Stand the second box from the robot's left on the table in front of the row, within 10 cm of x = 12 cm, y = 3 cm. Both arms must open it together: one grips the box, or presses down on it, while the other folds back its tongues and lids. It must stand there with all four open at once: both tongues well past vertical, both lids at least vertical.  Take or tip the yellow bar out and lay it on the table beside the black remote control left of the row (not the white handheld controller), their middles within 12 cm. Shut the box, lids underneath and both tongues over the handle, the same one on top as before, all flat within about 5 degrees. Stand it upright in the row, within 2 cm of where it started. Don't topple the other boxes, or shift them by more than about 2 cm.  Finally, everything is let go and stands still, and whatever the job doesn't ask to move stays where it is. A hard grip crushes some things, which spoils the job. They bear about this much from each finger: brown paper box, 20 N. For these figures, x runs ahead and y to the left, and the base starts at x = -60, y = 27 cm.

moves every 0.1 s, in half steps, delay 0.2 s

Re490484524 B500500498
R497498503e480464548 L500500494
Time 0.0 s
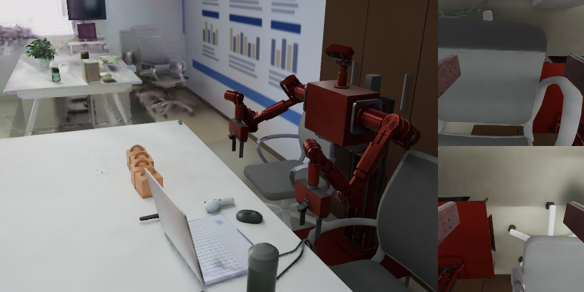C520 R526714803498600499465500594094e548685844 L586715606501600501462500592094e628688619 E500534

R496496505e479456552 L500500494
R497496503e480452550 L502500496
R494498504e480450548
R494498504e482448544
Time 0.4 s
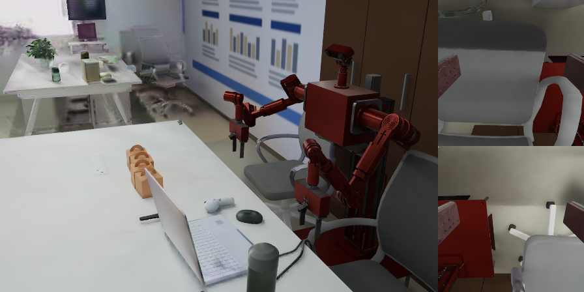C520 R527714803498600500465500594094e546681850 L586715606501600501462500593094e628688619 E500534

R490492504e480436550
R490492503497506501500e479426552
R497496503498506499500e481420553
R502498505e492422546
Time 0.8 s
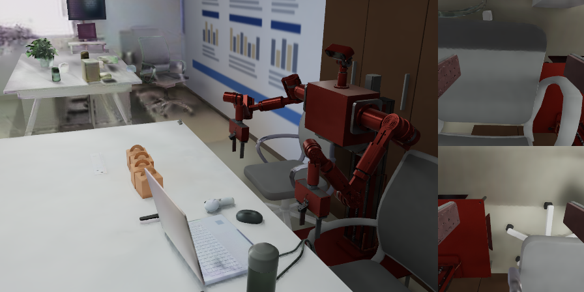C520 R527714803497600501463498593094e542671858 L586715606501600501462500593094e628688619 E500534

R505500504497506497500e505426541
R507498503e505422535 L500496500
R507502505e505426530
R505506504e505432524 L500504500
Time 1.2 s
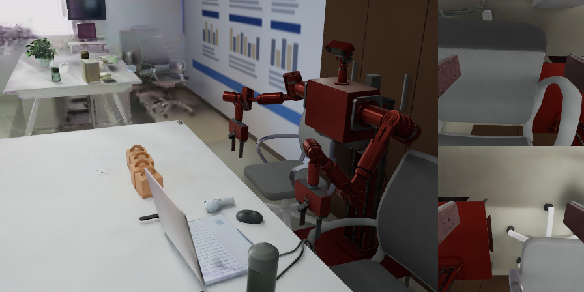C520 R526714803497600500464499593094e541661863 L586715606501600501462500592094e630686619 E500534

R503512503e507438520 L500510500
R501516503e508442516 L502516501
R504518502 L502518501
R503518503 L500518500
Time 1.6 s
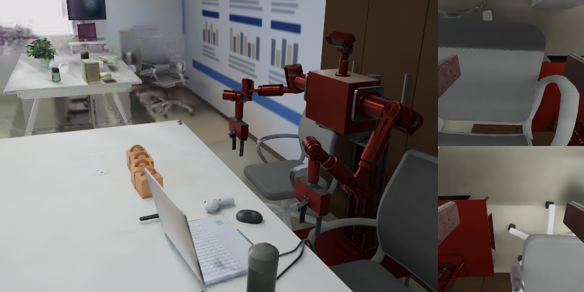C520 R527712803498600500465500594094e542648867 L586713606501600501462499592094e634679620 E500534

R501522503 L500522500
R500520500 L500518500
R500514500 L500512500
R500508500 L500508500
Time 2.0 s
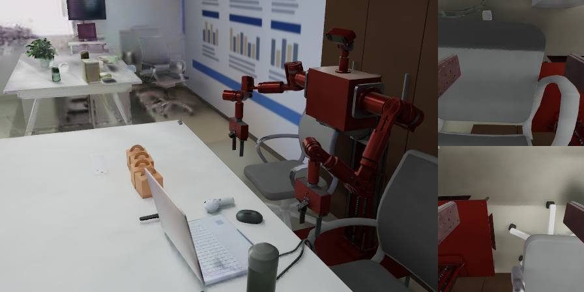C520 R527712803498600499465500594094e542644868 L586714607501600501462499592094e636677620 E500534

L500504500
hold
hold
hold
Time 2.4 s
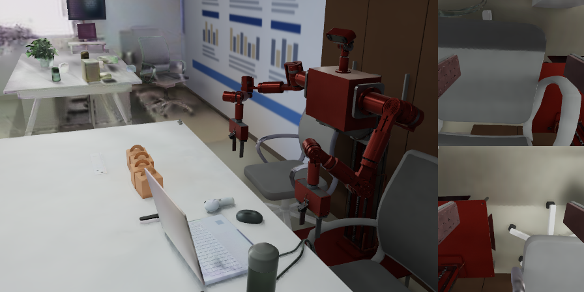C520 R527714803498600499465500594094e542644868 L586715607501600501462500592094e637678621 E500534

hold
R494498493499498502500e498500495
R477494478499496508500e492504484
R455490456496494516500e484508470
R437482431492492520500e479512455
R426474412490490526500e477516439
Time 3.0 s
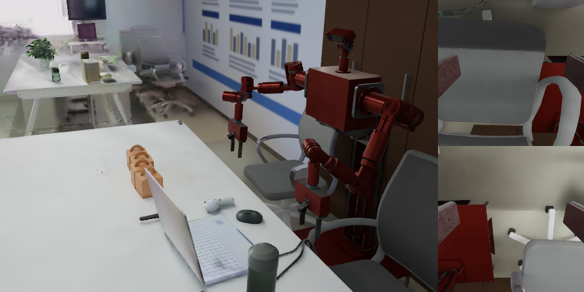C520 R524713802495600499465499594094e542645867 L586715607501600501462500592094e637678621 E500534

R418464394488488530500e476520426
R416454378487490532500e477522413
R418444366485492533500e481522402
R426436358483492532500e488524396
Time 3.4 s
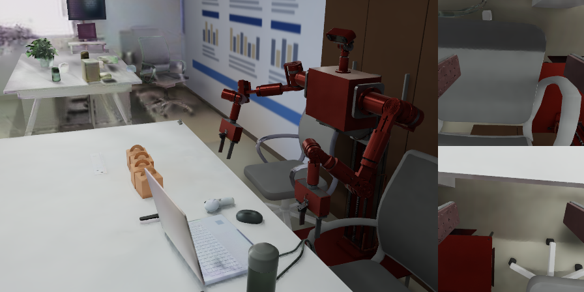C520 R506707780474596489458498591094e537649852 L586715607501600501462500592094e637678621 E500534

R437430358484494530500e495524388
R448428362484496528500e506524384
R460430370484498524500e516522386
R475434380485500520500e524518387
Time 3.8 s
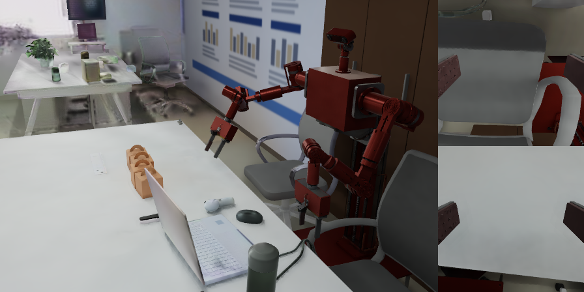C520 R491695754455586478454498589094e534653832 L586715607501600501462500592094e637678621 E500534

R488442392489502517500e532516388
R498452404491502511500e538512395
R506462416493502508500e543508405
R511472429495504507500e545504415
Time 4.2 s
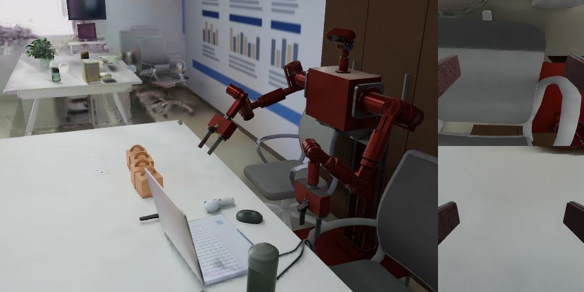C520 R484679726440574470455500589094e540658805 L586715607501600501462500592094e637678621 E500534

R517480442e545502425
R519488452e541500437
R519494463502502501500e535498451
R515496474e525496465
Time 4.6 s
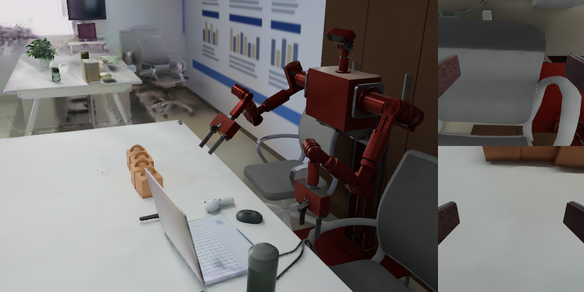C520 R486674712437571469457501590094e549659788 L586715607501600501462500592094e637678621 E500534

R510498485e516498481
R504498495e507500492
hold
hold
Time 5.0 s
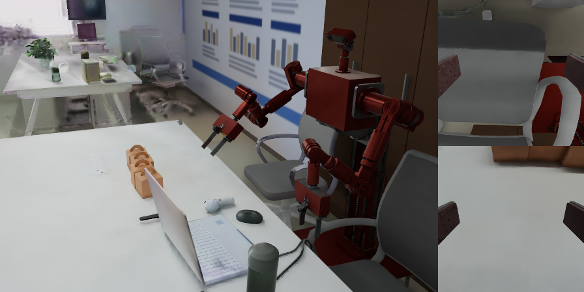C520 R488673707436571470458500591094e554659781 L586715607501600501462500592094e637678621 E500534

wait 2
L497500503502502501500e500500500
L486502514505512504500e500498500
L474504528510524508500e499498502
L461504543514532512500e497498501
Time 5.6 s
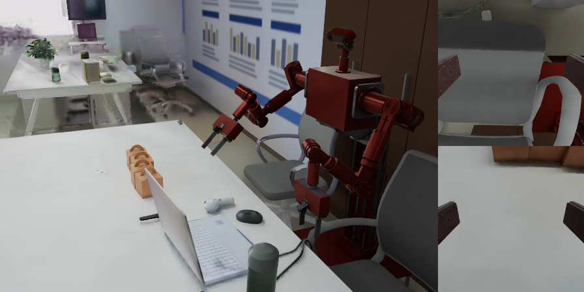C520 R488673707436571470458500591094e554659781 L585715607500600502464498593094e637678621 E500534

L451502558519540518500e497498501
L446498571521548522500e497498503
L440492584524552527500e495498502
L438482596526554532500e495498502
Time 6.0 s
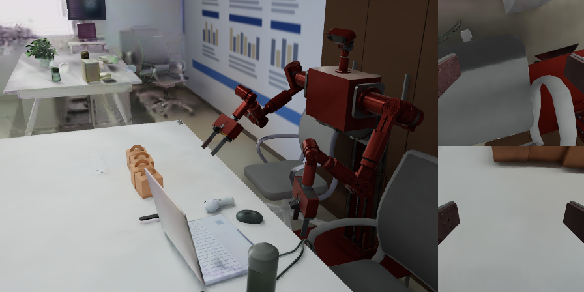C520 R488673707436571470458500591094e554659781 L577716617491599515492485598094e636678621 E500534

L439474603527556535500e494496504
L441464608527554539500e492496503
L444452611528552544500e495498502
L500500500500500500500
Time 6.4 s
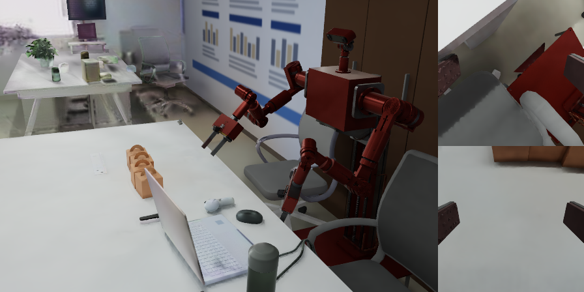C520 R488673707436571470458500591094e554659781 L566713635481591537532470590094e635677621 E500534

L500500500500500500500
L473480539510522519500
L490490520506508507500
L486494497501502507500
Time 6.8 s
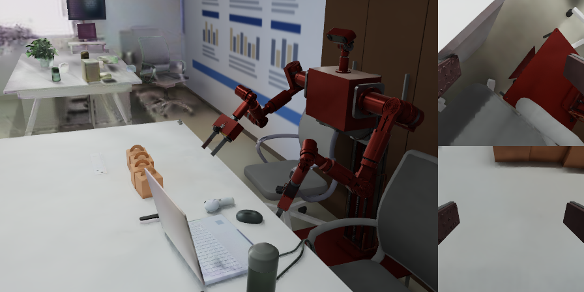C520 R488673707436571470458500591094e554659781 L564712642480587545544467583093e636677620 E500534

L499500493
L497498497
hold
hold
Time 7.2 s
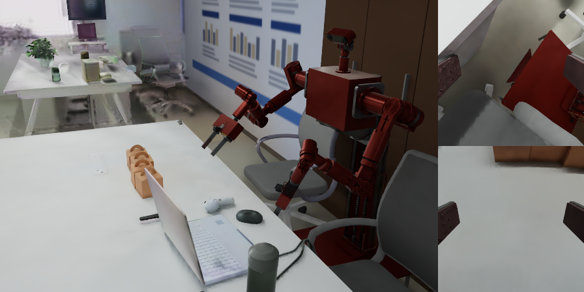C520 R488673707436571470458500591094e554659781 L563711645480585549548465580093e636677620 E500534

L498488504
L500476506
L501470507
L503472508
L503472508
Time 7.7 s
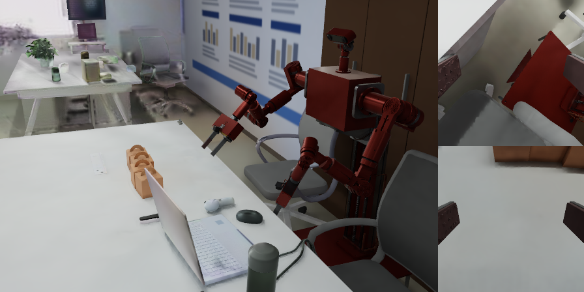C520 R488673707436571470458500591094e554659781 L563708646479585548549466581093e635677620 E500534

L503472508
L503472508
L503478508
L499482513503504508500
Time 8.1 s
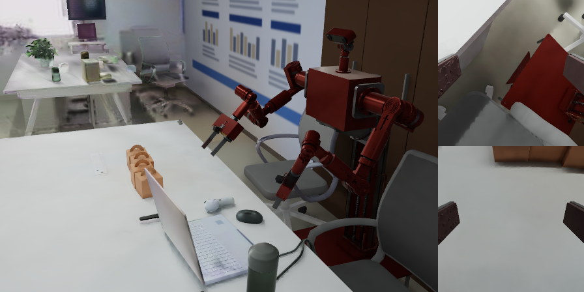C520 R488673707436571470458500591094e554659781 L563702647478585548549467581093e633676620 E500534

L495482517507510514500
L492480520509510515500
L493484517506508511500
L493486517504508510500
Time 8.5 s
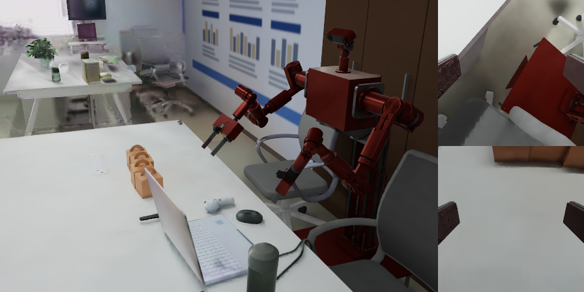C520 R488673707436571470458500591094e554659781 L562697650475582552555468577093e633676621 E500534

L490484520506508513500
L489484521507508514500
L491486522508508512500e500506517
L495492513506504507500e498504516
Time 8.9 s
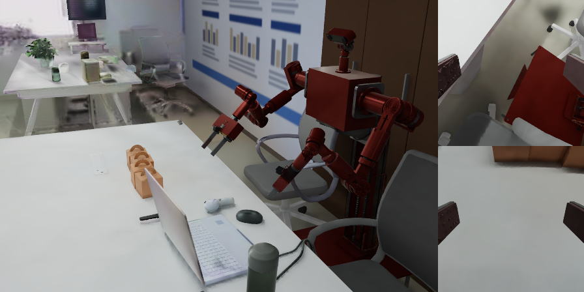C520 R488673707436571470458500591094e554659781 L560694654470577557563471572093e634676622 E500534

L494490515505506509500
L490486520506508511500
L489484521506508511500
L489484521506508513500
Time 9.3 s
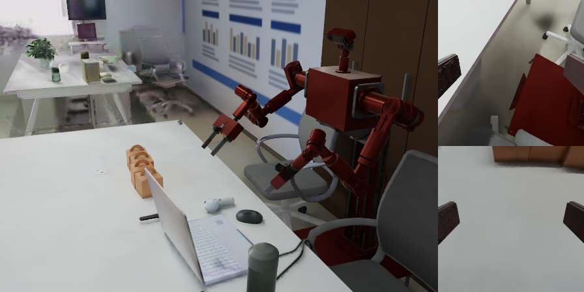C520 R488673707436571470458500591094e554659781 L559692657468572562568473568093e634677624 E500534

L494490515505506509500
L494490515506506507500
L490486520506508511500
L489484521506508513500
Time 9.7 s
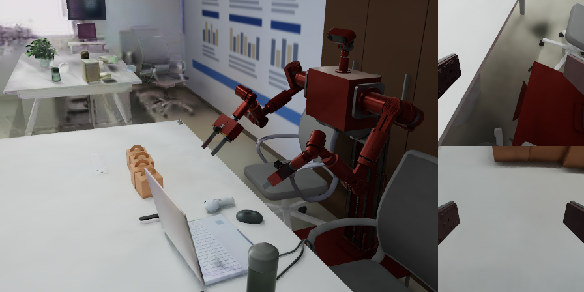C520 R488673707436571470458500591094e554659781 L556689661465566567575476562093e634678626 E500534

L491484522508508512500
L495490513506506507500
L495490513503506508500
L490486520506508513500
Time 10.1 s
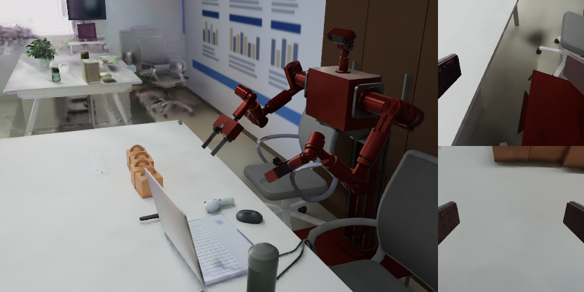C520 R488673707436571470458500591094e554659781 L554686665464560572580480557093e634678627 E500534

L489484521508508512500
L491484522508508512500
L494490515503506508500
L494490515503506508500
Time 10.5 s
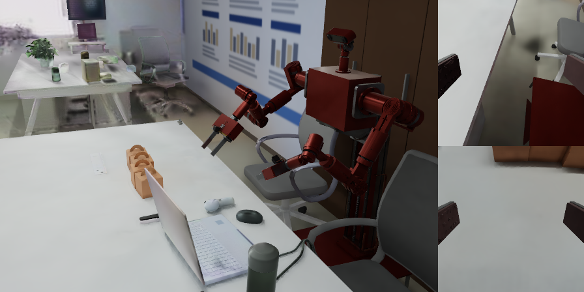C520 R488673707436571470458500591094e554659781 L552683669463553577585486551093e634678628 E500534

L490486520506508511500
L489484521508508512500
L489484521508508512500
L494490515506506507500
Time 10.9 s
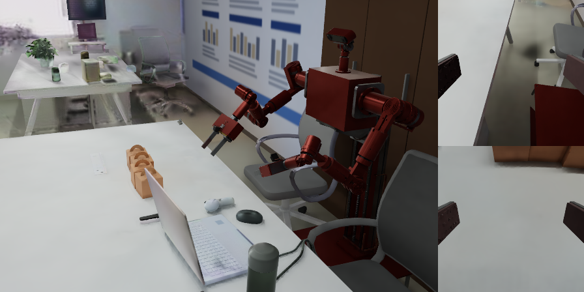C520 R488673707436571470458500591094e554659781 L550681673463548580588490546093e633678629 E500534

L494488515503506508500
L491484518506508513500e499496491
L489484521508508512500e497496490
L489486522506508511500
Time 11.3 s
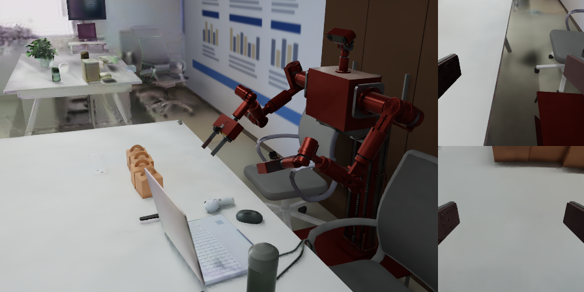C520 R488673707436571470458500591094e554659781 L548678677464540584591496540093e632678631 E500534

L494490515503506508500
L500494504
hold
hold
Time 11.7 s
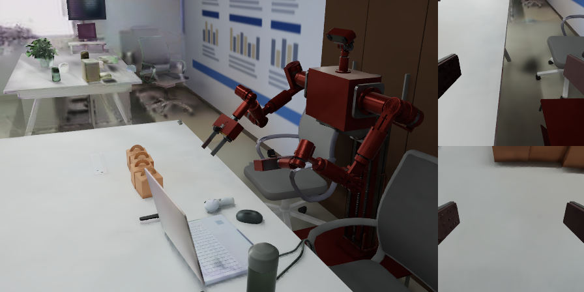C520 R488673707436571470458500591094e554659781 L546676680465534587593501536093e631677630 E500534

hold
B505498499
B510497499
B514495499
B517494498
B518494498
B518494498
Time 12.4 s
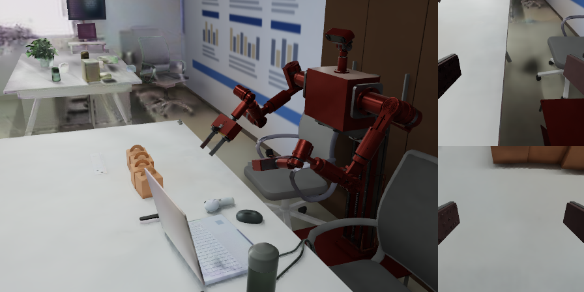C520 R486673707436571470458500591094e552659781 L544675680466534587593502536093e628677630 E500534

B518494498
B518493498
B517493498
B517493498
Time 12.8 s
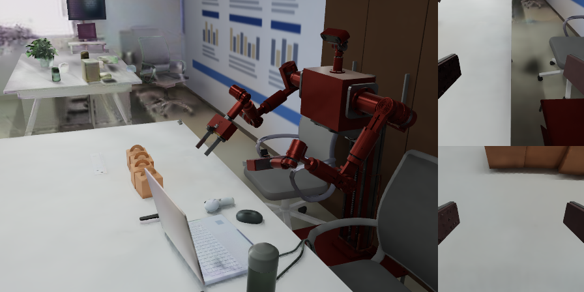C520 R481673707436571470458500591094e547659781 L538675680466534588593502536093e623677629 E500534

B517494498
B518494498
B518494498
B518493498
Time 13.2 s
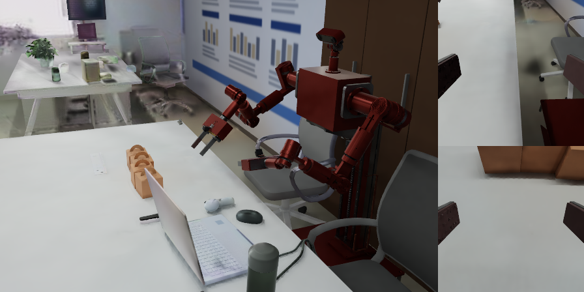C520 R476673707436571471458500591094e543659781 L534675680466534588594502535093e618677629 E500534

B518493498
B518493498
B518494498
B518494498
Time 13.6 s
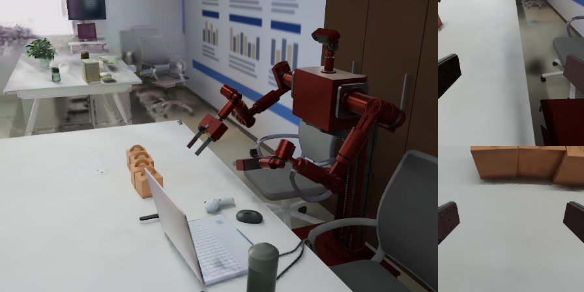C520 R471673708436571471459500591094e538659781 L528675680467534588594502535093e612677629 E500534

B517494498
B517493498
B517493498
B518493498
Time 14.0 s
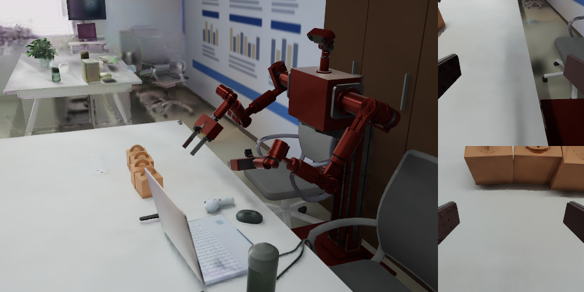C520 R465673708436571471459500591094e533659781 L523675680467534588594502534093e607677629 E500534

B518494498
B518494497
B518494497
B518493498
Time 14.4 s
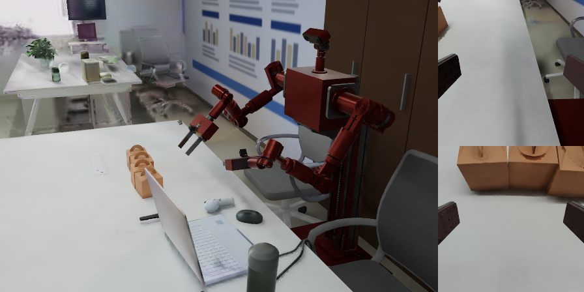C520 R460673709435571471460500591094e528659781 L517675681467534588594502534093e601677629 E500534

B518493498
B518493498
B517494498
B517494498
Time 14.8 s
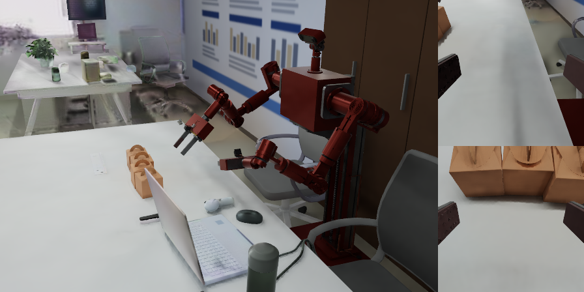C520 R455673709435571472460500592094e523659781 L512675681468534588594502534093e596677629 E500534

B517494498
B518494498
B518493498
B518493498
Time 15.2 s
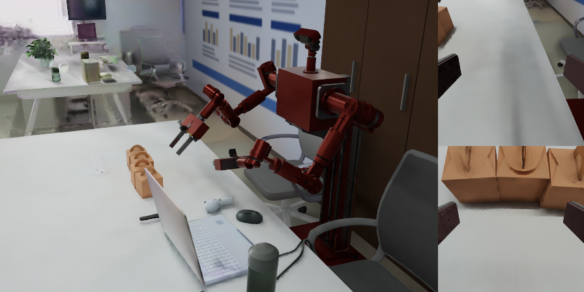C520 R451673709435571472460500592094e519659781 L508675681468534588594502533093e591677628 E500534

B518493498
B518494498
B518494498
B518494498
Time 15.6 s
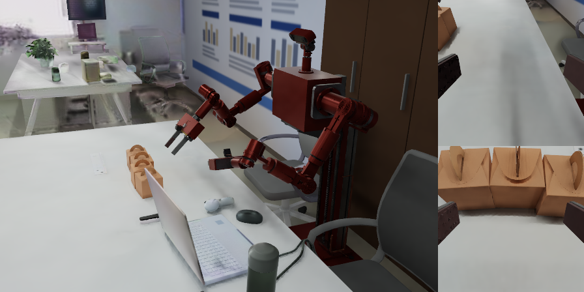C520 R445673710435571472461500592094e514659782 L502675681468534589594502533093e585677628 E500534

B517494498
B517493498
B517493498
B518493498
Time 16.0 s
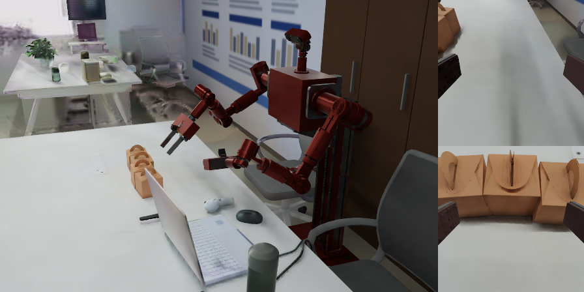C520 R440673710435571472461500592094e509659782 L497675682469534589594502533093e580677628 E500534

B518494498
B518494498
B518494498
B518493498
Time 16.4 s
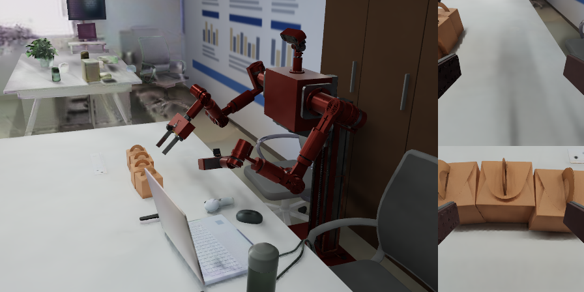C520 R435673711435571473461500592094e504659782 L491675682469534589595502532093e574677628 E500534

B518493498
B518493498
B518494498
B517494498
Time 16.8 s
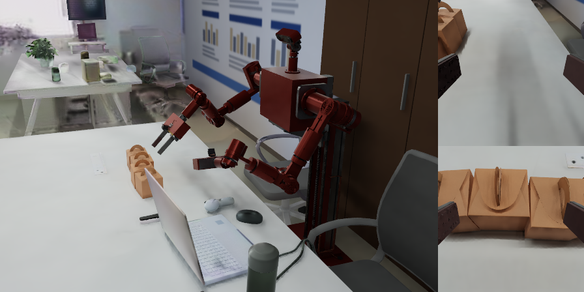C520 R429673711435571473462500592094e499659782 L486675682469534589595502532093e568677628 E500534

B517494498
B513495499
B508497499
hold
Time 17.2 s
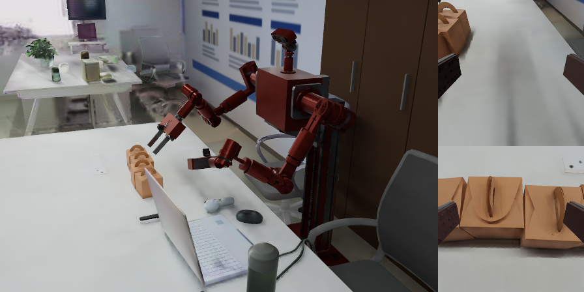C520 R424673712435571473462500593094e494659783 L481675683470534589595502532093e563677628 E500534

hold
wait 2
R493502489500500500493
R486504480500500500493
R484504478
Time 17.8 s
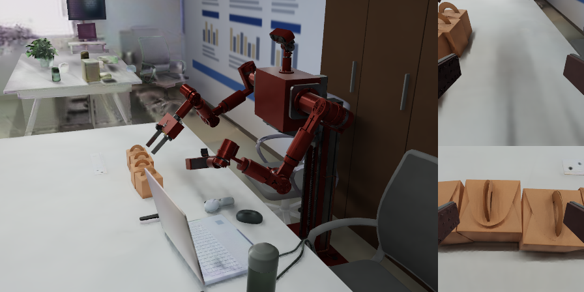C520 R423673712435571473462500593092e493659782 L479675683470534589595502531093e562677628 E500534

R486504478
R486504478500502500500
R484504478
R486506480500502500495
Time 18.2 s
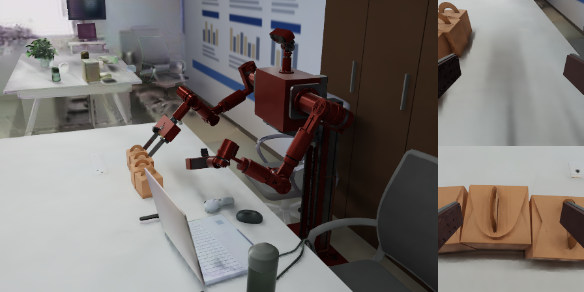C520 R420675707435571473462500593088e492656780 L479675683470534589595502531093e562677628 E500534

R489508483500502500495
R490510486
R489508488
R491506488
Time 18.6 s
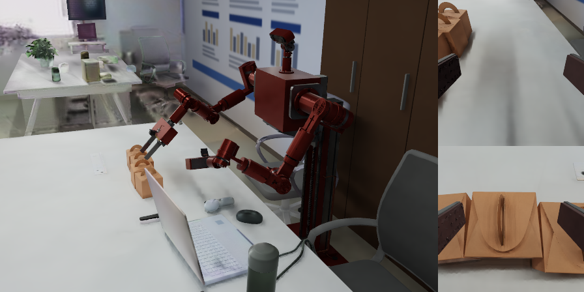C520 R417677703435571474463500593083e492653777 L479675683470534589595502531093e562677628 E500534

R493506489
R493506489
R495504490
R498502495
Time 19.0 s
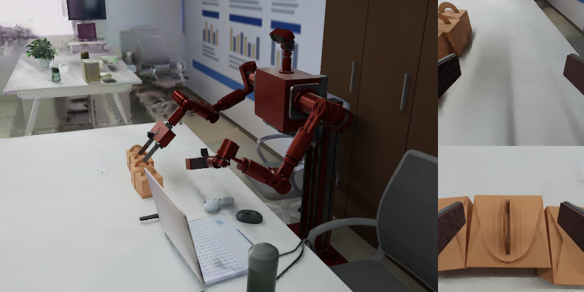C520 R415679701435571474463500593083e492651776 L479675683470534589595502531093e562677628 E500534

R498504499
R500508500
R500508500e510506495
R500508500e510506495
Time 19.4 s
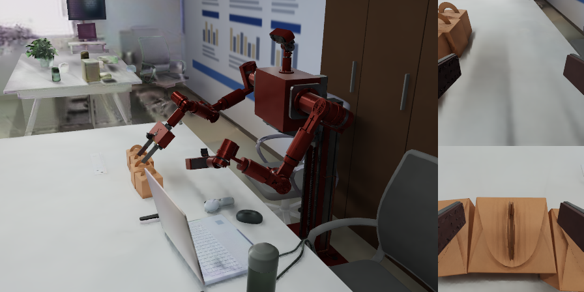C520 R414679700435571474463500593083e492651775 L479675683470534589595502531093e561677628 E500534

R501506498
R500506500
R500506500
R501504498
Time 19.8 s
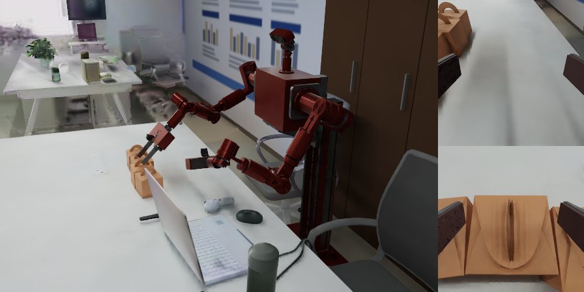C520 R414681700434571474464500593083e494652775 L479675683470534589595502531093e561677628 E500534

R500504500
R500504500
R500504500
R500504500
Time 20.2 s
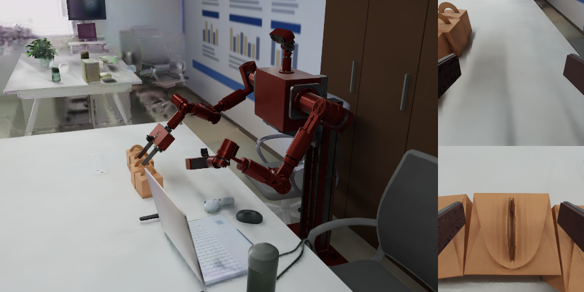C520 R414682700435571474464500593083e494652775 L479675683470534589595502531093e561677628 E500534

R500504500
R500504500
R500504500
R500504500
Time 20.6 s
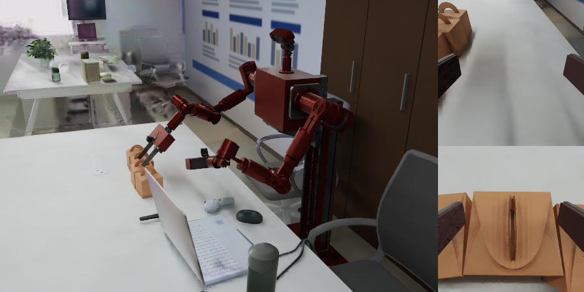C520 R414683699435571474463500593083e494653775 L479675683470534589595502531093e561677628 E500534

R500506500
R500504500
hold
hold
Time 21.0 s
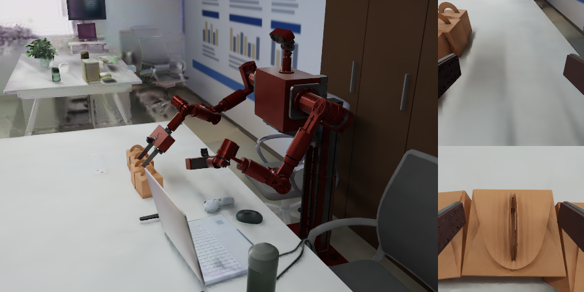C520 R414684699435571474463500593083e494653775 L479675683470534589595502531093e561677628 E500534

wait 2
R500506500
R499512502
R499512502
R499508502
R499506502
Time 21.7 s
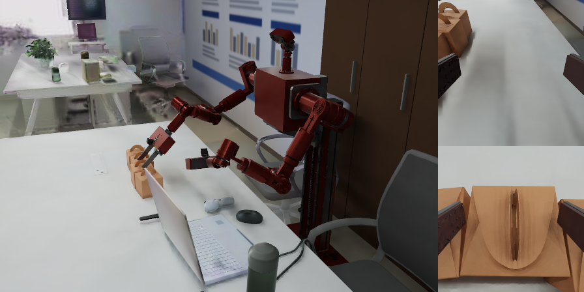C520 R414686699435571474463500593083e495654775 L479675683470534589595502531093e561677628 E500534

R500508500
R500506500
R500502500500502500495
R500500500500502500495
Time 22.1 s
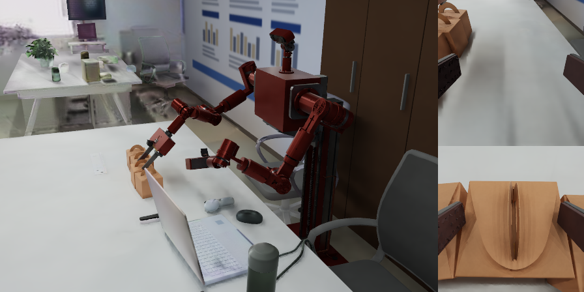C520 R414687699435571474463500593083e495655775 L479675683470534589595502531093e561677628 E500534

R500498500500500500491
R500498500500500500491
R500500500500500500491
R500500500500500500491
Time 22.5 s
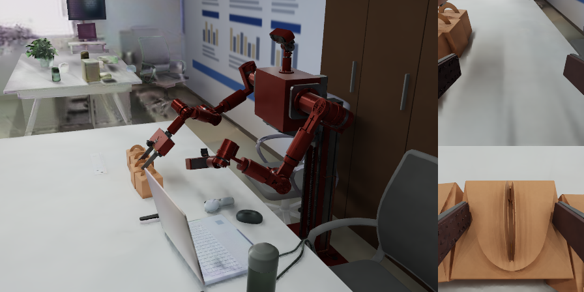C520 R414688700434571475464500593072e495655775 L479675683470534589595502531093e561677628 E500534

R500498500500500500491
R501498498500500500495
R500500500500500500495
R500496500500500500495
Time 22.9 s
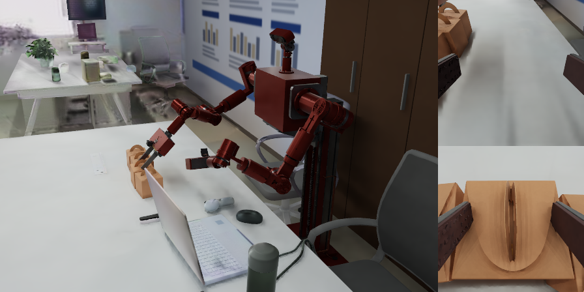C520 R414688700434571475464500593070e495655775 L479675683470534589595502531093e561677628 E500534

R500488500498500499506
R502492501
R504498501
R506500502
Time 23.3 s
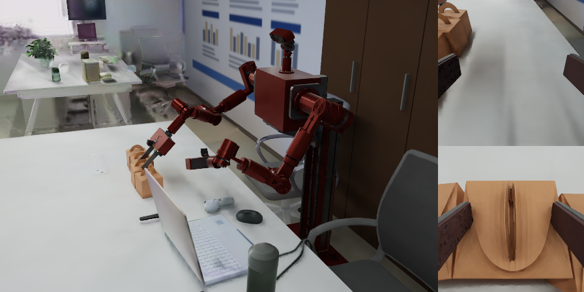C520 R414687700434571475465500594070e495655775 L479675683470534589595502531093e561677628 E500534

R506500502
R504500501
R504500501
R504498501
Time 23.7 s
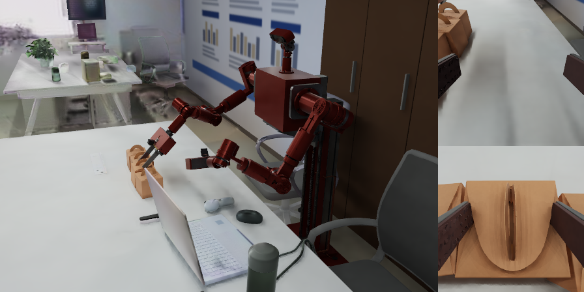C520 R415686700434571474464501593070e496655776 L479675683470534589595502531093e561677628 E500534

R506498502
R506500502
R504500501
R504500501
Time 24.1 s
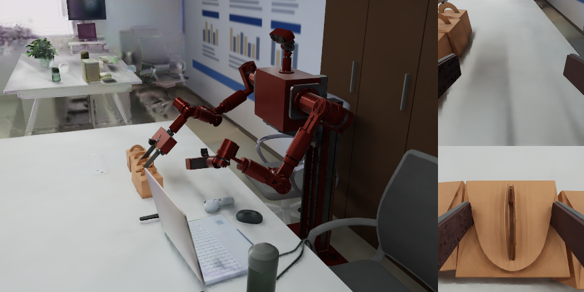C520 R416686700435571474464501593070e496656776 L479675683470534589595502531093e561677628 E500534

R503500503
hold
hold
hold
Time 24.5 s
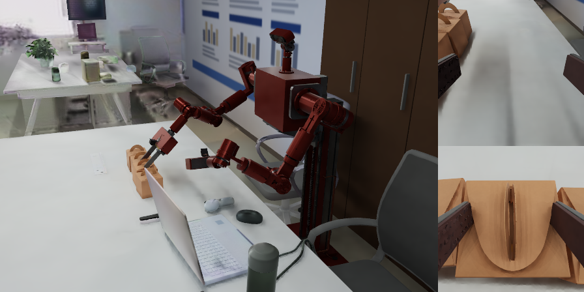C520 R417686700435571474464501593070e496657776 L479675683470534589595502531093e561677628 E500534

hold
R511498504
R523498508
R526500509
R525502509
R524502510
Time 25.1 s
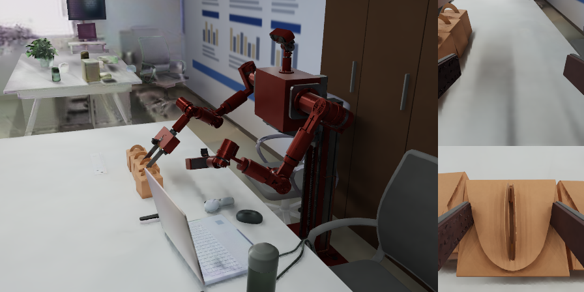C520 R420686701434571474464501593070e498659777 L479675683470534589595502531093e562677628 E500534

R526500511 Le505500487
R526500509 Le505500485
R525500509
R526500511e497510514
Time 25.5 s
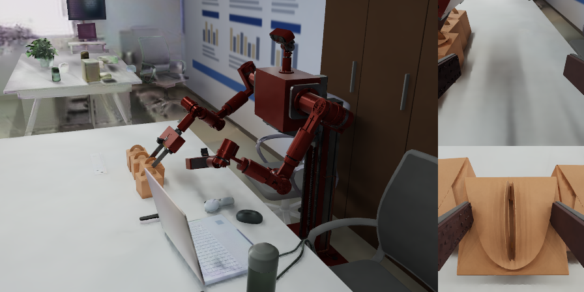C520 R426686703434571474464501593069e500662779 L479675683470534589595502531093e562677627 E500534

R526500511e497510516
R526502511
R526502511503500499506
R526504511502500501506
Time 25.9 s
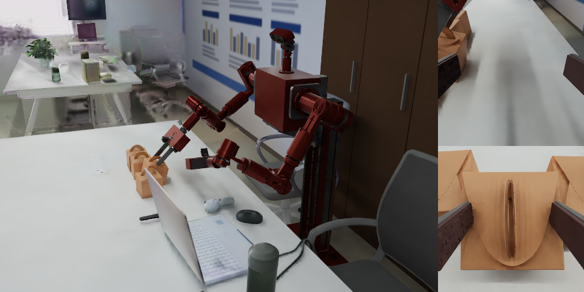C520 R431685706434570474464501593067e501665781 L479675683470534589595502531093e562677627 E500534

R525500509500500500506
R500500500500500500506
R500500500500500500506
R508500503500500500506
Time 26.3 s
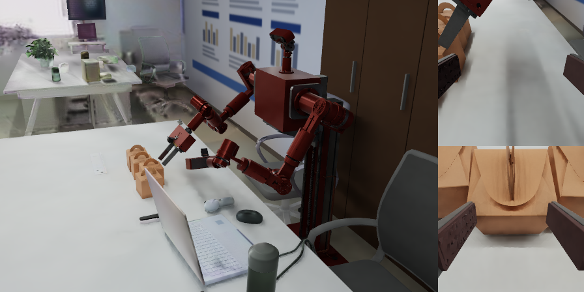C520 R436686707435571474464500593062e503668782 L479675683470534589595502531093e562677627 E500534

R502500501500500500506
R500498500500500500506
R500498500500500500506
R500500500500500500506
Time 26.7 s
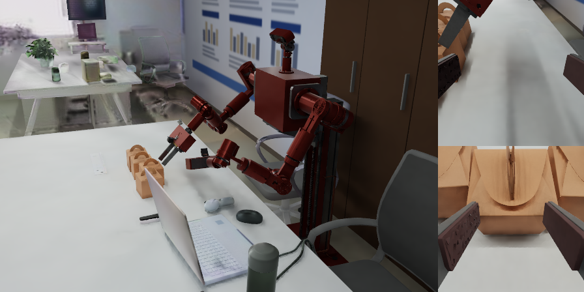C520 R436686707434571474464500593056e503668782 L479675683470534589595501531093e562677626 E500534

hold
hold
hold
R494490498500500500527
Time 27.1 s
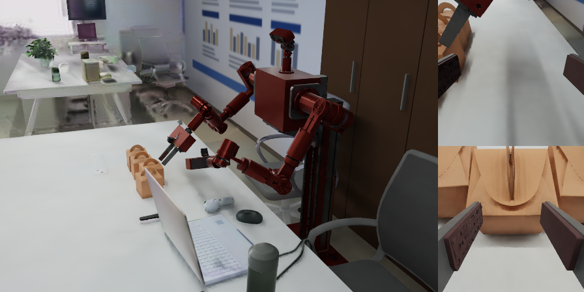C520 R436686708434571474464500593051e503667782 L479675683470534589595501531093e562677626 E500534

R487480495500500500527
R482486492500500500517
R476494490500500500505
R474496489
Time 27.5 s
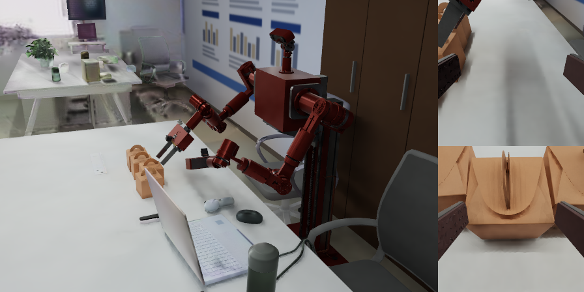C520 R434685708434571475465500594078e501666781 L479675683470534589595501531093e562677626 E500534

R478496490
R477498492e482484504
R475500491500498500500e480484504
R474500491
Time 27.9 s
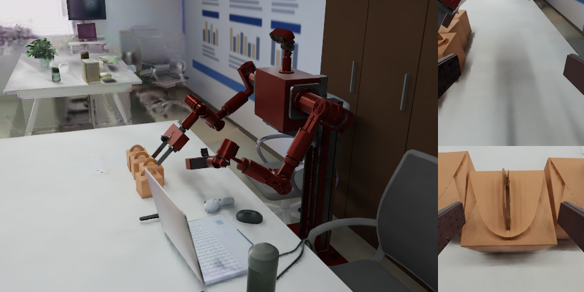C520 R429684705434571475464500593083e499663780 L479675683470534589595501531093e562677626 E500534

R474500491
R481500493
R489508494
R491516495
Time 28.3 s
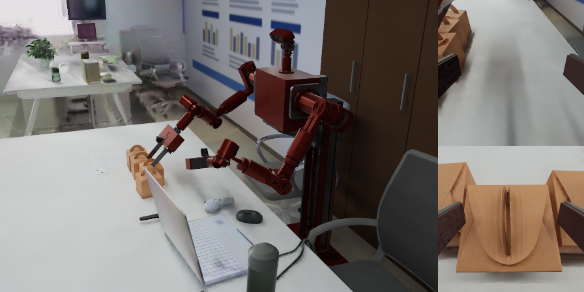C520 R424685704435571475464500593083e496660779 L479675683470534589595501531093e562677626 E500534

R496516499
R500512500
R500506500500498500495
R500500500500498500495
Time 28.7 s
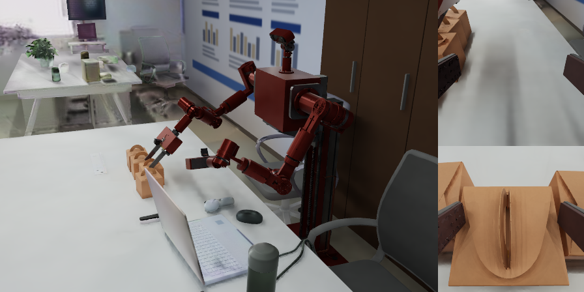C520 R422687703434571475464500593083e496660779 L479675683470534589595501531093e562677626 E500534

R500500500500500500491
R500500500500500500491
R500500500500500500491
R500500500500500500491
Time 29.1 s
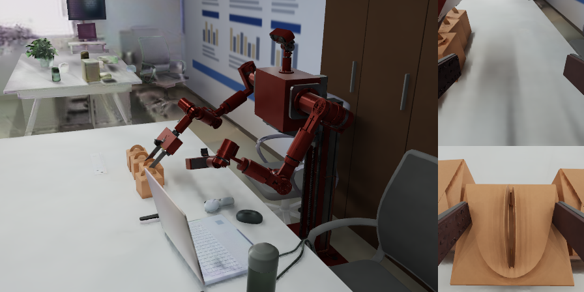C520 R422688702435571474463500593074e496660780 L479675683470534589595501531093e562677626 E500534

R500498500500500500491
R500498500500500500495
R500500500500500500495
R508498503500500500495
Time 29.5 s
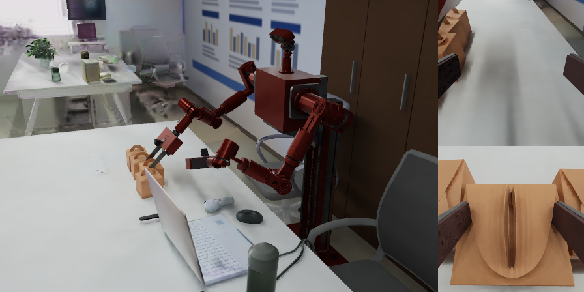C520 R422688702435571474463500593072e496660780 L479675683470534589595501531093e562677626 E500534

R516492508500500500505
R522496510
R524500510
R515500505
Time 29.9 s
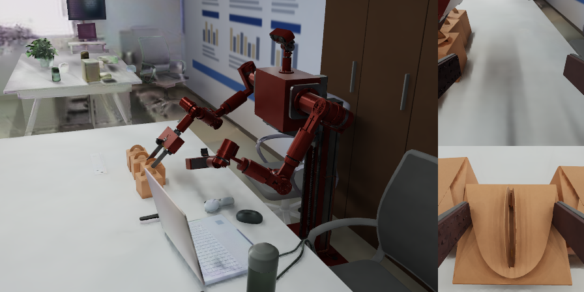C520 R425687703435571473463501593072e497661780 L479675683470534589595501531093e562677626 E500534

R517500506
R524500510
R514500507
R514500507
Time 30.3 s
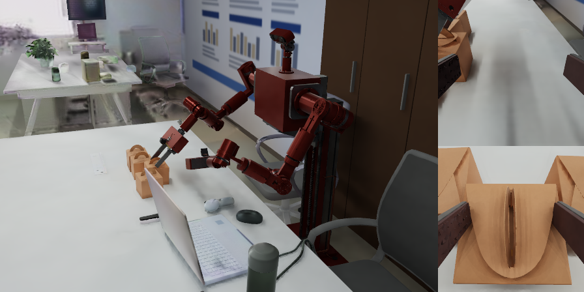C520 R429687705435571473462500593073e498664781 L479675683470534589595501531093e562677626 E500534

R522500510
R517500506
R515500505
R518500508
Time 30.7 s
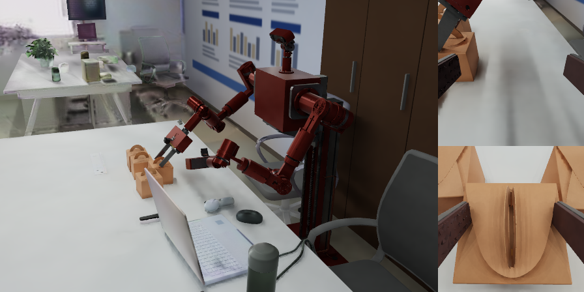C520 R433687706435571473462500593073e500666782 L479675683470534589595501531093e562677626 E500534

R518500508
R516500508e495502509
R515500505e492500510
R513500505
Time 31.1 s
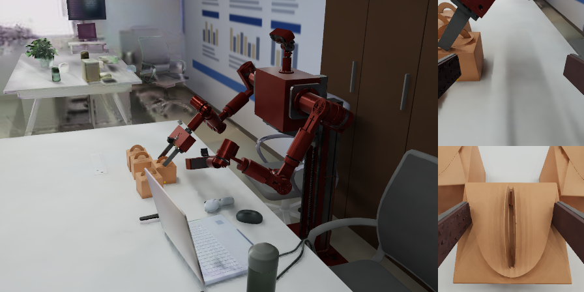C520 R437687708435571473463500593073e501668783 L479675683470534589595501531093e562677626 E500534

R513500506
R511500506
R509498503
R509500503
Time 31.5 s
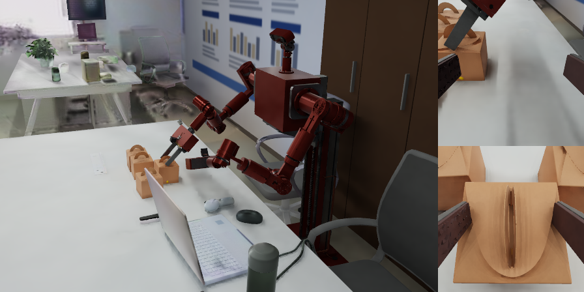C520 R439687709435571473463500593072e501668785 L479675683470534589595501531093e562677626 E500534

R509500503
R509500503
R507500505e491498507
R506500502e489496507
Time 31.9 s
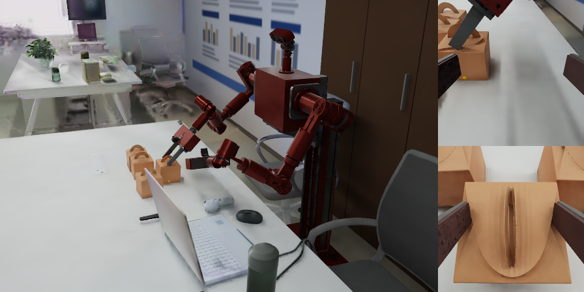C520 R441687710435571474463500593072e501669785 L479675683470534589595501531093e562677626 E500534

R505500504
R505498504
R504500501
R504500501
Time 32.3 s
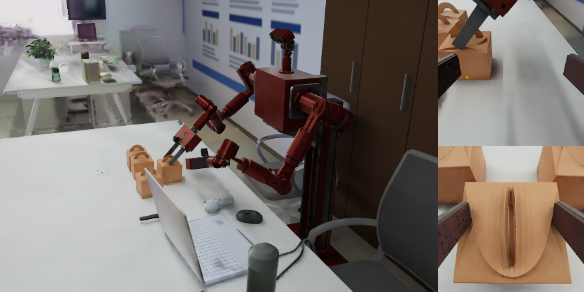C520 R442687710435571473463500593072e500669786 L479675683470534589595501531093e562677626 E500534

R506500502
R506500502
R504498501
R504500501
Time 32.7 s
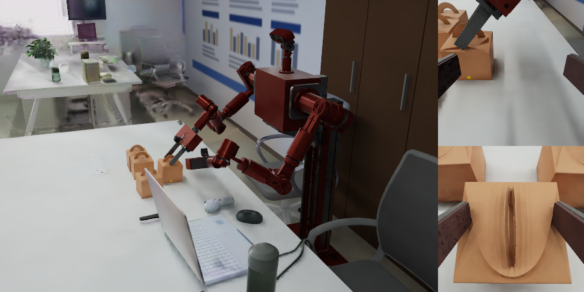C520 R443687711435571474463500593072e501670786 L479675683470534589595501531093e562677626 E500534

R506500502
R506500502e492496506
R504500501e490496505
R503498503
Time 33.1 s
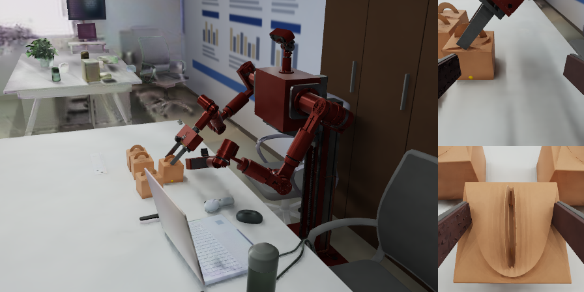C520 R444687711435571473463500593072e501670787 L479675683470534589595501531093e562677626 E500534

R503498503
hold
hold
hold
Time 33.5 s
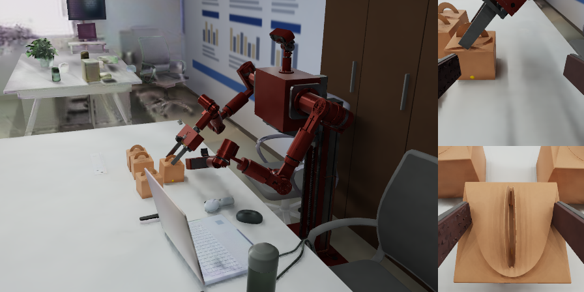C520 R445687712435571474463500593072e500670787 L479675683470534589595501531093e562677626 E500534

hold
R510500508
R517500517
R512500513
R512500513500502500500
R517500519
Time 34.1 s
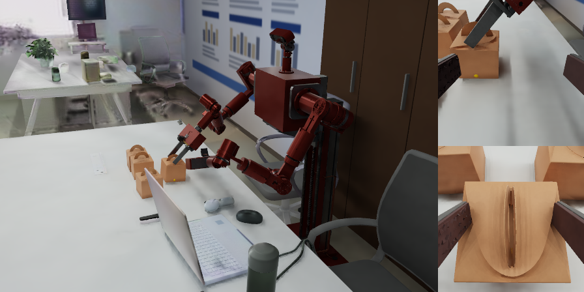C520 R447687713435571473463500593072e501671788 L479675683470534589595501531093e562677626 E500534

R512500513
R511500512500502500500
R517500519
R514500513
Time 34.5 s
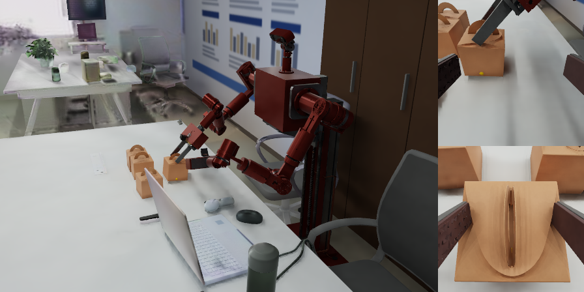C520 R450686716434571474463500593072e501672790 L479675683470534589595501531093e562677626 E500534

R512500513e492498510
R517500519500502500500e492500512 Le504498489
R512502515 Le504498489
R512500513
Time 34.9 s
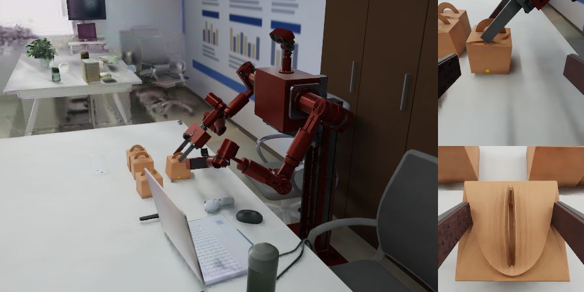C520 R453686719434570474464501593072e501673792 L479675683470534589595501531093e562677626 E500534

R519500519501502498500
R512500513
R512502513
R519502519500502500500
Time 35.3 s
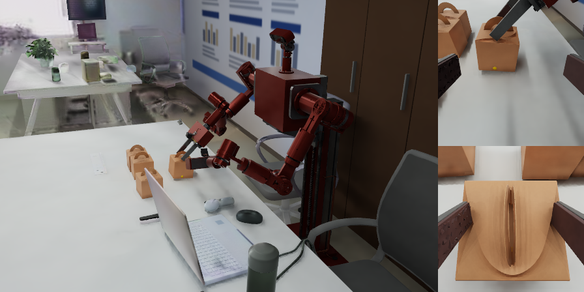C520 R456686723434571475465501594071e502674793 L479675683470534589595501531093e562677625 E500534

R512502513
R505504504e490496505
R503506503e487494506
R501504503502500501514 L496504511502500501477
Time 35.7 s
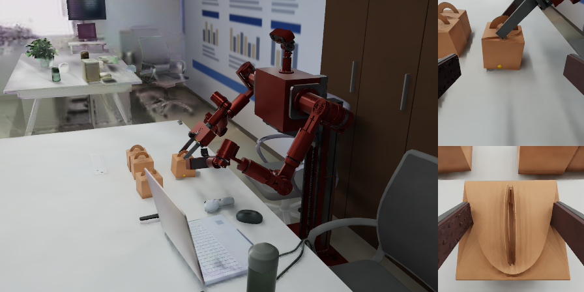C520 R458686725433570475467501594071e503676794 L480675683470534589595501531093e562677625 E500534

R502502501500500500513 L490506522502500501477
L490506524502500501492
L490506524
L491506526502500501500
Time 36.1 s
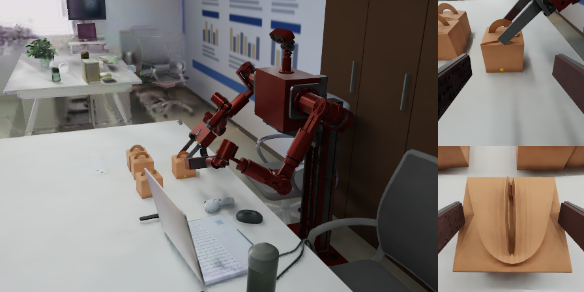C520 R459688726434571476467500594084e501675795 L478676686470533589595501531073e562677627 E500534

L494504517
R502494501502500494500 L492504516502500501476e500498494
R504490501504500489500 L490506522504500501476e499498496
R506490502505500487500 L490508522503500499491
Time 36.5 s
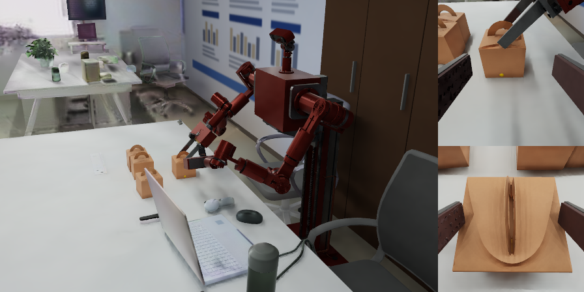C520 R459688726434572477467500594084e501675795 L476677690470532590595501531065e561677629 E500534

R506490502505500487500 L490506524503500499500
R506488500504500489500 L491504526
R504492499503500492500 L494504517
R504492501503500491495 L492504516502500501476e500498494
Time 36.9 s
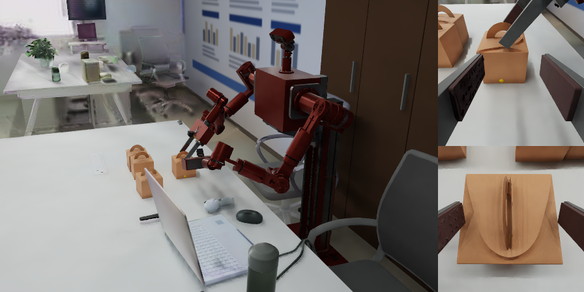C520 R460686727441578480467500595084e499671791 L474679695470530591595500531049e561677630 E500534

R506490502504500489495 L490506522504500501476e500498494
R506488500504500489495 L490506524504500501491
R506490500505500487500 L490506524
R504490499504498489500 L492506523
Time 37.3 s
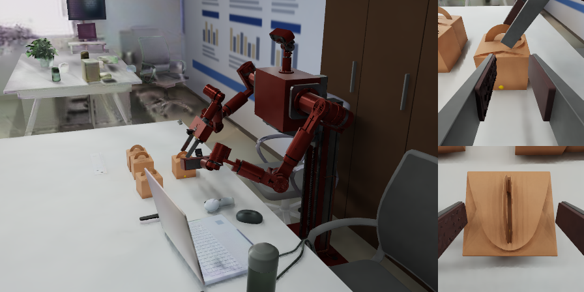C520 R461684727447583482468500595079e498668788 L472680700470528591595500531027e560677631 E500534

R504492501503498492500 L494504517
R504492501501500492500 L493504514502500501480e500496489
R504492501503500491500 L492504516504500501480e499496485
R504492501503500492500 L495504515502500501495
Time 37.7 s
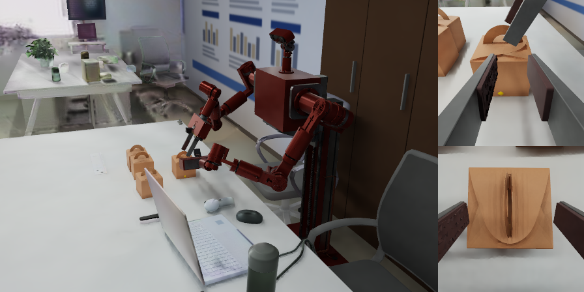C520 R462683728454587484467500594076e496664785 L471681704470527591595500531019e559677633 E500534

R504494499503500492500 L495502513
R503494499503500492500 L494502513
R503494499502500494500 L494502513
R502494501501500496500 L496502511502500501500e500496489
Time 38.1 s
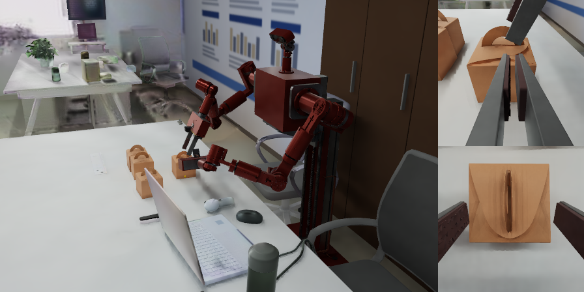C520 R463682728460590486467500594076e495662783 L469682707470526592595500531004e559676632 E500534

R502494501501500496500 L497502509e500496483
R502496501502500494500 L497502508
R503496499 L497502508
R503496499501500496500 L496502505
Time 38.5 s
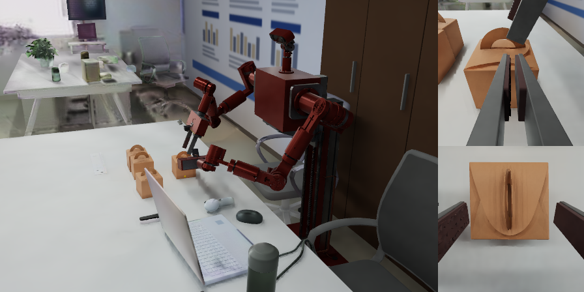C520 R463681728462592487467500595076e494660782 L468683710470525592595500531004e558675632 E500534

R502498501 L498500506
R502496501501500496495 L498498506502500501496e501496485
R504494501502500494495 L499498504e500496483
R504494501500500494495 L499498502
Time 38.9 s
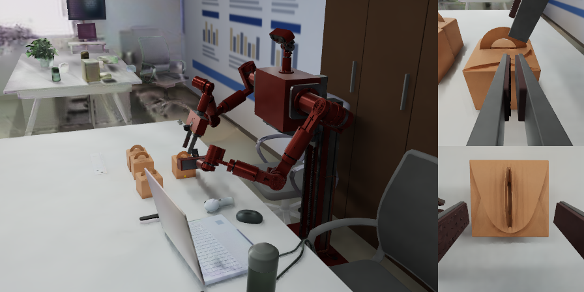C520 R464680728465593488467500595076e494658781 L468683711470525592595500531003e557675632 E500534

R502494501500500494500
R502496501502498494500 L499496502
R503496499502498494500 L499496502
R503494499 L499498504
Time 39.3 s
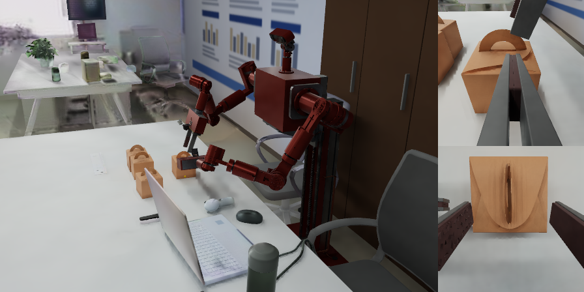C520 R464679729469595489468500595069e493657780 L468683712470524592595500531000e557675630 E500534

R502494501501500496500 L499498504e499494485
R504496501502500494500 L499498502e498494482
R504494501502500494500 L498498499
R502494501502500494500 L499496502
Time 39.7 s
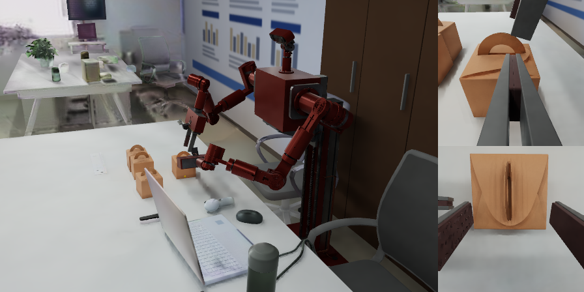C520 R465678729473596490467500594069e492655779 L468683713470524592595500531000e556674629 E500534

R502496501502500494500 L499498504
R503496499
hold
hold
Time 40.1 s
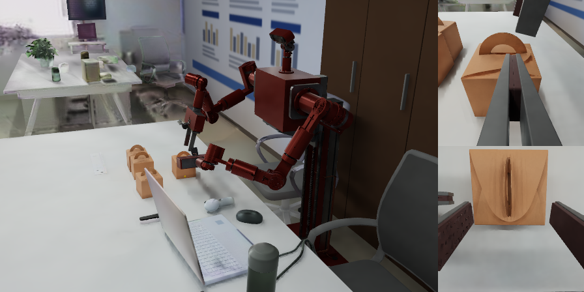C520 R465678729477597492467500594069e491653778 L467682713470524592595500531000e556674628 E500534

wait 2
R500508500502500494500 L494502506
R500516500503500491500 L485508512
R499516497503502491500 L485510514
R499514497503502491500 L487508512
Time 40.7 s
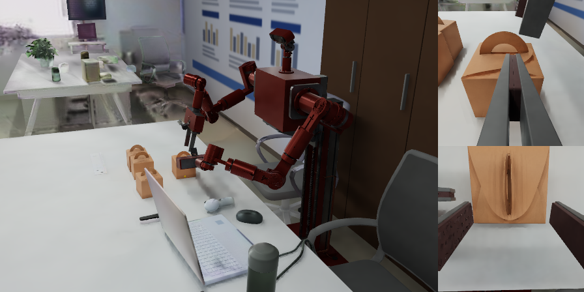C520 R465679729480598493467500594069e491652778 L466683714470525592595500531000e555673629 E500534

R498512499503500492500 L489506509
R500510500503500492500 L489506509e485486495
R500506500 L494502506e489486490
R501508498 L497502501
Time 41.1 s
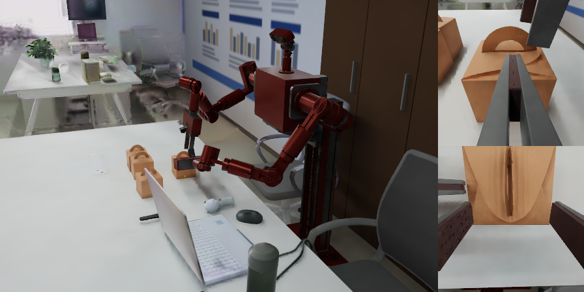C520 R465682729487599496468500595069e491652777 L463685716470524592595500531000e553671632 E500534

R501510498501500496500 L498504499
R500510500 L500504500
R500510500501500496500 L500502500
R500510500 L500502500
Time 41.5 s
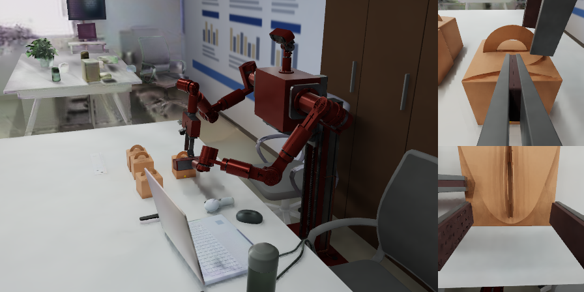C520 R465684729490599497468500595069e491652777 L463686717470524592595500531000e552670630 E500534

R500508500 L500504500e496492488
R500506500501500498500 Le494490485
R501504498 L499502497
R498504499 L501502498
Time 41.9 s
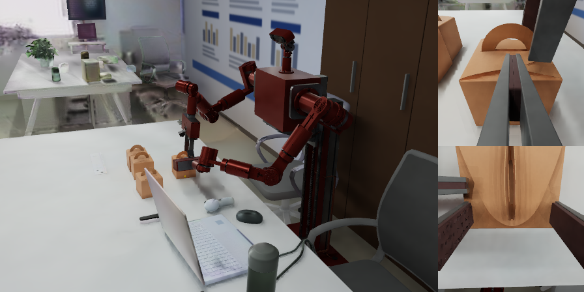C520 R465686728491600497468500595069e491652777 L463687717470524592595500531000e551670630 E500534

R498506499 L500502500
R500504500 L500504500
R500504500
R500504500 L501504498
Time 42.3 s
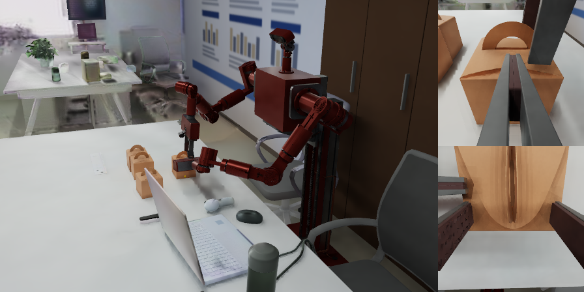C520 R465687728492600497468500595069e492652777 L463687717470524592595500531000e551669629 E500534

R500504500 L501504498e495492490
R500504500 L500504500e495492490
R500504500 L501504498
R500504500 L501504498
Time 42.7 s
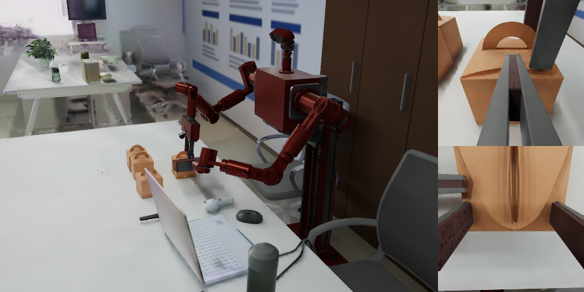C520 R466688728492600497468500595069e492653778 L463687717470523592595500531000e551669628 E500534

L500504500
R500502500
R499504502 L501504498
R499504502
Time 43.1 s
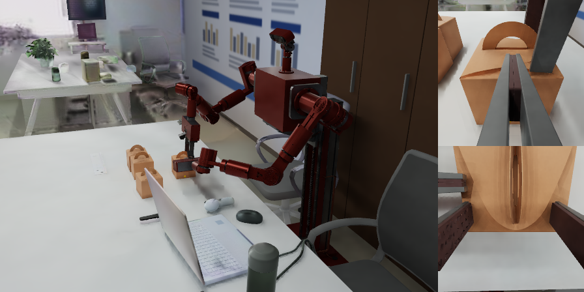C520 R466688728492600497468500595069e492653778 L463687717470523592595500531000e551669628 E500534

hold
Le496492494
Le496492494
hold
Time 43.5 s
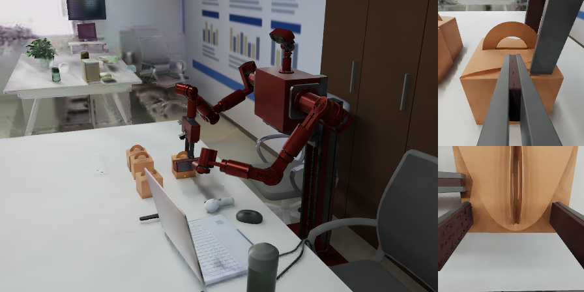C520 R466689728492600497468500595069e492654778 L463687717469523592595500531000e551669627 E500534

hold
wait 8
R497500503
R494500504
R497500503501500498495
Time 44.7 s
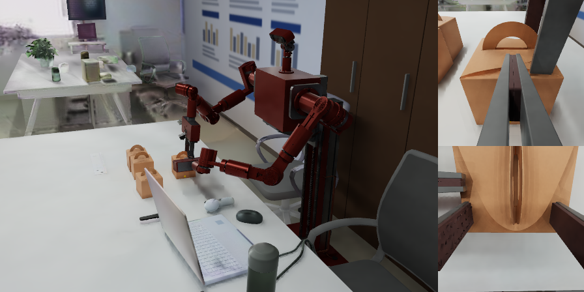C520 R466689728492600497468501595068e492654778 L463687717469523592595500531000e551668627 E500534

R497500503500500500495
R497500501500500500493
R500500500500498500493
R498498499500498500493
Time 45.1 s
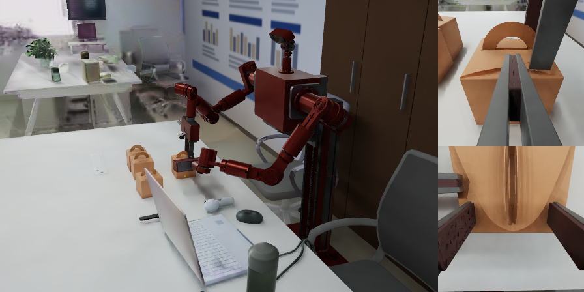C520 R465689728493600497468501595062e492654778 L463687717469523592595500531000e551668627 E500534

R498500499500500500493
R500500500500500500493
R500500500500500500493
R500500500500500500495
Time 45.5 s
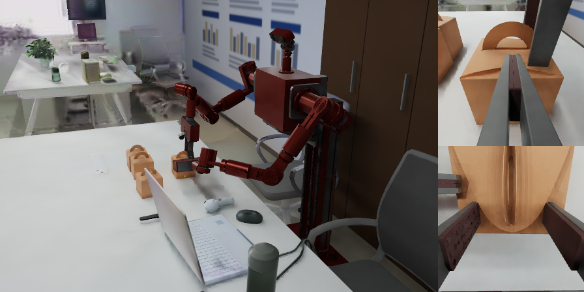C520 R465689728493600497467501594055e492654778 L463687717469523592595500531000e551668627 E500534

R500500500500502500495
R498488499500502500507
R496478499
R494474498
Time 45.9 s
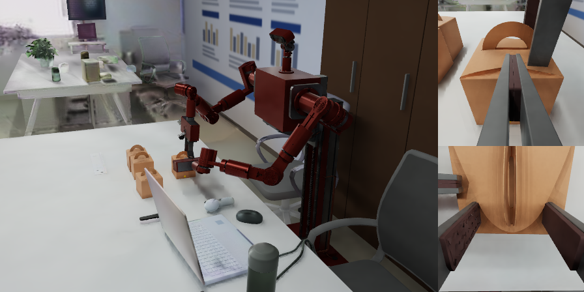C520 R465689728493600497466501594055e492654778 L463687717469523592595500531000e551668627 E500534

R492472497
R492472497
R489474496499500502500
R485476495499500504500
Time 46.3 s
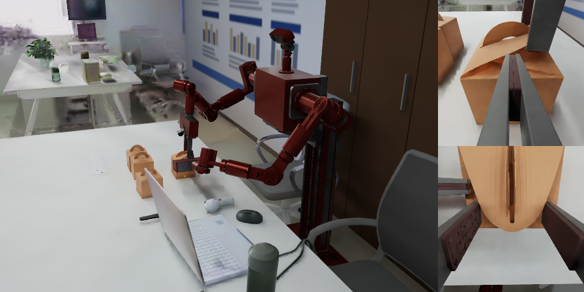C520 R464684728493600497467500594054e490650777 L462687717469523592595500532000e551668627 E500534

R483478494498500506507
R485480495
R483484494497502508500
R479486493496502511507
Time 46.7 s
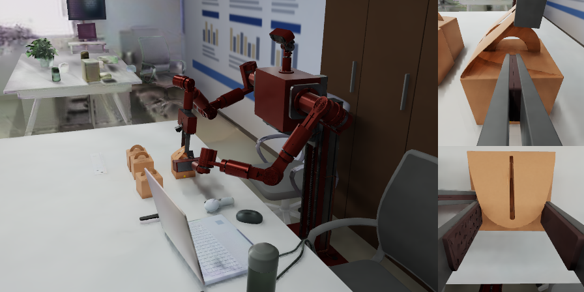C520 R461679727490599496466500594052e490647775 L462687717469523592595500532000e551668627 E500534

R477486492495500513500
R481488493496500511507
R479492495497500509500
R473494493496500511507
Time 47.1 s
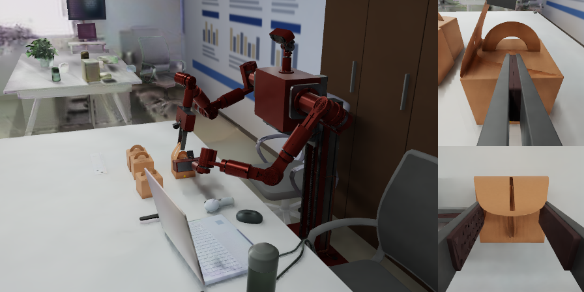C520 R457676726483598493467501594049e491646774 L462687717469523592595500532000e551668627 E500534

R474496491496500511500
R479496493497500509507
R477500494497500509500
R475506491496500511500
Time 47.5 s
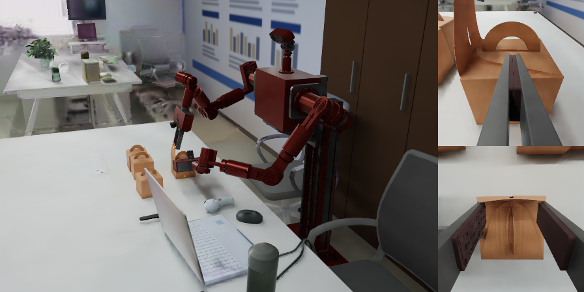C520 R451675724474596490467501594044e490647775 L462687717469523592595500532000e551668627 E500534

R475508491495502513514
R479506495497502509500
R479508495497500509493
R479512493496500511493
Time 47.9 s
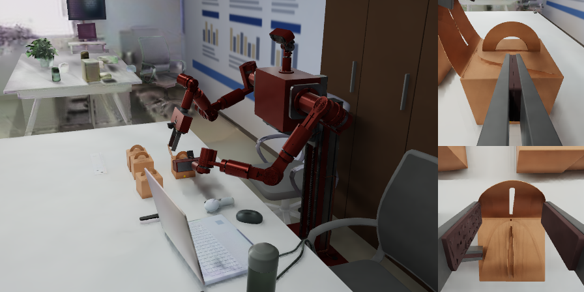C520 R446676722466593487467501594055e491650776 L462687717469523592595500532000e551668627 E500534

R479516493498500512493
R481514493497500509494
R485516495497500509500
R484520497497502509500
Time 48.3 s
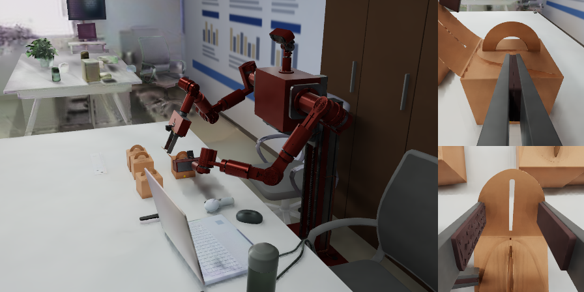C520 R441678720459590485467500594045e492653778 L462687717469523592595500532000e551668627 E500534

R484522497496502511500
R487520495497500509500
R494510498499500504530
R500500500499500502530
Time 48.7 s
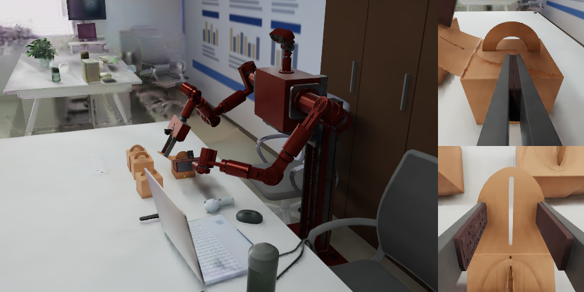C520 R438683719452586483467500594043e494658781 L462687717469523592595500532000e551668627 E500534

R500498500500500500514
hold
hold
hold
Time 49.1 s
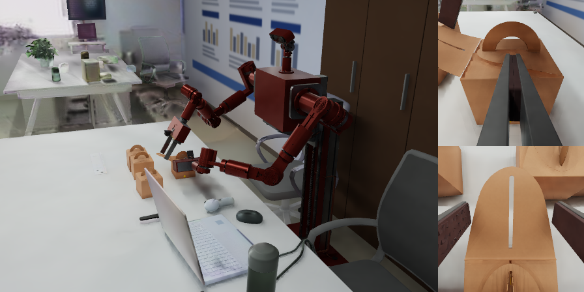C520 R438684719451585483467500594073e494659781 L462687717469523592595500532000e551668627 E500534

R511496504504500489500
R521492507507500479500
R515492505506500483500
R516492503505500485500
R518490504506500483500
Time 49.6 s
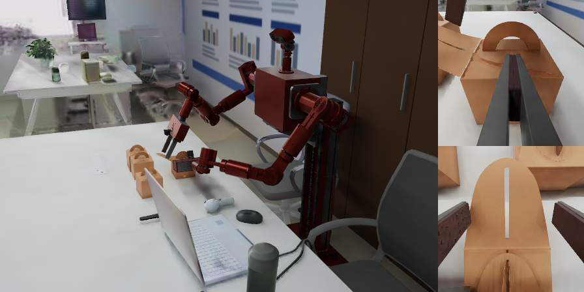C520 R439683721458590486468500595073e492655779 L462687717469523592595500532000e551668627 E500534

R515490505504500482500
R509492503501500490500
R510486501502500494500
R516480503502500494500
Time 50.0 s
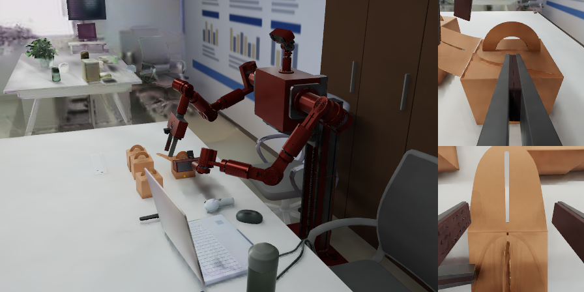C520 R442682722469594489468500595073e490650777 L462687717469523592595500532000e551668627 E500534

R515478505502500494500
R515478505502500494500
R518476504502500494500
R512484502
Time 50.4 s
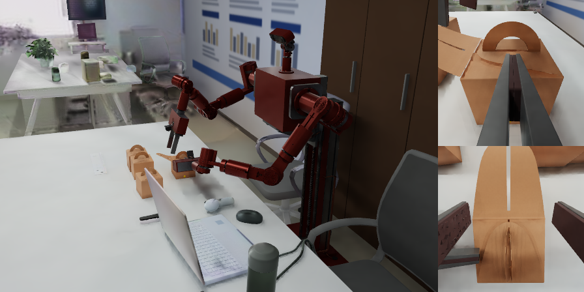C520 R446678723474596491468500595073e490647775 L462687717469523592595500532000e551668627 E500534

R504494499
hold
hold
hold
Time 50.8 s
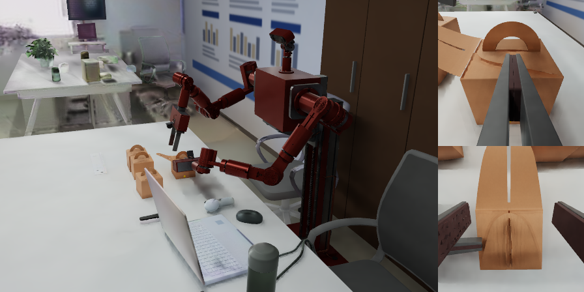C520 R448675723476597491468500595073e493645772 L462687717469523592595500532000e551668627 E500534

R506510502
R512520502
R514526503
R513526505501498498500
R514524503
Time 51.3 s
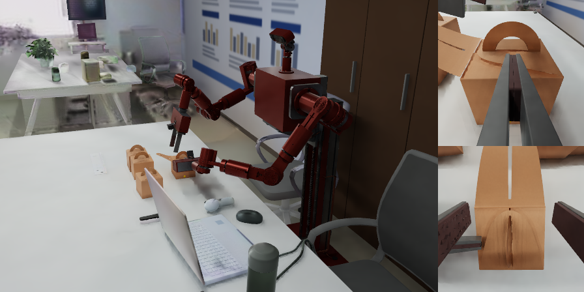C520 R449677723475597491468501595073e494648772 L462687717469523592595500532000e551668627 E500534

R509514503
R508516503
R508524503
R509526503
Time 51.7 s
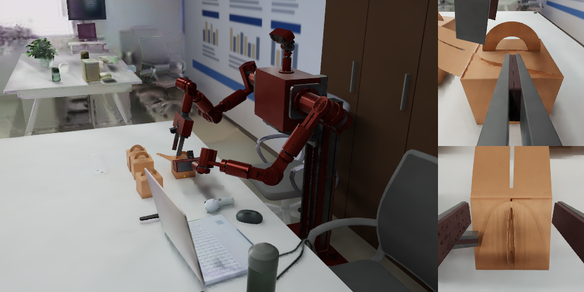C520 R452682724476597491467500594073e496652773 L462687717469523592595500532000e551668627 E500534

R508520503e497514516
R504520501e492510516
R499522502
R500516500
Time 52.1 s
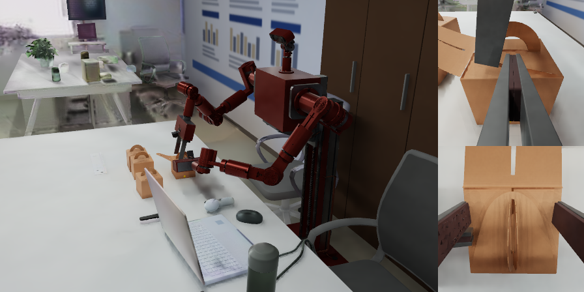C520 R454687724476597491467500594073e497655775 L462687717469523592595500532000e551668627 E500534

R500508500
R498502499500500500495
R498500499500500500495
R500500500500500500493
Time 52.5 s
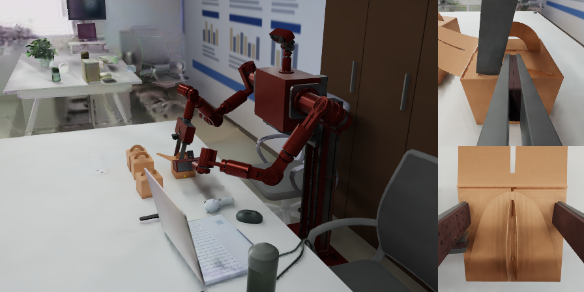C520 R453689724476597491467500594072e497657776 L462687717469523592595500532000e551668627 E500534

R500502500500500500493
R500502500500500500493
R500500500500500500493
R502500501500500500493
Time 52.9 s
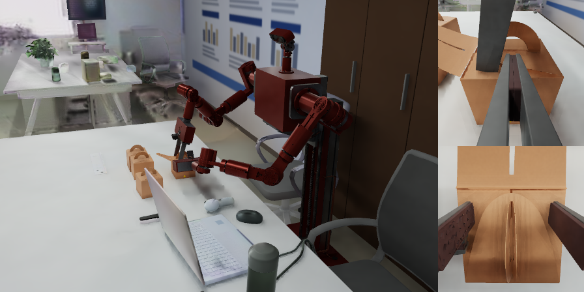C520 R453689724476597491467500594066e497657776 L462687717469523592595500532000e551668627 E500534

R502500501500500500493
R501502498500500500493
R500502500500500500493
R502500501501500498495
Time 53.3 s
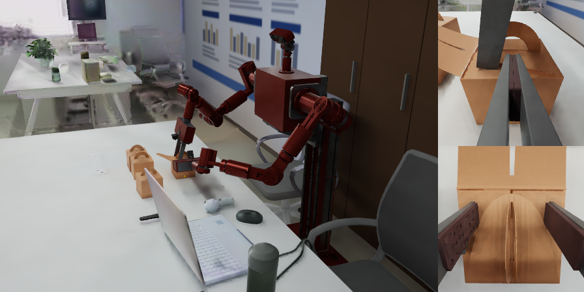C520 R453689724475596491466500594057e497657776 L462687717469523592595500532000e551668627 E500534

R502500501501500498495
R500488500500500500507
R502478501
R504474501
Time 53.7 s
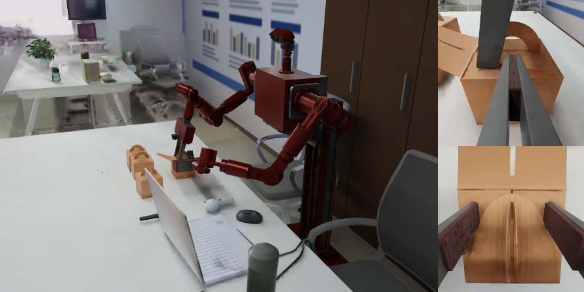C520 R453689724476597491466500594057e497657776 L462687717469523592595500532000e551668627 E500534

R506472502
R506478502e486486504
R508480503e485490506
R511478504
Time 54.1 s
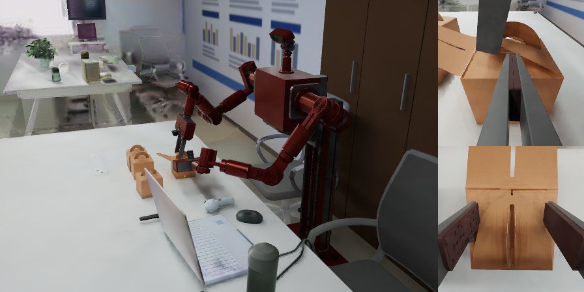C520 R454684724476597491467500594057e495654775 L462687717469523592595500532000e551668627 E500534

R513476505
R513478506
R517480506
R521482507
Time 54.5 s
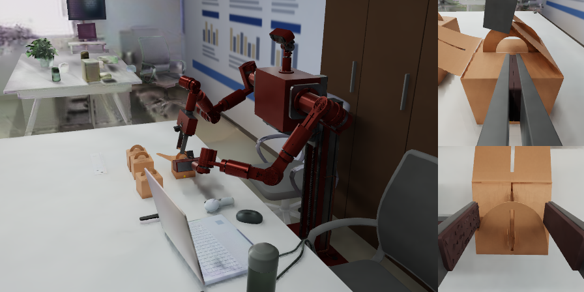C520 R456679725476597491467500594057e494652775 L462687717469523592595500532000e551668627 E500534

R521484507
R519486507
R520488509501500496500
R524492510
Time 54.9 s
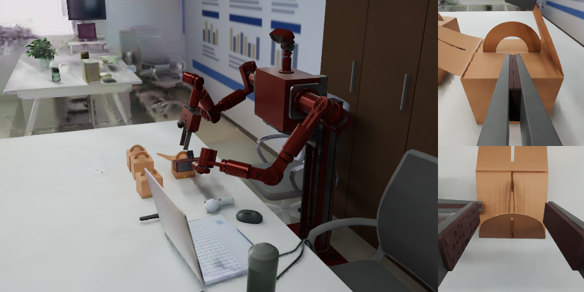C520 R460676726476597491467500594057e494651774 L462687717469523592595500532000e551668627 E500534

R526492509501500496500
R525494509
R523498508501502496500
R525502509502502494507e496502505
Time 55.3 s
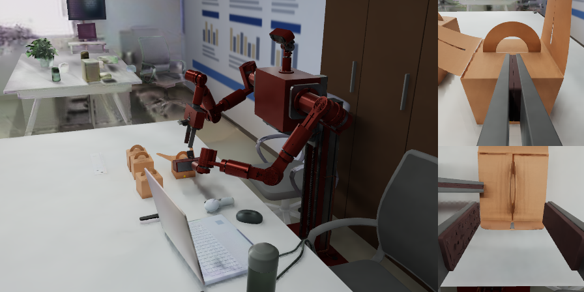C520 R466673728478597492465500594055e495651774 L462687717469523592595500532000e551668627 E500534

R526504509e498504506
R524504510501500496507
R522508510
R520512509501500496507
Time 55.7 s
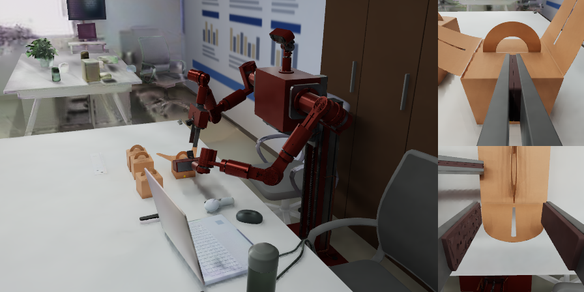C520 R471674730481598493467501594053e495652774 L462687717469523592595500532000e551668627 E500534

R523514508
R521514507501500496507
R519518507
R517520506501500496507
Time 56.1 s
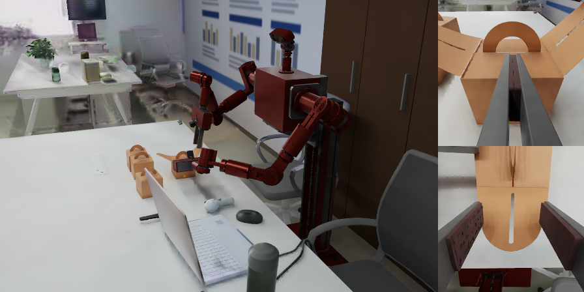C520 R476676732484599494466501594049e497655774 L462687717469523592595500532000e551668627 E500534

R517522506e498512512
R515520505501500496507e495510513
R507510505501500496528
R502502501500500500529
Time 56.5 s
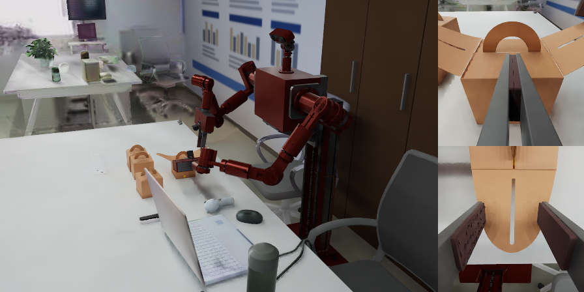C520 R480681733487599495466500594045e498658776 L462687717469523592595500532000e551668627 E500534

R500500500500500500514
hold
hold
hold
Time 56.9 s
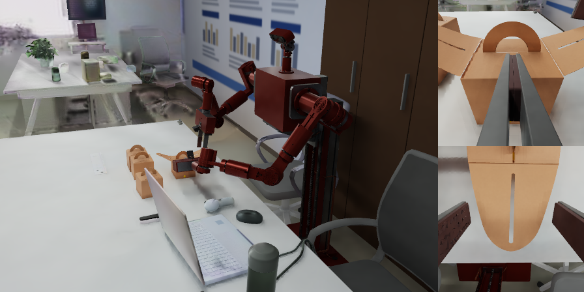C520 R481682734487599495466500594074e498658776 L462687717469523592595500532000e551668627 E500534

R488498498499484504500
R477498494496470505500
R484498497497482503500
R482498496497480503500
R475498493496468505500
R484500497499480504500
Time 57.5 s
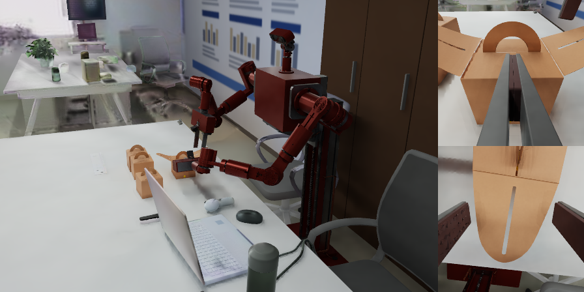C520 R477682733486599491452501588074e495658779 L462687717469523592595500532000e551668627 E500534

R484500497499480504500
R477498494496468505500
R484498497497482503500
R484498497497482503500
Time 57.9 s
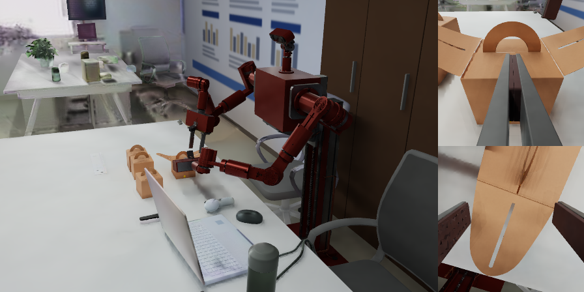C520 R474681732485598487437501578074e493658782 L462687717469523592595500532000e551668627 E500534

R477496494496468505500e479494524
R484498497497480503500
R486498497497480501500
R483496494497466501500
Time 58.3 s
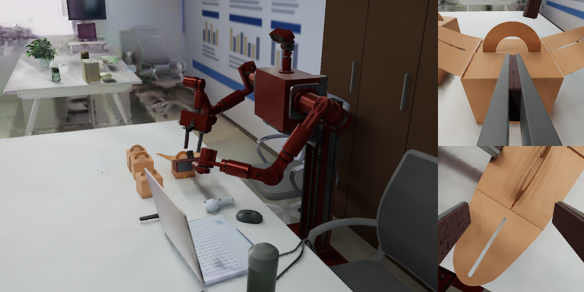C520 R469681731485597480422501563074e489658787 L462687717469523592595500532000e551668627 E500534

R483496494497464501500
R485496495497464501500
R485496495497464501500
R485496495498466499500e496494501
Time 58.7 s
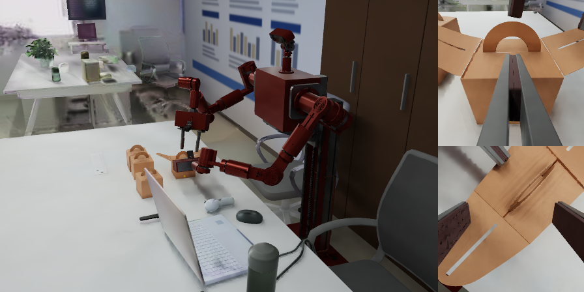C520 R466680729490596475409501542074e486656790 L462687717469523592595500532000e551668627 E500534

R490496499498480499500e505500491
R492496497498482499500
R491496495497474501500
R491496495497478501500
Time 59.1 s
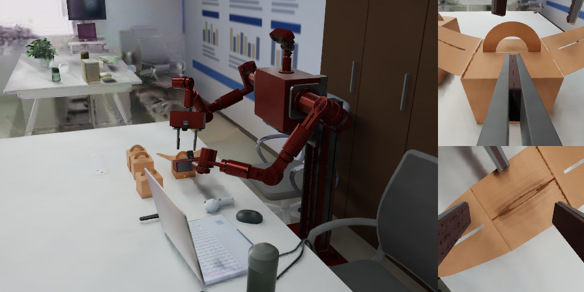C520 R463680729495596472402501521074e484655791 L462687717469523592595500532000e551668627 E500534

R491498497500480500500
R492498497500480500500e501492492
R492496497498482499500e503496491
R495496496498486499500
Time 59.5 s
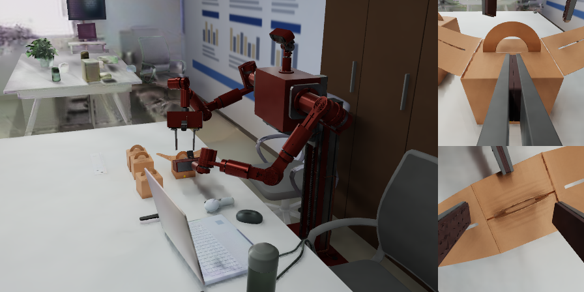C520 R461679728500596471400501503074e483653792 L462687717469523592595500532000e551668627 E500534

R494496498498486499500
R494496498498484499500
R494496498499484502500
R494496498499486502500e504496489
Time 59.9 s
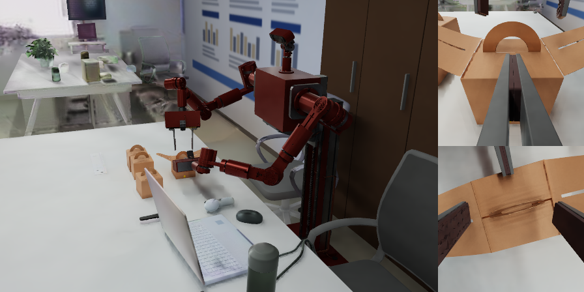C520 R460679727504595470400501491074e482652791 L462687717469523592595500532000e551668627 E500534

R496498499500488500500e507496486
R499498497500494500500
R498490499500482500500
R498482499498466499500
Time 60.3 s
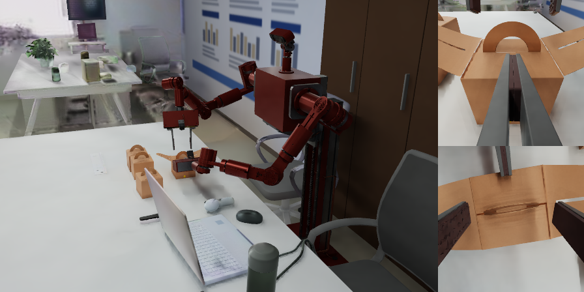C520 R459678727506595470402500481074e482650790 L462687717469523592595500532000e551668627 E500534

R498486499498480499500
R501496498
hold
hold
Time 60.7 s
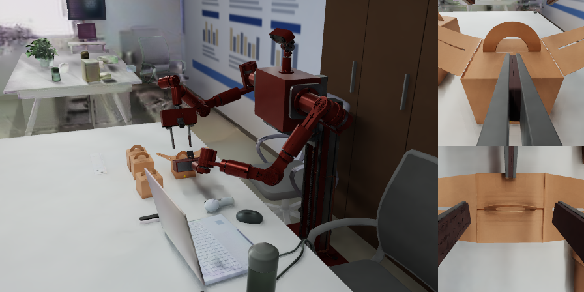C520 R458676727511595470406500467074e481647789 L462687717469523592595500532000e551668627 E500534

hold
L504490501500498500500
L508480503500494500500
L511476506500492500500
L511476506500492500500
L509480503
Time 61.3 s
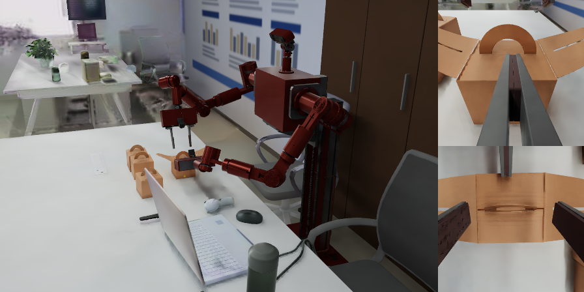C520 R459676727511595470406500466074e481647789 L464686717467524591594500534000e553670625 E500534

L512490508498492499500
L516496516498484499500
L519496519497484501500
L519496519498484499500
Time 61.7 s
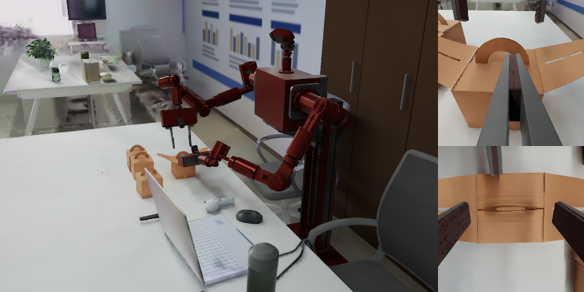C520 R459676727511595470406500467074e481647789 L466683719461525588591499541000e557672622 E500534

L512498513500490500500
L512498515499490502500e534534537
L515496518500484500500e545544560
L518498521498482499500
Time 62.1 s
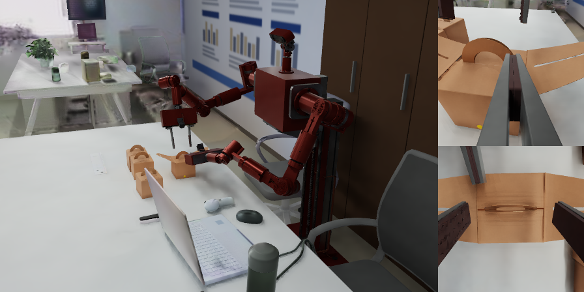C520 R459676727511595470406500467074e481647789 L469682722451526583586500550000e563678624 E500534

L517496523498482499500
L510498525500480500500
L502502526500478500500
L499502527500478500500
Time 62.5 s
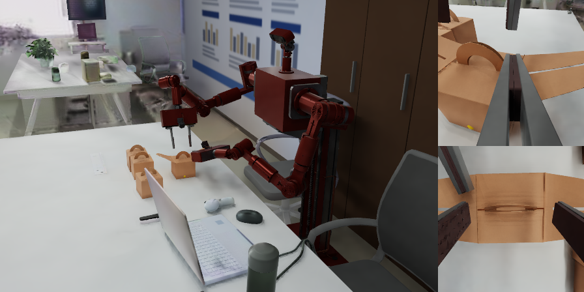C520 R459676727511595470406500467074e481647789 L472682726440527575578500562000e573686639 E500534

L495500526500478500500
L490502522503480499500e525500557
L489502519503484499500e515498537
L490502518499486502500
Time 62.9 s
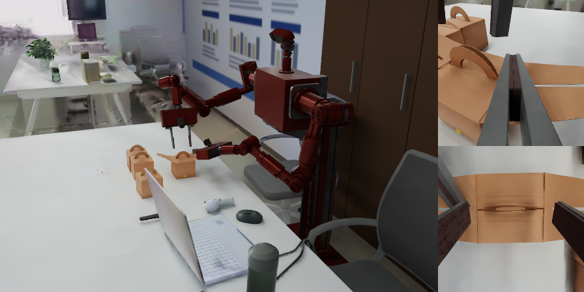C520 R459676727511595470406500467074e481647789 L471682731428527564567500574000e583689658 E500534

L496500511500492500500
L497500509501492498500e502498511
L492500512500488500500e504496518
L492502512499488502500
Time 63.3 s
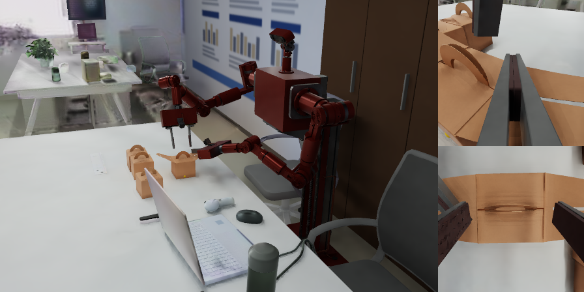C520 R459676727511595470406500467074e481647789 L470683735424528558561500579000e586689665 E500534

L494502511502490501500
L494500511502490501500
L495500509500490500500e487498494
L495500507500494500500
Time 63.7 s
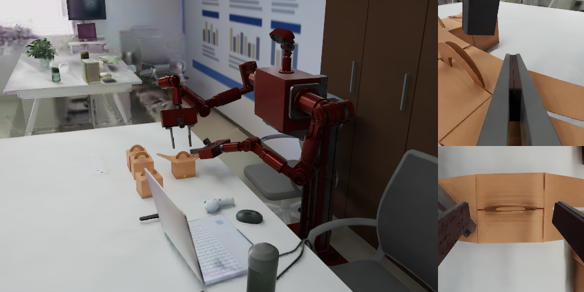C520 R459676727511595470406500467074e481647789 L468684736418528550552500585000e588688670 E500534

L497502503
L497506501
L497506501e489502483
L497504501e486502480
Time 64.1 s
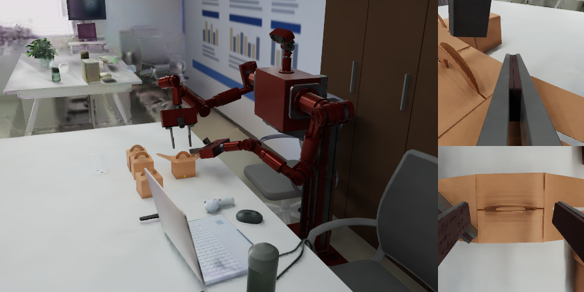C520 R459676727511595470406500467074e481647789 L467685738416528547549500587000e587688669 E500534

L498504499
L500504500
L500502500500498500500
L500502500
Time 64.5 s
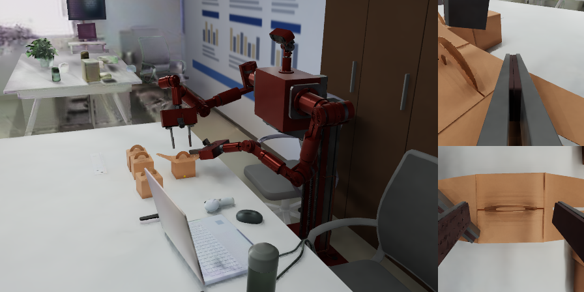C520 R459676727511595470406500466074e481647789 L467686738416528547549500587000e585688667 E500534

L500504500e489502483
L498504499e486502478
hold
L500502500
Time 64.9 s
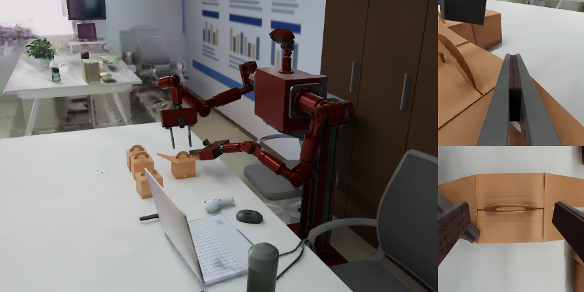C520 R459676727511595470406500466074e481647789 L467687738416527547548499588000e585688667 E500534

L500504500
L500504500
L498504499
L499504497
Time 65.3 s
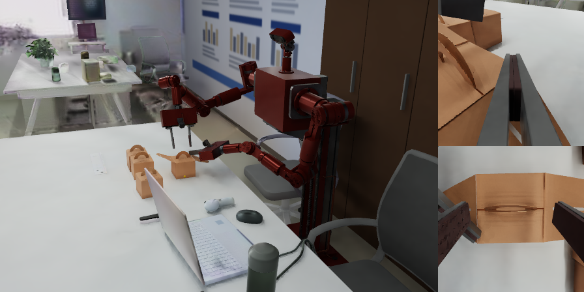C520 R459676727511595470406500466074e481647789 L466687738416527547549500587000e584688665 E500534

Le493500489
Le493500491
hold
hold
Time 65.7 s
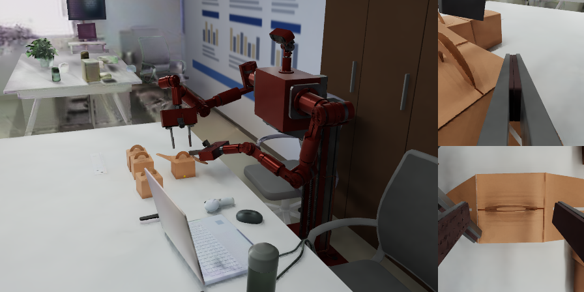C520 R459676727511595470406500466074e481647788 L466687738416526547549500587000e584688664 E500534

hold
R500510500509500503500
R501522498517500506500
R501526496517500506500
R501520498513500505500
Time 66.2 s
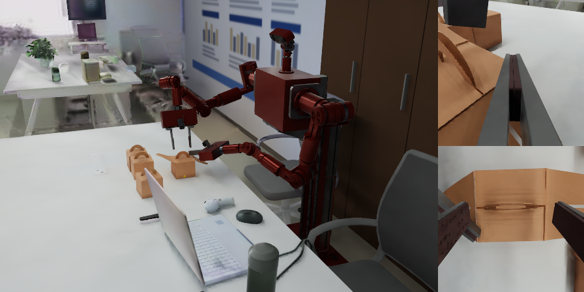C520 R458678727509596475406500467074e482647787 L466687738416526547549500587000e584688664 E500534

R501518496508500503500
R502524494
R501520498
R501516498
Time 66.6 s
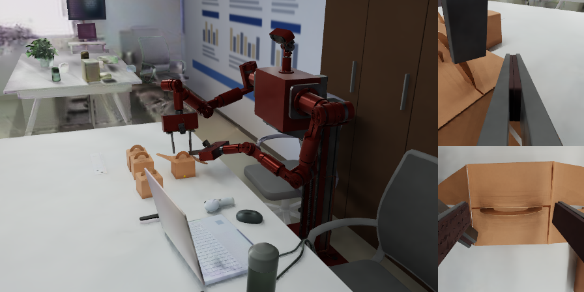C520 R459682726506598483405500467074e485647782 L466687738416526547549500587000e584688664 E500534

R501516496
R501510498
hold
R500500500502500501495
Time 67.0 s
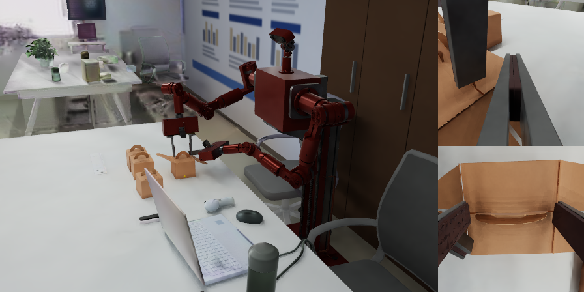C520 R459686726506598483405500467074e486649782 L466687738416526547549500587000e584688664 E500534

R500500500502500501495e507500492
R500500500500500500494
R502500501500500500494
R499500502500500500494
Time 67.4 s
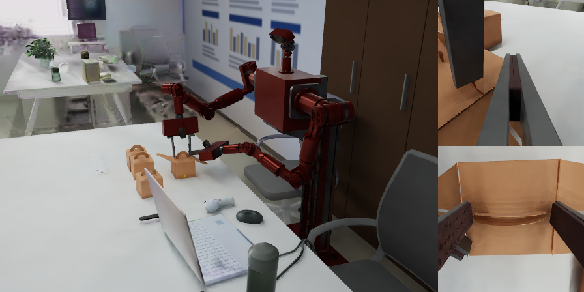C520 R459686725506598484405500467068e487649782 L466687738416526547549500587000e584688664 E500534

R500500500500500500494
R500500500500500500495
R500500500500500500495
R500488500498500499507
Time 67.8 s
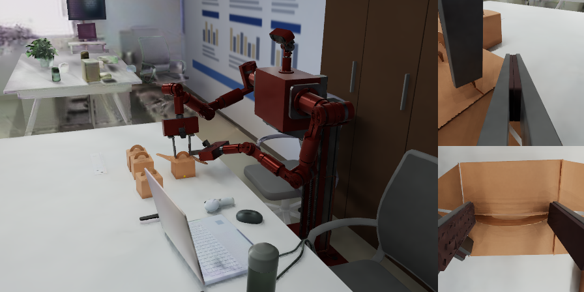C520 R459686725506598483406500467065e487649781 L466687738416526547549500587000e584688664 E500534

R501478498494500498500
R502474494492500497500
R503474491492500497500
R503478491494500498500
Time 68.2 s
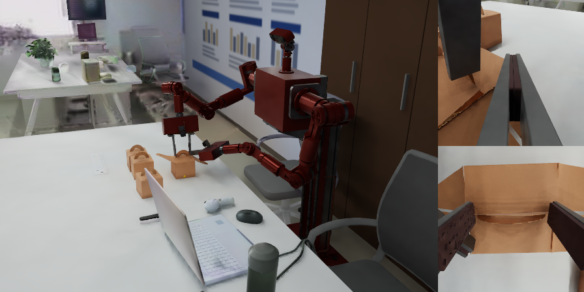C520 R459685725507598482406500467065e487649781 L466687738416526547549500587000e584688664 E500534

R505480487494500498500
R506480483492500497500
R505484485492500497500
R504486482494500498500
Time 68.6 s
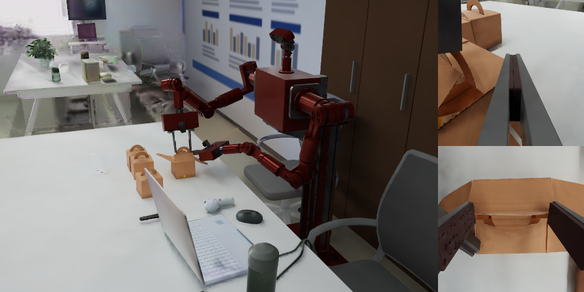C520 R460680723508597477406500467065e486647781 L466687738416526547549500587000e584688664 E500534

R508486477494500498500
R507488479
R507492479
R508494475498500499500
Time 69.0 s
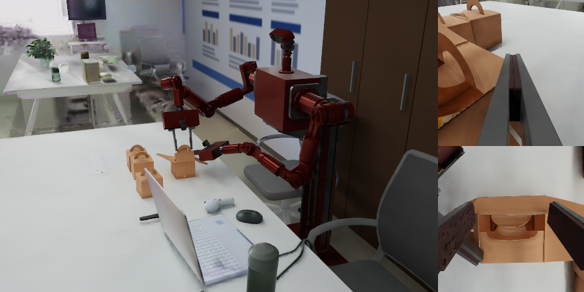C520 R461676719510595472406501467065e487646778 L466687738416526547549500587000e584688664 E500534

R508496477
R508500477
R508504475
R507504479
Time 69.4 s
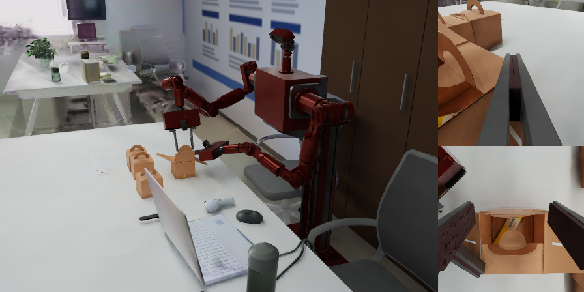C520 R463675714511595471405501468065e492644773 L466687738416526547549500587000e584688664 E500534

R504500489500498500514
R501500496500498500510
Re496502505
Re493502508
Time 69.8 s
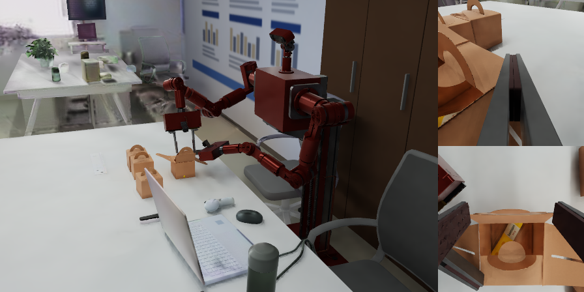C520 R464676711511595471406501467074e495643769 L466687738416526547549500587000e584688664 E500534

hold
hold
hold
R496496511
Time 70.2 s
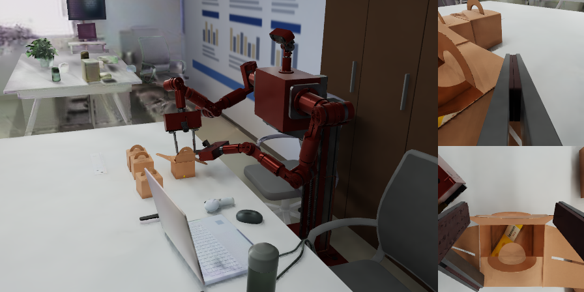C520 R464676711511595471406501467075e495643769 L466687738416526547549500587000e584688664 E500534

R493494521
R492494523e479506524
R493494519e477506524
R492494518
R494494517
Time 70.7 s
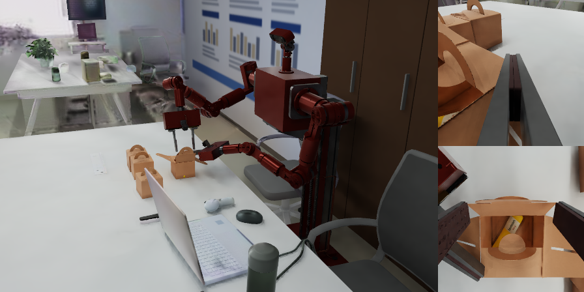C520 R463675714511595471406501466075e493644771 L466687738416526547549500587000e584688664 E500534

R495496515
R496496511
R496496511e486504516
R496498511e485504518
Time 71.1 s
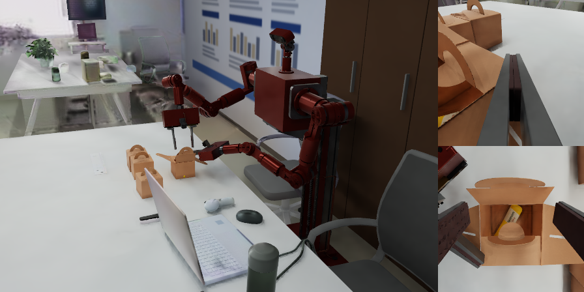C520 R462673717510595471406500467075e491644773 L466687738416526547549500587000e584688664 E500534

R496498511
R497498509
R497498508
R497498508
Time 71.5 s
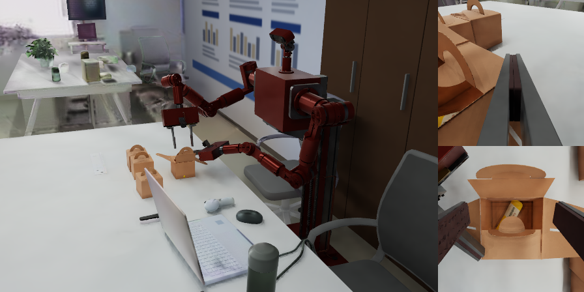C520 R461673720511595471406500466075e489644775 L466687738416526547549500587000e584688664 E500534

R498498506
R498498506
R498498506e492502512
R499498504e492502512
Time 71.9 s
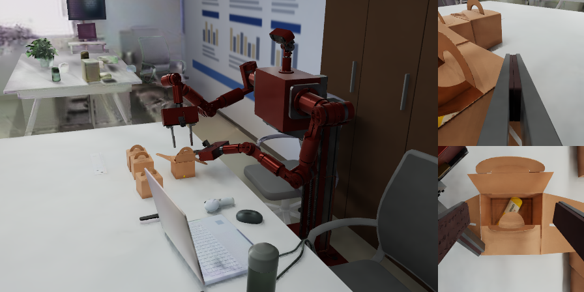C520 R460673721511595471406500467075e489644776 L466687738416526547549500587000e584688664 E500534

R499500504
R498500506
R498498506
R499498504
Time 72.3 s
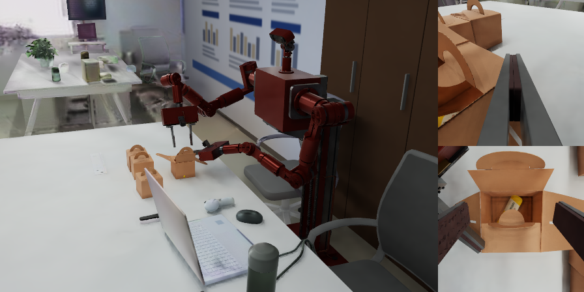C520 R460672722511595471406500467075e488645777 L466687738416526547549500587000e584688664 E500534

R499498504
R499498504e492502512
R499498504e492502512
R498500506
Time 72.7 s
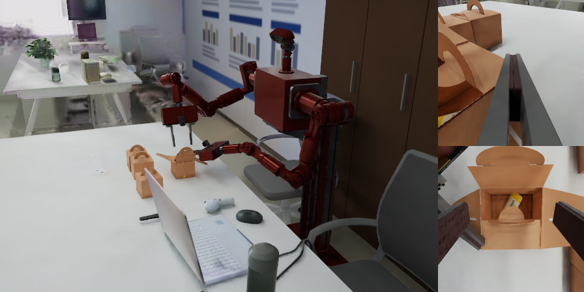C520 R460672723511595471406500467075e488645777 L466687738416526547549500587000e584688664 E500534

R498500506
hold
hold
hold
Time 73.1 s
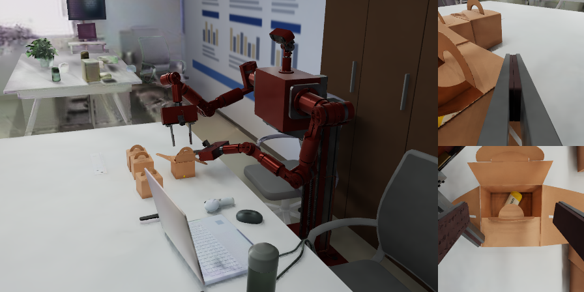C520 R459672724511595471406500467075e487645778 L466687738416526547549500587000e584688664 E500534

hold
L505492493
L511484487
L512480483
L510480482500498500500
L510480482
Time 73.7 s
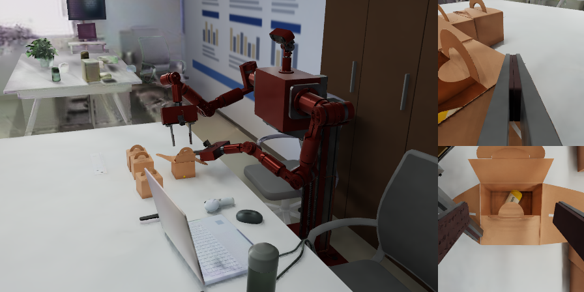C520 R459672724511595471406500467075e487645778 L467687736416527547548499588000e584689663 E500534

L508482488
L505492485
L503496480
L503498480
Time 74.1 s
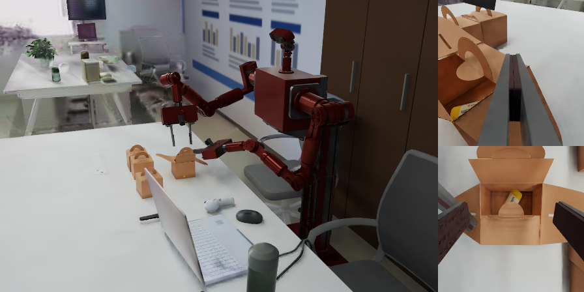C520 R459672724511595471406500467075e487645778 L470684732416528546548499588000e585690660 E500534

L502498482
L501498484e512504496
L501498485e513502500
L502498488
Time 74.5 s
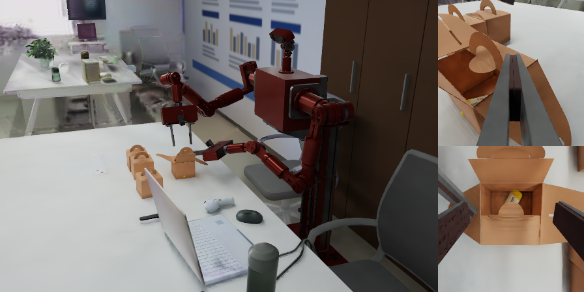C520 R459672724511595471406500467075e487645778 L471684728416528546548500588000e586691656 E500534

L502498488
L502498488
L501496490
L501496492
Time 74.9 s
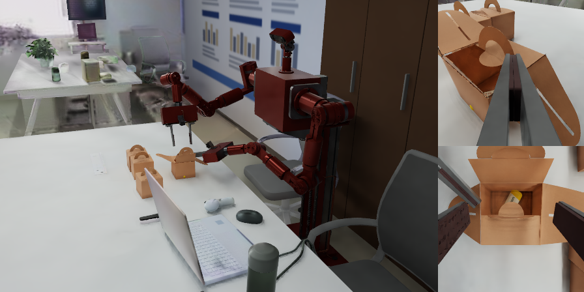C520 R459672724511595471406500467075e487645778 L471685725416528546547499588000e587691655 E500534

L499500496
L498502499
L500502500
L501502498
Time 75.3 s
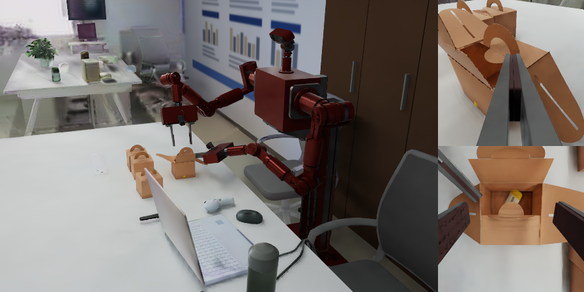C520 R459672724511595471406500467075e487645778 L471685724416528546547499588000e588691654 E500534

L499502497e509500510
L498500499e509500511
hold
L500498500
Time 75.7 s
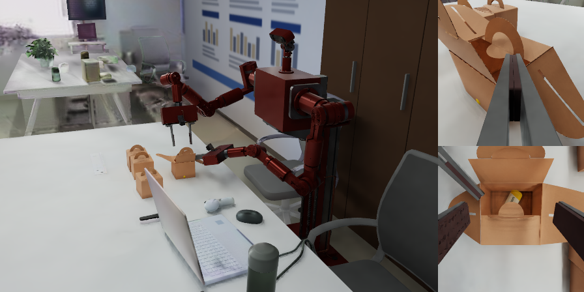C520 R459672724511595471406500467075e487645778 L471687723416528546548500588000e589692654 E500534

L500500500
L500500500
L500500500
L500502500
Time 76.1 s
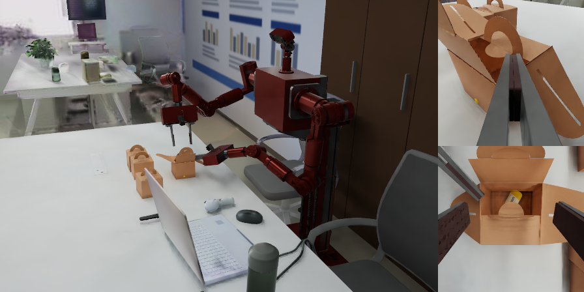C520 R459672724511595471406500467075e487645778 L471687723416528546548500588000e589692654 E500534

L500502500
L498500499
L498500499
L500500500
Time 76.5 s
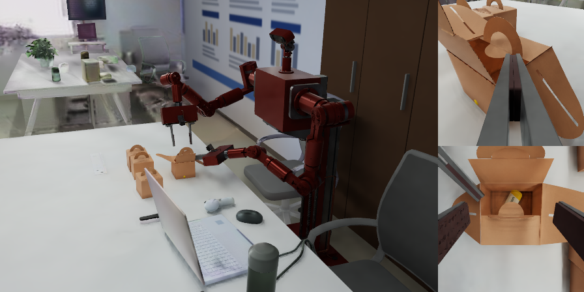C520 R459672724511595471406500467075e487645778 L471687723415527546548500588000e590692654 E500534

hold
hold
hold
hold
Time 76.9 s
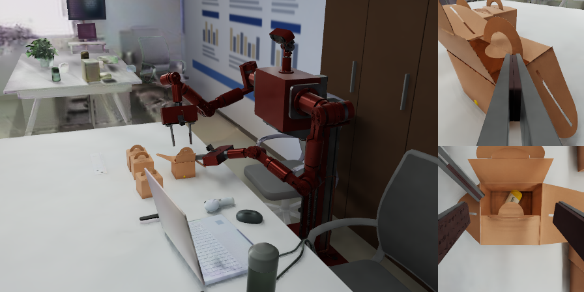C520 R459672724511595471406500467075e487645778 L471687723415527546548500588000e590692654 E500534

R499510504
R498522506
R497526508
R499526508
R499526508
R497526508
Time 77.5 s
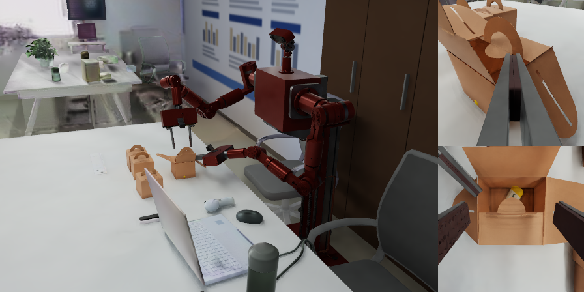C520 R459676725511595471406501467075e488648780 L471687723415527546548500588000e590692654 E500534

R498522506
R499522502
R501526496
R501520496
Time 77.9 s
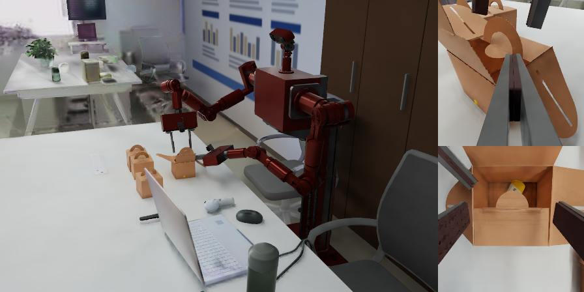C520 R459682727511595471406501467075e489652781 L471687723415527546548500588000e590692654 E500534

R503516497e499510510
R501514496e498510512
R501508498
R501504498
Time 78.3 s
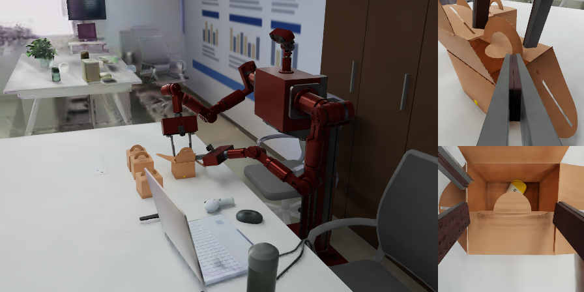C520 R459685726511595471406500466075e490654782 L471687723415527546548500588000e590692654 E500534

R500502500500502500495
R500498500500502500495
R501498498500500500494
R500500500500500500494
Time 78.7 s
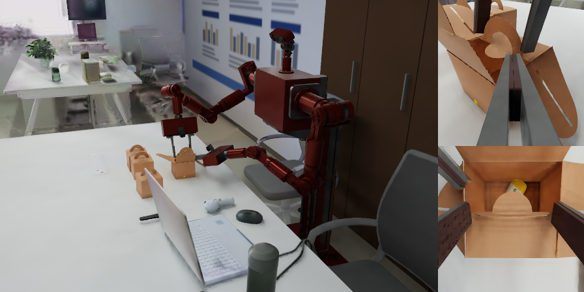C520 R459687726511595471406500467071e490655783 L471687723415527546548500588000e590692654 E500534

R500500500498500499494
R500500500500500500494
R500500500500500500494
R500498500500500500495
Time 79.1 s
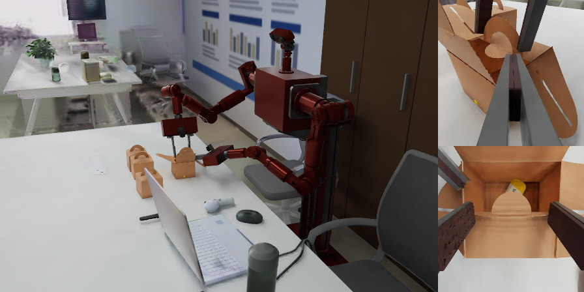C520 R459687726510595471406500467065e490655783 L471687723415527546548500588000e590692654 E500534

R500500500500500500507
R499488502
R499476504
R499482502
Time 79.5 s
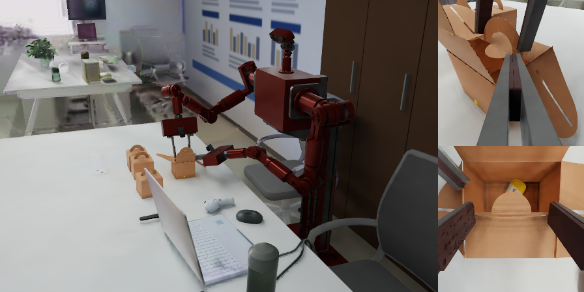C520 R459687726510595471406500467065e490655783 L471687723415527546548500588000e590692654 E500534

R498482506
R496476511
R495476513
R495478515
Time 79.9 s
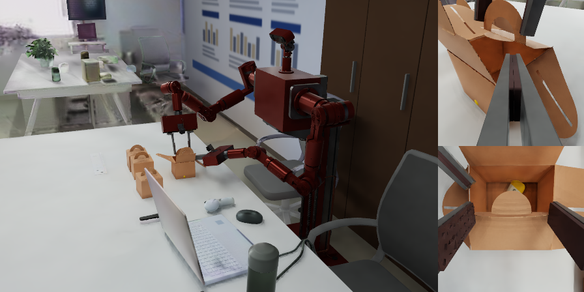C520 R459682727510595471405500468065e488652783 L471687723415527546548500588000e590692654 E500534

R493480519
R493482519
R492486523
R491490525
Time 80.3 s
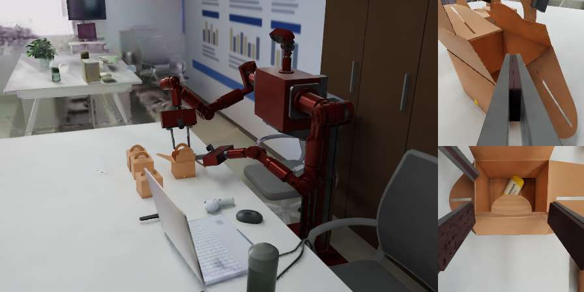C520 R458678730511595470405501468065e486650784 L471687723415527546548500588000e590692654 E500534

R491492525
R489494526
R489500526
R491502526
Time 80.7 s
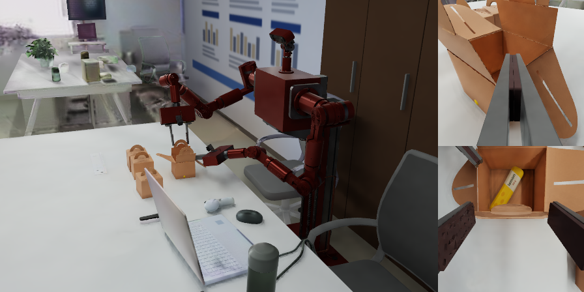C520 R456675735511595470405501468065e484650787 L471687723415527546548500588000e590692654 E500534

R491504525485500495500
R492508523470500490500
R494506517479500493500
R495506513479500493500
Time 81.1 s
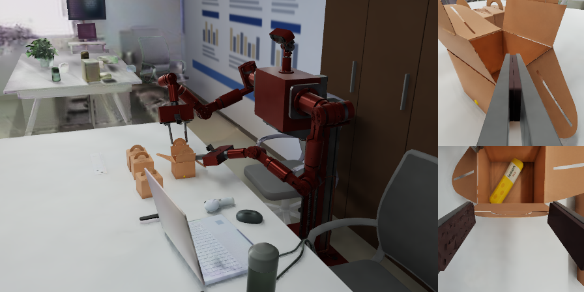C520 R454676740513592463406500467065e483653792 L471687723415527546548500588000e590692654 E500534

R495508515468500489500
R493512519464500488500
R494512517466502488500
R495514515466502488500
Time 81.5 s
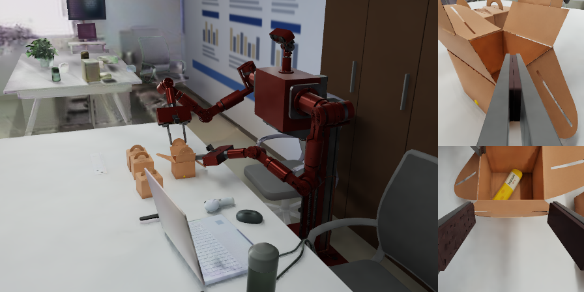C520 R453677744519583448406500467065e484659798 L471687723415527546548500588000e590692654 E500534

R495516515464500488500
R497508509479500493514
R499502502497500497510
hold
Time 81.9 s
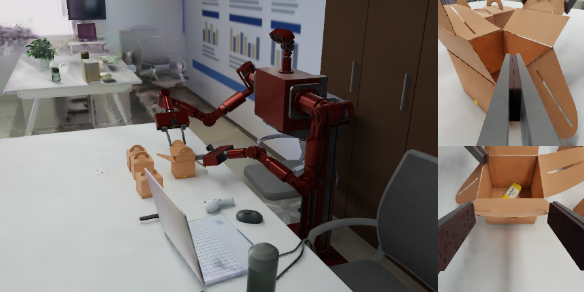C520 R452680747525564427406500467065e488666806 L471687723415527546548500588000e590692654 E500534

hold
hold
hold
hold
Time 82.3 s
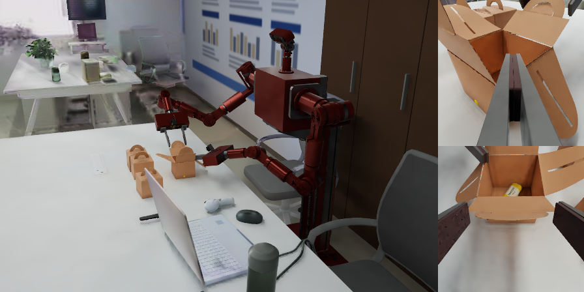C520 R451680748526562426406500467075e488666807 L471687723415527546548500588000e590692654 E500534

R500488500508500503500
R500476500517500506500
R500472500518500508500
R500482500511500506500
R503488492513500505500
R506488483519500507500
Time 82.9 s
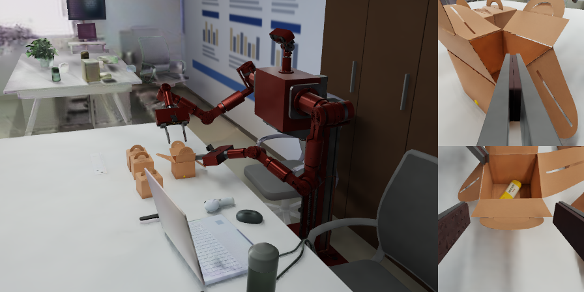C520 R451676748523571433405500467075e486663804 L471687723415527546548500588000e590692654 E500534

R505486479519500507500
R505492479517500506500
R508496477515500505500e493484485
R508498475515500505500e495484484
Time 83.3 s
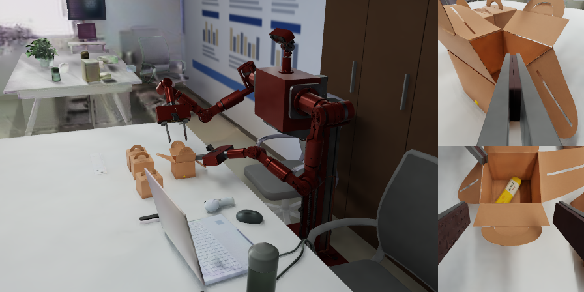C520 R453674744520580443405501468075e484659800 L471687723415527546548500588000e590692654 E500534

R508498477514498507500
R507498479513498505500
R507496481511500504500
R507496481511500504500
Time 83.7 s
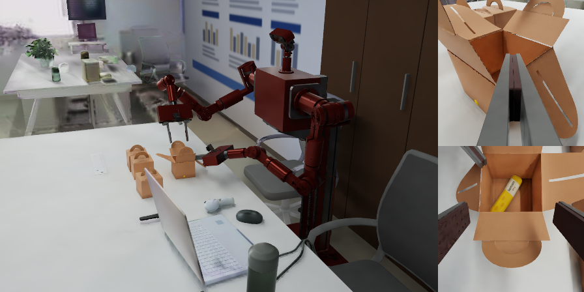C520 R454674740517586451405500467075e483656796 L471687723415527546548500588000e590692654 E500534

R506498483509500503500
R505498487508500503500
R504500489508500503500
R503500491506500502500
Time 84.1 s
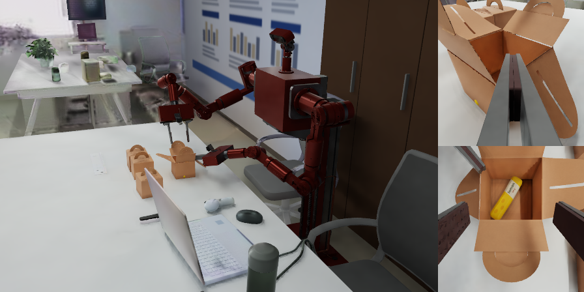C520 R456673736515590459405500467075e483652791 L471687723415527546548500588000e590692654 E500534

R503496492506500502500
R503496492
R503496491504500501500
R503496492
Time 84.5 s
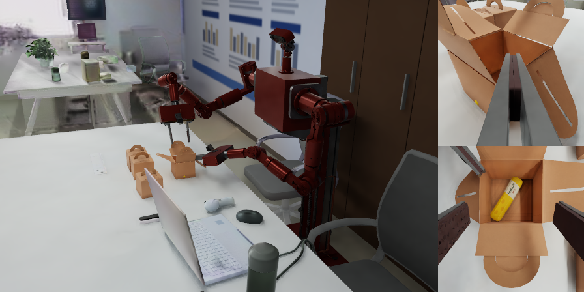C520 R456673734513592463405501467075e483650789 L471687723415527546548500588000e590692654 E500534

R502496494504498501500
R502496494
R502496494504500501500
R502496494
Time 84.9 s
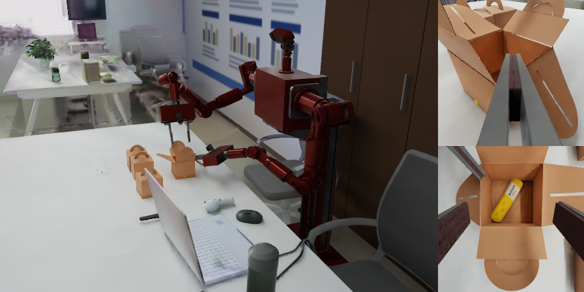C520 R457672732513593466406501467075e483649787 L471687723415527546548500588000e590692654 E500534

R500498494
R499498496502500501500
R501498496
R501498496502500501500
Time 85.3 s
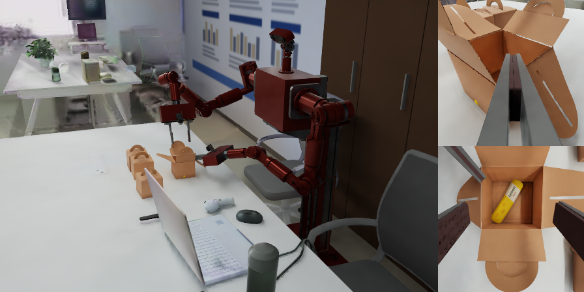C520 R457672731512594467406501467075e483647786 L471687723415527546548500588000e590692654 E500534

R501498496
R501496496502500501500
R501498496
R501498496501500503500
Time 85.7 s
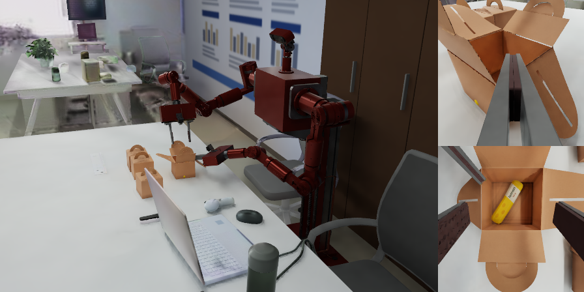C520 R458671730512594469406501467075e483647785 L471687723415527546548500588000e590692654 E500534

R501498496
R501498496504500501500
hold
hold
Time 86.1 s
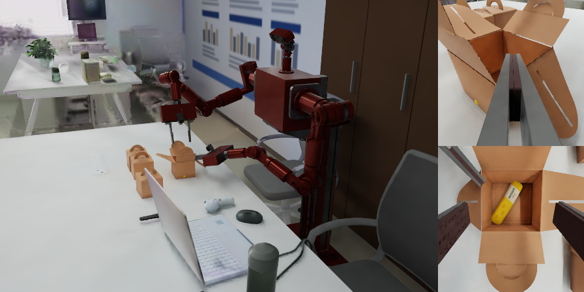C520 R458671729511595469406500467075e484646784 L471687723415527546548500588000e590692654 E500534

hold
hold
hold
L504488501500502500500
L506478500498504499500
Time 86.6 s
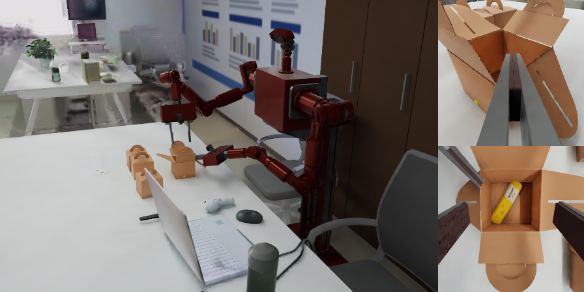C520 R458671729510595471405500468075e484645782 L471687723415527546548500588000e590692654 E500534

L507472498498506499500
L507470498500508500500
L505476498500506500500
L510482491498516499500e469492449
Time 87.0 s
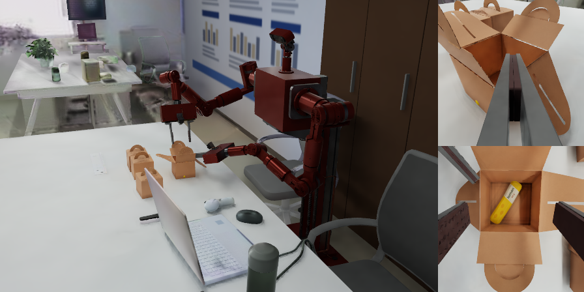C520 R458671729510595471405500468075e484645782 L473684723418528549551499586000e587691650 E500534

L513484486494530498500e449482408
L506490487496518499500
L506490487499518497500
L514488484497530497500
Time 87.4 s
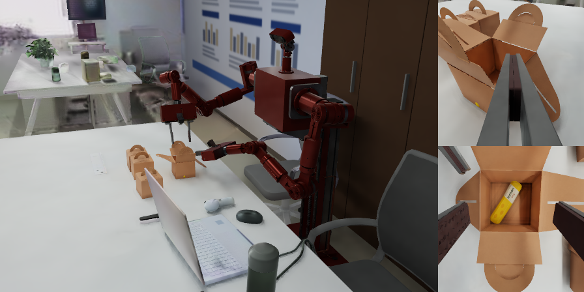C520 R458671729510595471405500468075e484645782 L475681721425531559562501578000e579689638 E500534

L507490486496518499500e474478453
R502506501503514497495 L508490488497518497500e478478465
R504514501508526496495 L515486486498530495500
R504510501507516498495 L507488486498518499500
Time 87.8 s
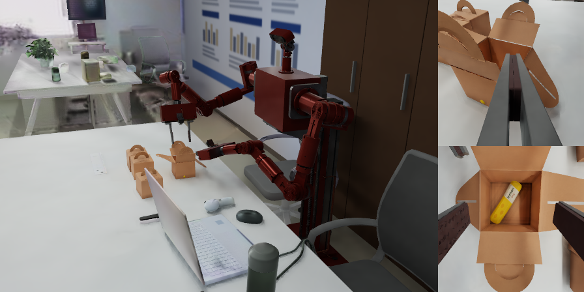C520 R458671729510595471405501470073e484646782 L477680718437534569574501567000e572683624 E500534

R504512501508518496494 L503488484496518499500e476468464
R504516501508528494494 L510488482495530496500e460446450
R506518502510530497494 L507482479498532495500
R506518502510530495494 L505482479498532495500
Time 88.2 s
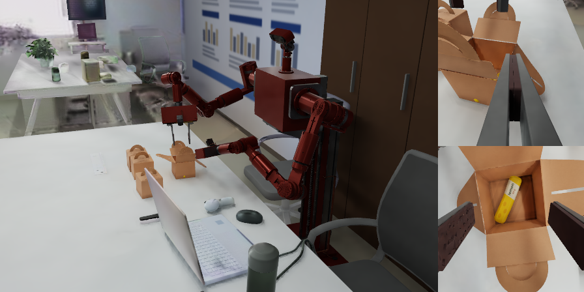C520 R458674729508596475401505487065e486647781 L480678716452537579586501552000e564674613 E500534

R504514501508522496494 L495480477497520497515e470462490
R502508501504512499494 L491480478496510499515e484490509
R502506501503510499494 L492484480494508498507
R500506500503510499494 L490484480494508498500
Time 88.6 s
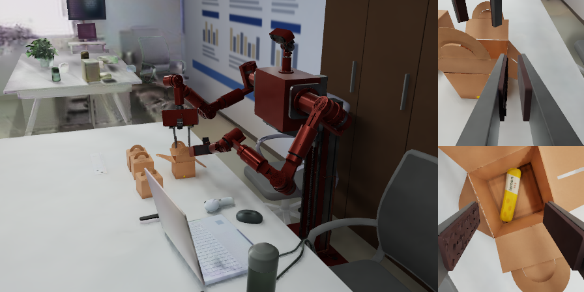C520 R459677730507598480400508505057e488648779 L480675711467541585593500536008e556662604 E500534

R500506500505510498494 L490482480496508501500
R502506501505510498494 L490484480496508499500e484484505
R502502501502506501495e493500508 L494490487e491496508
R501508498500504500495e494506511 L493490491498502499517
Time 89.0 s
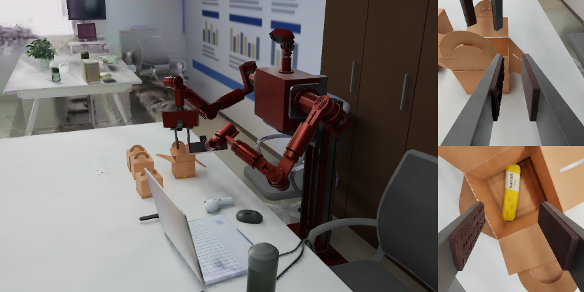C520 R460679730507598482401509514046e489648778 L478673706475545585596500528015e552657604 E500534

R500518500 L486488485496504501517
R501520498 L483484481496506501505
R501520498502504501500 L485484482496506499500
R503520499 L485484482496504499500
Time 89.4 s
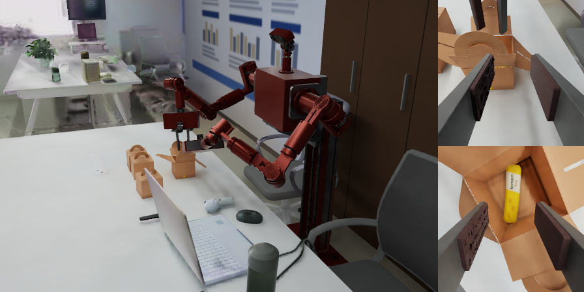C520 R460681729506598482402509516041e489649779 L477671703477547585597500526032e549655605 E500534

R503520499501502498500 L483484481496504501500
R501520498 L485486482496506501500
R501514498500502500500 L489488488
R503514499 L489488488496502499518
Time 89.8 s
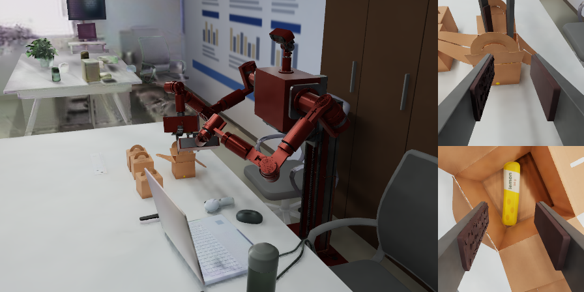C520 R460685729506598483402509518040e490652779 L473668699481550584598500522032e545649605 E500534

R501518498 L487488483494504498518
R501522498 L483484481496506501500
R501522496 L485484482496506501500
R501522496e499508510 L485486482496506499500
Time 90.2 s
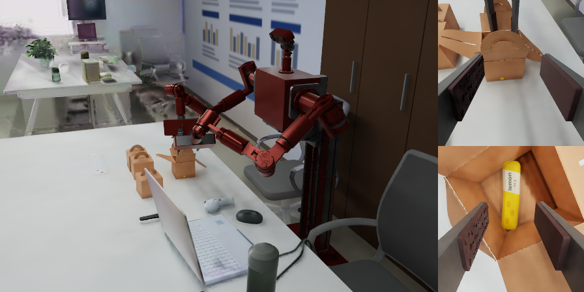C520 R460688729506598483402509519040e492654780 L471666695484553583598500519050e542644606 E500534

R501520498e496508511 L485486482496506499500
R501520498 L484484484496504499500
R501514498 L489488490e488488517
R501516498 L497494497e495504513
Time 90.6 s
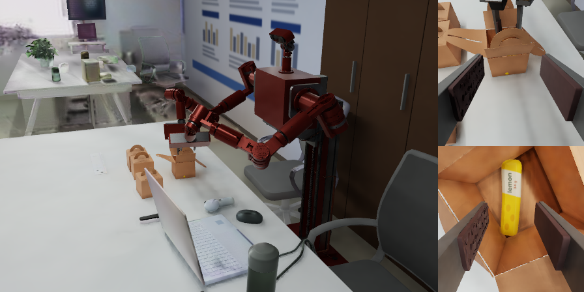C520 R461693728506598483402509519040e492656781 L467664691488556582599500514050e538638608 E500534

R501522496
R503522497
R503518499
R501516498
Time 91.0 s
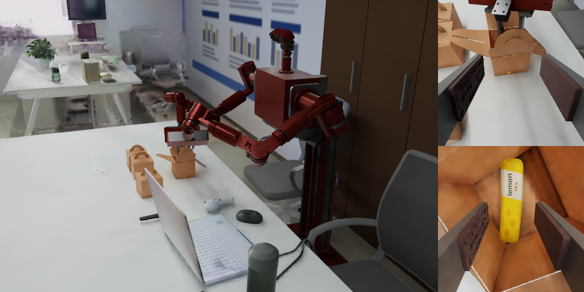C520 R461698727506598483402509519040e493658782 L466662689489557581599500514050e537636610 E500534

R501516498
R501512498
R501510498 Le498508512
R501510498e493500508 Le497508514
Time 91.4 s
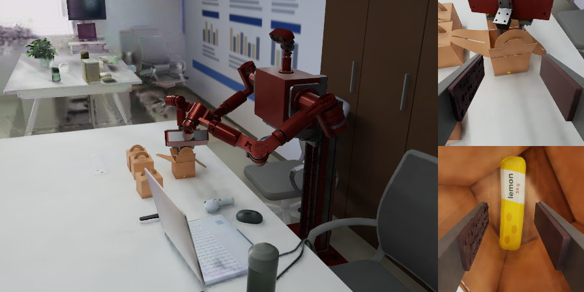C520 R461701726506598483402509519040e494660782 L466662689489557581599500514050e537637610 E500534

R501510498e493500508
R500508500
R501508498
R501508498
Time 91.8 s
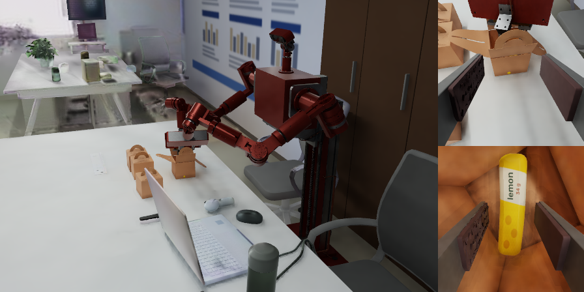C520 R461704726506598483402509519040e494661784 L466662689489557581599500513050e537638611 E500534

R500506500
R500506500
R501506498
R501504498 Le498506512
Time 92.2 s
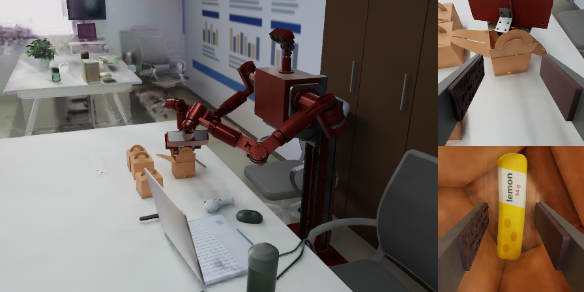C520 R461705726506598483402509519040e495661784 L466662689489557581599500514050e537638611 E500534

R500504500 Le497506514
R500504500
R500504500
R500506500
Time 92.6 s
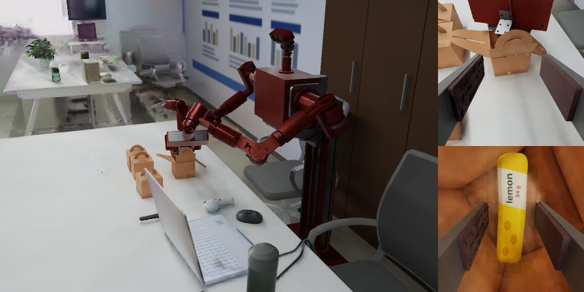C520 R461706726506598483402509519040e495662784 L466662689489557581599500514050e537639612 E500534

R501506498
R501504498
R500504500e494498506
R500504500e493498508
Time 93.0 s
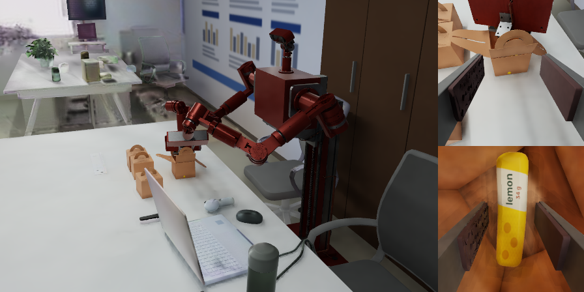C520 R461707726506598483402509519040e495662784 L466662689489557581599500514050e537639613 E500534

R500504500
hold
Le496504511
Le496504511
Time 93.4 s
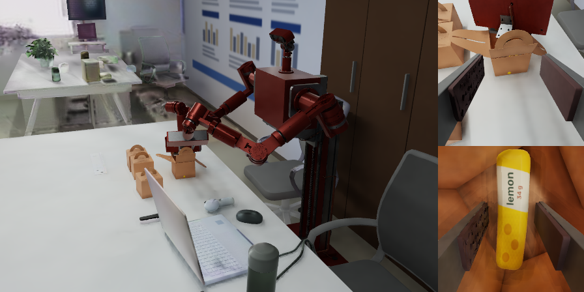C520 R462708726506598483402509519040e495662785 L466662689489557581599500514050e537639613 E500534

hold
hold
hold
hold
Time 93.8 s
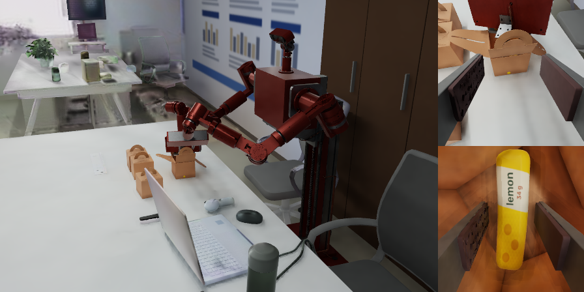C520 R462708726506598483402509519040e495662785 L466662689489557581599500513050e536640614 E500534

R500500500500500500495
R500500500500500500495
R500500500500500500493
R500500500500500500493
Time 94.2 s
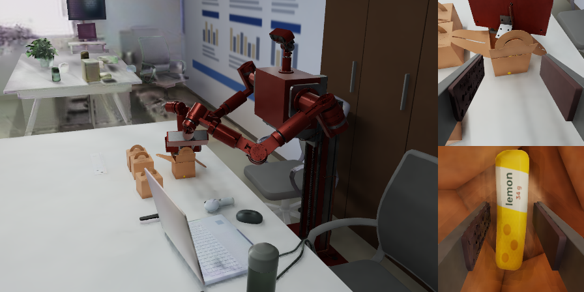C520 R461708726506598483402509519037e495662785 L466662689489557582599500514050e536640614 E500534

R500500500500500500493
R500500500500500500493
R500500500500500500493
R500500500500500500493
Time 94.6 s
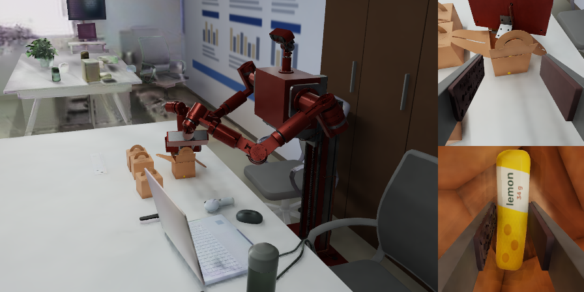C520 R461708726506598483402509519027e495662785 L466662689489557581599500514050e536640614 E500534

R500500500500500500493
R500498500500500500495
R500498500500500500507
R500488500
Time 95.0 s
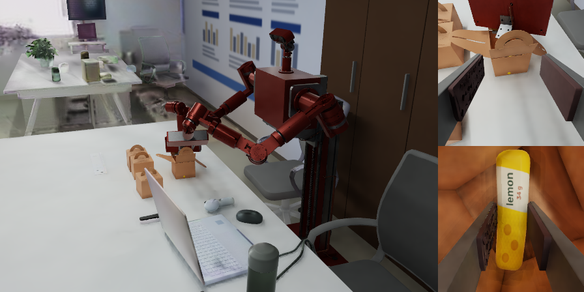C520 R461708725506598483402509519025e495662785 L466662689489557582599500514050e536640614 E500534

R500476500
R500472500
R500480500
R498480499
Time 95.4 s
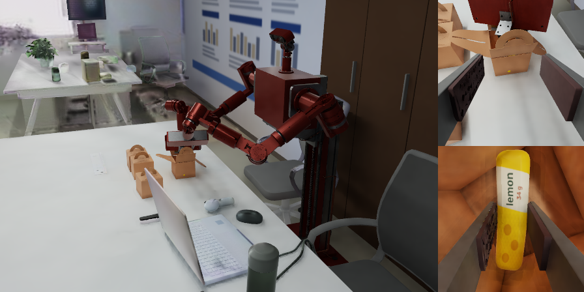C520 R461706726506598483402509519025e494661785 L466662689489557582599500514050e536640614 E500534

R500474500
R500470500
R500470500
R500470500
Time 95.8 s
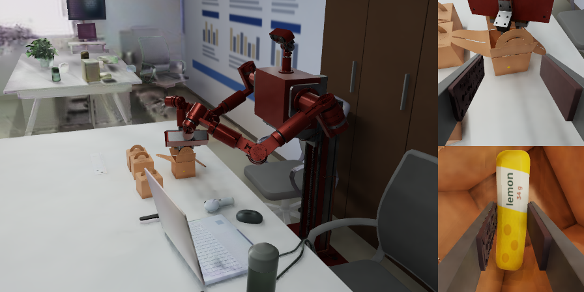C520 R461702726506598484402509519025e493659784 L466662689489557582599500514050e536640614 E500534

R500476500
R501476498
R500472500
R498470499
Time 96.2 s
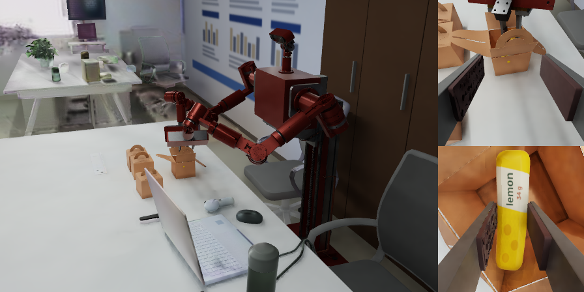C520 R461695726506598484402509519025e491656783 L466662689489557582599500514050e536640614 E500534

R500472500
R500472500
R500472500
R500474500
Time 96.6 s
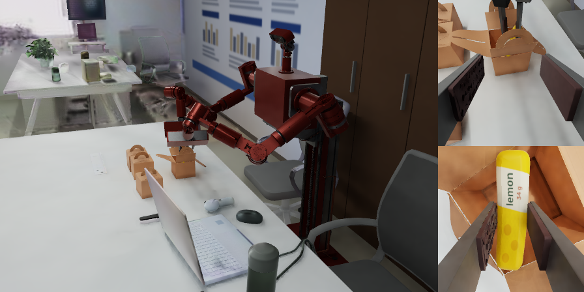C520 R461689726506598483402509519025e489653782 L466662689489557582599500514050e536640614 E500534

R497476501500498500500
R496474505500496500500
R496472507500494500500
R496472507500494500500
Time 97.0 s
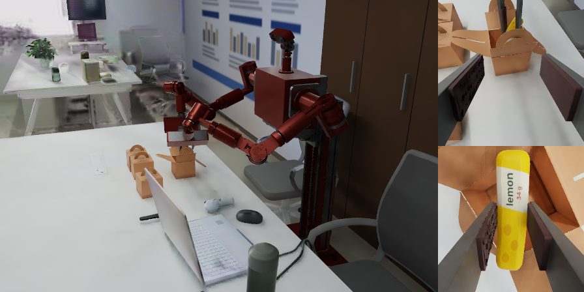C520 R461684726506598483402509518025e488649781 L466662689489557582599500514050e536640614 E500534

R496472507500494500500
R496482505
R494486506500484500500
R488482511500468500500
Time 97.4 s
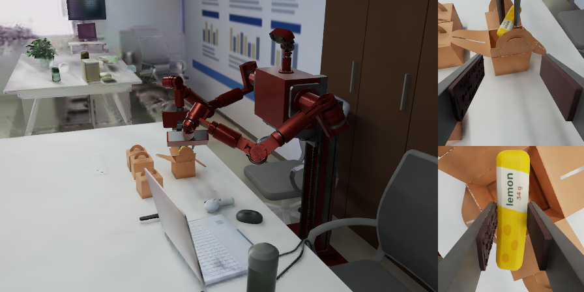C520 R460679728507598484401509514025e486646780 L466662689489557582599500514050e536640614 E500534

R494488506501480498500
R498490506497482501500
R496492505497486503500
Re510494489
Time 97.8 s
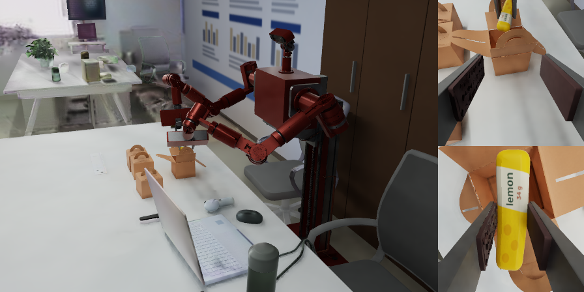C520 R458676730509598485400509497025e493642770 L466662689489557582599500514050e536640614 E500534

Re510494489
hold
hold
hold
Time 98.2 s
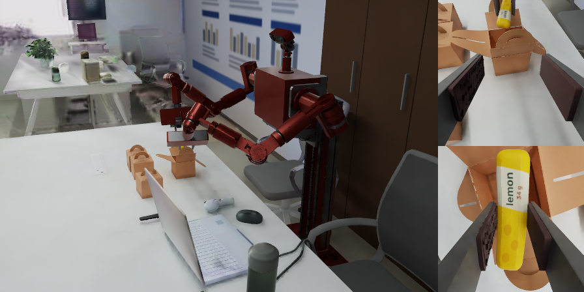C520 R457675731509598484401508493025e495642769 L466662689489557582599500514050e536640614 E500534

hold
hold
L496502511498502499500
L492504523
L493504527499502502500
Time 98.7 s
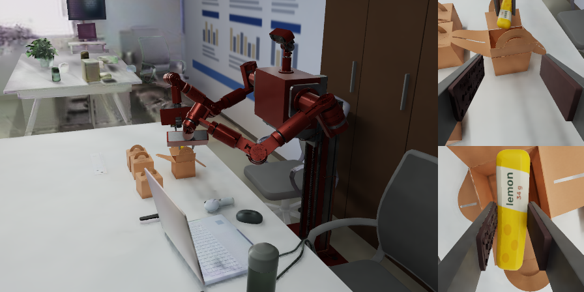C520 R458675730509598484401508493025e495642769 L466662690489557581599500513050e536640614 E500534

L493506525
L492506525500502500500
L491506526
L493504527500502500500
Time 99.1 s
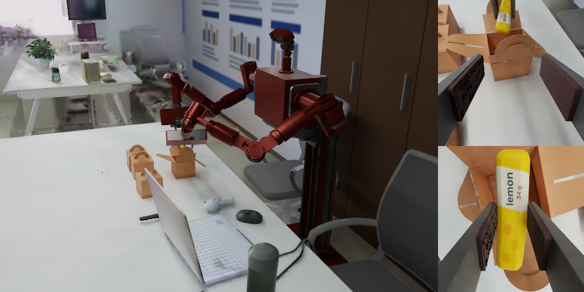C520 R458675730509598484401508493025e495642769 L465663694490558581599500512050e535639618 E500534

L494504523
L492504523500502500500
L492506525
L493506527500504500500
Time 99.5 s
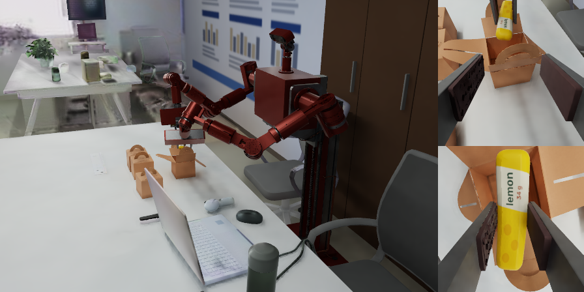C520 R458675730509598484401508493025e495642769 L463665700492558581599500511050e532637623 E500534

L493506525
L493504525
L493504527500502500500
L493506527
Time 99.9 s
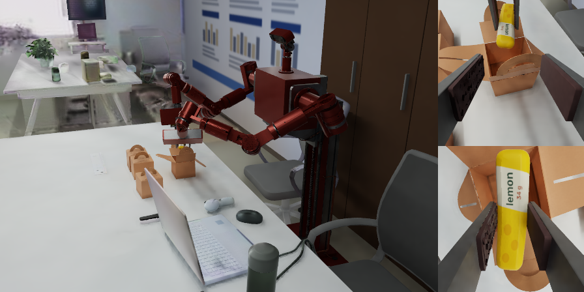C520 R458675730509598484401508493025e495642769 L462666705493558581600499509050e530635627 E500534

L494504523
L495506521500502500500
L495510521
L497510520
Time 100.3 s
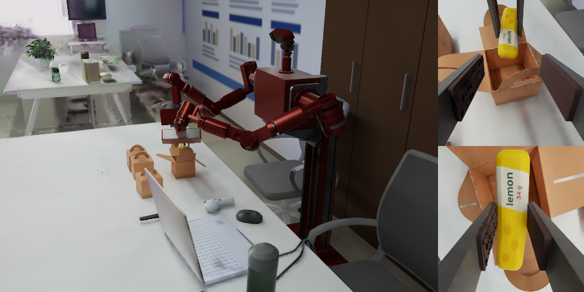C520 R458675730509598484401508493025e495642769 L460668711494558582600499507050e529633633 E500534

L498508518
L499508516
L497508514
L497506514
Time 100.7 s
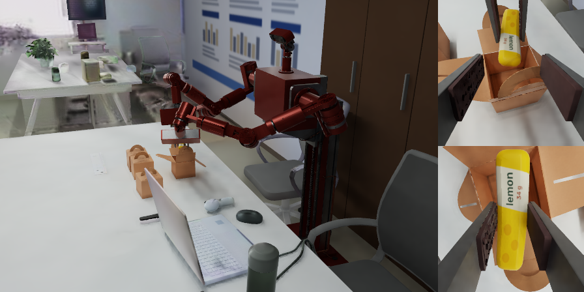C520 R458675730509598484401508493025e495642769 L459669715495558582600499507050e528632636 E500534

L499502508
L500504506e498490495
L499506508e497488497
L499506508
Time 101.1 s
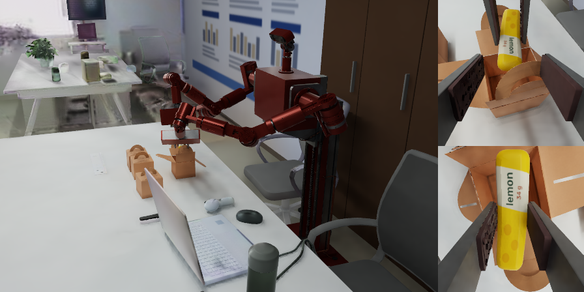C520 R458675730509598484401508493025e495642769 L459671718495557582600499507050e528631638 E500534

L499506508
L499504508
L500504506
L500504506
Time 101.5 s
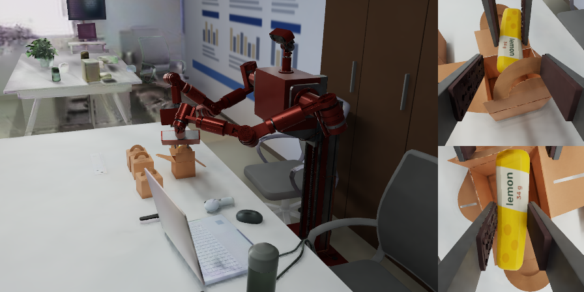C520 R458675730509598484401508493025e495642769 L459672719495558582600499507050e527630638 E500534

L499504504
L499502504
L501502504
L501502504
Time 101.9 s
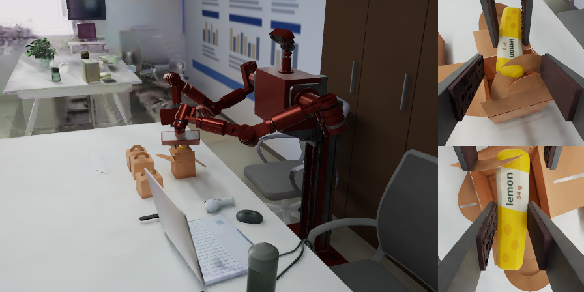C520 R458675730509598484401508493025e495642769 L459673721495558582600499507050e527630640 E500534

L499502504
L499504504e498488499
L499502504e496488499
L499500504
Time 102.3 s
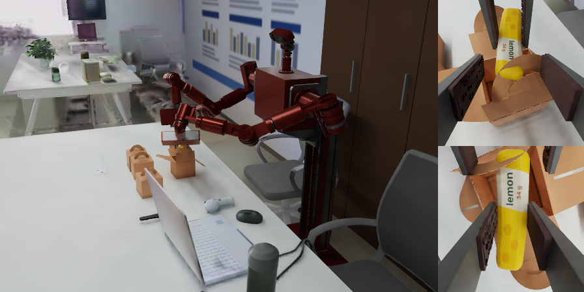C520 R457675730509598484401508493025e495642769 L459673722495558582600500507050e527630640 E500534

L499502504
L501502503
L501502504
hold
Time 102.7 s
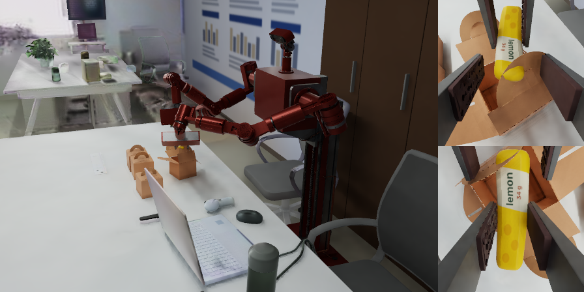C520 R457675730509598484401508493025e495642769 L458674722495558582600499507050e527629641 E500534

L499502502
hold
L500500500500500500495
L500500500500500500495
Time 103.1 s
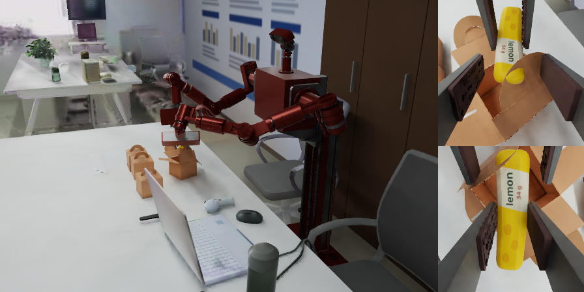C520 R457675730509598484401508493025e495642769 L458674723495558582600499507050e527629641 E500534

L500500500500502500493
L498500499500500500493
L499500502500500500493
L500500500500500500493
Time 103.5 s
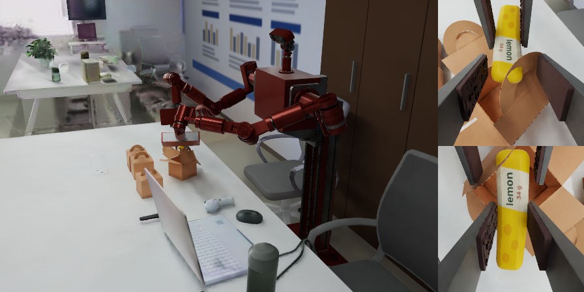C520 R457675730508598484400507493025e495642769 L459675723495558582600499506043e527628642 E500534

L500498500500500500493
L501500498499500502493
L500500500500500500493
L500502500500500500493e497494501
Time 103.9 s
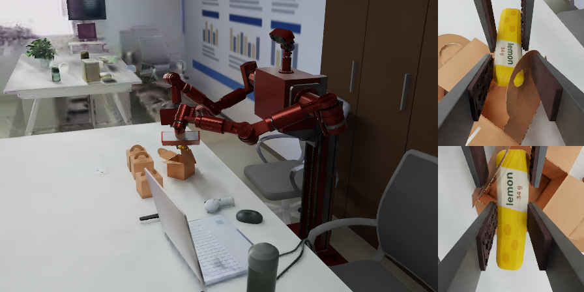C520 R457675730509598484401508493025e495642769 L458674723495558582600500507033e527628642 E500534

L500500500500500500493
L500500500502500501493
L500498500500500500495
L500500500500500500495
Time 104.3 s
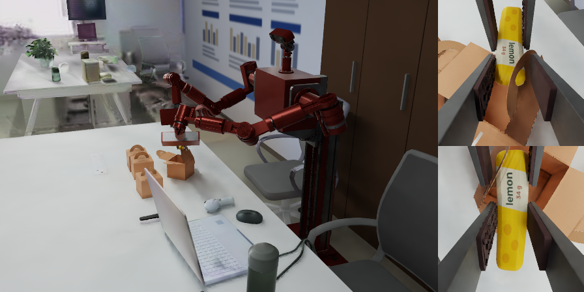C520 R457675730509598484400508494025e495642769 L458674723495557582600500507029e527628641 E500534

L500500500500500500507
hold
hold
hold
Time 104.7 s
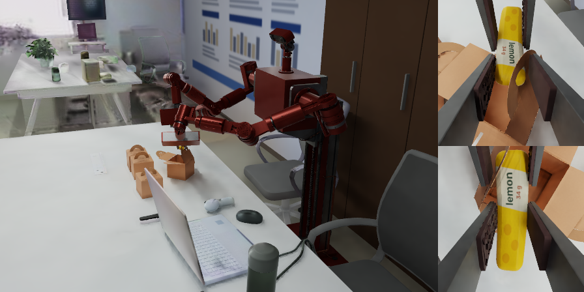C520 R457675730509598484401508493025e495642769 L458674723495557582600500507029e527628641 E500534

L500500500500500500531
L500500500500500500531
L500500500500500500516
hold
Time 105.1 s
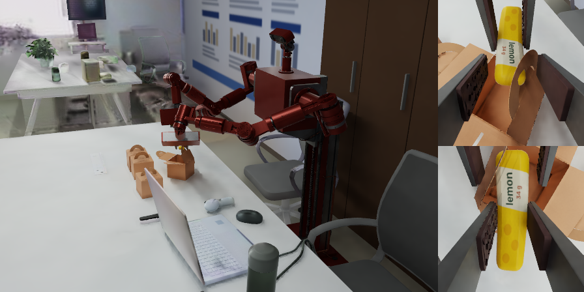C520 R457675730509598484401508493025e495642769 L458674723495557582600500507051e527628641 E500534

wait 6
R499500510 L501488498
R495500521 L500476494
R493500525 L501472492
R496500524e481510525 L501474492
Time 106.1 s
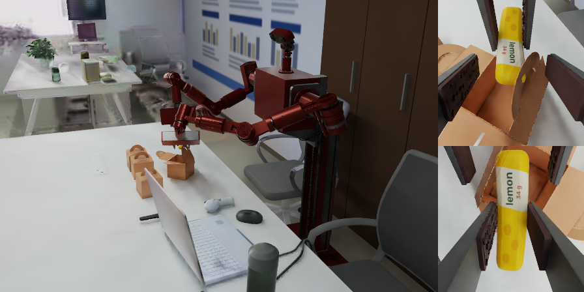C520 R457675731508598484401507493025e495642769 L458674723495557582600500507059e527628641 E500534

R497500516e481510525 L500482494
R497500520 L508484494
R502500524 L517482493
R504502527 L518484489
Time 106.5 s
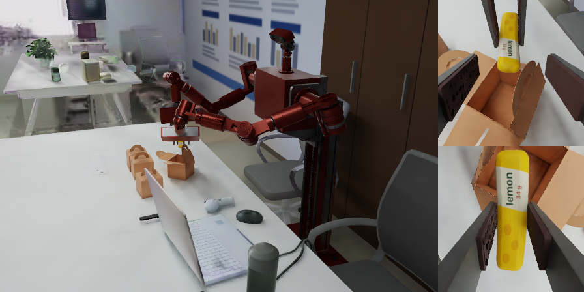C520 R456675735508598484401507493025e491644773 L458668722494557582600500507059e526627638 E500534

R502500526 L518484489
R500500517e486508521 L513488494
R512500508e492510516 L516498497
R523500506 L522500497
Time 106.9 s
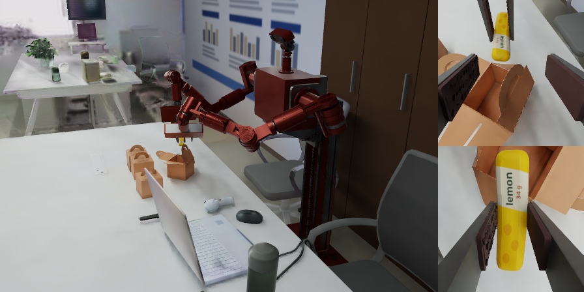C520 R457674741508598484401507493025e491647776 L462664720494557582600501507059e528630631 E500534

R528500505 L525502496
R528502505 L525502496
R528502505 L525502496
R527500503 L524500498
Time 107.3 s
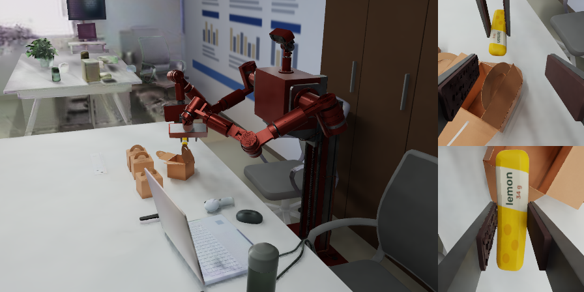C520 R461675743508598484400507493025e491650778 L468664719495557582600500506059e530633627 E500534

R527500503e499512510 L522500497e512526489
R522500503e495510513 L518502496e510526495
R517500500 L514506503500500500495
R517500493 L512508508500500500495
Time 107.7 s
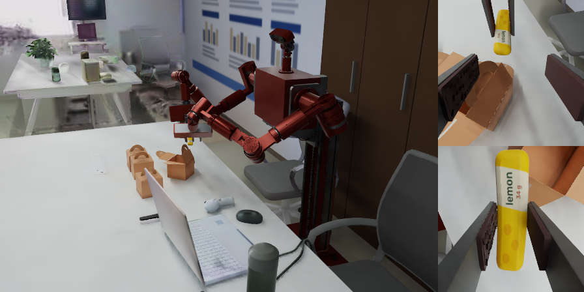C520 R467675743508598484401507493025e493653778 L472664719494557582600500507059e532638623 E500534

R517500493 L510508508500500500493
R515500493 L509506505500500500494
R513500494e496502505 L509506505
R512500496e493502508 L507506505
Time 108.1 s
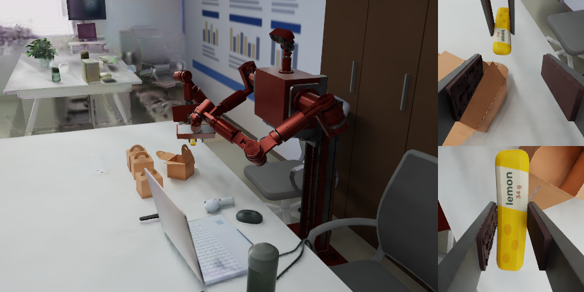C520 R471675742508598484401507493025e494654778 L475665720495557582600500506051e533640623 E500534

R512500496 L506506506
R510500495 L507506505e504514508
R510500497 L505504504e504514506
R510500497 L505502504
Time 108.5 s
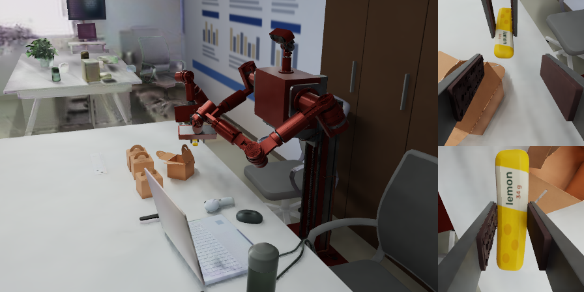C520 R473675741508598484401507493025e494654778 L477666721495557582600500506050e534642622 E500534

R508500496e492500510 L505502504
R505500498e490500511 L503504503
R504500499 L503504503
R505500498 L504502501
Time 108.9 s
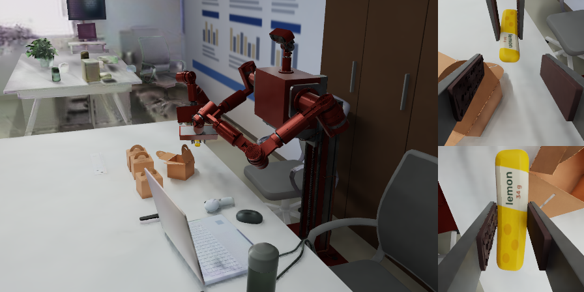C520 R476675740509598484401508493025e494655778 L478667722495557582600500506050e535644623 E500534

R505500498 L504502501
R505500498 L501502503
R505500498e490498511 L501502503
R504500499e487498514 L504502501
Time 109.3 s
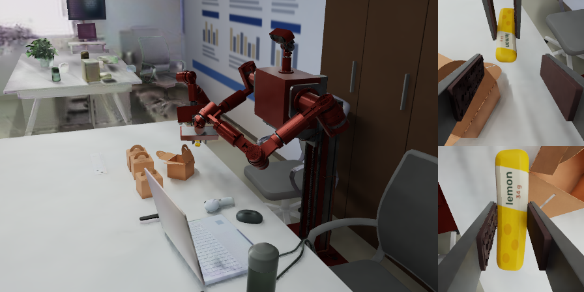C520 R476675740508598484401507493025e493655779 L479668723495558582600500506050e535644623 E500534

R502500501 L504502501
R503500497
R505500498 L501502503
R504498499 L503502503e504510508
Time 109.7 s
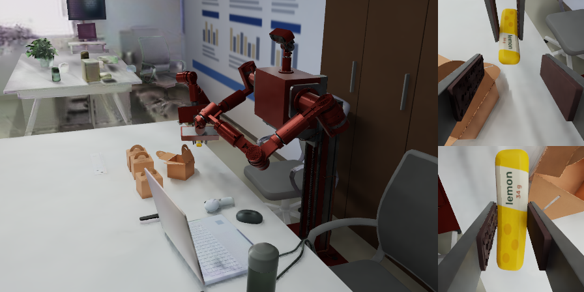C520 R477675740509598484401508493025e492655780 L479668723495557582600500506050e535645623 E500534

R504500499e490498509 L503502503
R505500498e488498511
L502500501
hold
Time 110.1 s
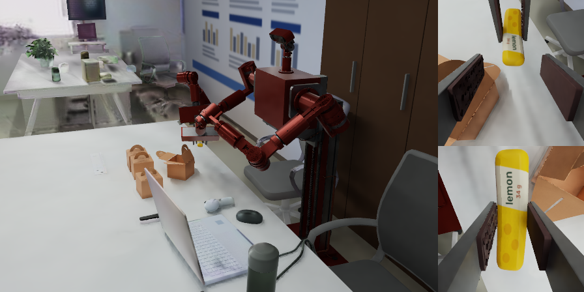C520 R479675739509598484401508493025e492655780 L479669723494557582600500507050e536646624 E500534

hold
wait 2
L500504506
L500508513
L499508515
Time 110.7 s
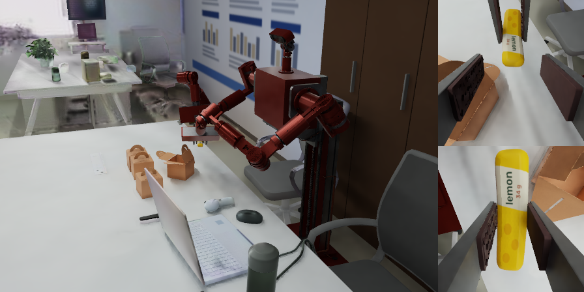C520 R479675739509598484401508492025e492655781 L480669724494557582600500507050e536647624 E500534

L500508513
L501508511
L499506510
L499506508
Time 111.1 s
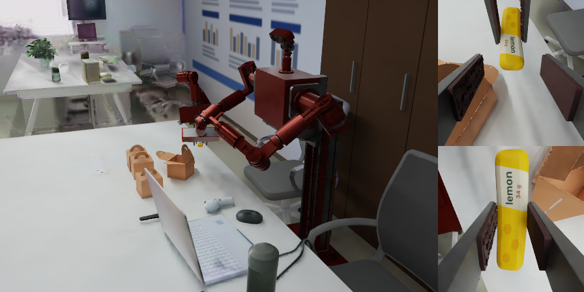C520 R479675739509598484401508492025e492655781 L480671726495558582600500506050e535647626 E500534

L500504506
L500504506
L499504508
L500504506
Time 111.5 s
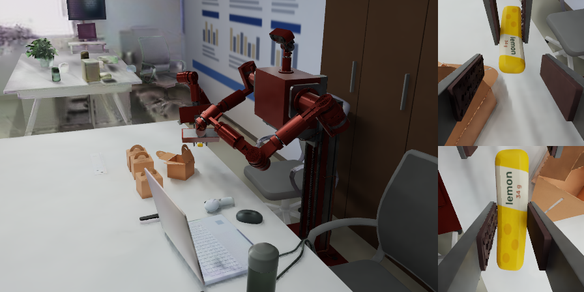C520 R479675739509598484401508492025e492655781 L480672728495558582600500507050e535648627 E500534

L501502504
L500502506
L500502506
L499502504
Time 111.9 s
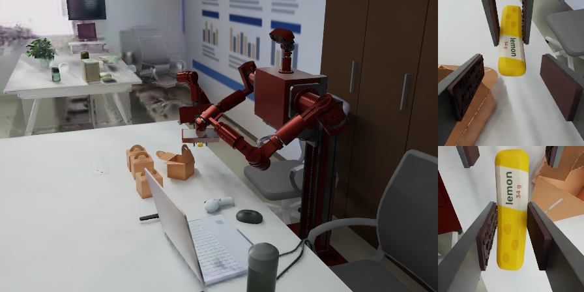C520 R479675739509598484401508492025e492655781 L480673729495558582600500507050e535648628 E500534

L499502502
L501502504
L501502504
L501502504
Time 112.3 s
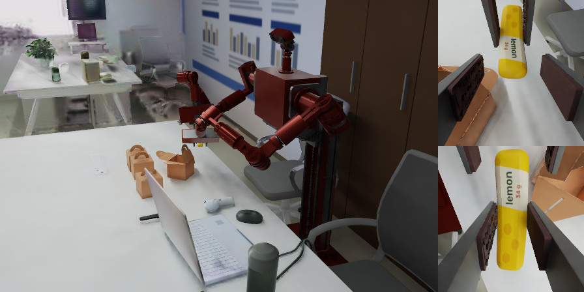C520 R479675739509598484401508492025e492655781 L479673730495558582600500507050e535648629 E500534

L499504504
L499502504
L501502504
L501502503
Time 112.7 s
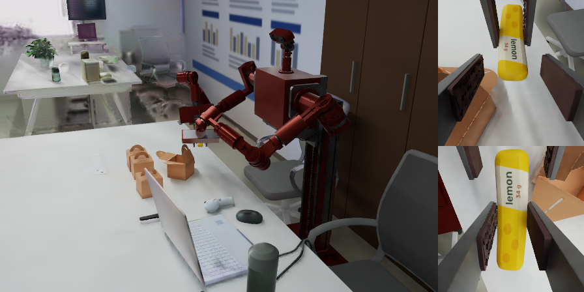C520 R479675739509598484401508492025e492655781 L479674731495558582600500507050e535648629 E500534

L499500502
L499500502
L501500503500500500495
L500500500500500500495
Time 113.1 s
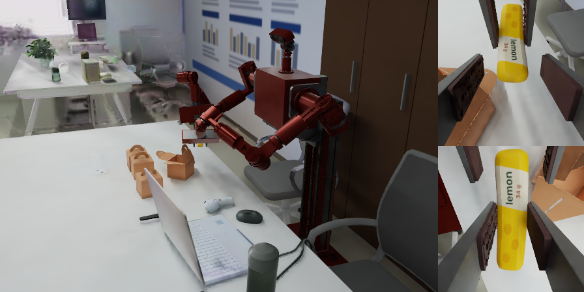C520 R479675739509598484401508492025e492655781 L479675731495558582600500507050e535649630 E500534

L500500500500500500493
L500500500500500500493
L500500500500500500493
L500500500500500500493
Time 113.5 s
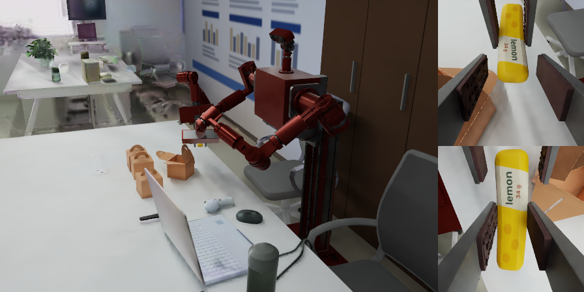C520 R479675739509598484401508492025e492655781 L479675731495558582600500507042e535649630 E500534

L500500500500500500493
L500500500500500500493
L500500500500500500493
L500498500500500500493
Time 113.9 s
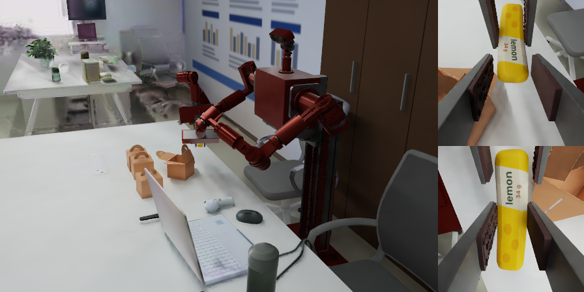C520 R479675739509598484401508492025e492655781 L479675731495558582600500507032e535649630 E500534

L500500500500500500493
L500500500500500500493
L500500500500500500493
L500500500500500500495
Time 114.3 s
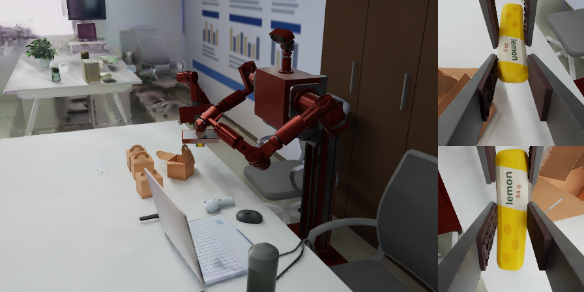C520 R479675739509598484401508492025e492655781 L479675731495558582600500507025e535649630 E500534

L500498500500500500495
L500498500500500500507
hold
hold
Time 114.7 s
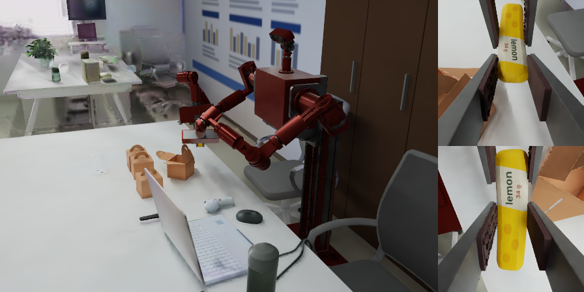C520 R479675739509598484401508492025e492655781 L479675731495558582600500507024e535649630 E500534

hold
R500500500500500500540
R500500500500498500540
R500500500500500500534
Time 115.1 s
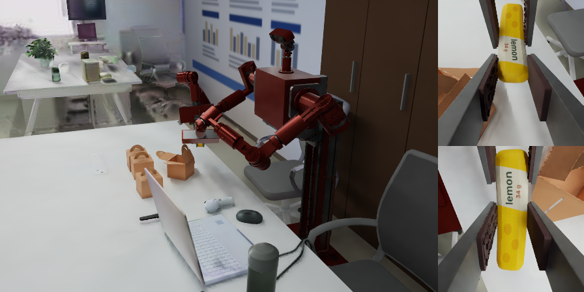C520 R479675739509598484401508493033e492655781 L479675731495558581600500506024e535649630 E500534

R500500500500500500514
hold
hold
hold
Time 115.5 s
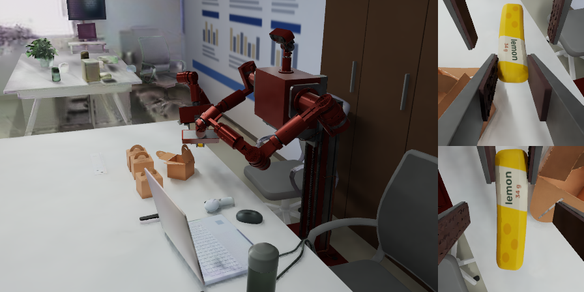C520 R479675739509598484401508492074e491655781 L479675731495558581600500506024e535649630 E500534

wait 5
L503492492
L504486482
L505484479
L503484478
L503484480
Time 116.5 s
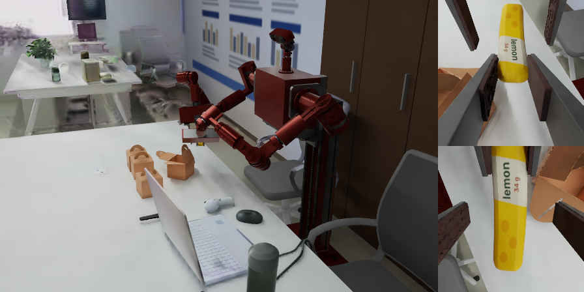C520 R479675739509598484401508492074e491655781 L480673730495557582600500507024e535648628 E500534

Re487496513 L505484479
Re484496516 L503484478
L502486477
L504486476
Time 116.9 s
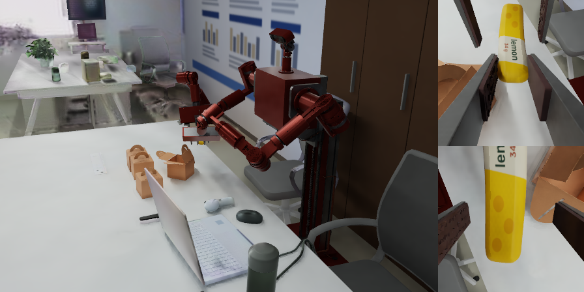C520 R479675739509598484401508492074e490655782 L481669725495557582600500506024e536647624 E500534

L503486478
R496506505496508501500 L500490477500496500500
R490514509490514503500 L498492474
R490518511488516504500e497530539 L499494472500494500500
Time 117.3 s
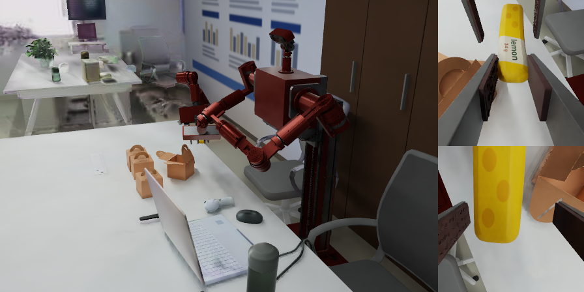C520 R478675739508598483401507493074e490655783 L481666720494557582600500507024e537646620 E500534

R492514510490512503500e494522536 L499494478e510512491
R490514511490512503500 L496498480500494500500e509512493
R488518511488516504500 L493500477500492500500
R489520513488516504500 L495500473500494500500
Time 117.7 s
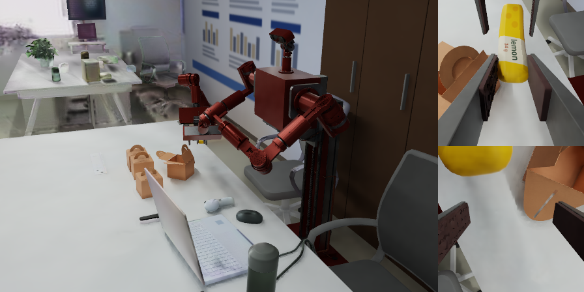C520 R476678741503597475400504503074e490661789 L481665715491557581599500511024e538647617 E500534

R495512509493510502500 L496500482
R493512508493512502506 L496502482500494500500
R490516511488516504506e510528539 L496500475500492500500
R490520511488516504500e512532544 L495500473500492500500
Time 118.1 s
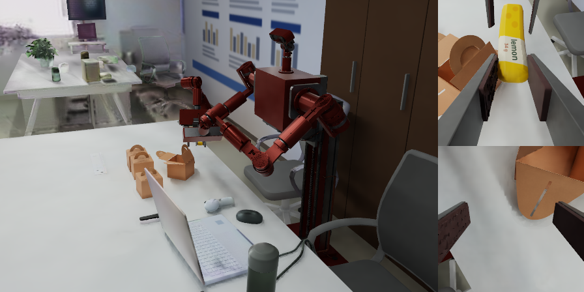C520 R474681743498595467401502513077e493667794 L480665710488558581599500515024e540648614 E500534

R493514508493510502500 L494502481
R495512509491510501500 L494502481500496500500
R492516510488514504500 L495500477500494500500
R490520511488516504500 L495500473500492500500
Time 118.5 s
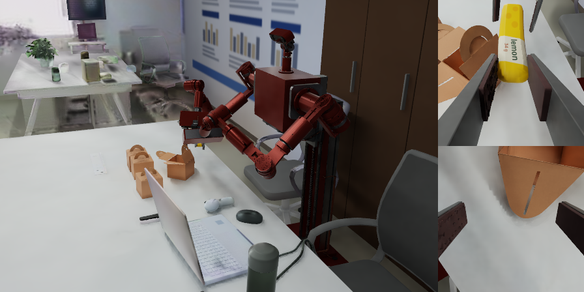C520 R472685745492592462403501522080e496672800 L479665706484558580598500519024e542649611 E500534

R495512507491512501500 L496500482
R497514503493510502500 L494502481500496500500
R493518502490510503500 L494500475500492500500
R492522504490512503500e528524535 L495500473500492500500
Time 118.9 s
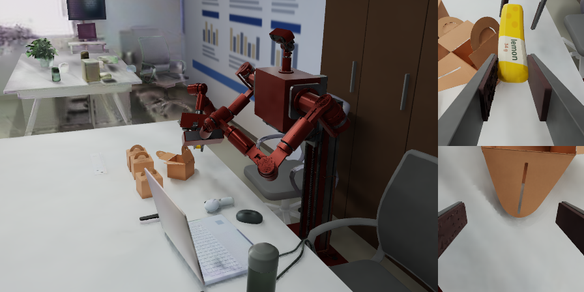C520 R470688747485588456405500532080e501678805 L478666701481558579597500524024e544650608 E500534

R496516501493508502500e518516527 L496502482
R498516493 L493502483500496500500
R498522489 L493502478500494500500
R498524489 L493502477500492500500e510510497
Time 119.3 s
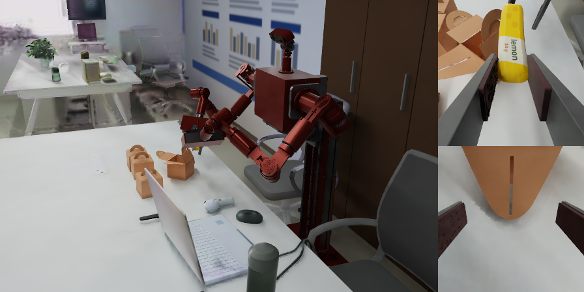C520 R467692748479585452408500540080e507683811 L476666696477558578596500529024e547651605 E500534

R498520489 L494500481500494500500e509510499
R498520487 L492502480500494500500
R499522485 L490502475500492500500
R499522485 L490502475500492500500
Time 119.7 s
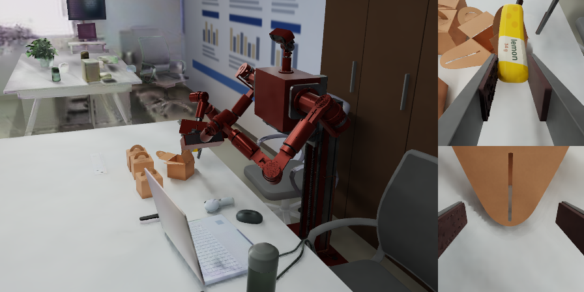C520 R466696745479585451409500540080e510684812 L474666691473557577594500533024e549652603 E500534

R500516487 L493502483
R503506492 L491504482500492500500
R503502497 L487504476500486500500
R503500497 L488504475500484500500
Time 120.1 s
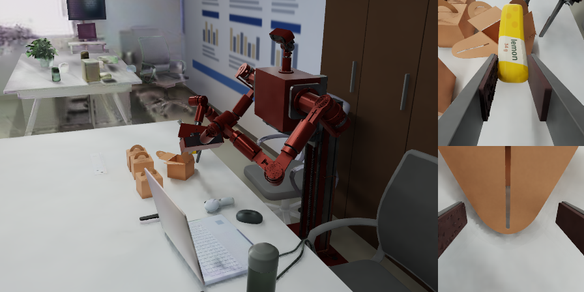C520 R465700744478585452409500541080e512685812 L473667687469557576592500538024e550653601 E500534

R503500497 L491502482500488500500
R503500497499500497495 L489502483500486500500
R503500497499500497495 L486504478500480500500
R503498499500500500493 L485506476498478499500
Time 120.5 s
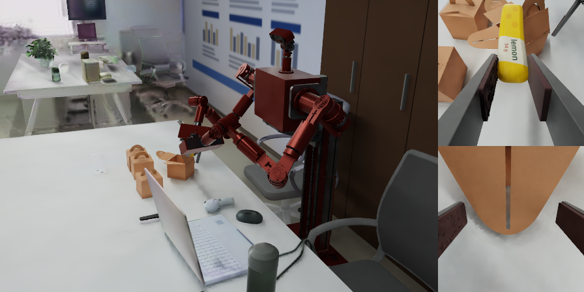C520 R465701744479585452409500541079e512685812 L470667682461557572588500548024e553654600 E500534

R503498499500500500493 L491504484498486499500
R501500498500500500493 L490504486500486500500
R500500500500500500493 L484506480500480500500
R500500500500500500493 L483506477499478502500
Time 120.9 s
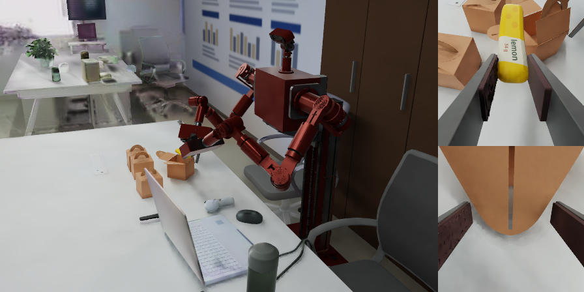C520 R465701743479585452408500540069e512685812 L467668678451558565580500560024e556657599 E500534

R500500500500500500493 L488504485499486502500
R500500500500500500493 L488506485500486500500
R500498500500500500495 L484506480500480500500
R500500500500500500507 L484506480500480500500
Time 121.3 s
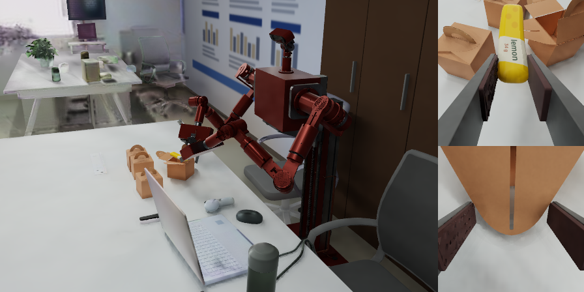C520 R465701743479585452408500540064e512685812 L464670674444558559572500569024e558660600 E500534

L489504488500486500500
L487504487500486500500
Re493498508 L483506481500480500500
Re493498508 L482506479500478500500
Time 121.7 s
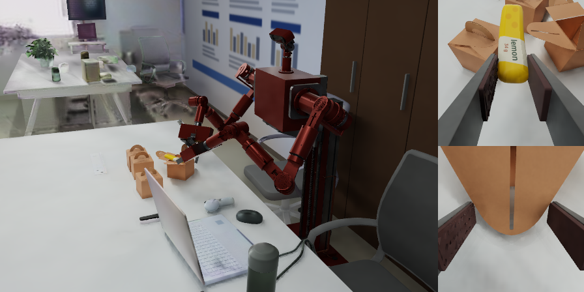C520 R465700743479585452408500540064e512685813 L460670670435557550561500579024e559663602 E500534

L488504485500486500500
L487504487500486500500
L483506481500480500500
L484506480500480500500
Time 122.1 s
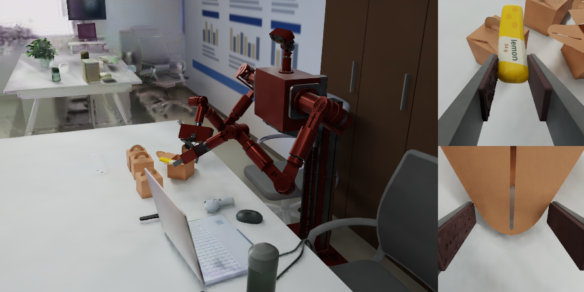C520 R465701743479585452408500540064e511685813 L457671666429557541549500587024e559666606 E500534

L490504486500486500500
L487504487498486499500
L484504484500482500500e493504514
L486504485499482502500
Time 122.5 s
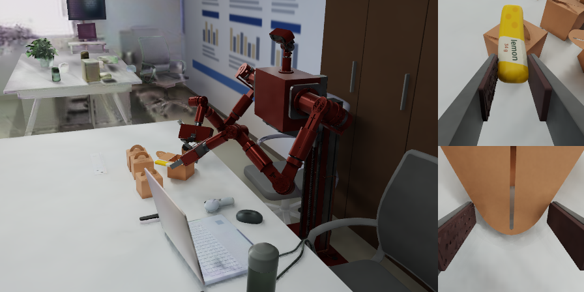C520 R465701743479585452408500540064e511685813 L454672662424557531537500593024e559668610 E500534

L486504485498484499500
R504498499503506499500 L487504487500486500500
R509496499505510498500 L489504488500488500500
R511496499505508498500 L491506489500488500500
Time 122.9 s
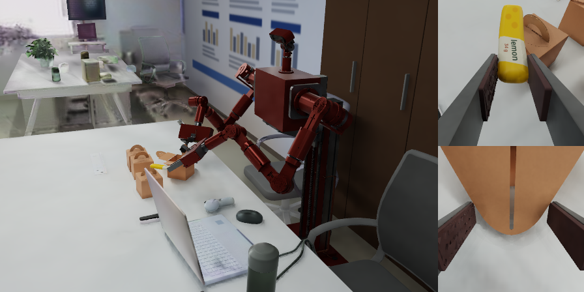C520 R465701743479585452408500540064e511685813 L451674659421558521526500597024e558670613 E500534

R511496499503508497500 L493504489500488500500
R509498499503508497500 L493502491500490500500
R507498498504506499500 L492502493500492500500
R507496498504506499500 L494502494500492500500
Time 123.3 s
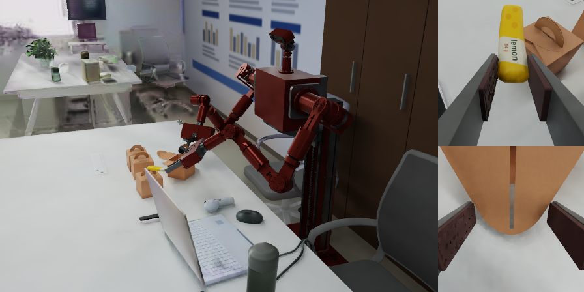C520 R467700743478587456412501547064e511684811 L449674656419557514517500599024e557671617 E500534

R506496500503506497500 L496502494500492500500
R504498499503506499500 L496504494500494500500
R504498499 L496502494500494500500
R507498498501504498500 L498502495500494500500
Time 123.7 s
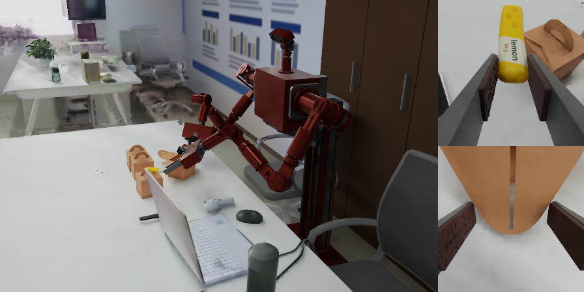C520 R469700743477589460414501551064e510684808 L448675655419557509511500599024e556671620 E500534

R504498499503504497500 L497502497500494500500
R503498499503504499500 L497502497
R503498499 L497502497500496500500
R504498499503502499500 L497502497
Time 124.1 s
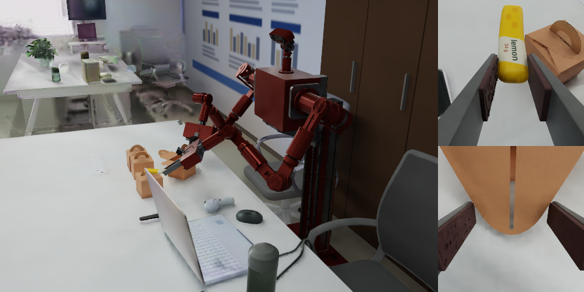C520 R470699743476590462416501554064e510683806 L447675654418557505506500600024e556672622 E500534

R504498499503504499500 L497500497500496500500
R504498499 L497502497
R504500499501502498500 L499502497500496500500
R504500499503504499500 L499502497500494500500
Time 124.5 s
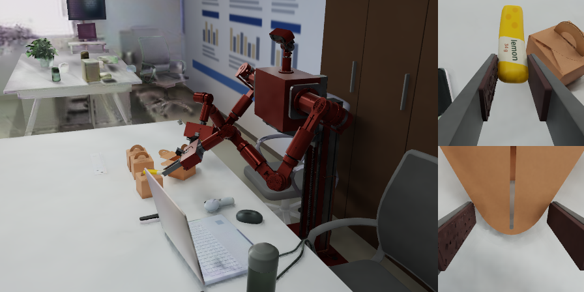C520 R470699743476590464417501556064e510683805 L446676653418557503503500600024e555672622 E500534

R504498499 L497500497
R503498499501502498500e491496501 L497502497500496500500e498496495
R503498499501504498500e491496501 L497502497
L499500497500498500500
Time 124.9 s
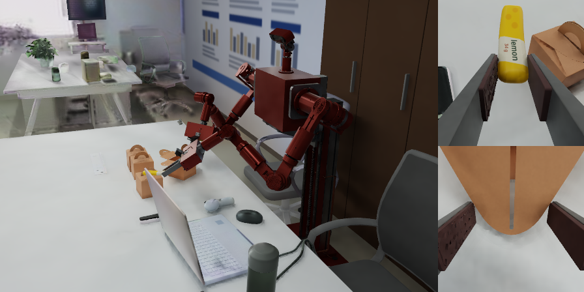C520 R471699743476591466419501558064e510683803 L446677652418558500500500600024e555672624 E500534

hold
hold
hold
hold
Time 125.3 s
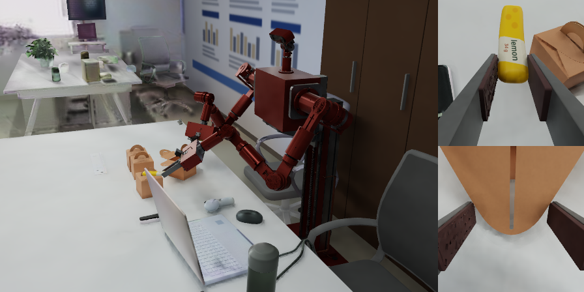C520 R472699743476591466420501559064e509682803 L445677652418558499498500600024e555672624 E500534

R510496497505510498500 L493506489500488500500
R518494496509520493500 L488512481500476500500
R519492494509518493500 L487512483500476500500
R517492493508518494500 L488514485500488500500
R518494491506518494500 L488518485
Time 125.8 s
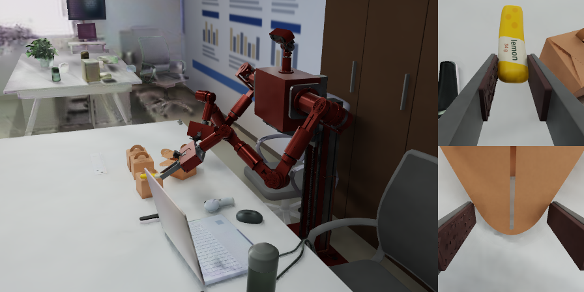C520 R474698742476593472426501567064e509680799 L443678649419557489487500599024e554672627 E500534

R518494491507518492500 L489518483
R512494496505512493500e486484487 L493512489e502496482
R511492493504512495500e482484490 L495514490e502496482
R513494494506516494500 L492520487
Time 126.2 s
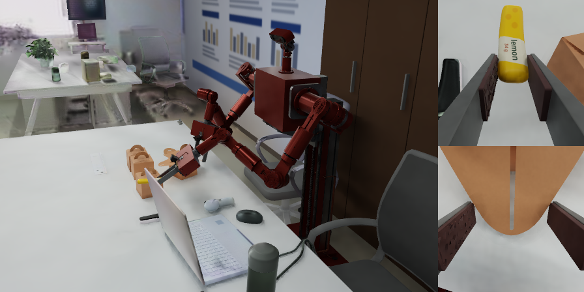C520 R478697741478596480435501576064e509677791 L441682646420558487483500599024e554672628 E500534

R516492491507518492500 L492522487
R511494493504512495500 L495514490
R510494491504512495500 L497516490
R512494489505518491500e488480481 L495522490
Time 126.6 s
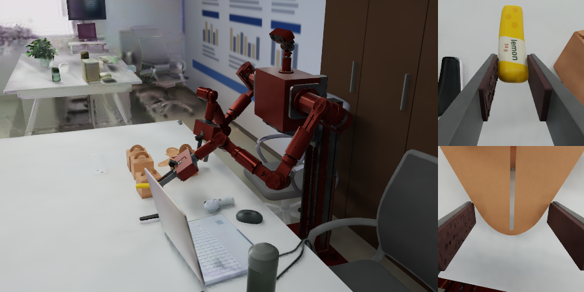C520 R480696740482597487444501583064e507674787 L440686643419558486483500599024e555672625 E500534

R515492488505518491500e485478482 L495524490
R509494493505510493500 L498516493
R510494491503512492500 L498516493
R513492487503518491500 L495522490
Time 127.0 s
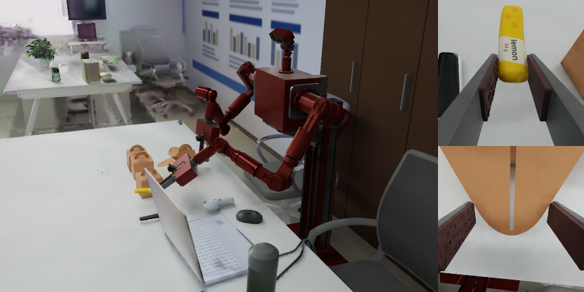C520 R483695738486599493455500589064e506670783 L439690642420558487484500599024e556673624 E500534

R513492486503518491500 L496524488
R510494491502512494500e486484493 L496516492
R503496497501504498519e479490505 L496516492
R497498501502500501519 L497522490
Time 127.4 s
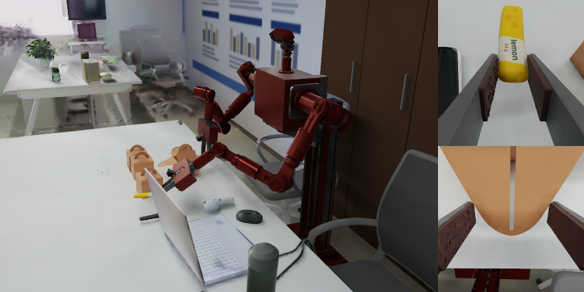C520 R485694735492600496466501594064e506667779 L438695640420558487484500599024e558674623 E500534

R500500500502500501507 L498526489
L496516492
L499504497
Re490498505
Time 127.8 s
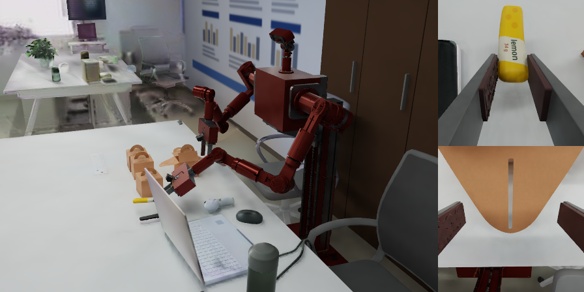C520 R485693735492600497466500594083e504666779 L437699638420558487483500599024e559675623 E500534

Re490498505
hold
R499488502
R499476502
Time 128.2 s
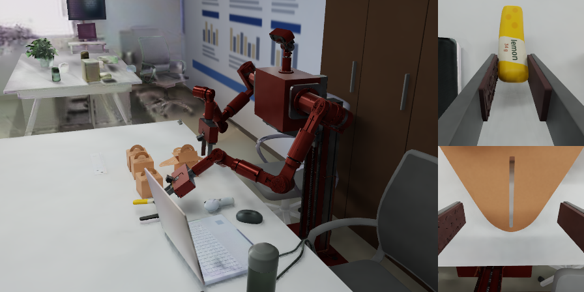C520 R486693735492600497467500594083e503666780 L437700638420558487483500599024e559675623 E500534

R499472502
R499472502498498499500
R499472504e476480502
R499484502e487488500 Le501500503
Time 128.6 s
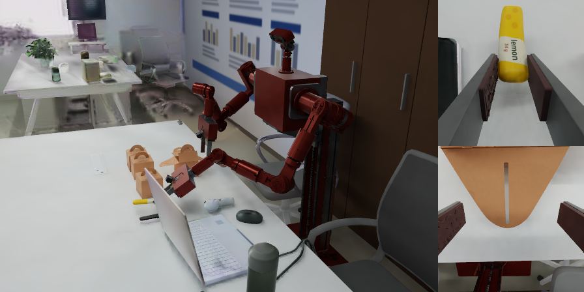C520 R485689736492600497467500594083e502664779 L437700637420558487483500599024e559675623 E500534

R497496501e504498495 Le501500503
R499488502500498500500
R500488500e501494492 Le500500500
R500488500
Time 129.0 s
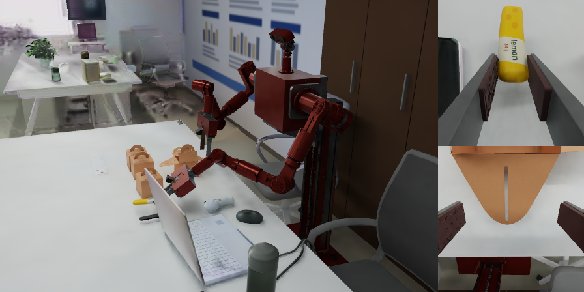C520 R485686736492600497466501594083e500662778 L437700637420558486483500599024e559675623 E500534

R494484504496486505500
R484480509495470509500
R481484512495468509500
R479486512493470508500
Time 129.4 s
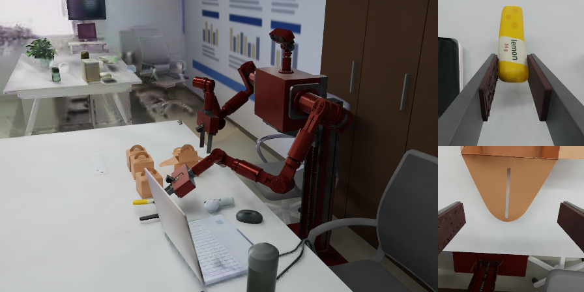C520 R484682736490599494457502590083e499661778 L437700637420558486483500599024e559675623 E500534

R486490510496482505500e469494529
R486490510496482505500e468492531
R481488512495472507500
R486492510496480505500
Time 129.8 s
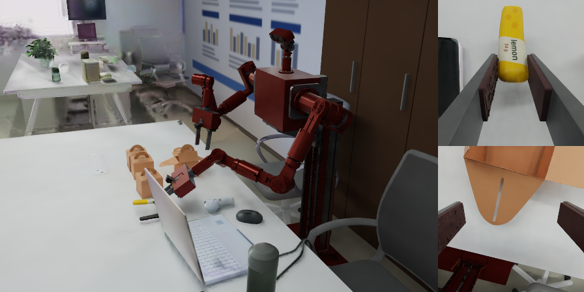C520 R481680739488599488442502582083e494660782 L437700637420558486483500599024e559675623 E500534

R484492509496480505500
R480488510494472506500
R487492508496482505500
R487492508496482505500
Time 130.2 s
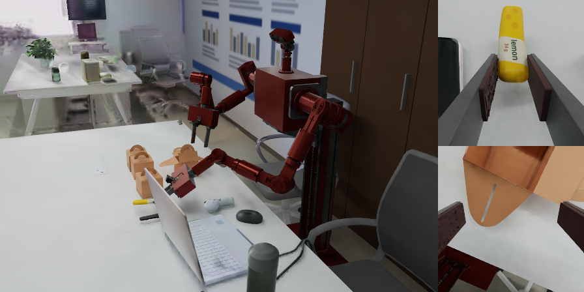C520 R477678741485597481426502568083e490660788 L437700637420558486483500599024e559675623 E500534

R480490510494472506500
R485494507496480505500
R485494506493480502500
R481492506489470502500
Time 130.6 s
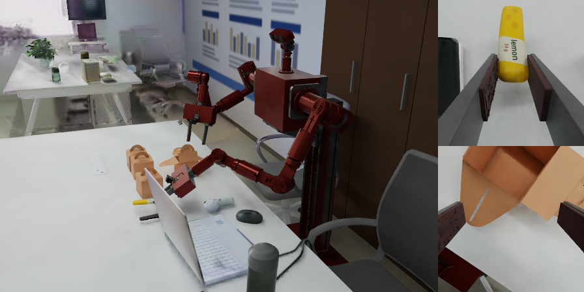C520 R473676743485596475416501554083e487660794 L437700637420558486483500599024e559675623 E500534

R478492509487470502500
R478494507487470500500
R477496505487468500500
R478496503487470500500
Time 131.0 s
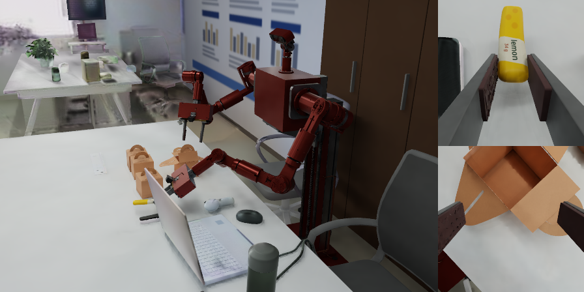C520 R468674743489593464406502534083e484661802 L437700637420558486483500599024e559675623 E500534

R488498504494484500500
R490498503494484500500
R487496502490476499500
R486496504492480499500
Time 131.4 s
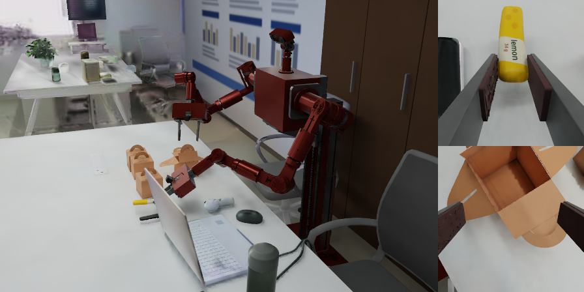C520 R464674744495590457402503518083e483662808 L437700637420558486483500599024e559675623 E500534

R489496502492482499500
R489496502492482499500
R489496502494484500500e499498502
R493496502494486498500e501498496
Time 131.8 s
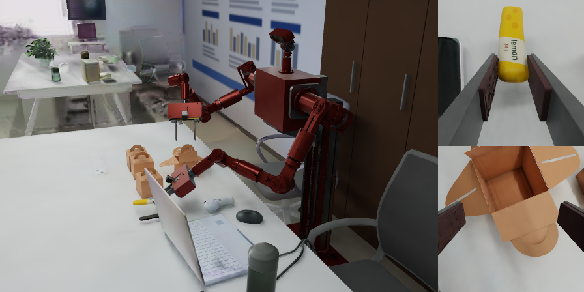C520 R461673744503587450400504501083e482661812 L437700637420558486483500599024e559675623 E500534

R494496500494488498500
R494496500494488500500
R496496501496490501500
R495496502496490499500
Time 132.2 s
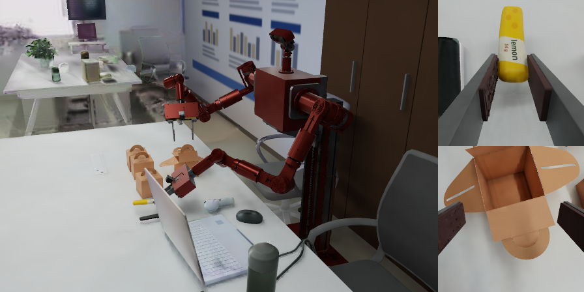C520 R459673744509584447401503488083e481661813 L437700637420558486483500599024e559675623 E500534

R496496501496490499500
R496496501496492499500
R497496501496494499500e501498492
R497496501498496499500e501498490
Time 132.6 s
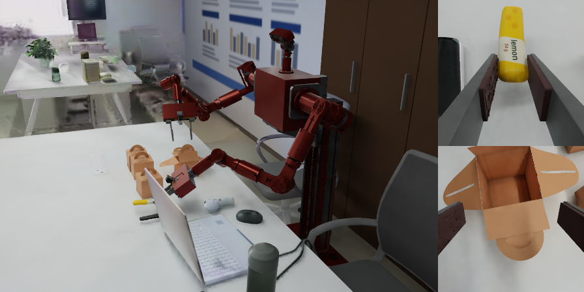C520 R457673745512583445402502481083e480660814 L437700637420558486483500599024e559675623 E500534

R498496499498494499500
R498496499496494499500
R498496499496494499500
R498496499498494499500
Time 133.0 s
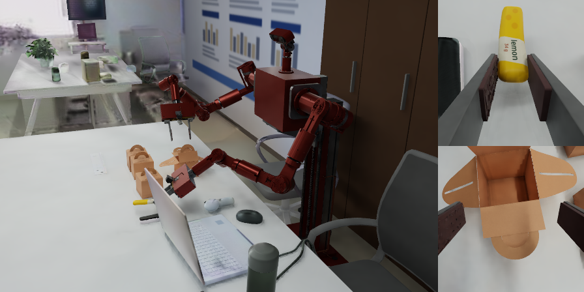C520 R456673745515581444403502476083e480660813 L437700637420558486483500599024e559675623 E500534

R497496501498496499500
R497496501496496499500
R498496499496494499500
R498496499498494499500e499494489
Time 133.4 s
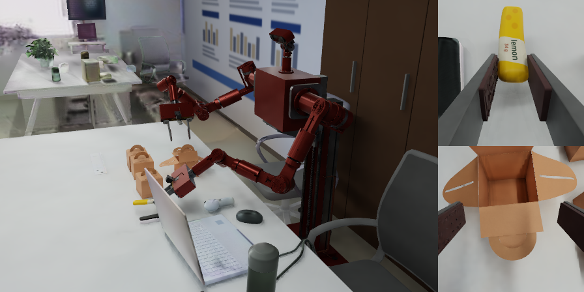C520 R455673745517580443404501472083e480659813 L437700637420558486483500599024e559675623 E500534

R497496501498494499500e499494489
R498496499498494499500
R498496499
R500496500
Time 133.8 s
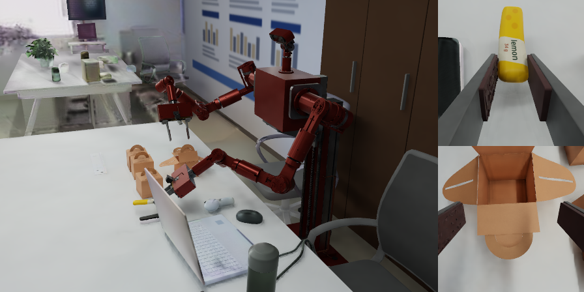C520 R454672745520579442405500468083e480659812 L437700637420558486483500599024e559675623 E500534

R502496501
R502496501
R502496501
hold
hold
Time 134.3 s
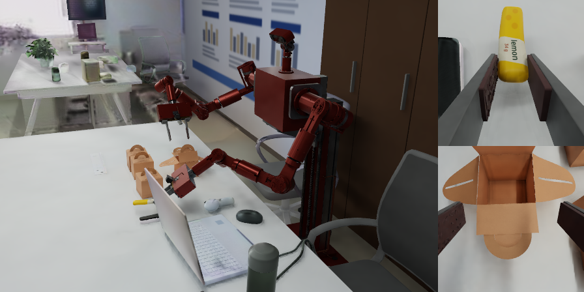C520 R454672745520579442406500467083e479658812 L437700637420558486483500599024e559675623 E500534

hold
R498506506489500496500 L500512500
R497516509479498493500 L500524500
R497520514478500490500 L500528500
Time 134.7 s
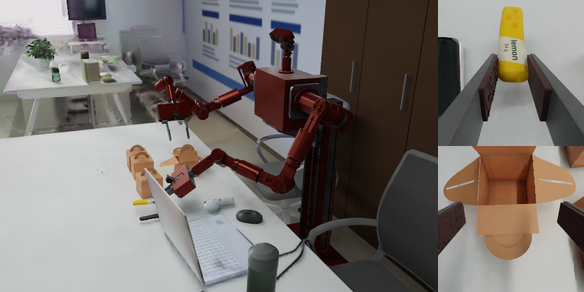C520 R454672745520579442406500467083e479658812 L437700637420558486483500599024e559675623 E500534

R497518514478500490500 L500522500
R497520514475500491500 L500516500
R498518512479500493500 L500512500
R497518514480500491500 L500508500
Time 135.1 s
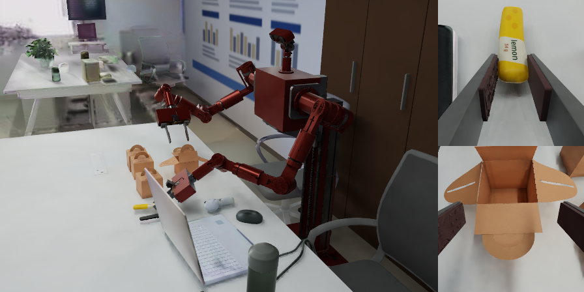C520 R453676747526565429406500466083e484665818 L437705637420558486483500599024e561676623 E500534

R497518516476498490500 L500506500
R497518514479498493500 L500504500
R498518512479500493500 L499502502500500500520
R497518514475500491500 L499500502500500500520
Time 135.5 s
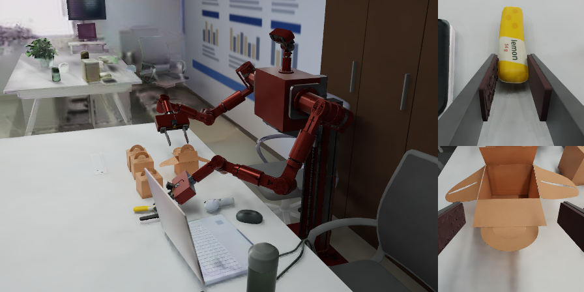C520 R453679750530552420406501465083e488669822 L437707637420558486483500599024e561677624 E500534

R497516514478500490500 L500500500500500500508
R497516514478500490500
R495518513475500491500
R496516511479500493500
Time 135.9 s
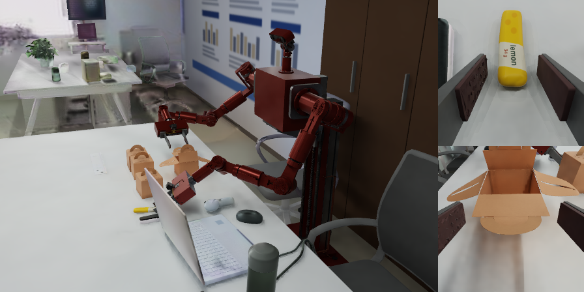C520 R452684753534534412407501464083e491672826 L437707637420558486483500599044e561677624 E500534

R502514501484500492500
R506516489484500492500
R505510485491500497500 L503488503
R505504485 L505476504
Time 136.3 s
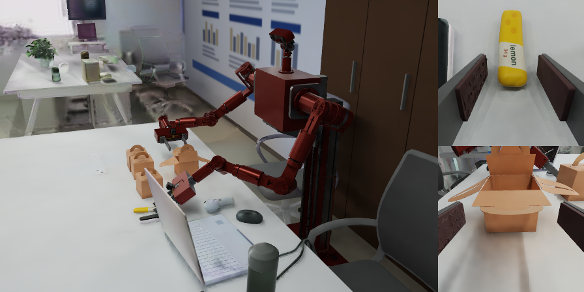C520 R452687755535520409407501464083e491672827 L437707637420558486483500599044e561677624 E500534

R505502487 L503472503
R505500487 L503474503
R503500491 L505474504
L505474504
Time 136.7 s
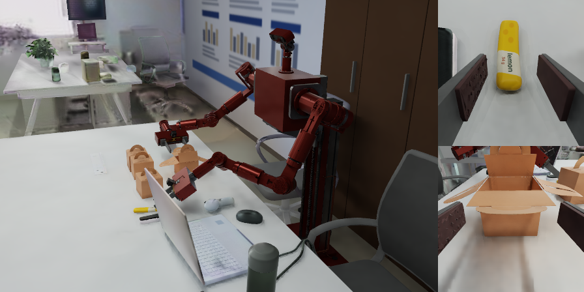C520 R453689752535516408407500464083e492673825 L438703638419558487483499599044e561676624 E500534

L505472504
L505474504
R500500500500500500495 L504476506
R502500501500500500495 L506476508
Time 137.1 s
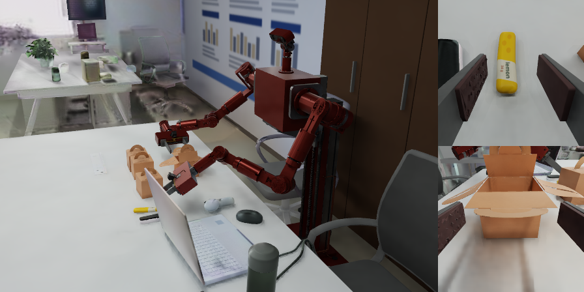C520 R453689751535516408407500464083e492673825 L439697639419558487483499599044e560675623 E500534

R500500500500500500495 L507474511
R500498500500500500495 L507476511
R500500500500500500495 L508478513500506500500
R500500500500500500495 L509480516499512502500
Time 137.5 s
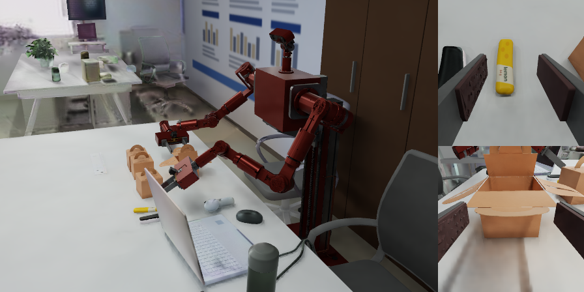C520 R453689751535516408407500464076e492673825 L440692640419558486483500599044e558674623 E500534

R500498500500500500495 L507482515499512502500
R500498500500500500495 L509484518499512502500
R500500500500500500495 L510484520501514503500
R500500500500500500495 L511488518502514501500
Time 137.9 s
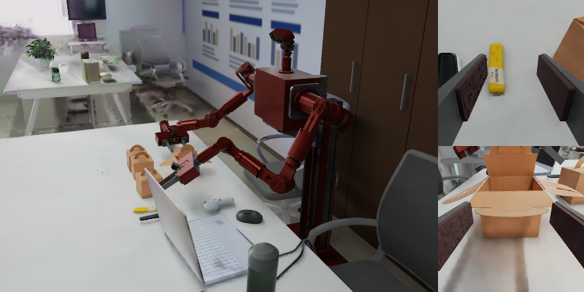C520 R453689751535516408407500464068e492673825 L442687644418557492491500600044e559674621 E500534

R500500500500500500495 L510488520500512500500
R500500500500500500495 L511490523499512502500
R500500500500500500495 L510490520499512502500
R500500500500500500507 L510490520499512502500
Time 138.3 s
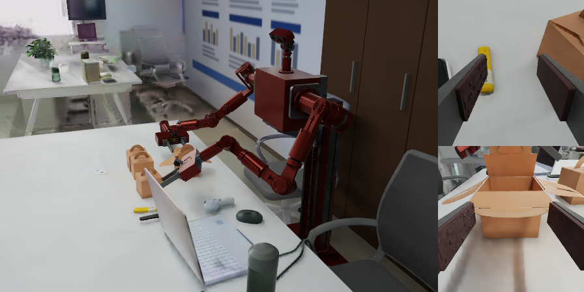C520 R453689751535516408407500464064e492673825 L444685648417556500499499600044e560673618 E500534

L511490523501514503500
L510490520502512501500
L511490518500512500500
L511488523499514502500
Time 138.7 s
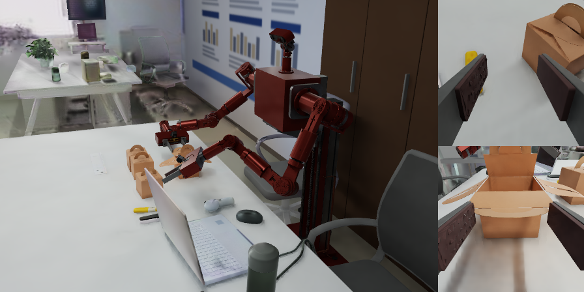C520 R453689751535516408407500464064e492673825 L446682653417555508509499600044e561673615 E500534

L510490520499512502500
R501492498511500504500 L510492520499512502500
R501484498521500507500 L511490523501512503500
R501484498520500509500 L510490520501512503500
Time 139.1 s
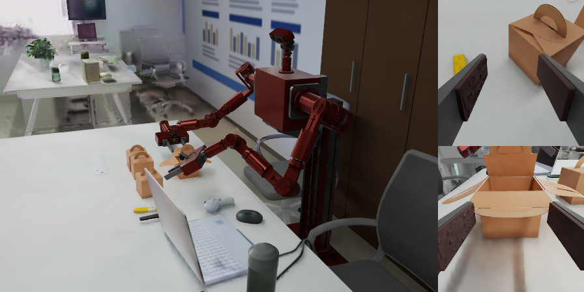C520 R453689751535516408407500464064e492673825 L449681657418554516519499598044e561672612 E500534

R501486496520500509500 L510490520499512502500
R502484494522498510500 L512490521500514500500e503500497
R501484496523498508500 L512492521500512500500e503500497
R502484494523500508500 L512492521501512503500
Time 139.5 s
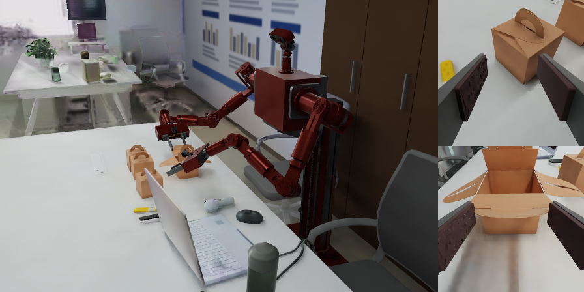C520 R453685750533534412406500465064e492673824 L451678663419553525530500596044e562671609 E500534

R503484492522500510500 L515492524501514503500
R503486492520500509500 L512494519499512502500
R503484492520500509500 L512496521499512502500
R503482491523500508500 L516496522501514503500
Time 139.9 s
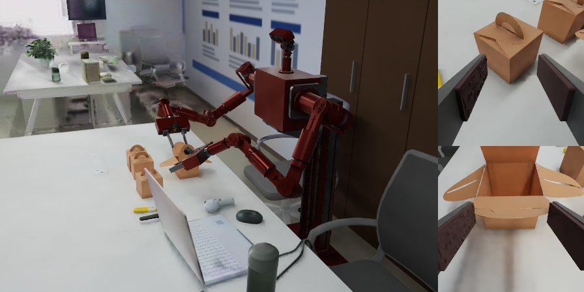C520 R454682749531549418407500464064e490671823 L454677667421552533538499593044e563670607 E500534

R504484489521500507500 L516496520501514503500
R505484487518500508500 L515498518502512501496
R505484485518500508500 L516496520502514501500
R505484487517498506500 L516496520501514503500
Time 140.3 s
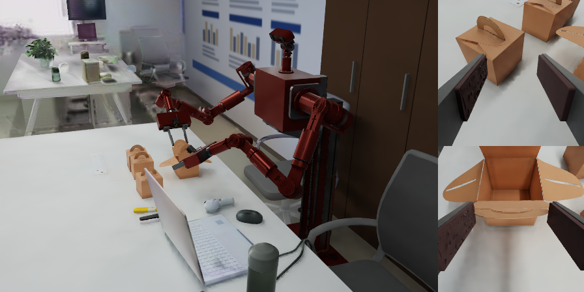C520 R455679747527564429406500465064e486667818 L457676672424550542548499588043e564669604 E500534

R505486485517498506500 L516500520503512503495e511506498
R506486483518500508500 L518500521503512503495e513508498
R506488483518500508500 L517500519504512501500
R507490481519500507500e492476457 L518502517504512501495
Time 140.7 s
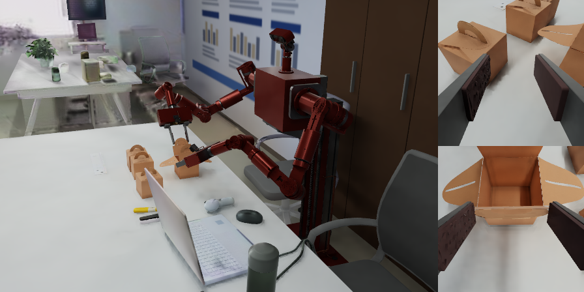C520 R456676743524575438407501464064e482662813 L461675677428548550557499582038e565668602 E500534

R507494479521500507500e495476454 L519502519503514503495
R509494480518500508500 L517504519503512503500
R509498480518500508500 L518504517504512501495
R508502477521500507500 L521504518502514501495
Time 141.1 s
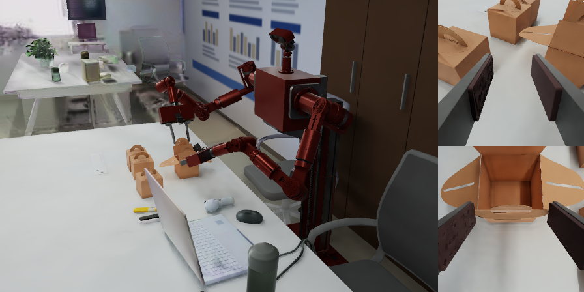C520 R457674739519584450407501464064e480657805 L465675681432545558565498576033e567667599 E500534

R507502481519498507500 L518504517501512503500e507504498
R507506481519498507500 L518504517503512503495e509508503
R507510479521500507500e510482453 L521504520504512501495
R507508481518500508500e514486454 L518504517504512501500
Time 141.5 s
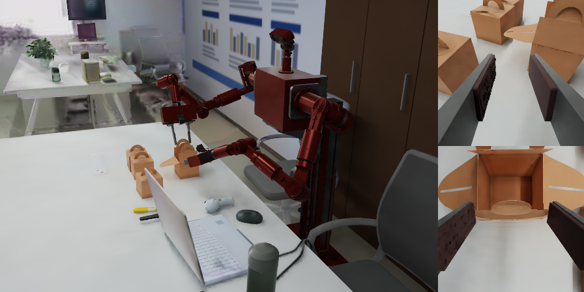C520 R459675735515592463407501464064e479652798 L469676685438543566572499569028e569667597 E500534

R508510484518500508500 L518506517504512501495
R508514484521500507500 L519504517503512503495
R507514486519500507500 L519504517501512503495
R507514486517500506500 L519504517502512501495e502506505
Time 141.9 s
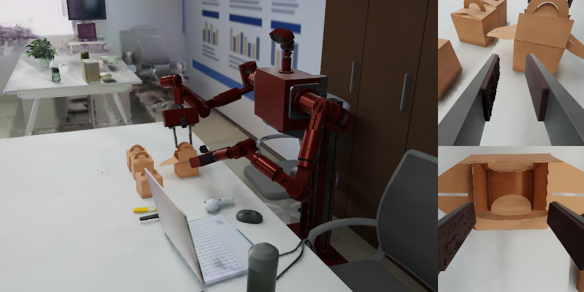C520 R460677732510596475407500464064e481649790 L473677689443540572577497563022e569666596 E500534

R507516486517500506500 L519504517504512501495e506510508
R507516486515500505500 L518504517504512501500
R504518489508500503500 L518504517503512503495
R503520491 L519502519503512503495
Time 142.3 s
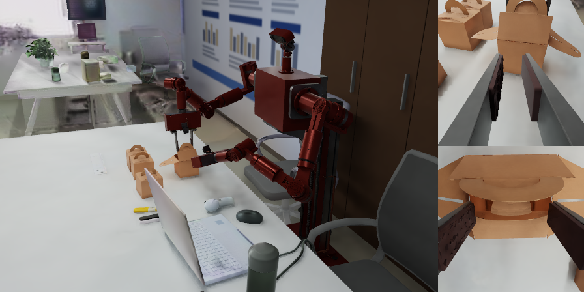C520 R462681729505599491406501465064e487647779 L478678693450537578584498554016e570666595 E500534

R505518493502500501500 L519504517504512501500
R504514495 L518504517504512501500e502512511
R502514494 L519504517504512501500e501514515
R502514494 L519504517504512501500
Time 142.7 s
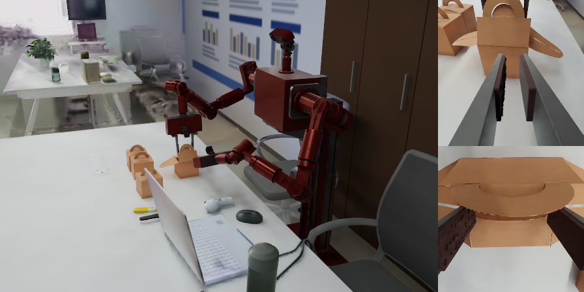C520 R462684727504600493406501465064e489647776 L481679697456535583588499547011e570666595 E500534

R501506498500500500518 L519504517502512501495
R500500500500500500518 L521504520504512501495
R500500500500500500505 L518504517503512503495
L509500510502506501500
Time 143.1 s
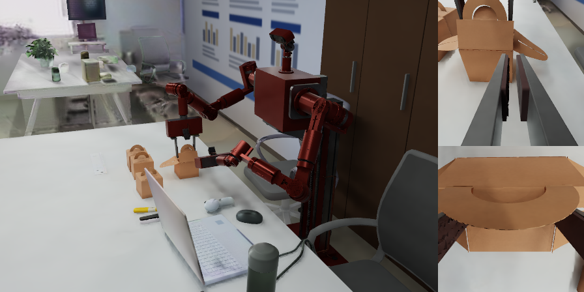C520 R463687726504600493407501464079e490648776 L486680700464532588593500538005e569667597 E500534

hold
hold
hold
R500488500491500497500 L500500500500500500507
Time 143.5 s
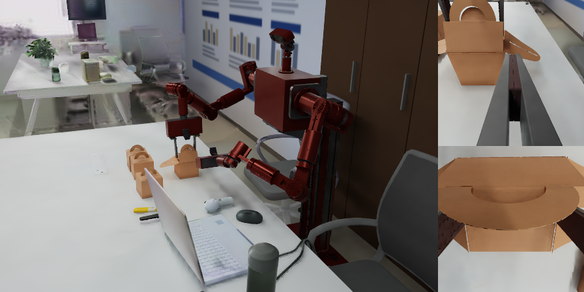C520 R463687726504600493407501464081e490648776 L488680702468531589594500534000e569668598 E500534

R499476502483500494500
R499476504483500494500
R499478502483500494500
R500480500483500494500
R499480502485500495500
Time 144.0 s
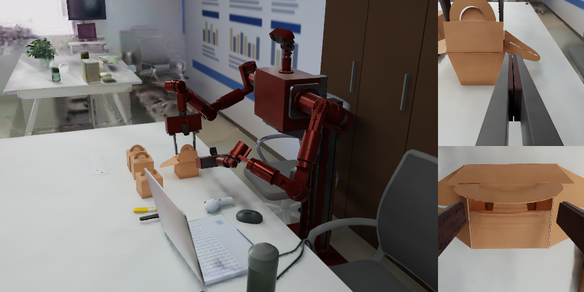C520 R463682726507598482406500465081e489650779 L488680702468531589594500534000e569668598 E500534

R499484502487500495500
R501486498491500495500
R502488494495500496500
R502488494496500499500
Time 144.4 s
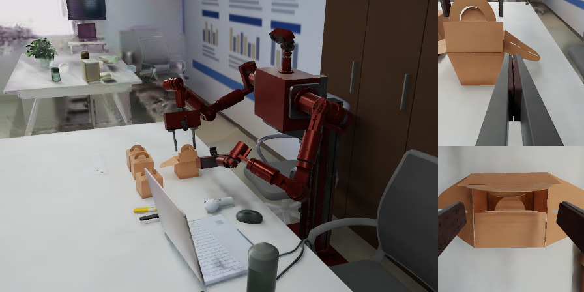C520 R462679726510596473406500465081e488651781 L488680702468531589594500534000e569668598 E500534

R502488494496500499500
R502490494494500498500
R501490496
R501492496496500499500
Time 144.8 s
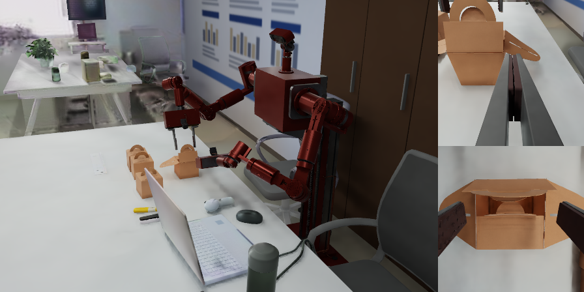C520 R463676725512594469407501464081e488650781 L488680702468531589594500534000e569668598 E500534

R501492496
R501492496
R501494496498500499500e493498508
R501494496e492500510
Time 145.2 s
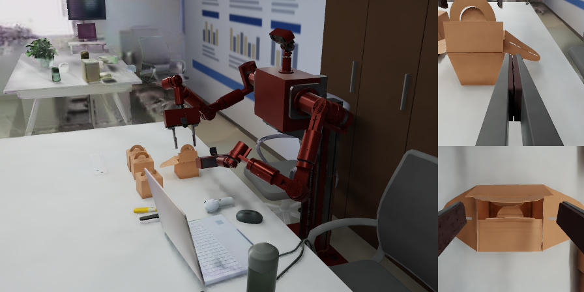C520 R463675724513593467407500464081e487650781 L488680702468531589594500534000e569668598 E500534

R500494500498500499500
R501496498
R501496498498500499500
R501494498
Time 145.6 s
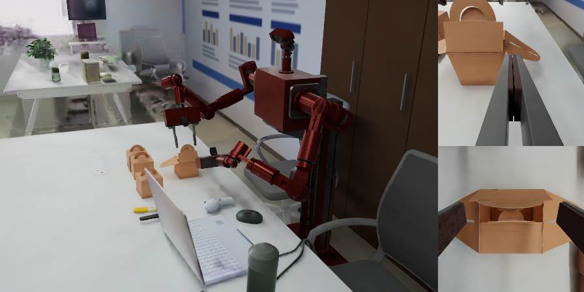C520 R464674724514593466407501464081e486650782 L488680702468531589594500534000e569668598 E500534

R501496498496500499500
R501496498
R501494498
R501494498
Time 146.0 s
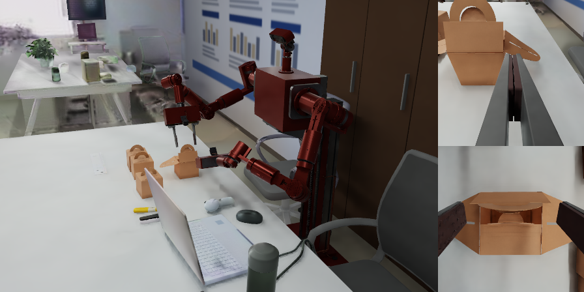C520 R464673723514592464407500464081e486649782 L488680702468531589594500534000e569668598 E500534

R501496498498500499500
R501496498
R501496498
hold
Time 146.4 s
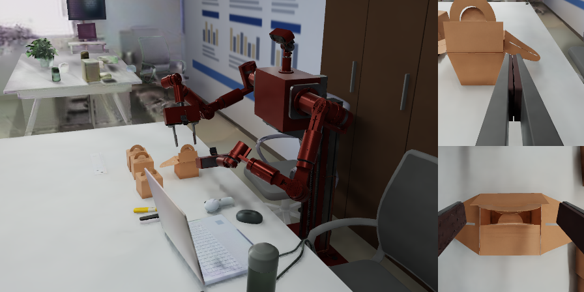C520 R464672723515592463407500464081e486649782 L488680702468531589594500534000e569668598 E500534

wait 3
R504510495
R505522491498502499500
R505522493
R504518495
R504514495
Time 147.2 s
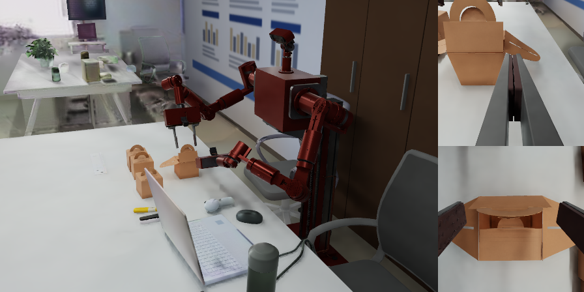C520 R464674722515591462406500465081e487651782 L488680702468531589594500534000e569668598 E500534

R503508497
R503504499
R501500498500500500495
R500500500500500500495
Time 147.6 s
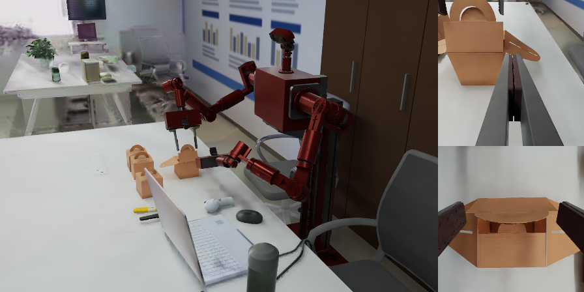C520 R465676721515591462406501465081e489653782 L488680702468531589594500534000e569668598 E500534

R500500500500500500495
R500500500500500500495
R500500500500500500495
R500500500500500500495
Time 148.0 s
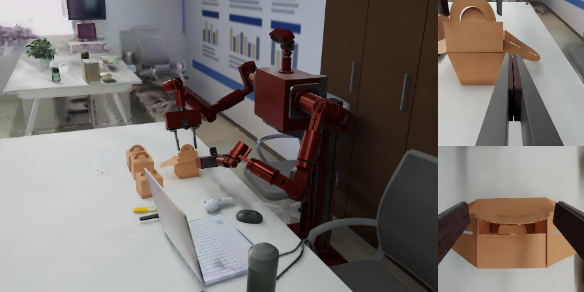C520 R465677721515591462406501465074e489653782 L488680702468531589594500534000e569668598 E500534

R500498500500500500495
R500500500500500500495
R500500500500500500495
R500500500500500500495
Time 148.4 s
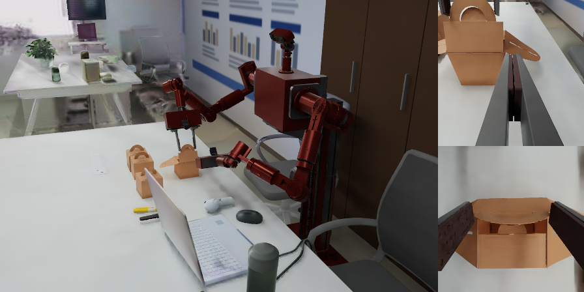C520 R465677721515591462406501465067e489653782 L488680702468531589594500534000e569668598 E500534

R500500500500500500495
R500500500500500500495
R497508509513500505507
R493516519525500509500
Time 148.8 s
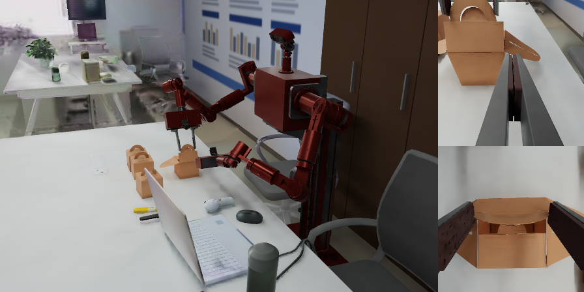C520 R465677721515591462406501465065e489653782 L488680702468531589594500534000e569668598 E500534

R494510511516500508500
R497512509517500506500
R495522513523500508500
R497514508514500507500
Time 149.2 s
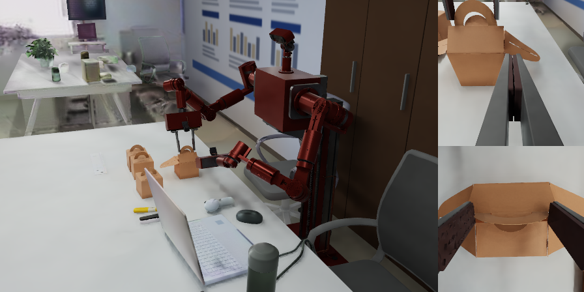C520 R464680723510596474406500465065e488651781 L488680702468531589594500534000e569668598 E500534

R498514506511500504500
R497524508511500504500
R499522504506500502500
R499518502
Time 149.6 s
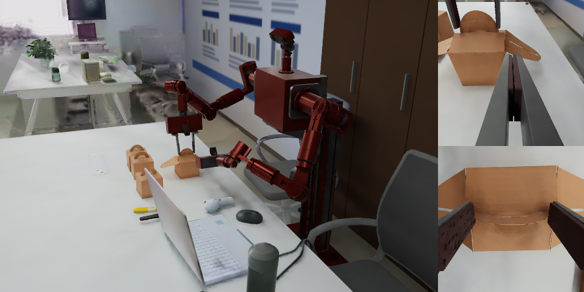C520 R463684725506599486406501465065e488649779 L488680702468531589594500534000e569668598 E500534

R499510502500500500515
R499504502500500500515
hold
hold
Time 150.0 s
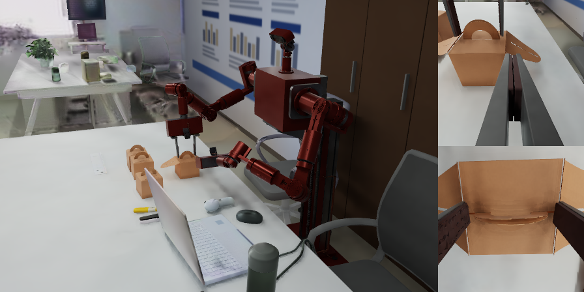C520 R464686726506599487406501465077e489651779 L488680702468531589594500534000e569668598 E500534

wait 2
R499488502494500498500
R498476506489500496500
R497474508487500495500
R498474506487500495500
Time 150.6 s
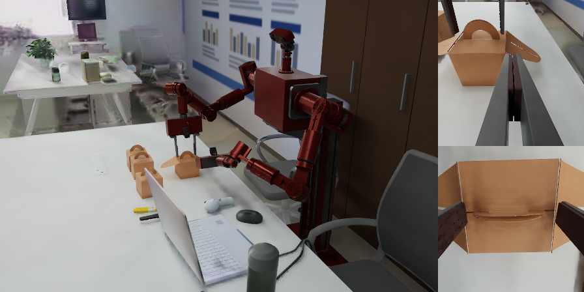C520 R463685726506599484406500465080e489651780 L488680702468531589594500534000e569668598 E500534

R498474506487500495500
R492476510486510497500
R489478513485522499500
R495488509492514499500
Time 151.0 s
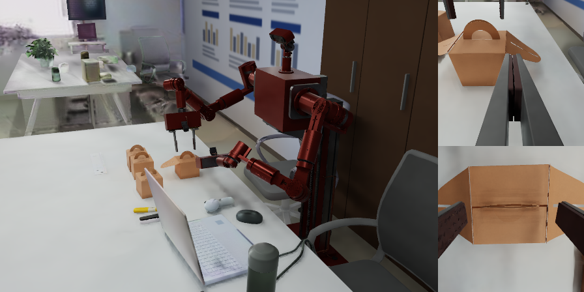C520 R462679727509596474406499467080e487652783 L488680702468531589594500534000e569668598 E500534

R495496507494518500500
R490496509493530502500
R490498511492534504500
R489498513492534504500
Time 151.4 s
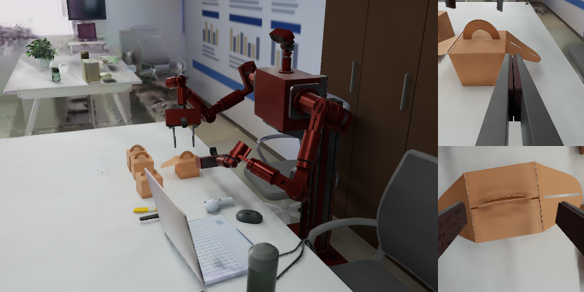C520 R461677729504594466402497482080e488655785 L488680702468531589594500534000e569668598 E500534

R487498512492534504500e509522516
R487498512492534504500e509522516
R489498513492532504500
R489500513492534504500
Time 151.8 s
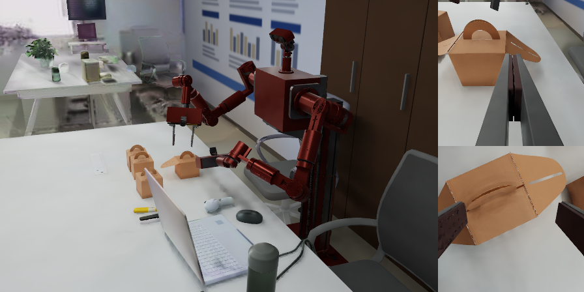C520 R458676732492592461401495509080e491661787 L488680702468531589594500534000e569668598 E500534

R487500512492534504500
R487498512492534504500
R490498511492534504500
R489498513492534504500
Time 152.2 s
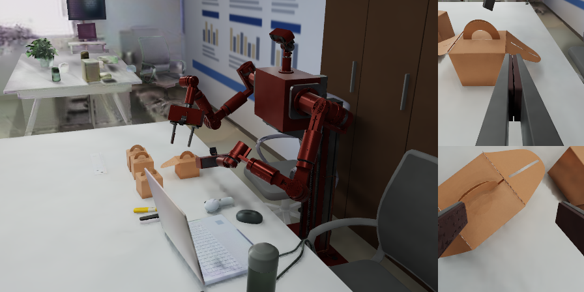C520 R455676735478589460407493535080e495665789 L488680702468531589594500534000e569668598 E500534

R489498513492534504500e507514511
R490498511493532502500e504510512
R493498508496518501500
R494498506497516503500
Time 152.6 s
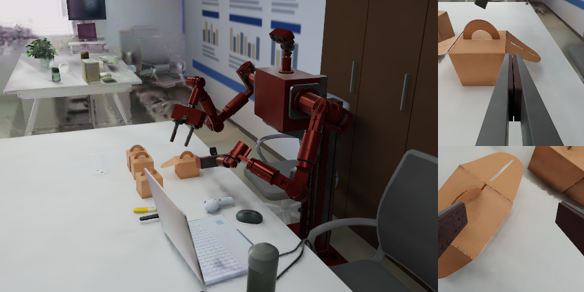C520 R453675738466586462419494558080e498669789 L488680702468531589594500534000e569668598 E500534

R490498509495524502500
R493498508495522502500
R494500506495518502500e499504510
R494500506495518502500e494504513
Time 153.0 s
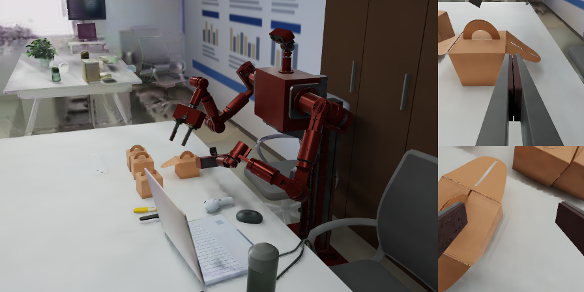C520 R451675740460584465428495569080e500670789 L488680702468531589594500534000e569668598 E500534

R493498508497518501500
R495498507497516501500
R495498507497514501500
R496500505497512501500
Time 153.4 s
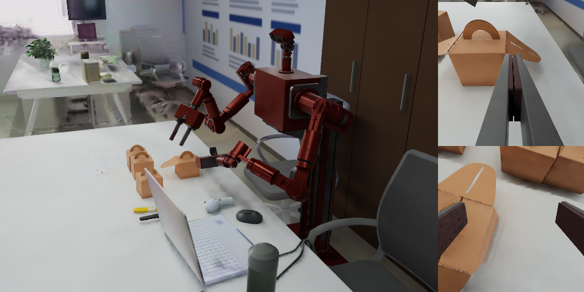C520 R449675741453582469440496580080e500671791 L488680702468531589594500534000e569668598 E500534

R496500505497512501500e492500512
R497498503497510501500e487498512
R494498504499510502500
R496500505497510501500
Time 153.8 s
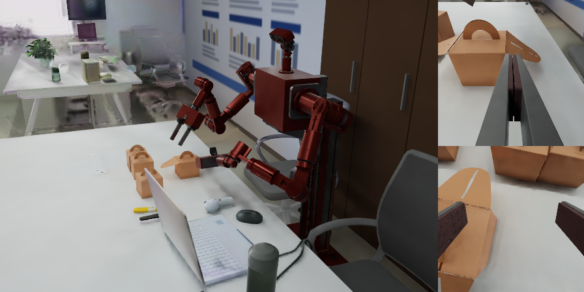C520 R449675742450582471448498585080e501672791 L488680702468531589594500534000e569668598 E500534

R499500502497506501500
R497500501497506501500
R497498503497508501500e489496507
R497498503498510499500e487494508
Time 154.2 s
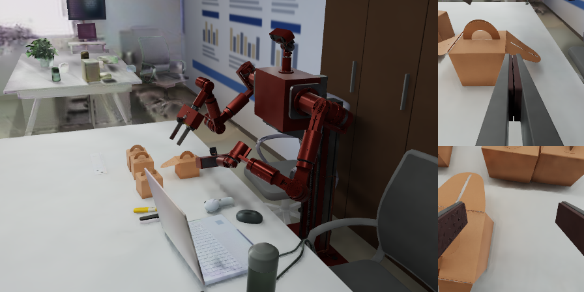C520 R448675743447581474453498588080e500672792 L488680702468531589594500534000e569668598 E500534

R496498505499510502500
R496498505499510502500
R497500503497510501500
R497500503497510501500
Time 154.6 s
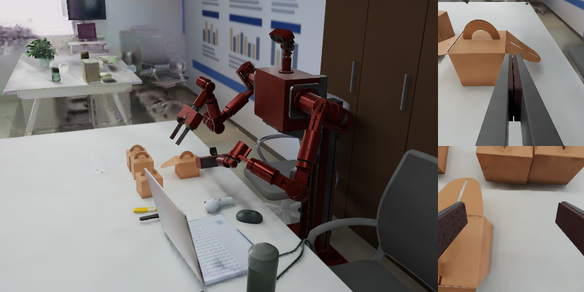C520 R447674744444580476460499592080e499671792 L488680702468531589594500534000e569668598 E500534

R499498504498506499500
R500498500e489496507
Re491496507
hold
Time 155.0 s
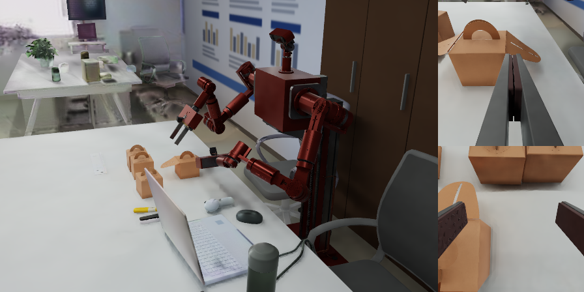C520 R447674744443579478465500594080e500672792 L488680702468531589594500534000e569668598 E500534

hold
hold
L498510506
L497520514
L499522516
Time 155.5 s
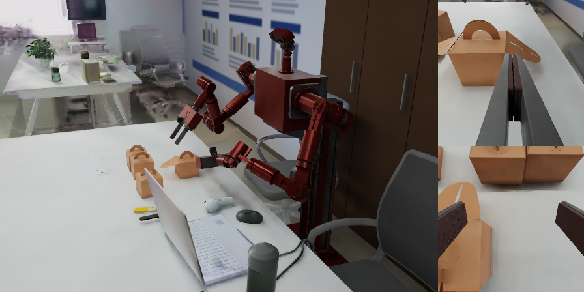C520 R447674744443579478465501594080e499671793 L487681702468531590594500534000e569668598 E500534

L500522517
L500522517
L499522516
L499520516e503520527
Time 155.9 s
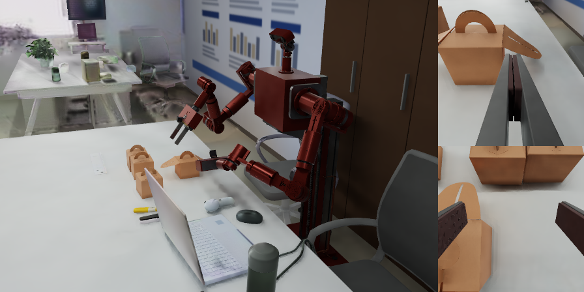C520 R447674744443579478465501594080e499671793 L487685706468531590594500534000e569671601 E500534

L500516513e505520527
L499518515
L499522516
L499522516
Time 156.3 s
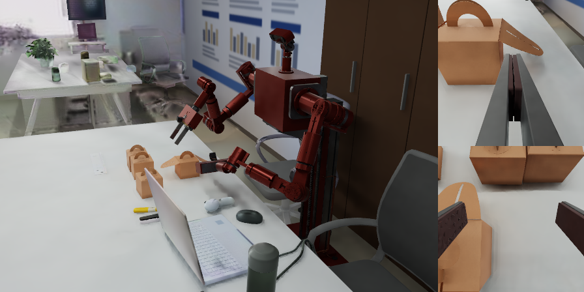C520 R447674744443579478465501594080e499671793 L487689709468530590594500534000e570674605 E500534

L499522516
L499522516
L499520516
L499520516e503516528
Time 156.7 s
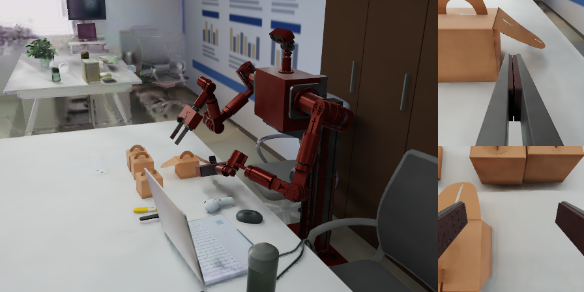C520 R447674744443579478465501594080e499671793 L487694713468531590594500534000e570676610 E500534

L499518515e505516529
L498512518
L494508523
L491508525
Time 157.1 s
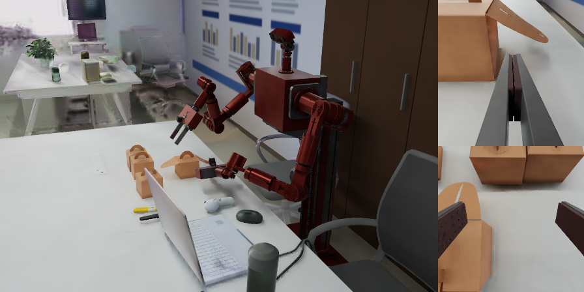C520 R447674744443579478465501594080e499671793 L486698716467530590594500534000e570679615 E500534

L491506526
L493506527
L493506525
L493504519e496508528
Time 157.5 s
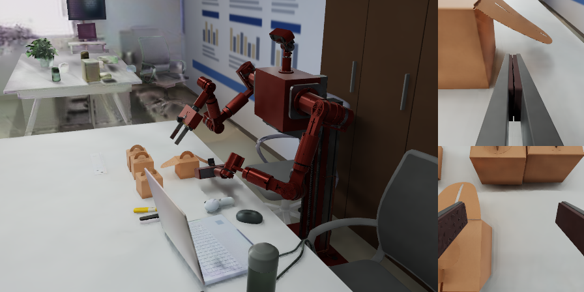C520 R447674744443579478465501594080e499671793 L485700722468531590594499534000e568680619 E500534

L493500519e496508530
L493500525
L493498527
L493498527
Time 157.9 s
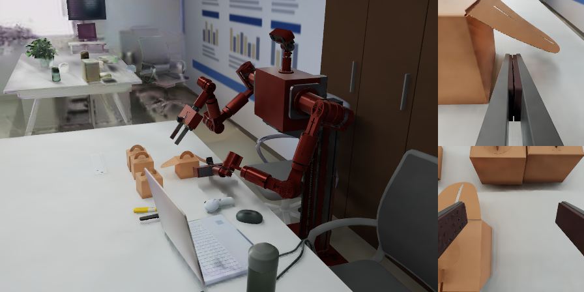C520 R447674744443579478465501594080e499671793 L483701726467530590594500534000e567681624 E500534

L493498525
L493496525
L497498516e496502524
L506490508e506506515
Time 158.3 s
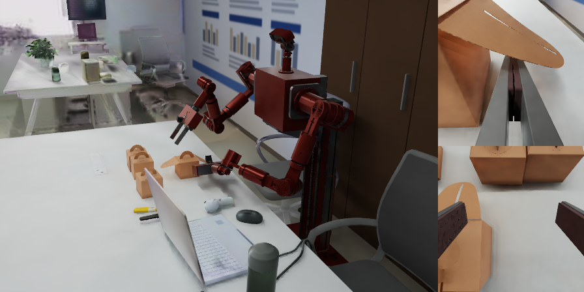C520 R447674744443579478465501594080e499671793 L482701731468531590594500534000e565681628 E500534

L514482507
L517480506
L517480506
L517480506
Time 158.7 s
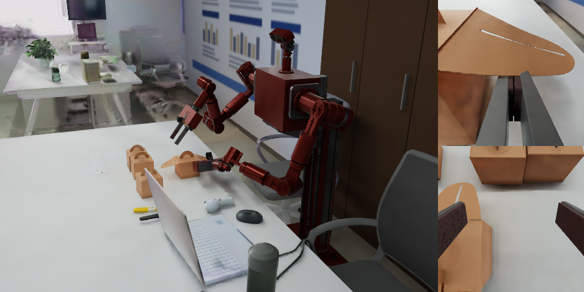C520 R447674744443579478465501594080e499671793 L483697734467530590594500534000e566682631 E500534

L509490503
L504488501e504504512
L504476501e502504513
L505472504
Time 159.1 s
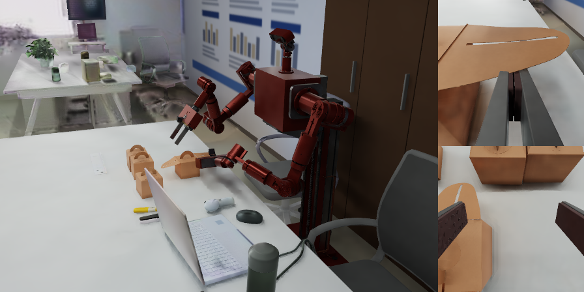C520 R447674744443579478465501594080e499671793 L486694735468530590594500534000e567682631 E500534

L504474501
L504474501
L504484501
L496484499
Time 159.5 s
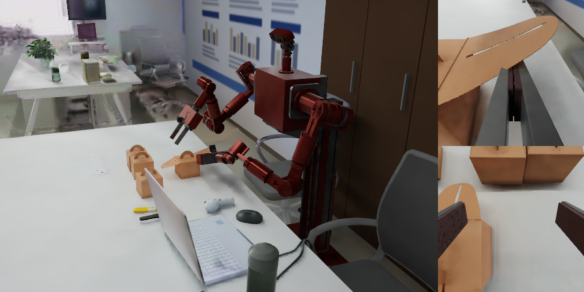C520 R447674744443579478465501594080e499671793 L486689735467530590594500534000e567683632 E500534

L492478497
L491474497
L491474497
L491474497
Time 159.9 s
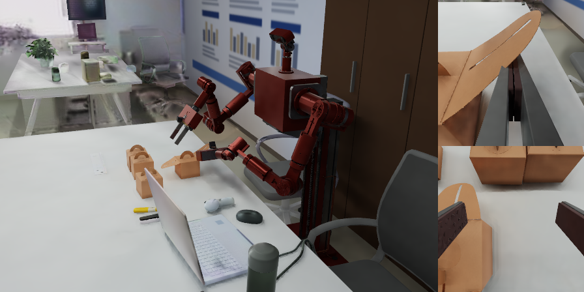C520 R447674744443579478465501594080e499671793 L486685735468531590594500534000e566682632 E500534

L494484498
L489488496
L482486492
L480482491
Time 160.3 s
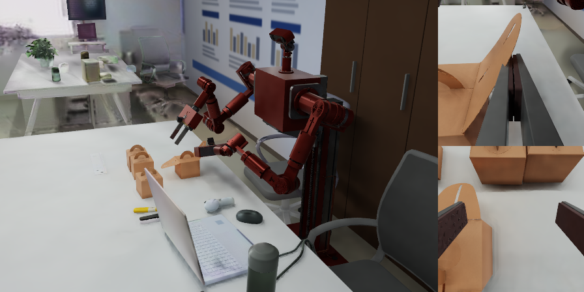C520 R447674744443579478465501594080e499671793 L484681735468531590594500534000e563680631 E500534

L479482493
L479482493
L489490496
L487496495
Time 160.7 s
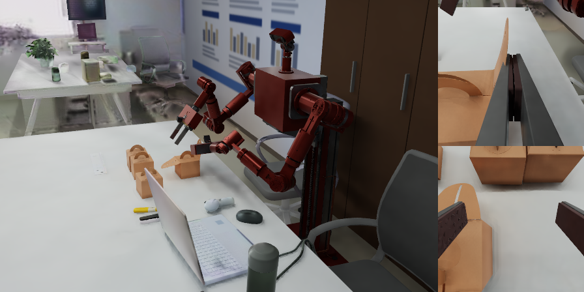C520 R447674744443579478465501594080e499671793 L480677733467530590594500534000e559677631 E500534

L478498490
L474496489
L474496489e477478488
L475496491e477476488
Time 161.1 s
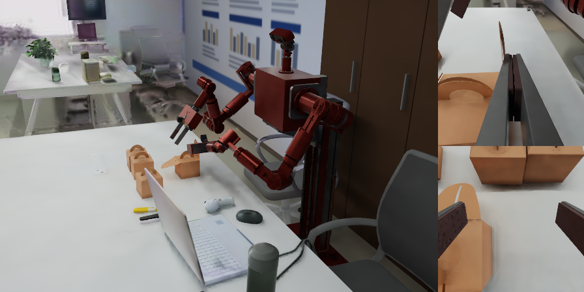C520 R447674744443579478465501594080e499671793 L477676732468531590594500534000e557675630 E500534

L477502486
L481506483
L481508481
L481510481
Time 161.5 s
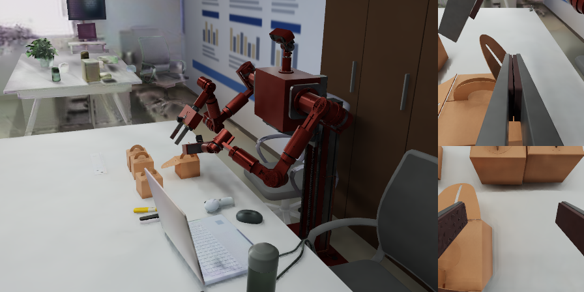C520 R447674744443579478465501594080e499671793 L471676729468531590594500534000e553671629 E500534

L482510483
L491506490
L491510495
L486518491
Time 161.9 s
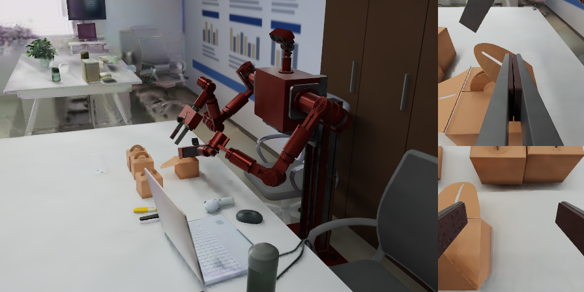C520 R447674744443579478465501594080e499671793 L467678726468530590594500534000e551670628 E500534

L484520490e489488496
L486516493e489488496
L489518494
L491524495
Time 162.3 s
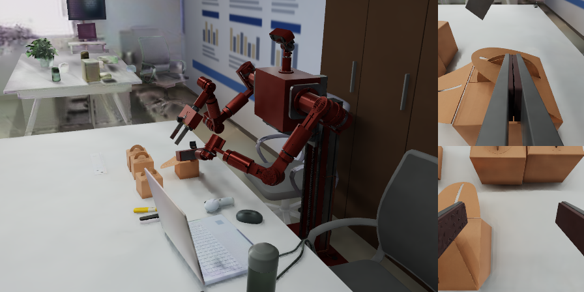C520 R447674744443579478465501594080e499671793 L465682724468531590594500534000e550669628 E500534

L495514496
L498510499
L500514500
L501498498
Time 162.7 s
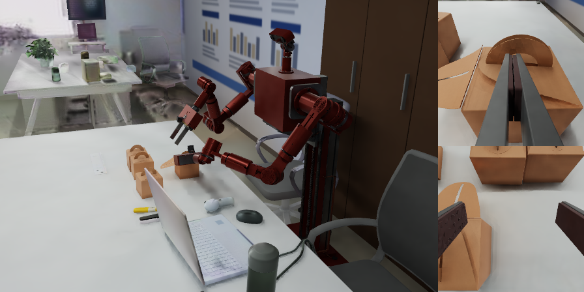C520 R447674744443579478465501594080e499671793 L463686722468531589594500534000e550668628 E500534

L501478496
L502474494e492486480
L497484484e497488478
L492492474500496500500
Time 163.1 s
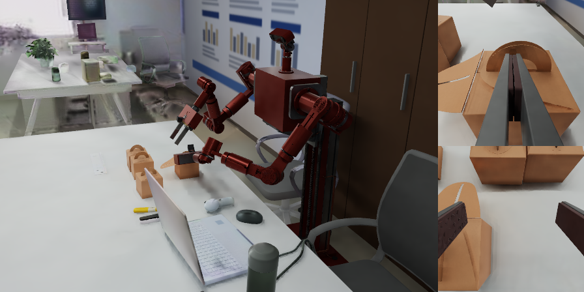C520 R447674744443579478465501594080e499671793 L463684722468530590594500534000e550668627 E500534

L490496473500492500500
L492496474500492500500
L492496474500494500500
L492496474498494499500
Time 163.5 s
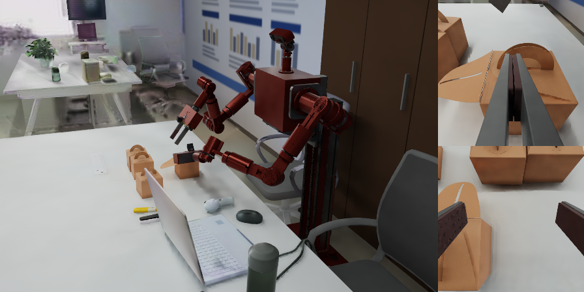C520 R447674744443579478465501594080e499671793 L462682718466531589593500536000e550667624 E500534

L491496476498494499500
L496498488
L496500488
L495498483500496500500
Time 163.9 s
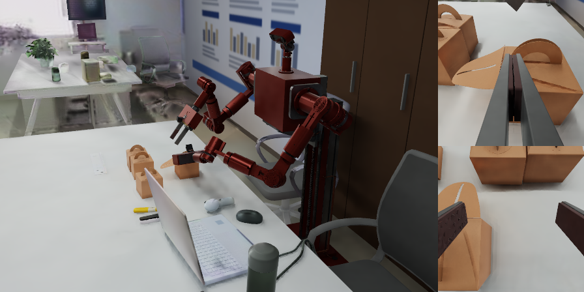C520 R447674744443579478465501594080e499671793 L460681713462531587591500541000e552667620 E500534

L496498482
L495498483499496502500
L494498485
L496500488500496500500
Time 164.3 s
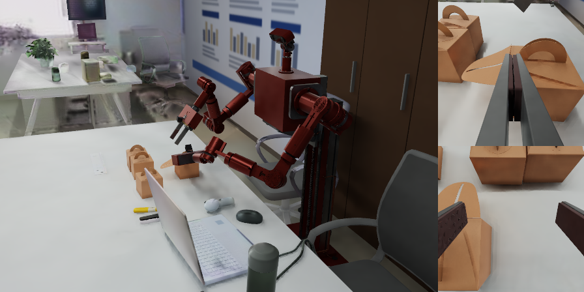C520 R447674744443579478465501594080e499671793 L459680710460531586591500543000e552667619 E500534

L495498490
L497498490
L497498490500498500500
L497500490
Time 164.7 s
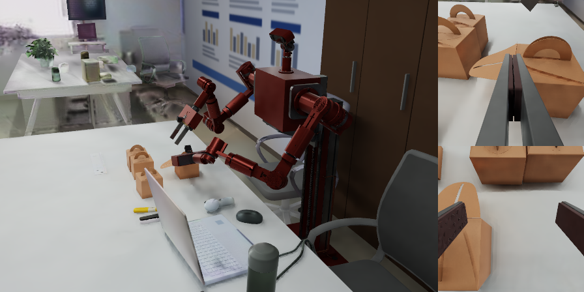C520 R447674744443579478465501594080e499671793 L458680707457531585589500545000e553668618 E500534

L498500493
L498498493500498500500
L498498493
L498500495
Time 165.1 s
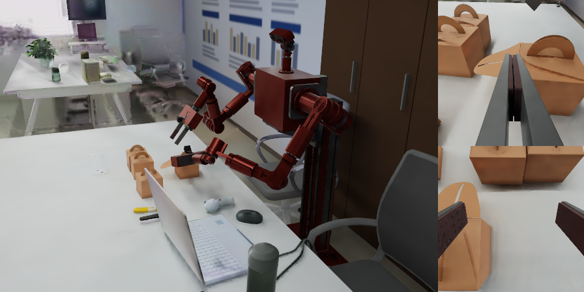C520 R447674744443579478465501594080e499671793 L457680705456531584589500546000e554667617 E500534

L498500495500498500500
L499500496
L499500496
L498500495
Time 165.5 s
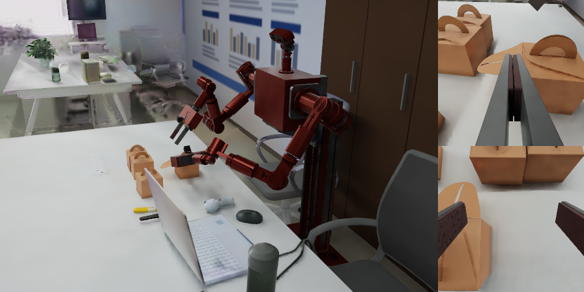C520 R447674744443579478465501594080e499671793 L457680704455531584588500547000e554667616 E500534

L498500495500498500500
L499498496
L499498496
L498500495
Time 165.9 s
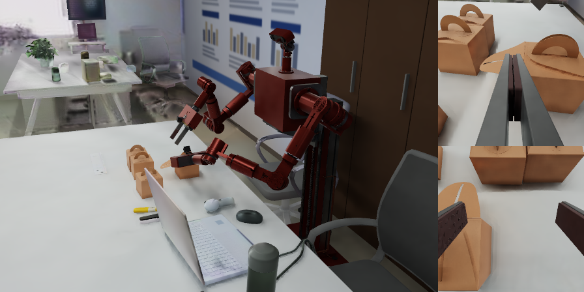C520 R447674744443579478465501594080e499671793 L457680703455531584588500548000e554668616 E500534

L498500495500498500500
L500500494
hold
hold
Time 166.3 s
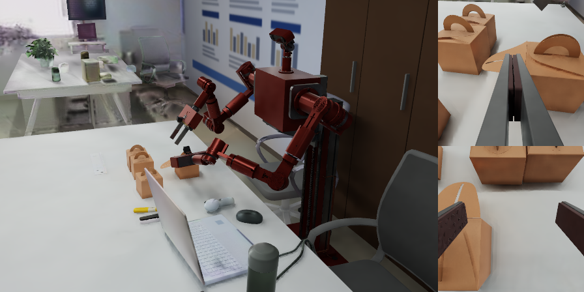C520 R447674744443579478465501594080e499671793 L456680702454531583588500548000e554668615 E500534

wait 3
L496510501498496499500
L491522501497494497500
L490526503497494497500
L490526503496494499500
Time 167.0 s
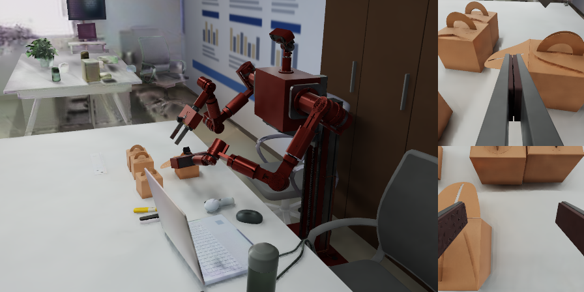C520 R447674744443579478465501594080e499671793 L456681702453531582587500550000e555668615 E500534

L493526502496494499500
L491526501497494497500
L490526503497494497500
L492522504
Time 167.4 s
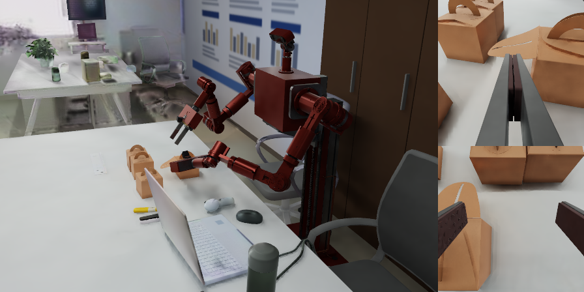C520 R447674744443579478465501594080e499671793 L454687702449535579584500554000e556670617 E500534

L492522506498496499500
L491522507496494499500
L490522509496494499500
L489522509496494499500
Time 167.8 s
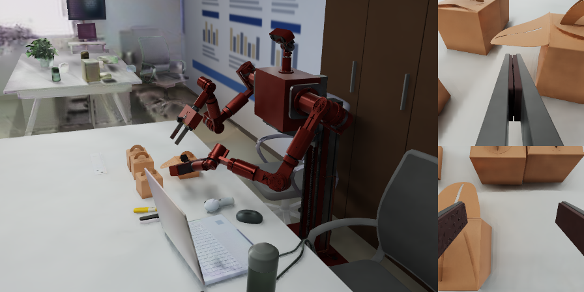C520 R447674744443579478465501594080e499671793 L452692703447537576582500557000e556671619 E500534

L490522511499494497500
L490524511499496497500
L490522509496496499500
L490510516e498504525
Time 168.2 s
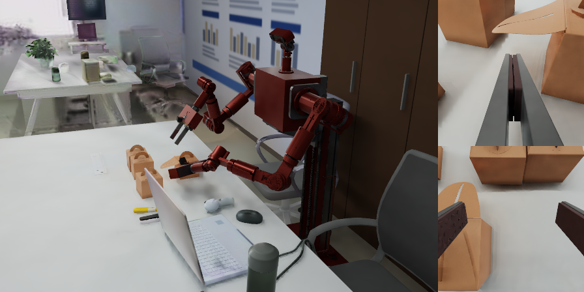C520 R447674744443579478465501594080e499671793 L449698705444540573579500561000e555672624 E500534

L491502525
L491500526
L489500526
L491498526
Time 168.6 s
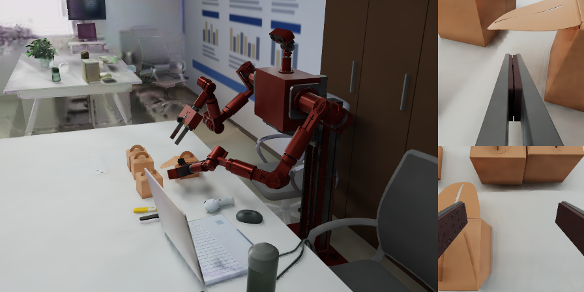C520 R447674744443579478465501594080e499671793 L447700709443541571578500563000e554672629 E500534

L491498526
L493500521
L489492513e484484499
L483484511e476476496
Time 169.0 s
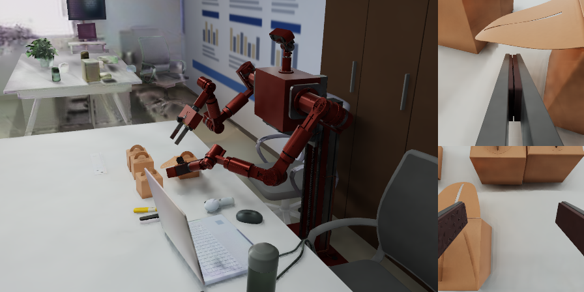C520 R447674744443579478465501594080e499671793 L446700714443541571578500563000e552672633 E500534

L481482512
L481482512
L488486511
L492484504502504501500
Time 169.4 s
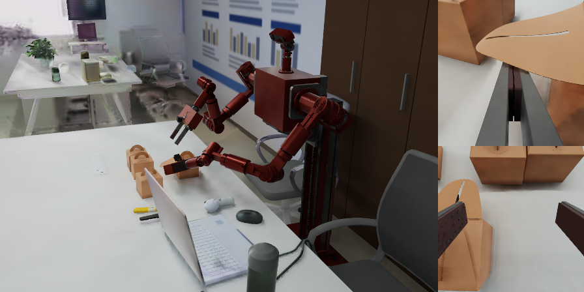C520 R447674744443579478465501594080e499671793 L442698716443541571578500563000e548668633 E500534

L494476498502508501500
L493472495502508501500e477468481
L492472497504510501500e477468486
L492472497504508501500
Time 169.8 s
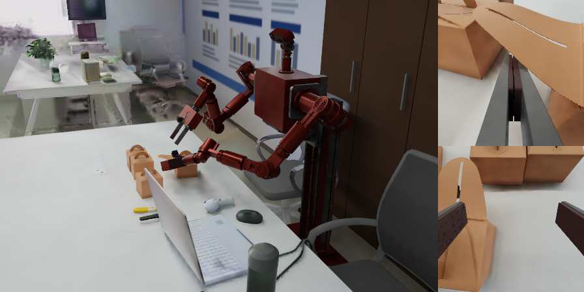C520 R447674744443579478465501594080e499671793 L440693718445540574580500560000e544664634 E500534

L498472499504508501500
L506472502505512504500
L508472503507512505500
L507472505507510505500
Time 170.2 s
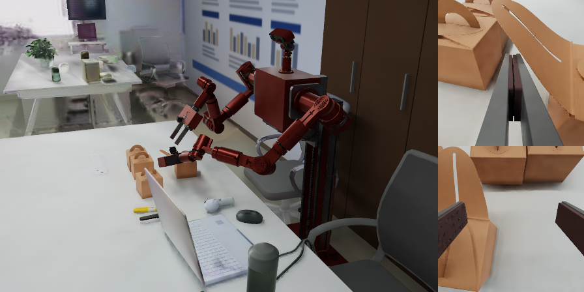C520 R447674744443579478465501594080e499671793 L439688717449538578584500555000e541659632 E500534

L508472503508510503500
L513476505506510502500e493486489
L518478508506508502500e497490484
L521480507504508501500
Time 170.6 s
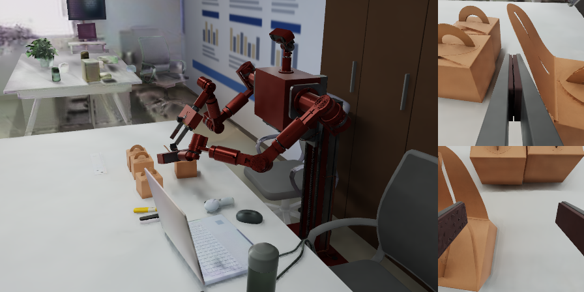C520 R447674744443579478465501594080e499671793 L441682718456531584589500546000e540657632 E500534

L519482507504510501500
L519482507504510501500
L511488504
L515494505
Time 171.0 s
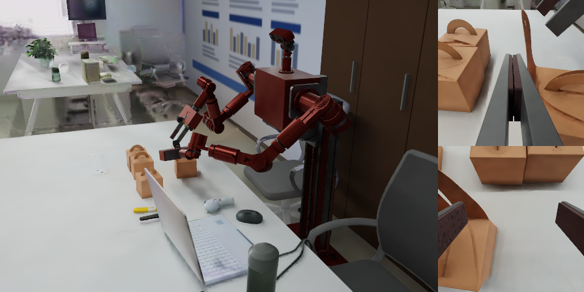C520 R447674744443579478465501594080e499671793 L446678719461528588592500540000e539656630 E500534

L523496508
L525498509499502502500
L525498509
L526496509e508504477
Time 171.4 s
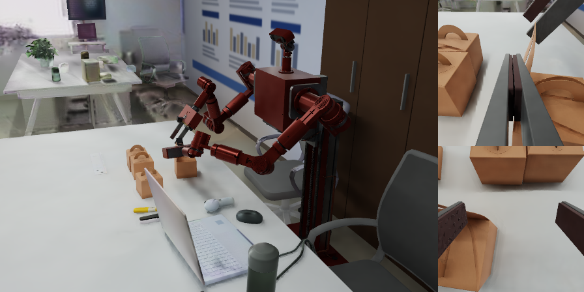C520 R447674744443579478465501594080e499671793 L450676721463527589592500538000e541657628 E500534

L516498503e502496482
L513506498500502500500
L522508497
L526508498
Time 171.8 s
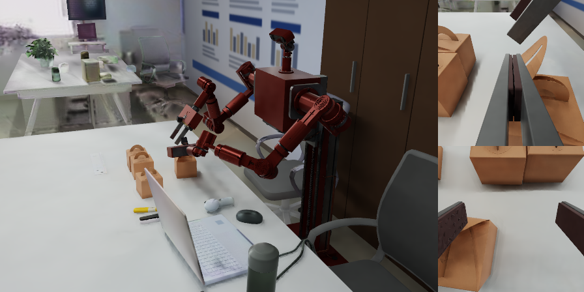C520 R447674744443579478465501594080e499671793 L454675723464527589593500537000e543659624 E500534

L526510498
L527512497500502500500
L514508496
L511510500
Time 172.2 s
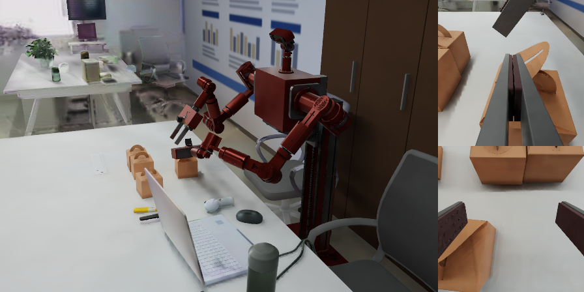C520 R447674744443579478465501594080e499671793 L460677722465527590593500537000e546661621 E500534

L516516503
L520522505e519526511
L520520503e519526511
L516522501
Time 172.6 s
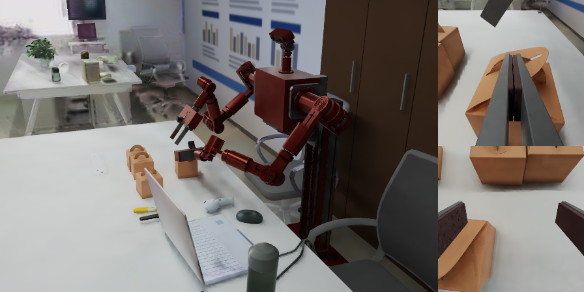C520 R447674744443579478465501594080e499671793 L463680722465527590593500536000e549664620 E500534

L512524502
L506514500
L502512501
L500516500
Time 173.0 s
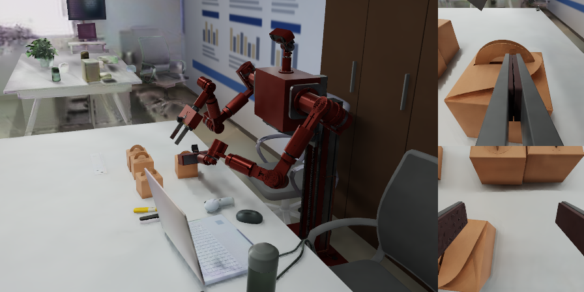C520 R447674744443579478465501594080e499671793 L466684723465527590593500536000e552668621 E500534

L501498496
L502480494
L502478494e498498499
L509484486e508506494
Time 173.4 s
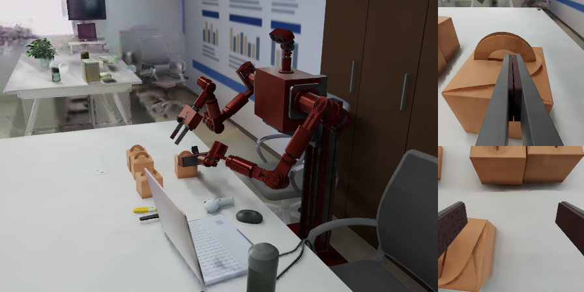C520 R447674744443579478465501594080e499671793 L466685722465527590593500537000e553669621 E500534

L515492480498498499500
L516496478
L516496478498496499500
L516496478
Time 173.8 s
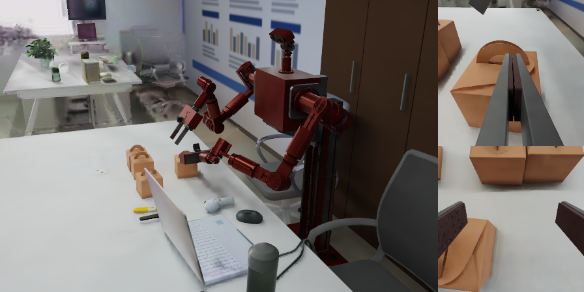C520 R447674744443579478465501594080e499671793 L469682719465528589593500537000e555669618 E500534

L516498478497496501500e526514486
L516498478498494499500e527516490
L512498483
L512498485
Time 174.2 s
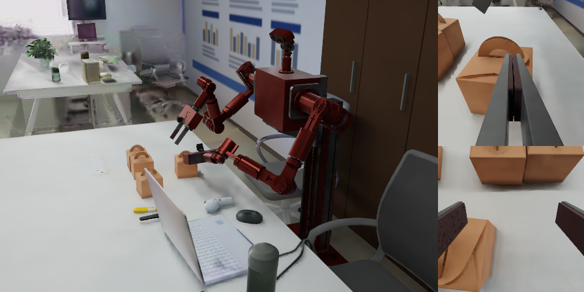C520 R447674744443579478465501594080e499671793 L472681715462528588592500540000e558671614 E500534

L512498485500496500500
L512498485
L511498487
L508498488498498499500
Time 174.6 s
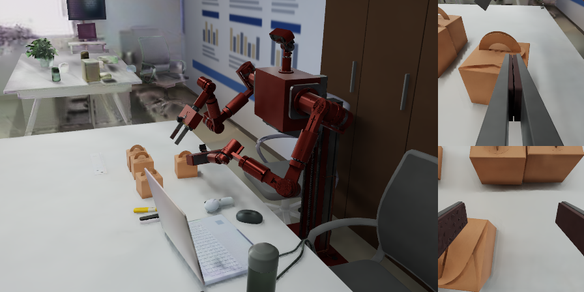C520 R447674744443579478465501594080e499671793 L475680711460529587591500542000e563672611 E500534

L508498490
L506498489499498502500
L505500491
L507500492498498499500
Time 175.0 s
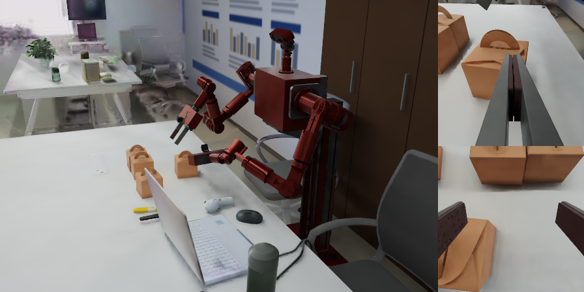C520 R447674744443579478465501594080e499671793 L477680709459530586590500543000e565673609 E500534

L507498492
L505498493
L504500495
L504500495500498500500
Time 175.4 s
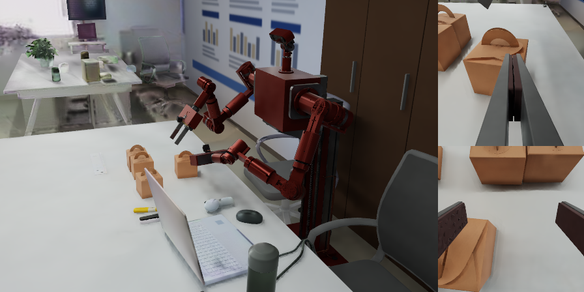C520 R447674744443579478465501594080e499671793 L478679707458530585590500544000e567673607 E500534

L504498495
L504498495
L503500497
L501500496
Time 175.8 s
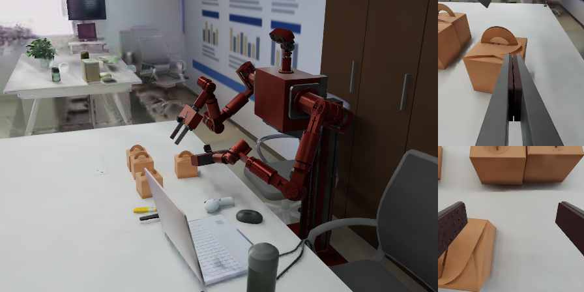C520 R447674744443579478465501594080e499671793 L479679706457531585589500545000e568673607 E500534

L501498496
L503498497500498500500
L503500497
L503500497
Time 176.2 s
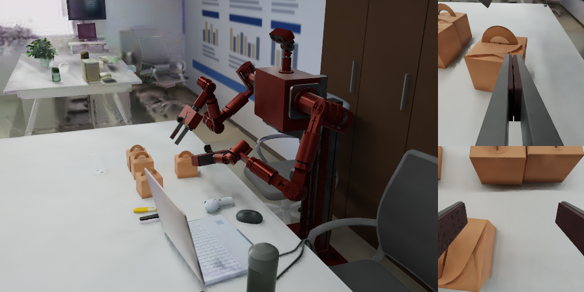C520 R447674744443579478465501594080e499671793 L479679705457531585589500545000e568673606 E500534

L504500495
L502500494
L501500496
L503498499500498500500
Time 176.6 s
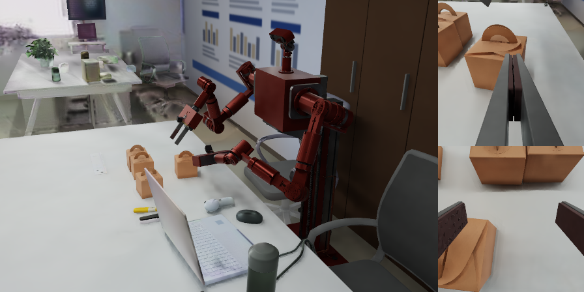C520 R447674744443579478465501594080e499671793 L480679705456531585589500546000e569673605 E500534

hold
hold
hold
hold
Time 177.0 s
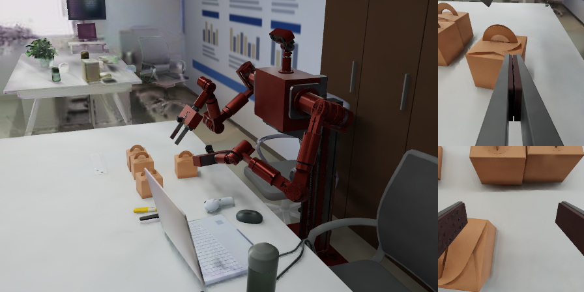C520 R447674744443579478465501594080e499671792 L480679704456531584589500547000e570674605 E500534

R507500492499502502500 L501496492498502499515
R513502481499502504500 L501494484498506499515
R515502476499502504500 L502492482500508500505
R516500478499502504500 L502492482501506498500
R516500478501502504500 L502492482499506497500
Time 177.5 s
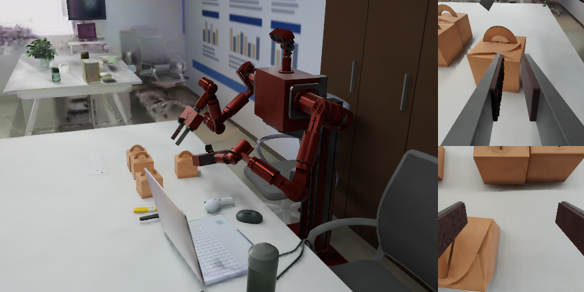C520 R448674742441578479466500594080e500672791 L481678702458531585590500544015e569672603 E500534

R517502476501504504500e497496497 L502492482498506499500
R517500476498504506500e494496498 L502492482498506499500
R514500479 L503494484500506500500
R513504481499502504500 L502492482500506500515
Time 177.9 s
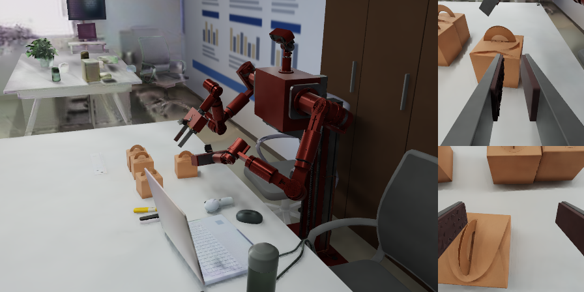C520 R452675737438576480469500595080e502672789 L481676698463532587592500540015e568668600 E500534

R514504477 L503492480498506499515
R516506478499502504500 L502490482498508499500
R515504480499504504500e499498497 L502490482498508499500
R515504480499502504500e492494497 L502492482500506500500
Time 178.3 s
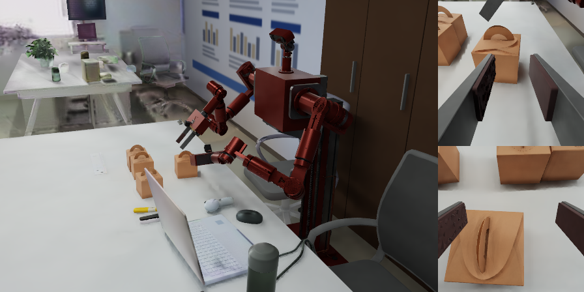C520 R455676732436574480470500596080e503672787 L482675694467533589594500535030e566666598 E500534

R510504482 L501494484500506500500
R510504484499502502500 L503494486
R511504487499504504500 L502494488498504499500
R508502488 L501496490
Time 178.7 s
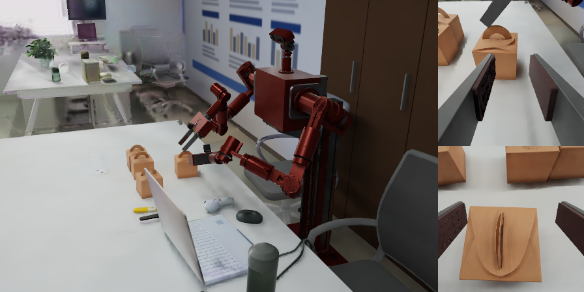C520 R457676729434572481472500596080e504672787 L482674691471533590595500530030e565663596 E500534

R505508493e487496506 L499496496
R501512498e483496511
R497510501
R500510500
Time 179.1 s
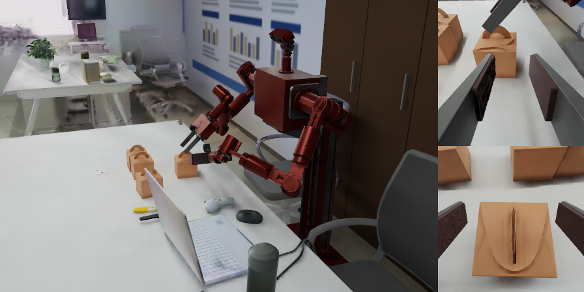C520 R460678726433571481473501596080e504672786 L482673689473534590596500529030e564662596 E500534

R500508500
R502508501
R500508500
R500508500e489496509
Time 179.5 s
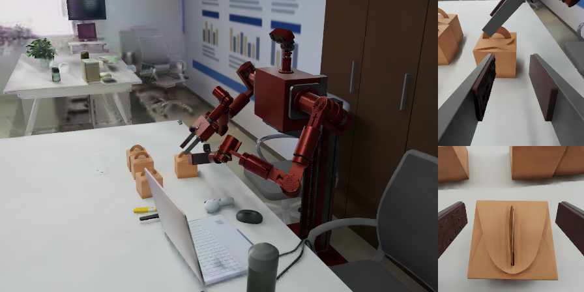C520 R459680726432571481473500596080e504672787 L482673689473534590596500529030e564662596 E500534

R500506500e487496508
R500504500
R500504500
R500504500
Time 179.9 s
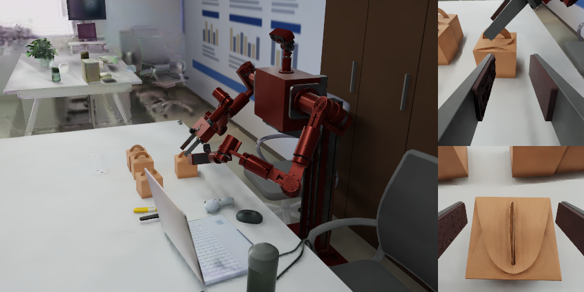C520 R460681726432571481473500596080e503672788 L482673689473534590596500529030e564662596 E500534

R500506500
R500506500
R500504500e490496505
R500504500e487494506
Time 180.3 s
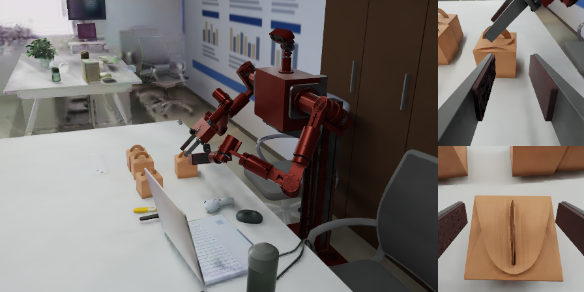C520 R460682726432571481473500596080e503673789 L482673689473534590596500529030e564662596 E500534

R500504500
R500504500
R500504500
R500504500
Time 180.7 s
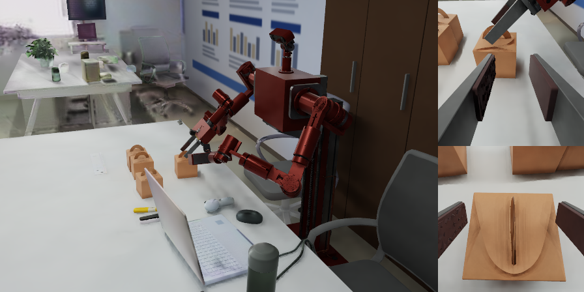C520 R460683726432571481473500596080e502672790 L482673689473534590596500529030e564662596 E500534

hold
hold
hold
hold
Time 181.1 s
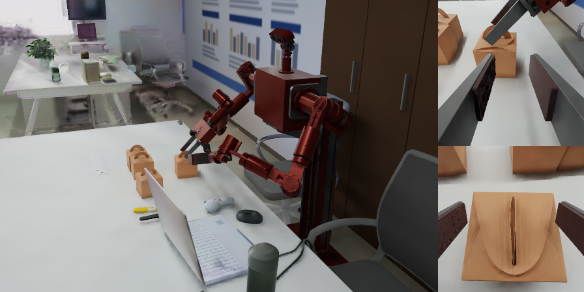C520 R460684726432571481473500596080e502673790 L482673689473534590596500529030e564662596 E500534

hold
R503510503
R506520506500502500500
R502518505
R499514502
R500508500500500500495
R500502500500500500495
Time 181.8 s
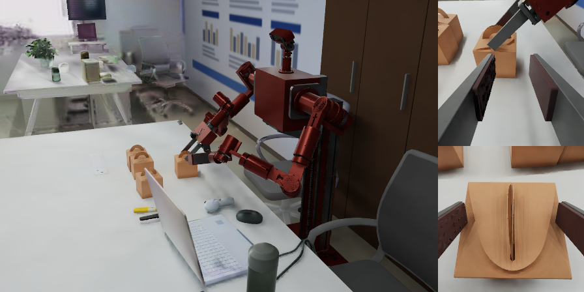C520 R460687727432571481474500597080e503674792 L482673689473534590596500529030e564662596 E500534

R500500500500500500491
R500500500500500500491
R500500500500500500491
R500498500500500500495
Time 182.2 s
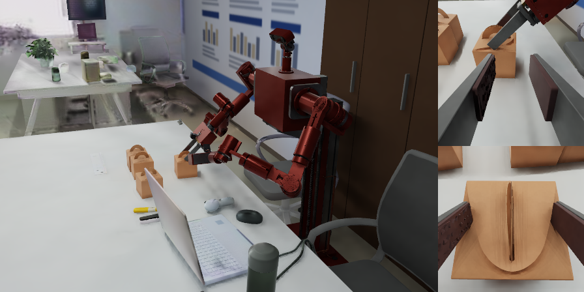C520 R460688727432571481474500597071e503675792 L482673689473534590596500529030e564662596 E500534

R500500500500500500495
R496494494500500500495
R491488490500498500506
R486492487e482486498
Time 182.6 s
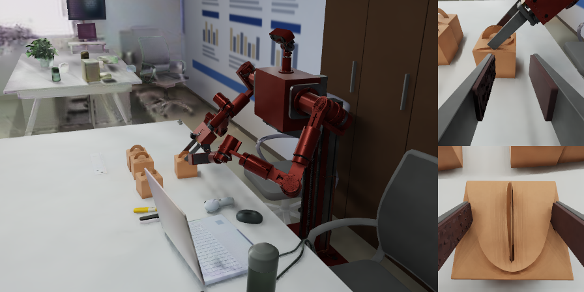C520 R460688727432571482474500597070e503675792 L482673689473534590596500529030e564662596 E500534

R483498481500496500500e482486498
R481498481
R487498489
R489500488500496500500
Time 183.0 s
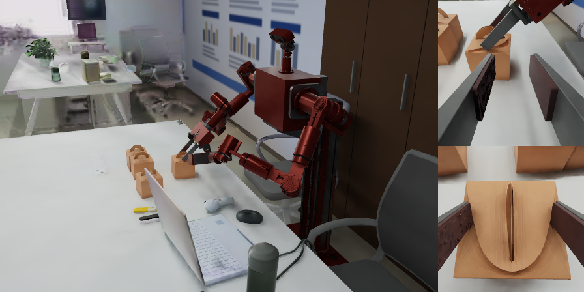C520 R457687723433571480472500596070e500672791 L482673689473534590596500529030e564662596 E500534

R487500483
R484498484500496500500
R486498487
R488500487
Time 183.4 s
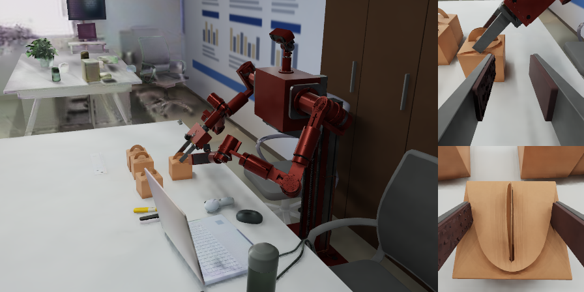C520 R454687721433571479470500595070e499671791 L482673689473534590596500529030e564662596 E500534

R489500488500496500500
R491498489
R491498490
R491500490
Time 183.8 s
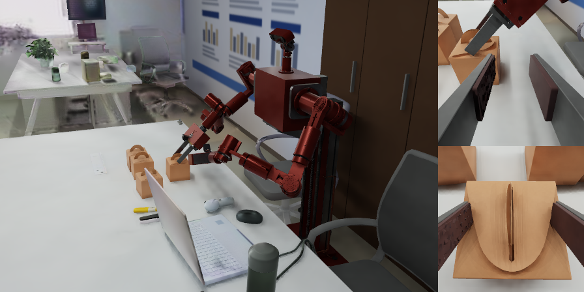C520 R452687718434571477468500595070e498670790 L482673689473534590596500529030e564662596 E500534

R493500491500498500500
R496498494
R495498496
R494500494500498500500
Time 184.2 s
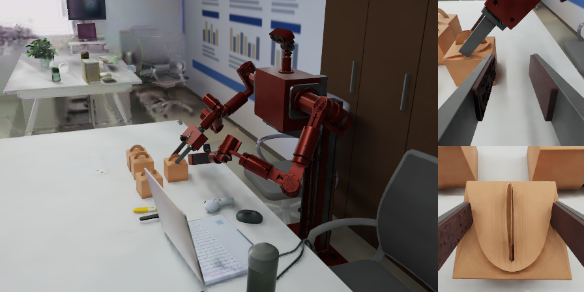C520 R450687716434571477467500595070e498669790 L482673689473534590596500529030e564662596 E500534

R494498494
R495498496
R496500494e508504496
R498500495e510504497
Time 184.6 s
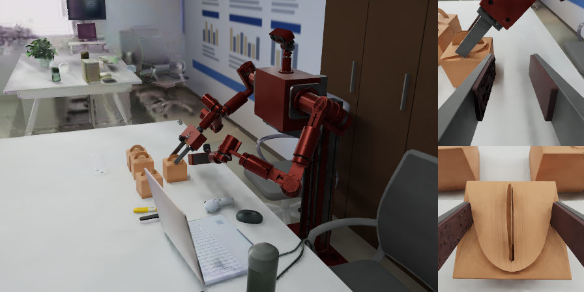C520 R448687715434571476467500594070e497669789 L482673689473534590596500529030e564662596 E500534

R499500497500498500500
R497498497
R497500497
R497500497
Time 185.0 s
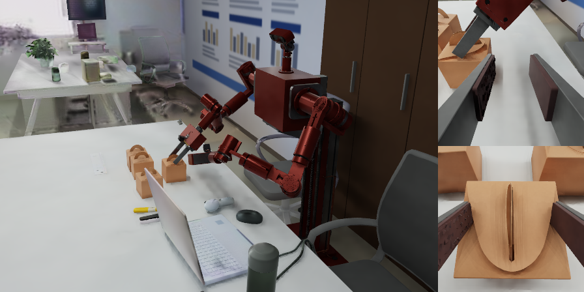C520 R448687714434571476466500594070e498669788 L482673689473534590596500529030e564662596 E500534

R497498497
R497498497
R495500496
R498500495500498500500
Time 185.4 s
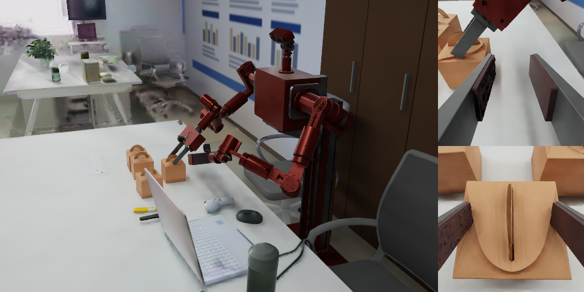C520 R447687714434571476466500594070e498669788 L482673689473534590596500529030e564662596 E500534

R498498495
R497498497
hold
hold
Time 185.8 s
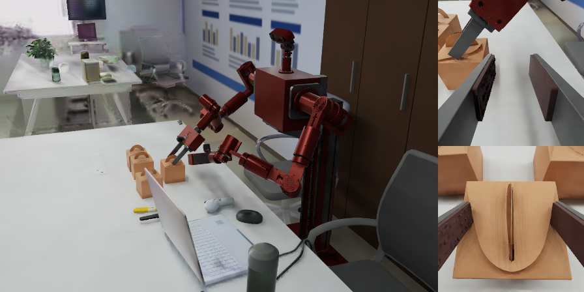C520 R446687713434571475465500594070e498668788 L482673689473534590596500529030e564662596 E500534

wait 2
R489500494
R479500488
R486500491
R486500493
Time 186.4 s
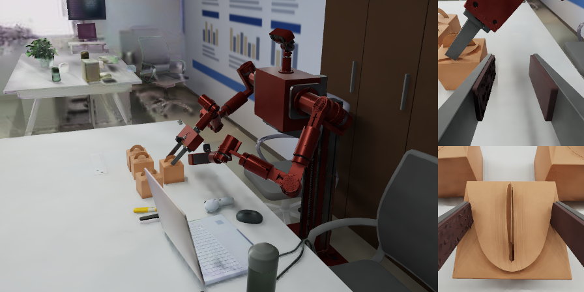C520 R444687712434571475465500594070e497668788 L482673689473534590596500529030e564662596 E500534

R478500490
R484498492
R484498492
R478500490
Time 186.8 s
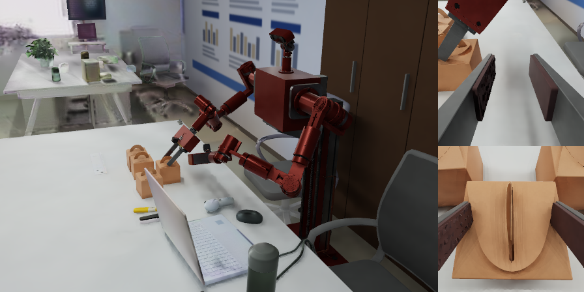C520 R441687710434571475465500594070e496666787 L482673689473534590596500529030e564662596 E500534

R485500495e506500494
R485498495e507500492
R478500490
R485500495
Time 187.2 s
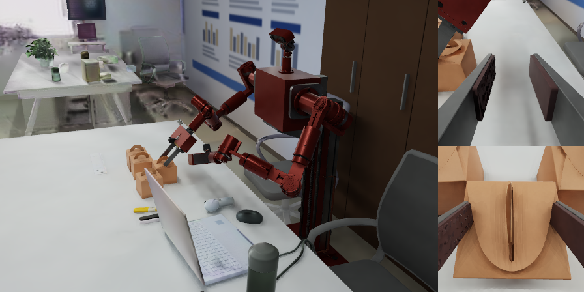C520 R437687708435571475465500594070e496665785 L482673689473534590596500529030e564662596 E500534

R485500495
R477500492
R475498491
R476498490
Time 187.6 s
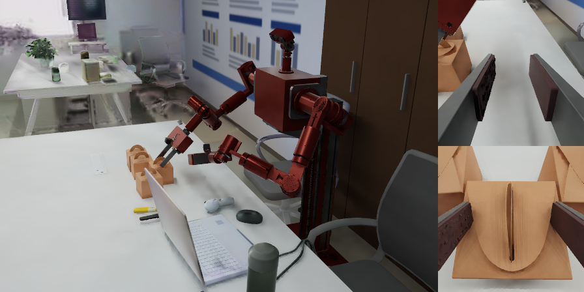C520 R433688707434571475465500594070e495663784 L482673689473534590596500529030e564662596 E500534

R474498489
R474500489e502492488
R485500495e508500490
R487500495
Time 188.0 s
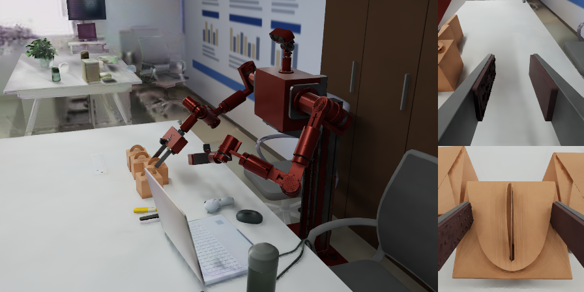C520 R427687705434571475465500594069e494661783 L482673689473534590596500529030e564662596 E500534

R482500492
R479498493
R483498494
R485500495
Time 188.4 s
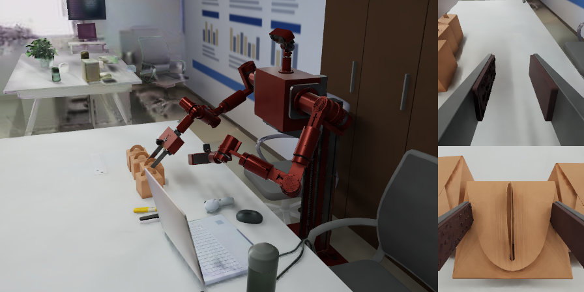C520 R423688703434571475465500594069e494659781 L482673689473534590596500529030e564662596 E500534

R486500493
R487498494
R489498496
R489500496e508498490
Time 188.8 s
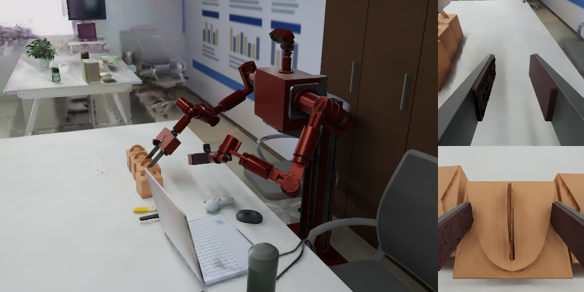C520 R420687702434571475465500594069e493657780 L482673689473534590596500529030e564662596 E500534

R489500496e508498490
R495500496
R494500498
R492500497
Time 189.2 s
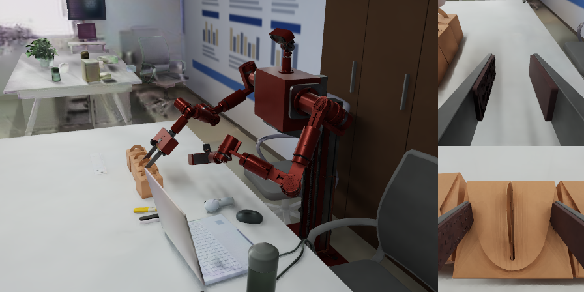C520 R418687701435571475465500594069e493656778 L482673689473534590596500529030e564662596 E500534

R492500497
R494500498
R494500498
R494500498
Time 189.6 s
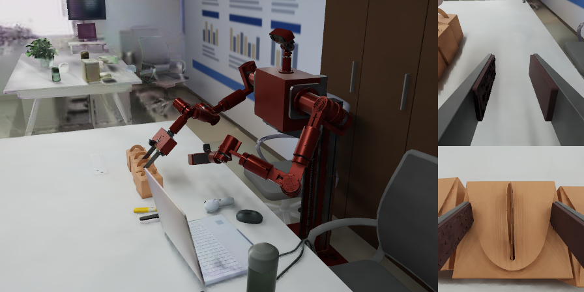C520 R416687701434571475465500594069e493655778 L482673689473534590596500529030e564662596 E500534

R496500499
R496500499
R496500499
R496502499e509502493
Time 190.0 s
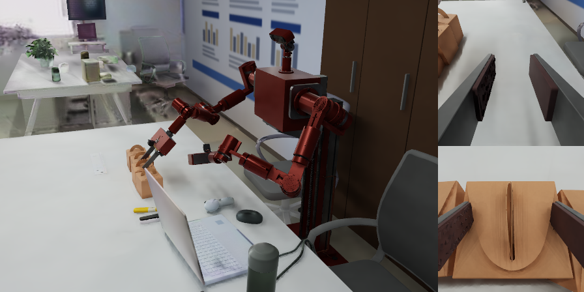C520 R415687700434571475465500594069e493654777 L482673689473534590596500529030e564662596 E500534

R496502499e509502493
R499502497
hold
R500504500
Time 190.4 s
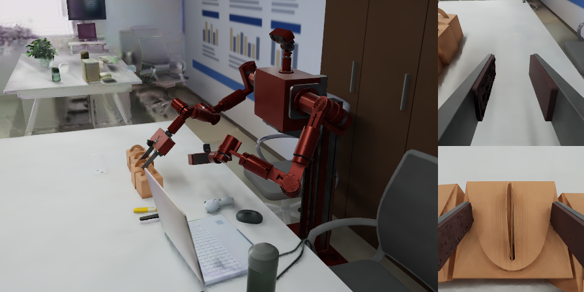C520 R414687700434571475465500594069e494654776 L482673689473534590596500529030e564662596 E500534

R500504500
R500504500
R500504500
hold
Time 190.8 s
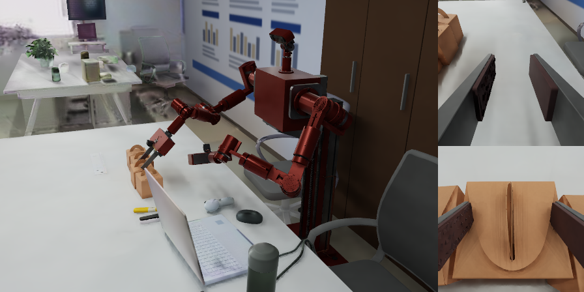C520 R414687699434571475465500594069e494654776 L482673689473534590596500529030e564662596 E500534

hold
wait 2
R500502500500498500514
R500502500500498500513
hold
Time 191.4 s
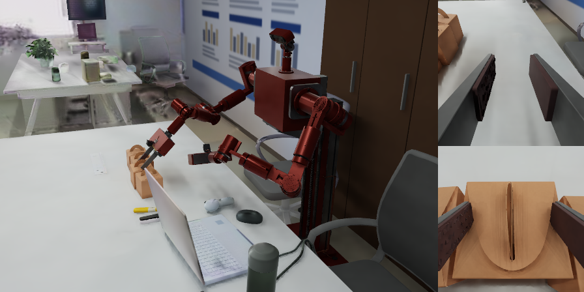C520 R414687699434570475465500593069e494654776 L482673689473534590596500529030e564662596 E500534

hold
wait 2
R506488502
R509478505
R509476503
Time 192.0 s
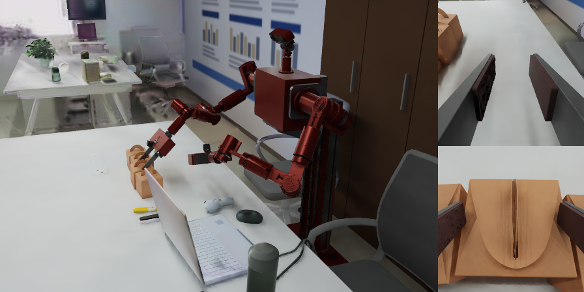C520 R415688699434571474463500593082e494654776 L482673689473534590596500529030e564662596 E500534

R509474503
R509472503
R509474503
R509474503
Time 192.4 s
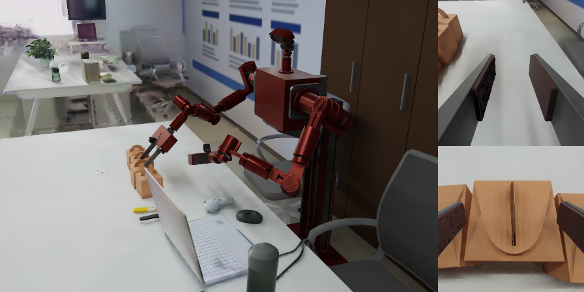C520 R417684700435571474464500593082e494654777 L482673689473534590596500529030e564662596 E500534

R511474504
R511474504
R509474503
R509472503
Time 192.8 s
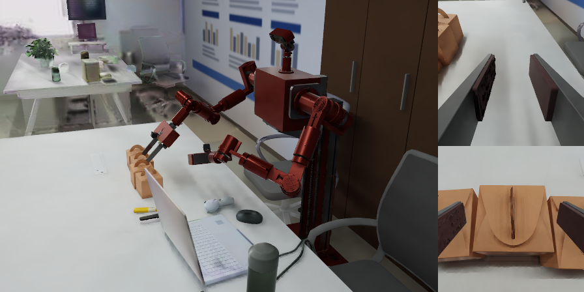C520 R419679701435571474464500593082e493653776 L482673689473534590596500529030e564662596 E500534

R509474503
R509474503
R509474503e506494489
R506484502e508498490
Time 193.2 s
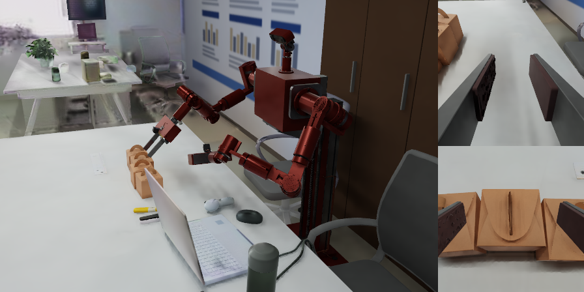C520 R421673703435571475464500593082e493652776 L482673689473534590596500529030e564662596 E500534

R503494499
hold
hold
hold
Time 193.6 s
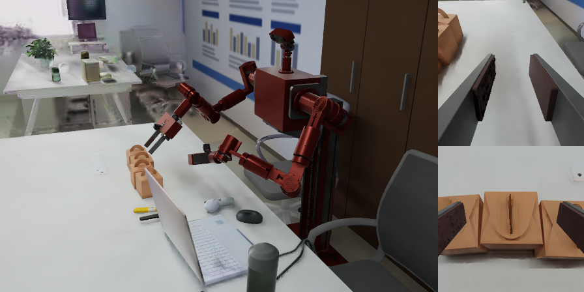C520 R422670703435571474464501593082e493652775 L482673689473534590596500529030e564662596 E500534

hold
hold
hold
hold
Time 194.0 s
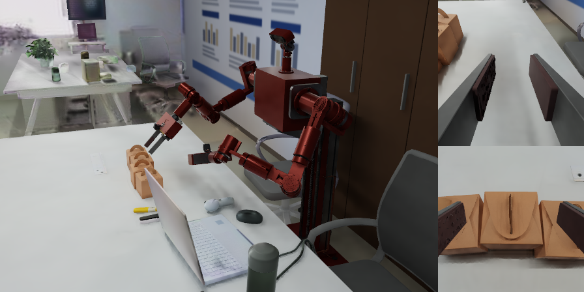C520 R422670703435571474464500593082e493652775 L482673689473534590596500529030e564662596 E500534

hold
hold
hold
hold
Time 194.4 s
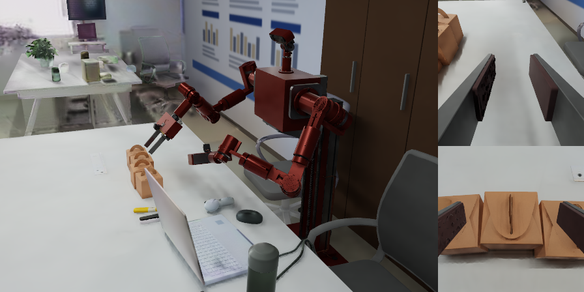C520 R422670703435571474464500593082e493652775 L482673689473534590596500529030e564662596 E500534

hold
hold
hold
hold
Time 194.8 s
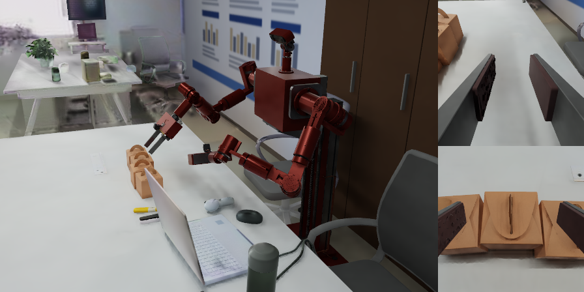C520 R422670703435571474464500593082e493652775 L482673689473534590596500529030e564662596 E500534

done
